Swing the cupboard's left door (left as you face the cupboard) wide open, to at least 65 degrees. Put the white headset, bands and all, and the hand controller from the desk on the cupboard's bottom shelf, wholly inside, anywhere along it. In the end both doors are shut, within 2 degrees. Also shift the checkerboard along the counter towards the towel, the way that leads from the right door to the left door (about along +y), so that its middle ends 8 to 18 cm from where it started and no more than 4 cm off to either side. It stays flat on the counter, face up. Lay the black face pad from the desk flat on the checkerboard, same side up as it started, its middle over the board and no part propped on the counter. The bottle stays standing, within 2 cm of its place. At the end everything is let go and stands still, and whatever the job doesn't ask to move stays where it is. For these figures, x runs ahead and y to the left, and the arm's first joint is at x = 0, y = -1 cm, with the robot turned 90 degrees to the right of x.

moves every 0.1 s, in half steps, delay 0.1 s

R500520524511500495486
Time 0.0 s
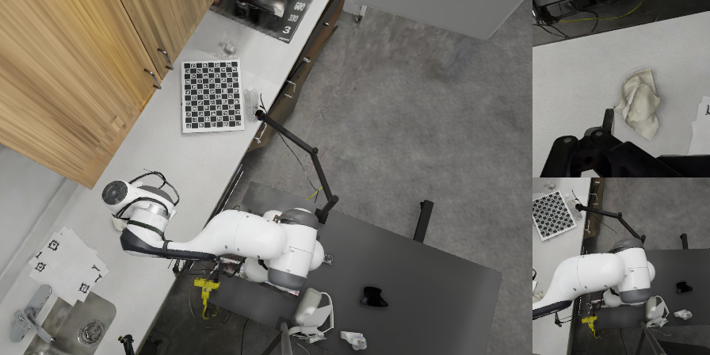C574 R400821297496600491441491420088e518755271

R499540548520498491486
R499554564528498488488
R494564572533498486484
R494568577535498485486
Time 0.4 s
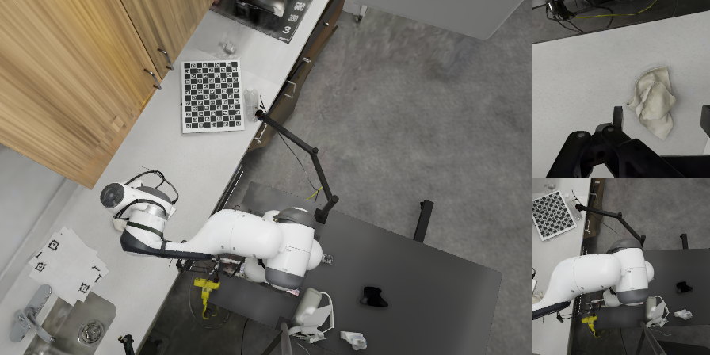C574 R401826304502600501442502419072e515754272

R493566575534498487488
R494566577534496487483
R497566578534496487486
R499564577534496487488
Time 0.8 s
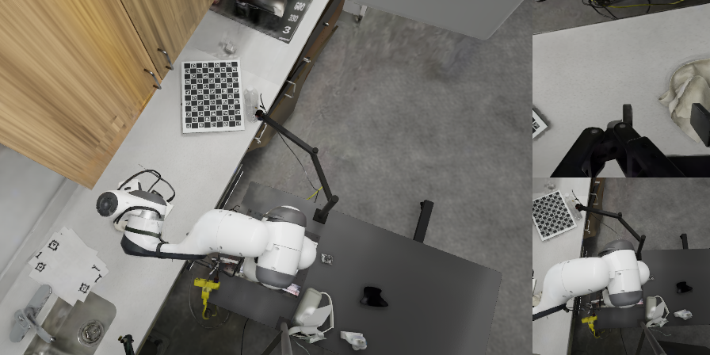C574 R401836315510598518445521419049e509753273

R499564577534494487483
R498564580535492489486
R498566580535492489487
R499548557524494494500
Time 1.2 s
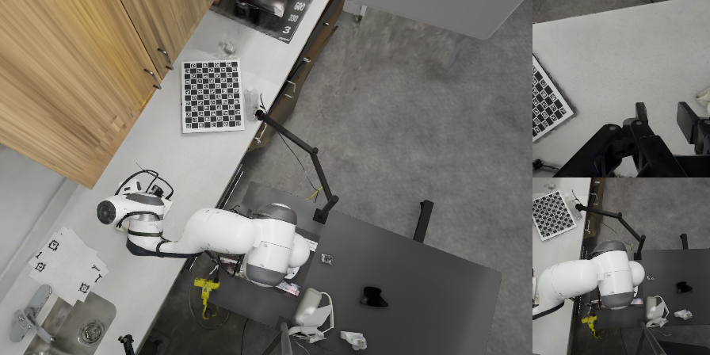C574 R401845327516592535450538422032e503753274

R499548557521492493494
R499548564523492492494
R500554574527490493495
R498546555522492495500
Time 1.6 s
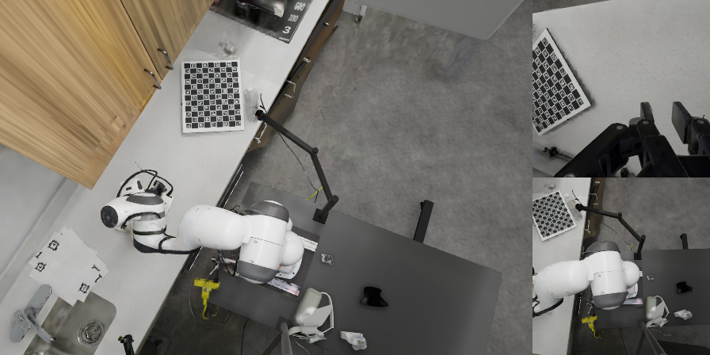C574 R401852336520587546455550426026e497752277

R499550557521490493500
R498550562521490493500
R499556572523488492500
R498548555517490495500
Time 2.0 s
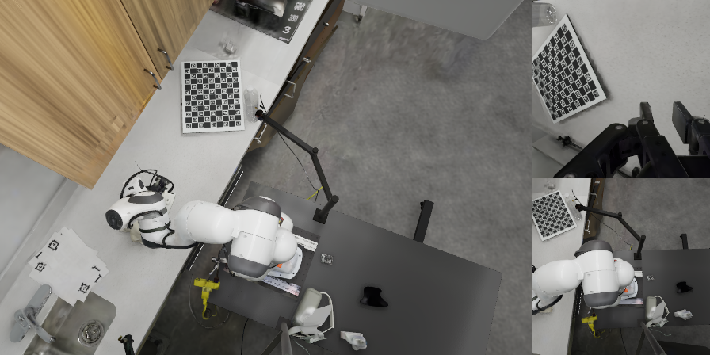C574 R402859346521580556462560430026e491753280

R499550557517488495500
R498552562517488495500
R500556570520486496500
R502546554514488496500
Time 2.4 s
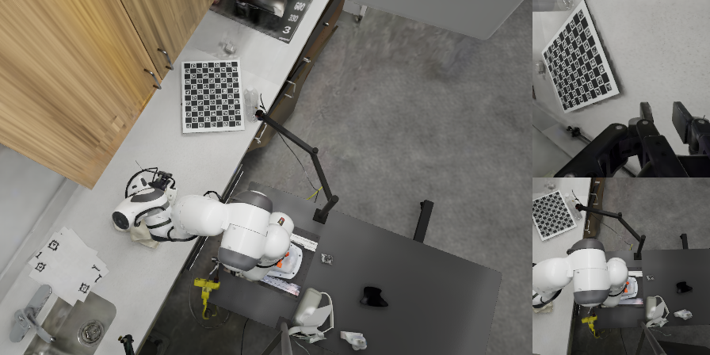C574 R402867355521573565469568434026e485754285

R502550556514488496500
R503552562514486496500
R503556573516482497500
R505548557510486498500
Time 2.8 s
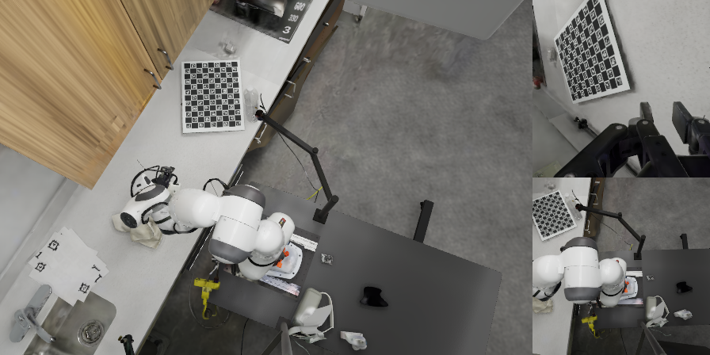C574 R403873364519566572476575438026e480755290

R506552559510486498500
R505552561512484497500
R504556570514482496500
R504548555508486499500
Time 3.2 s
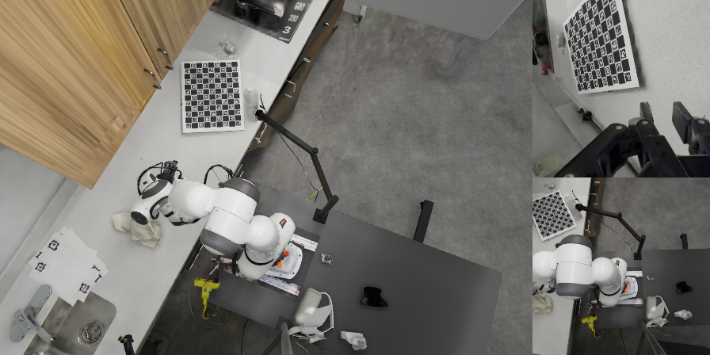C574 R404880373515560578483580442026e475758295

R505552557508486499500
R501550563508484499500
R500554574510480498500
R498546560506486499500
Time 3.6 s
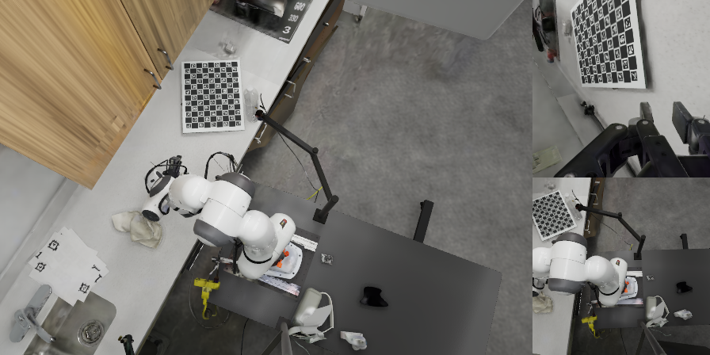C574 R407888382511555583490583446026e471761301

R497550564506484499500
R496552567506482499500
R497554573506480499500
R498546562504486500500
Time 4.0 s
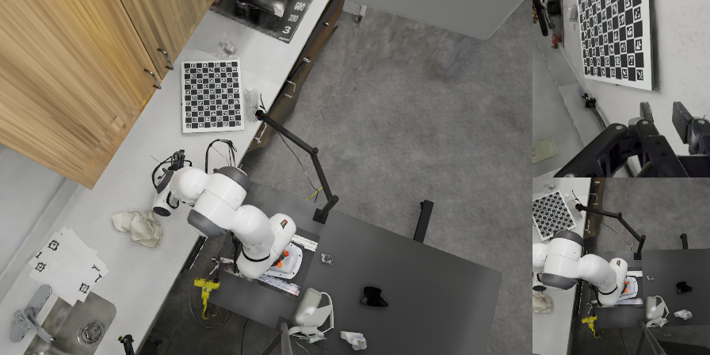C574 R408894391504551586496586449026e467765307

R497542558503488501500
R493536549503488501500
R491532545503488501500
R493528540501490502500
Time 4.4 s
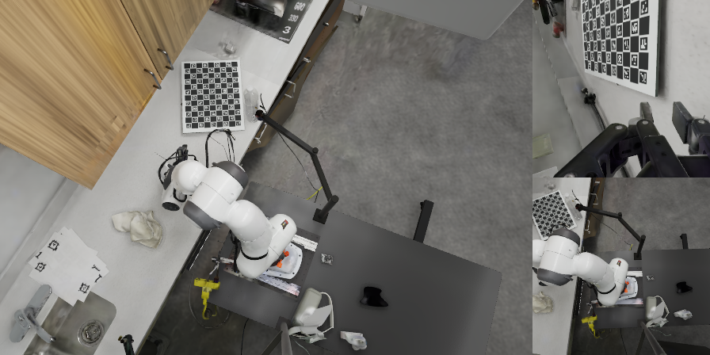C574 R409900398500548588500588452026e464768312

R494524535501492502500
R493520529498492501500
R493518525498492501500
R495516524499494503500
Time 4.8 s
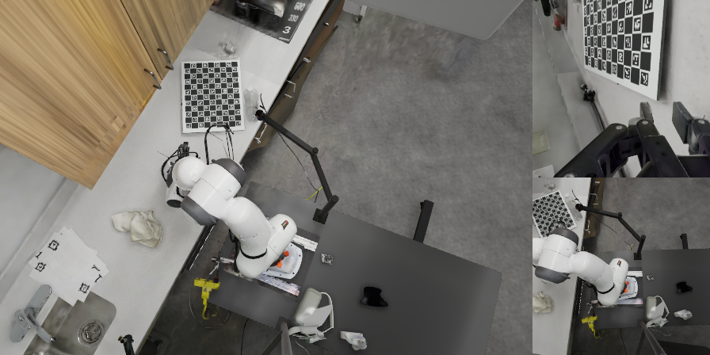C574 R409903402497547588503588453026e462771315

R495514524499494503500
R497514523
R495512519
R495508513
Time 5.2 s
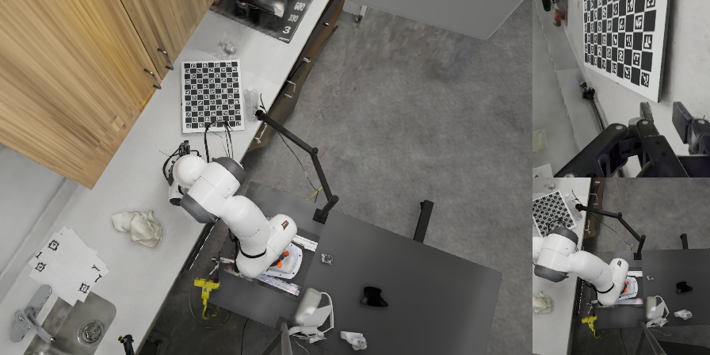C574 R409904405496546589503589454026e461772317

R493506509
R494504507
R494502507
R496502506
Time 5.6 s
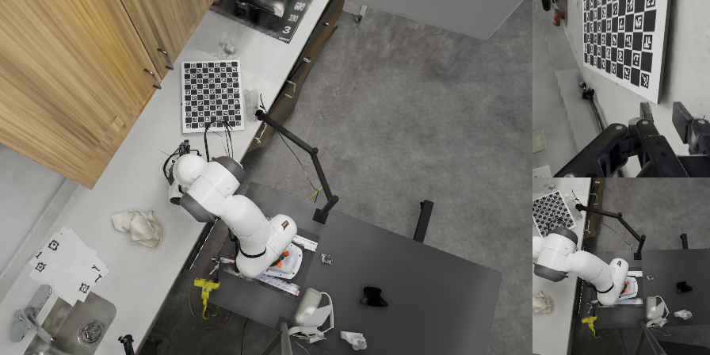C574 R409905405496546588503589454026e461773317

R496502506
R498502505
hold
hold
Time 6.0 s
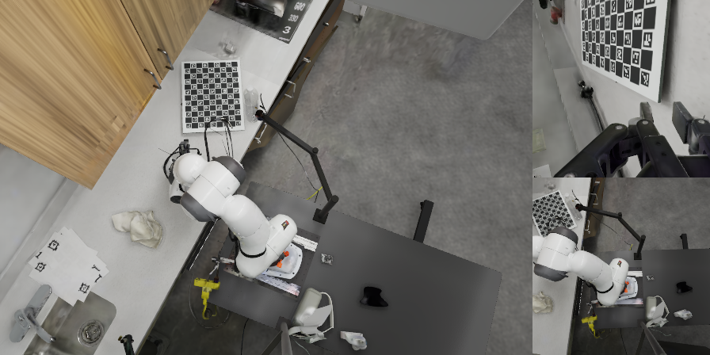C574 R409905406495547588503588453026e461773318

hold
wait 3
R499520513
R499542529502498499500
R499562542
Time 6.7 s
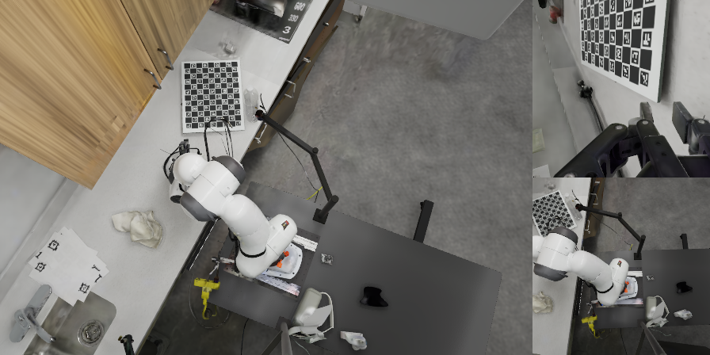C574 R408906407494547588503588453026e460775319

R500576550
R498572555
R494564557
R490542557
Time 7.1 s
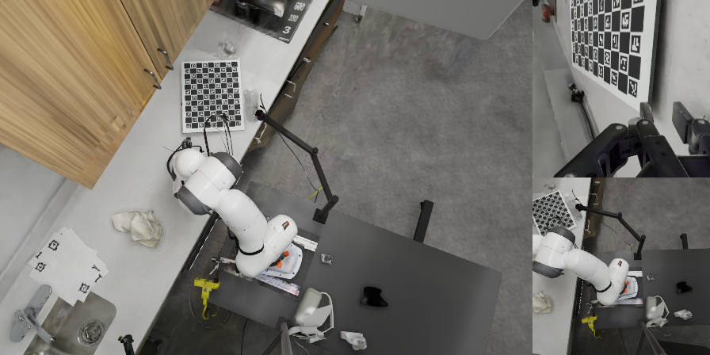C574 R409916414494547588504588453026e457781325

R489526555
R489512550
R491506545
R493504538
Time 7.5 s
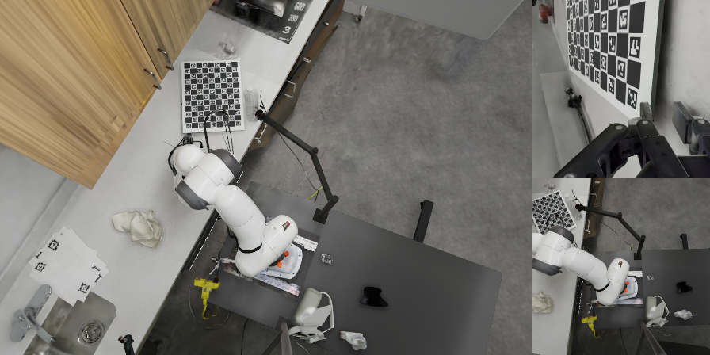C574 R408919421494547588503589454026e455786329

R493502525
R494504520
R495502518
R495502518
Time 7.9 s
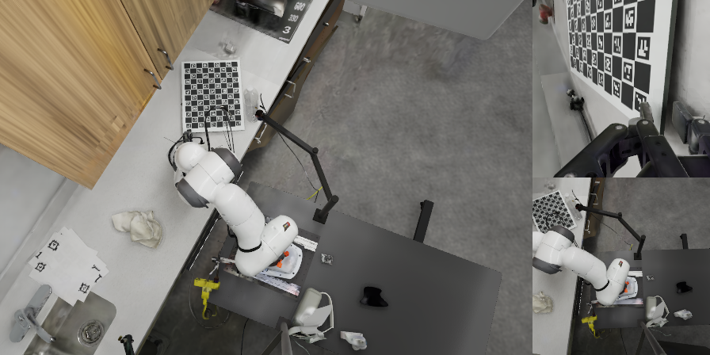C574 R408919425494546588502589454026e455788331

R496502521
R496502521
R498502516
R498502510
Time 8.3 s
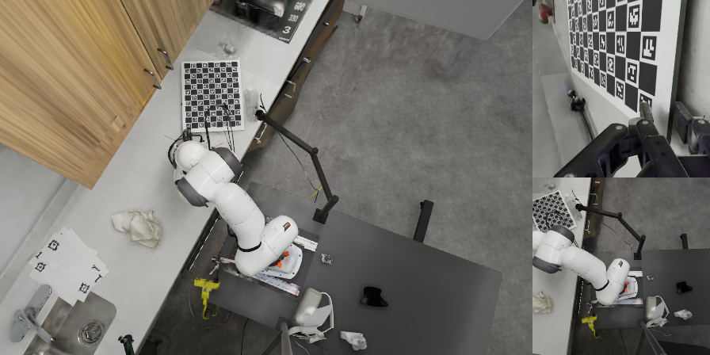C574 R407920427494546588502589454026e455789331

R498502505
hold
hold
hold
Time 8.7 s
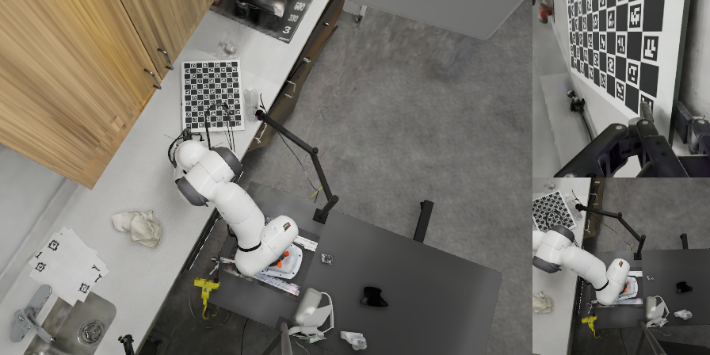C574 R407920428494547588503588453026e455789332

hold
hold
hold
hold
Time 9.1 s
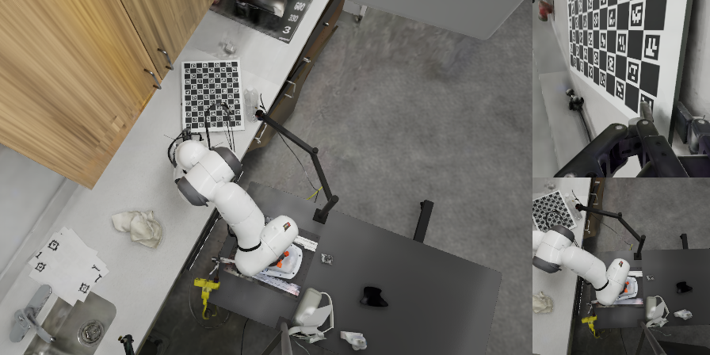C574 R407920428494547588504588453026e455790332

R500498500500500500474
R500498500500500500474
R501498502500500500476
R502494504501500502485
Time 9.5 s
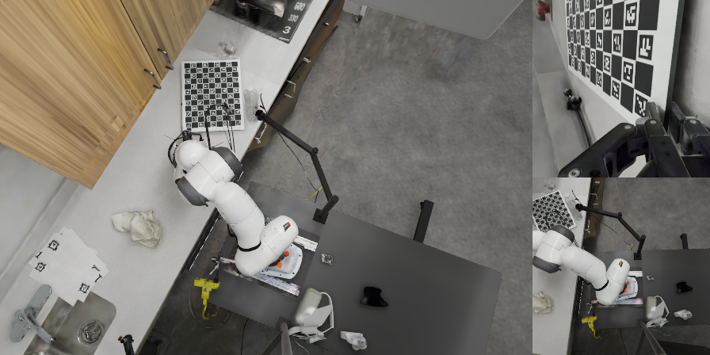C574 R407921428494547588504588453014e455790332

R501494502500500500486
R500496500500500500486
hold
hold
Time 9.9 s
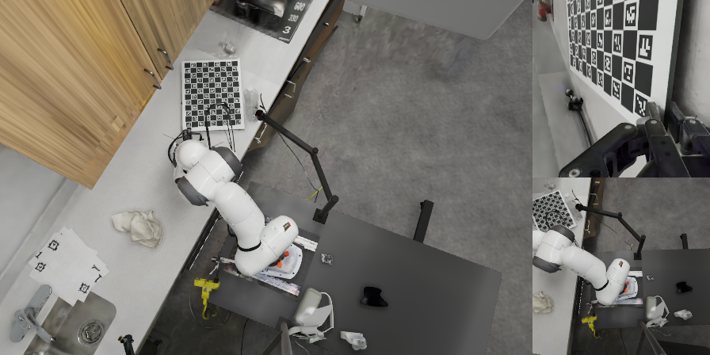C574 R407920428494547588504588453014e455790332

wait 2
R494498485
R487498471
R478498450
R469498428500498500490
R466498412
R468496402
R471496399503498497490
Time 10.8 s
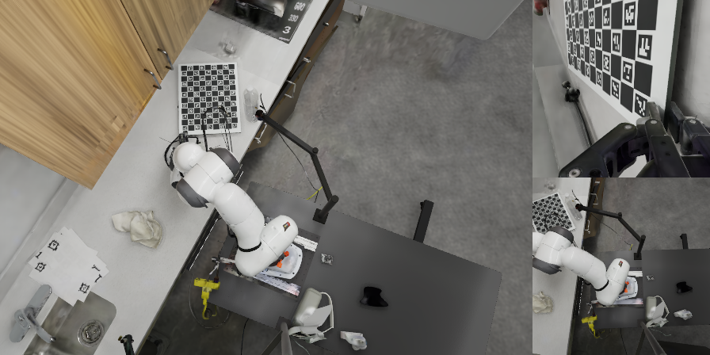C574 R401921421492548587503588452014e454789330

R477494401
R489494424
R494492431
R497492438
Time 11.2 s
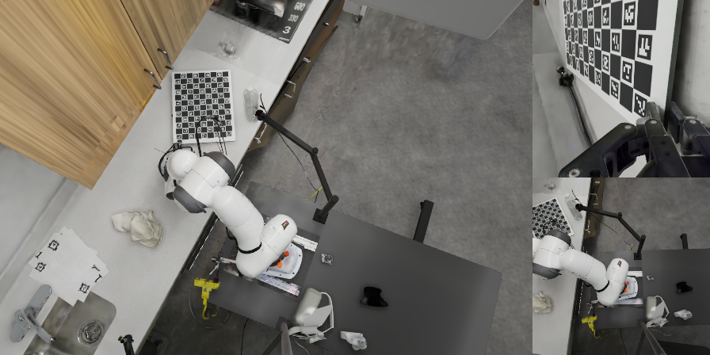C574 R396921411491548587504588452014e451787326

R498492440
R502492449
R503492453503500497490
R505492456
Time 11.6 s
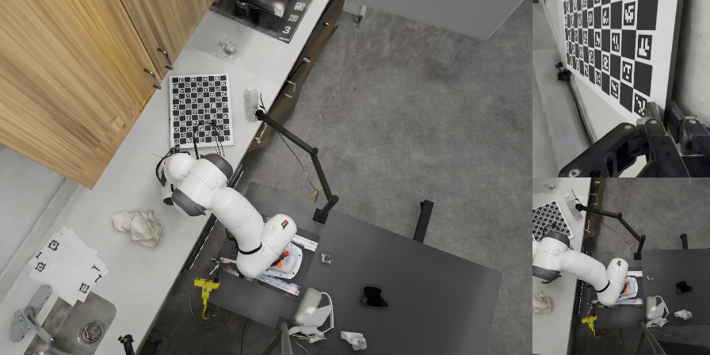C574 R394921406491548587504588452014e450787324

R506492458
R503492457
R503494457
R503494457
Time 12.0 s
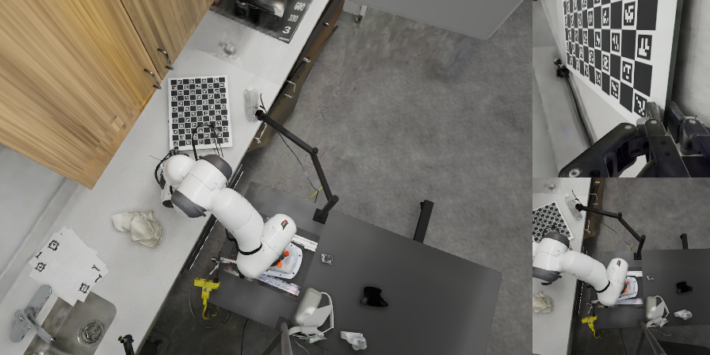C574 R393921403490548587504588452014e450786323

R503494457
R506494463
R509494470
R513494475
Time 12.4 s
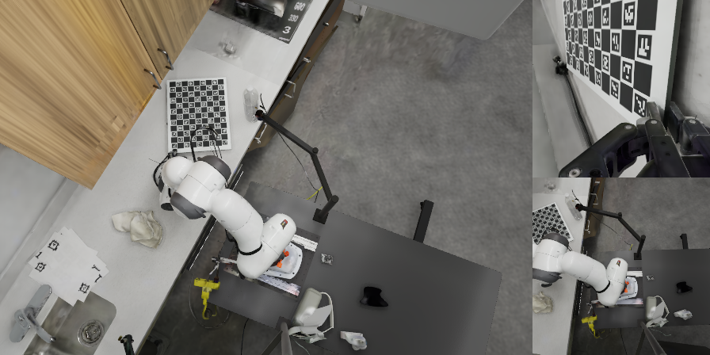C574 R391921400490548587504588452014e449786322

R514494477
R514494477
R514494477
R513494479
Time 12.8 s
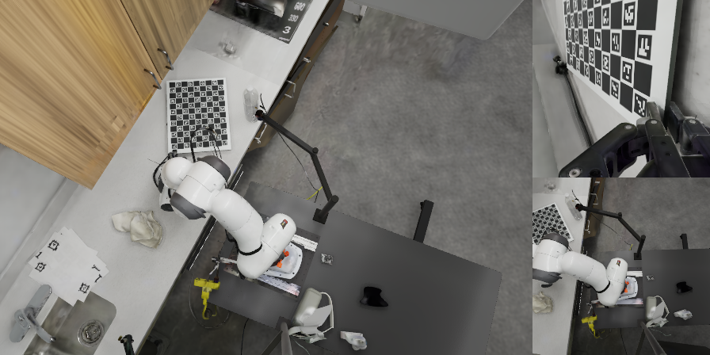C574 R392921399491548587504588452014e449786322

R509494485
R507494495
R503496501
R501496506
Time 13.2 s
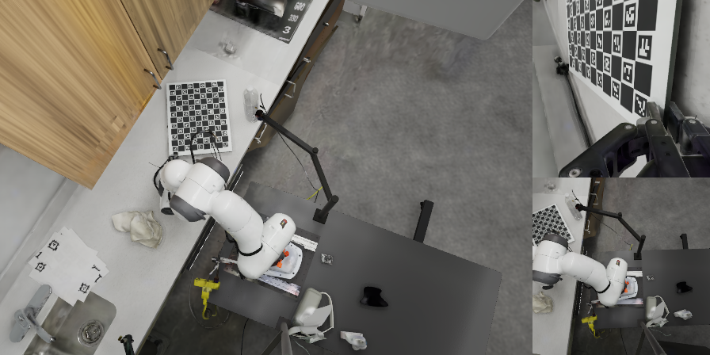C574 R393920397491547588505588453014e449785320

R499498507
R499498507
R499498507
R499498507
R499498507
R499498507
R499498507
R499500507
R498500505
R498502505
R497502503
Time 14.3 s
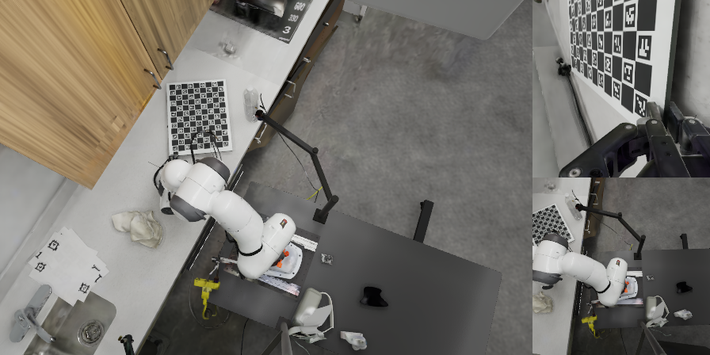C574 R393920397492547588505588453013e449784320

R497502503
hold
R498504501
R497504499
R497504499
R497504499500498500514
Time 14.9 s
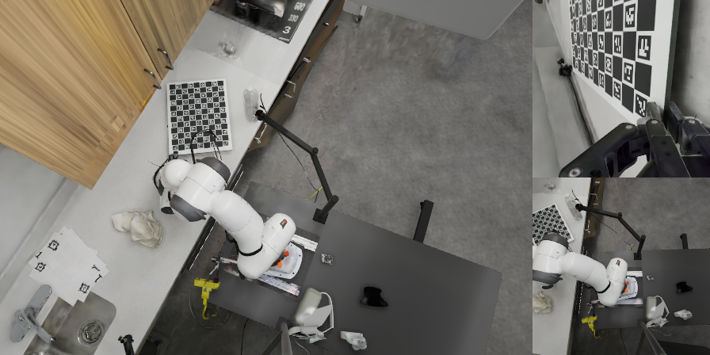C574 R393919398492547588505588453013e449784320

R497504499500498500513
R497504499500498500513
R497504499500498500506
R497504499
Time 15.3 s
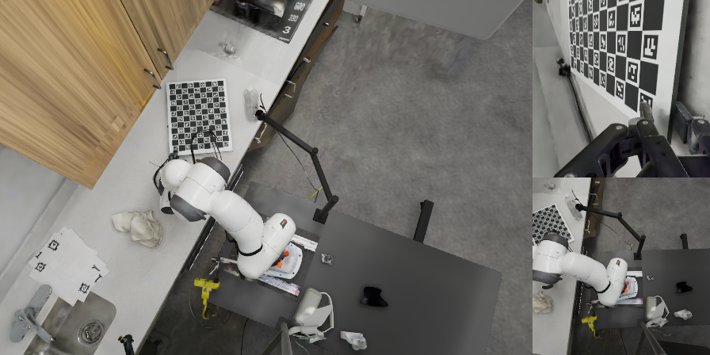C574 R393919398492547588505588453026e449784320

R497504499
hold
hold
hold
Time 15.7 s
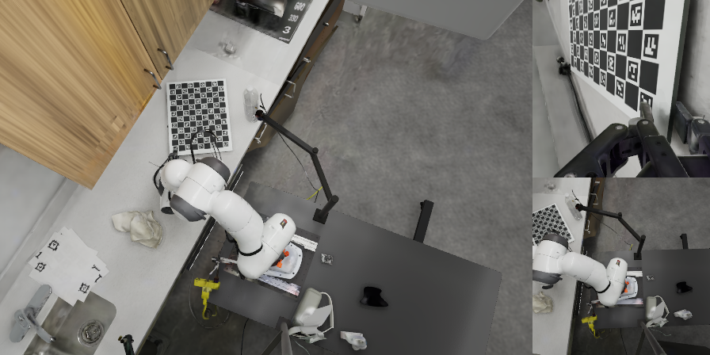C574 R393919398491547588505588454026e449784320

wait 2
R504502470
R506502443
R510472417
R513438400
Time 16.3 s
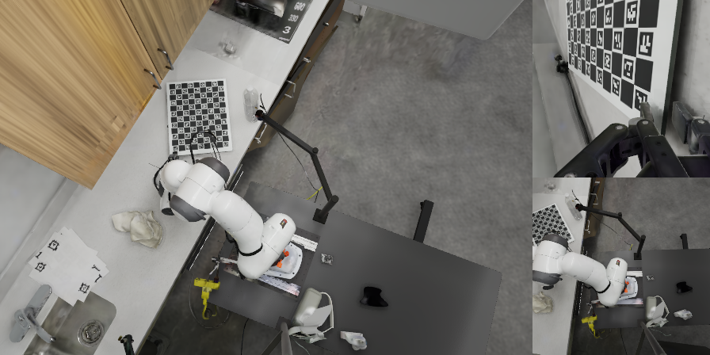C574 R392921394490547587506588453026e449783318

R522390405
R531350415
R535368441
R552360458
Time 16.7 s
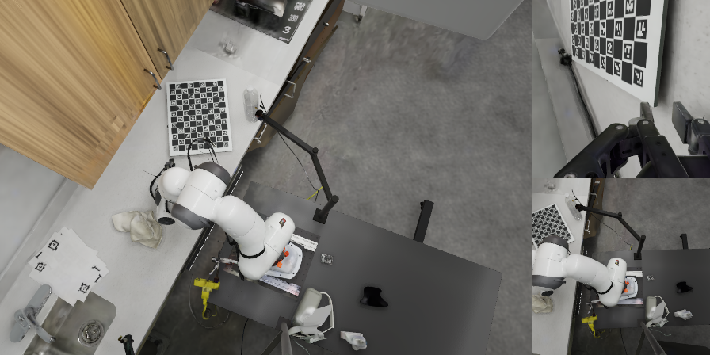C574 R391908383489547588505588453026e454775311

R563358468
R572350475
R578340479
R569378483497502497506
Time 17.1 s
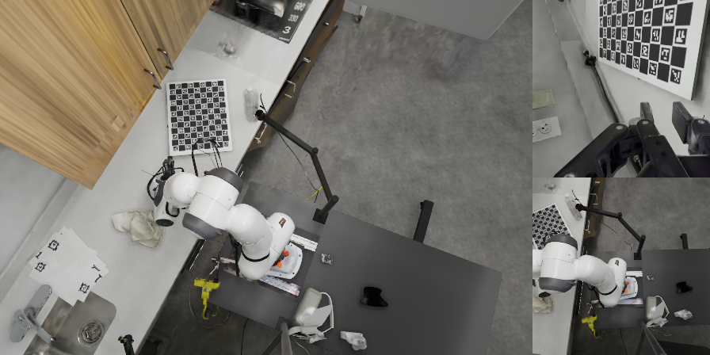C574 R396889382490545589505589455026e466764303

R573378483497502497506
R576376484495502498505
R579362485
R581348486
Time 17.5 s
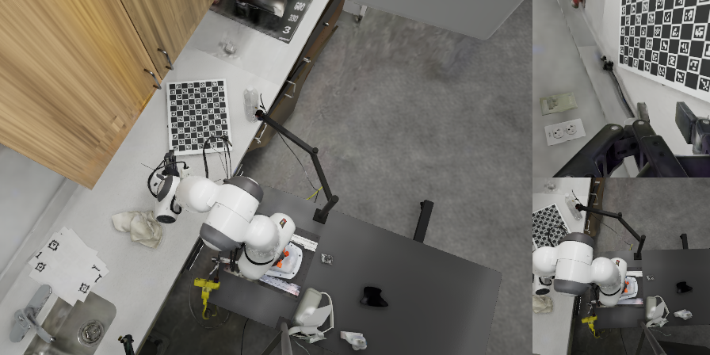C574 R402872383491546588505589454032e481756293

R585342485
R586342482
R585346480498500501506
R585348480498500501506
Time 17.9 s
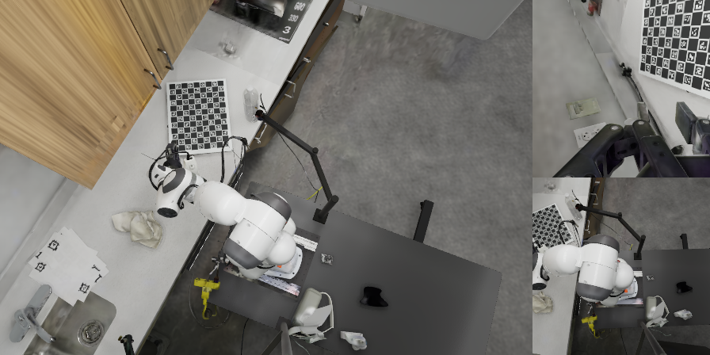C574 R411849384491546588505589454033e499753280

R583352481497500499507
R581356480
R579358481497498499505
R575360483
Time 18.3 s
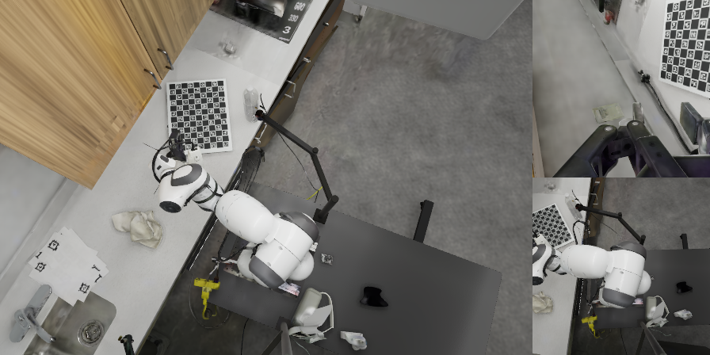C574 R420825385492545589505589455041e516755268

R573364483
R571366482
R551406482
R532448484
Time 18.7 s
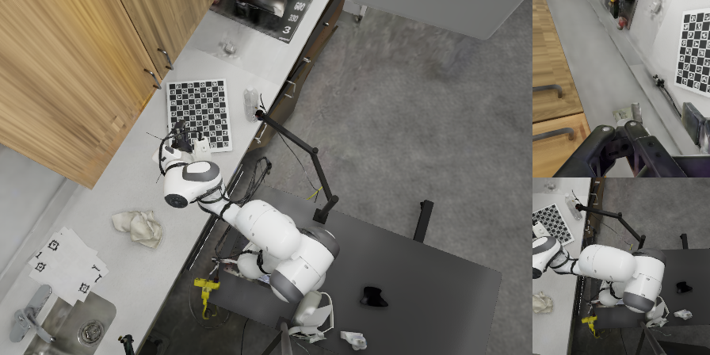C574 R428807385491545589505589455043e527759261

R517486484
R507508486495500498500
R506514489493502499500
R508514488493502499500
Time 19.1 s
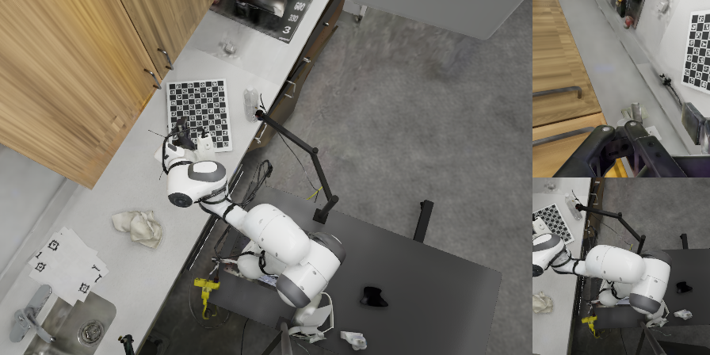C574 R430802384490545589504589455043e531761258

R507510491
R505506491
R506502493
R505500496
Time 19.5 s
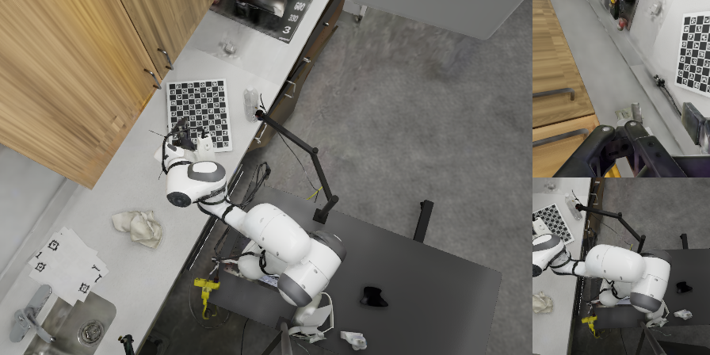C574 R430803383491547588505588453043e532762259

R506498498
R504498498
hold
hold
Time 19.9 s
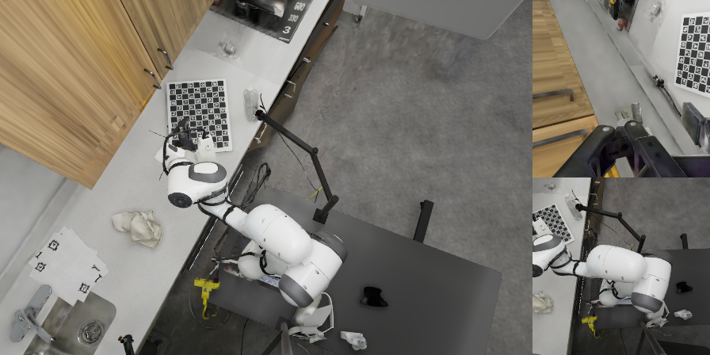C574 R431803383491547588505588453043e532762258

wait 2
R496492502501500502500e502500504
R492470501501500513500e516504511
R485438500499502529500e535510526
R478402501497504549500e557516545
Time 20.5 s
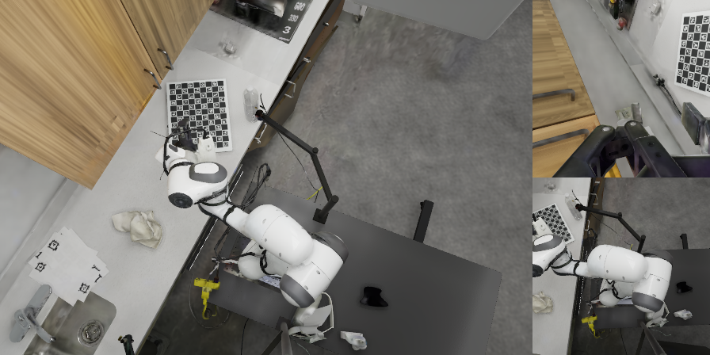C574 R431801383489547588501588453043e535763260

R476372504494508566500e573522567
R477360512486510578500e581528591
R481360521477510588500e583534615
R485374535468512592500e577540637
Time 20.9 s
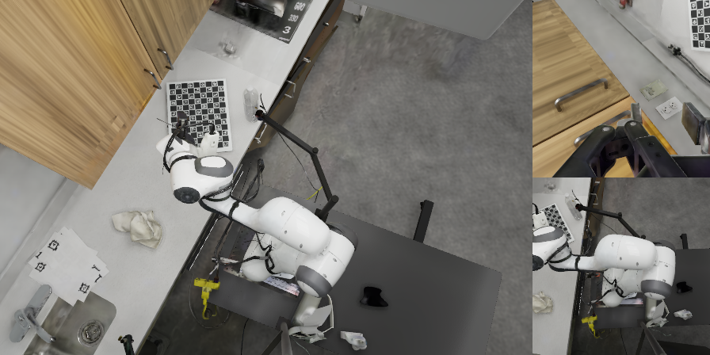C574 R428783383475545586470580449043e546767270

R487398549459512592500e566546652
R481426563451514587500e550550666
R473458573446514580500e530552670
R464484579442514571500e512554667
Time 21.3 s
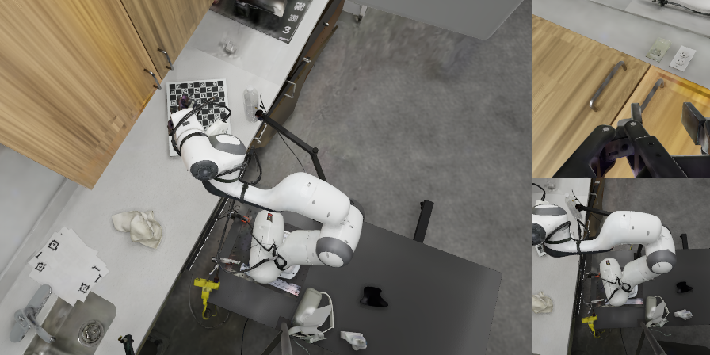C574 R428773391459550576438546437043e555775291

R457506576443514560500e495552655
R453516568449514548500e485546635
R459514555459512537500e479538607
R470502541473510527500e482526573
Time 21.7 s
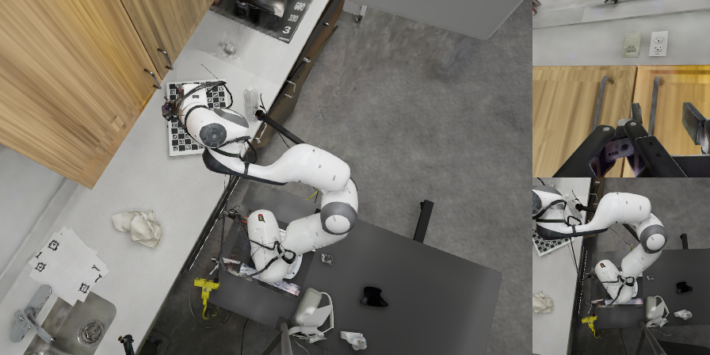C574 R421779401449559563428510432043e556782310

R486484528486510517500e486512539
R498472520494510511500
R505464515501508508500
R506464515502508506500
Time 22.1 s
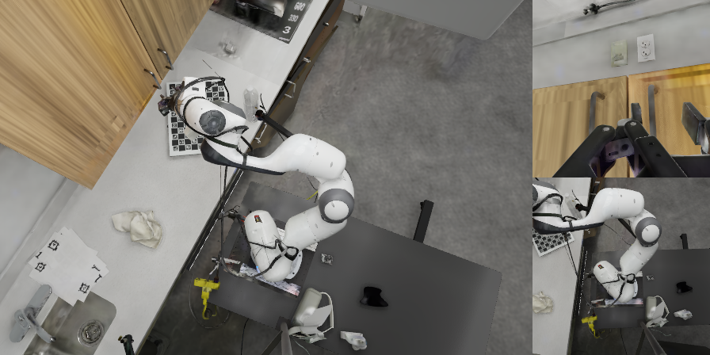C574 R418782402447561558427501432043e554785317

R506464515502508506500
R506464515502508506500
R505468511504506505500
R501478506503504503500
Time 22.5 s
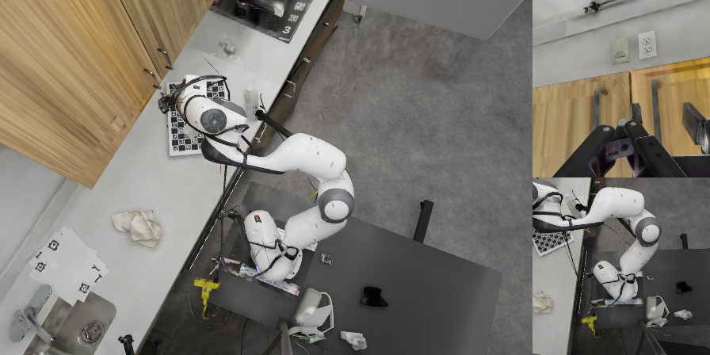C574 R419779404446560559425499433043e554785317

R500488504
R499496503
hold
hold
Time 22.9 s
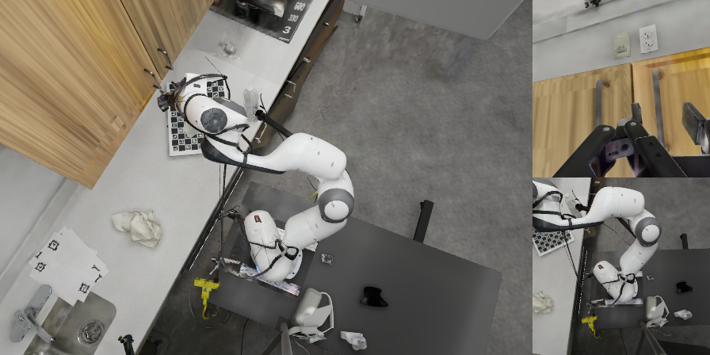C574 R419777404446559560425499434043e554784318

hold
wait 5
R482506514
R465512524500498500500
R457512527
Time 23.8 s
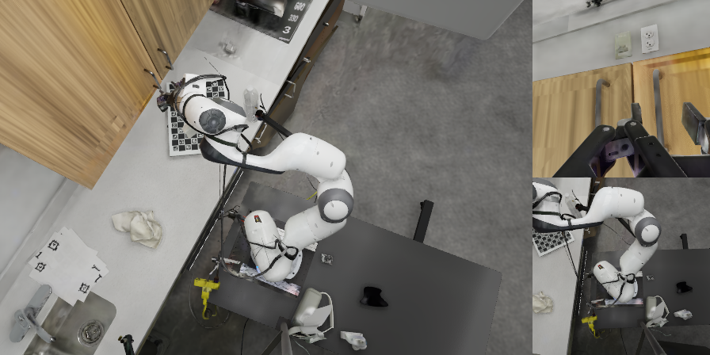C574 R418778405447559561424500435043e553784318

R451510532
R451504532
R455502533
R464500529502496504500
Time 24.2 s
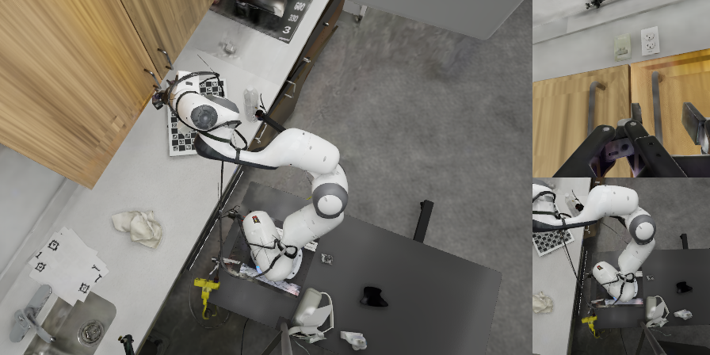C574 R413780408448560560425501434043e549782321

R470498526502496504500
R474496525502496506500
R475496524502496506500
R475498524502496506500
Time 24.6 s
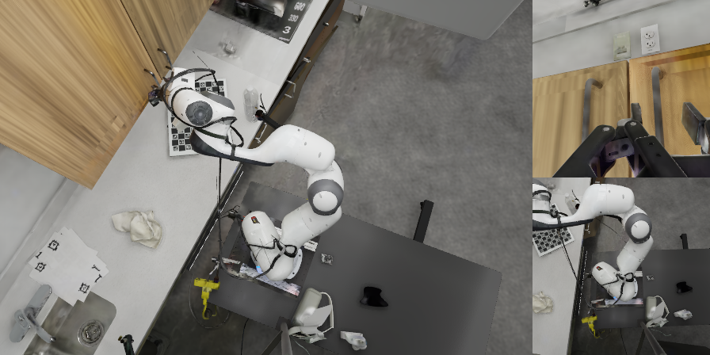C574 R410781411448560560425500434043e546781323

R475500522502496504500
R476500519503496503500
R479498516503496503500
R481496512503496503500
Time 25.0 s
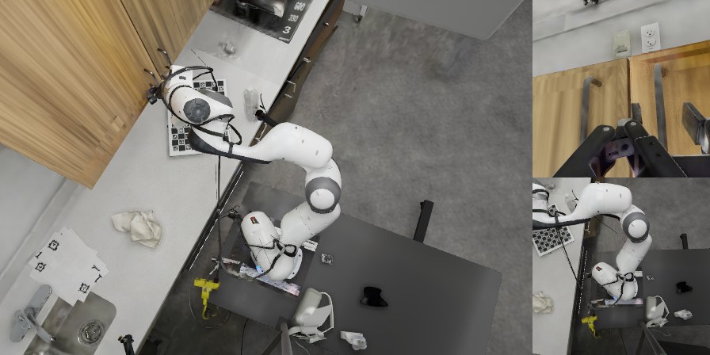C574 R409781412448561560424501434043e544780324

R485496511502496506460
R489496509502496506460
R489498509502496506460
R489498509502496504468
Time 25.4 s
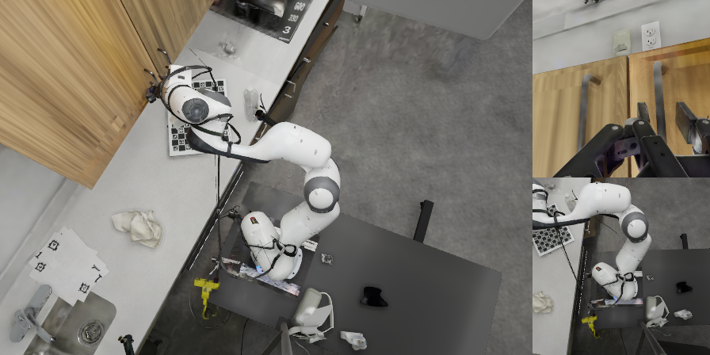C574 R408781413448560561425501434023e543780325

R490500507502496504477
R493498505501496502486
R494498502501496502492
R494498502501496502491
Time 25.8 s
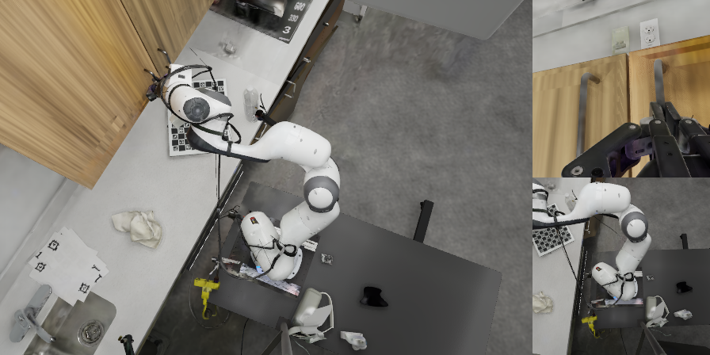C574 R408781413447559560425500434008e544780323

R494498502501496502491
R494498502
R494498502
R494498502
R494498502
R494498502
R494498502
R494498502
R494498502
R494498502
R494498502
R494498502
R494498502
R515498489500500500492
R536498473499502498491
R561498456497506499491
R585500439497510497492
R588500436496510495492
R594500424494510496491
R594498420492510497491
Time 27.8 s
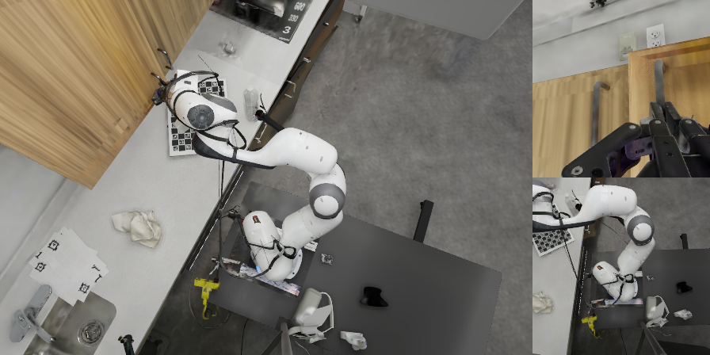C574 R416781408451561563421501438009e549780318

R592498416492510497491
R592498410493510499491
R590498406495510498491
R586498406495508498491
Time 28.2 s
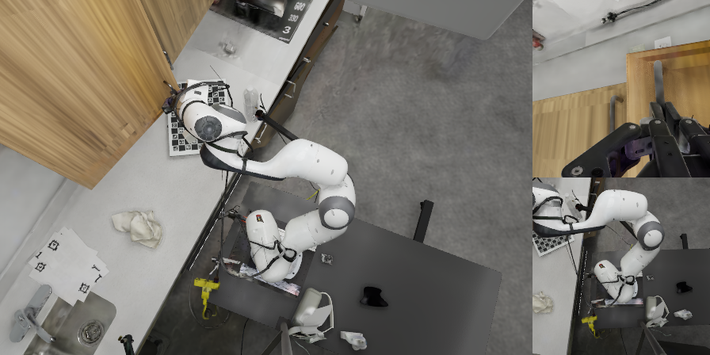C574 R426781399456563564418501443009e556782310

R583498401495508498491
R581498395495510498491
R577498397495510498491
R573498392495510498491
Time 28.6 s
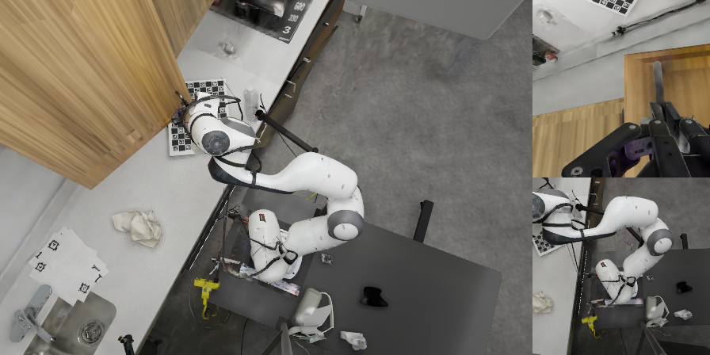C574 R436781389461566565414501448009e562785303

R570498389495508498491
R566498391496508500491
R562498386496508500491
R558498383496508500491
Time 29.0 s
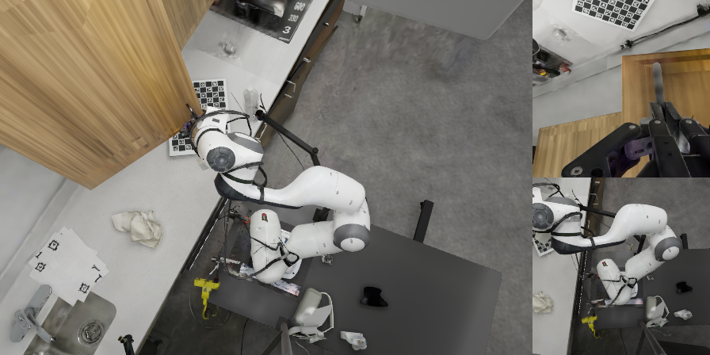C574 R443781378466568565412501452009e566788296

R553498385496508500491
R547498382497510499491
R544498381497510499491
R539498383497510499491
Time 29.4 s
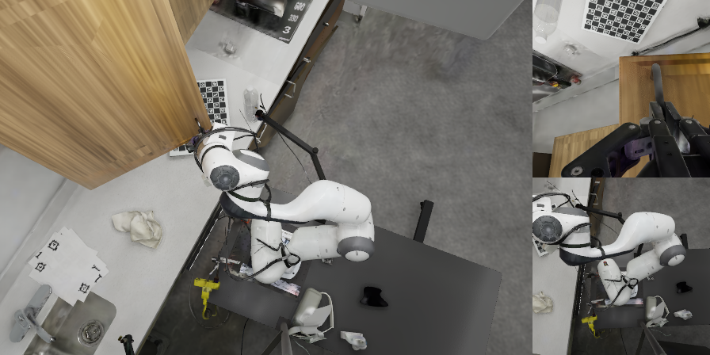C574 R449781365470571564409500458009e570791290

R533498381498508501491
R531498380498508501491
R526498384498508501491
R521498382498508501491
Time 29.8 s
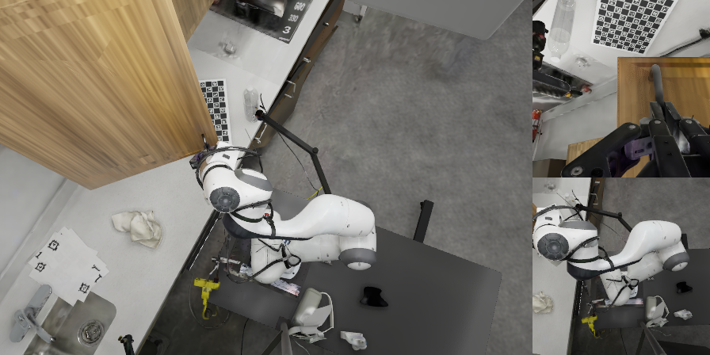C574 R455781350476573564407501464009e571793284

R515498380496508502491
R513498385498508501491
R508498383497510499491
R504498383496510500491
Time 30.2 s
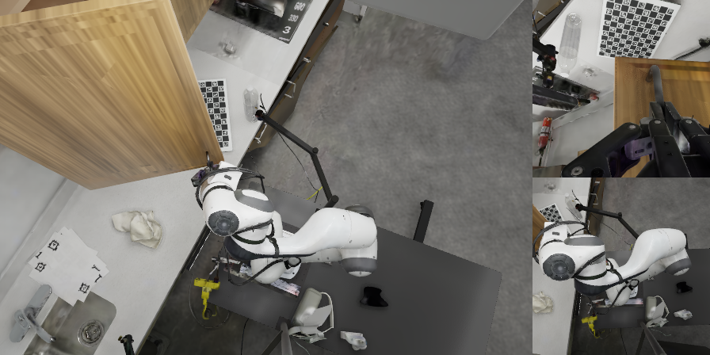C574 R457781337479574564405500468009e572794281

R502498388496510500491
R495498389495510498491
R491498388494512496491
R489500394494514496491
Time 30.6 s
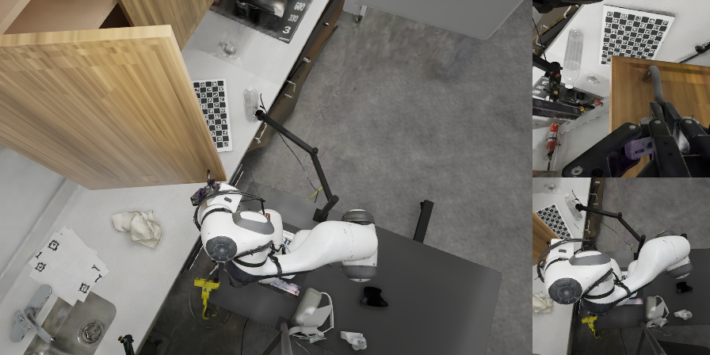C574 R457781320481575563404499473009e571793276

R484500393493514494491
R480500393493514494491
R480500398493514494491
R472500396493516494491
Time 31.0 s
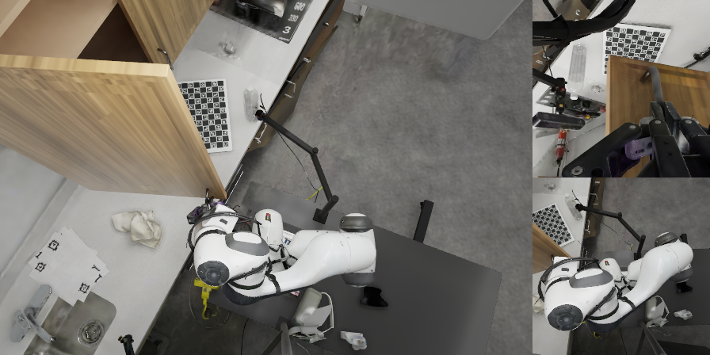C574 R456781306484577562403498478008e568789272

R470500395493516494492
R468500401492516492492
R463500400492516492492
R460500404492516492492
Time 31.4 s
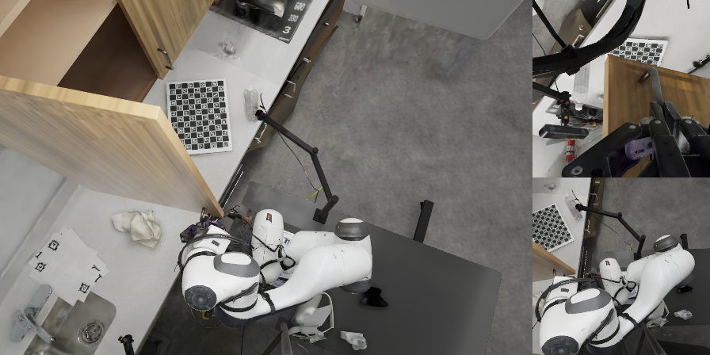C574 R453781294488578561402498483008e564784268

R461500410493516494492
R468500431493512494492
R470500441495510493492
R472500451496510495491
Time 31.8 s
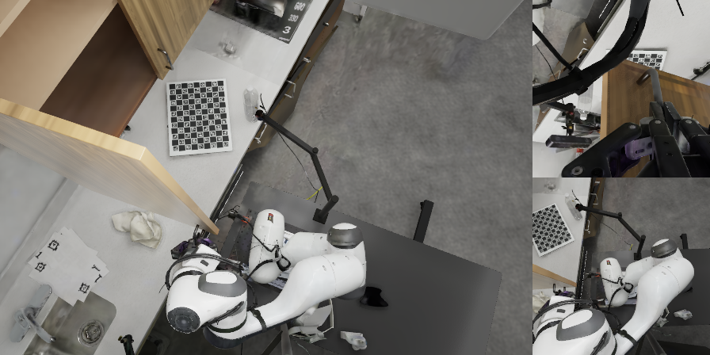C574 R448781281492580559401498488009e557777264

R474500455496510495491
R474500461496508495491
R477500467498508494491
R479500472498506496491
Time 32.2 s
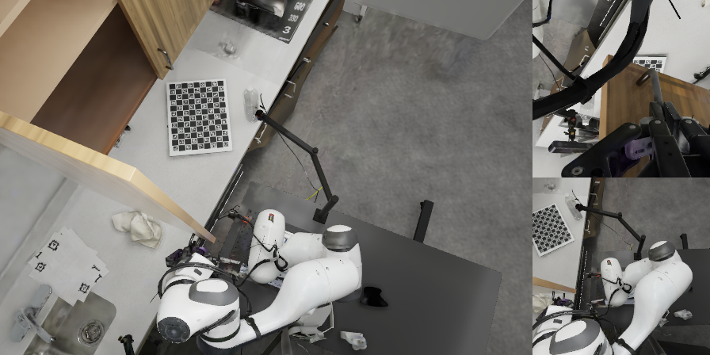C574 R445781276493581558400499491009e553774262

R482500473498506496491
R483500475498506496491
R483500477498506496491
R484500479498506496491
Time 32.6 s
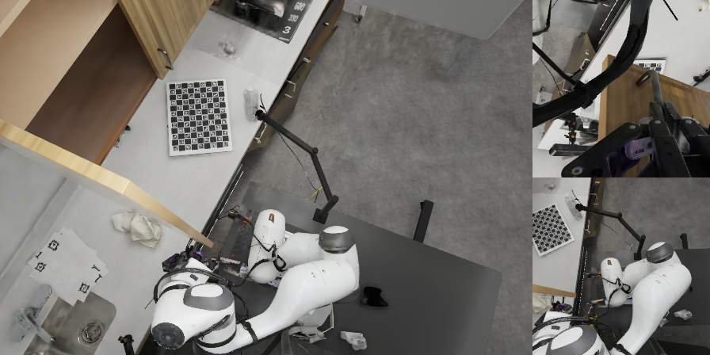C574 R444781273494582557400498492009e551773261

R487500484500506496491
R491500489500506496491
R493500494
R494500496
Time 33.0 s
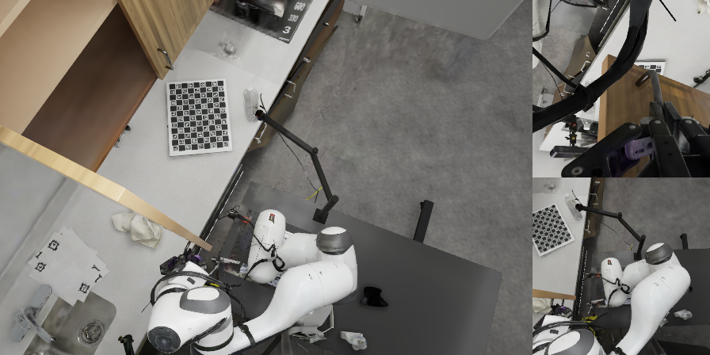C574 R443781271495582557400499493009e550772261

R495500498
R495500498
R495500498
R495500498
R495500498501504497515
R495500498501504497515
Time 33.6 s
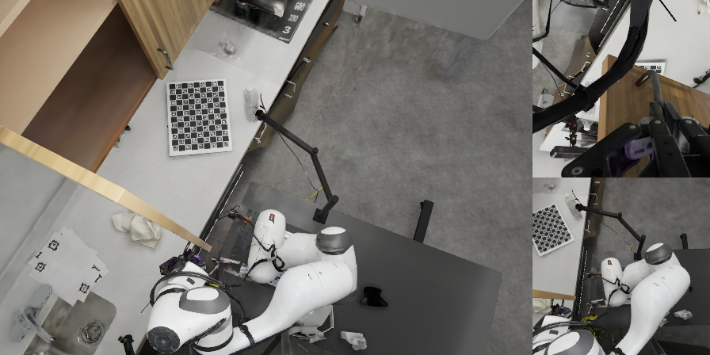C574 R443781271495582557400499493009e549772261

R495500498501504497515
R499504498500504496508
R502508499502504495500
R506510498
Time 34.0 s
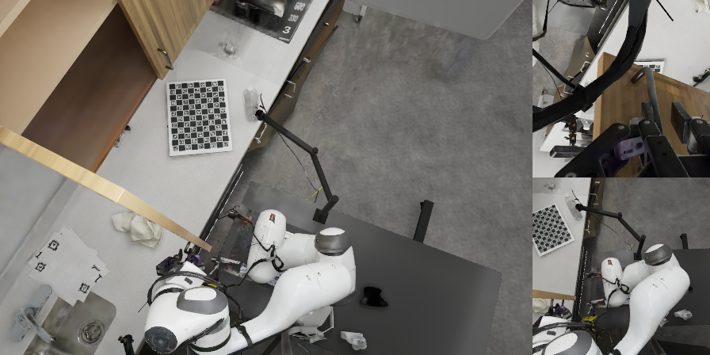C574 R441780272495582557400498494024e548771260

R509508496
R511506495
R512504497
R511502500
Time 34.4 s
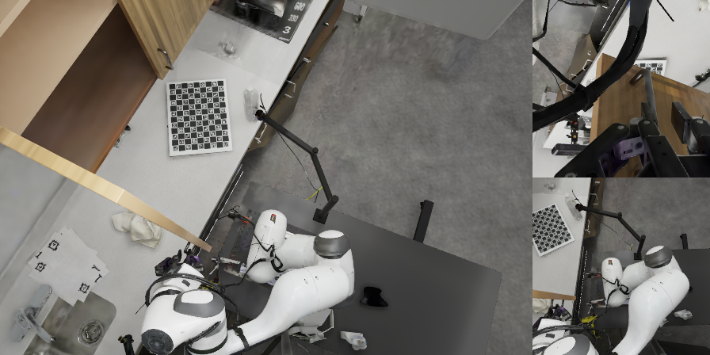C574 R441781271497582558400500494024e548771258

R509502500
R515488474
R519474448498502501500
R516474452
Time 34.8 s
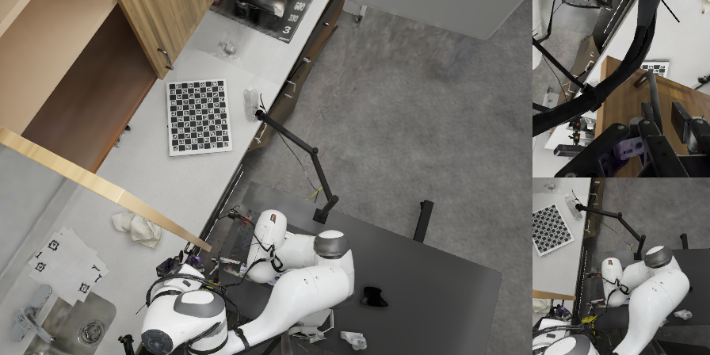C574 R442781270498582557400501494024e548771258

R541446463494508502500
R567422478490516502500
R591400493490520507500
R602388504490522511500
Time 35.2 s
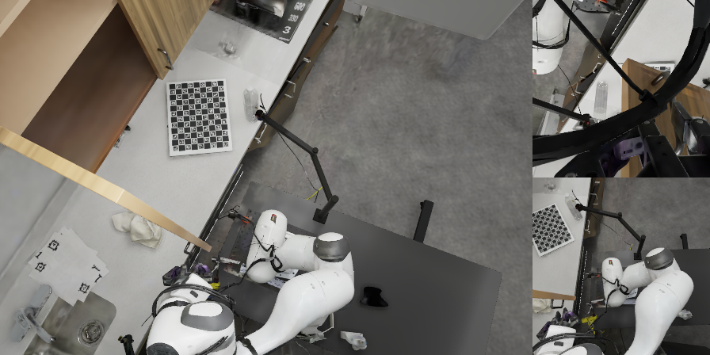C574 R452772264500583556400501498024e547771257

R607388521495526513500
R610390537498528516500
R605394561500534515500
R601398576500538515500
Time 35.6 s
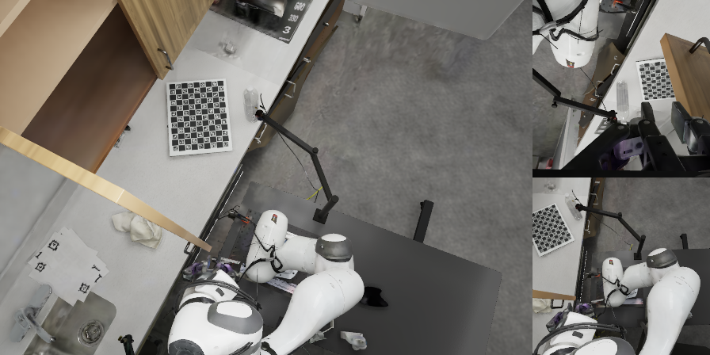C574 R470756267502585553401495511024e548772256

R584414583498538512500
R568426582495538509500
R558438579494536507500
R538452562495528504500
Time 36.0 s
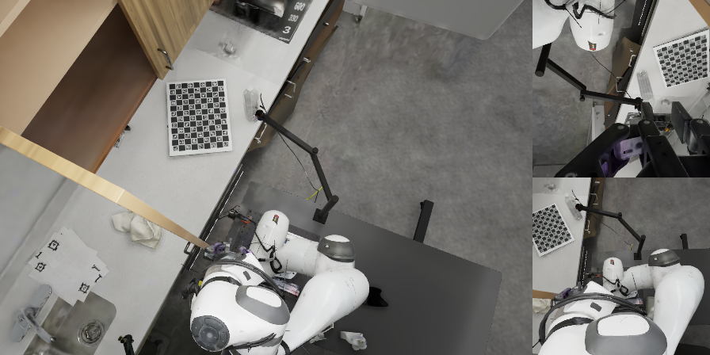C574 R483746277506586551405490528024e547772255

R534454564493528503500
R537454569493530503500
R543450579491534504500
R529460566493526503500
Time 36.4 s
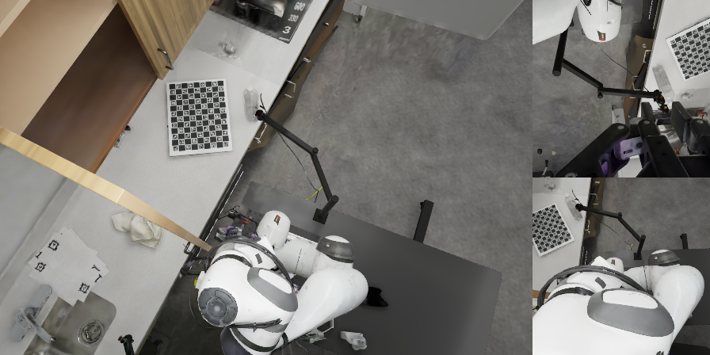C574 R490740285510588546410489541024e544770254

R530462568490528502500
R534462573488532503500
R538462577486534502500
R541460585484538503507
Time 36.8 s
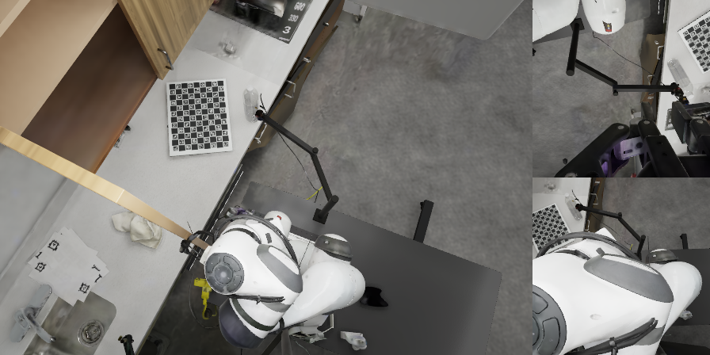C574 R497737293514591539416489554024e541767256

R543458588482540504507
R534462579484536503506
R534462579483540501513
R537460580480544500513
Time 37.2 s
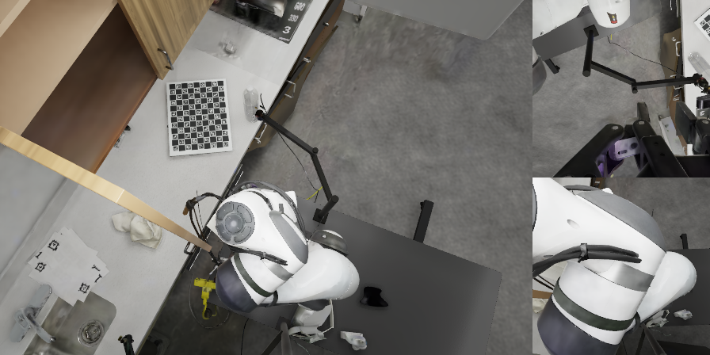C574 R504733302518594529427493568033e534763259

R528466569484536498511
R525470572481538495513
R526476574477542493511
R531480580474548490520
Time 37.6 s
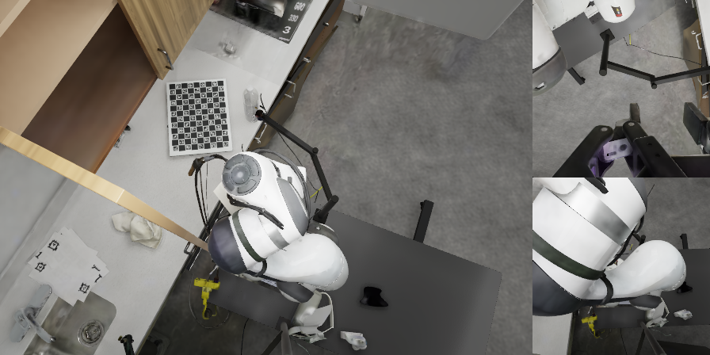C574 R510730311522596516440501580055e526758265

R530484585471550489512
R535492585468550488523
R538498582467552488515
R548504575466550493520
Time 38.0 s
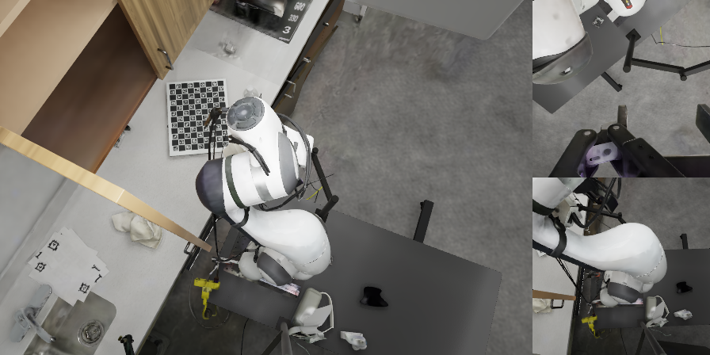C574 R518729321528596495460517590072e516754275

R554510568465550495515
R563514554465548500507
R569518542466544502500
R550514529474534500500
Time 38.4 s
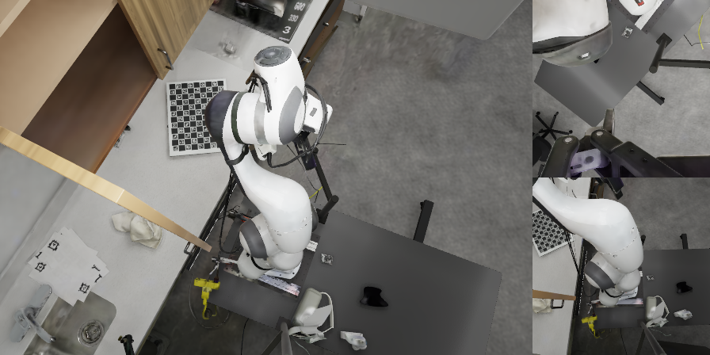C574 R530733329523593471479534592087e508753288

R547516519480530504500
R549520513482526508500
R563526510483526512500
R575530502484524513500
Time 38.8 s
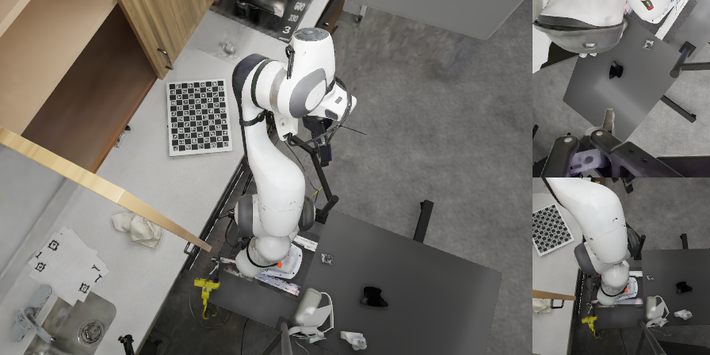C574 R539736329512590458487543589087e507754296

R581534502487520515500
R586536502489518516500
R569530507493514509500
R571534504493512509500
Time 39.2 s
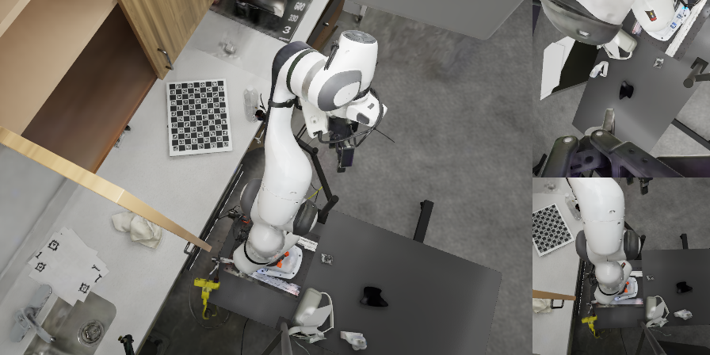C574 R548740326498589454489546588087e509755300

R572538501494510511500
R583544496495508513500
R573540497495508509500
R575544491496508511500
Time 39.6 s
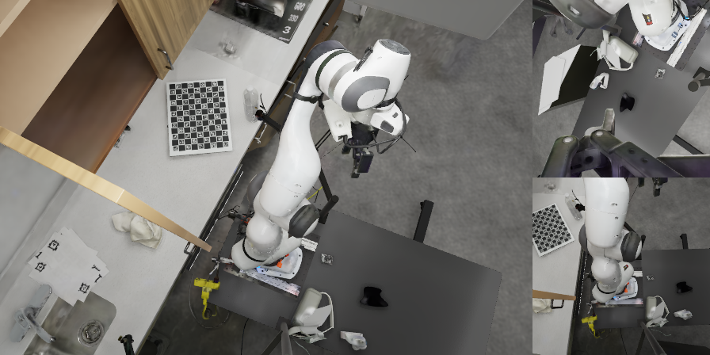C574 R557745323487587453489546588087e512756302

R574548490497506514500
R582552484500506515500
R571544487498506512500
R571548482498506512500
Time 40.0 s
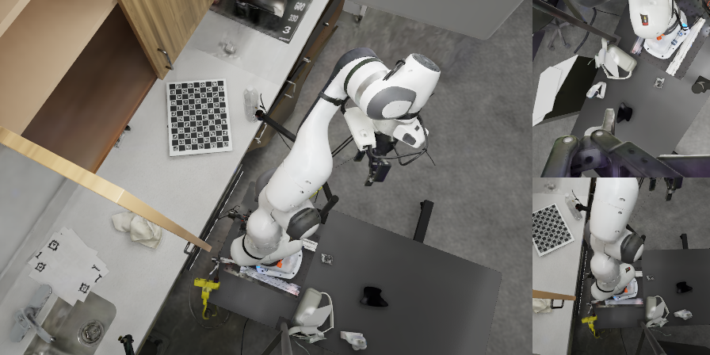C574 R568751318475586455486543589087e516757303

R573552481500504511500
R579558476504504514500
R566550482502504510500
R568554475502504510500
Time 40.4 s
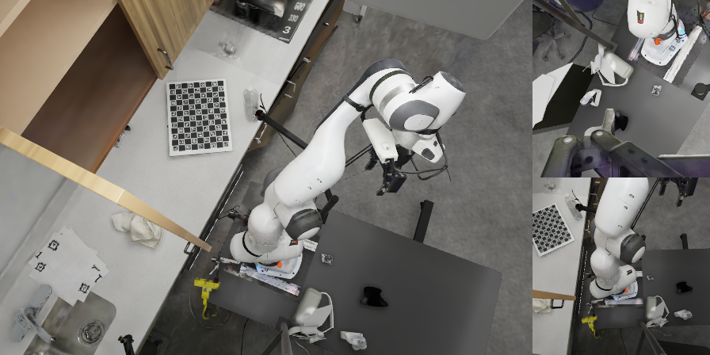C574 R576757314466585459483538591087e519758303

R567558473502502510500
R570562470505500511500
R561556476504502509500
R555554476503502507500
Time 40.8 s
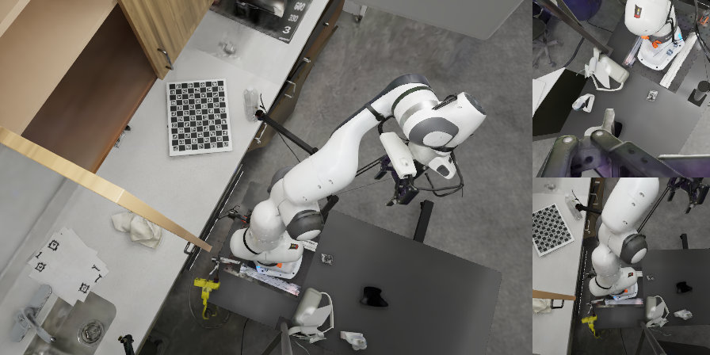C574 R583764308459583463481532593087e523759303

R550548480502500506500
R546544485503500503500
R540540487
R537536490500500500500
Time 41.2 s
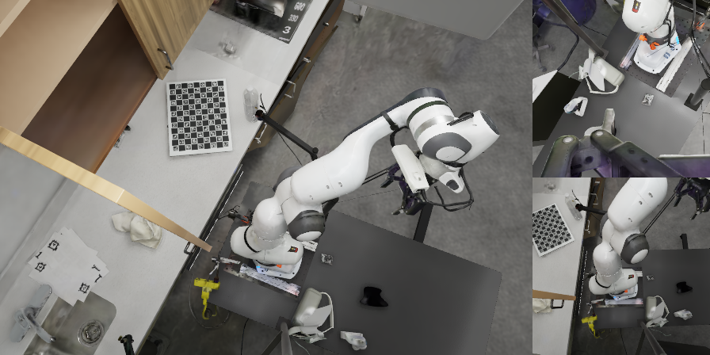C574 R588769304455583466480527594087e525759303

R532532493
R531528495499500498500
R530528498
R530528498499500498500
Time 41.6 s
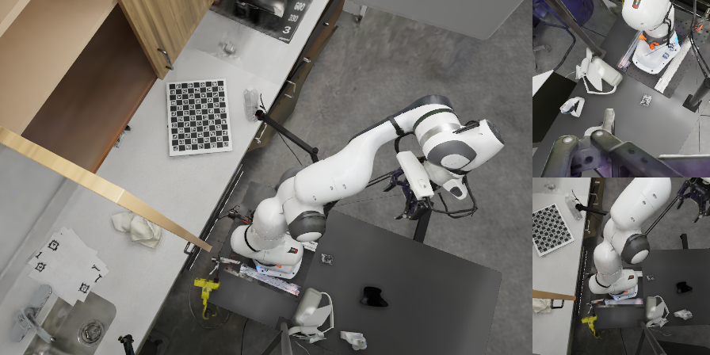C574 R590772302453582468479525595087e526759303

R529528496
R528524499
R524520500
R522518506496500495500
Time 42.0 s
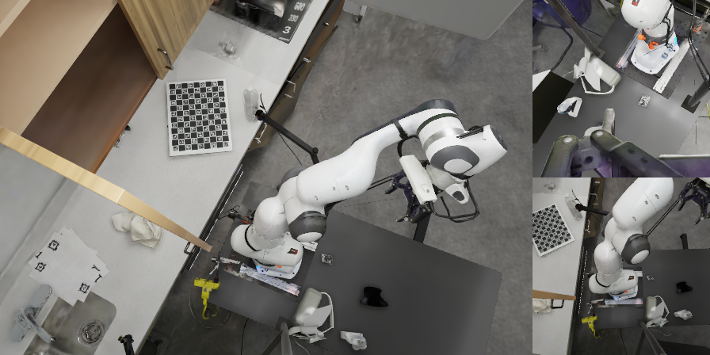C574 R591773301452582469478523595087e527760303

R520516506496500495500
R518514507496500495500
R518514507495502493500
R516512506496502495500
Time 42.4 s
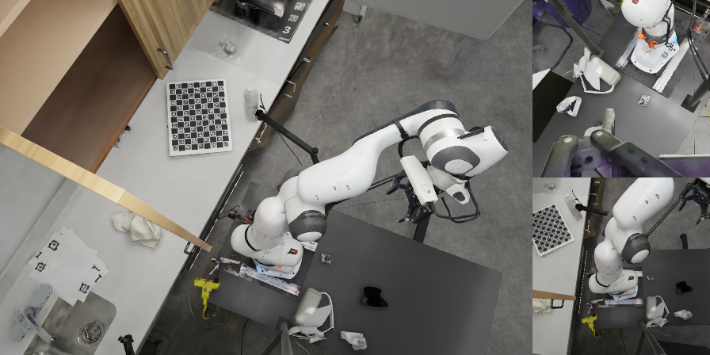C574 R592774301453582469478523595087e527760303

R511510504
R503504503
hold
hold
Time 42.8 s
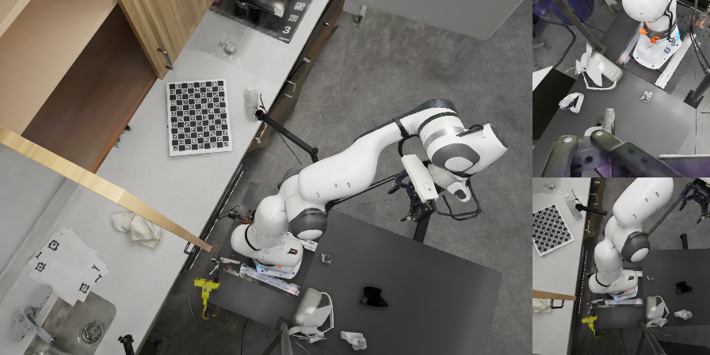C574 R594775302453582467479525594087e527760304

hold
hold
R502502495e498498494
R509512481500500500500e499496492
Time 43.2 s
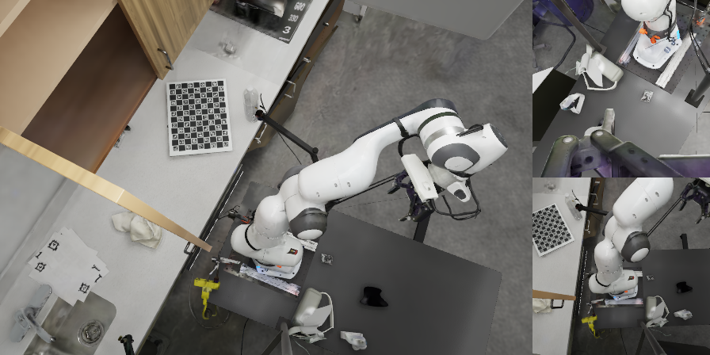C574 R594775302453582467479526594087e527760304

R522530460499502503500e500496485
R534552433496504506500e503494477
R543574403493504509500e505492467
R545596378492502512500e504490459
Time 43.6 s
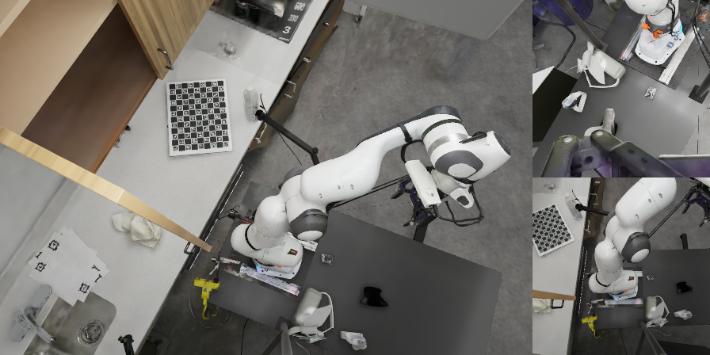C574 R599781295452582468483527595087e528760302

R541614358491498515500e499488452
R533630344490492517500e496486445
R520646334490488517500e492484440
R504658328491482519500e485482435
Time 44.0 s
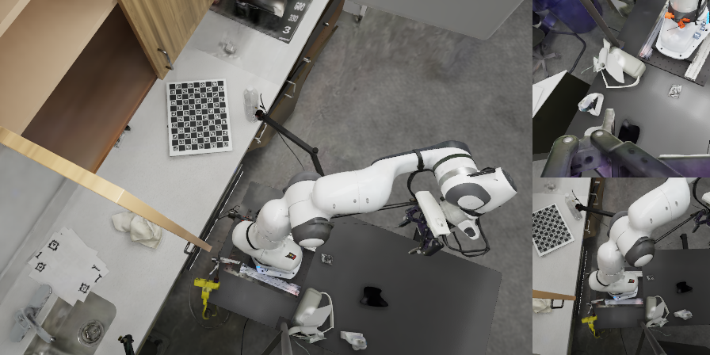C574 R607799273447577464483532593087e530760297

R486668327492476521500e479480431
R469676333495470524500e473480427
R451682342498462525500e467480425
R436682358500456524500e459478426
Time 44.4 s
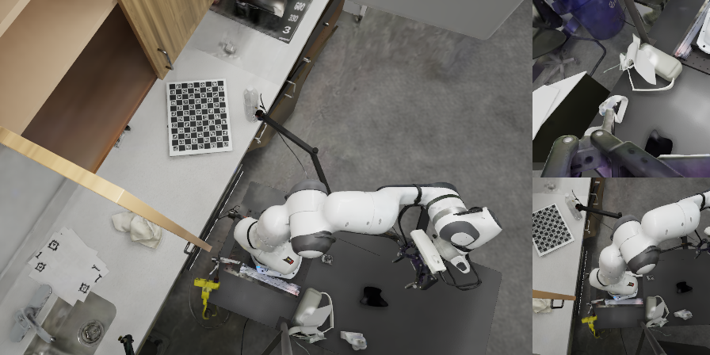C574 R606826247443569454471535589087e530758291

R420680376503452523500e449478428
R408674398510448522500e442478432
R398668420514444522500e437478436
R391660440518442521500e432478440
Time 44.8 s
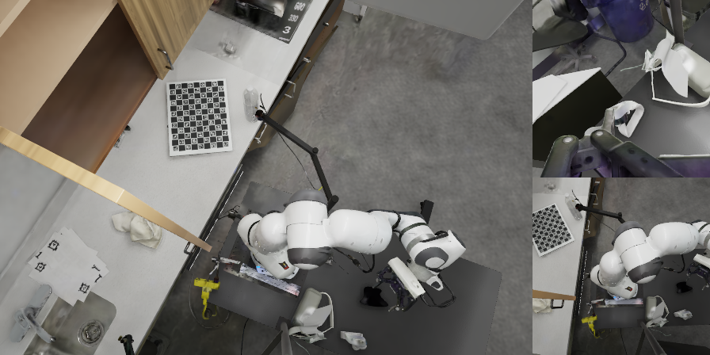C574 R596854230446562443450531581087e527757284

R386652463522442521500e429480446
R384642483526442519500e426482451
R383628501528444518500e429484457
R386614513529448516500e429486463
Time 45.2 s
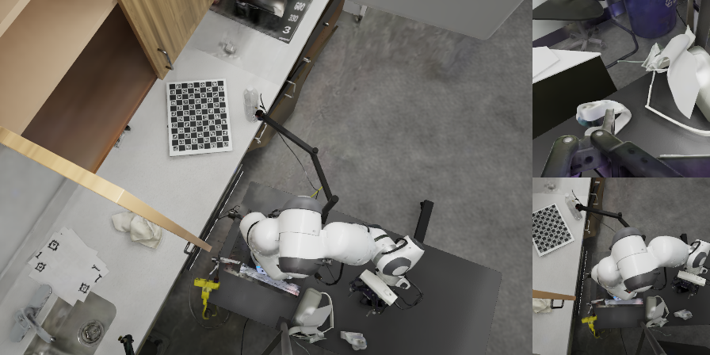C574 R580878226455563436429518568087e522755279

R393596520529454516500e433488470
R403578523525458513500e437488475
R417558521523464512500e444490481
R435540517517470510500e450492485
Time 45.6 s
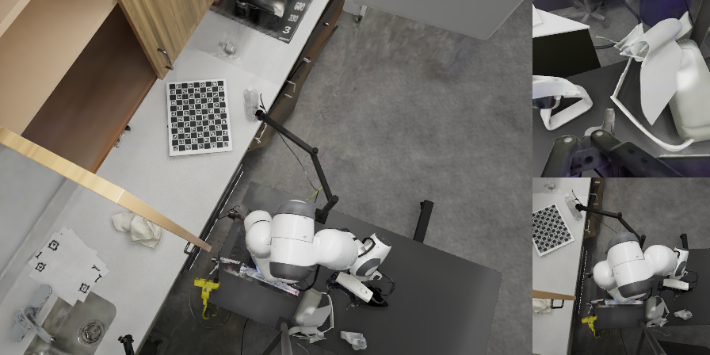C574 R565894230463568437417506555087e517754276

R456522510514476507500e458494488
R477506501509482505500e465496489
R491496493506486504500
R497490488504490505500
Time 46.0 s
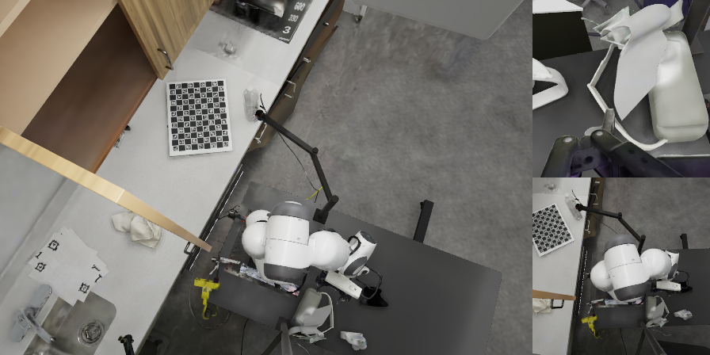C574 R560898233466571438414502550087e514754275

R499490487502490506500
R498490486502492506500
R498490486502492506500
R497490488502494504500
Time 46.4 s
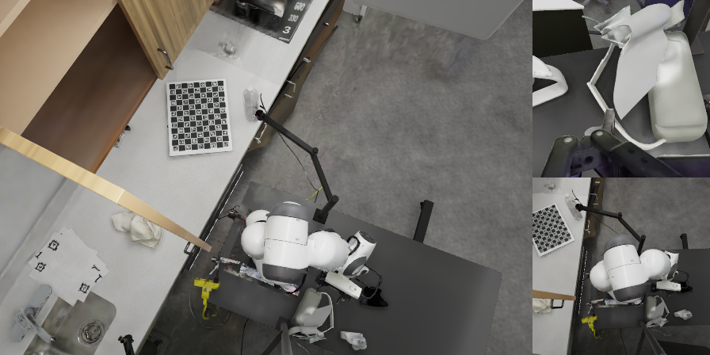C574 R560897233466571438413501549087e513753275

R499492492
R497494497
R497496499
hold
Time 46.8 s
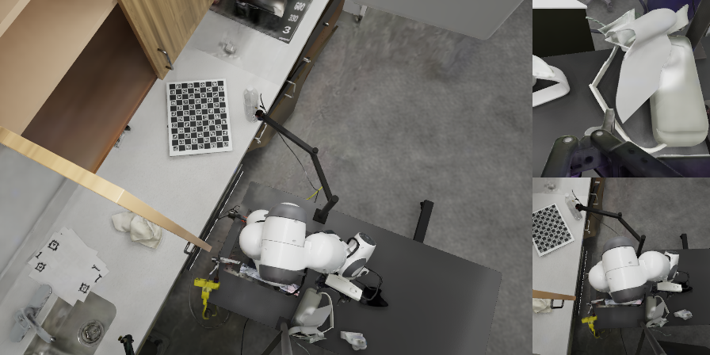C574 R560897232467571438412500547087e511753274

hold
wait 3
R476516504
R454536509
R456536510
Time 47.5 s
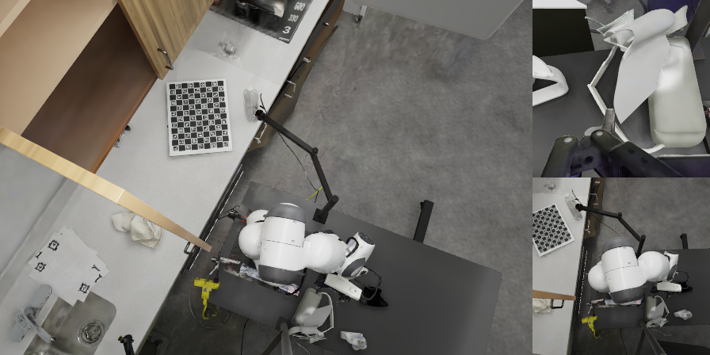C574 R558897232467570437411499546087e511753274

R450548511499500498500
R448560512
R448572496
R447580484
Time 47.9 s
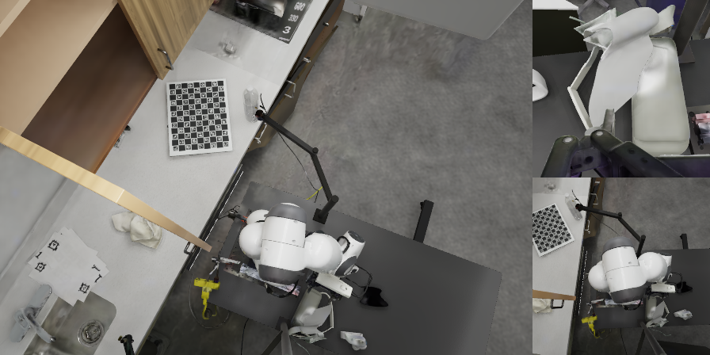C574 R550903233467569436411500545087e513754274

R457580466
R465574461
R476562465
R484554468
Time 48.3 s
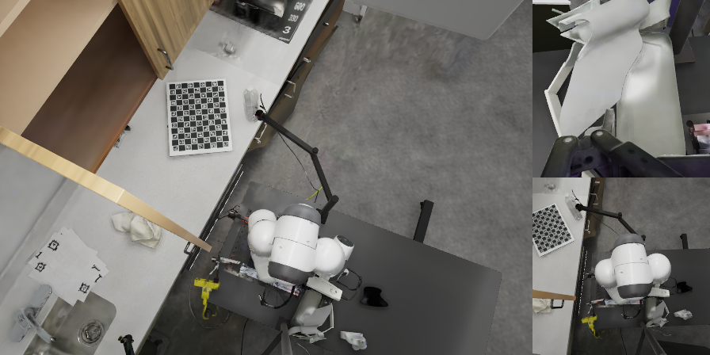C574 R543911228468570436410499544087e521755274

R494548470
R497544473
R499536477
R499532478e564524518
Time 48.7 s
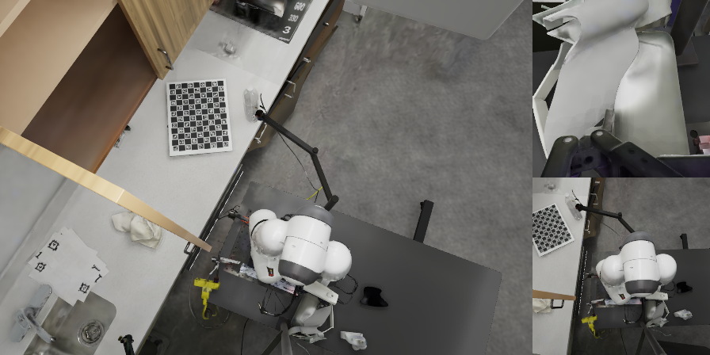C574 R541915225468570436410499545087e528757274

R500530480e561524519
R502530480
R501528482
R500528480
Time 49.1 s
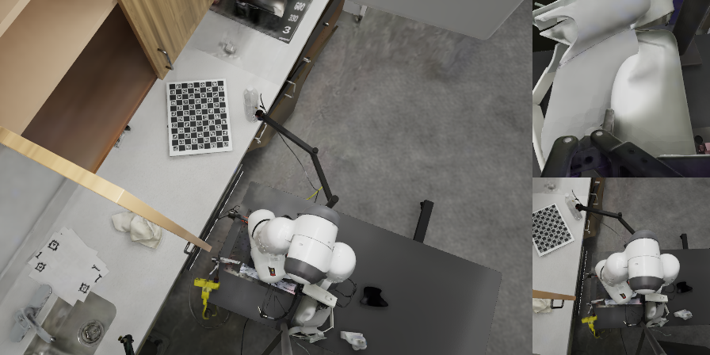C574 R540918224467571437411499545087e533759275

R502524484
R503520488
R506516489
R507514491
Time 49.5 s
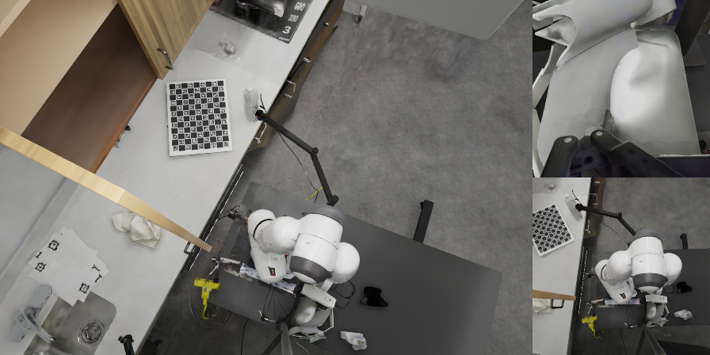C574 R540919222467570437411499545087e536761275

R508512492
R508510492
R507506495
R503504497
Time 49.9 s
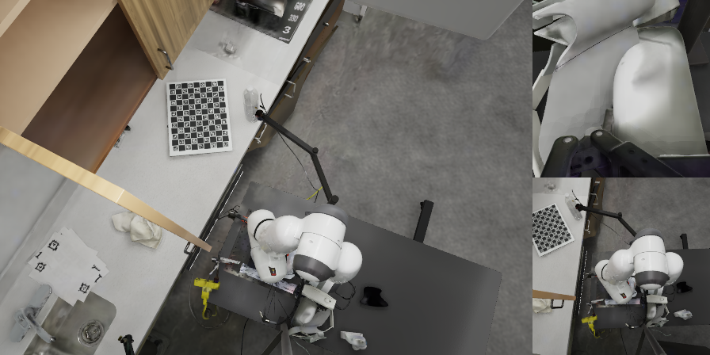C574 R540921222467571437411500546087e538762276

hold
hold
hold
hold
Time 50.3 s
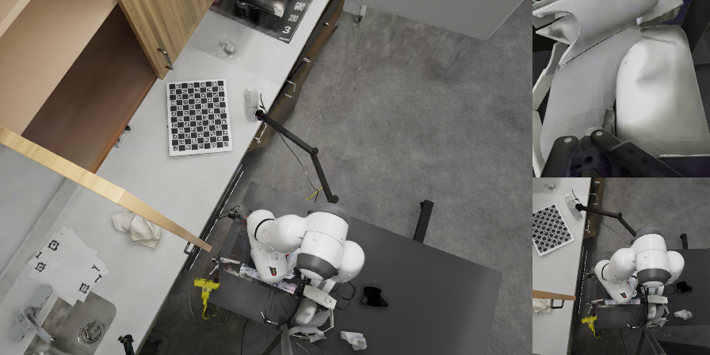C574 R541921221467570437411500546087e540762277

hold
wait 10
R496498502
R496498502
hold
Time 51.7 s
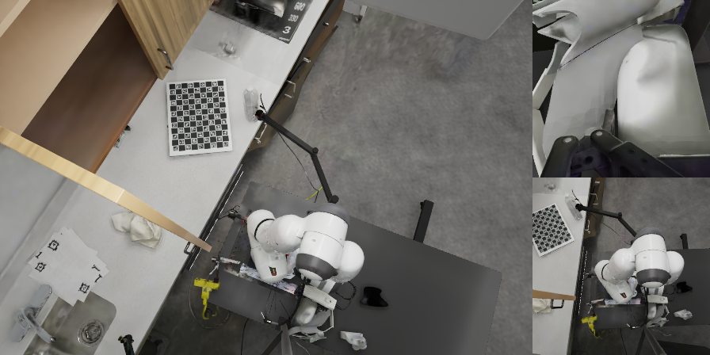C574 R541921222467571437411500546087e539762277

hold
hold
hold
hold
R498500496500500500460
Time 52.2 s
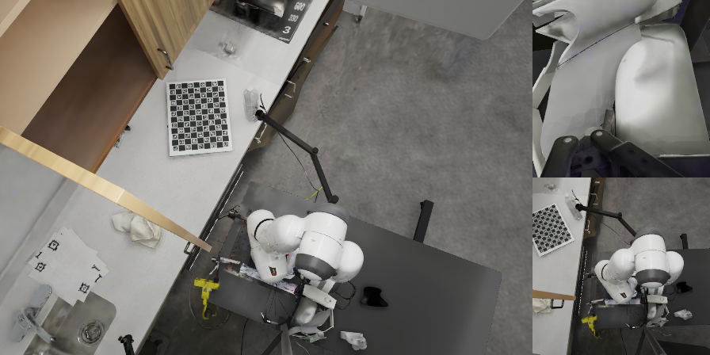C574 R541921222467571437411500546087e539762277

R499500498500498500460
R499500498500498500460
R499500498500500500460
R496500500500502500460
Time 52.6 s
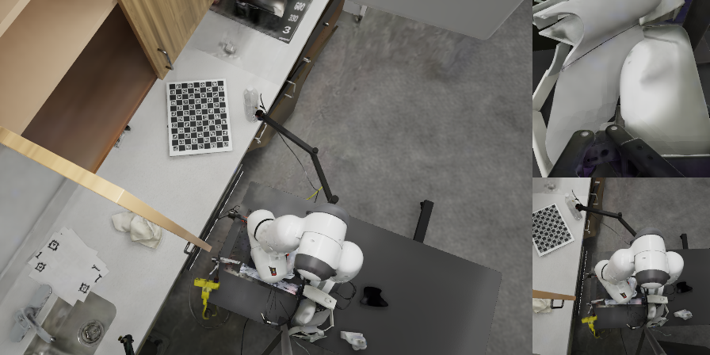C574 R541921222468571437411500545069e539762277

R496502500500502500460
R496502500500500500460
hold
hold
hold
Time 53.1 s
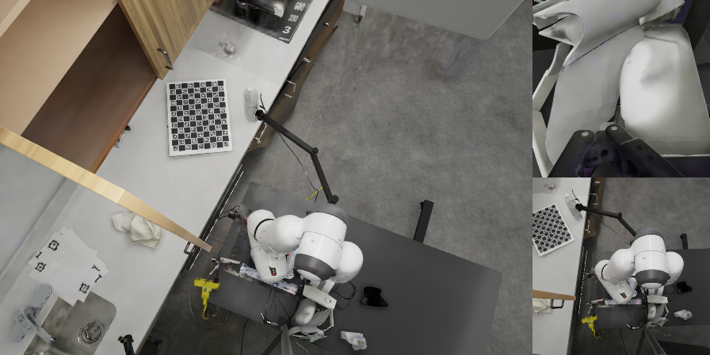C574 R541921221468571437411500545069e538761276

hold
R507476495
R516454491
R539412494
R564376501
R588362532499502498490
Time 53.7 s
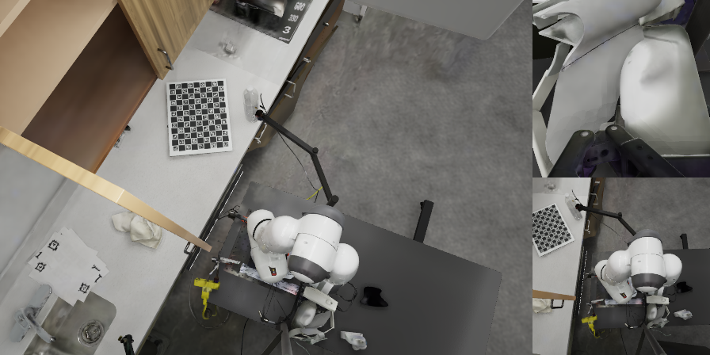C574 R543914219466570437412500547069e529758274

R601362561498504496490
R581398561
R580406574498504496490
R582406582499512498490
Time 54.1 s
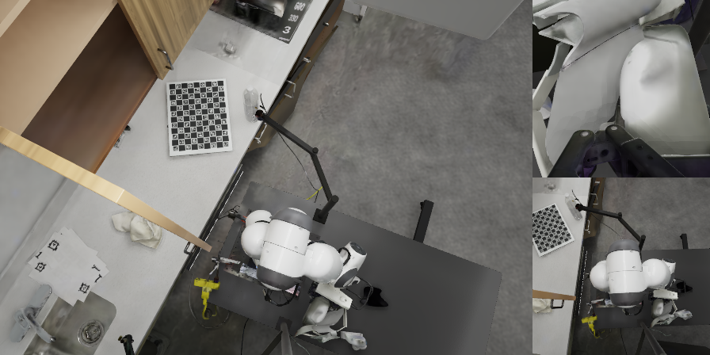C574 R554900226466572439413502550069e511753271

R588394597502520499490
R596384611502522499490
R578408584503514501490
R570408592502514504490
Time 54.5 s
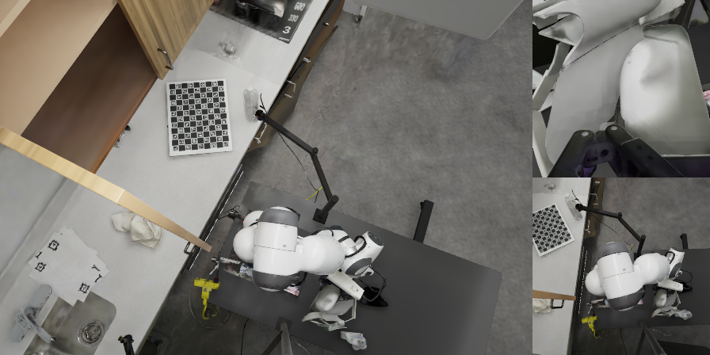C574 R563888239461574445420502560069e506753272

R563406599502516506490
R563394619501516508490
R556412598499508507490
R555410607498506510490
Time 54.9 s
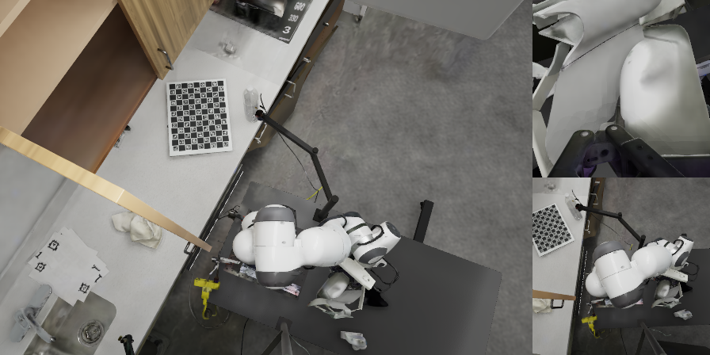C574 R569877251455574451426500567069e506753273

R551406613496506511490
R552394630497508512490
R546414606495504509490
R546410611493504509490
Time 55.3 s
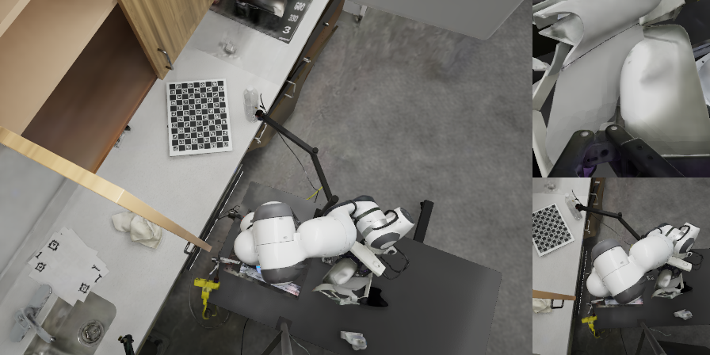C574 R574865264451573453429497570069e508753276

R539404616493506509490
R538388632493508509490
R534410609492506508490
R533404616492504508490
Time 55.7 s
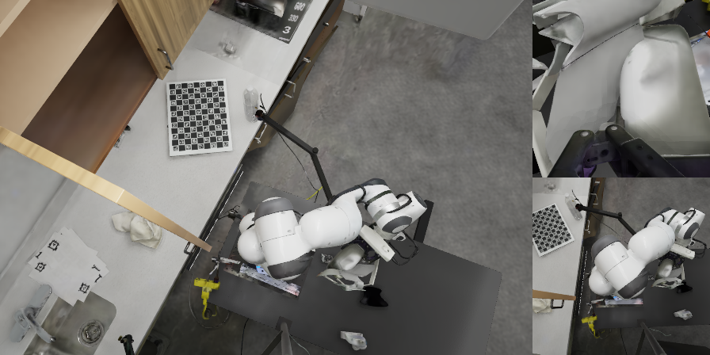C574 R578853276447572454432496573069e510753279

R526398620492504508490
R523382634492506508490
R521406613494502507490
R515402620493502505490
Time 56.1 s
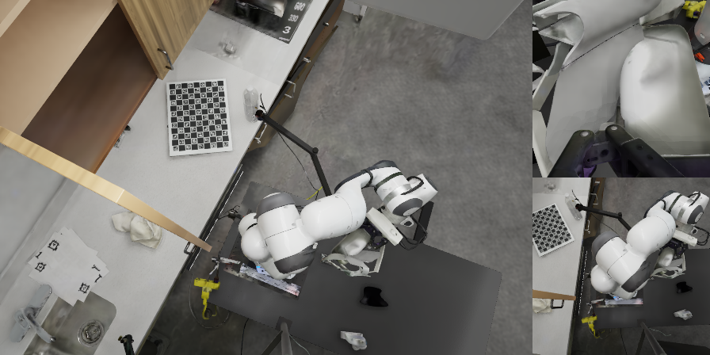C574 R579842286445570455434496575069e513753282

R509398627494502507490
R507420606494502507490
R509444586495500504490
R507470562
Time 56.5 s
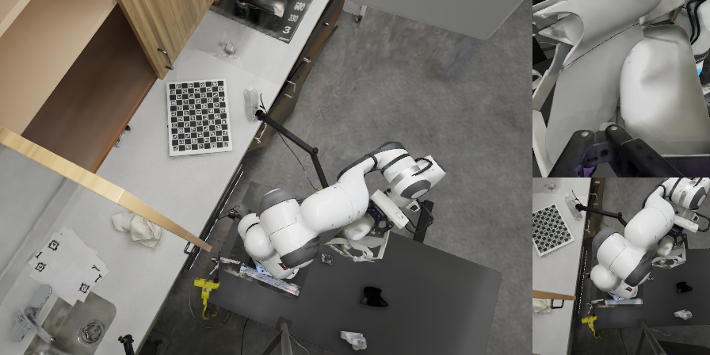C574 R581829297444569455435497576069e515754285

R504484549496498506490
R499488544498498505490
R499486544
R502486539
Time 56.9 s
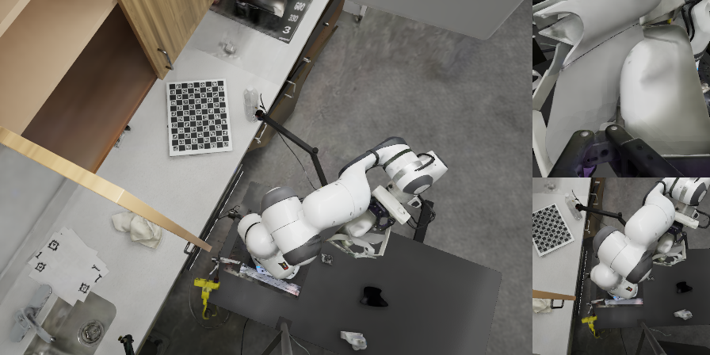C574 R581829300442568455435496576069e517754287

R502488530
R503492516
R502496504
R500500496
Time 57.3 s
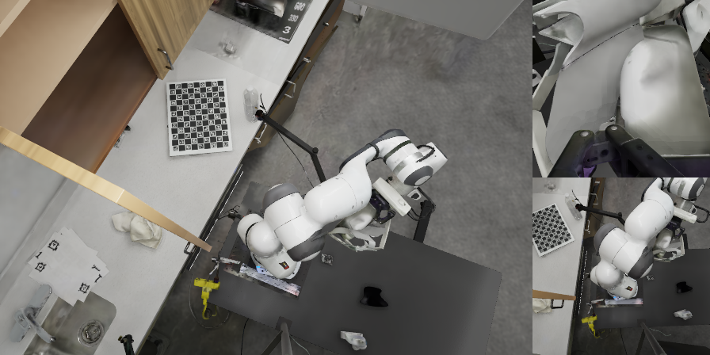C574 R581827304443567453434496575069e519755289

R499500494
R499502494
R499502494
R491470530498502501490
R485438565
R473418603496502502490
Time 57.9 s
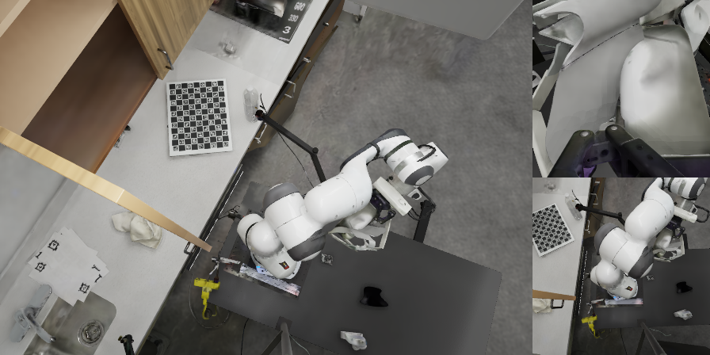C574 R580824306441567454436496576069e519755290

R469410629
R467426625494498502490
R468442612494498502490
R472456597493500503490
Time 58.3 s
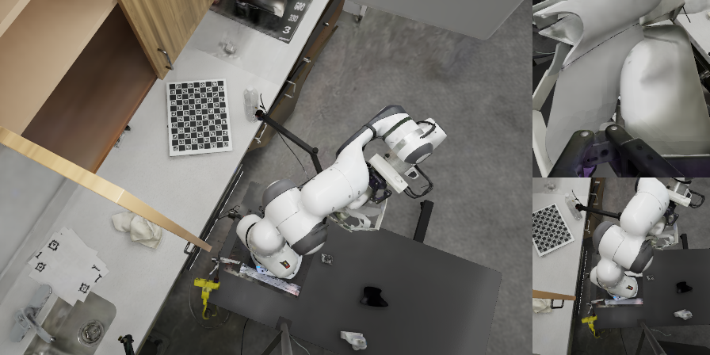C574 R573812323441566454436496576069e520756294

R483472571494500502490
R480474570
R475474572
R465470581496502500490
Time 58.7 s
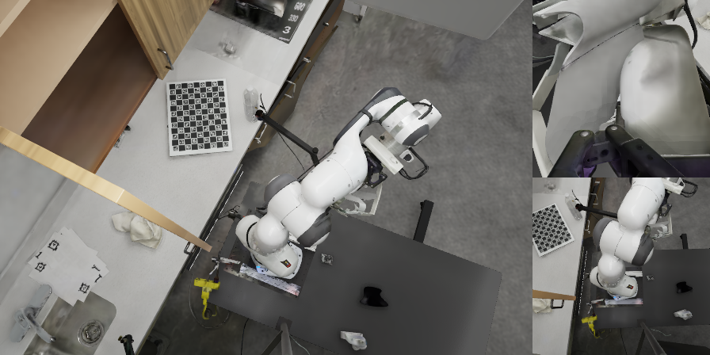C574 R569807333440565453436497577069e522757298

R470476567
R467476569
R464476572
R456474580496500500490
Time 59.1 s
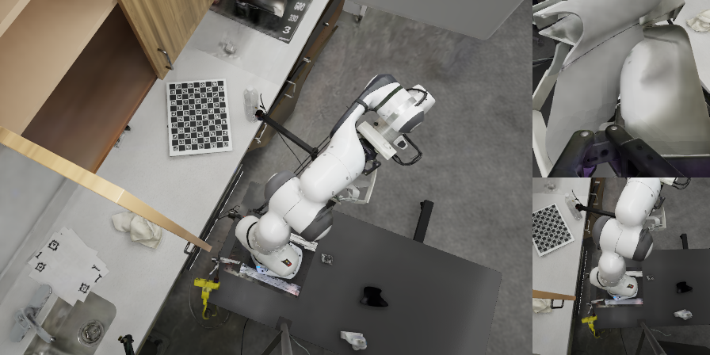C574 R563803342440564452436497577069e523758302

R464480568
R460480568
R456480569
R450476576497502497490
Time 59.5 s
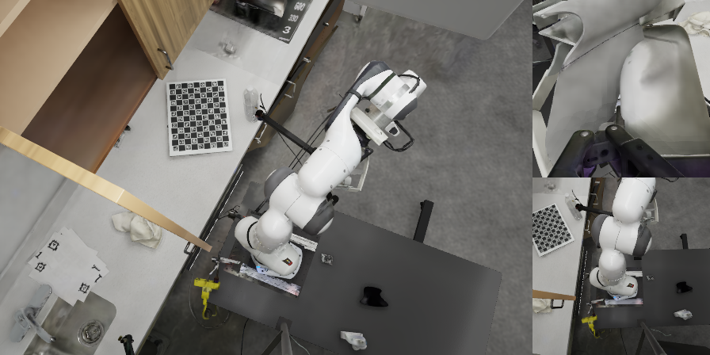C574 R557800352440564451436498577069e523759305

R460482563
R455480563
R450480565
R442478571498502496490
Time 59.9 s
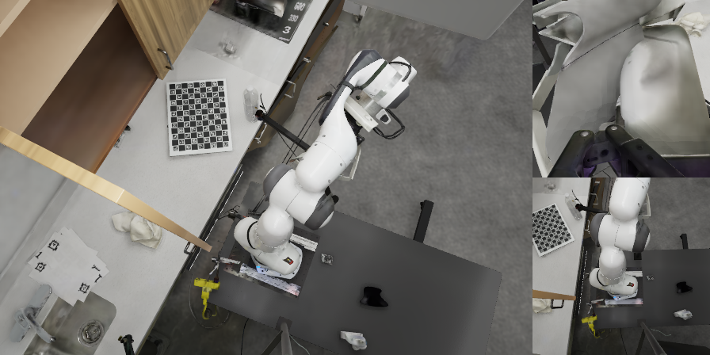C574 R549796360441564451436500577069e523761309

R452484560
R449482557
R443482560
R435478565497504497490
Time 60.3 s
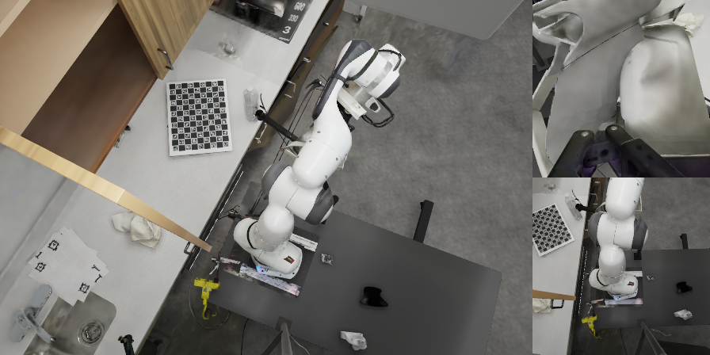C574 R541793368442565451436501577069e522761312

R447484554
R443484553
R439482555
R430480559498504496490
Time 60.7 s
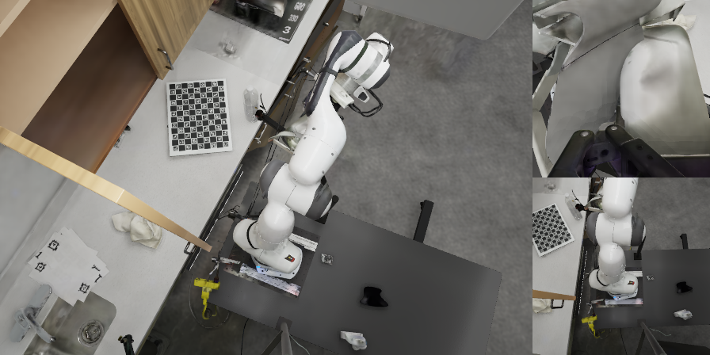C574 R532790375442565451437502578069e521762314

R444484551
R439484550
R434484553498504496490
R424482557
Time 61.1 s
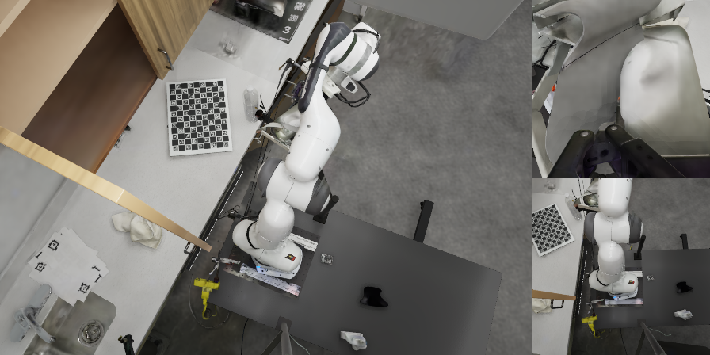C574 R523786381443566451438504578069e520763317

R437488551
R434490553498504496490
R430490554500506496490
R421488558500508496490
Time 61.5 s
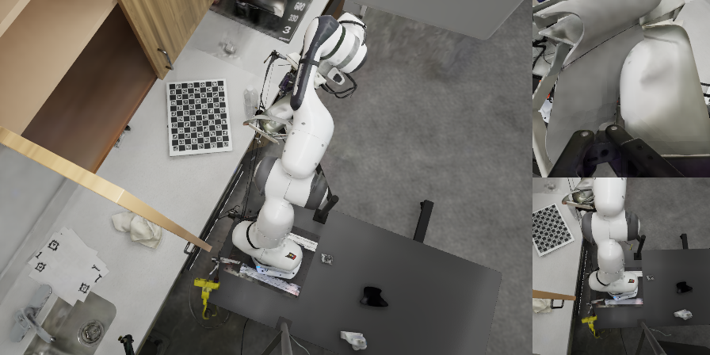C574 R513783386444566450438506578069e518764320

R434492553503508497490
R429494557505510496490
R423494559505510496490
R414492563505512496490
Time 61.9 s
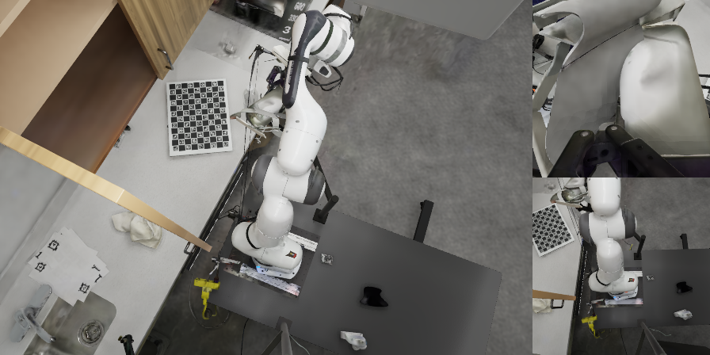C574 R503781390445567451439508579069e516765322

R426496556505510496490
R423498558505512496490
R418498557505512496490
R409498561505514496490
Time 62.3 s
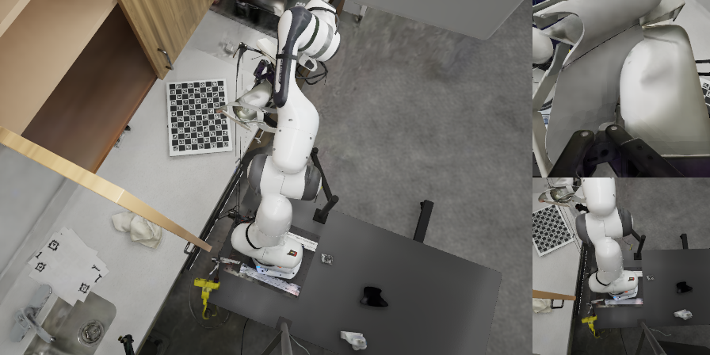C574 R492780395446569452441510580069e513766324

R423500553503512497490
R418500553503514497490
R414500553506516498490
R405500557506518498490
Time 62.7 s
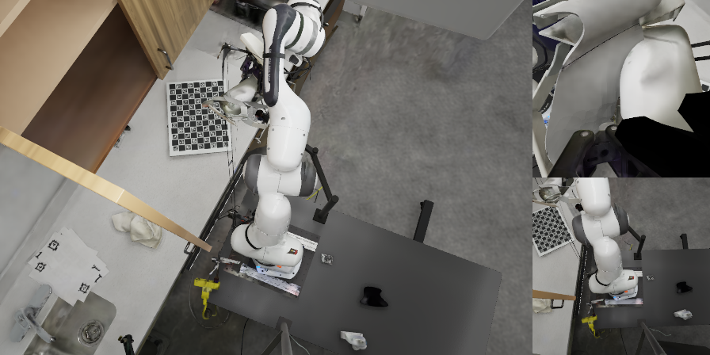C574 R481779399447571454445512582069e510766325

R419500548506516498490
R414498544504518498490
R410498544505520496490
R399498544505522496490
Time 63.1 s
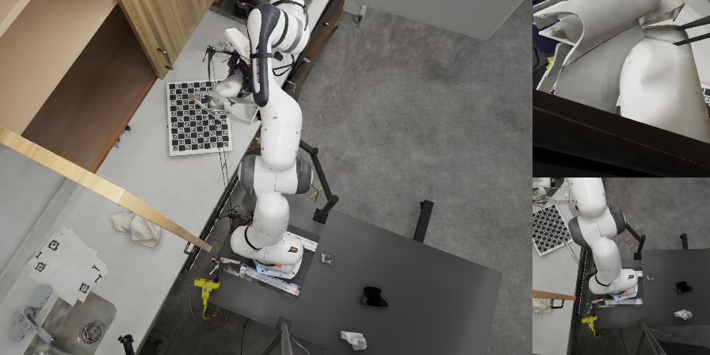C574 R470779403447573458449513585069e507766326

R414498537506518498490
R409498531506520498490
R408498529505522496490
R400498526507526495490
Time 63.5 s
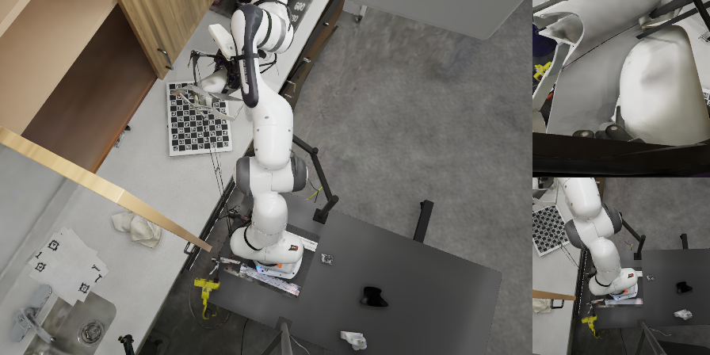C574 R459778407446575461454513588069e503766326

R415500520505522496490
R413502511505524496490
R412504508507528495490
R405504507507530495490
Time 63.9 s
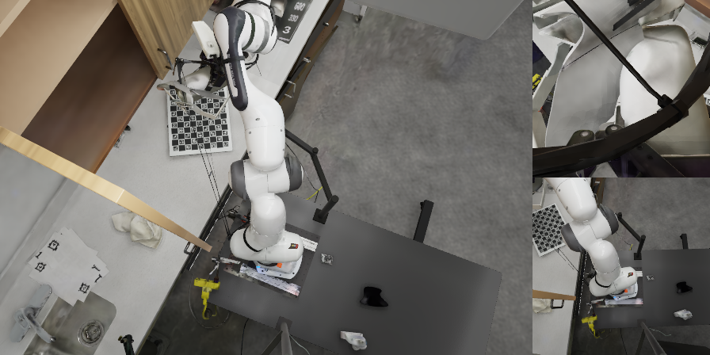C574 R445777409445577467463513592069e499765324

R420506502507526495490
R420508491507528495490
R418508488506530498490
R411508482506534499490
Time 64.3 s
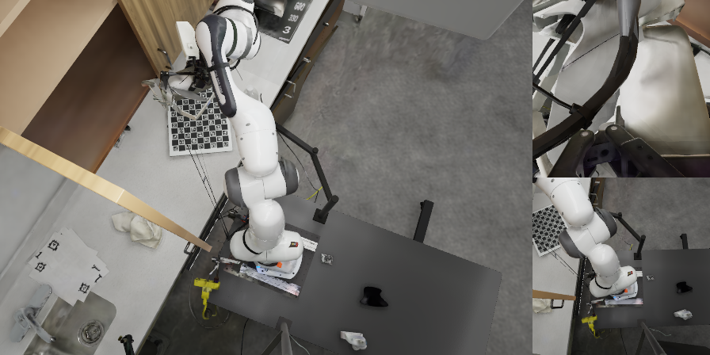C574 R433776408444578474473512595069e496761318

R427510484506528499490
R426512475505528502490
R426512469504528505490
R418512466505530507490
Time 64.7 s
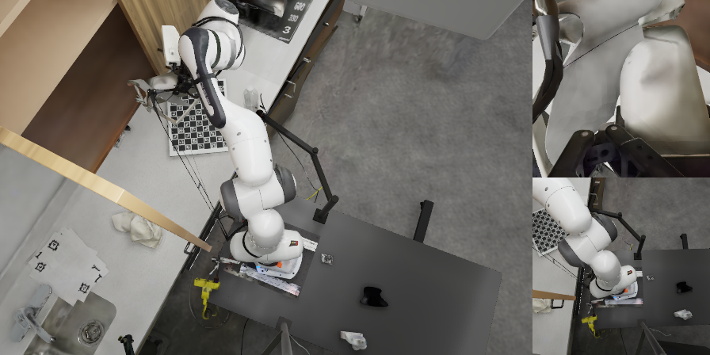C574 R422776404442579480482512598069e494758309

R431512471503526507490
R428510466507526510490
R427510462508526514490
R420510456511528515490
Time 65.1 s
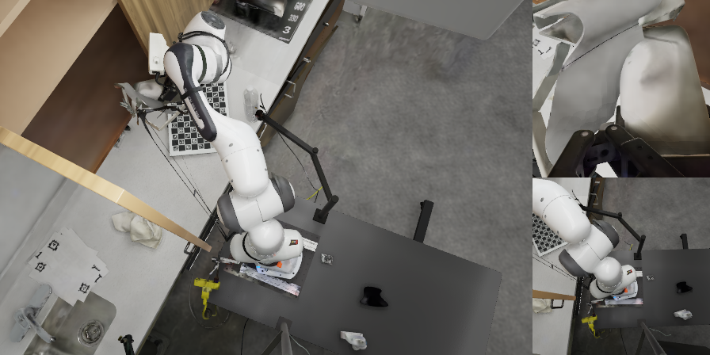C574 R411776398438577486490510599069e493755300

R438510462510524513490
R436512463512524512490
R433512466513526514490
R422512466515528515490
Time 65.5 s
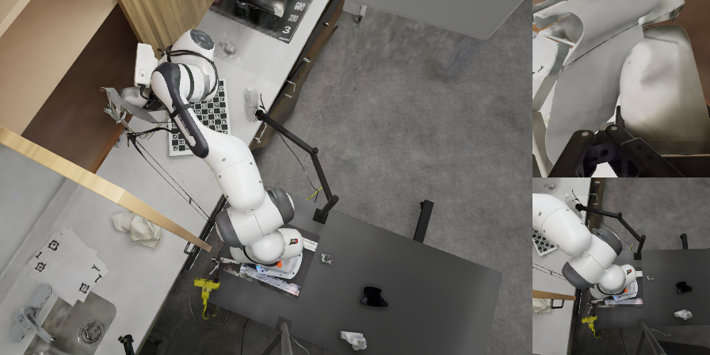C574 R400776392434575493497506600069e493753290

R439512474512524512490
R434514483510520509490
R429514498508516508490
R416514508508514508490
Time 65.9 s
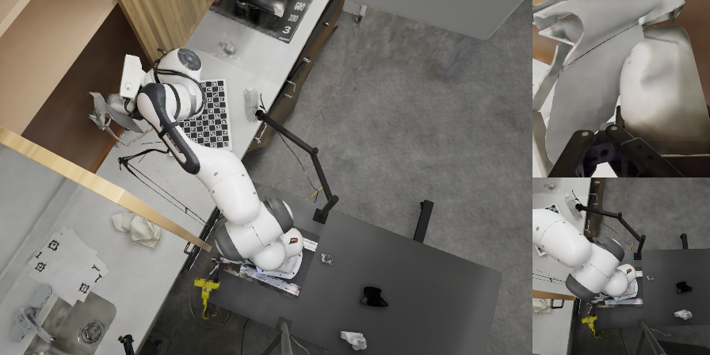C574 R389777387432573500502503600069e492753284

R429512513506512508490
R422512521505512507490
R417514530506510504490
R405512533505510502490
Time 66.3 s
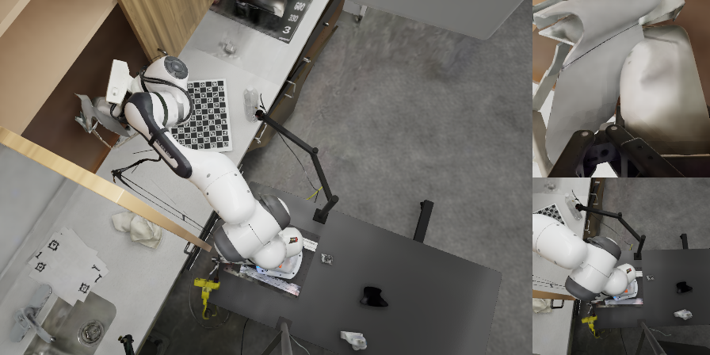C574 R379779385430572502505502600069e490753286

R416506532506508504490
R410500533504506505490
R405498537505506507490
R394496537505506507490
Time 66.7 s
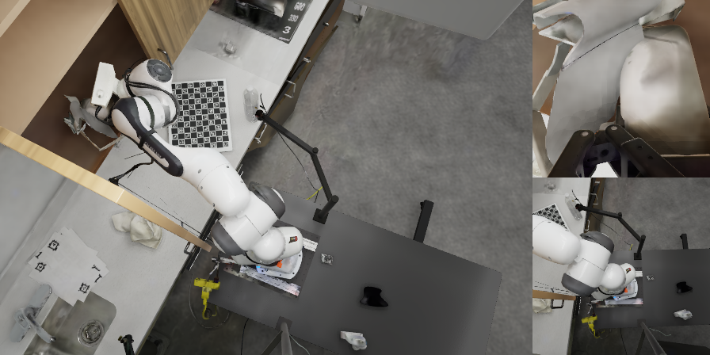C574 R369782386432573502505502600069e488754291

R409494535503506507490
R410498533503506507490
R416498532503506507490
R420498531506506508490
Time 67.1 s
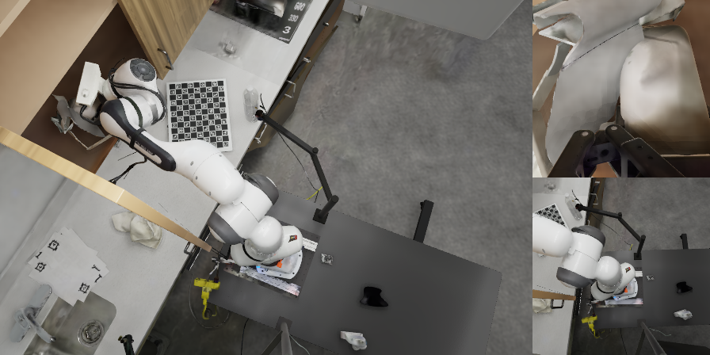C574 R357784388432573503506502600069e484756300

R424496526506504508490
R434494524506504508490
R447496523504504509490
R455498522504504509490
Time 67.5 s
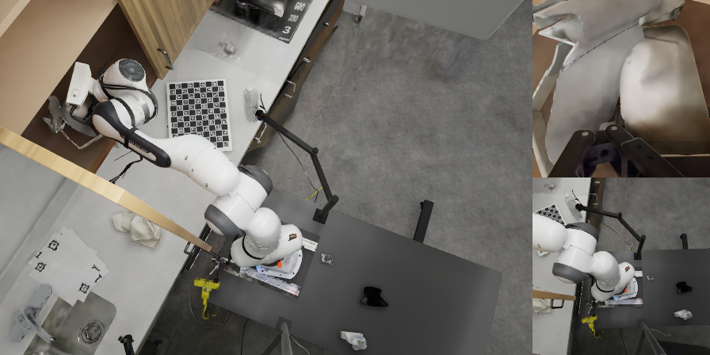C574 R350786389432573502506502600069e481759306

R461500521506504508490
R465500520506506508490
R466502517505506507490
R467506514505506507490
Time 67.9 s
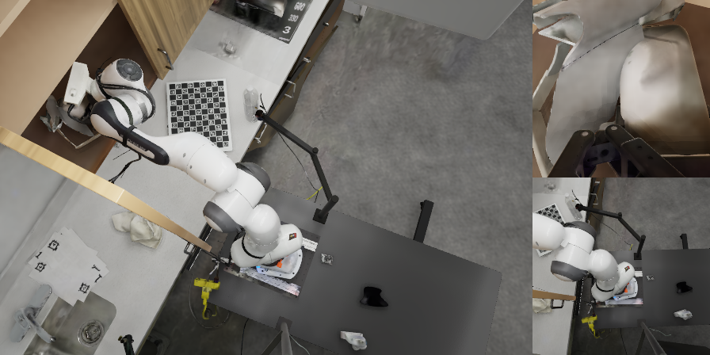C574 R348787390431573502506502600069e480760308

R469506514507504506490
R471506515507504506490
R475504513504504505490
R477504512504504505490
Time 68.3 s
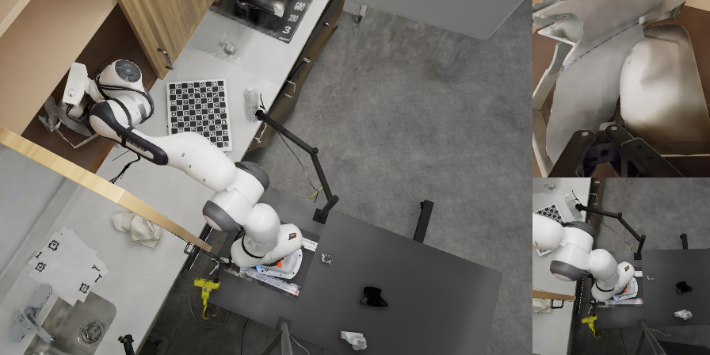C574 R347788390431572503506502600069e480760308

R479504511504504505490
R479504511504504505490
R482504510504504505490
R488504507
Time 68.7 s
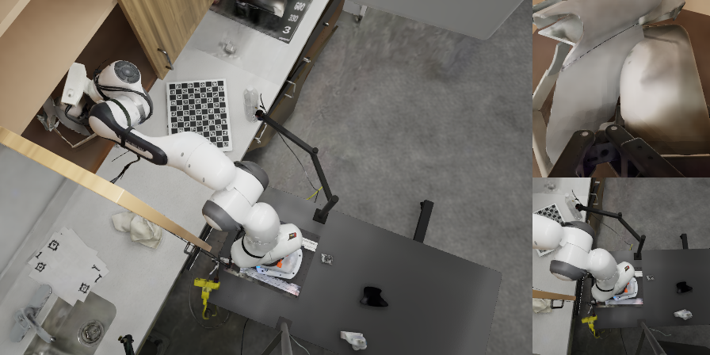C574 R345788391430571505508501600069e479760309

R495504504
R499504503
R501506502
R501504502
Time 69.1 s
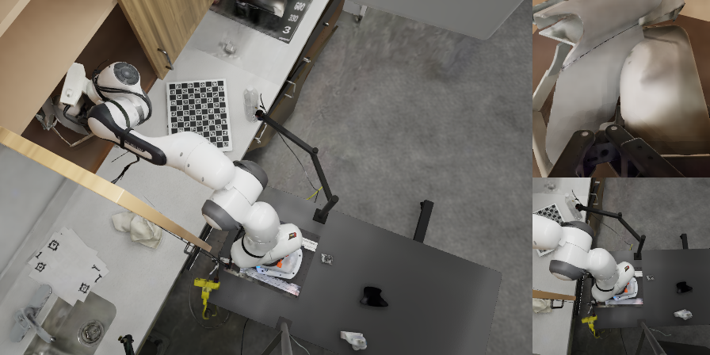C574 R344787391429570506508500600069e479761309

R503504501
R503506501
R503504501
R503504501
R503504501
R502504499
R503504501
R503504501
R502504499
R502504499
R502504499
R502504499
R502504499
R502504499
R502504499499498498518
R502504499499498498518
R502504499499498498518
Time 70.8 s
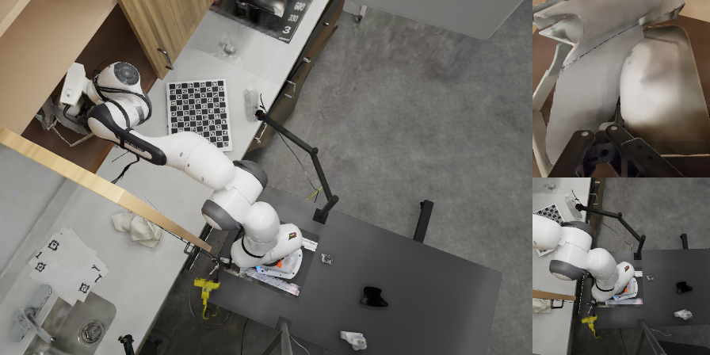C574 R344788391429570506509500600074e479761310

R502502499500498500513
R502492499500500500505
R503490497
R503490497
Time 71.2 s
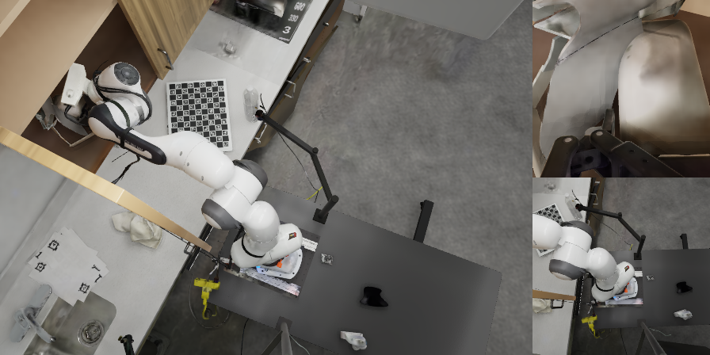C574 R344789392430571505508500600087e479761310

R503490497
R503490497
R503490497
R501492497
R502494499
R527472497
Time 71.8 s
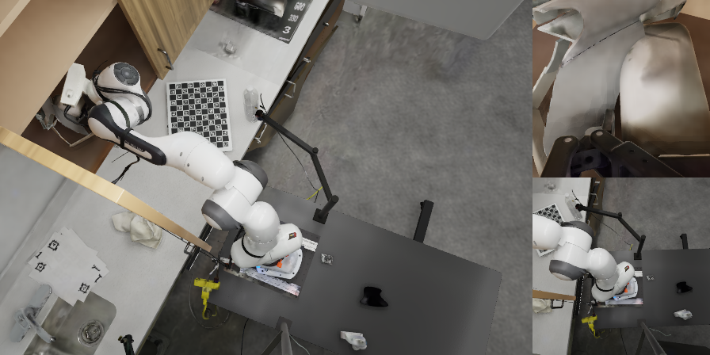C574 R344788391429570506508500600087e479760309

R554448494
R586430491
R605420485
R612440482
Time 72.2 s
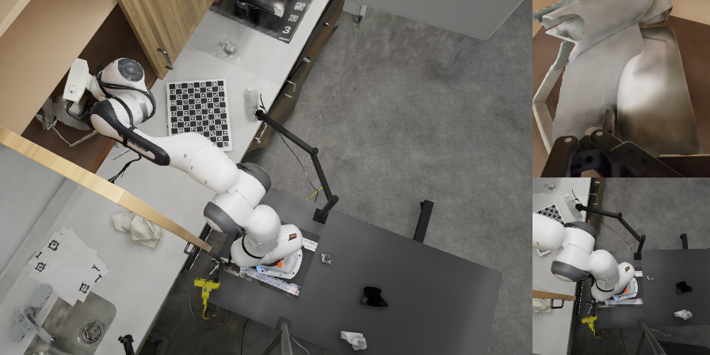C574 R352779392429570507509500600087e482758305

R614468481
R611496480
R584514483
R586522482494492496500
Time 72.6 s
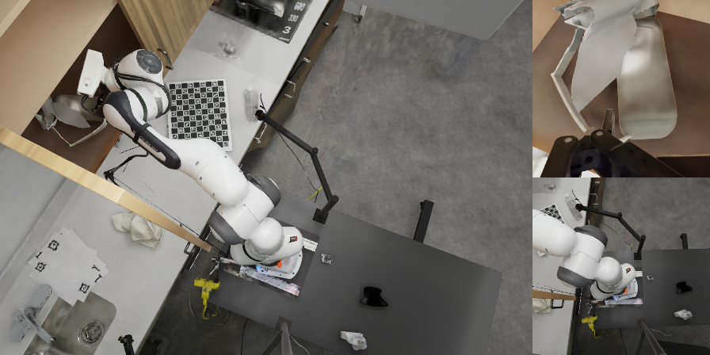C574 R367772391429570506509500600087e487755297

R589524483489486496500
R600522485486484497500
R578516490488488498500
R577516491482480499500
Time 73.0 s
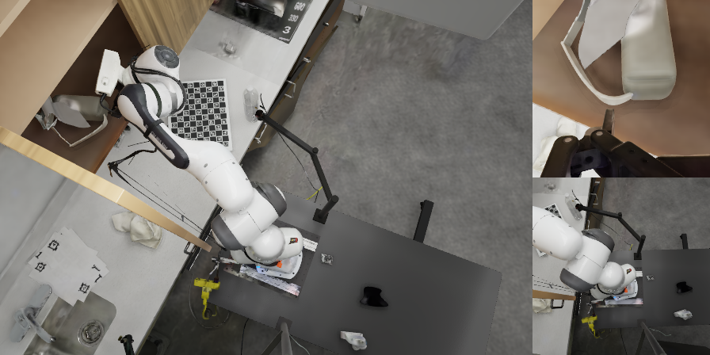C574 R379774390430572499504505600087e489754293

R580520487473474499500
R563516490476476500500
R567508499475480502500
R568506501476484504500
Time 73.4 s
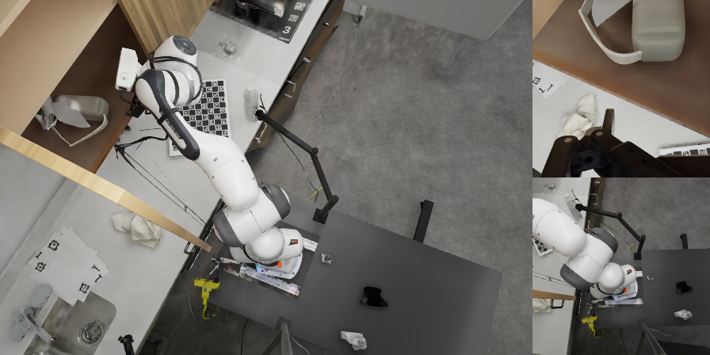C574 R391777388433573485496516599087e491754295

R578508499473486503500
R562504502478488505500
R565504498478492505500
R569506492478494505500
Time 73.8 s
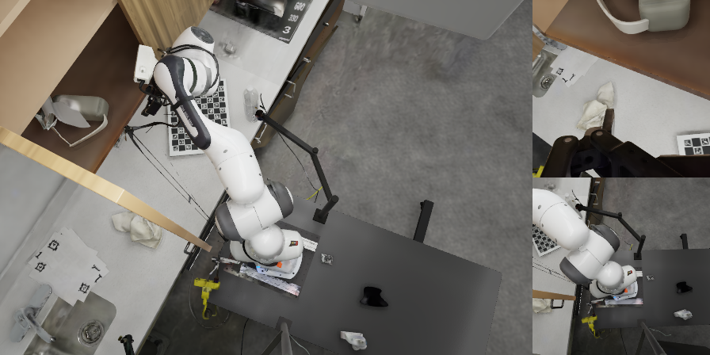C574 R403779388434571474492527596087e493754297

R580508489477496503500
R564508492483496505500
R569510488483498505500
R572512480483500505500
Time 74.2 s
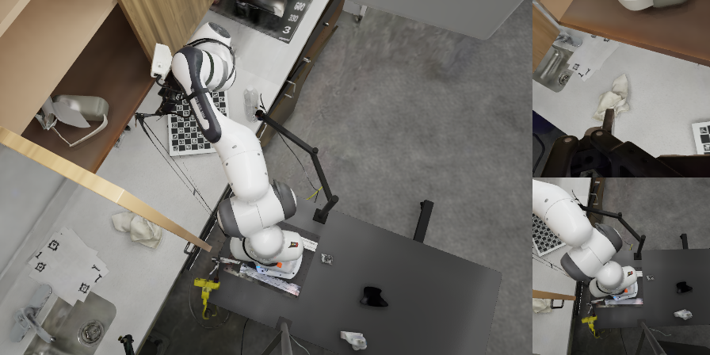C574 R414779387434568468492536593087e495754298

R582516473482502504500
R568514475485502505500
R572512469486502504500
R574512464485502505500
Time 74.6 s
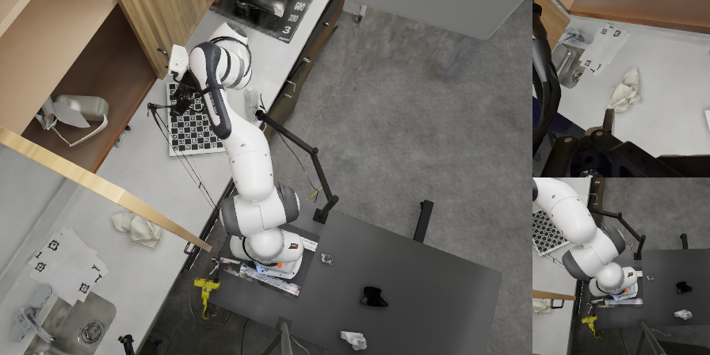C574 R425781386434566463494543590087e496754297

R582514458483504505500
R567512464487504506500
R569512463488504507500
R569512459486506508500
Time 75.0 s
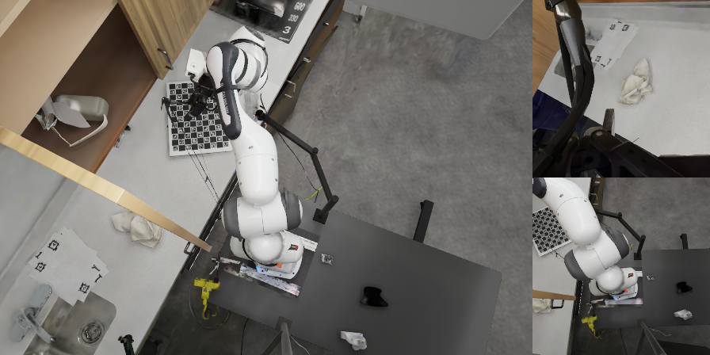C574 R437782382434563460496550587087e498753294

R579514455483506507500
R562512462488506507500
R563512459488506507500
R566512456489506509500
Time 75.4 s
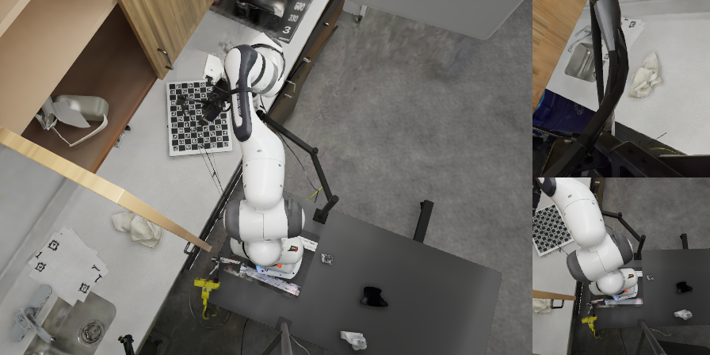C574 R448783378432560458498556583087e499753290

R574512450486508508500
R562510458491506508500
R564512457491508508500
R566514452490508507500
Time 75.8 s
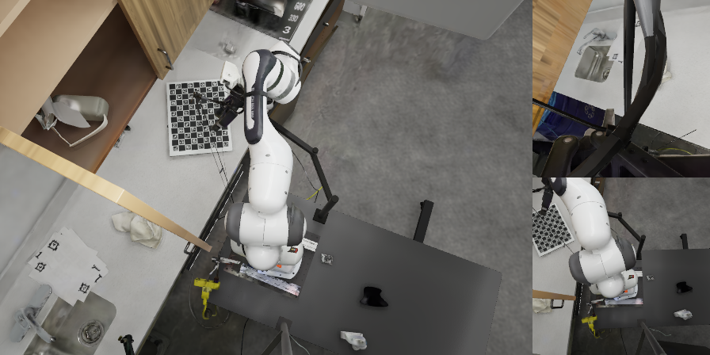C574 R459784372429556458500560580087e500752286

R575516446488508507500
R561516454492506506500
R564518452492508506500
R565520450492508506500
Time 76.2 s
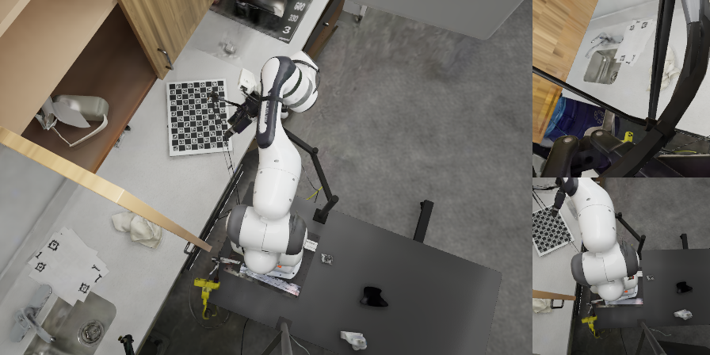C574 R469785367425551458502565576087e501752283

R574522444490510507500
R560518452492508506500
R562518451492508508500
R565518448492508508500
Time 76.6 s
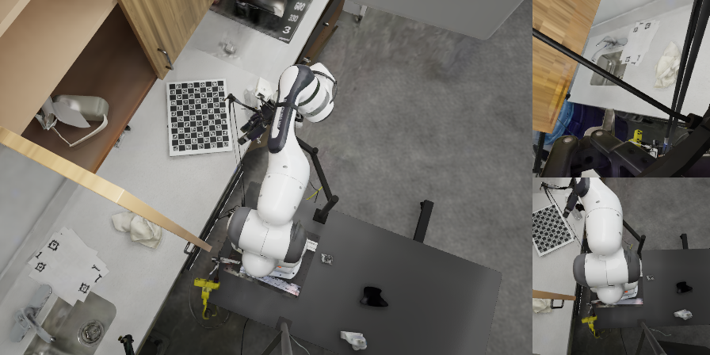C574 R479786361422547460504569573087e501752279

R573520442491510508500
R557518451492508508500
R559518450492510508500
R560520448491510508500
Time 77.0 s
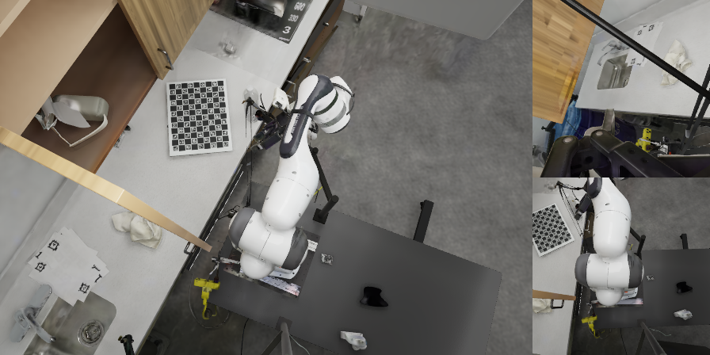C574 R490788355418543462506572569087e502752277

R568522442489510509500
R555518452492508508500
R557518451493510509500
R558520448491510510500
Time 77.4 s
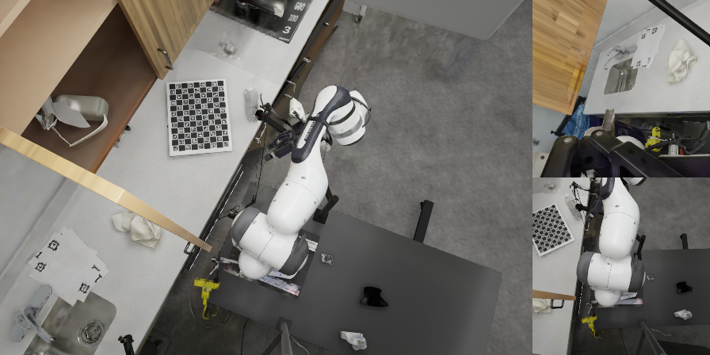C574 R498790349415538465507576565087e503752276

R566522441490512511500
R553518451491510510500
R555518452491510510500
R559520450491510510500
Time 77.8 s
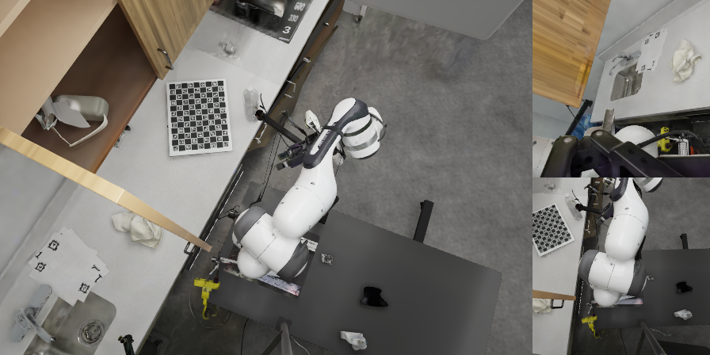C574 R509792341410533470508579561087e504752275

R568524446490512511500
R558520457491510510500
R560522457490512513500
R561524454489512514500
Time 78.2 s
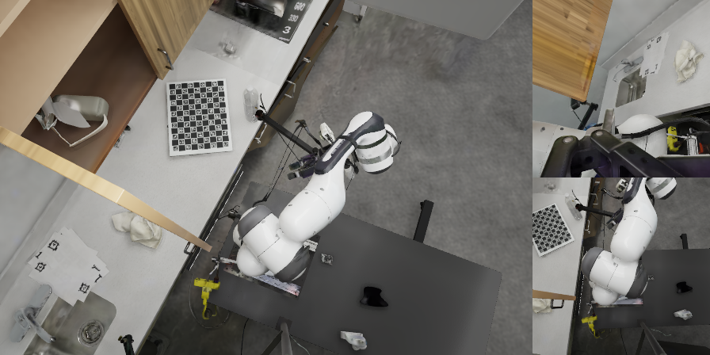C574 R518795334407528475510582556087e505753275

R568526446487514515500
R556522458490512513500
R557522456490512513500
R560524452488514512500
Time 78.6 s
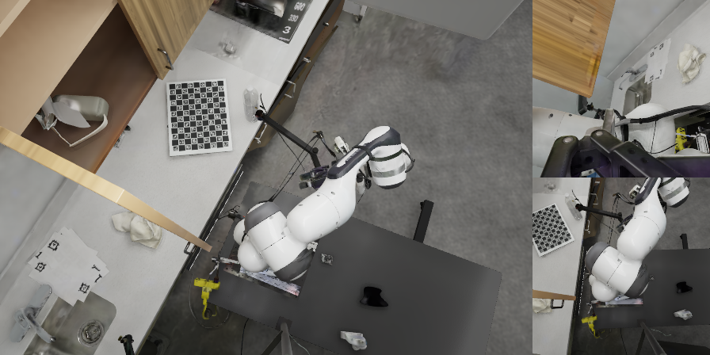C574 R526798327404522482510585551087e508753276

R567528444486516513500
R557522456490512511500
R559522455488514512500
R563524453486514513500
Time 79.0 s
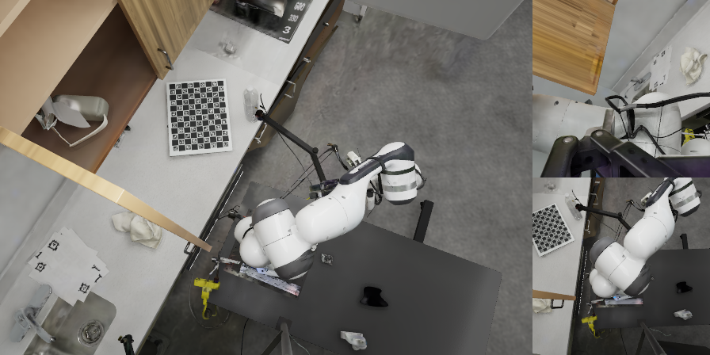C574 R534801319402517489510589545087e512753278

R571528447484516513500
R562522458487514510500
R566524456485516511500
R569526453483516512500
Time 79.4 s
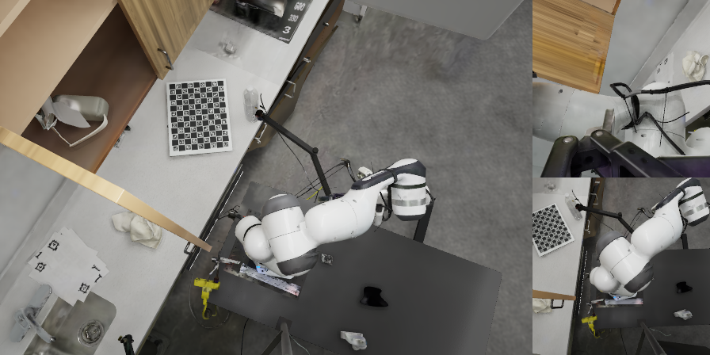C574 R542806311401512498510592537087e517754281

R575530446481518512500
R562524458485514511500
R561530456483516512500
R561534454481518512500
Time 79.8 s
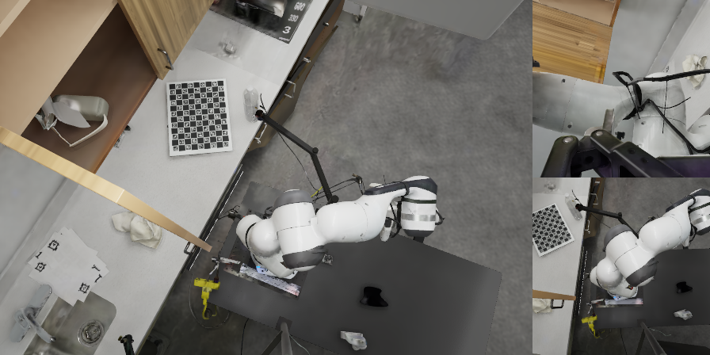C574 R549810304401507508509595529087e523756285

R562536451480518513500
R552528460483514512500
R548526464485512511500
R542522471487508510500
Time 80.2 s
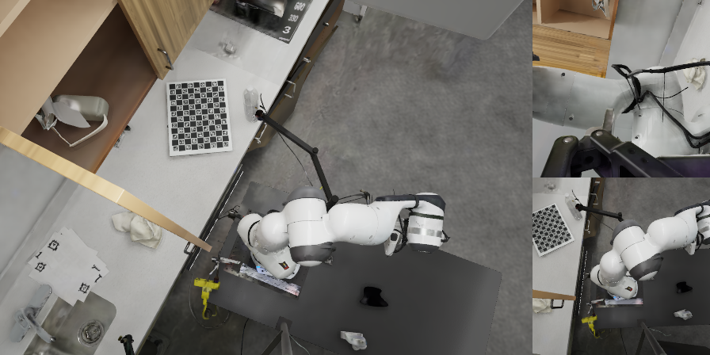C574 R555815298402504517507598519087e530758288

R539520474488508507500
R535516476490506507500
R530512478492504506500
R526510480493504505500
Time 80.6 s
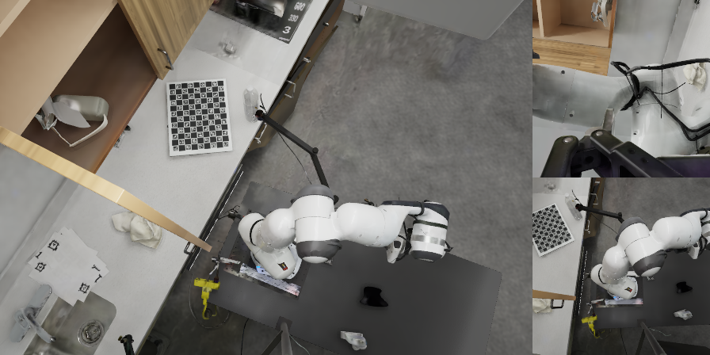C574 R559818295402502522505599514087e535760289

R525508483495504504500
R523508483495502504500
R523508483495502504500
R521506484495502504500
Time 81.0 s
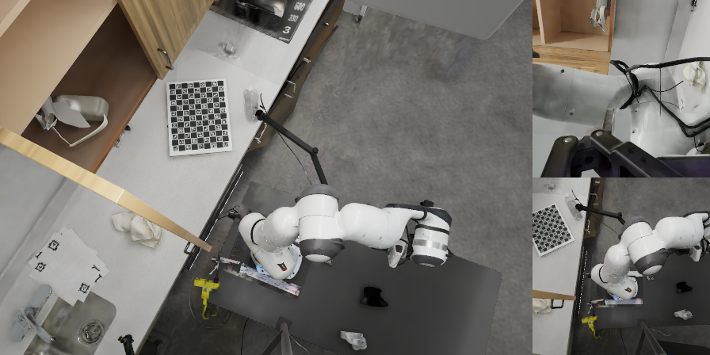C574 R561820292403502525504599510087e538762290

R517504488
R514500492
R513498494
R511498495
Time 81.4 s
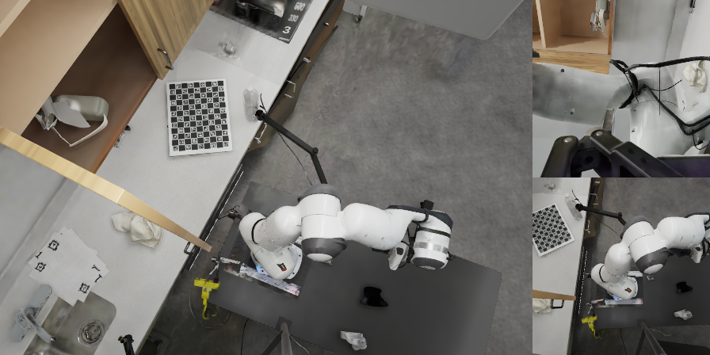C574 R562821292404501526504600509087e539763290

R511498495
R509498496
R507500497
R504500498
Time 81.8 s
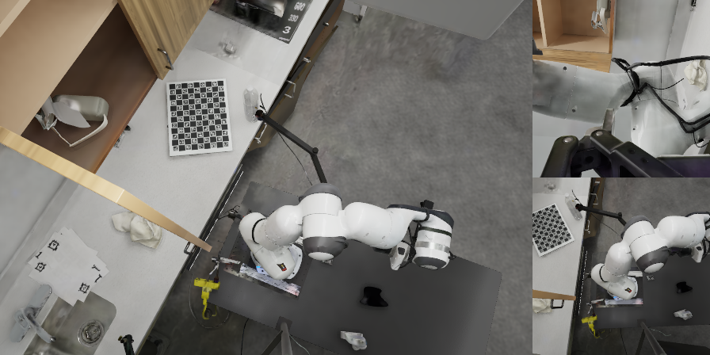C574 R563821291403501525503600509087e540763291

hold
hold
hold
hold
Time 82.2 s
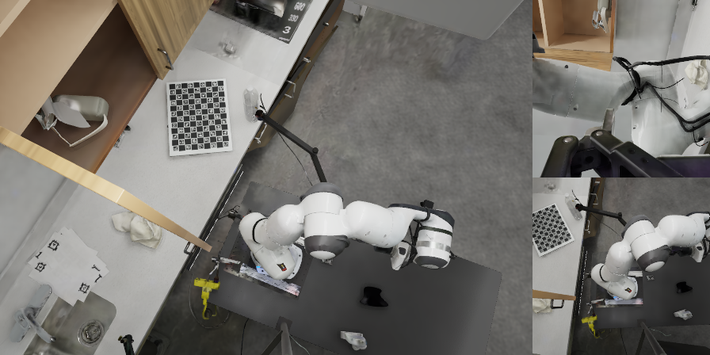C574 R563821291403500525502600509087e542764292

R507512495495502498500e504502498
R530546478479512492500e522514501
R565598450456524484500e549530503
R604658409426538475500e577554501
R635704359400550471500e605578496
R608658388422542482500e586566497
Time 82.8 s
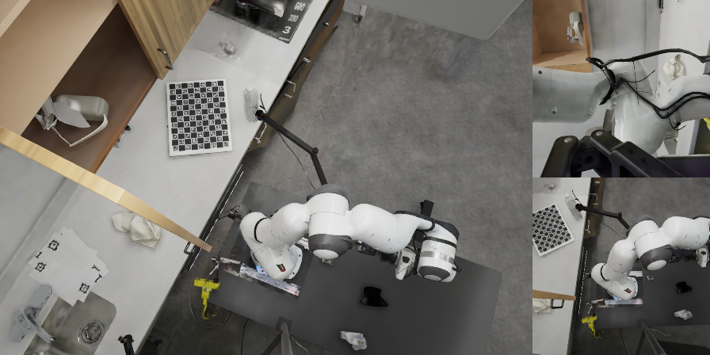C574 R574837279408519535513597479087e548769291

R615670348410548483500e596584491
R621686297390550482500e603602481
R599646337410540484500e579582485
R594648291402544486500e584600472
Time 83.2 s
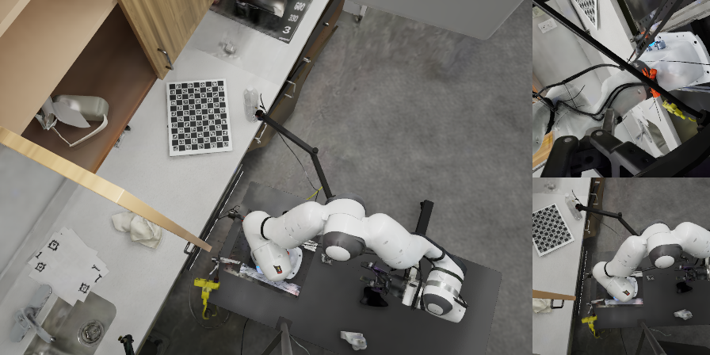C574 R588861252420546539511575435087e561780288

R586644251390546487500e584612461
R570610304413536490500e563590468
R556600284414536492500e562600458
R547588283414532492500e554600455
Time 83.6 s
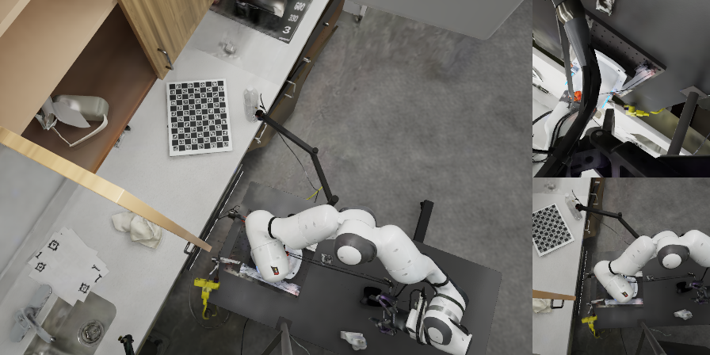C574 R596877220429565527499538408087e570792283

R543576287415528491500e546594456
R534558337436522493500e535576465
R526540404460516493500e523552477
R525526457480510494500
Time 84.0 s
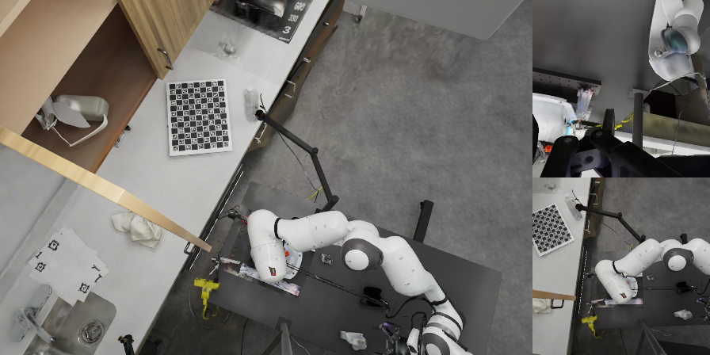C574 R599886194432573510490505401087e576802278

R522516486489506494500
R522512495492504492500
R516510497494506492500
R513510499496506491500
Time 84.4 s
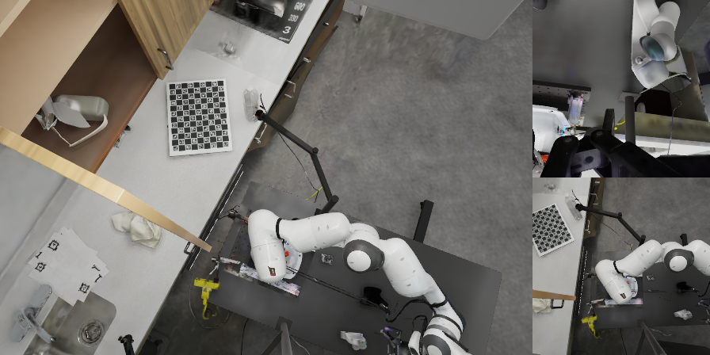C574 R600886192432573508489501401087e577805277

R510510498497504493500
R504508498
R500508500
R496506502
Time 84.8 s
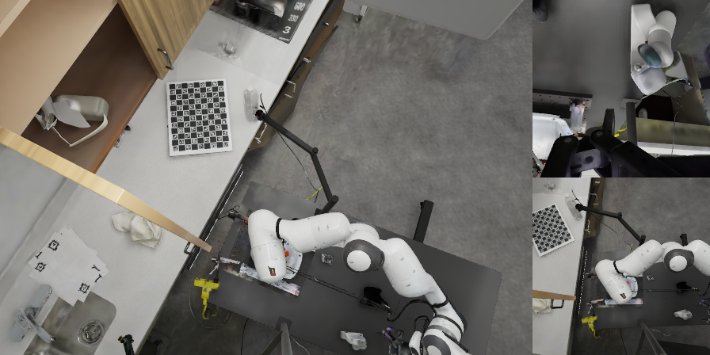C574 R602887191435575508488500401087e577805277

R496504502
R494504502
R497502503
hold
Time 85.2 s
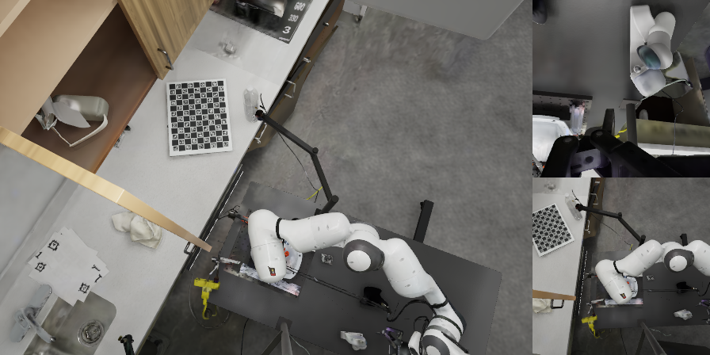C574 R601888191435575508487500401087e577805277

R500500504
R502500504
R502500504
hold
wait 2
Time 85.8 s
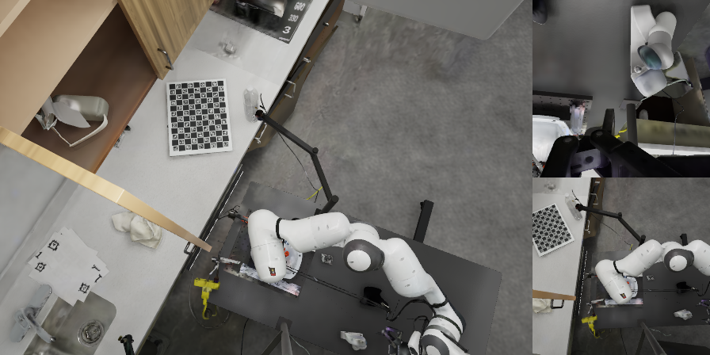C574 R602888192435575508488500401087e577805278

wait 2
R481522502
R462546503
R461546506
R454554509
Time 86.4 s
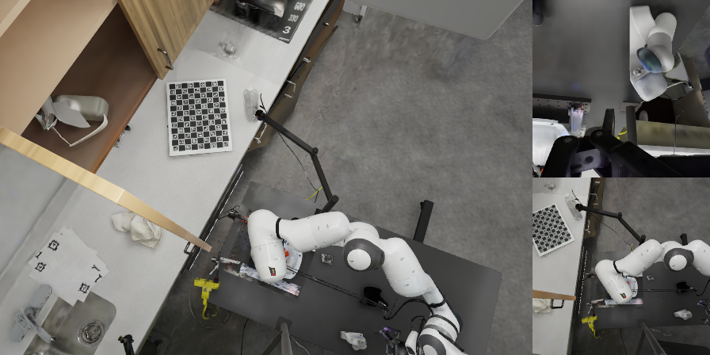C574 R598892191435575508487500401087e577805279

R456552508
R459546507
R461540506
R467534504
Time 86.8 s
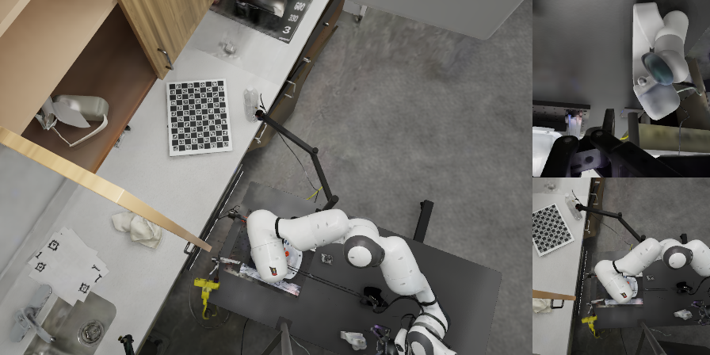C574 R592899193435575509487500401087e577805282

R472528501
R480522500
R484518498
R488516497
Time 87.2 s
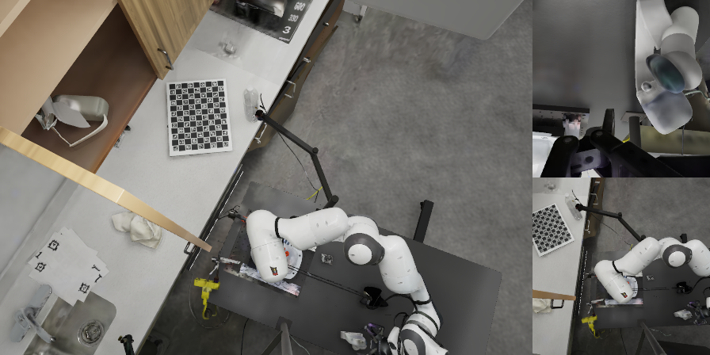C574 R589903194435575509487500401087e577806283

R488516497
R488516497
R488516497
R489514496
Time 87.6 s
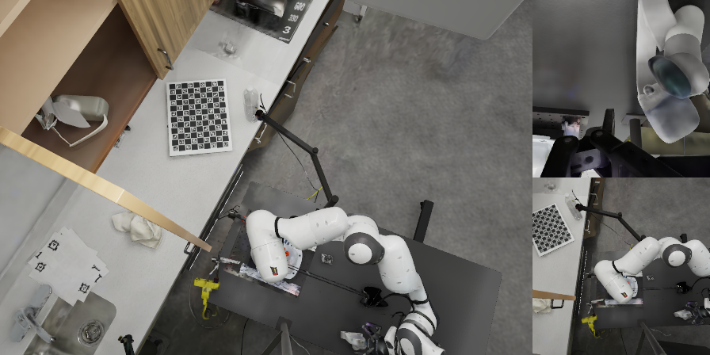C574 R587905194435576509486500401087e577806284

R493510494
R497506493
R499502492
R501502493
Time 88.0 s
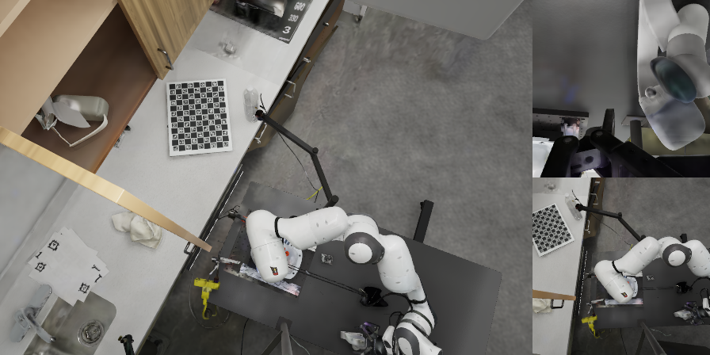C574 R586906194435576509487500401087e577806284

R499500494
R499500494
R499498494
R500498496
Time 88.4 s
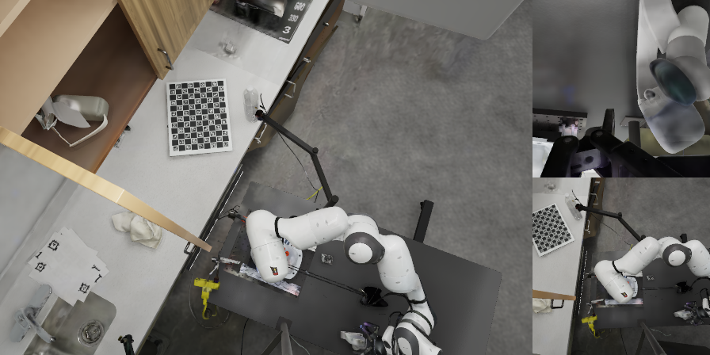C574 R586907194435576509488501401087e577806284

R502496495
R503496497
R504496498
R504498500
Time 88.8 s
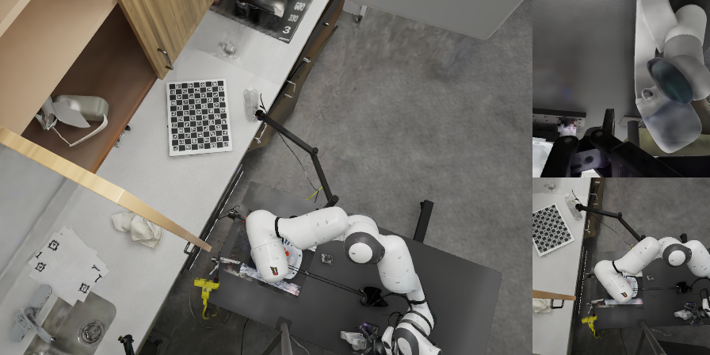C574 R586907193435576508488500401087e577807284

hold
hold
hold
hold
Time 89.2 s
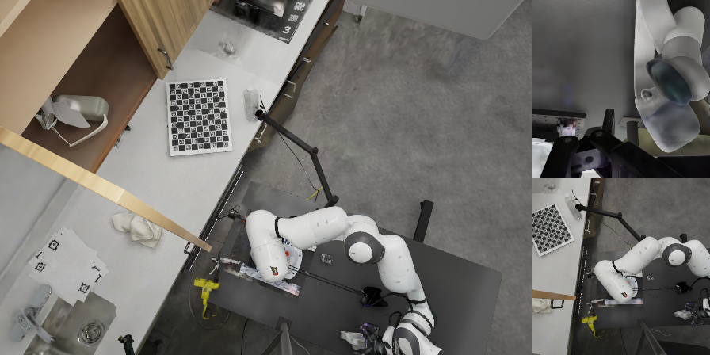C574 R586907193435576508488500401087e577807284

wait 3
R498498501500502500460
R498498501500502500460
R499498503501502502460
R499500503501502502460
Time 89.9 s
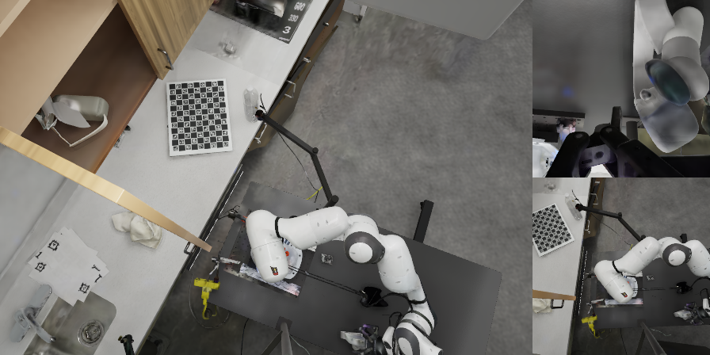C574 R586906193435576508488500401067e578807284

R499500503501502502460
R499500503500500500460
R500500500500500500460
R500500500500500500460
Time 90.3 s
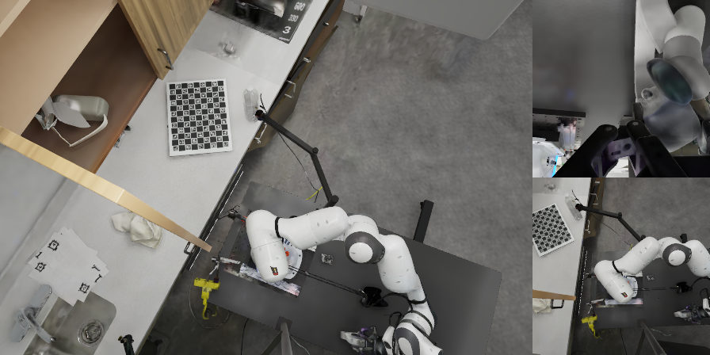C574 R586906193435575508488500401040e578807284

R500500500500500500461
R500500500500500500461
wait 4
R500472500
R500442500
R503396503502498499490
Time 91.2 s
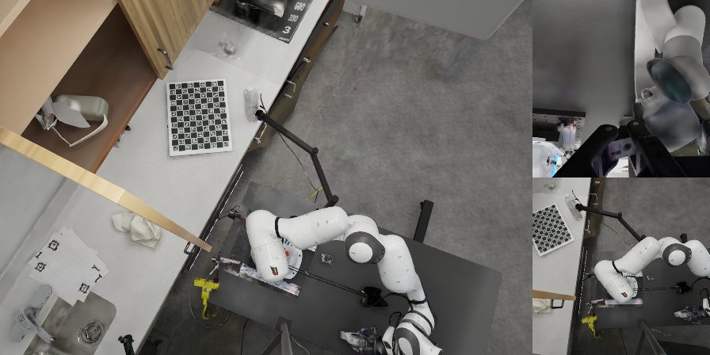C574 R586905193435575508487500401040e577806285

R508356508503494501490
R527338523509482500490
R544334535513470501490
R557338545515462500490
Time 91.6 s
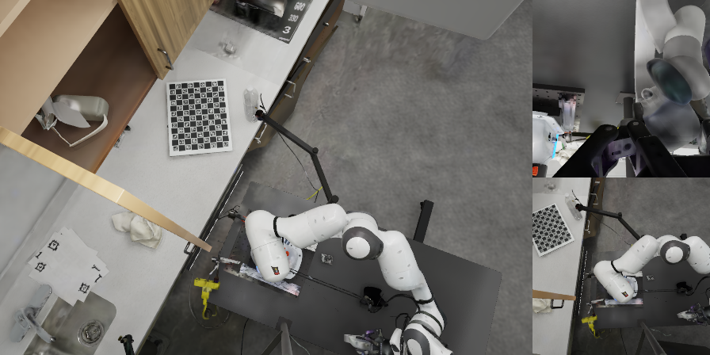C574 R589885194433574505493500400040e575800288

R561344550516458502490
R561346550514456503490
R560348548514454503490
R557348545513454501490
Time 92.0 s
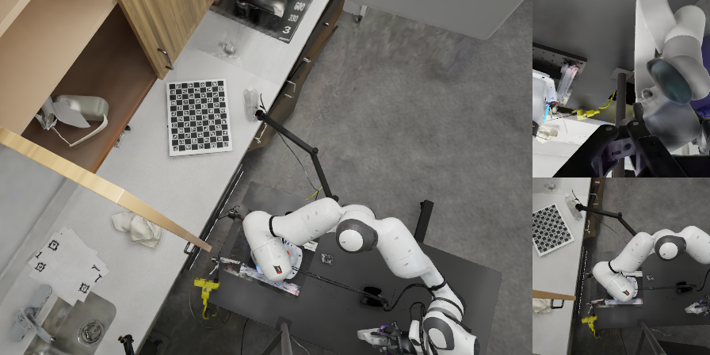C574 R599864201432573495513506401040e570792292

R555346546513454499490
R552346545513454499490
R551346548513452499490
R549346548512452497490
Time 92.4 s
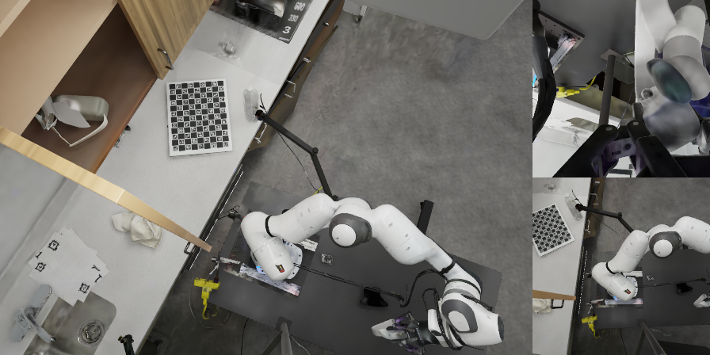C574 R608842207434573483535510407040e564785296

R548344549512450497490
R544344551512448497490
R542344552509448496490
R538344553509446496490
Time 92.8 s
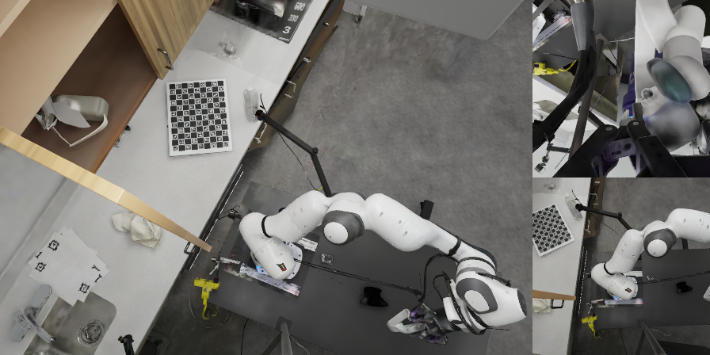C574 R616821215440574471556513418040e558779298

R535344557509444496490
R532346558511442495490
R530348559511440495490
R527352556511440495490
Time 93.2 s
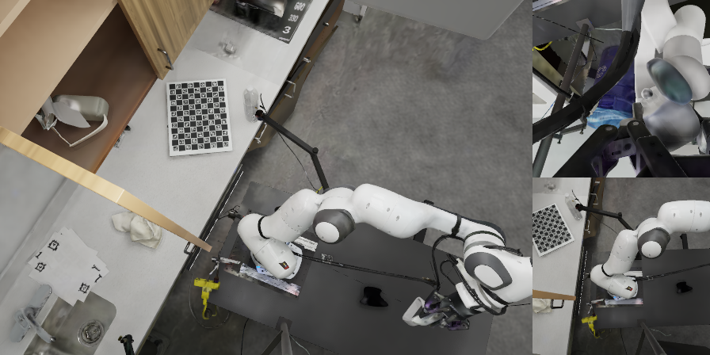C574 R622799223451577458576514437040e552773299

R522356556511440495490
R518362556511440495490
R516366556509440496490
R512372558508440494490
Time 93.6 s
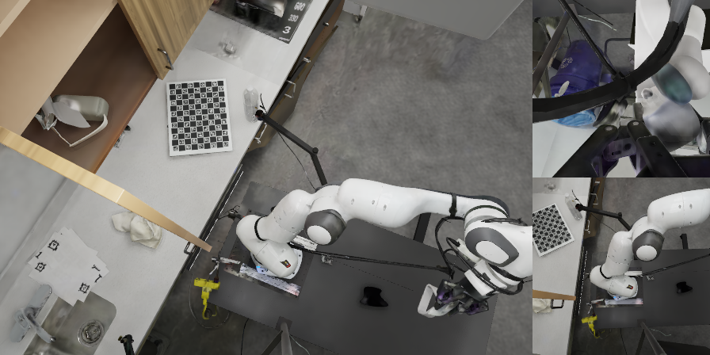C574 R626779232467580450591514461040e545768298

R510376559508438494490
R506384559508438494490
R503388557509438496490
R501394556509438496490
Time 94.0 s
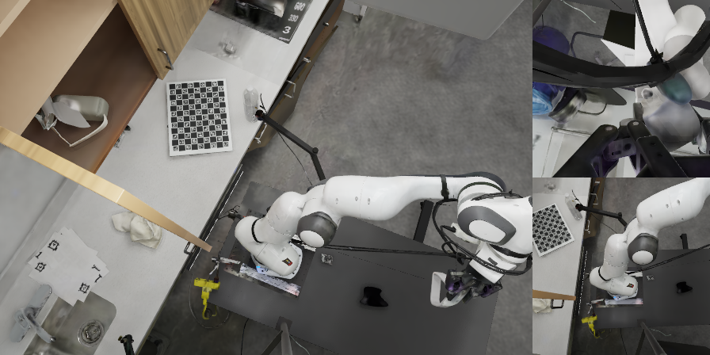C574 R627761240484582446599511489040e540764297

R499398557509438496490
R495404559508438494490
R494408561508438494490
R492414562508436494490
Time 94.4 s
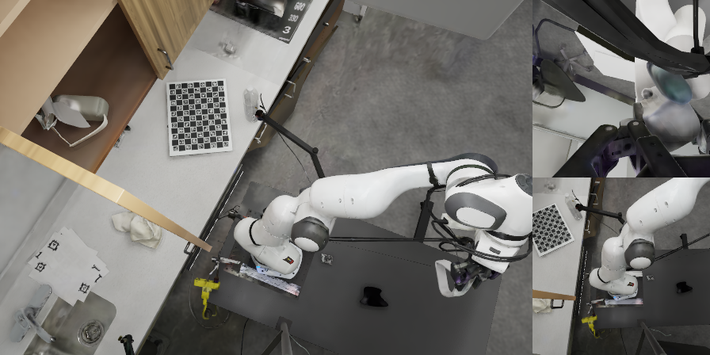C574 R627747248502585447598508517040e534761295

R491418560508436494490
R489422559508436494490
R489426559508436494490
R484430559508436492490
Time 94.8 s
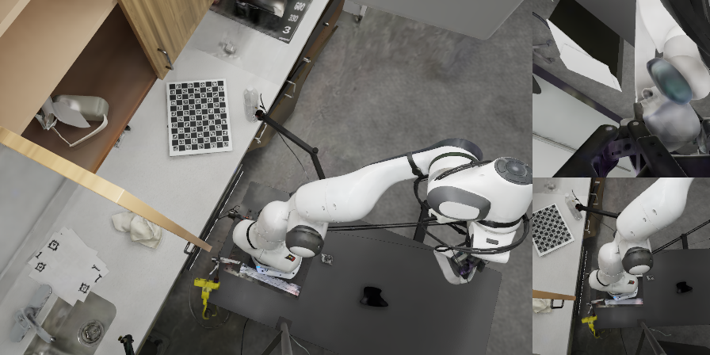C574 R625736257519587454590504544040e529758291

R482432560508436492490
R480436565508436492490e458484459
R482440564509434492490
R487458545507452495490
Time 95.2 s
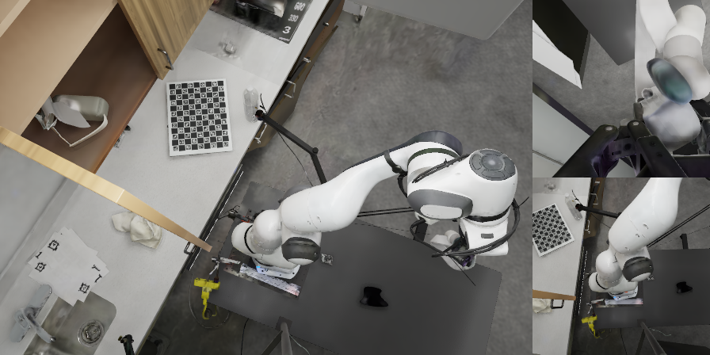C574 R622726265534587464574499568040e524756287

R493476529503468497490e486496482
R500490515500482500490
R505498515498488501490
R506500513498492501490
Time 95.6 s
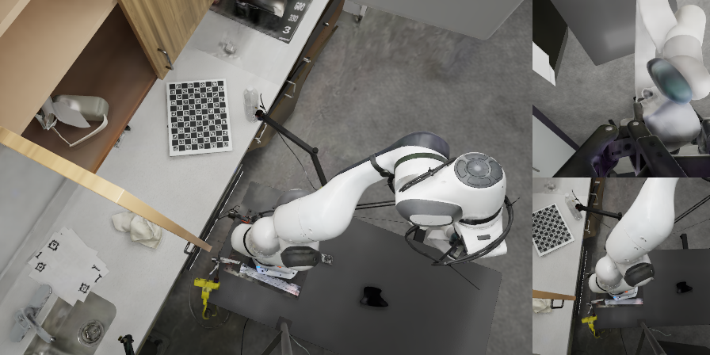C574 R620724267538588471566496575040e522755284

R505498511497494499490
R507498510
R505498507
R504500500
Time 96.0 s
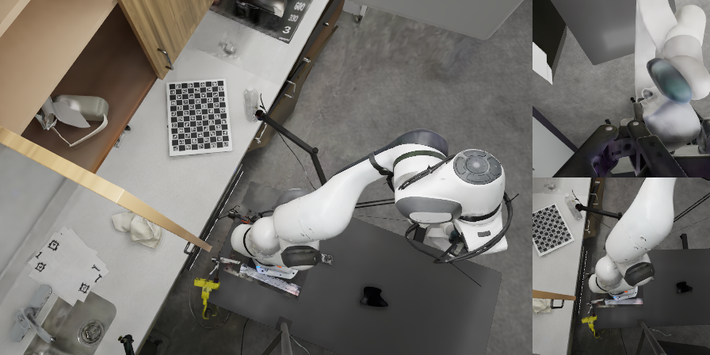C574 R620723269539587471564497577040e522755284

R504500494
R506502493
R506502498
R506500499
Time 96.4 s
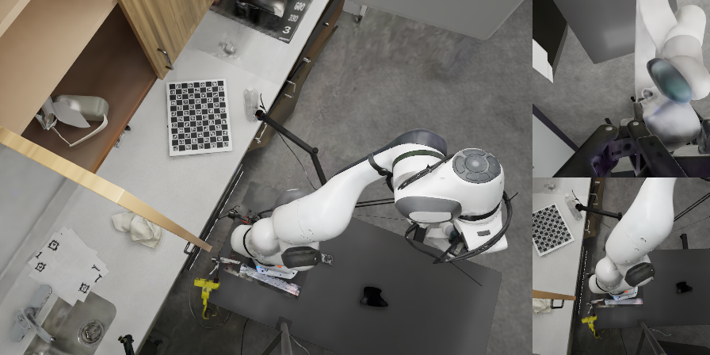C574 R620724268539587470564498577040e521755284

R508498503
R506498504
R504498505
R502498504
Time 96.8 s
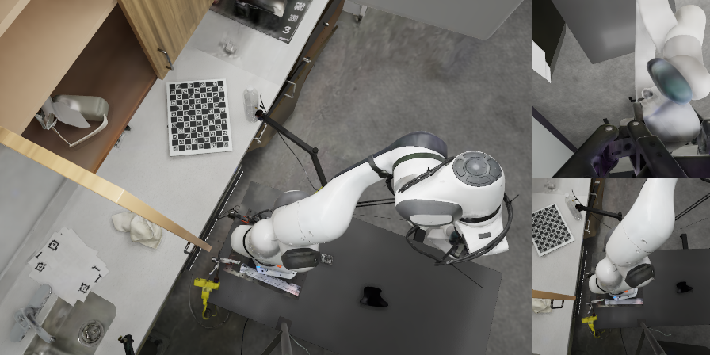C574 R621724268539587471563497577040e521755283

hold
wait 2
R490486517502484499490
R480472535503468497490
R469460553505452496490
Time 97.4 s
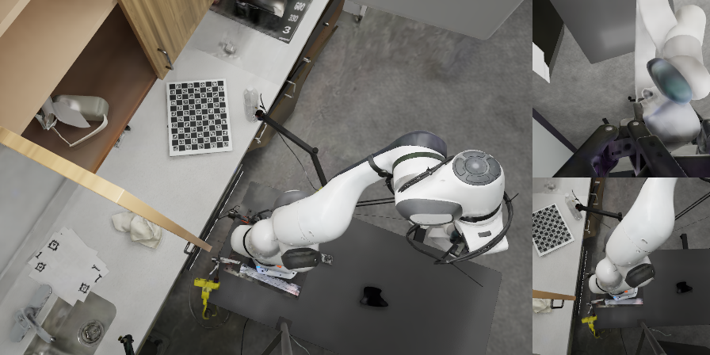C574 R621723270541587472561497579040e521755283

R459450557508442494490
R450450555508440494490
R443456553507438495490
R436462558506438498490
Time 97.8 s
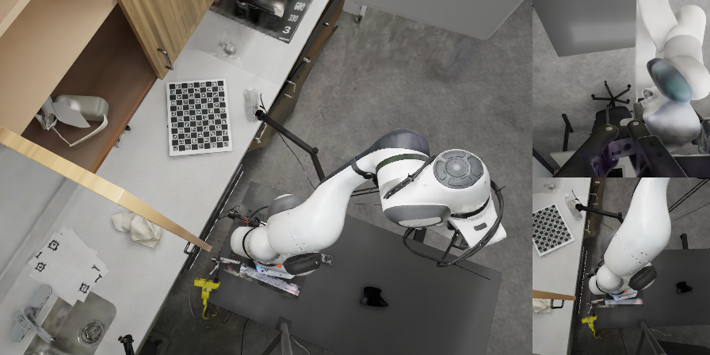C574 R617715280551585488537491592040e518754279

R432468560504438498490
R428472560502438499490
R426476561499440498490
R422480562499440498490
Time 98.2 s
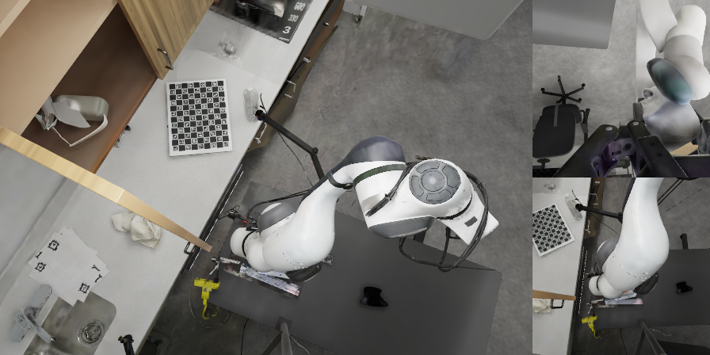C574 R609710291554584506508487599040e515754274

R420484561499440498490
R440494542498456501490
R439500540496456500490
R437504545494454501490
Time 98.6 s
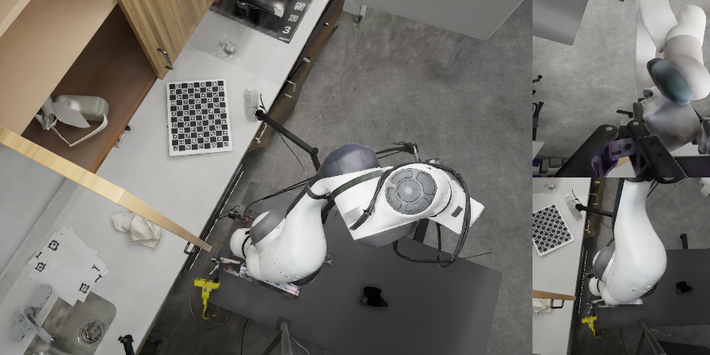C574 R599705299554581521485485598040e513754271

R445506539494460501490
R438508542494460501490
R432510545494456501490
R435512541494460501490
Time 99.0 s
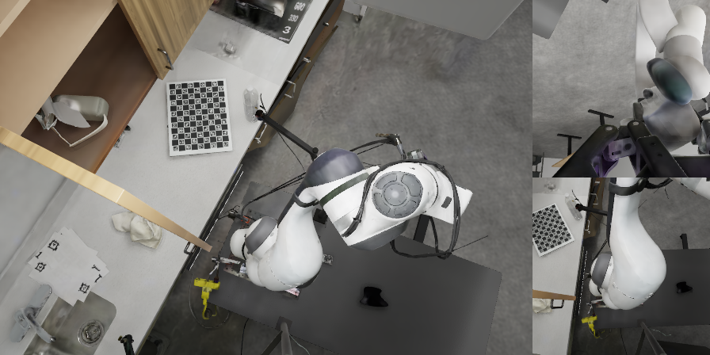C574 R591704307551580530466486593040e511754268

R430512544494458501490
R425514548494456501490
R427516547494456501490
R420518548494456501490
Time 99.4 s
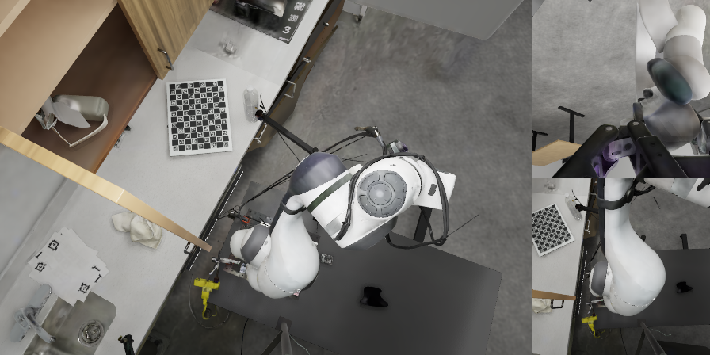C574 R582703315547579539450488586040e509754264

R417520549494456501490
R417520549493456499490
R415520550493456499490e482508464
R415522550495456498490e482508464
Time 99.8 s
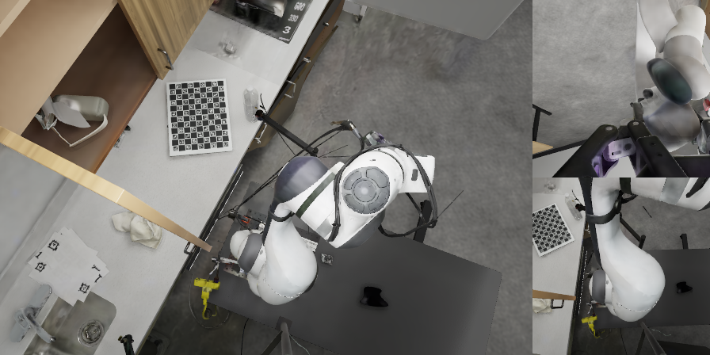C574 R570703323540579546434490575040e507755261

R416522552495456498490
R443520534494468496490
R444520533496470495490
R441520539496468495490
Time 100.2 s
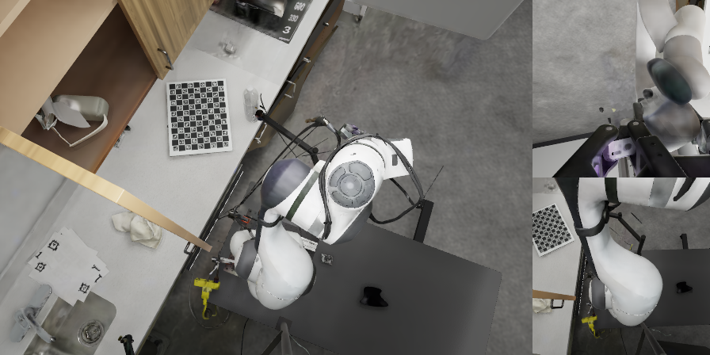C574 R559704330532580551423491563040e506756258

R427520547496464495490
R439518540497470497490
R435520541498470496490
R431520543498468496490
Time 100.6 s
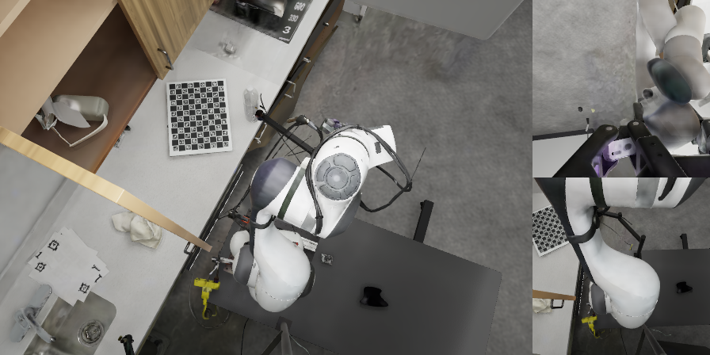C574 R549705336527579555415493552040e505756256

R422524547498464496490
R438522538497470497490
R436524539497470497490
R432524540498468496490
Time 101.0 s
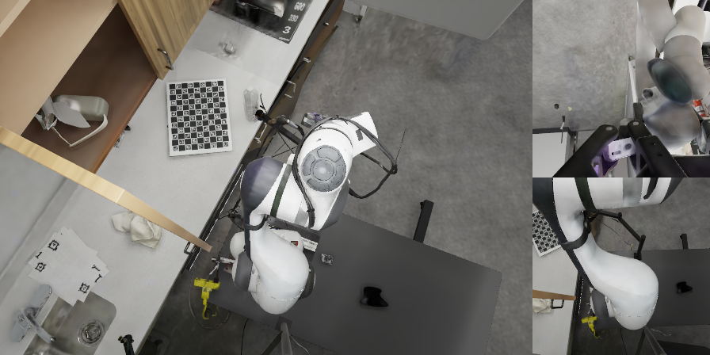C574 R539707342520579557409494540040e505757254

R422526547498466496490
R437524536498470496490
R435526537497470497490
R433528538497470497490
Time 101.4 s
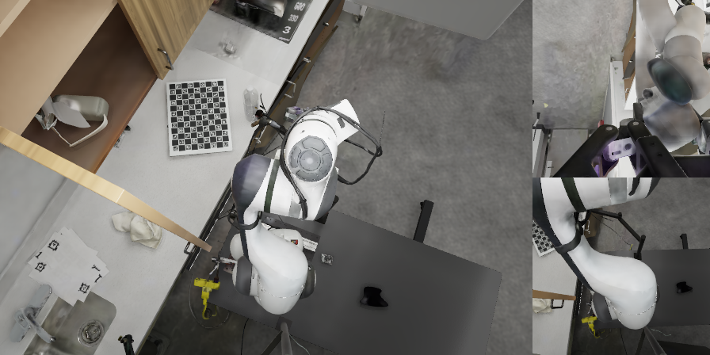C574 R528709349513579559404496527040e506757253

R423528544498468496490
R439526535498474496490
R437528536498472496490
R433528536499470498490
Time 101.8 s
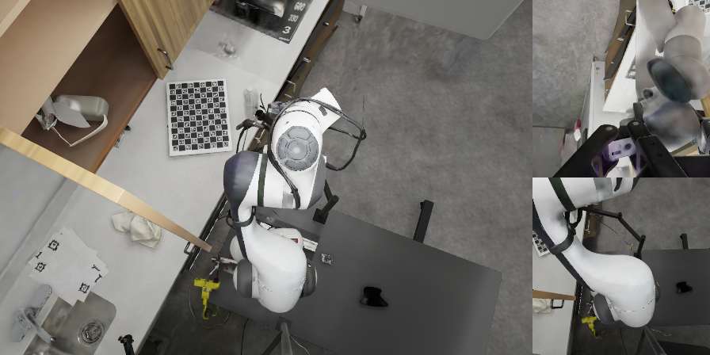C574 R518711355507579560401497516040e506757252

R424530540499468498490e497502493
R438528533497474499490e495502493
R438530533497474499490
R437530536498474496490
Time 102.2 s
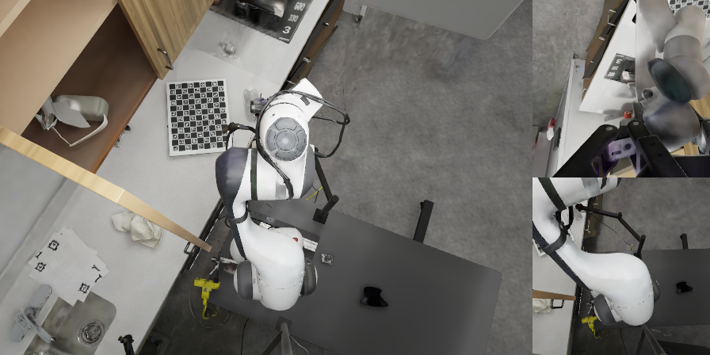C574 R507714360499580560400497503039e506758252

R427532543499470498490
R441528534499476498490
R437532536497474499490
R435532537497474499490
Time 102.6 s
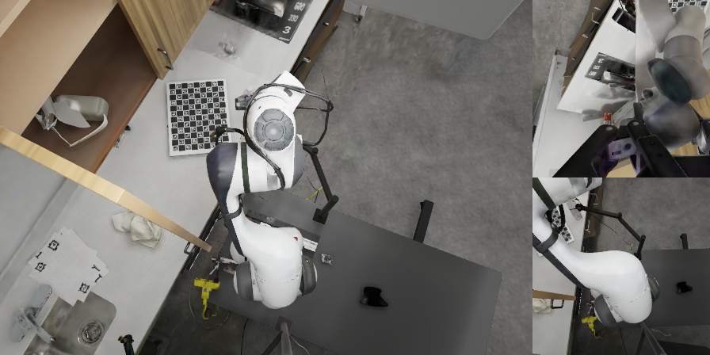C574 R496717365493580560400497492039e507757252

R425534543497470499490
R441528539499476498490
R437530541499476498490
R434532539499474498490
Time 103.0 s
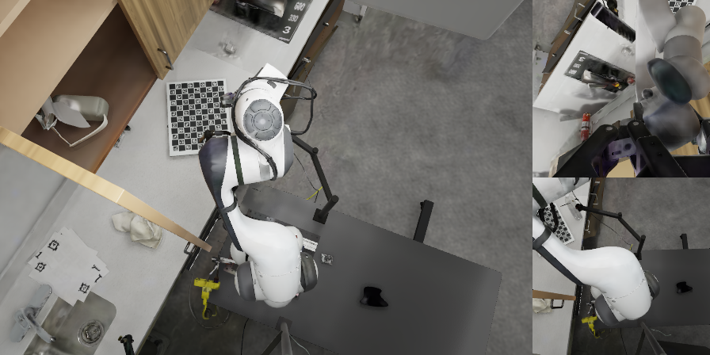C574 R486721370487580559402498481039e507757254

R424536542497472499490
R439532535498476501490
R438532538498476501490
R435534537500476500490
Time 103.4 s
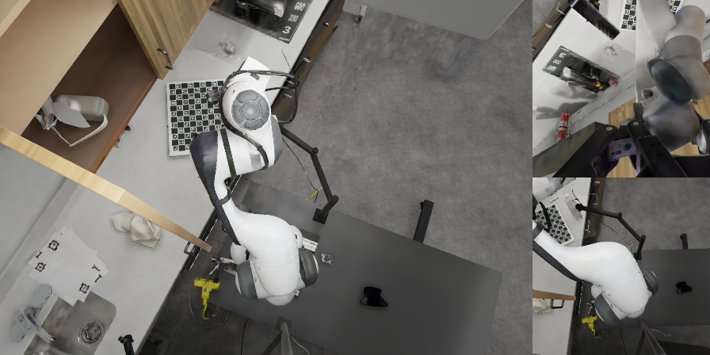C574 R475725374480580556405497470039e507756256

R425536539500474500490
R440532533499478498490
R438534533499478498490
R435536535500476500490
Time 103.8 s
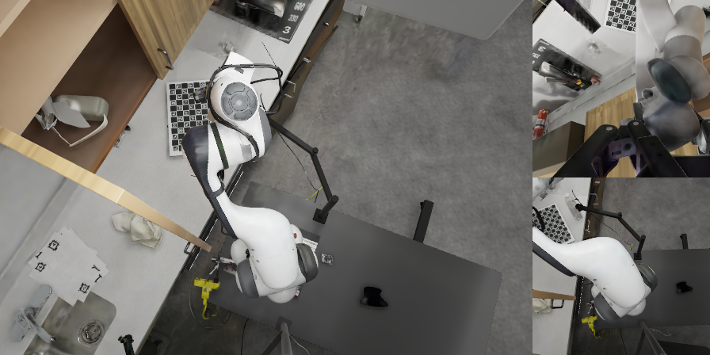C574 R464729378475580554408497461039e507756258

R425538537500474500490
R440534533500478500490
R438536533500478500490
R436536532500478500490
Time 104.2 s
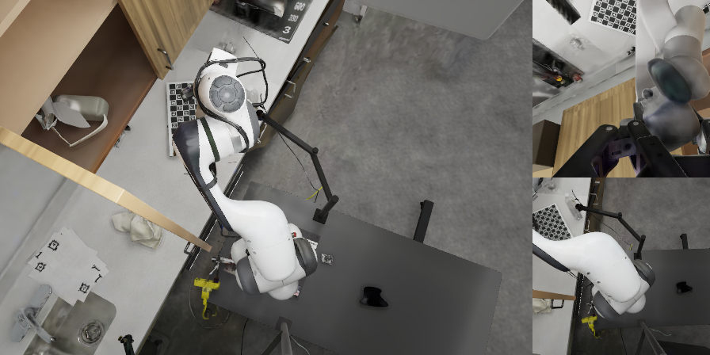C574 R454733382469580551412497452039e507755261

R426540535500476500490
R440534528500480500490
R437536530500480500490
R435538531500480500490
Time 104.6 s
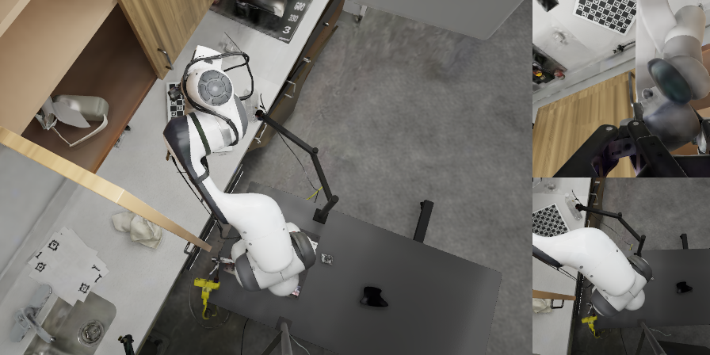C574 R443738386465580549417497444039e506754264

R427542532503478501490
R440536528501480502490
R438538529502480499490
R436540528502480499490
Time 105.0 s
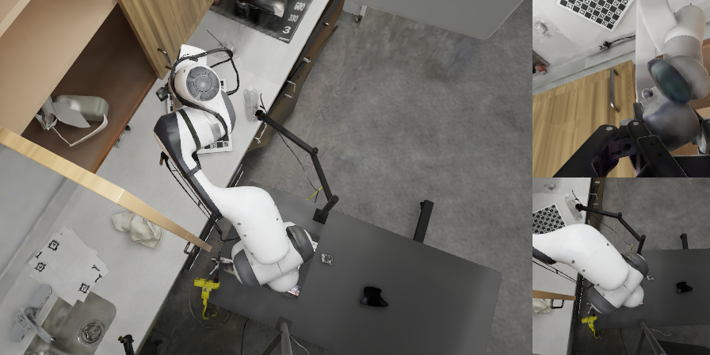C574 R432743389461580546422497437039e505753267

R426542530503478501490
R439538526503482501490
R438540529503482501490
R437540530503482501490
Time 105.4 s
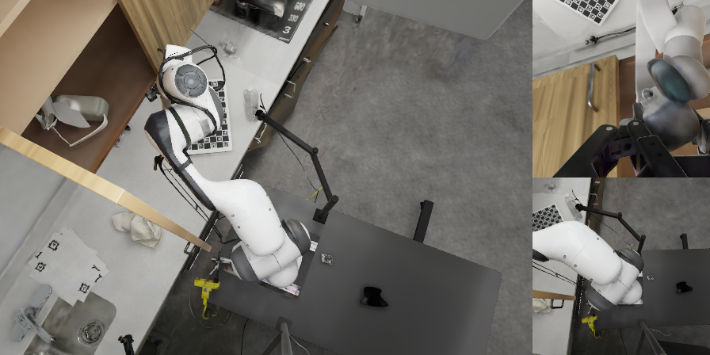C574 R421748391457579544427498431039e503753271

R428544529503480501490
R442536527503482501490
R439538531503482501490
R437540532503482503490
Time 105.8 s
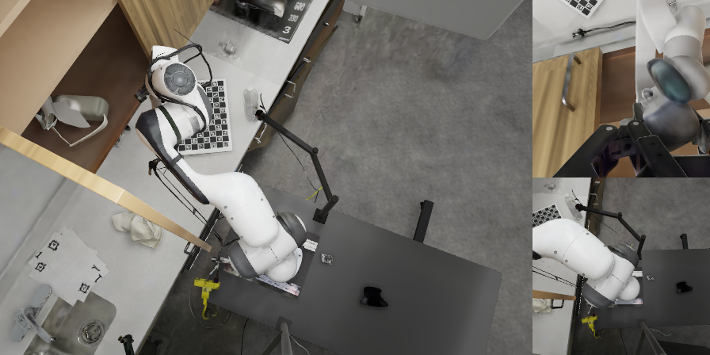C574 R411754394453578541433499426039e501752275

R427542534503480503490
R441538530503484503490
R439538535503484503490
R436536539503484503490
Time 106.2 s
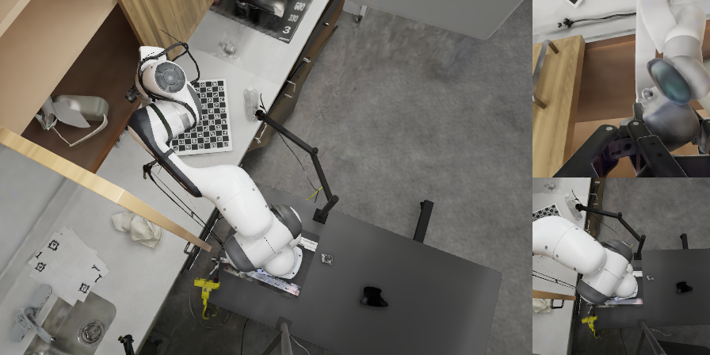C574 R400759397450577539438499421039e498752280

R429538542503484503490
R441530539503486501490
R437524547501488502490
R434518555501490502490
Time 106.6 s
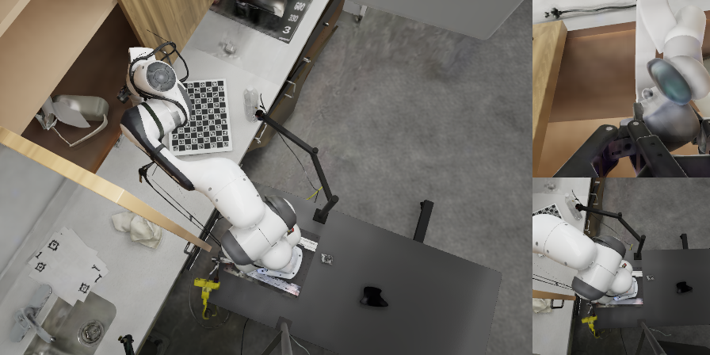C574 R390765400447576537443500418039e494753285

R425516563501492502490
R438514558503492501490
R436514563
R441512565
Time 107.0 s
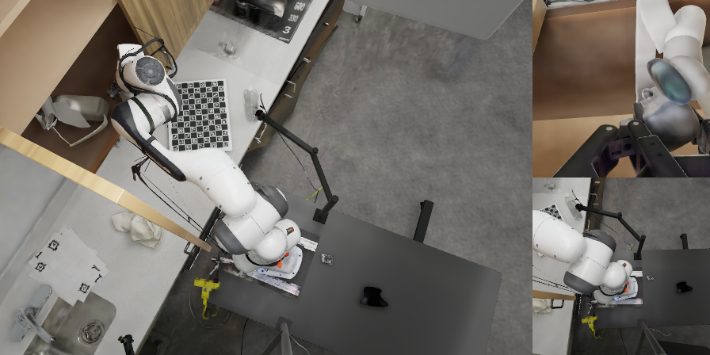C574 R380768404445576535446499416039e489754293

R445510565
R450510561
R459508557
R470508550
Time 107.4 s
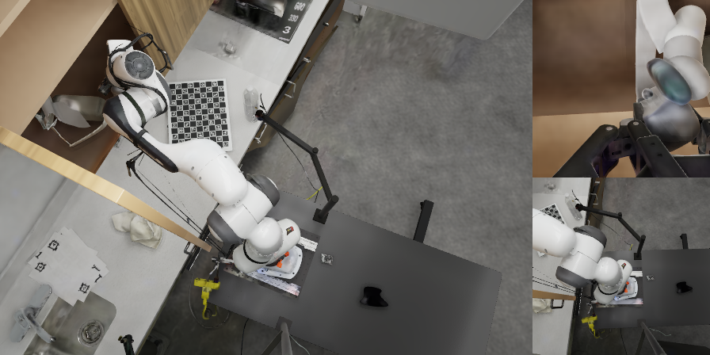C574 R372770409444576535447500415039e484756300

R478510544
R484510539
R490512537
R491512534
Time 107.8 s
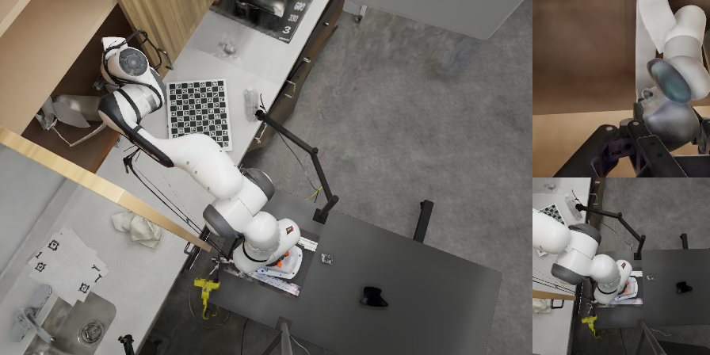C574 R368772412444575534447500415039e481758304

R493512534
R493512534
R496508530
R499506529
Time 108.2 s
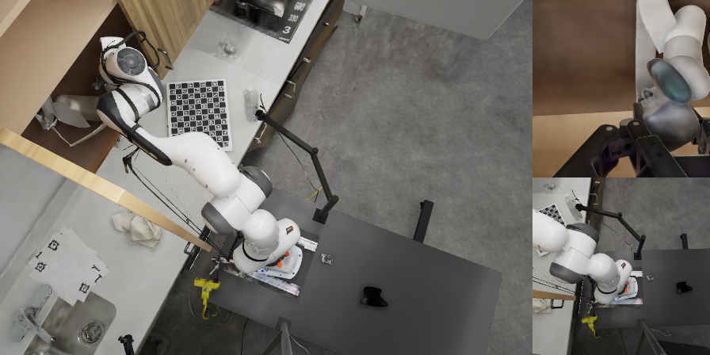C574 R366773413444575534447500415039e480759305

R503504527
R505504526
R507504525
R507504525
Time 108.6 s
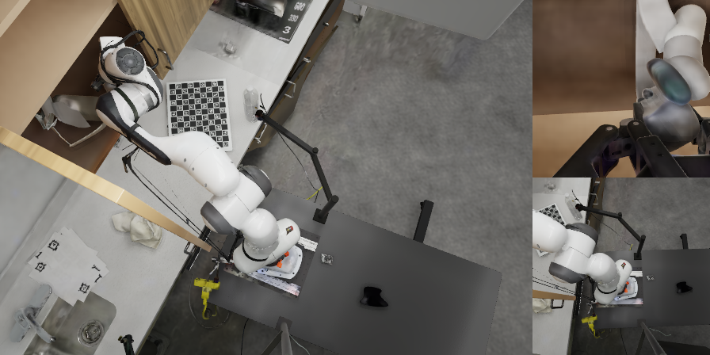C574 R366773414444575535447500415039e480759306

R508504523
R508504518
R509504511
R509504505
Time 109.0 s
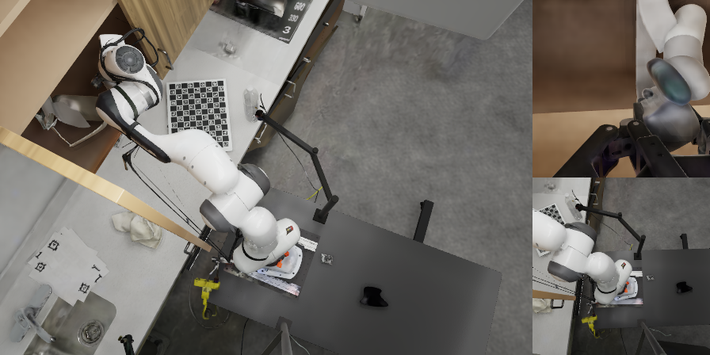C574 R366773416444575536446500416039e479760307

R506504499
R505504496
R504504494
R504504494
R504504494
R504504494
R504504494
R504504494
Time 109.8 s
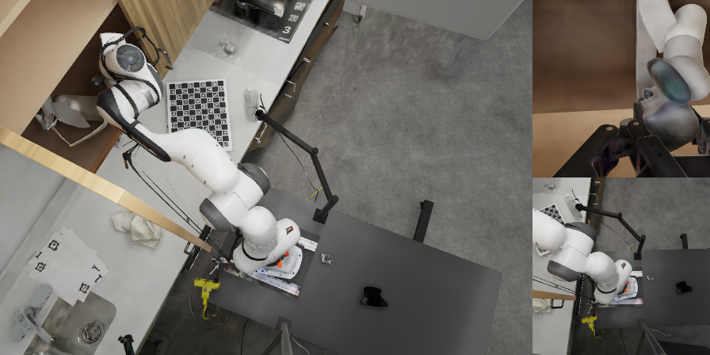C574 R366773417445575536446501416039e479760308

R503504497
R503504497
R503504497
R503504497
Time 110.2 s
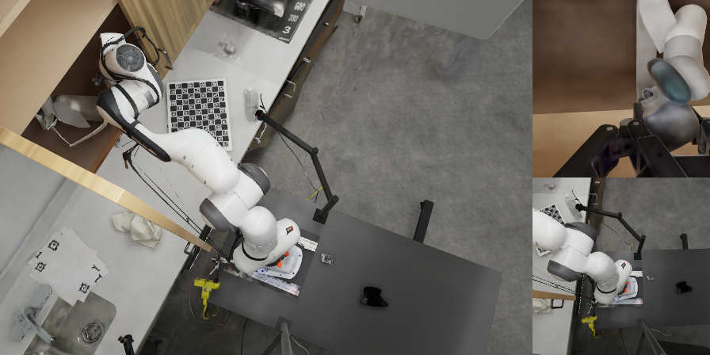C574 R367773417445575536446500416039e479760308

R503504497
R503504497
R501504497
R501504497
R501504497500500500540
R501504497500500500540
R501504497500500500540
R502504499500500500540
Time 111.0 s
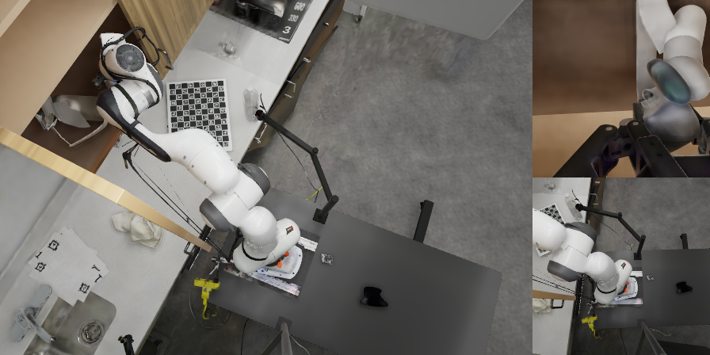C574 R367775416445576535446500416048e479760308

R501494502501502502536
R499486503502502504527
R499486503502502504519
R499488503502502504510
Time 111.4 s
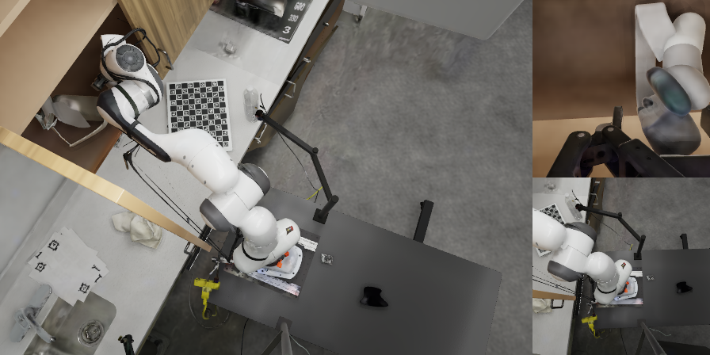C574 R367775416446577535446500416078e479760308

R497492503
R495496504
R495498504
R495500504
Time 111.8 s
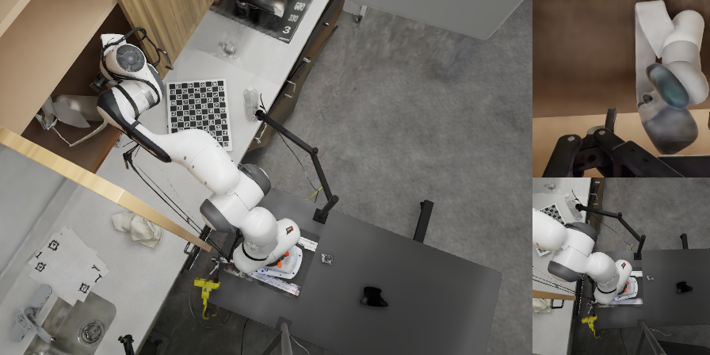C574 R367774416446576535446500416084e479760307

R495500504
R494500502
R496502502
R496502502
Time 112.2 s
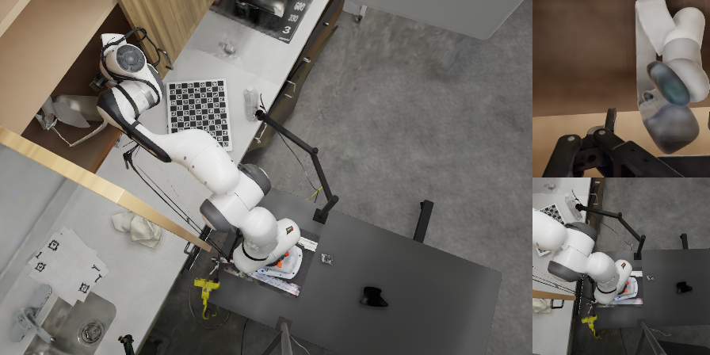C574 R367774416445576536445500416084e479760307

R521500484
R547496468
R560492458
R579490446
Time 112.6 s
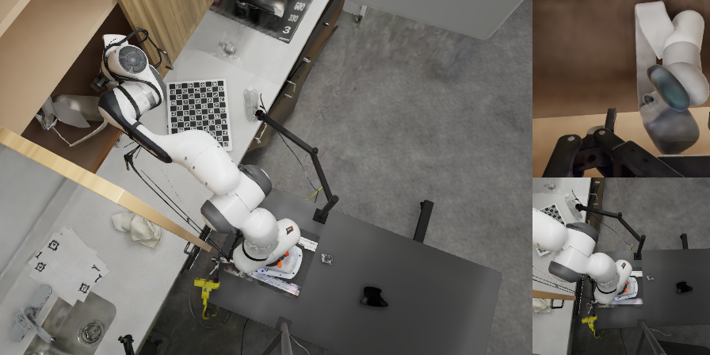C574 R370774415445575536445499417084e482758304

R590492437
R595496433
R597500427
R598502425499498498500
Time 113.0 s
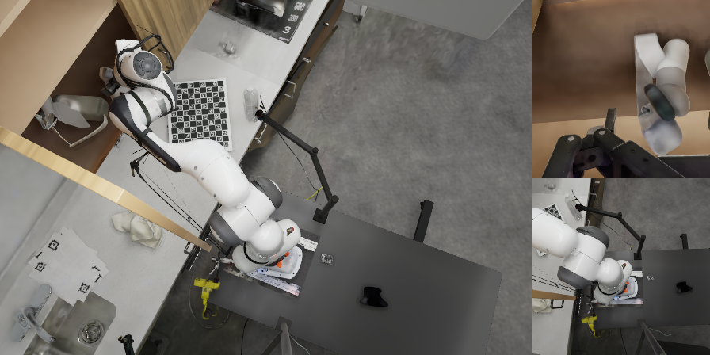C574 R381771408445575535444498417084e489754294

R595504424497500499500
R575504437
R567500427486506504484
R560496417475512509484
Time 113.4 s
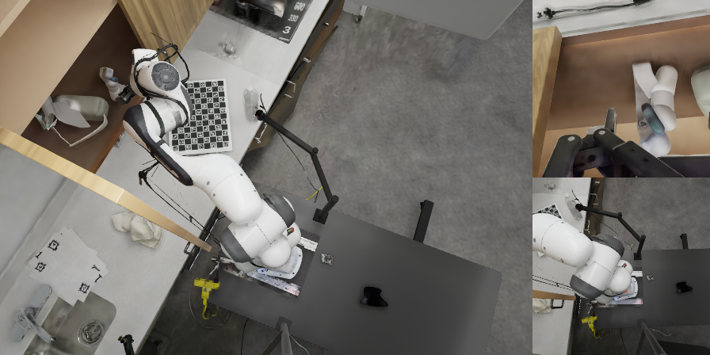C574 R392771400444575536442496419082e496752283

R546496430477512508486
R542490425469516509483
R536488421464520511488
R535482415456522515477
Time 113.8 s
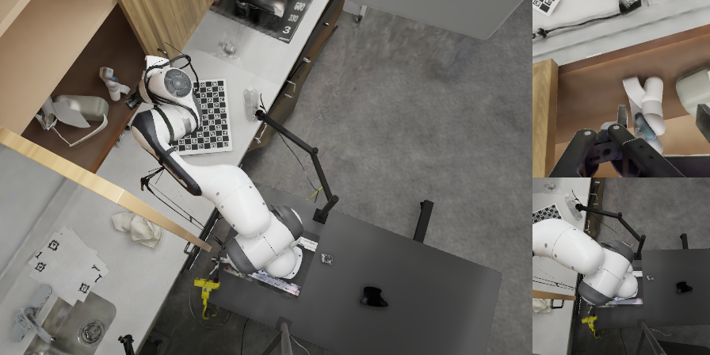C574 R398769392442576531436481426057e500752276

R533478411454524515486
R533474409452524514474
R529472407452522514483
R528472409454520514474
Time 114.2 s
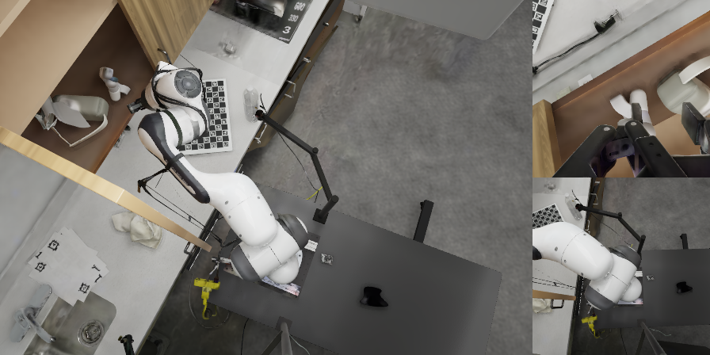C574 R402766381439576521430459442038e503753271

R525474417457518512479
R523478427463514510489
R516486447474508505500
R513488455479506502489
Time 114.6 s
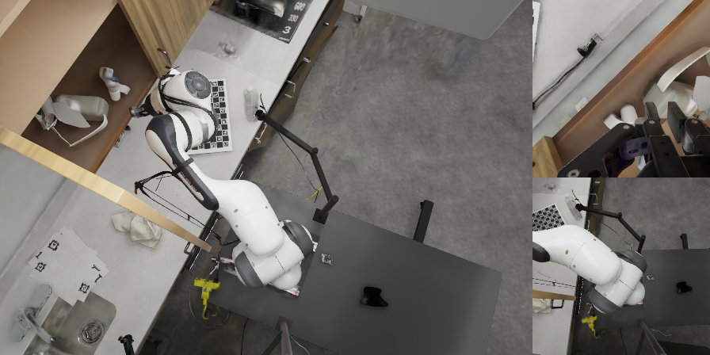C574 R404762372435575513428445457017e506754267

R512490458481504502488
R510490458481504502490
R511490460483502501500
R512490462483502501500
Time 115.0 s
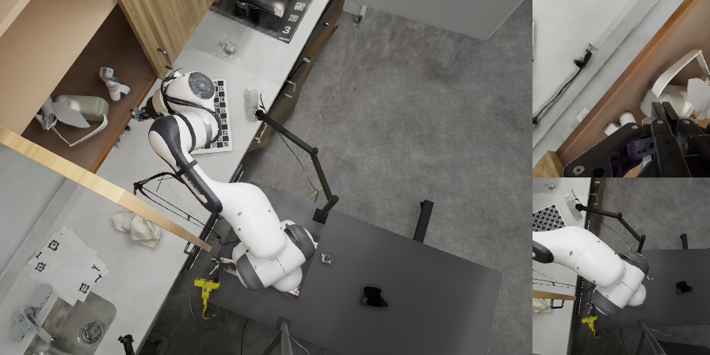C574 R405761369434574510428441464005e507754265

R513490464485502500500
R513490464486502502500
R511490465487500501495
R509494470489500500514
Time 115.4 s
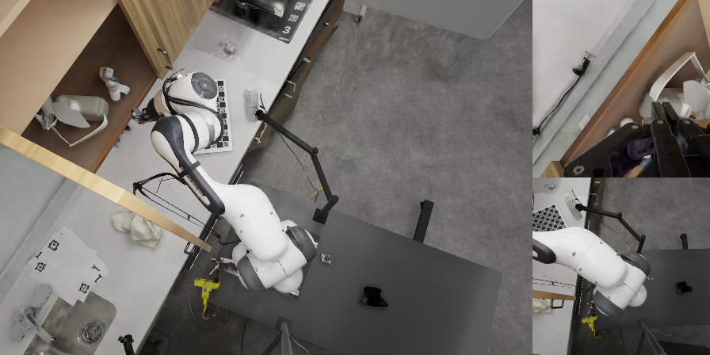C574 R406760366433574508428438469005e507754264

R509496474493498499500
R506498480495496498500
R506498480495496498494
R505498481495496498486
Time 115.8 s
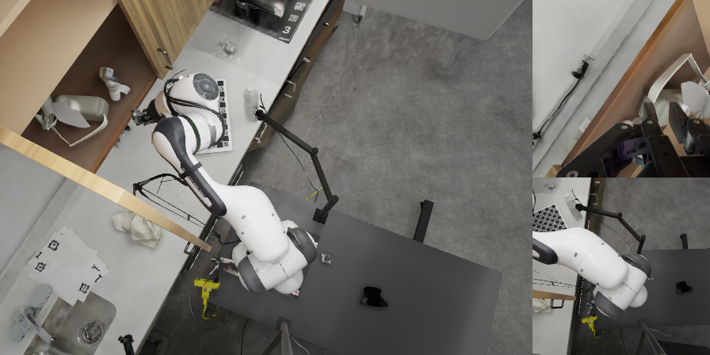C574 R406760365433573508428437471019e508754263

R505498481495496498486
R504496485497496497495
R502494490
R501494497
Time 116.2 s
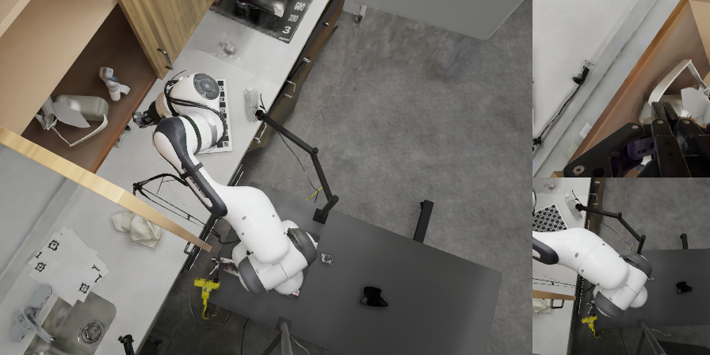C574 R407760363433574505428437471005e508754263

R498494501
R497494503
R497496503
R495498504
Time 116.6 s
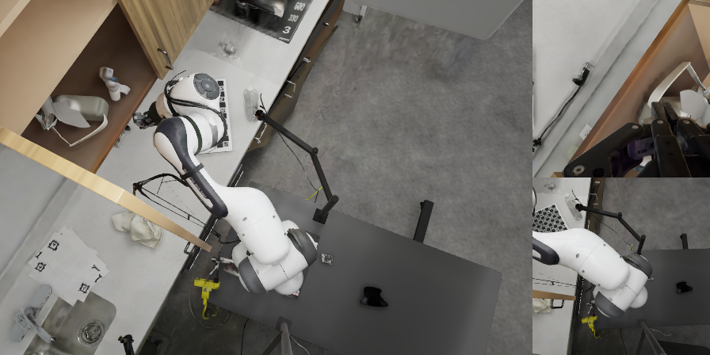C574 R408759362433574505428437471005e508755263

R496500506
R496502506
R495502504
R497502503
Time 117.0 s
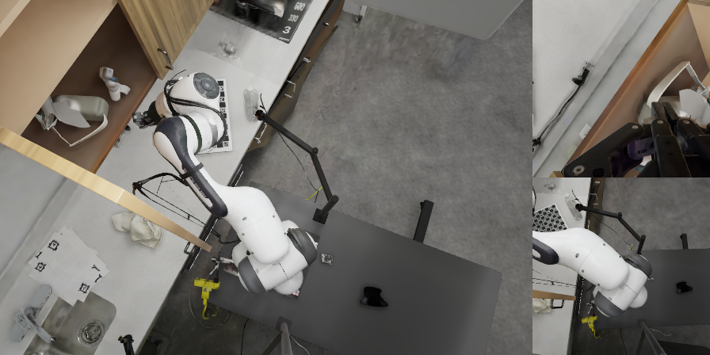C574 R407759363433574504428437471005e508754263

hold
hold
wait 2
R510488472486508504490
R517478444472516506495
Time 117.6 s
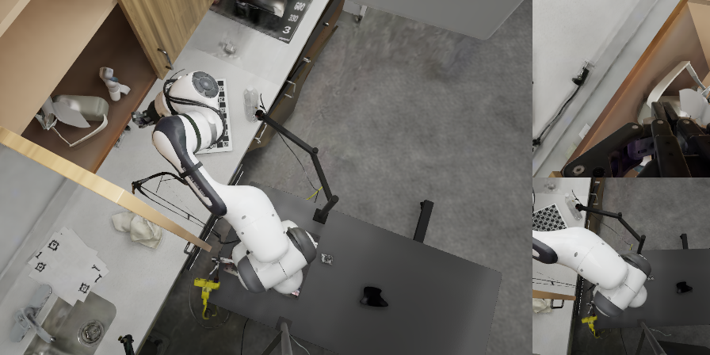C574 R407759363433574504428437472004e508754263

R516476447475514507496
R524470435470516506500
R528468424466518506500
R525474437469516505500
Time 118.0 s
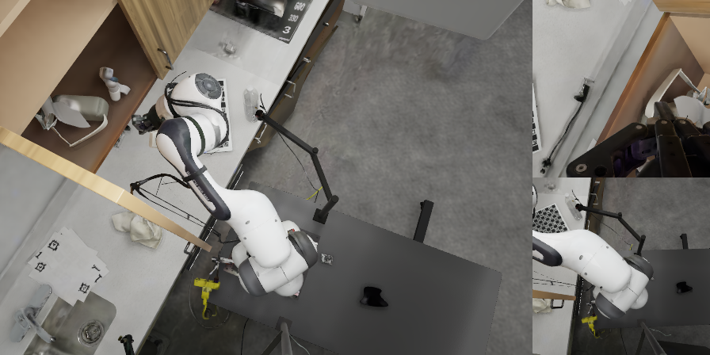C574 R409755354432573497427432488000e509755261

R529472431467518505500
R533470425465518504500
R530474434469516503500
R534472428466518502500
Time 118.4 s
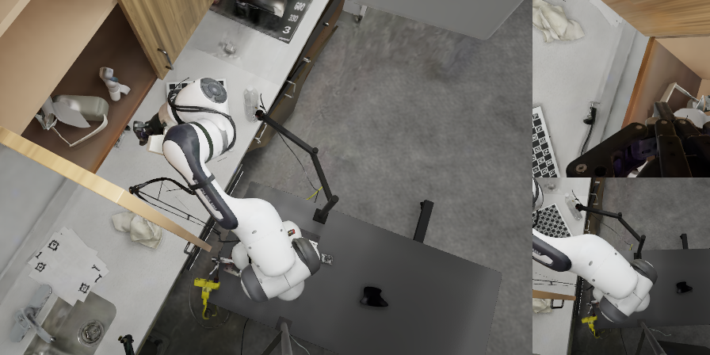C574 R412751344431572491427431505000e510756257

R536472423463518501500
R533474431468516501500
R537474429467516499500
R542474425464518498500
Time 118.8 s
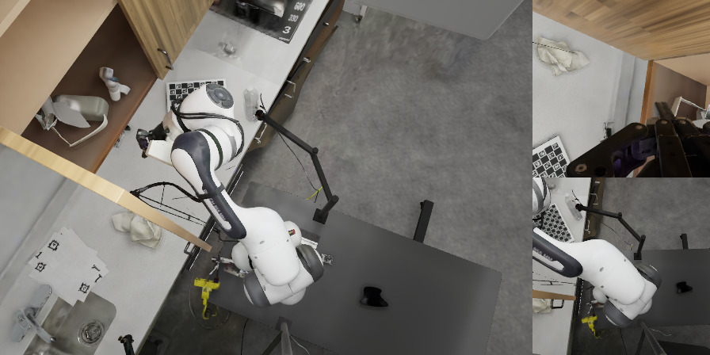C574 R416747333432571485427435522000e512758253

R538476431467516499500
R543476429466518497500
R548476425463518496500
R546480430465516495500
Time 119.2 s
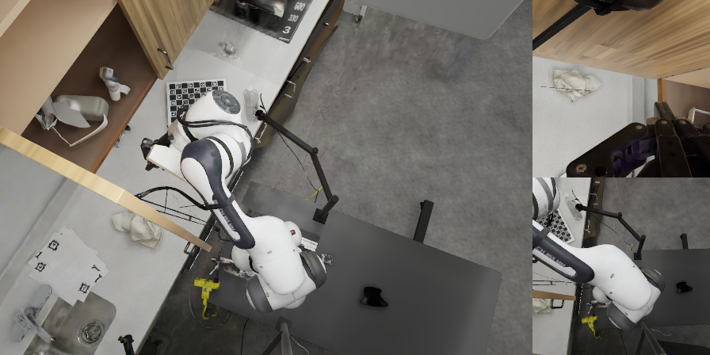C574 R421744322433571478428443538000e514760249

R550480428466516493500
R553480427464516492500
R552482434466514491500
R556484434467514488500
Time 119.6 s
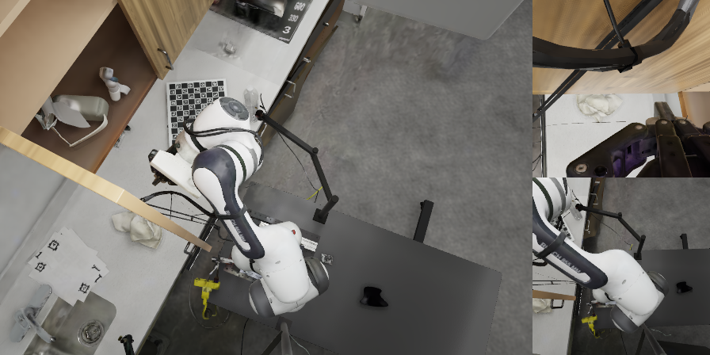C574 R428741311435570471428455552000e516762246

R563484433466514487500
R558486438468512488500
R562488438468512486500
R567490438466512482500
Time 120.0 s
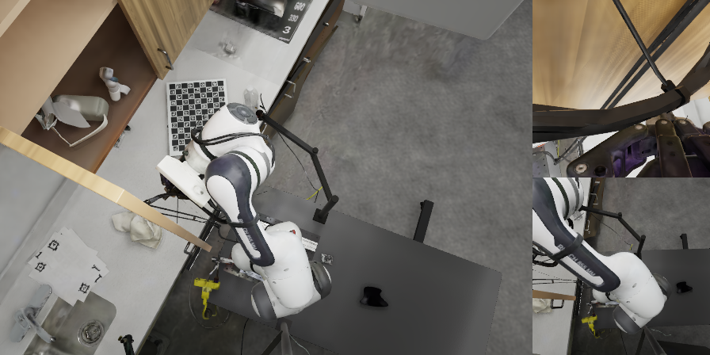C574 R436740301440571464427470562000e517763244

R563492444469510483500
R568494446470510480500
R572496445471510478500
R568496451473508479500
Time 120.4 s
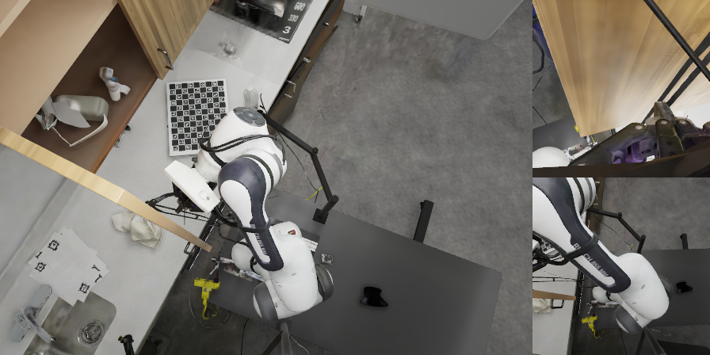C574 R446740292447572456428489568000e519763243

R572498451476508475500
R577500451477506473500
R572502455480504474500
R576506458485504470500e501496506
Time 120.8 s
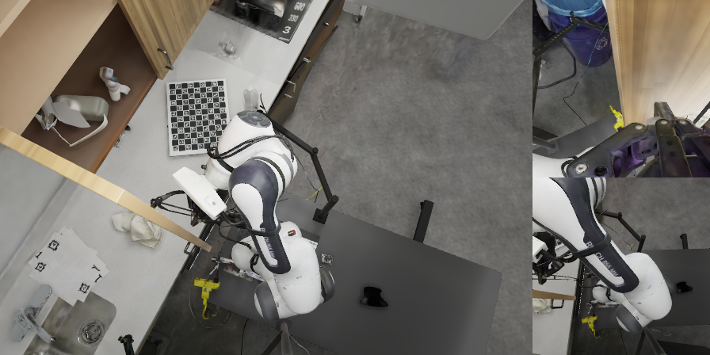C574 R457740283457574448429507570000e519764243

R580510459487502464500e500496509
R573510468492502466500
R577510471497502464500
R580512474501500462500
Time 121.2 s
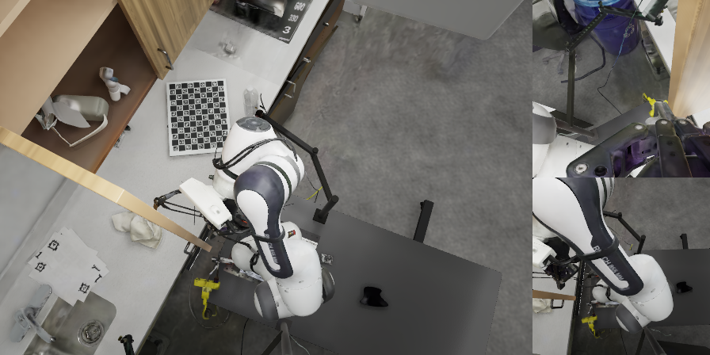C574 R468742276470578444431523569000e519764243

R574510479503498466500
R576510478508496464500
R580512478514492461500
R566510487514492468500
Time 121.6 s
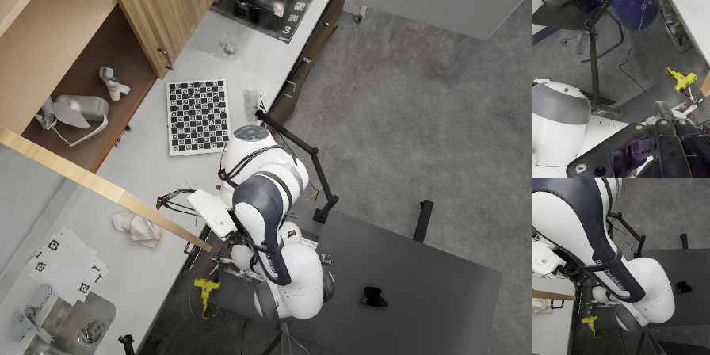C574 R480744271486583446436534569000e520764244

R566508487522488471500
R571510487529484472500
R571510487539478474500
R569508488545472478500
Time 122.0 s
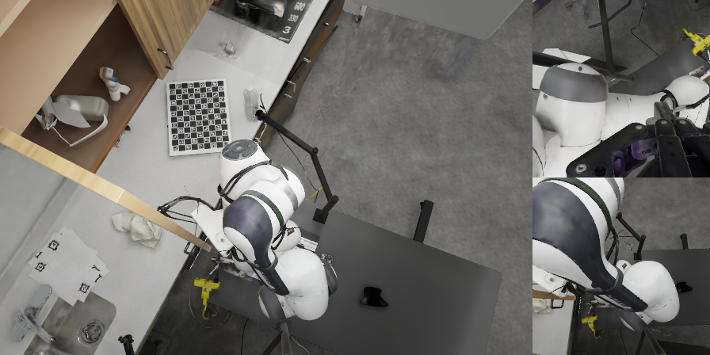C574 R489746268503590457439536571000e523764245

R559506490546468480500
R551504491547468482500
R533504496545466483500
R520502500544466481500
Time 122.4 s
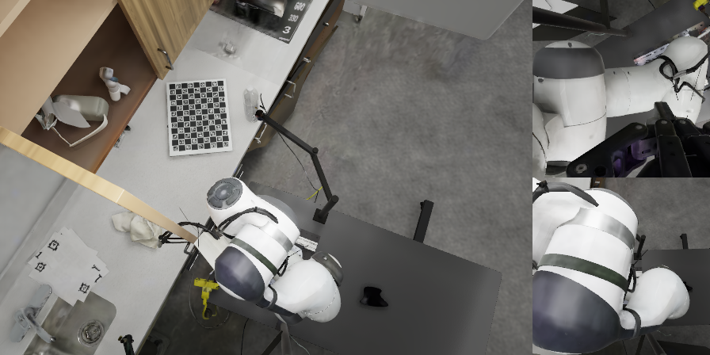C574 R496746264518596480434527570000e529765246

R507502506541464480500
R497500508541464480500
R488500512542464482500
R480498515543464483500
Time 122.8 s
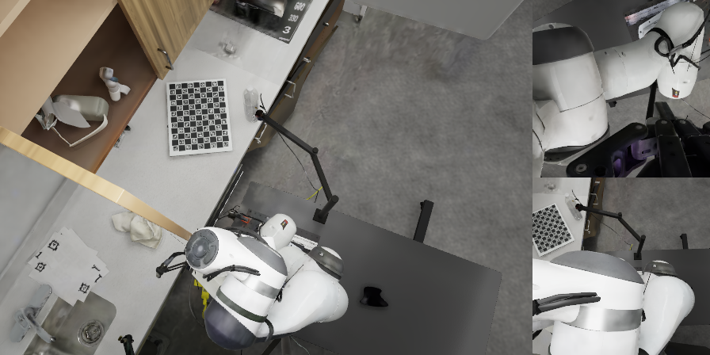C574 R498747262531595505427521565000e532766248

R462498523545462489500
R445500528545460493500
R427504534544458501500
R416510537544458505500
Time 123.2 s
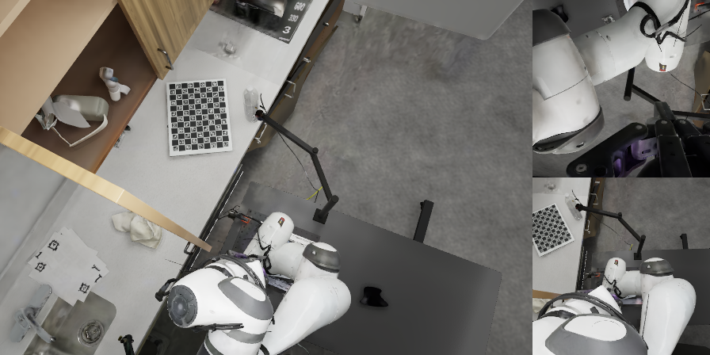C574 R493747263534589531418511557000e534766250

R406516534541458513500
R399520533534460518500
R419520529527466517500
R419524524519470522500
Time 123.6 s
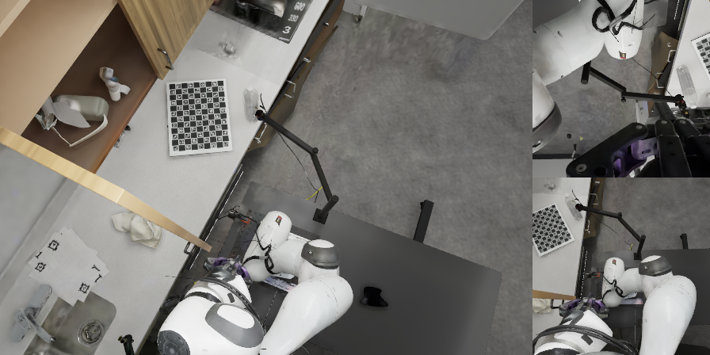C574 R481748264523584548411499545000e536767251

R414526522516472528500
R415528520513474529500
R413536516508478534500
R414540513504482535500
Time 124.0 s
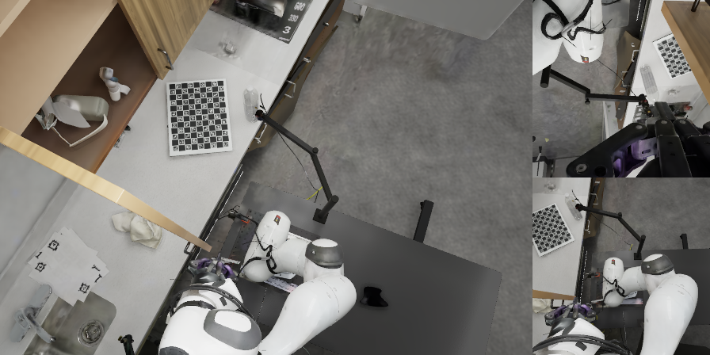C574 R467749266505582557407483533000e541769252

R419544514500484535500
R438538514499488527500
R449536513495490524500
R455532511494490522500
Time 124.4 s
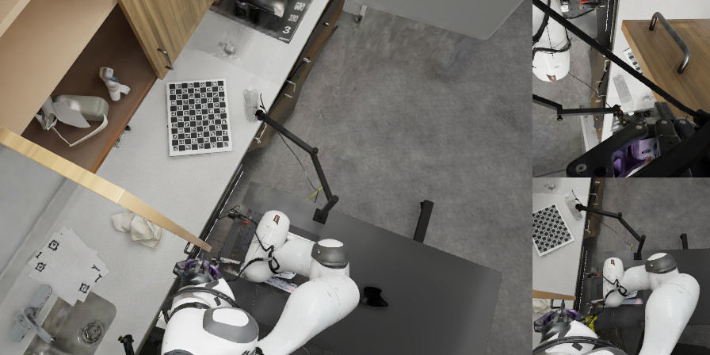C574 R457753266493581558409472529000e545771252

R456530510494490522500e539528505
R461528510495490519500e537528504
R467526510496492517500
R472524510496492515500
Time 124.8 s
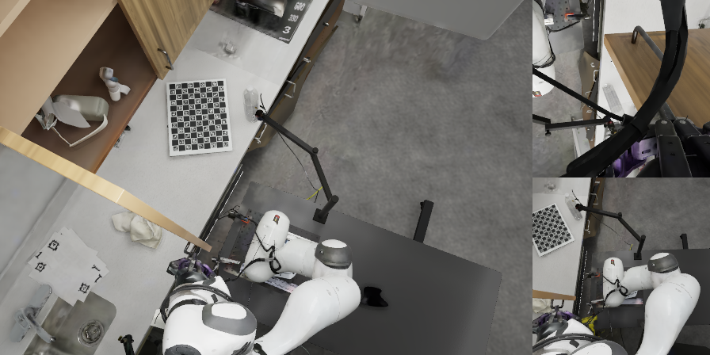C574 R452756267487581556410466528000e547773252

R474522509496492515500
R475520509496492515500
R475518509496492515500
R479516507497494512500
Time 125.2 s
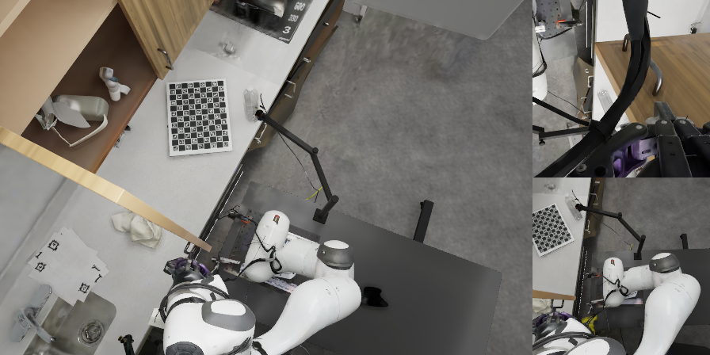C574 R449757267483581556412462528000e548774251

R483514507498494510500
R488514507498494510500
R490512507497492508500
R492512506497492508500
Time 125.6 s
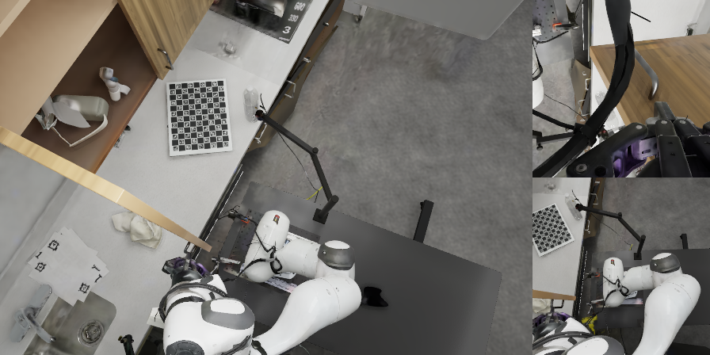C574 R448758267482581556412461528000e549775252

R492510506497492508500
R495510504498494505500
R499508503500494504500
R498504501
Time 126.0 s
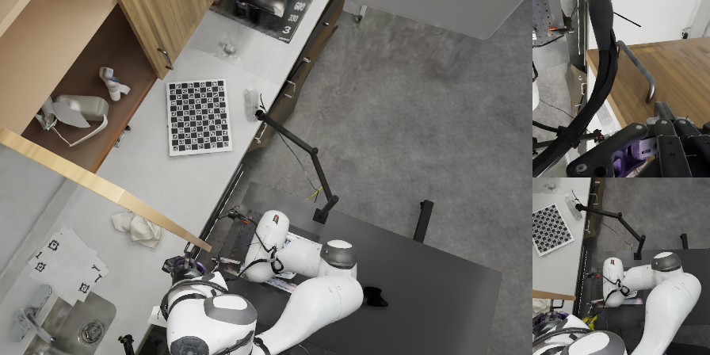C574 R447759268478581554413459527000e550776252

hold
hold
hold
hold
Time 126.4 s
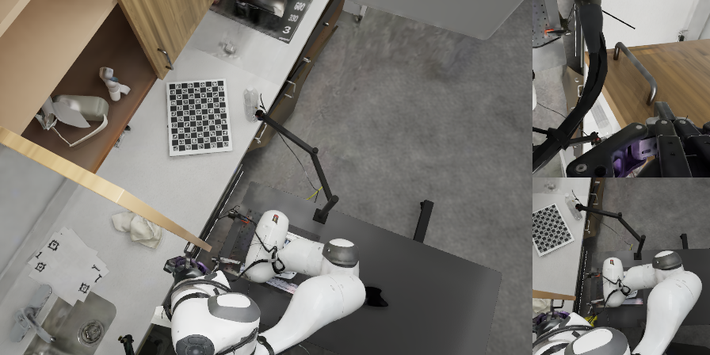C574 R447759268477581554413458525000e552777253

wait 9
R500496500
R502496499
R502496499
hold
hold
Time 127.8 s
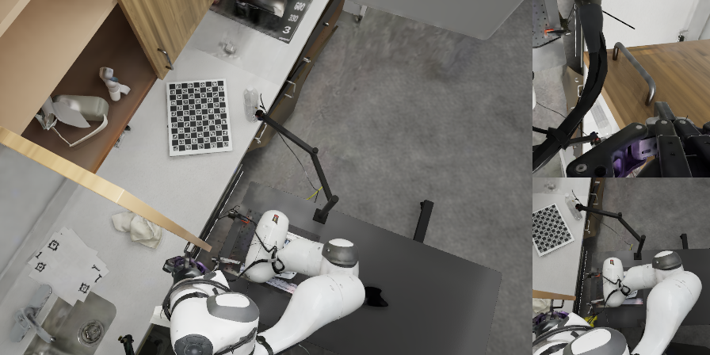C574 R447759268477581554413458525000e551776253

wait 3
R498500525
R494498553
R506498578502498499500
R518500597503496501500
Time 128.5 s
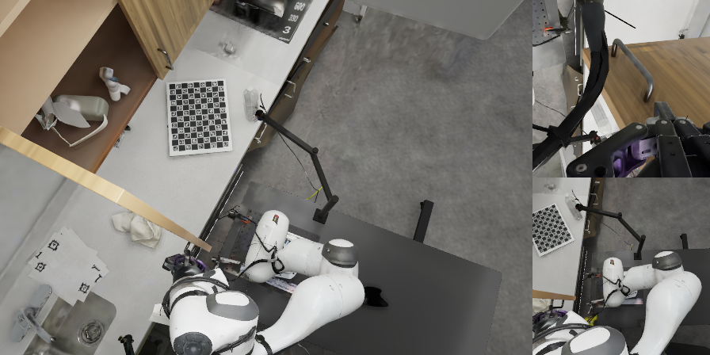C574 R447758272478581554413459526000e551776253

R528504599503494503500
R538508601506492504500
R542512602507490506500
R540516598507490506500e562550528
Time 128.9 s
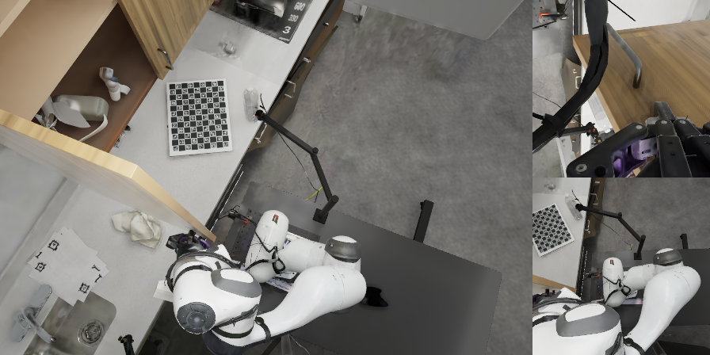C574 R450756285477581555412459524000e554778255

R536518598507488506500e559552525
R530520600507488506500
R528520599509490505500
R522520602509490505500
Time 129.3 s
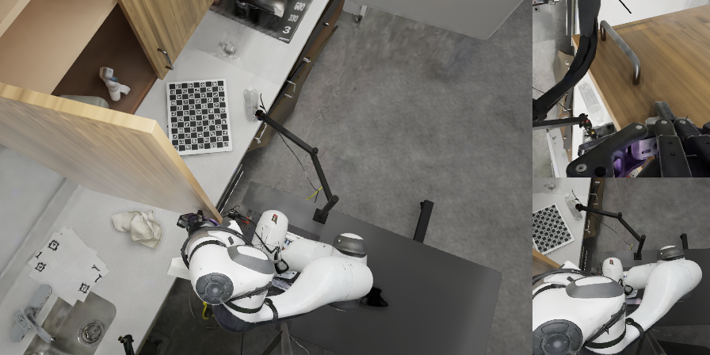C574 R455756299475579556412457520000e559782258

R518520601507488506500
R513522599507488506500
R509522601507488506500
R504522601507486506500
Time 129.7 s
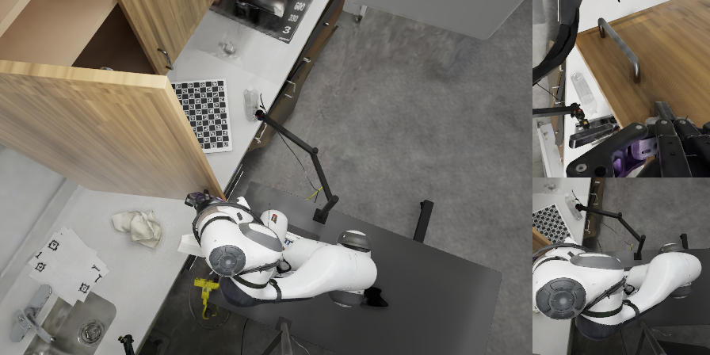C574 R458756314472577557412456517000e562784260

R501520598507486506500e530528528
R495520598507486506500e525524528
R493520599507488506500
R489520596507488506500
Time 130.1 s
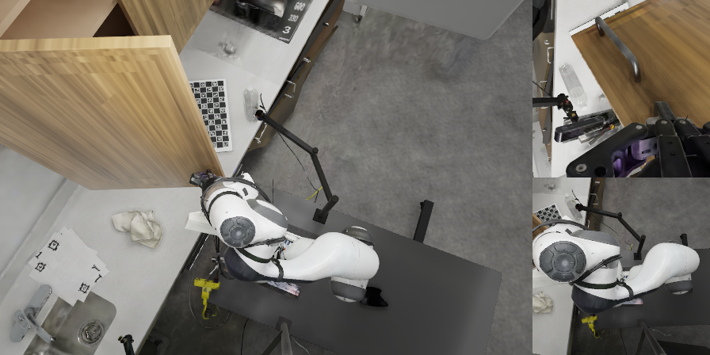C574 R459756328468575557412454512000e564786264

R486520598506488504500
R479520596506488504500
R475518594506488504500
R465518594506488504500e503492536
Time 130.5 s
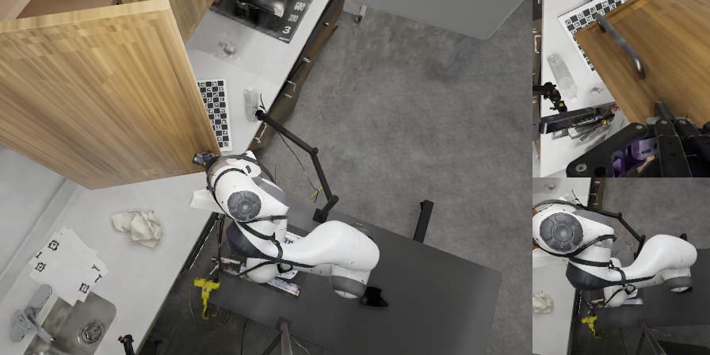C574 R459756342465573559413452508000e565785266

R458516594506486504500e497486538
R455516592505488502500
R451516593505488502500
R447516593505488502500
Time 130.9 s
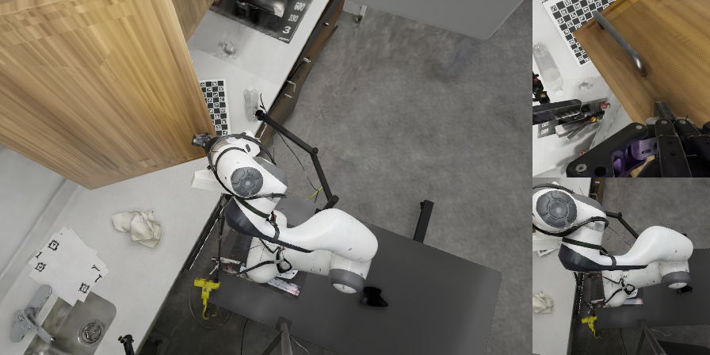C574 R456756356462571559413450504000e564783270

R445514589503488503500
R438510588503486503500
R433506588503486503500
R433504586503486503500e469462553
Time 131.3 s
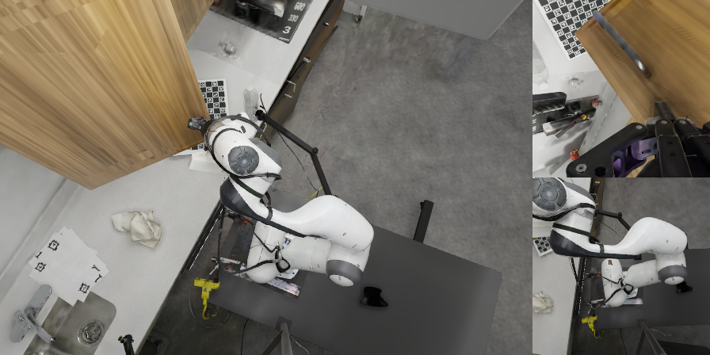C574 R451758369459570559414449500000e561779274

R428504586503488503500e463460551
R426502587505488502500
R424502581505488502500
R418502582503488503500
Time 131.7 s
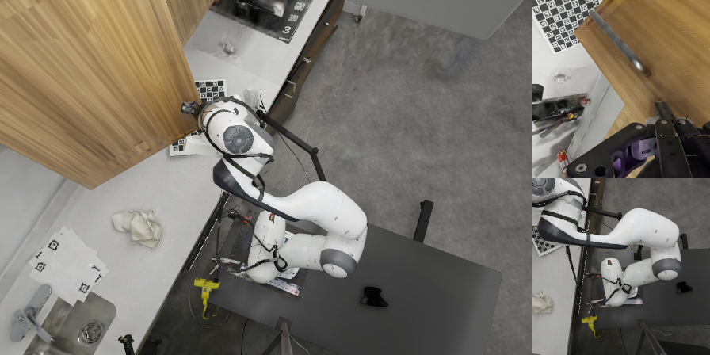C574 R445758382456568559415448496000e556774280

R413502581504488505500
R413502577504488505500
R409504577506488504500e440460559
R407504573505488502500e434460555
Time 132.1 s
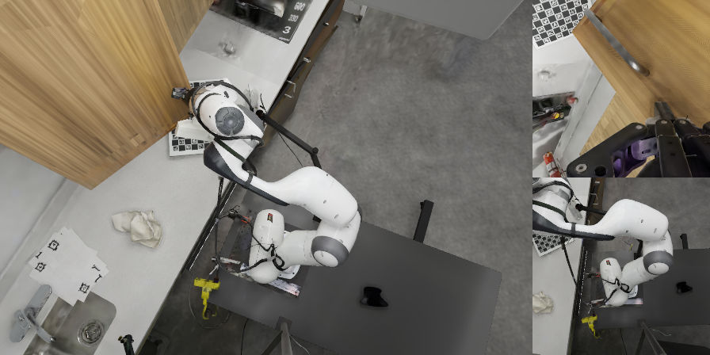C574 R436758393452565559416446491000e550769286

R408504569503488503500
R402504565502488504500
R396502563502488504500
R398502557502488504500
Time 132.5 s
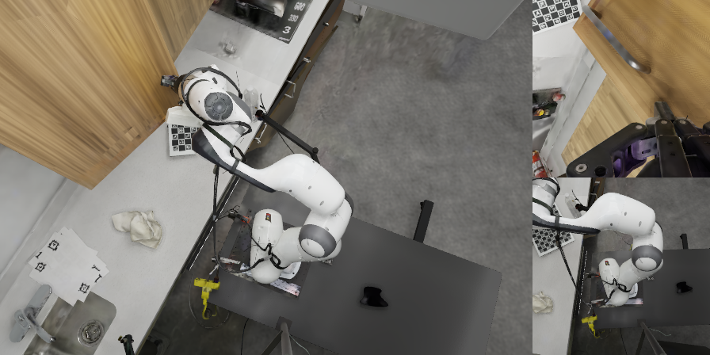C574 R427758404450564559417446487000e541764292

R400502552502488504500
R405502543502488504500
R423502529502490504500
R430502524500490504500e448484525
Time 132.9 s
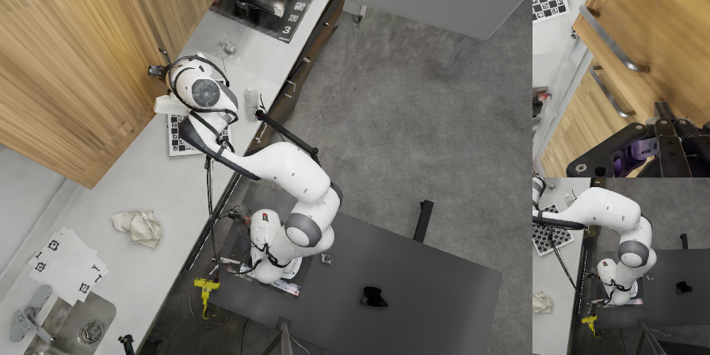C574 R417758411448562558418446484000e533761298

R435504517500492504500e452486521
R440504517500492504500
R448506510499492503500
R449508507499492503500
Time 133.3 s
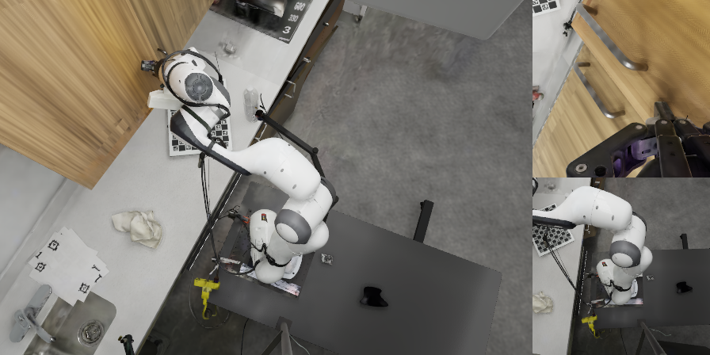C574 R412757415446561558418445483000e528759299

R452508506499492503500
R452508506500492504500
R451508504500492504500
R451508504500492504500
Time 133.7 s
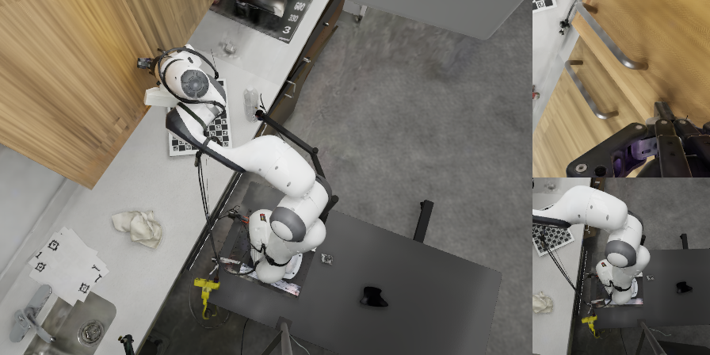C574 R409757416446561558418445481000e525759301

R453508503497492503500
R456508499497492503500
R462508497497494503500
R467510495499494503500
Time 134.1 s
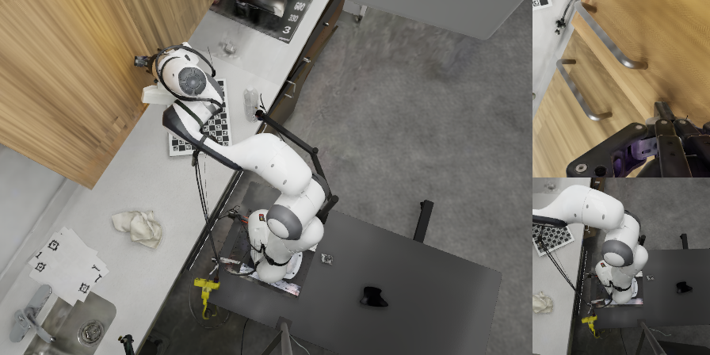C574 R407757418445561557419445481000e523758302

R468510492499494503500
R470510491499494503500
R470510491497494503500
R473510492497494503500
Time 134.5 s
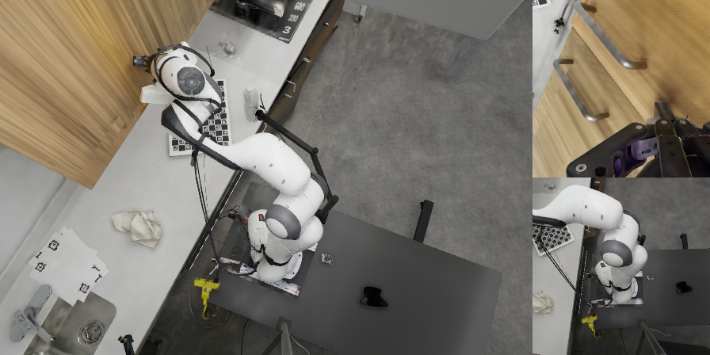C574 R406757417444560557419445480000e522758302

R482508495
R488506497
R488506497
R488504497
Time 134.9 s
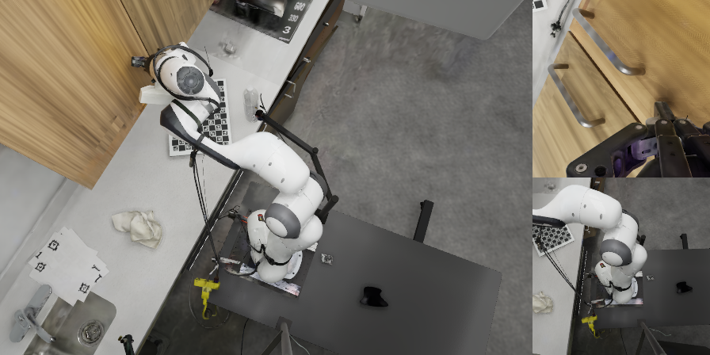C574 R405757417444561556420444480000e522758303

R488504497
R515506485
R542508471496500502500
R569508459
R571510458
R587520455488506503518
R596530454481512506518
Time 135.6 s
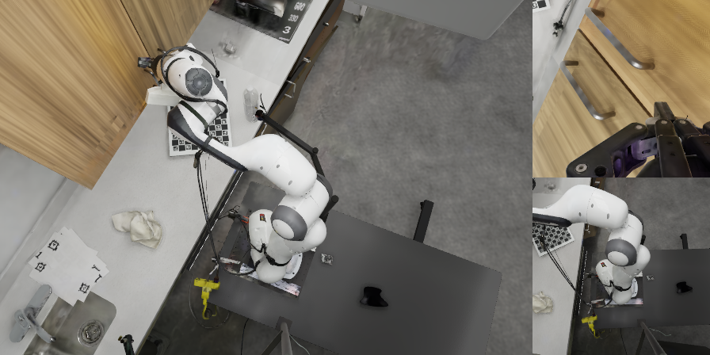C574 R412757416443560556421442481002e528760300

R604538453476516506516
R608542457473520507525e576524449
R609546459469522509518e568524446
R597546462469522509516
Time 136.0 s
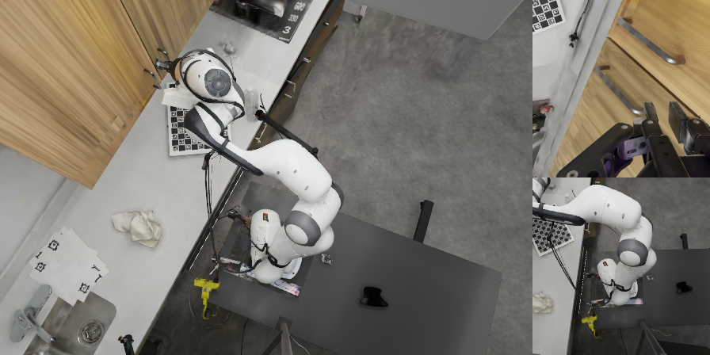C574 R426760414445564554422438494028e536762296

R593548462469524509525
R592548460467526510517
R587546460469524509516
R590548461469526509524
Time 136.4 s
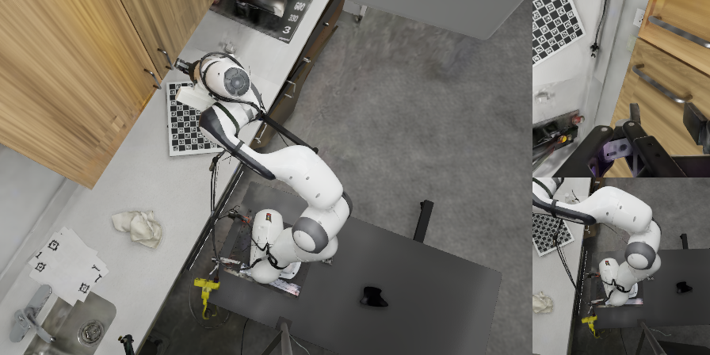C574 R439766413448568551426434512053e542764291

R594548459469526509517
R587546460469526509515
R591546458469528509520e529514442
R591546458469530509513e524514439
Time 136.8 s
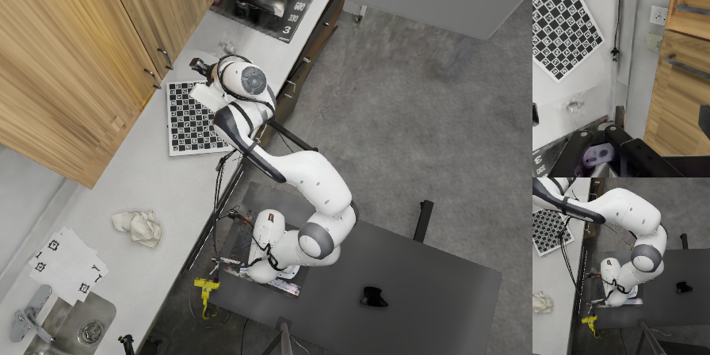C574 R452771412450572548432433530072e546766286

R586544458470528506512
R587546455470530506507
R587548455470530506500
R580544454473530507500
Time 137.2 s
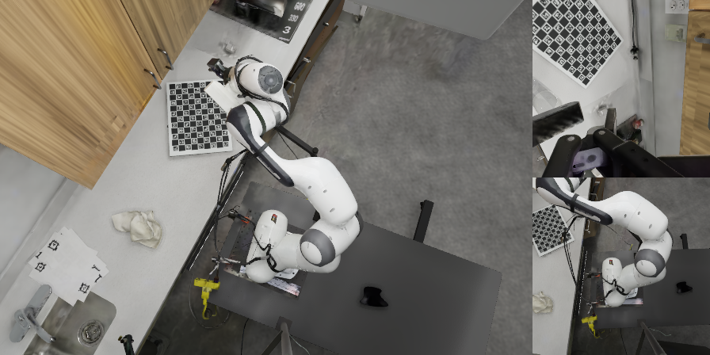C574 R465776411454576545440436547088e548767281

R584546453471530508500
R586546452471532508500
R580544452473530507500e507512440
R582546453474532509500e504510439
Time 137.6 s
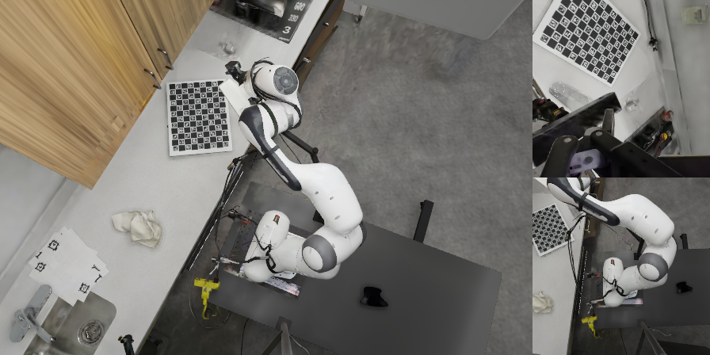C574 R477782409456580542450440562088e549768275

R584548453472534510500
R578546453473532507500
R579546450473532507500
R581548450474534509500
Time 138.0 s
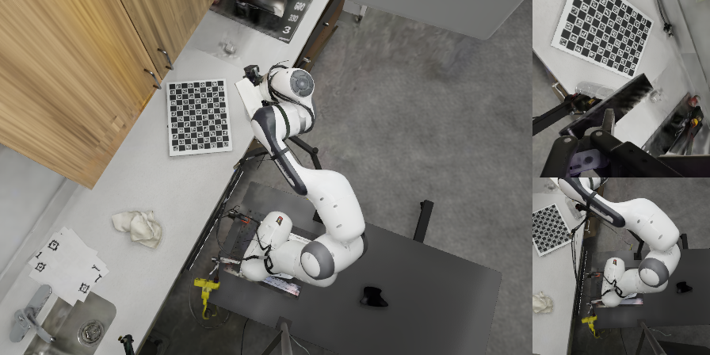C574 R489787406459582540463445575088e549769270

R575546452474532509500
R579550450474534509500
R578550449474534509500e492508447
R572548451474532509500e489506450
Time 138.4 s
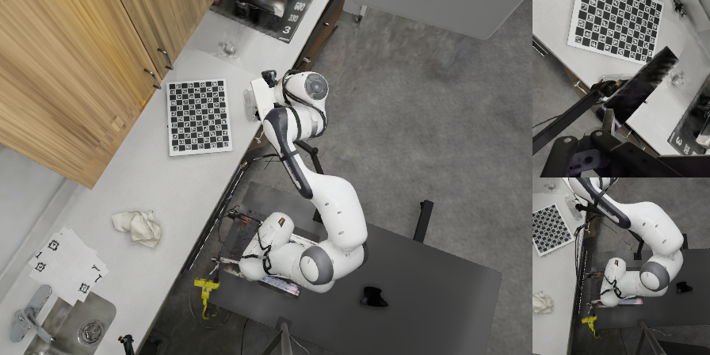C574 R501792403461584537478452585088e548770265

R574550448474534509500
R576554449474536509500
R570552450475534509500
R569554448474536509500
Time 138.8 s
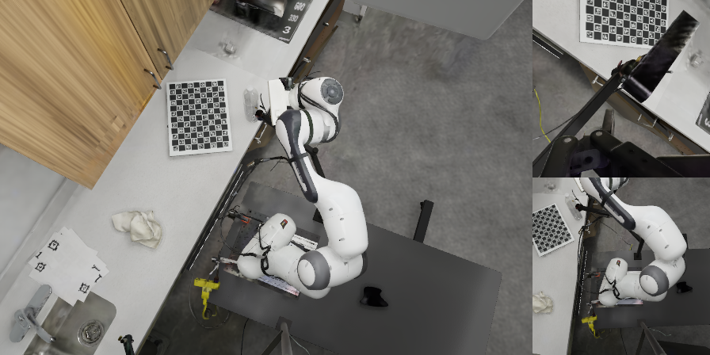C574 R513798400463586535493460592088e547770260

R570556446474536509500
R565554448475534509500
R566554445475536509500e474498461
R565556443474538509500e470494461
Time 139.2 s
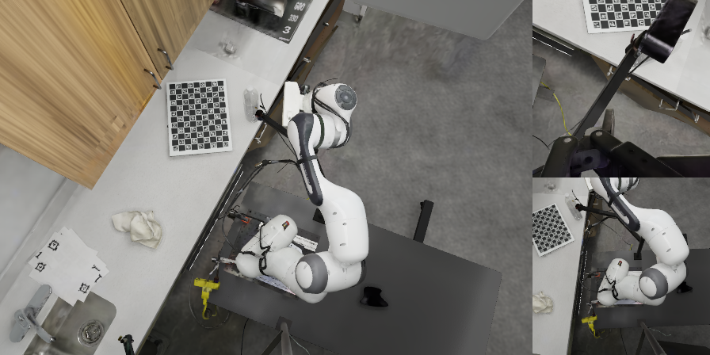C574 R524805396464588532509469595088e545770256

R561552445475536509500
R563556444473536507500
R565558443473538507500
R559554446475536507500
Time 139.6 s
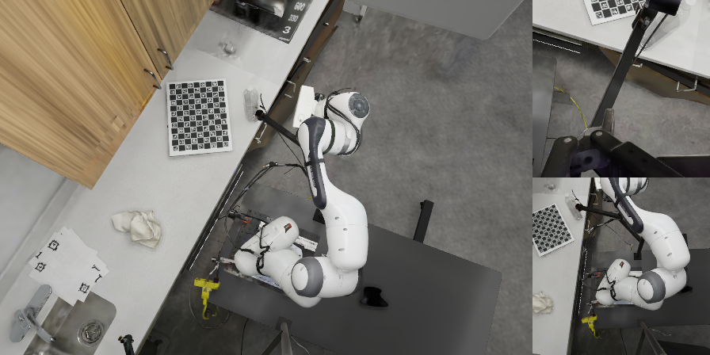C574 R535811391465589530526478594088e542770252

R560556443475538507500
R561556441473540507500
R555552441475536507500e463488481
R559554440475538507500e462486482
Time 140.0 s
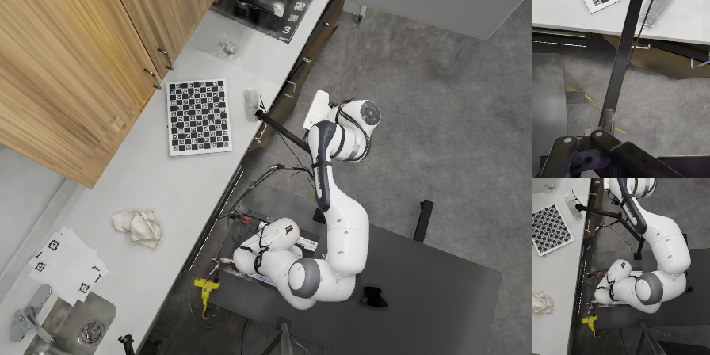C574 R545818385467590528542488590088e540769250

R560554437475540507500
R554552439475538507500
R553554436475538509500
R552556434475540509500
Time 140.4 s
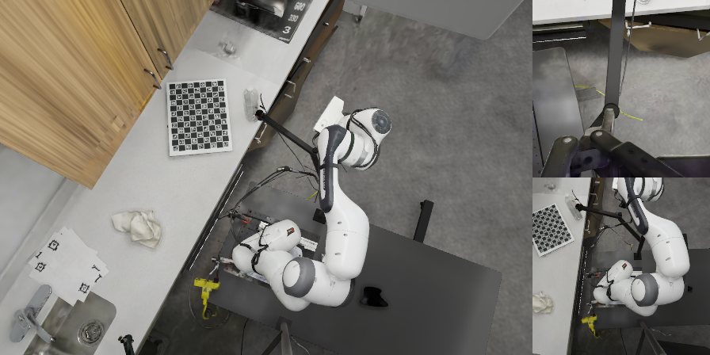C574 R556824380469591526557496582088e536768249

R546552436477538508500
R548554435477538508500e463484494
R549556433476540506500e461482500
R545554439476538506500
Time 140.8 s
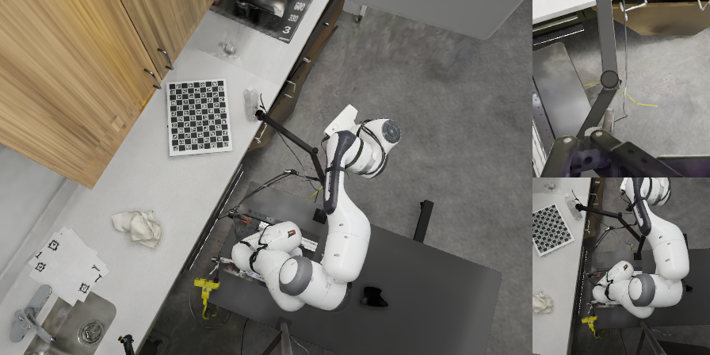C574 R565831372470592524570504571088e533766248

R545558437476540506500
R545560439476542506500
R537556445478538505500
R540558441480540504500
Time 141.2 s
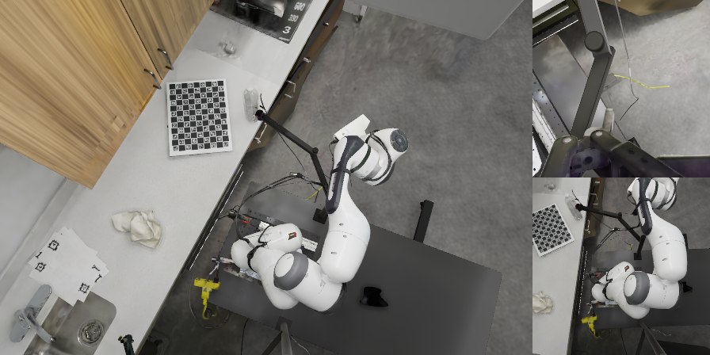C574 R573838365471594520581513557088e529764249

R542562440480542504500
R537558445482540504500
R537560440479540502500e470482515
R538562438479542502500e469482520
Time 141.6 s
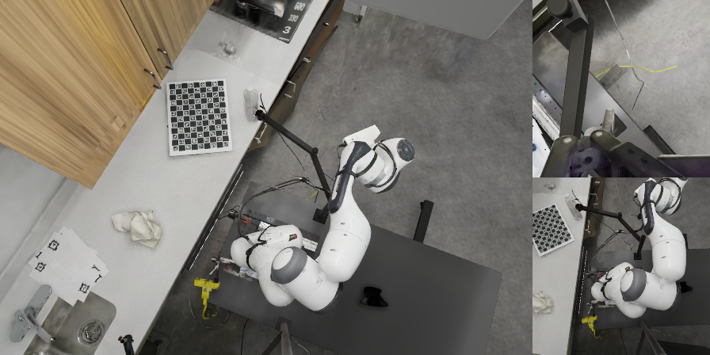C574 R580845357473594518589518541088e527763251

R532558443481538502500
R532562438479540502500
R528560440479540502500
R525558441479538502500
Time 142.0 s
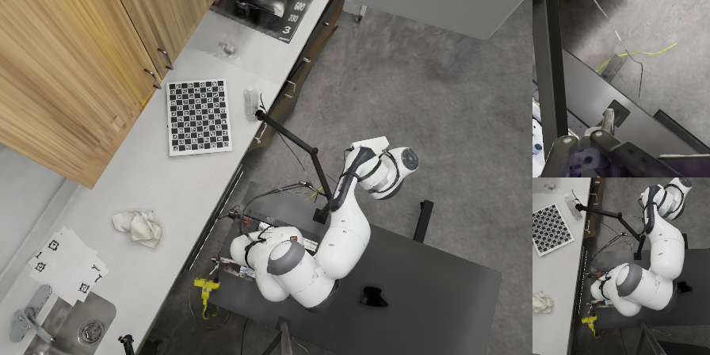C574 R587852349475596514595521523088e524761254

R512544458486528502500
R507538462487526501500
R503534466487524501500
R502532464490522502500
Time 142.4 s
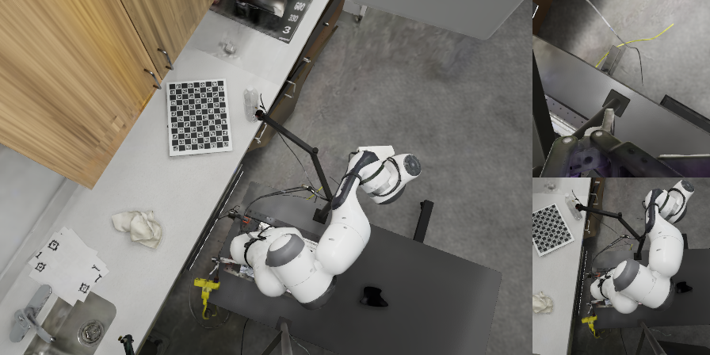C574 R591857344476596511597523511088e523759257

R501532467490520502500
R500528470492518501500
R497526473492516501500
R496524476492514501500
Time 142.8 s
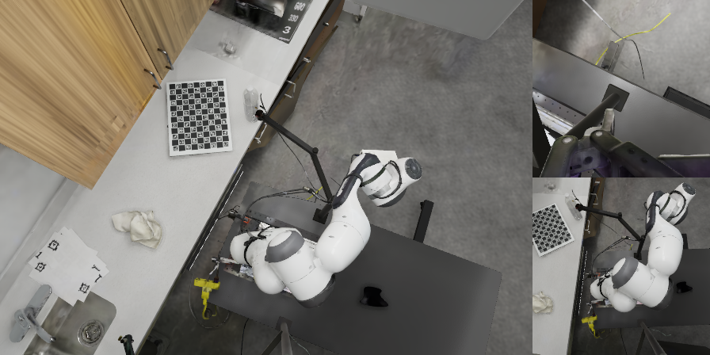C574 R593860341477597510597523504088e522758258

R496524476494514502500
R496524476494514502500
R493522479494512502500
R489518485496510502500
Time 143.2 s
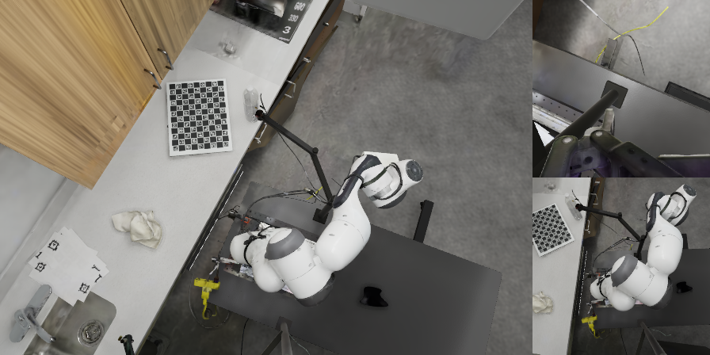C574 R594861338477597508597523500088e522758259

R487514490496508502500
R485512491496508502500
R485512491498508501500
R485510491498506501500
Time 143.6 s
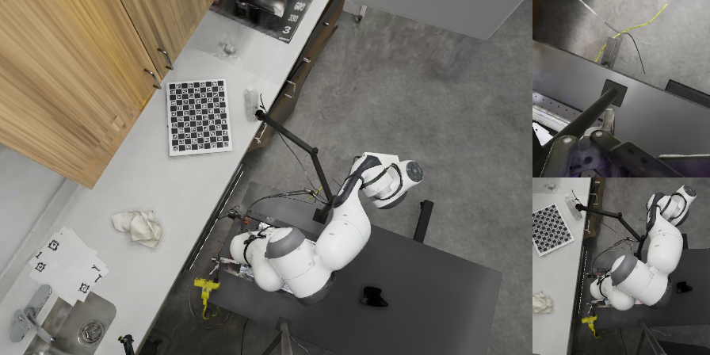C574 R594862338477597508597524498088e522758260

R488508492e492498497
R489504496
R493500499
R496498502
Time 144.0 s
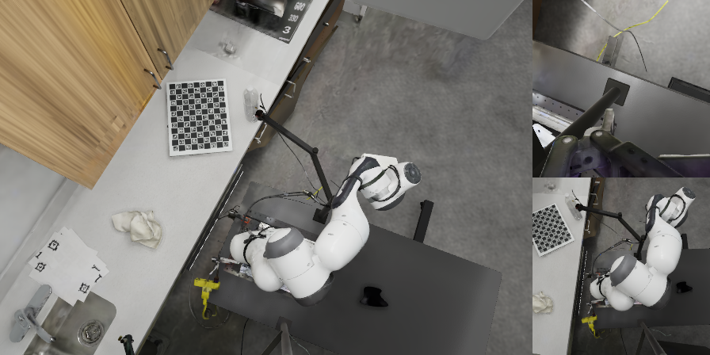C574 R592863337477597508597524496088e521758259

hold
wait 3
R506500498501504502500e500498504
R518508486501516502500e493494518
R537518469501532502500e484486539
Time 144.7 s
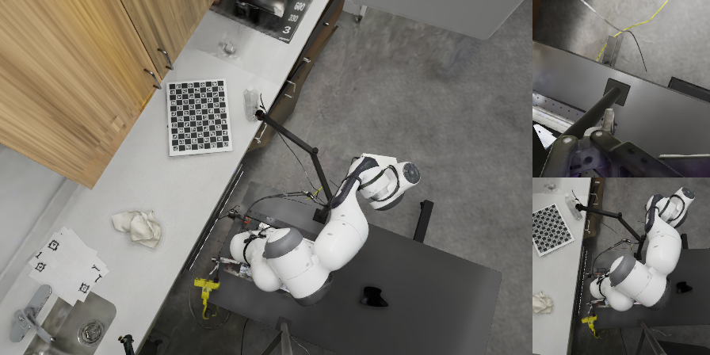C574 R593863337477597509597524494088e520757260

R561536441498552501500e479480568
R583558409494570501500e480476600
R602580377489586500500e495480629
R613602339485598500500e518488651
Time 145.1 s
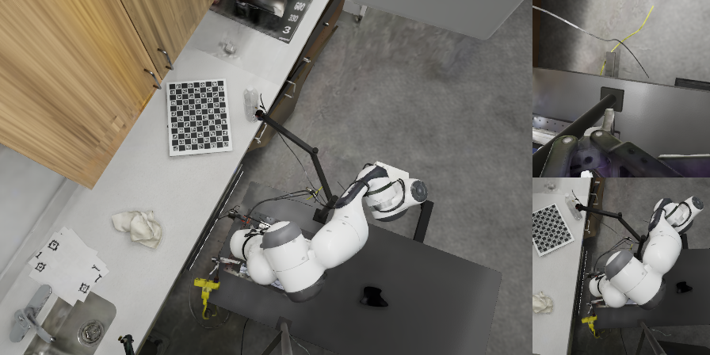C574 R603868327480596519590526465088e518756267

R616622299478608501500e544502662
R605640260474614500500e576520661
R570610319477582501500e571522624
R548616300474582500500e589536610
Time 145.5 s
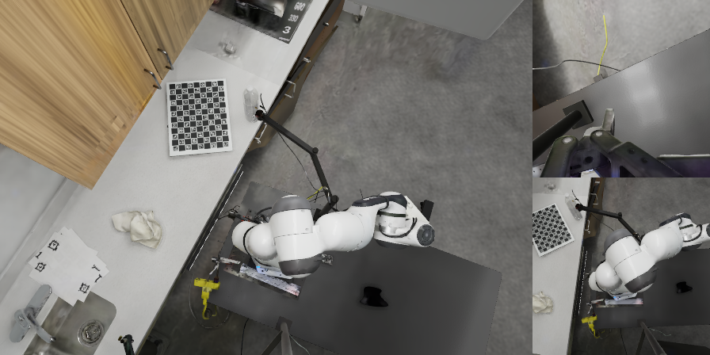C574 R617884295491597522557523421088e523756283

R531616281472586501500e603550592
R511626240470596500500e619562577
R499596298475568502500e596554556
R477590303476564504500e598558540
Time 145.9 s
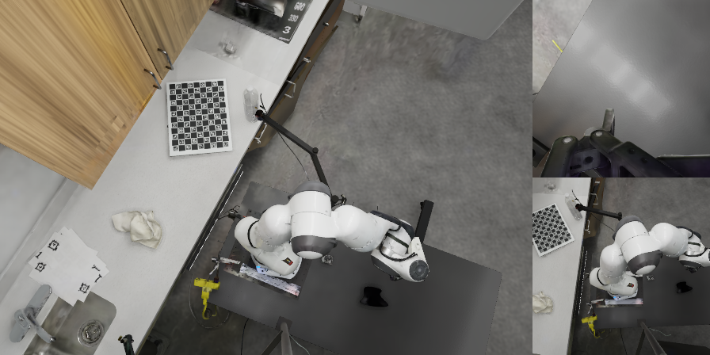C574 R619899262499599513516513402088e535761292

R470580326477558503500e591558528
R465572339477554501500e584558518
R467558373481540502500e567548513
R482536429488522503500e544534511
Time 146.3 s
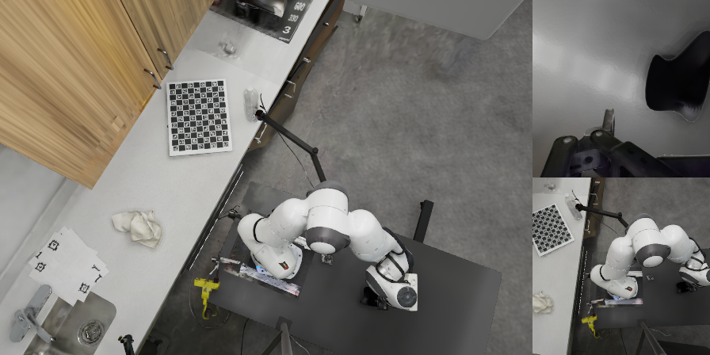C574 R613910237500600503487503401088e545767295

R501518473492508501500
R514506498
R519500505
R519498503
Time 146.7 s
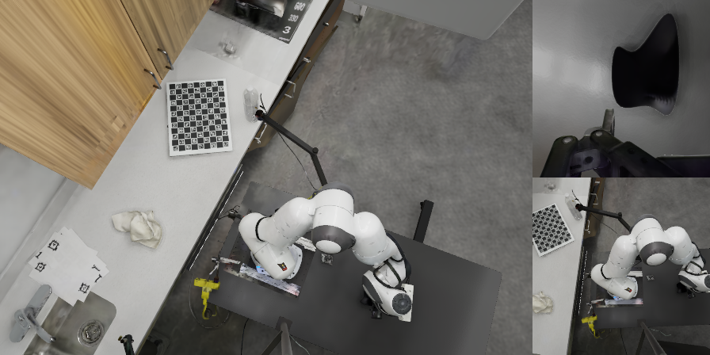C574 R611912233499600501482501402088e549770295

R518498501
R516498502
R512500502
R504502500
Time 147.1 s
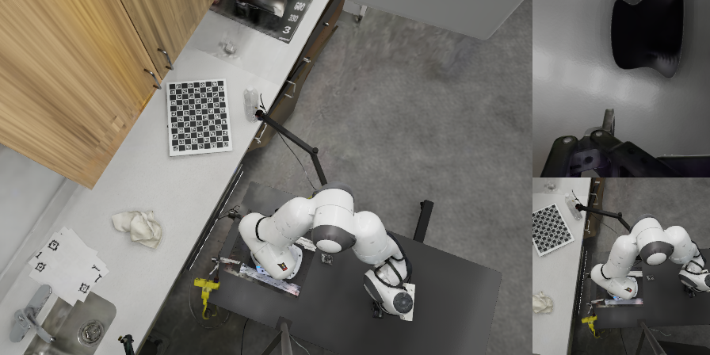C574 R613912233500600500483500401088e549770296

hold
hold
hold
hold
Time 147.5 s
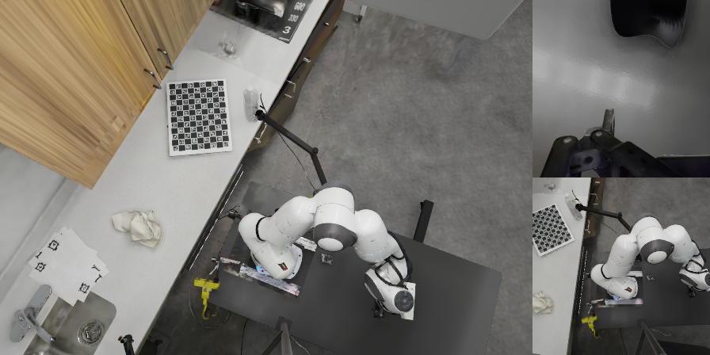C574 R613912233500600499483499401088e550771297

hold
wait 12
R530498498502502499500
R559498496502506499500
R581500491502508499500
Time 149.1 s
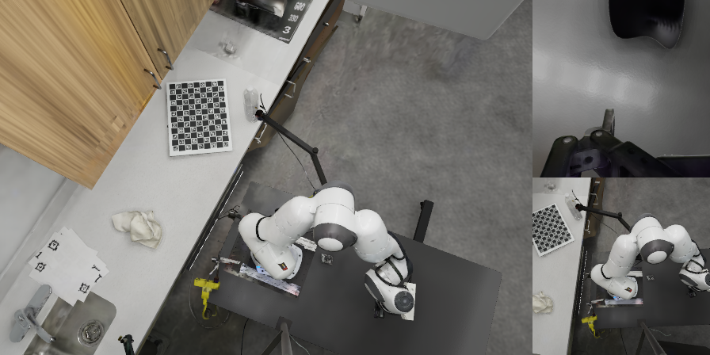C574 R615911233501600499484499401088e551771296

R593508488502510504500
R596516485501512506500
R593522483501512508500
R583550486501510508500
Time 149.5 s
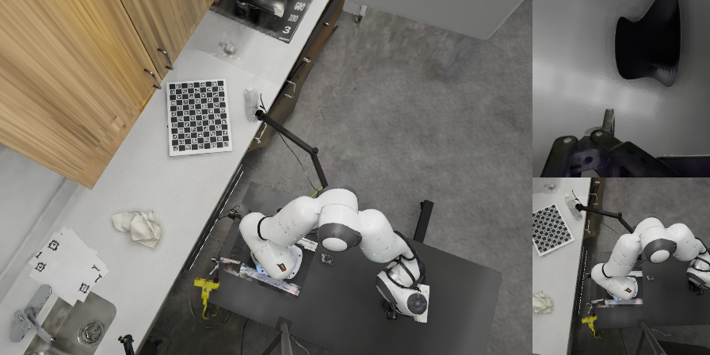C574 R629908232504600500481501402088e555776296

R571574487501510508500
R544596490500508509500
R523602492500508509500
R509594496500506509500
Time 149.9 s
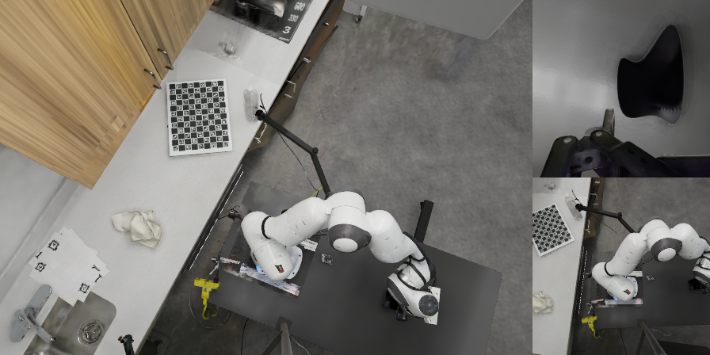C574 R637916231503600500478501402088e562783296

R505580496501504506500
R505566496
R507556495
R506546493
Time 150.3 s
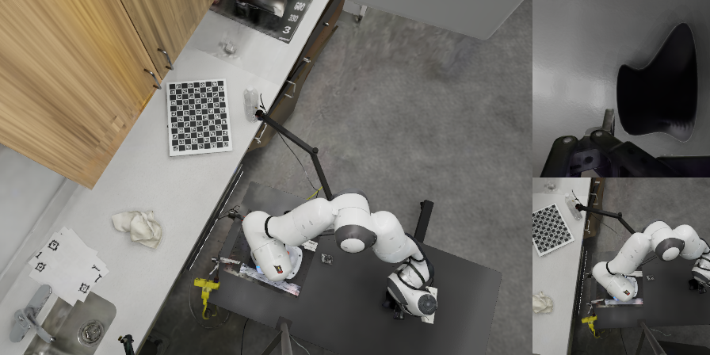C574 R637924231501600500477500403088e567789296

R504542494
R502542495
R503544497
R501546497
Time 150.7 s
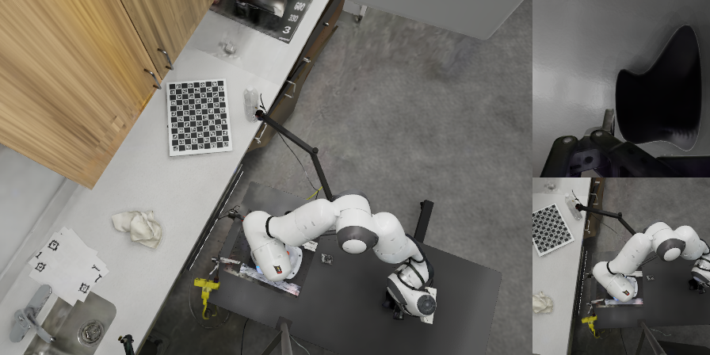C574 R638926231501600500477501403088e568791296

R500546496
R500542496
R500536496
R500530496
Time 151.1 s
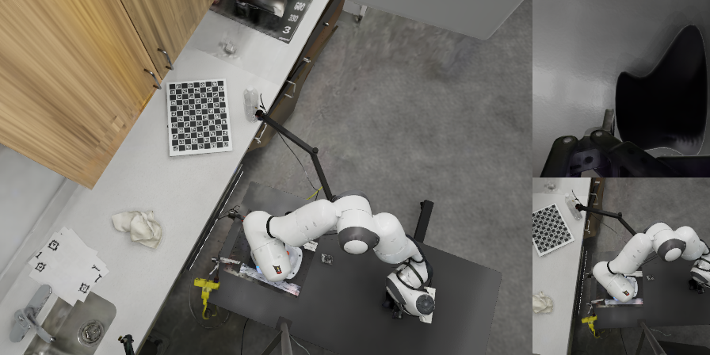C574 R638929230501600500477500403088e569792295

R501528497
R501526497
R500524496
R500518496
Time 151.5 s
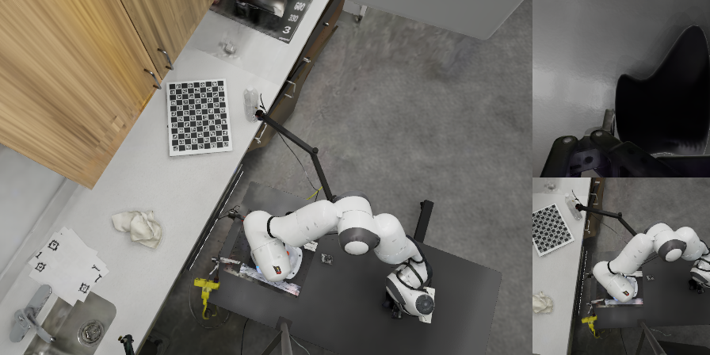C574 R638931230501600500477501403088e570793295

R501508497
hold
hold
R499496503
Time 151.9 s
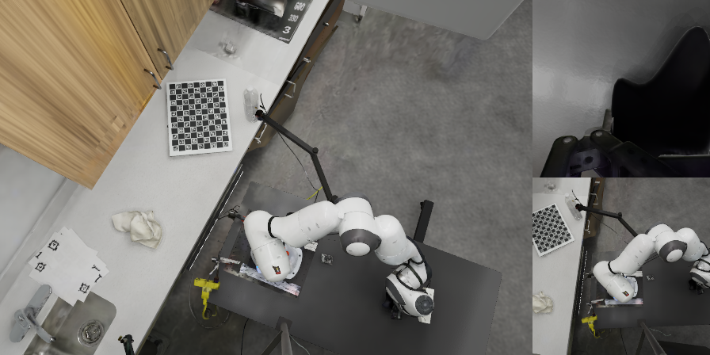C574 R638932230500600500477500403088e571795294

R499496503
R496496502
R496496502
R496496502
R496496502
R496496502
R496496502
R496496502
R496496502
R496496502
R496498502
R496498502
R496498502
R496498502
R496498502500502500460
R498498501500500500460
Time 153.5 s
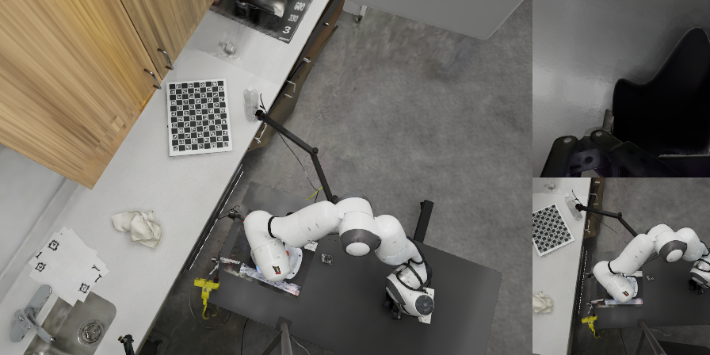C574 R638932230500600500477500403087e571795294

R498498501500500500460
R498500501501500502460
R500502500499500503460
R501502502499500503460
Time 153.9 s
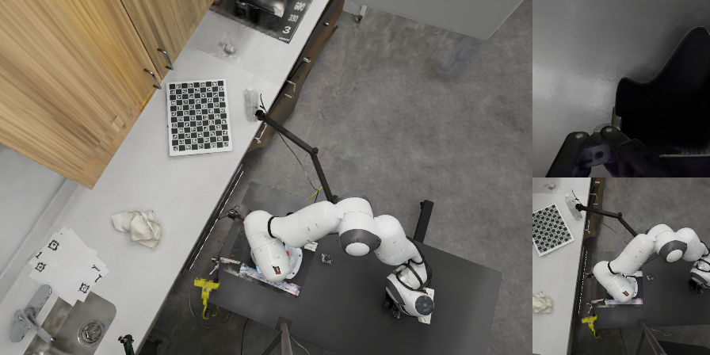C574 R638932230500600501476501403076e571794294

R501502502498500501460
hold
hold
hold
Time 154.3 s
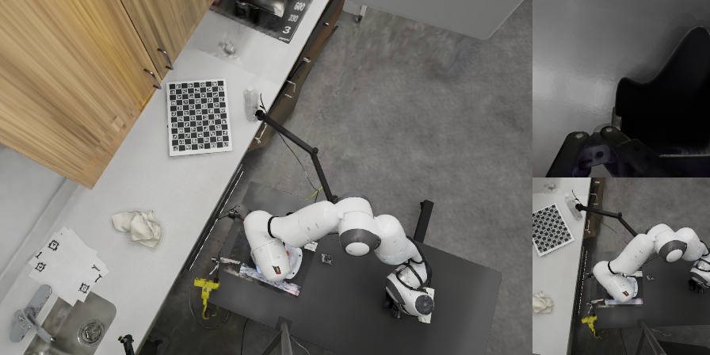C574 R638932231500600500476501403076e571794294

R498502496
R500474496
R499444494
R499400507501496502490
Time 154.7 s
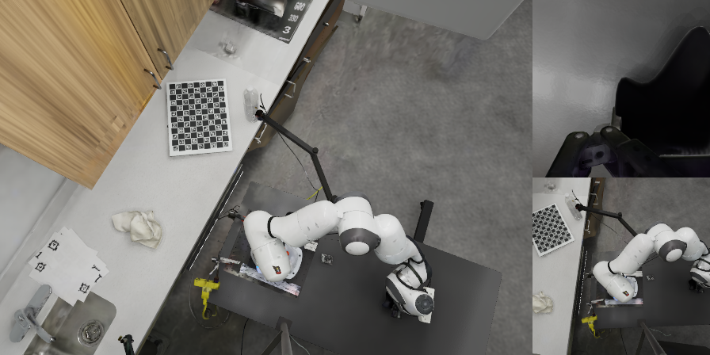C574 R638930229500600498476499403076e569792296

R496366526505492502490
R488356568509476505490
R482362604511462506490
R474382636514452507490
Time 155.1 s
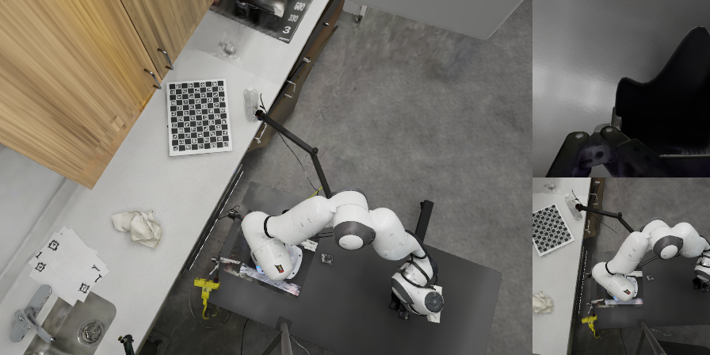C574 R639912233499600497485497401076e562784299

R470398651515446509490
R468424627514454507490
R470442596511462506490
R472458562511472504490
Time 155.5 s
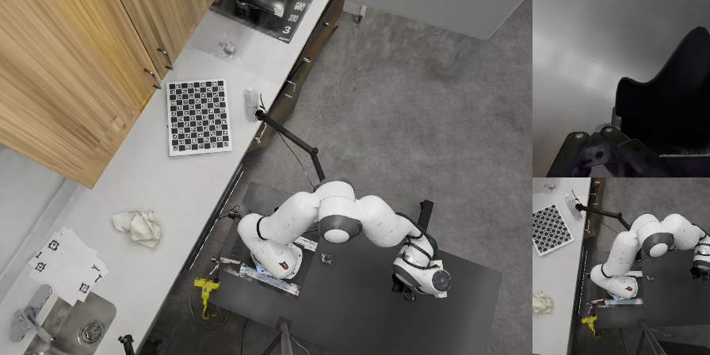C574 R637900253495600500507500400076e551774302

R478466540508478503490
R482470530508482503490
R487472525507484501490
R491474524507486501490
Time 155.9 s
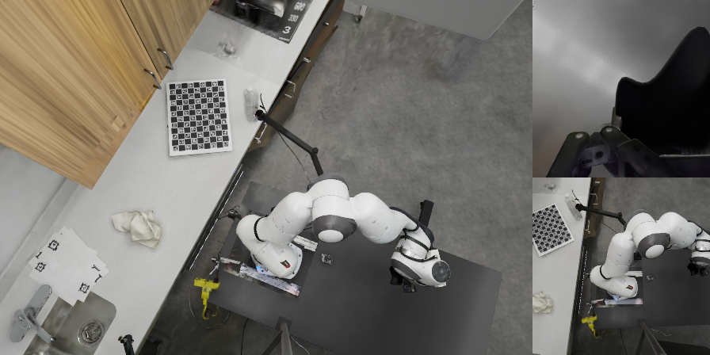C574 R635898258494600501515501401076e547771303

R493474523507486501490
R493474523505486502490
R493474523505486502490
R493476518505488502490
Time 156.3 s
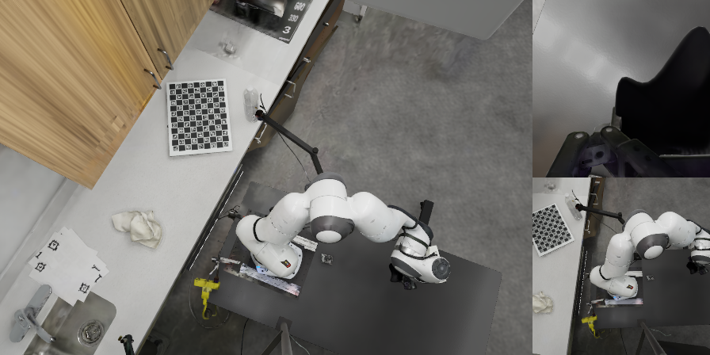C574 R634896261493600501519502402076e546769302

R495478513507492501490
R494482507506494499490
R494482502504494500490
R497484503504494500490
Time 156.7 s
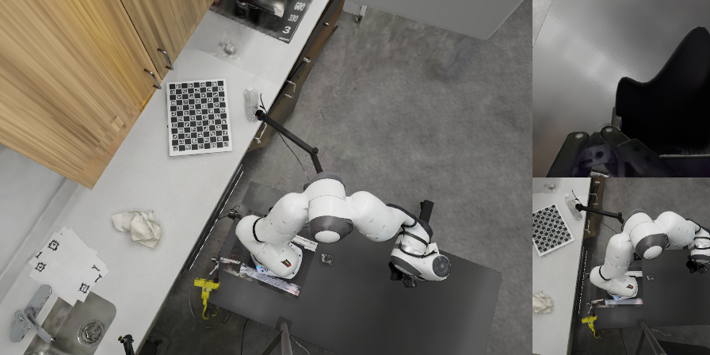C574 R634896262493600501520503402076e545769302

R497484503504494500490
R500486504504496500490
R499488503
R501492502
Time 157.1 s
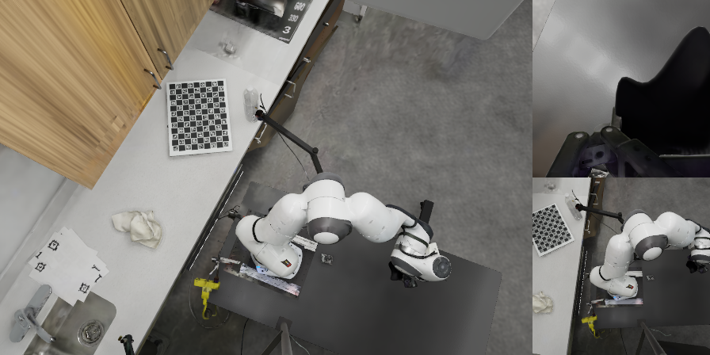C574 R634894262493600503522504403076e544768301

hold
hold
R501504497
R501504497
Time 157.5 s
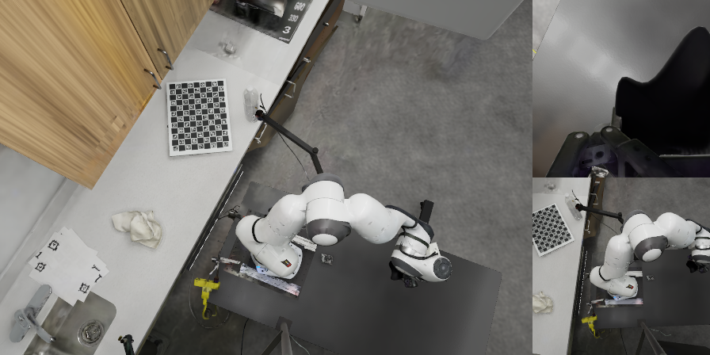C574 R633893262493600503522505403075e543767301

R501504497
R501504497
R501504497
R501504497
R501504497
R501504497
R501504497
R501504497
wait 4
R504498500
R504498500
R499486527502488499490
R493472553503478501490
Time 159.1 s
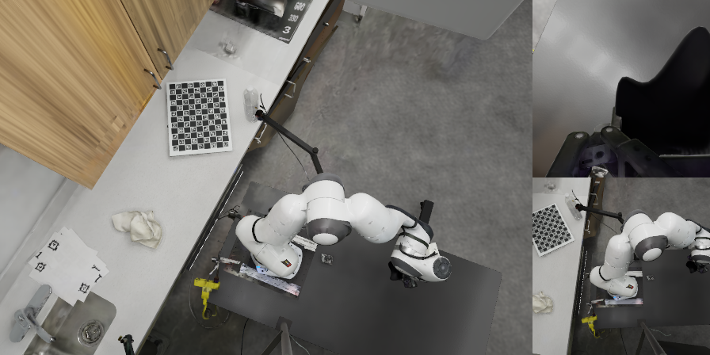C574 R633894262492600503523504403075e543767301

R489460579503470503490
R487460575505474502490
R479454581508472503490
R469450579508470503490
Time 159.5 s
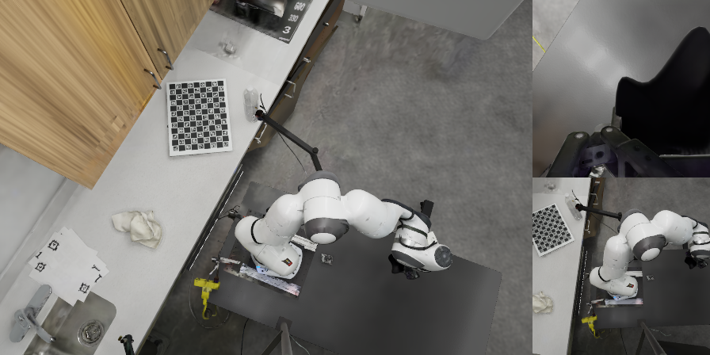C574 R633890272491600501536504407075e539765301

R462446584508468503490
R464456568508474503490
R459458572511474504490
R456458574509472505490
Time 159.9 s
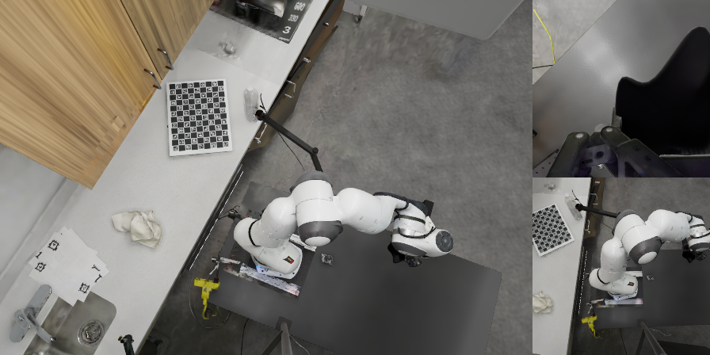C574 R632885281490599500548505412075e534762300

R451454582509466505490
R457462567509474505490
R454462570511474504490
R452460569509472505490
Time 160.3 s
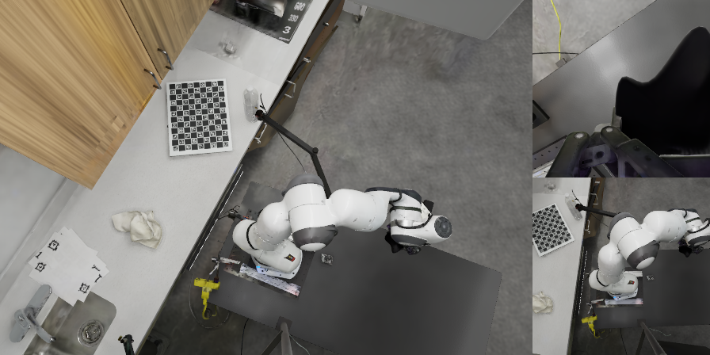C574 R628879292488599500561507421075e529759296

R446454576509468505490
R452462565509474505490
R449460568509474505490
R444458568509472505490
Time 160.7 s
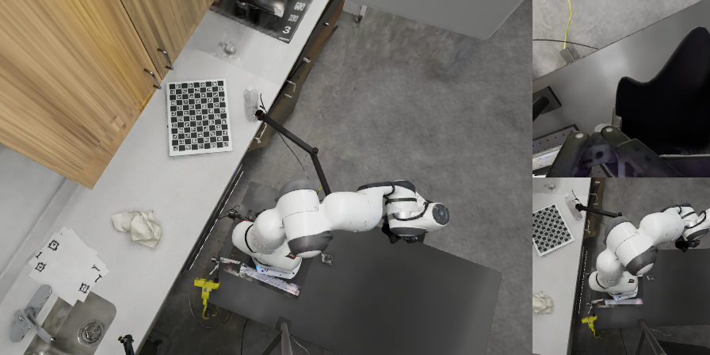C574 R624874301487599499572509431075e524757291

R439454576508468503490
R445462565508474503490
R442460567508474503490
R437458567508474503490
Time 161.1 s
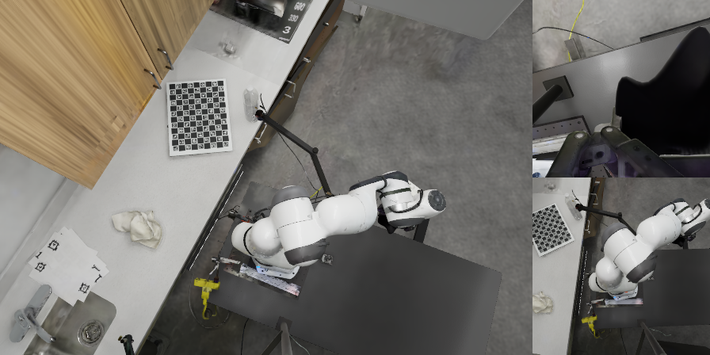C574 R618869310486599498581511443075e520755285

R431452572508470503490
R439458561506476504490
R434456559506476504490
R431456556506474504490
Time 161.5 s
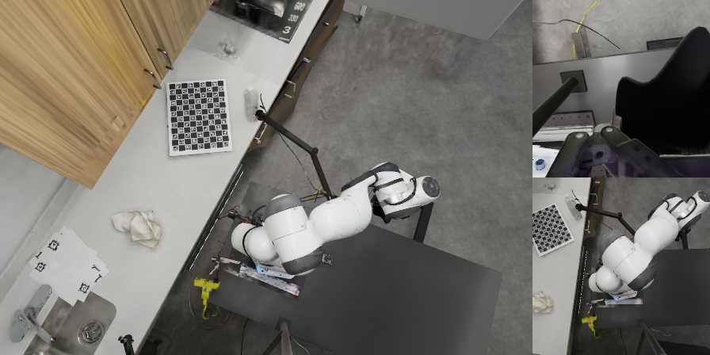C574 R612863319486599498588512455075e517754279

R426452561505470502490
R435460552505476502490
R420448561507470501490
R401438569507462501490
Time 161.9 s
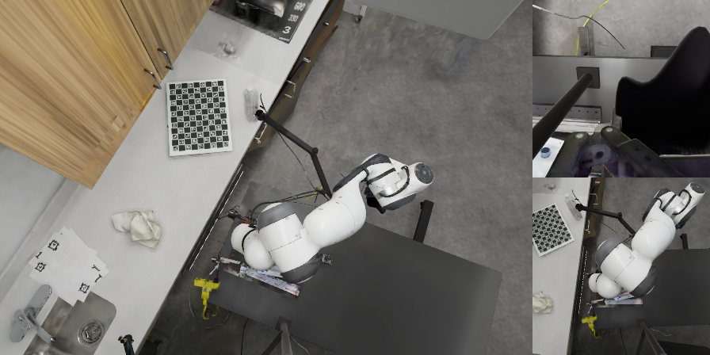C574 R605857327486599497594512468075e514754273

R381426578506454499490
R370418583508448499490
R376426567508452499490
R389438550508458499490
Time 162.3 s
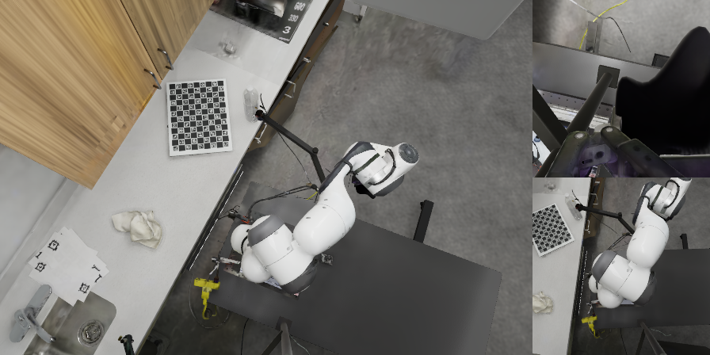C574 R590845340488599496599512490075e509754266

R400448537506464499490
R423466523504472500490
R424468522504472500490
R420470522504470498490
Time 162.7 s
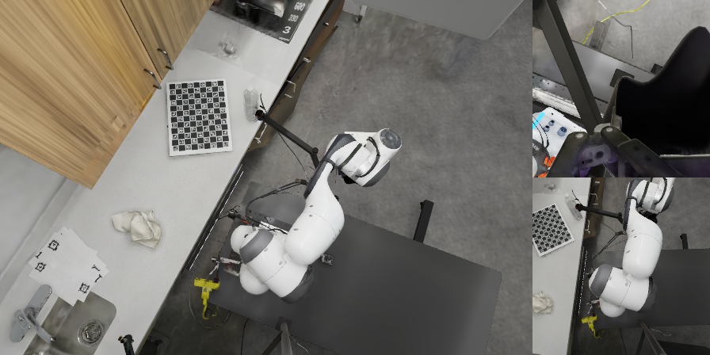C574 R579838346490599497599510505075e506755259

R411466526504468498490
R422472521504474498490
R417474521504472498490
R414476518504470498490
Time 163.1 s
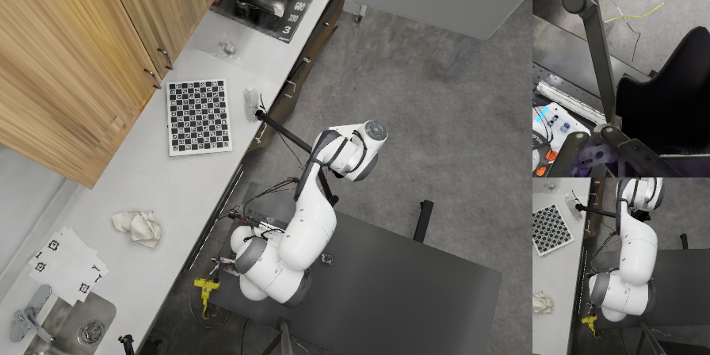C574 R569832351492600498598508518075e505757254

R404474520504468498490
R419480515504474500490
R415484515504472500490
R408488514503470501490
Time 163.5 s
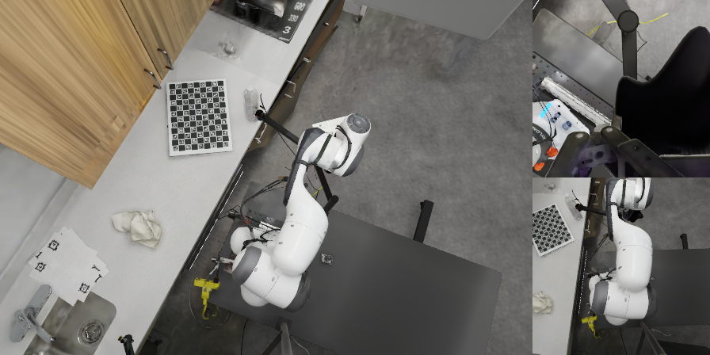C574 R558828355495600498595505531075e504758251

R396490517503468501490
R410494513503474503490
R405500513502474506490
R402504510502472506490
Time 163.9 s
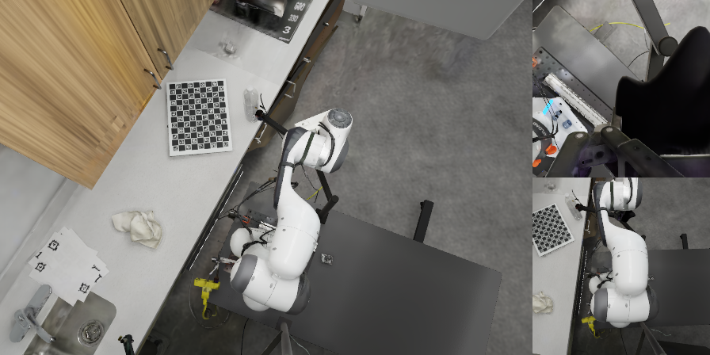C574 R547826358498600499590502544075e503759248

R392508512502468506490
R406508508502474504490
R406514508500474504490
R403518507501472506490
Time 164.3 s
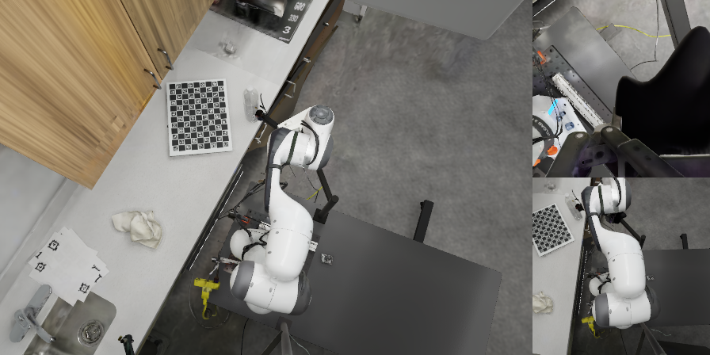C574 R535826360499600499584501555075e504760246

R393522509501470506490
R410520509502474506490
R408522509502474506490
R406524510504472505490
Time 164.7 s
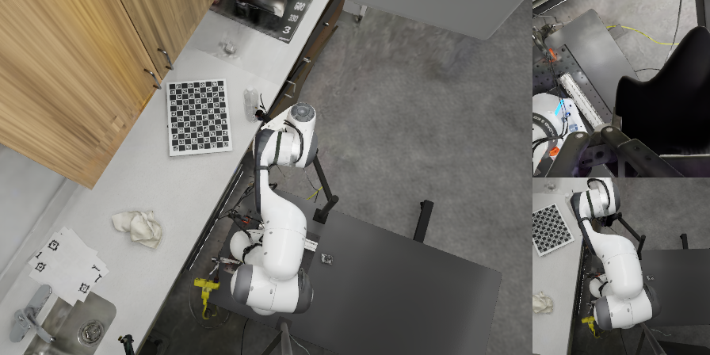C574 R523829362500600497576502565075e504760245

R397528514504470505490
R412524512506476504490
R410528513504476505490
R408532514505476507490
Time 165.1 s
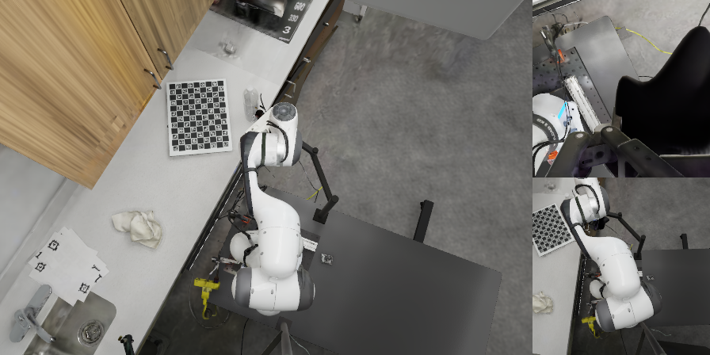C574 R511831363501600497567502574075e505760245

R400536515505472507490
R414532513505476507490
R413536516502478506490
R411540517501476506490
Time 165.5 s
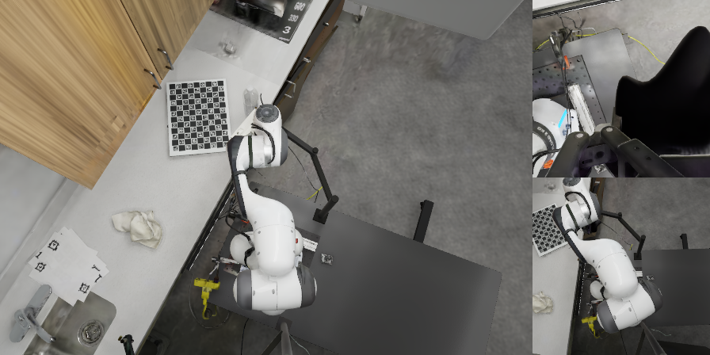C574 R500835365501600498558501581075e506760246

R402546521501474506490
R417542519500478504490
R416544523498480505490
R413546527499480507490
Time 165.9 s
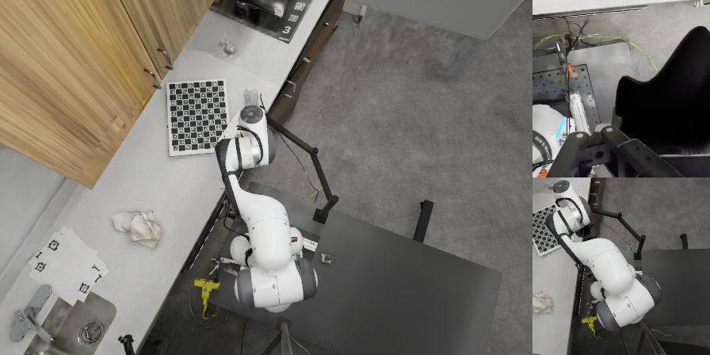C574 R489839367502600498549501587075e507759250

R406550530499478507490
R419544524499480507490
R418546527497480508490
R415546530497480508490
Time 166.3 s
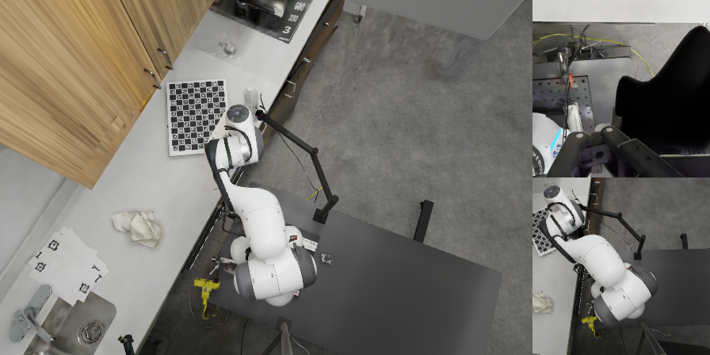C574 R480844369501600498541501591075e506756255

R409548535498478510490
R420540532497482508490
R420540537497482508490
R417544540499482507490
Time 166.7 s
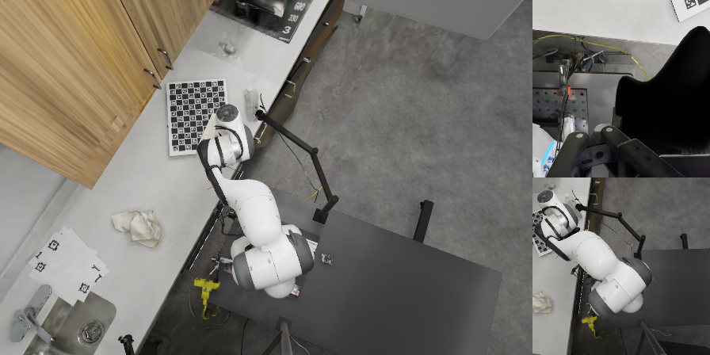C574 R469851373500600498532502595075e504754264

R408548544500480509490
R420542537499484507490
R421546539497484508490
R421550545499484507490
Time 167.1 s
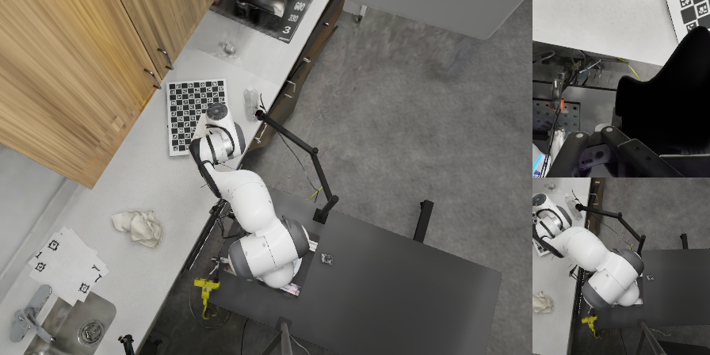C574 R460857378499600498524502597075e501753273

R417556549500484509490
R429550542499486507490
R430556544499488507490
R429558548499488507490
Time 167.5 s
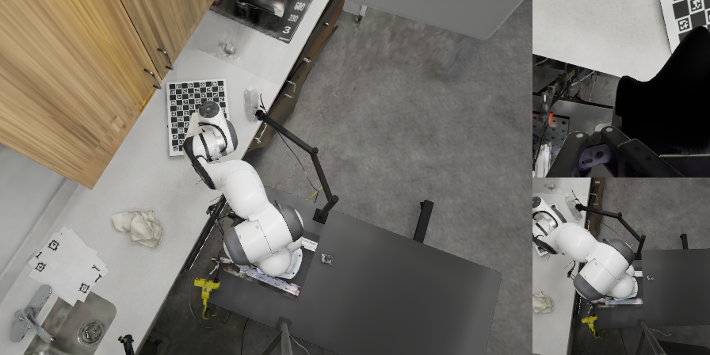C574 R451864383498600499517502599075e498752283

R425564554500488509490
R434554544500490509490
R438560549499492507490
R443564553499492507490
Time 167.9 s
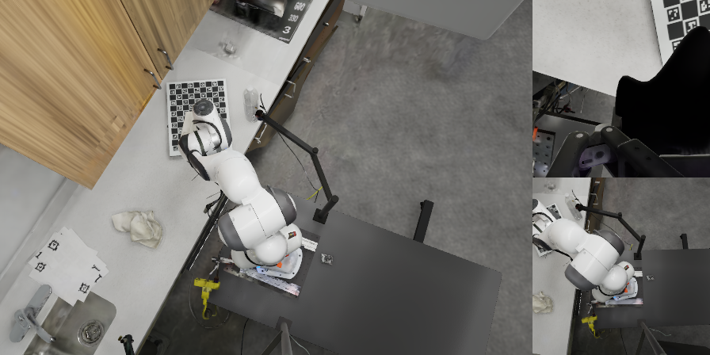C574 R444872389496600499512501599075e493754293

R441570560499492507490
R451558548498494505490
R453562553498496505490
R456566559
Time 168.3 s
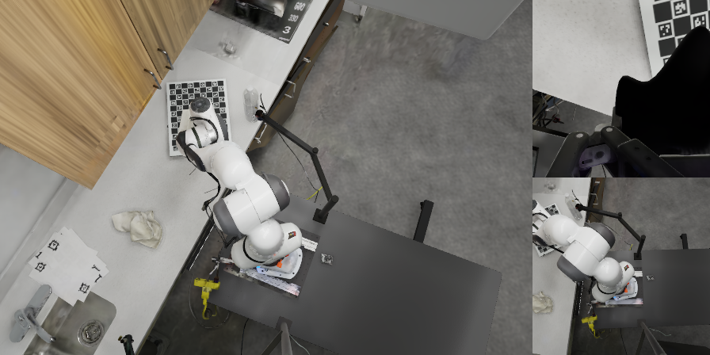C574 R439880396495600499509501600075e489757304

R456570565
R459578570
R460584574
R463584575
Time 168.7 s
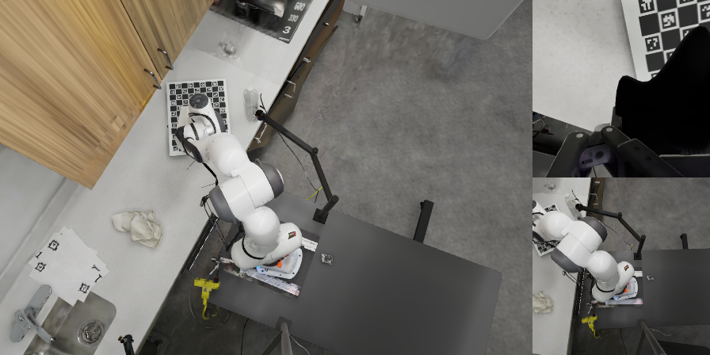C574 R435888404493600499509502600075e485761314

R466584578
R470584581
R472584580
R472586582
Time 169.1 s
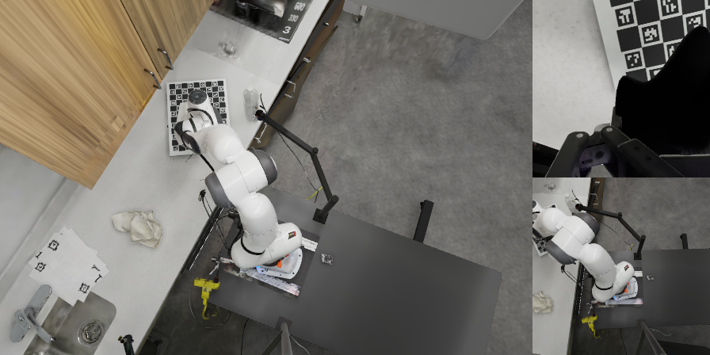C574 R431899413493600498509503600075e481769326

R470586583
R470586581
R476564561
R478562555
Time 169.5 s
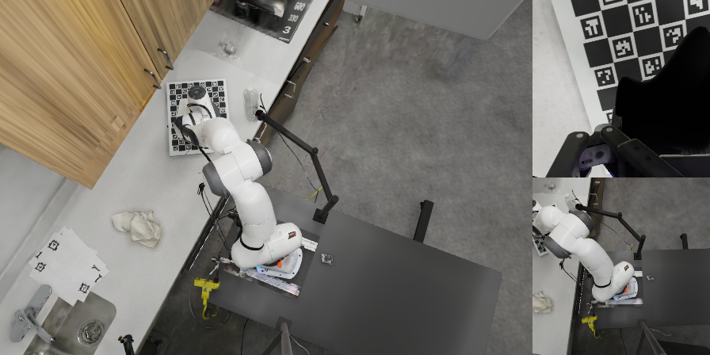C574 R428909423492600498509503600075e478778335

R481556547
R482554545
R484552539
R488544532
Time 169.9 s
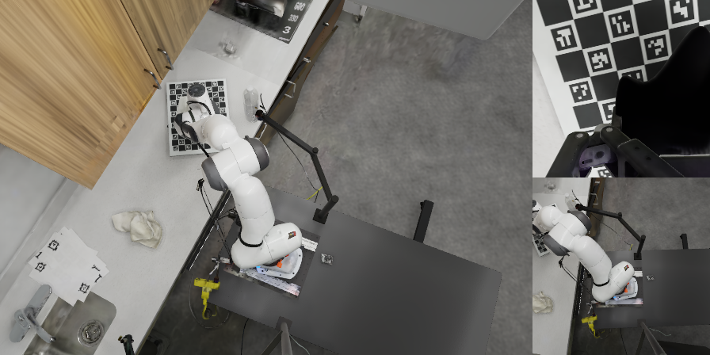C574 R426915428492600498509503600075e476784341

R489540524
R491536519
R493534514
R494534511
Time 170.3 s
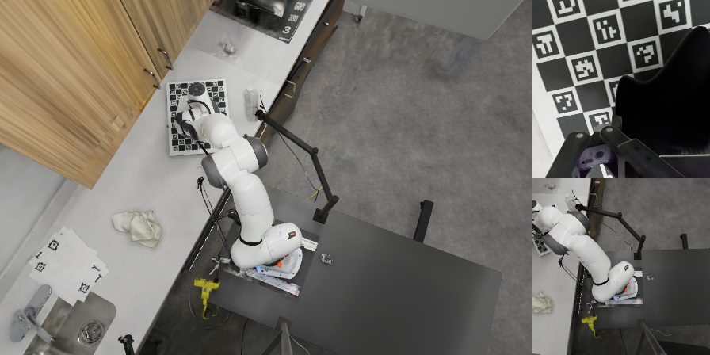C574 R425919430492600498509503600075e475788343

R494534511
R494534511
R494530511
R496524511503496497490
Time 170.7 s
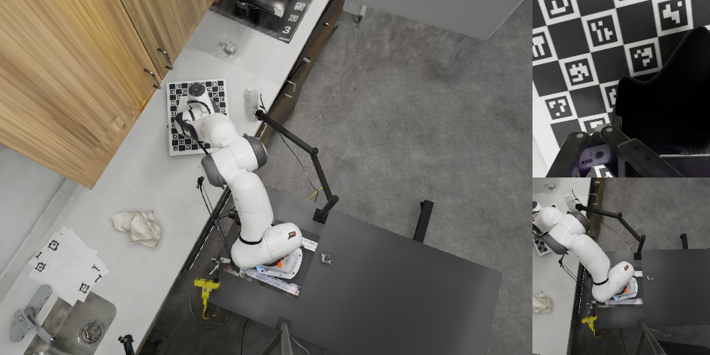C574 R425922431492600497509504600075e474790345

R497518508503496497490
R497514508
R498514505
R497514503
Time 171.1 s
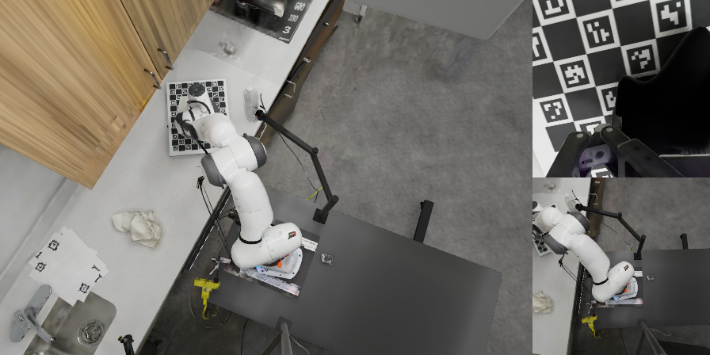C574 R424922432492600498508503600075e474791345

R497512503
R496510502
R499504503
hold
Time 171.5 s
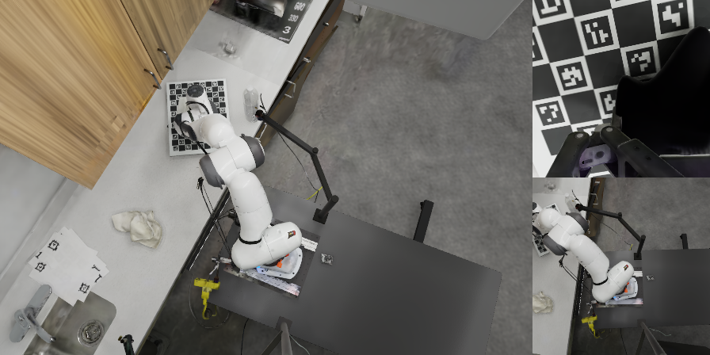C574 R424923432494600498507502600075e473792345

hold
hold
R502502499500500500514
R502502499500500500513
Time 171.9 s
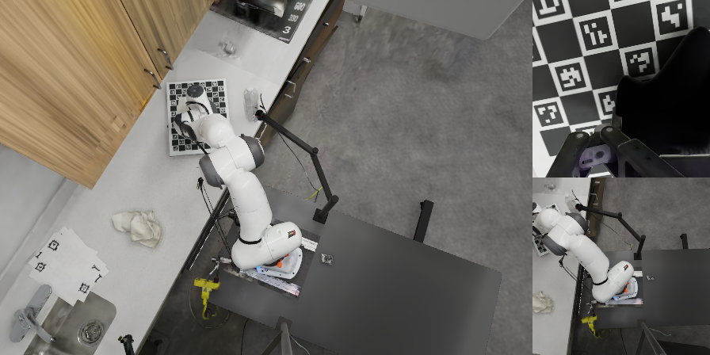C574 R424924432494600498507502600075e472792345

R502502499500500500513
R502500499500500500508
hold
hold
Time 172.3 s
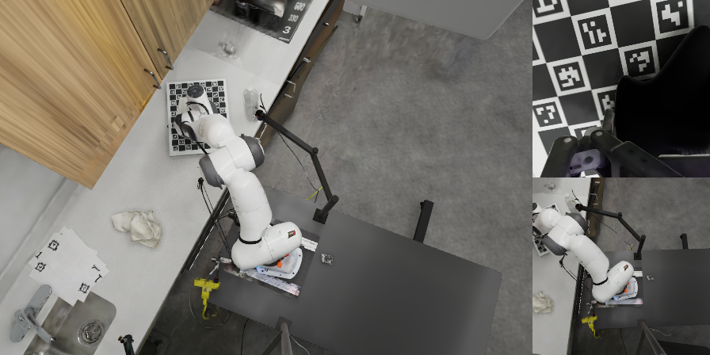C574 R424924432494600499507502600088e472792345

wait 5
R501464497
R500432496
R506394484
R514368468
R525352443
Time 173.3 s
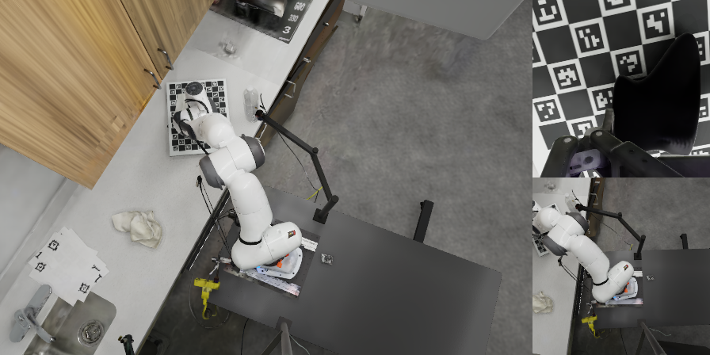C574 R423914435493600501507499600088e474787342

R535348424495502498500
R532392427493502499500
R529436435493502499500
R522476449491502500500
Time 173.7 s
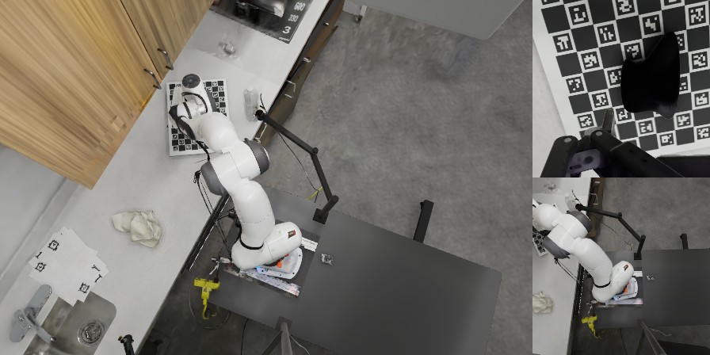C574 R425895430493600502506498600088e477777335

R517500460491504500500
R512506467491504500500
R510502472494504501500
R506496478494504501500
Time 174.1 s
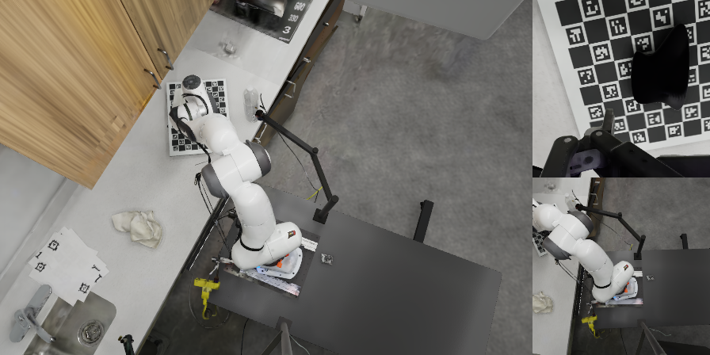C574 R427896427494600500506500600088e478775332

R502492484
R500490489
R498492494
hold
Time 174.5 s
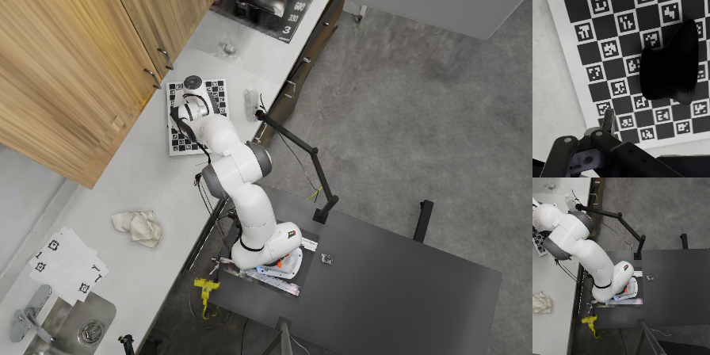C574 R428895425494600499508502600088e478774331

hold
R499504503
R499504503
R500504504
R500504504
R497504503
R497504503
R497504503
R498504505
R500504504
R500504504
R500502504
R498502505
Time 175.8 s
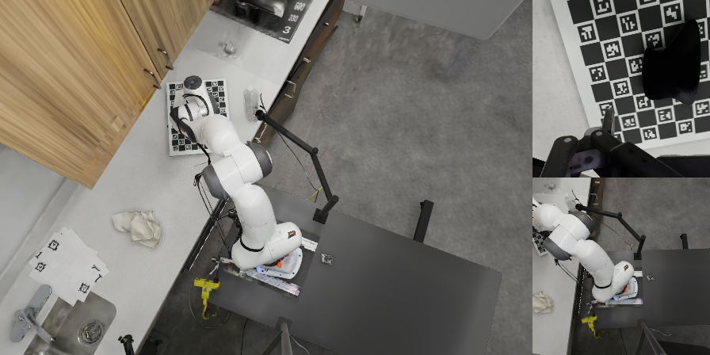C574 R428895425494600498508502600088e479774331

R498500505
R498500505
R498500505
R498500505
R498500505
R498500505
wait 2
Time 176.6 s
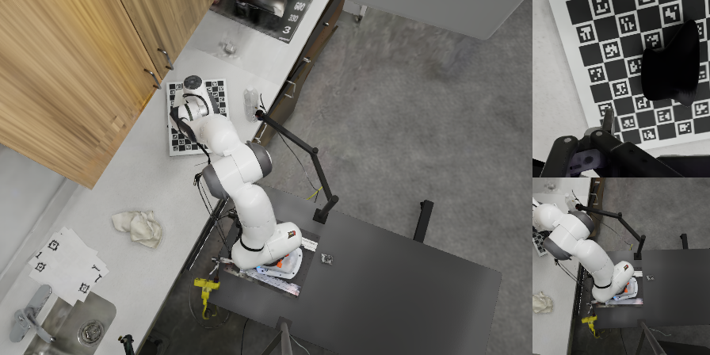C574 R427895425493600498508502600088e478774331

hold
hold
hold
hold
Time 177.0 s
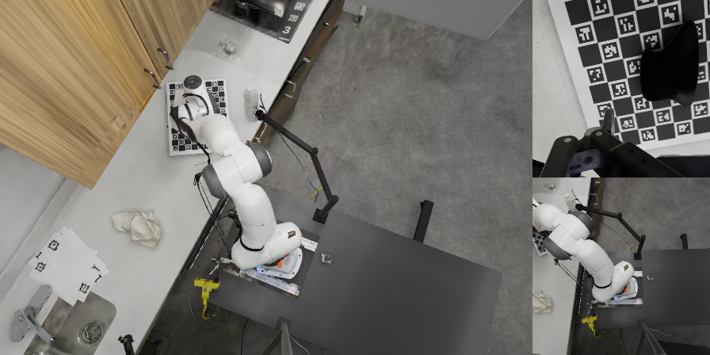C574 R427895425493600498508502600088e478774332

hold
hold
hold
hold
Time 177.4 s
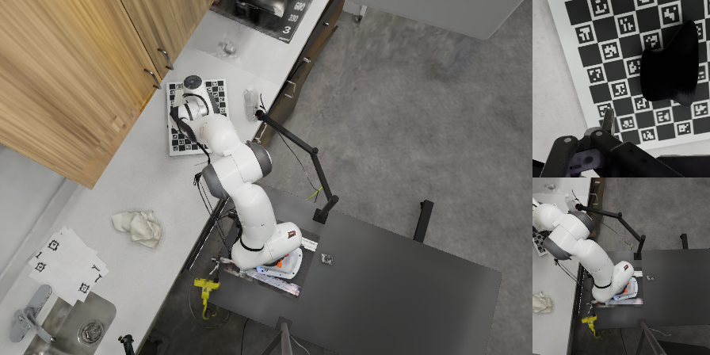C574 R427895425493600498508502600088e478774332

done
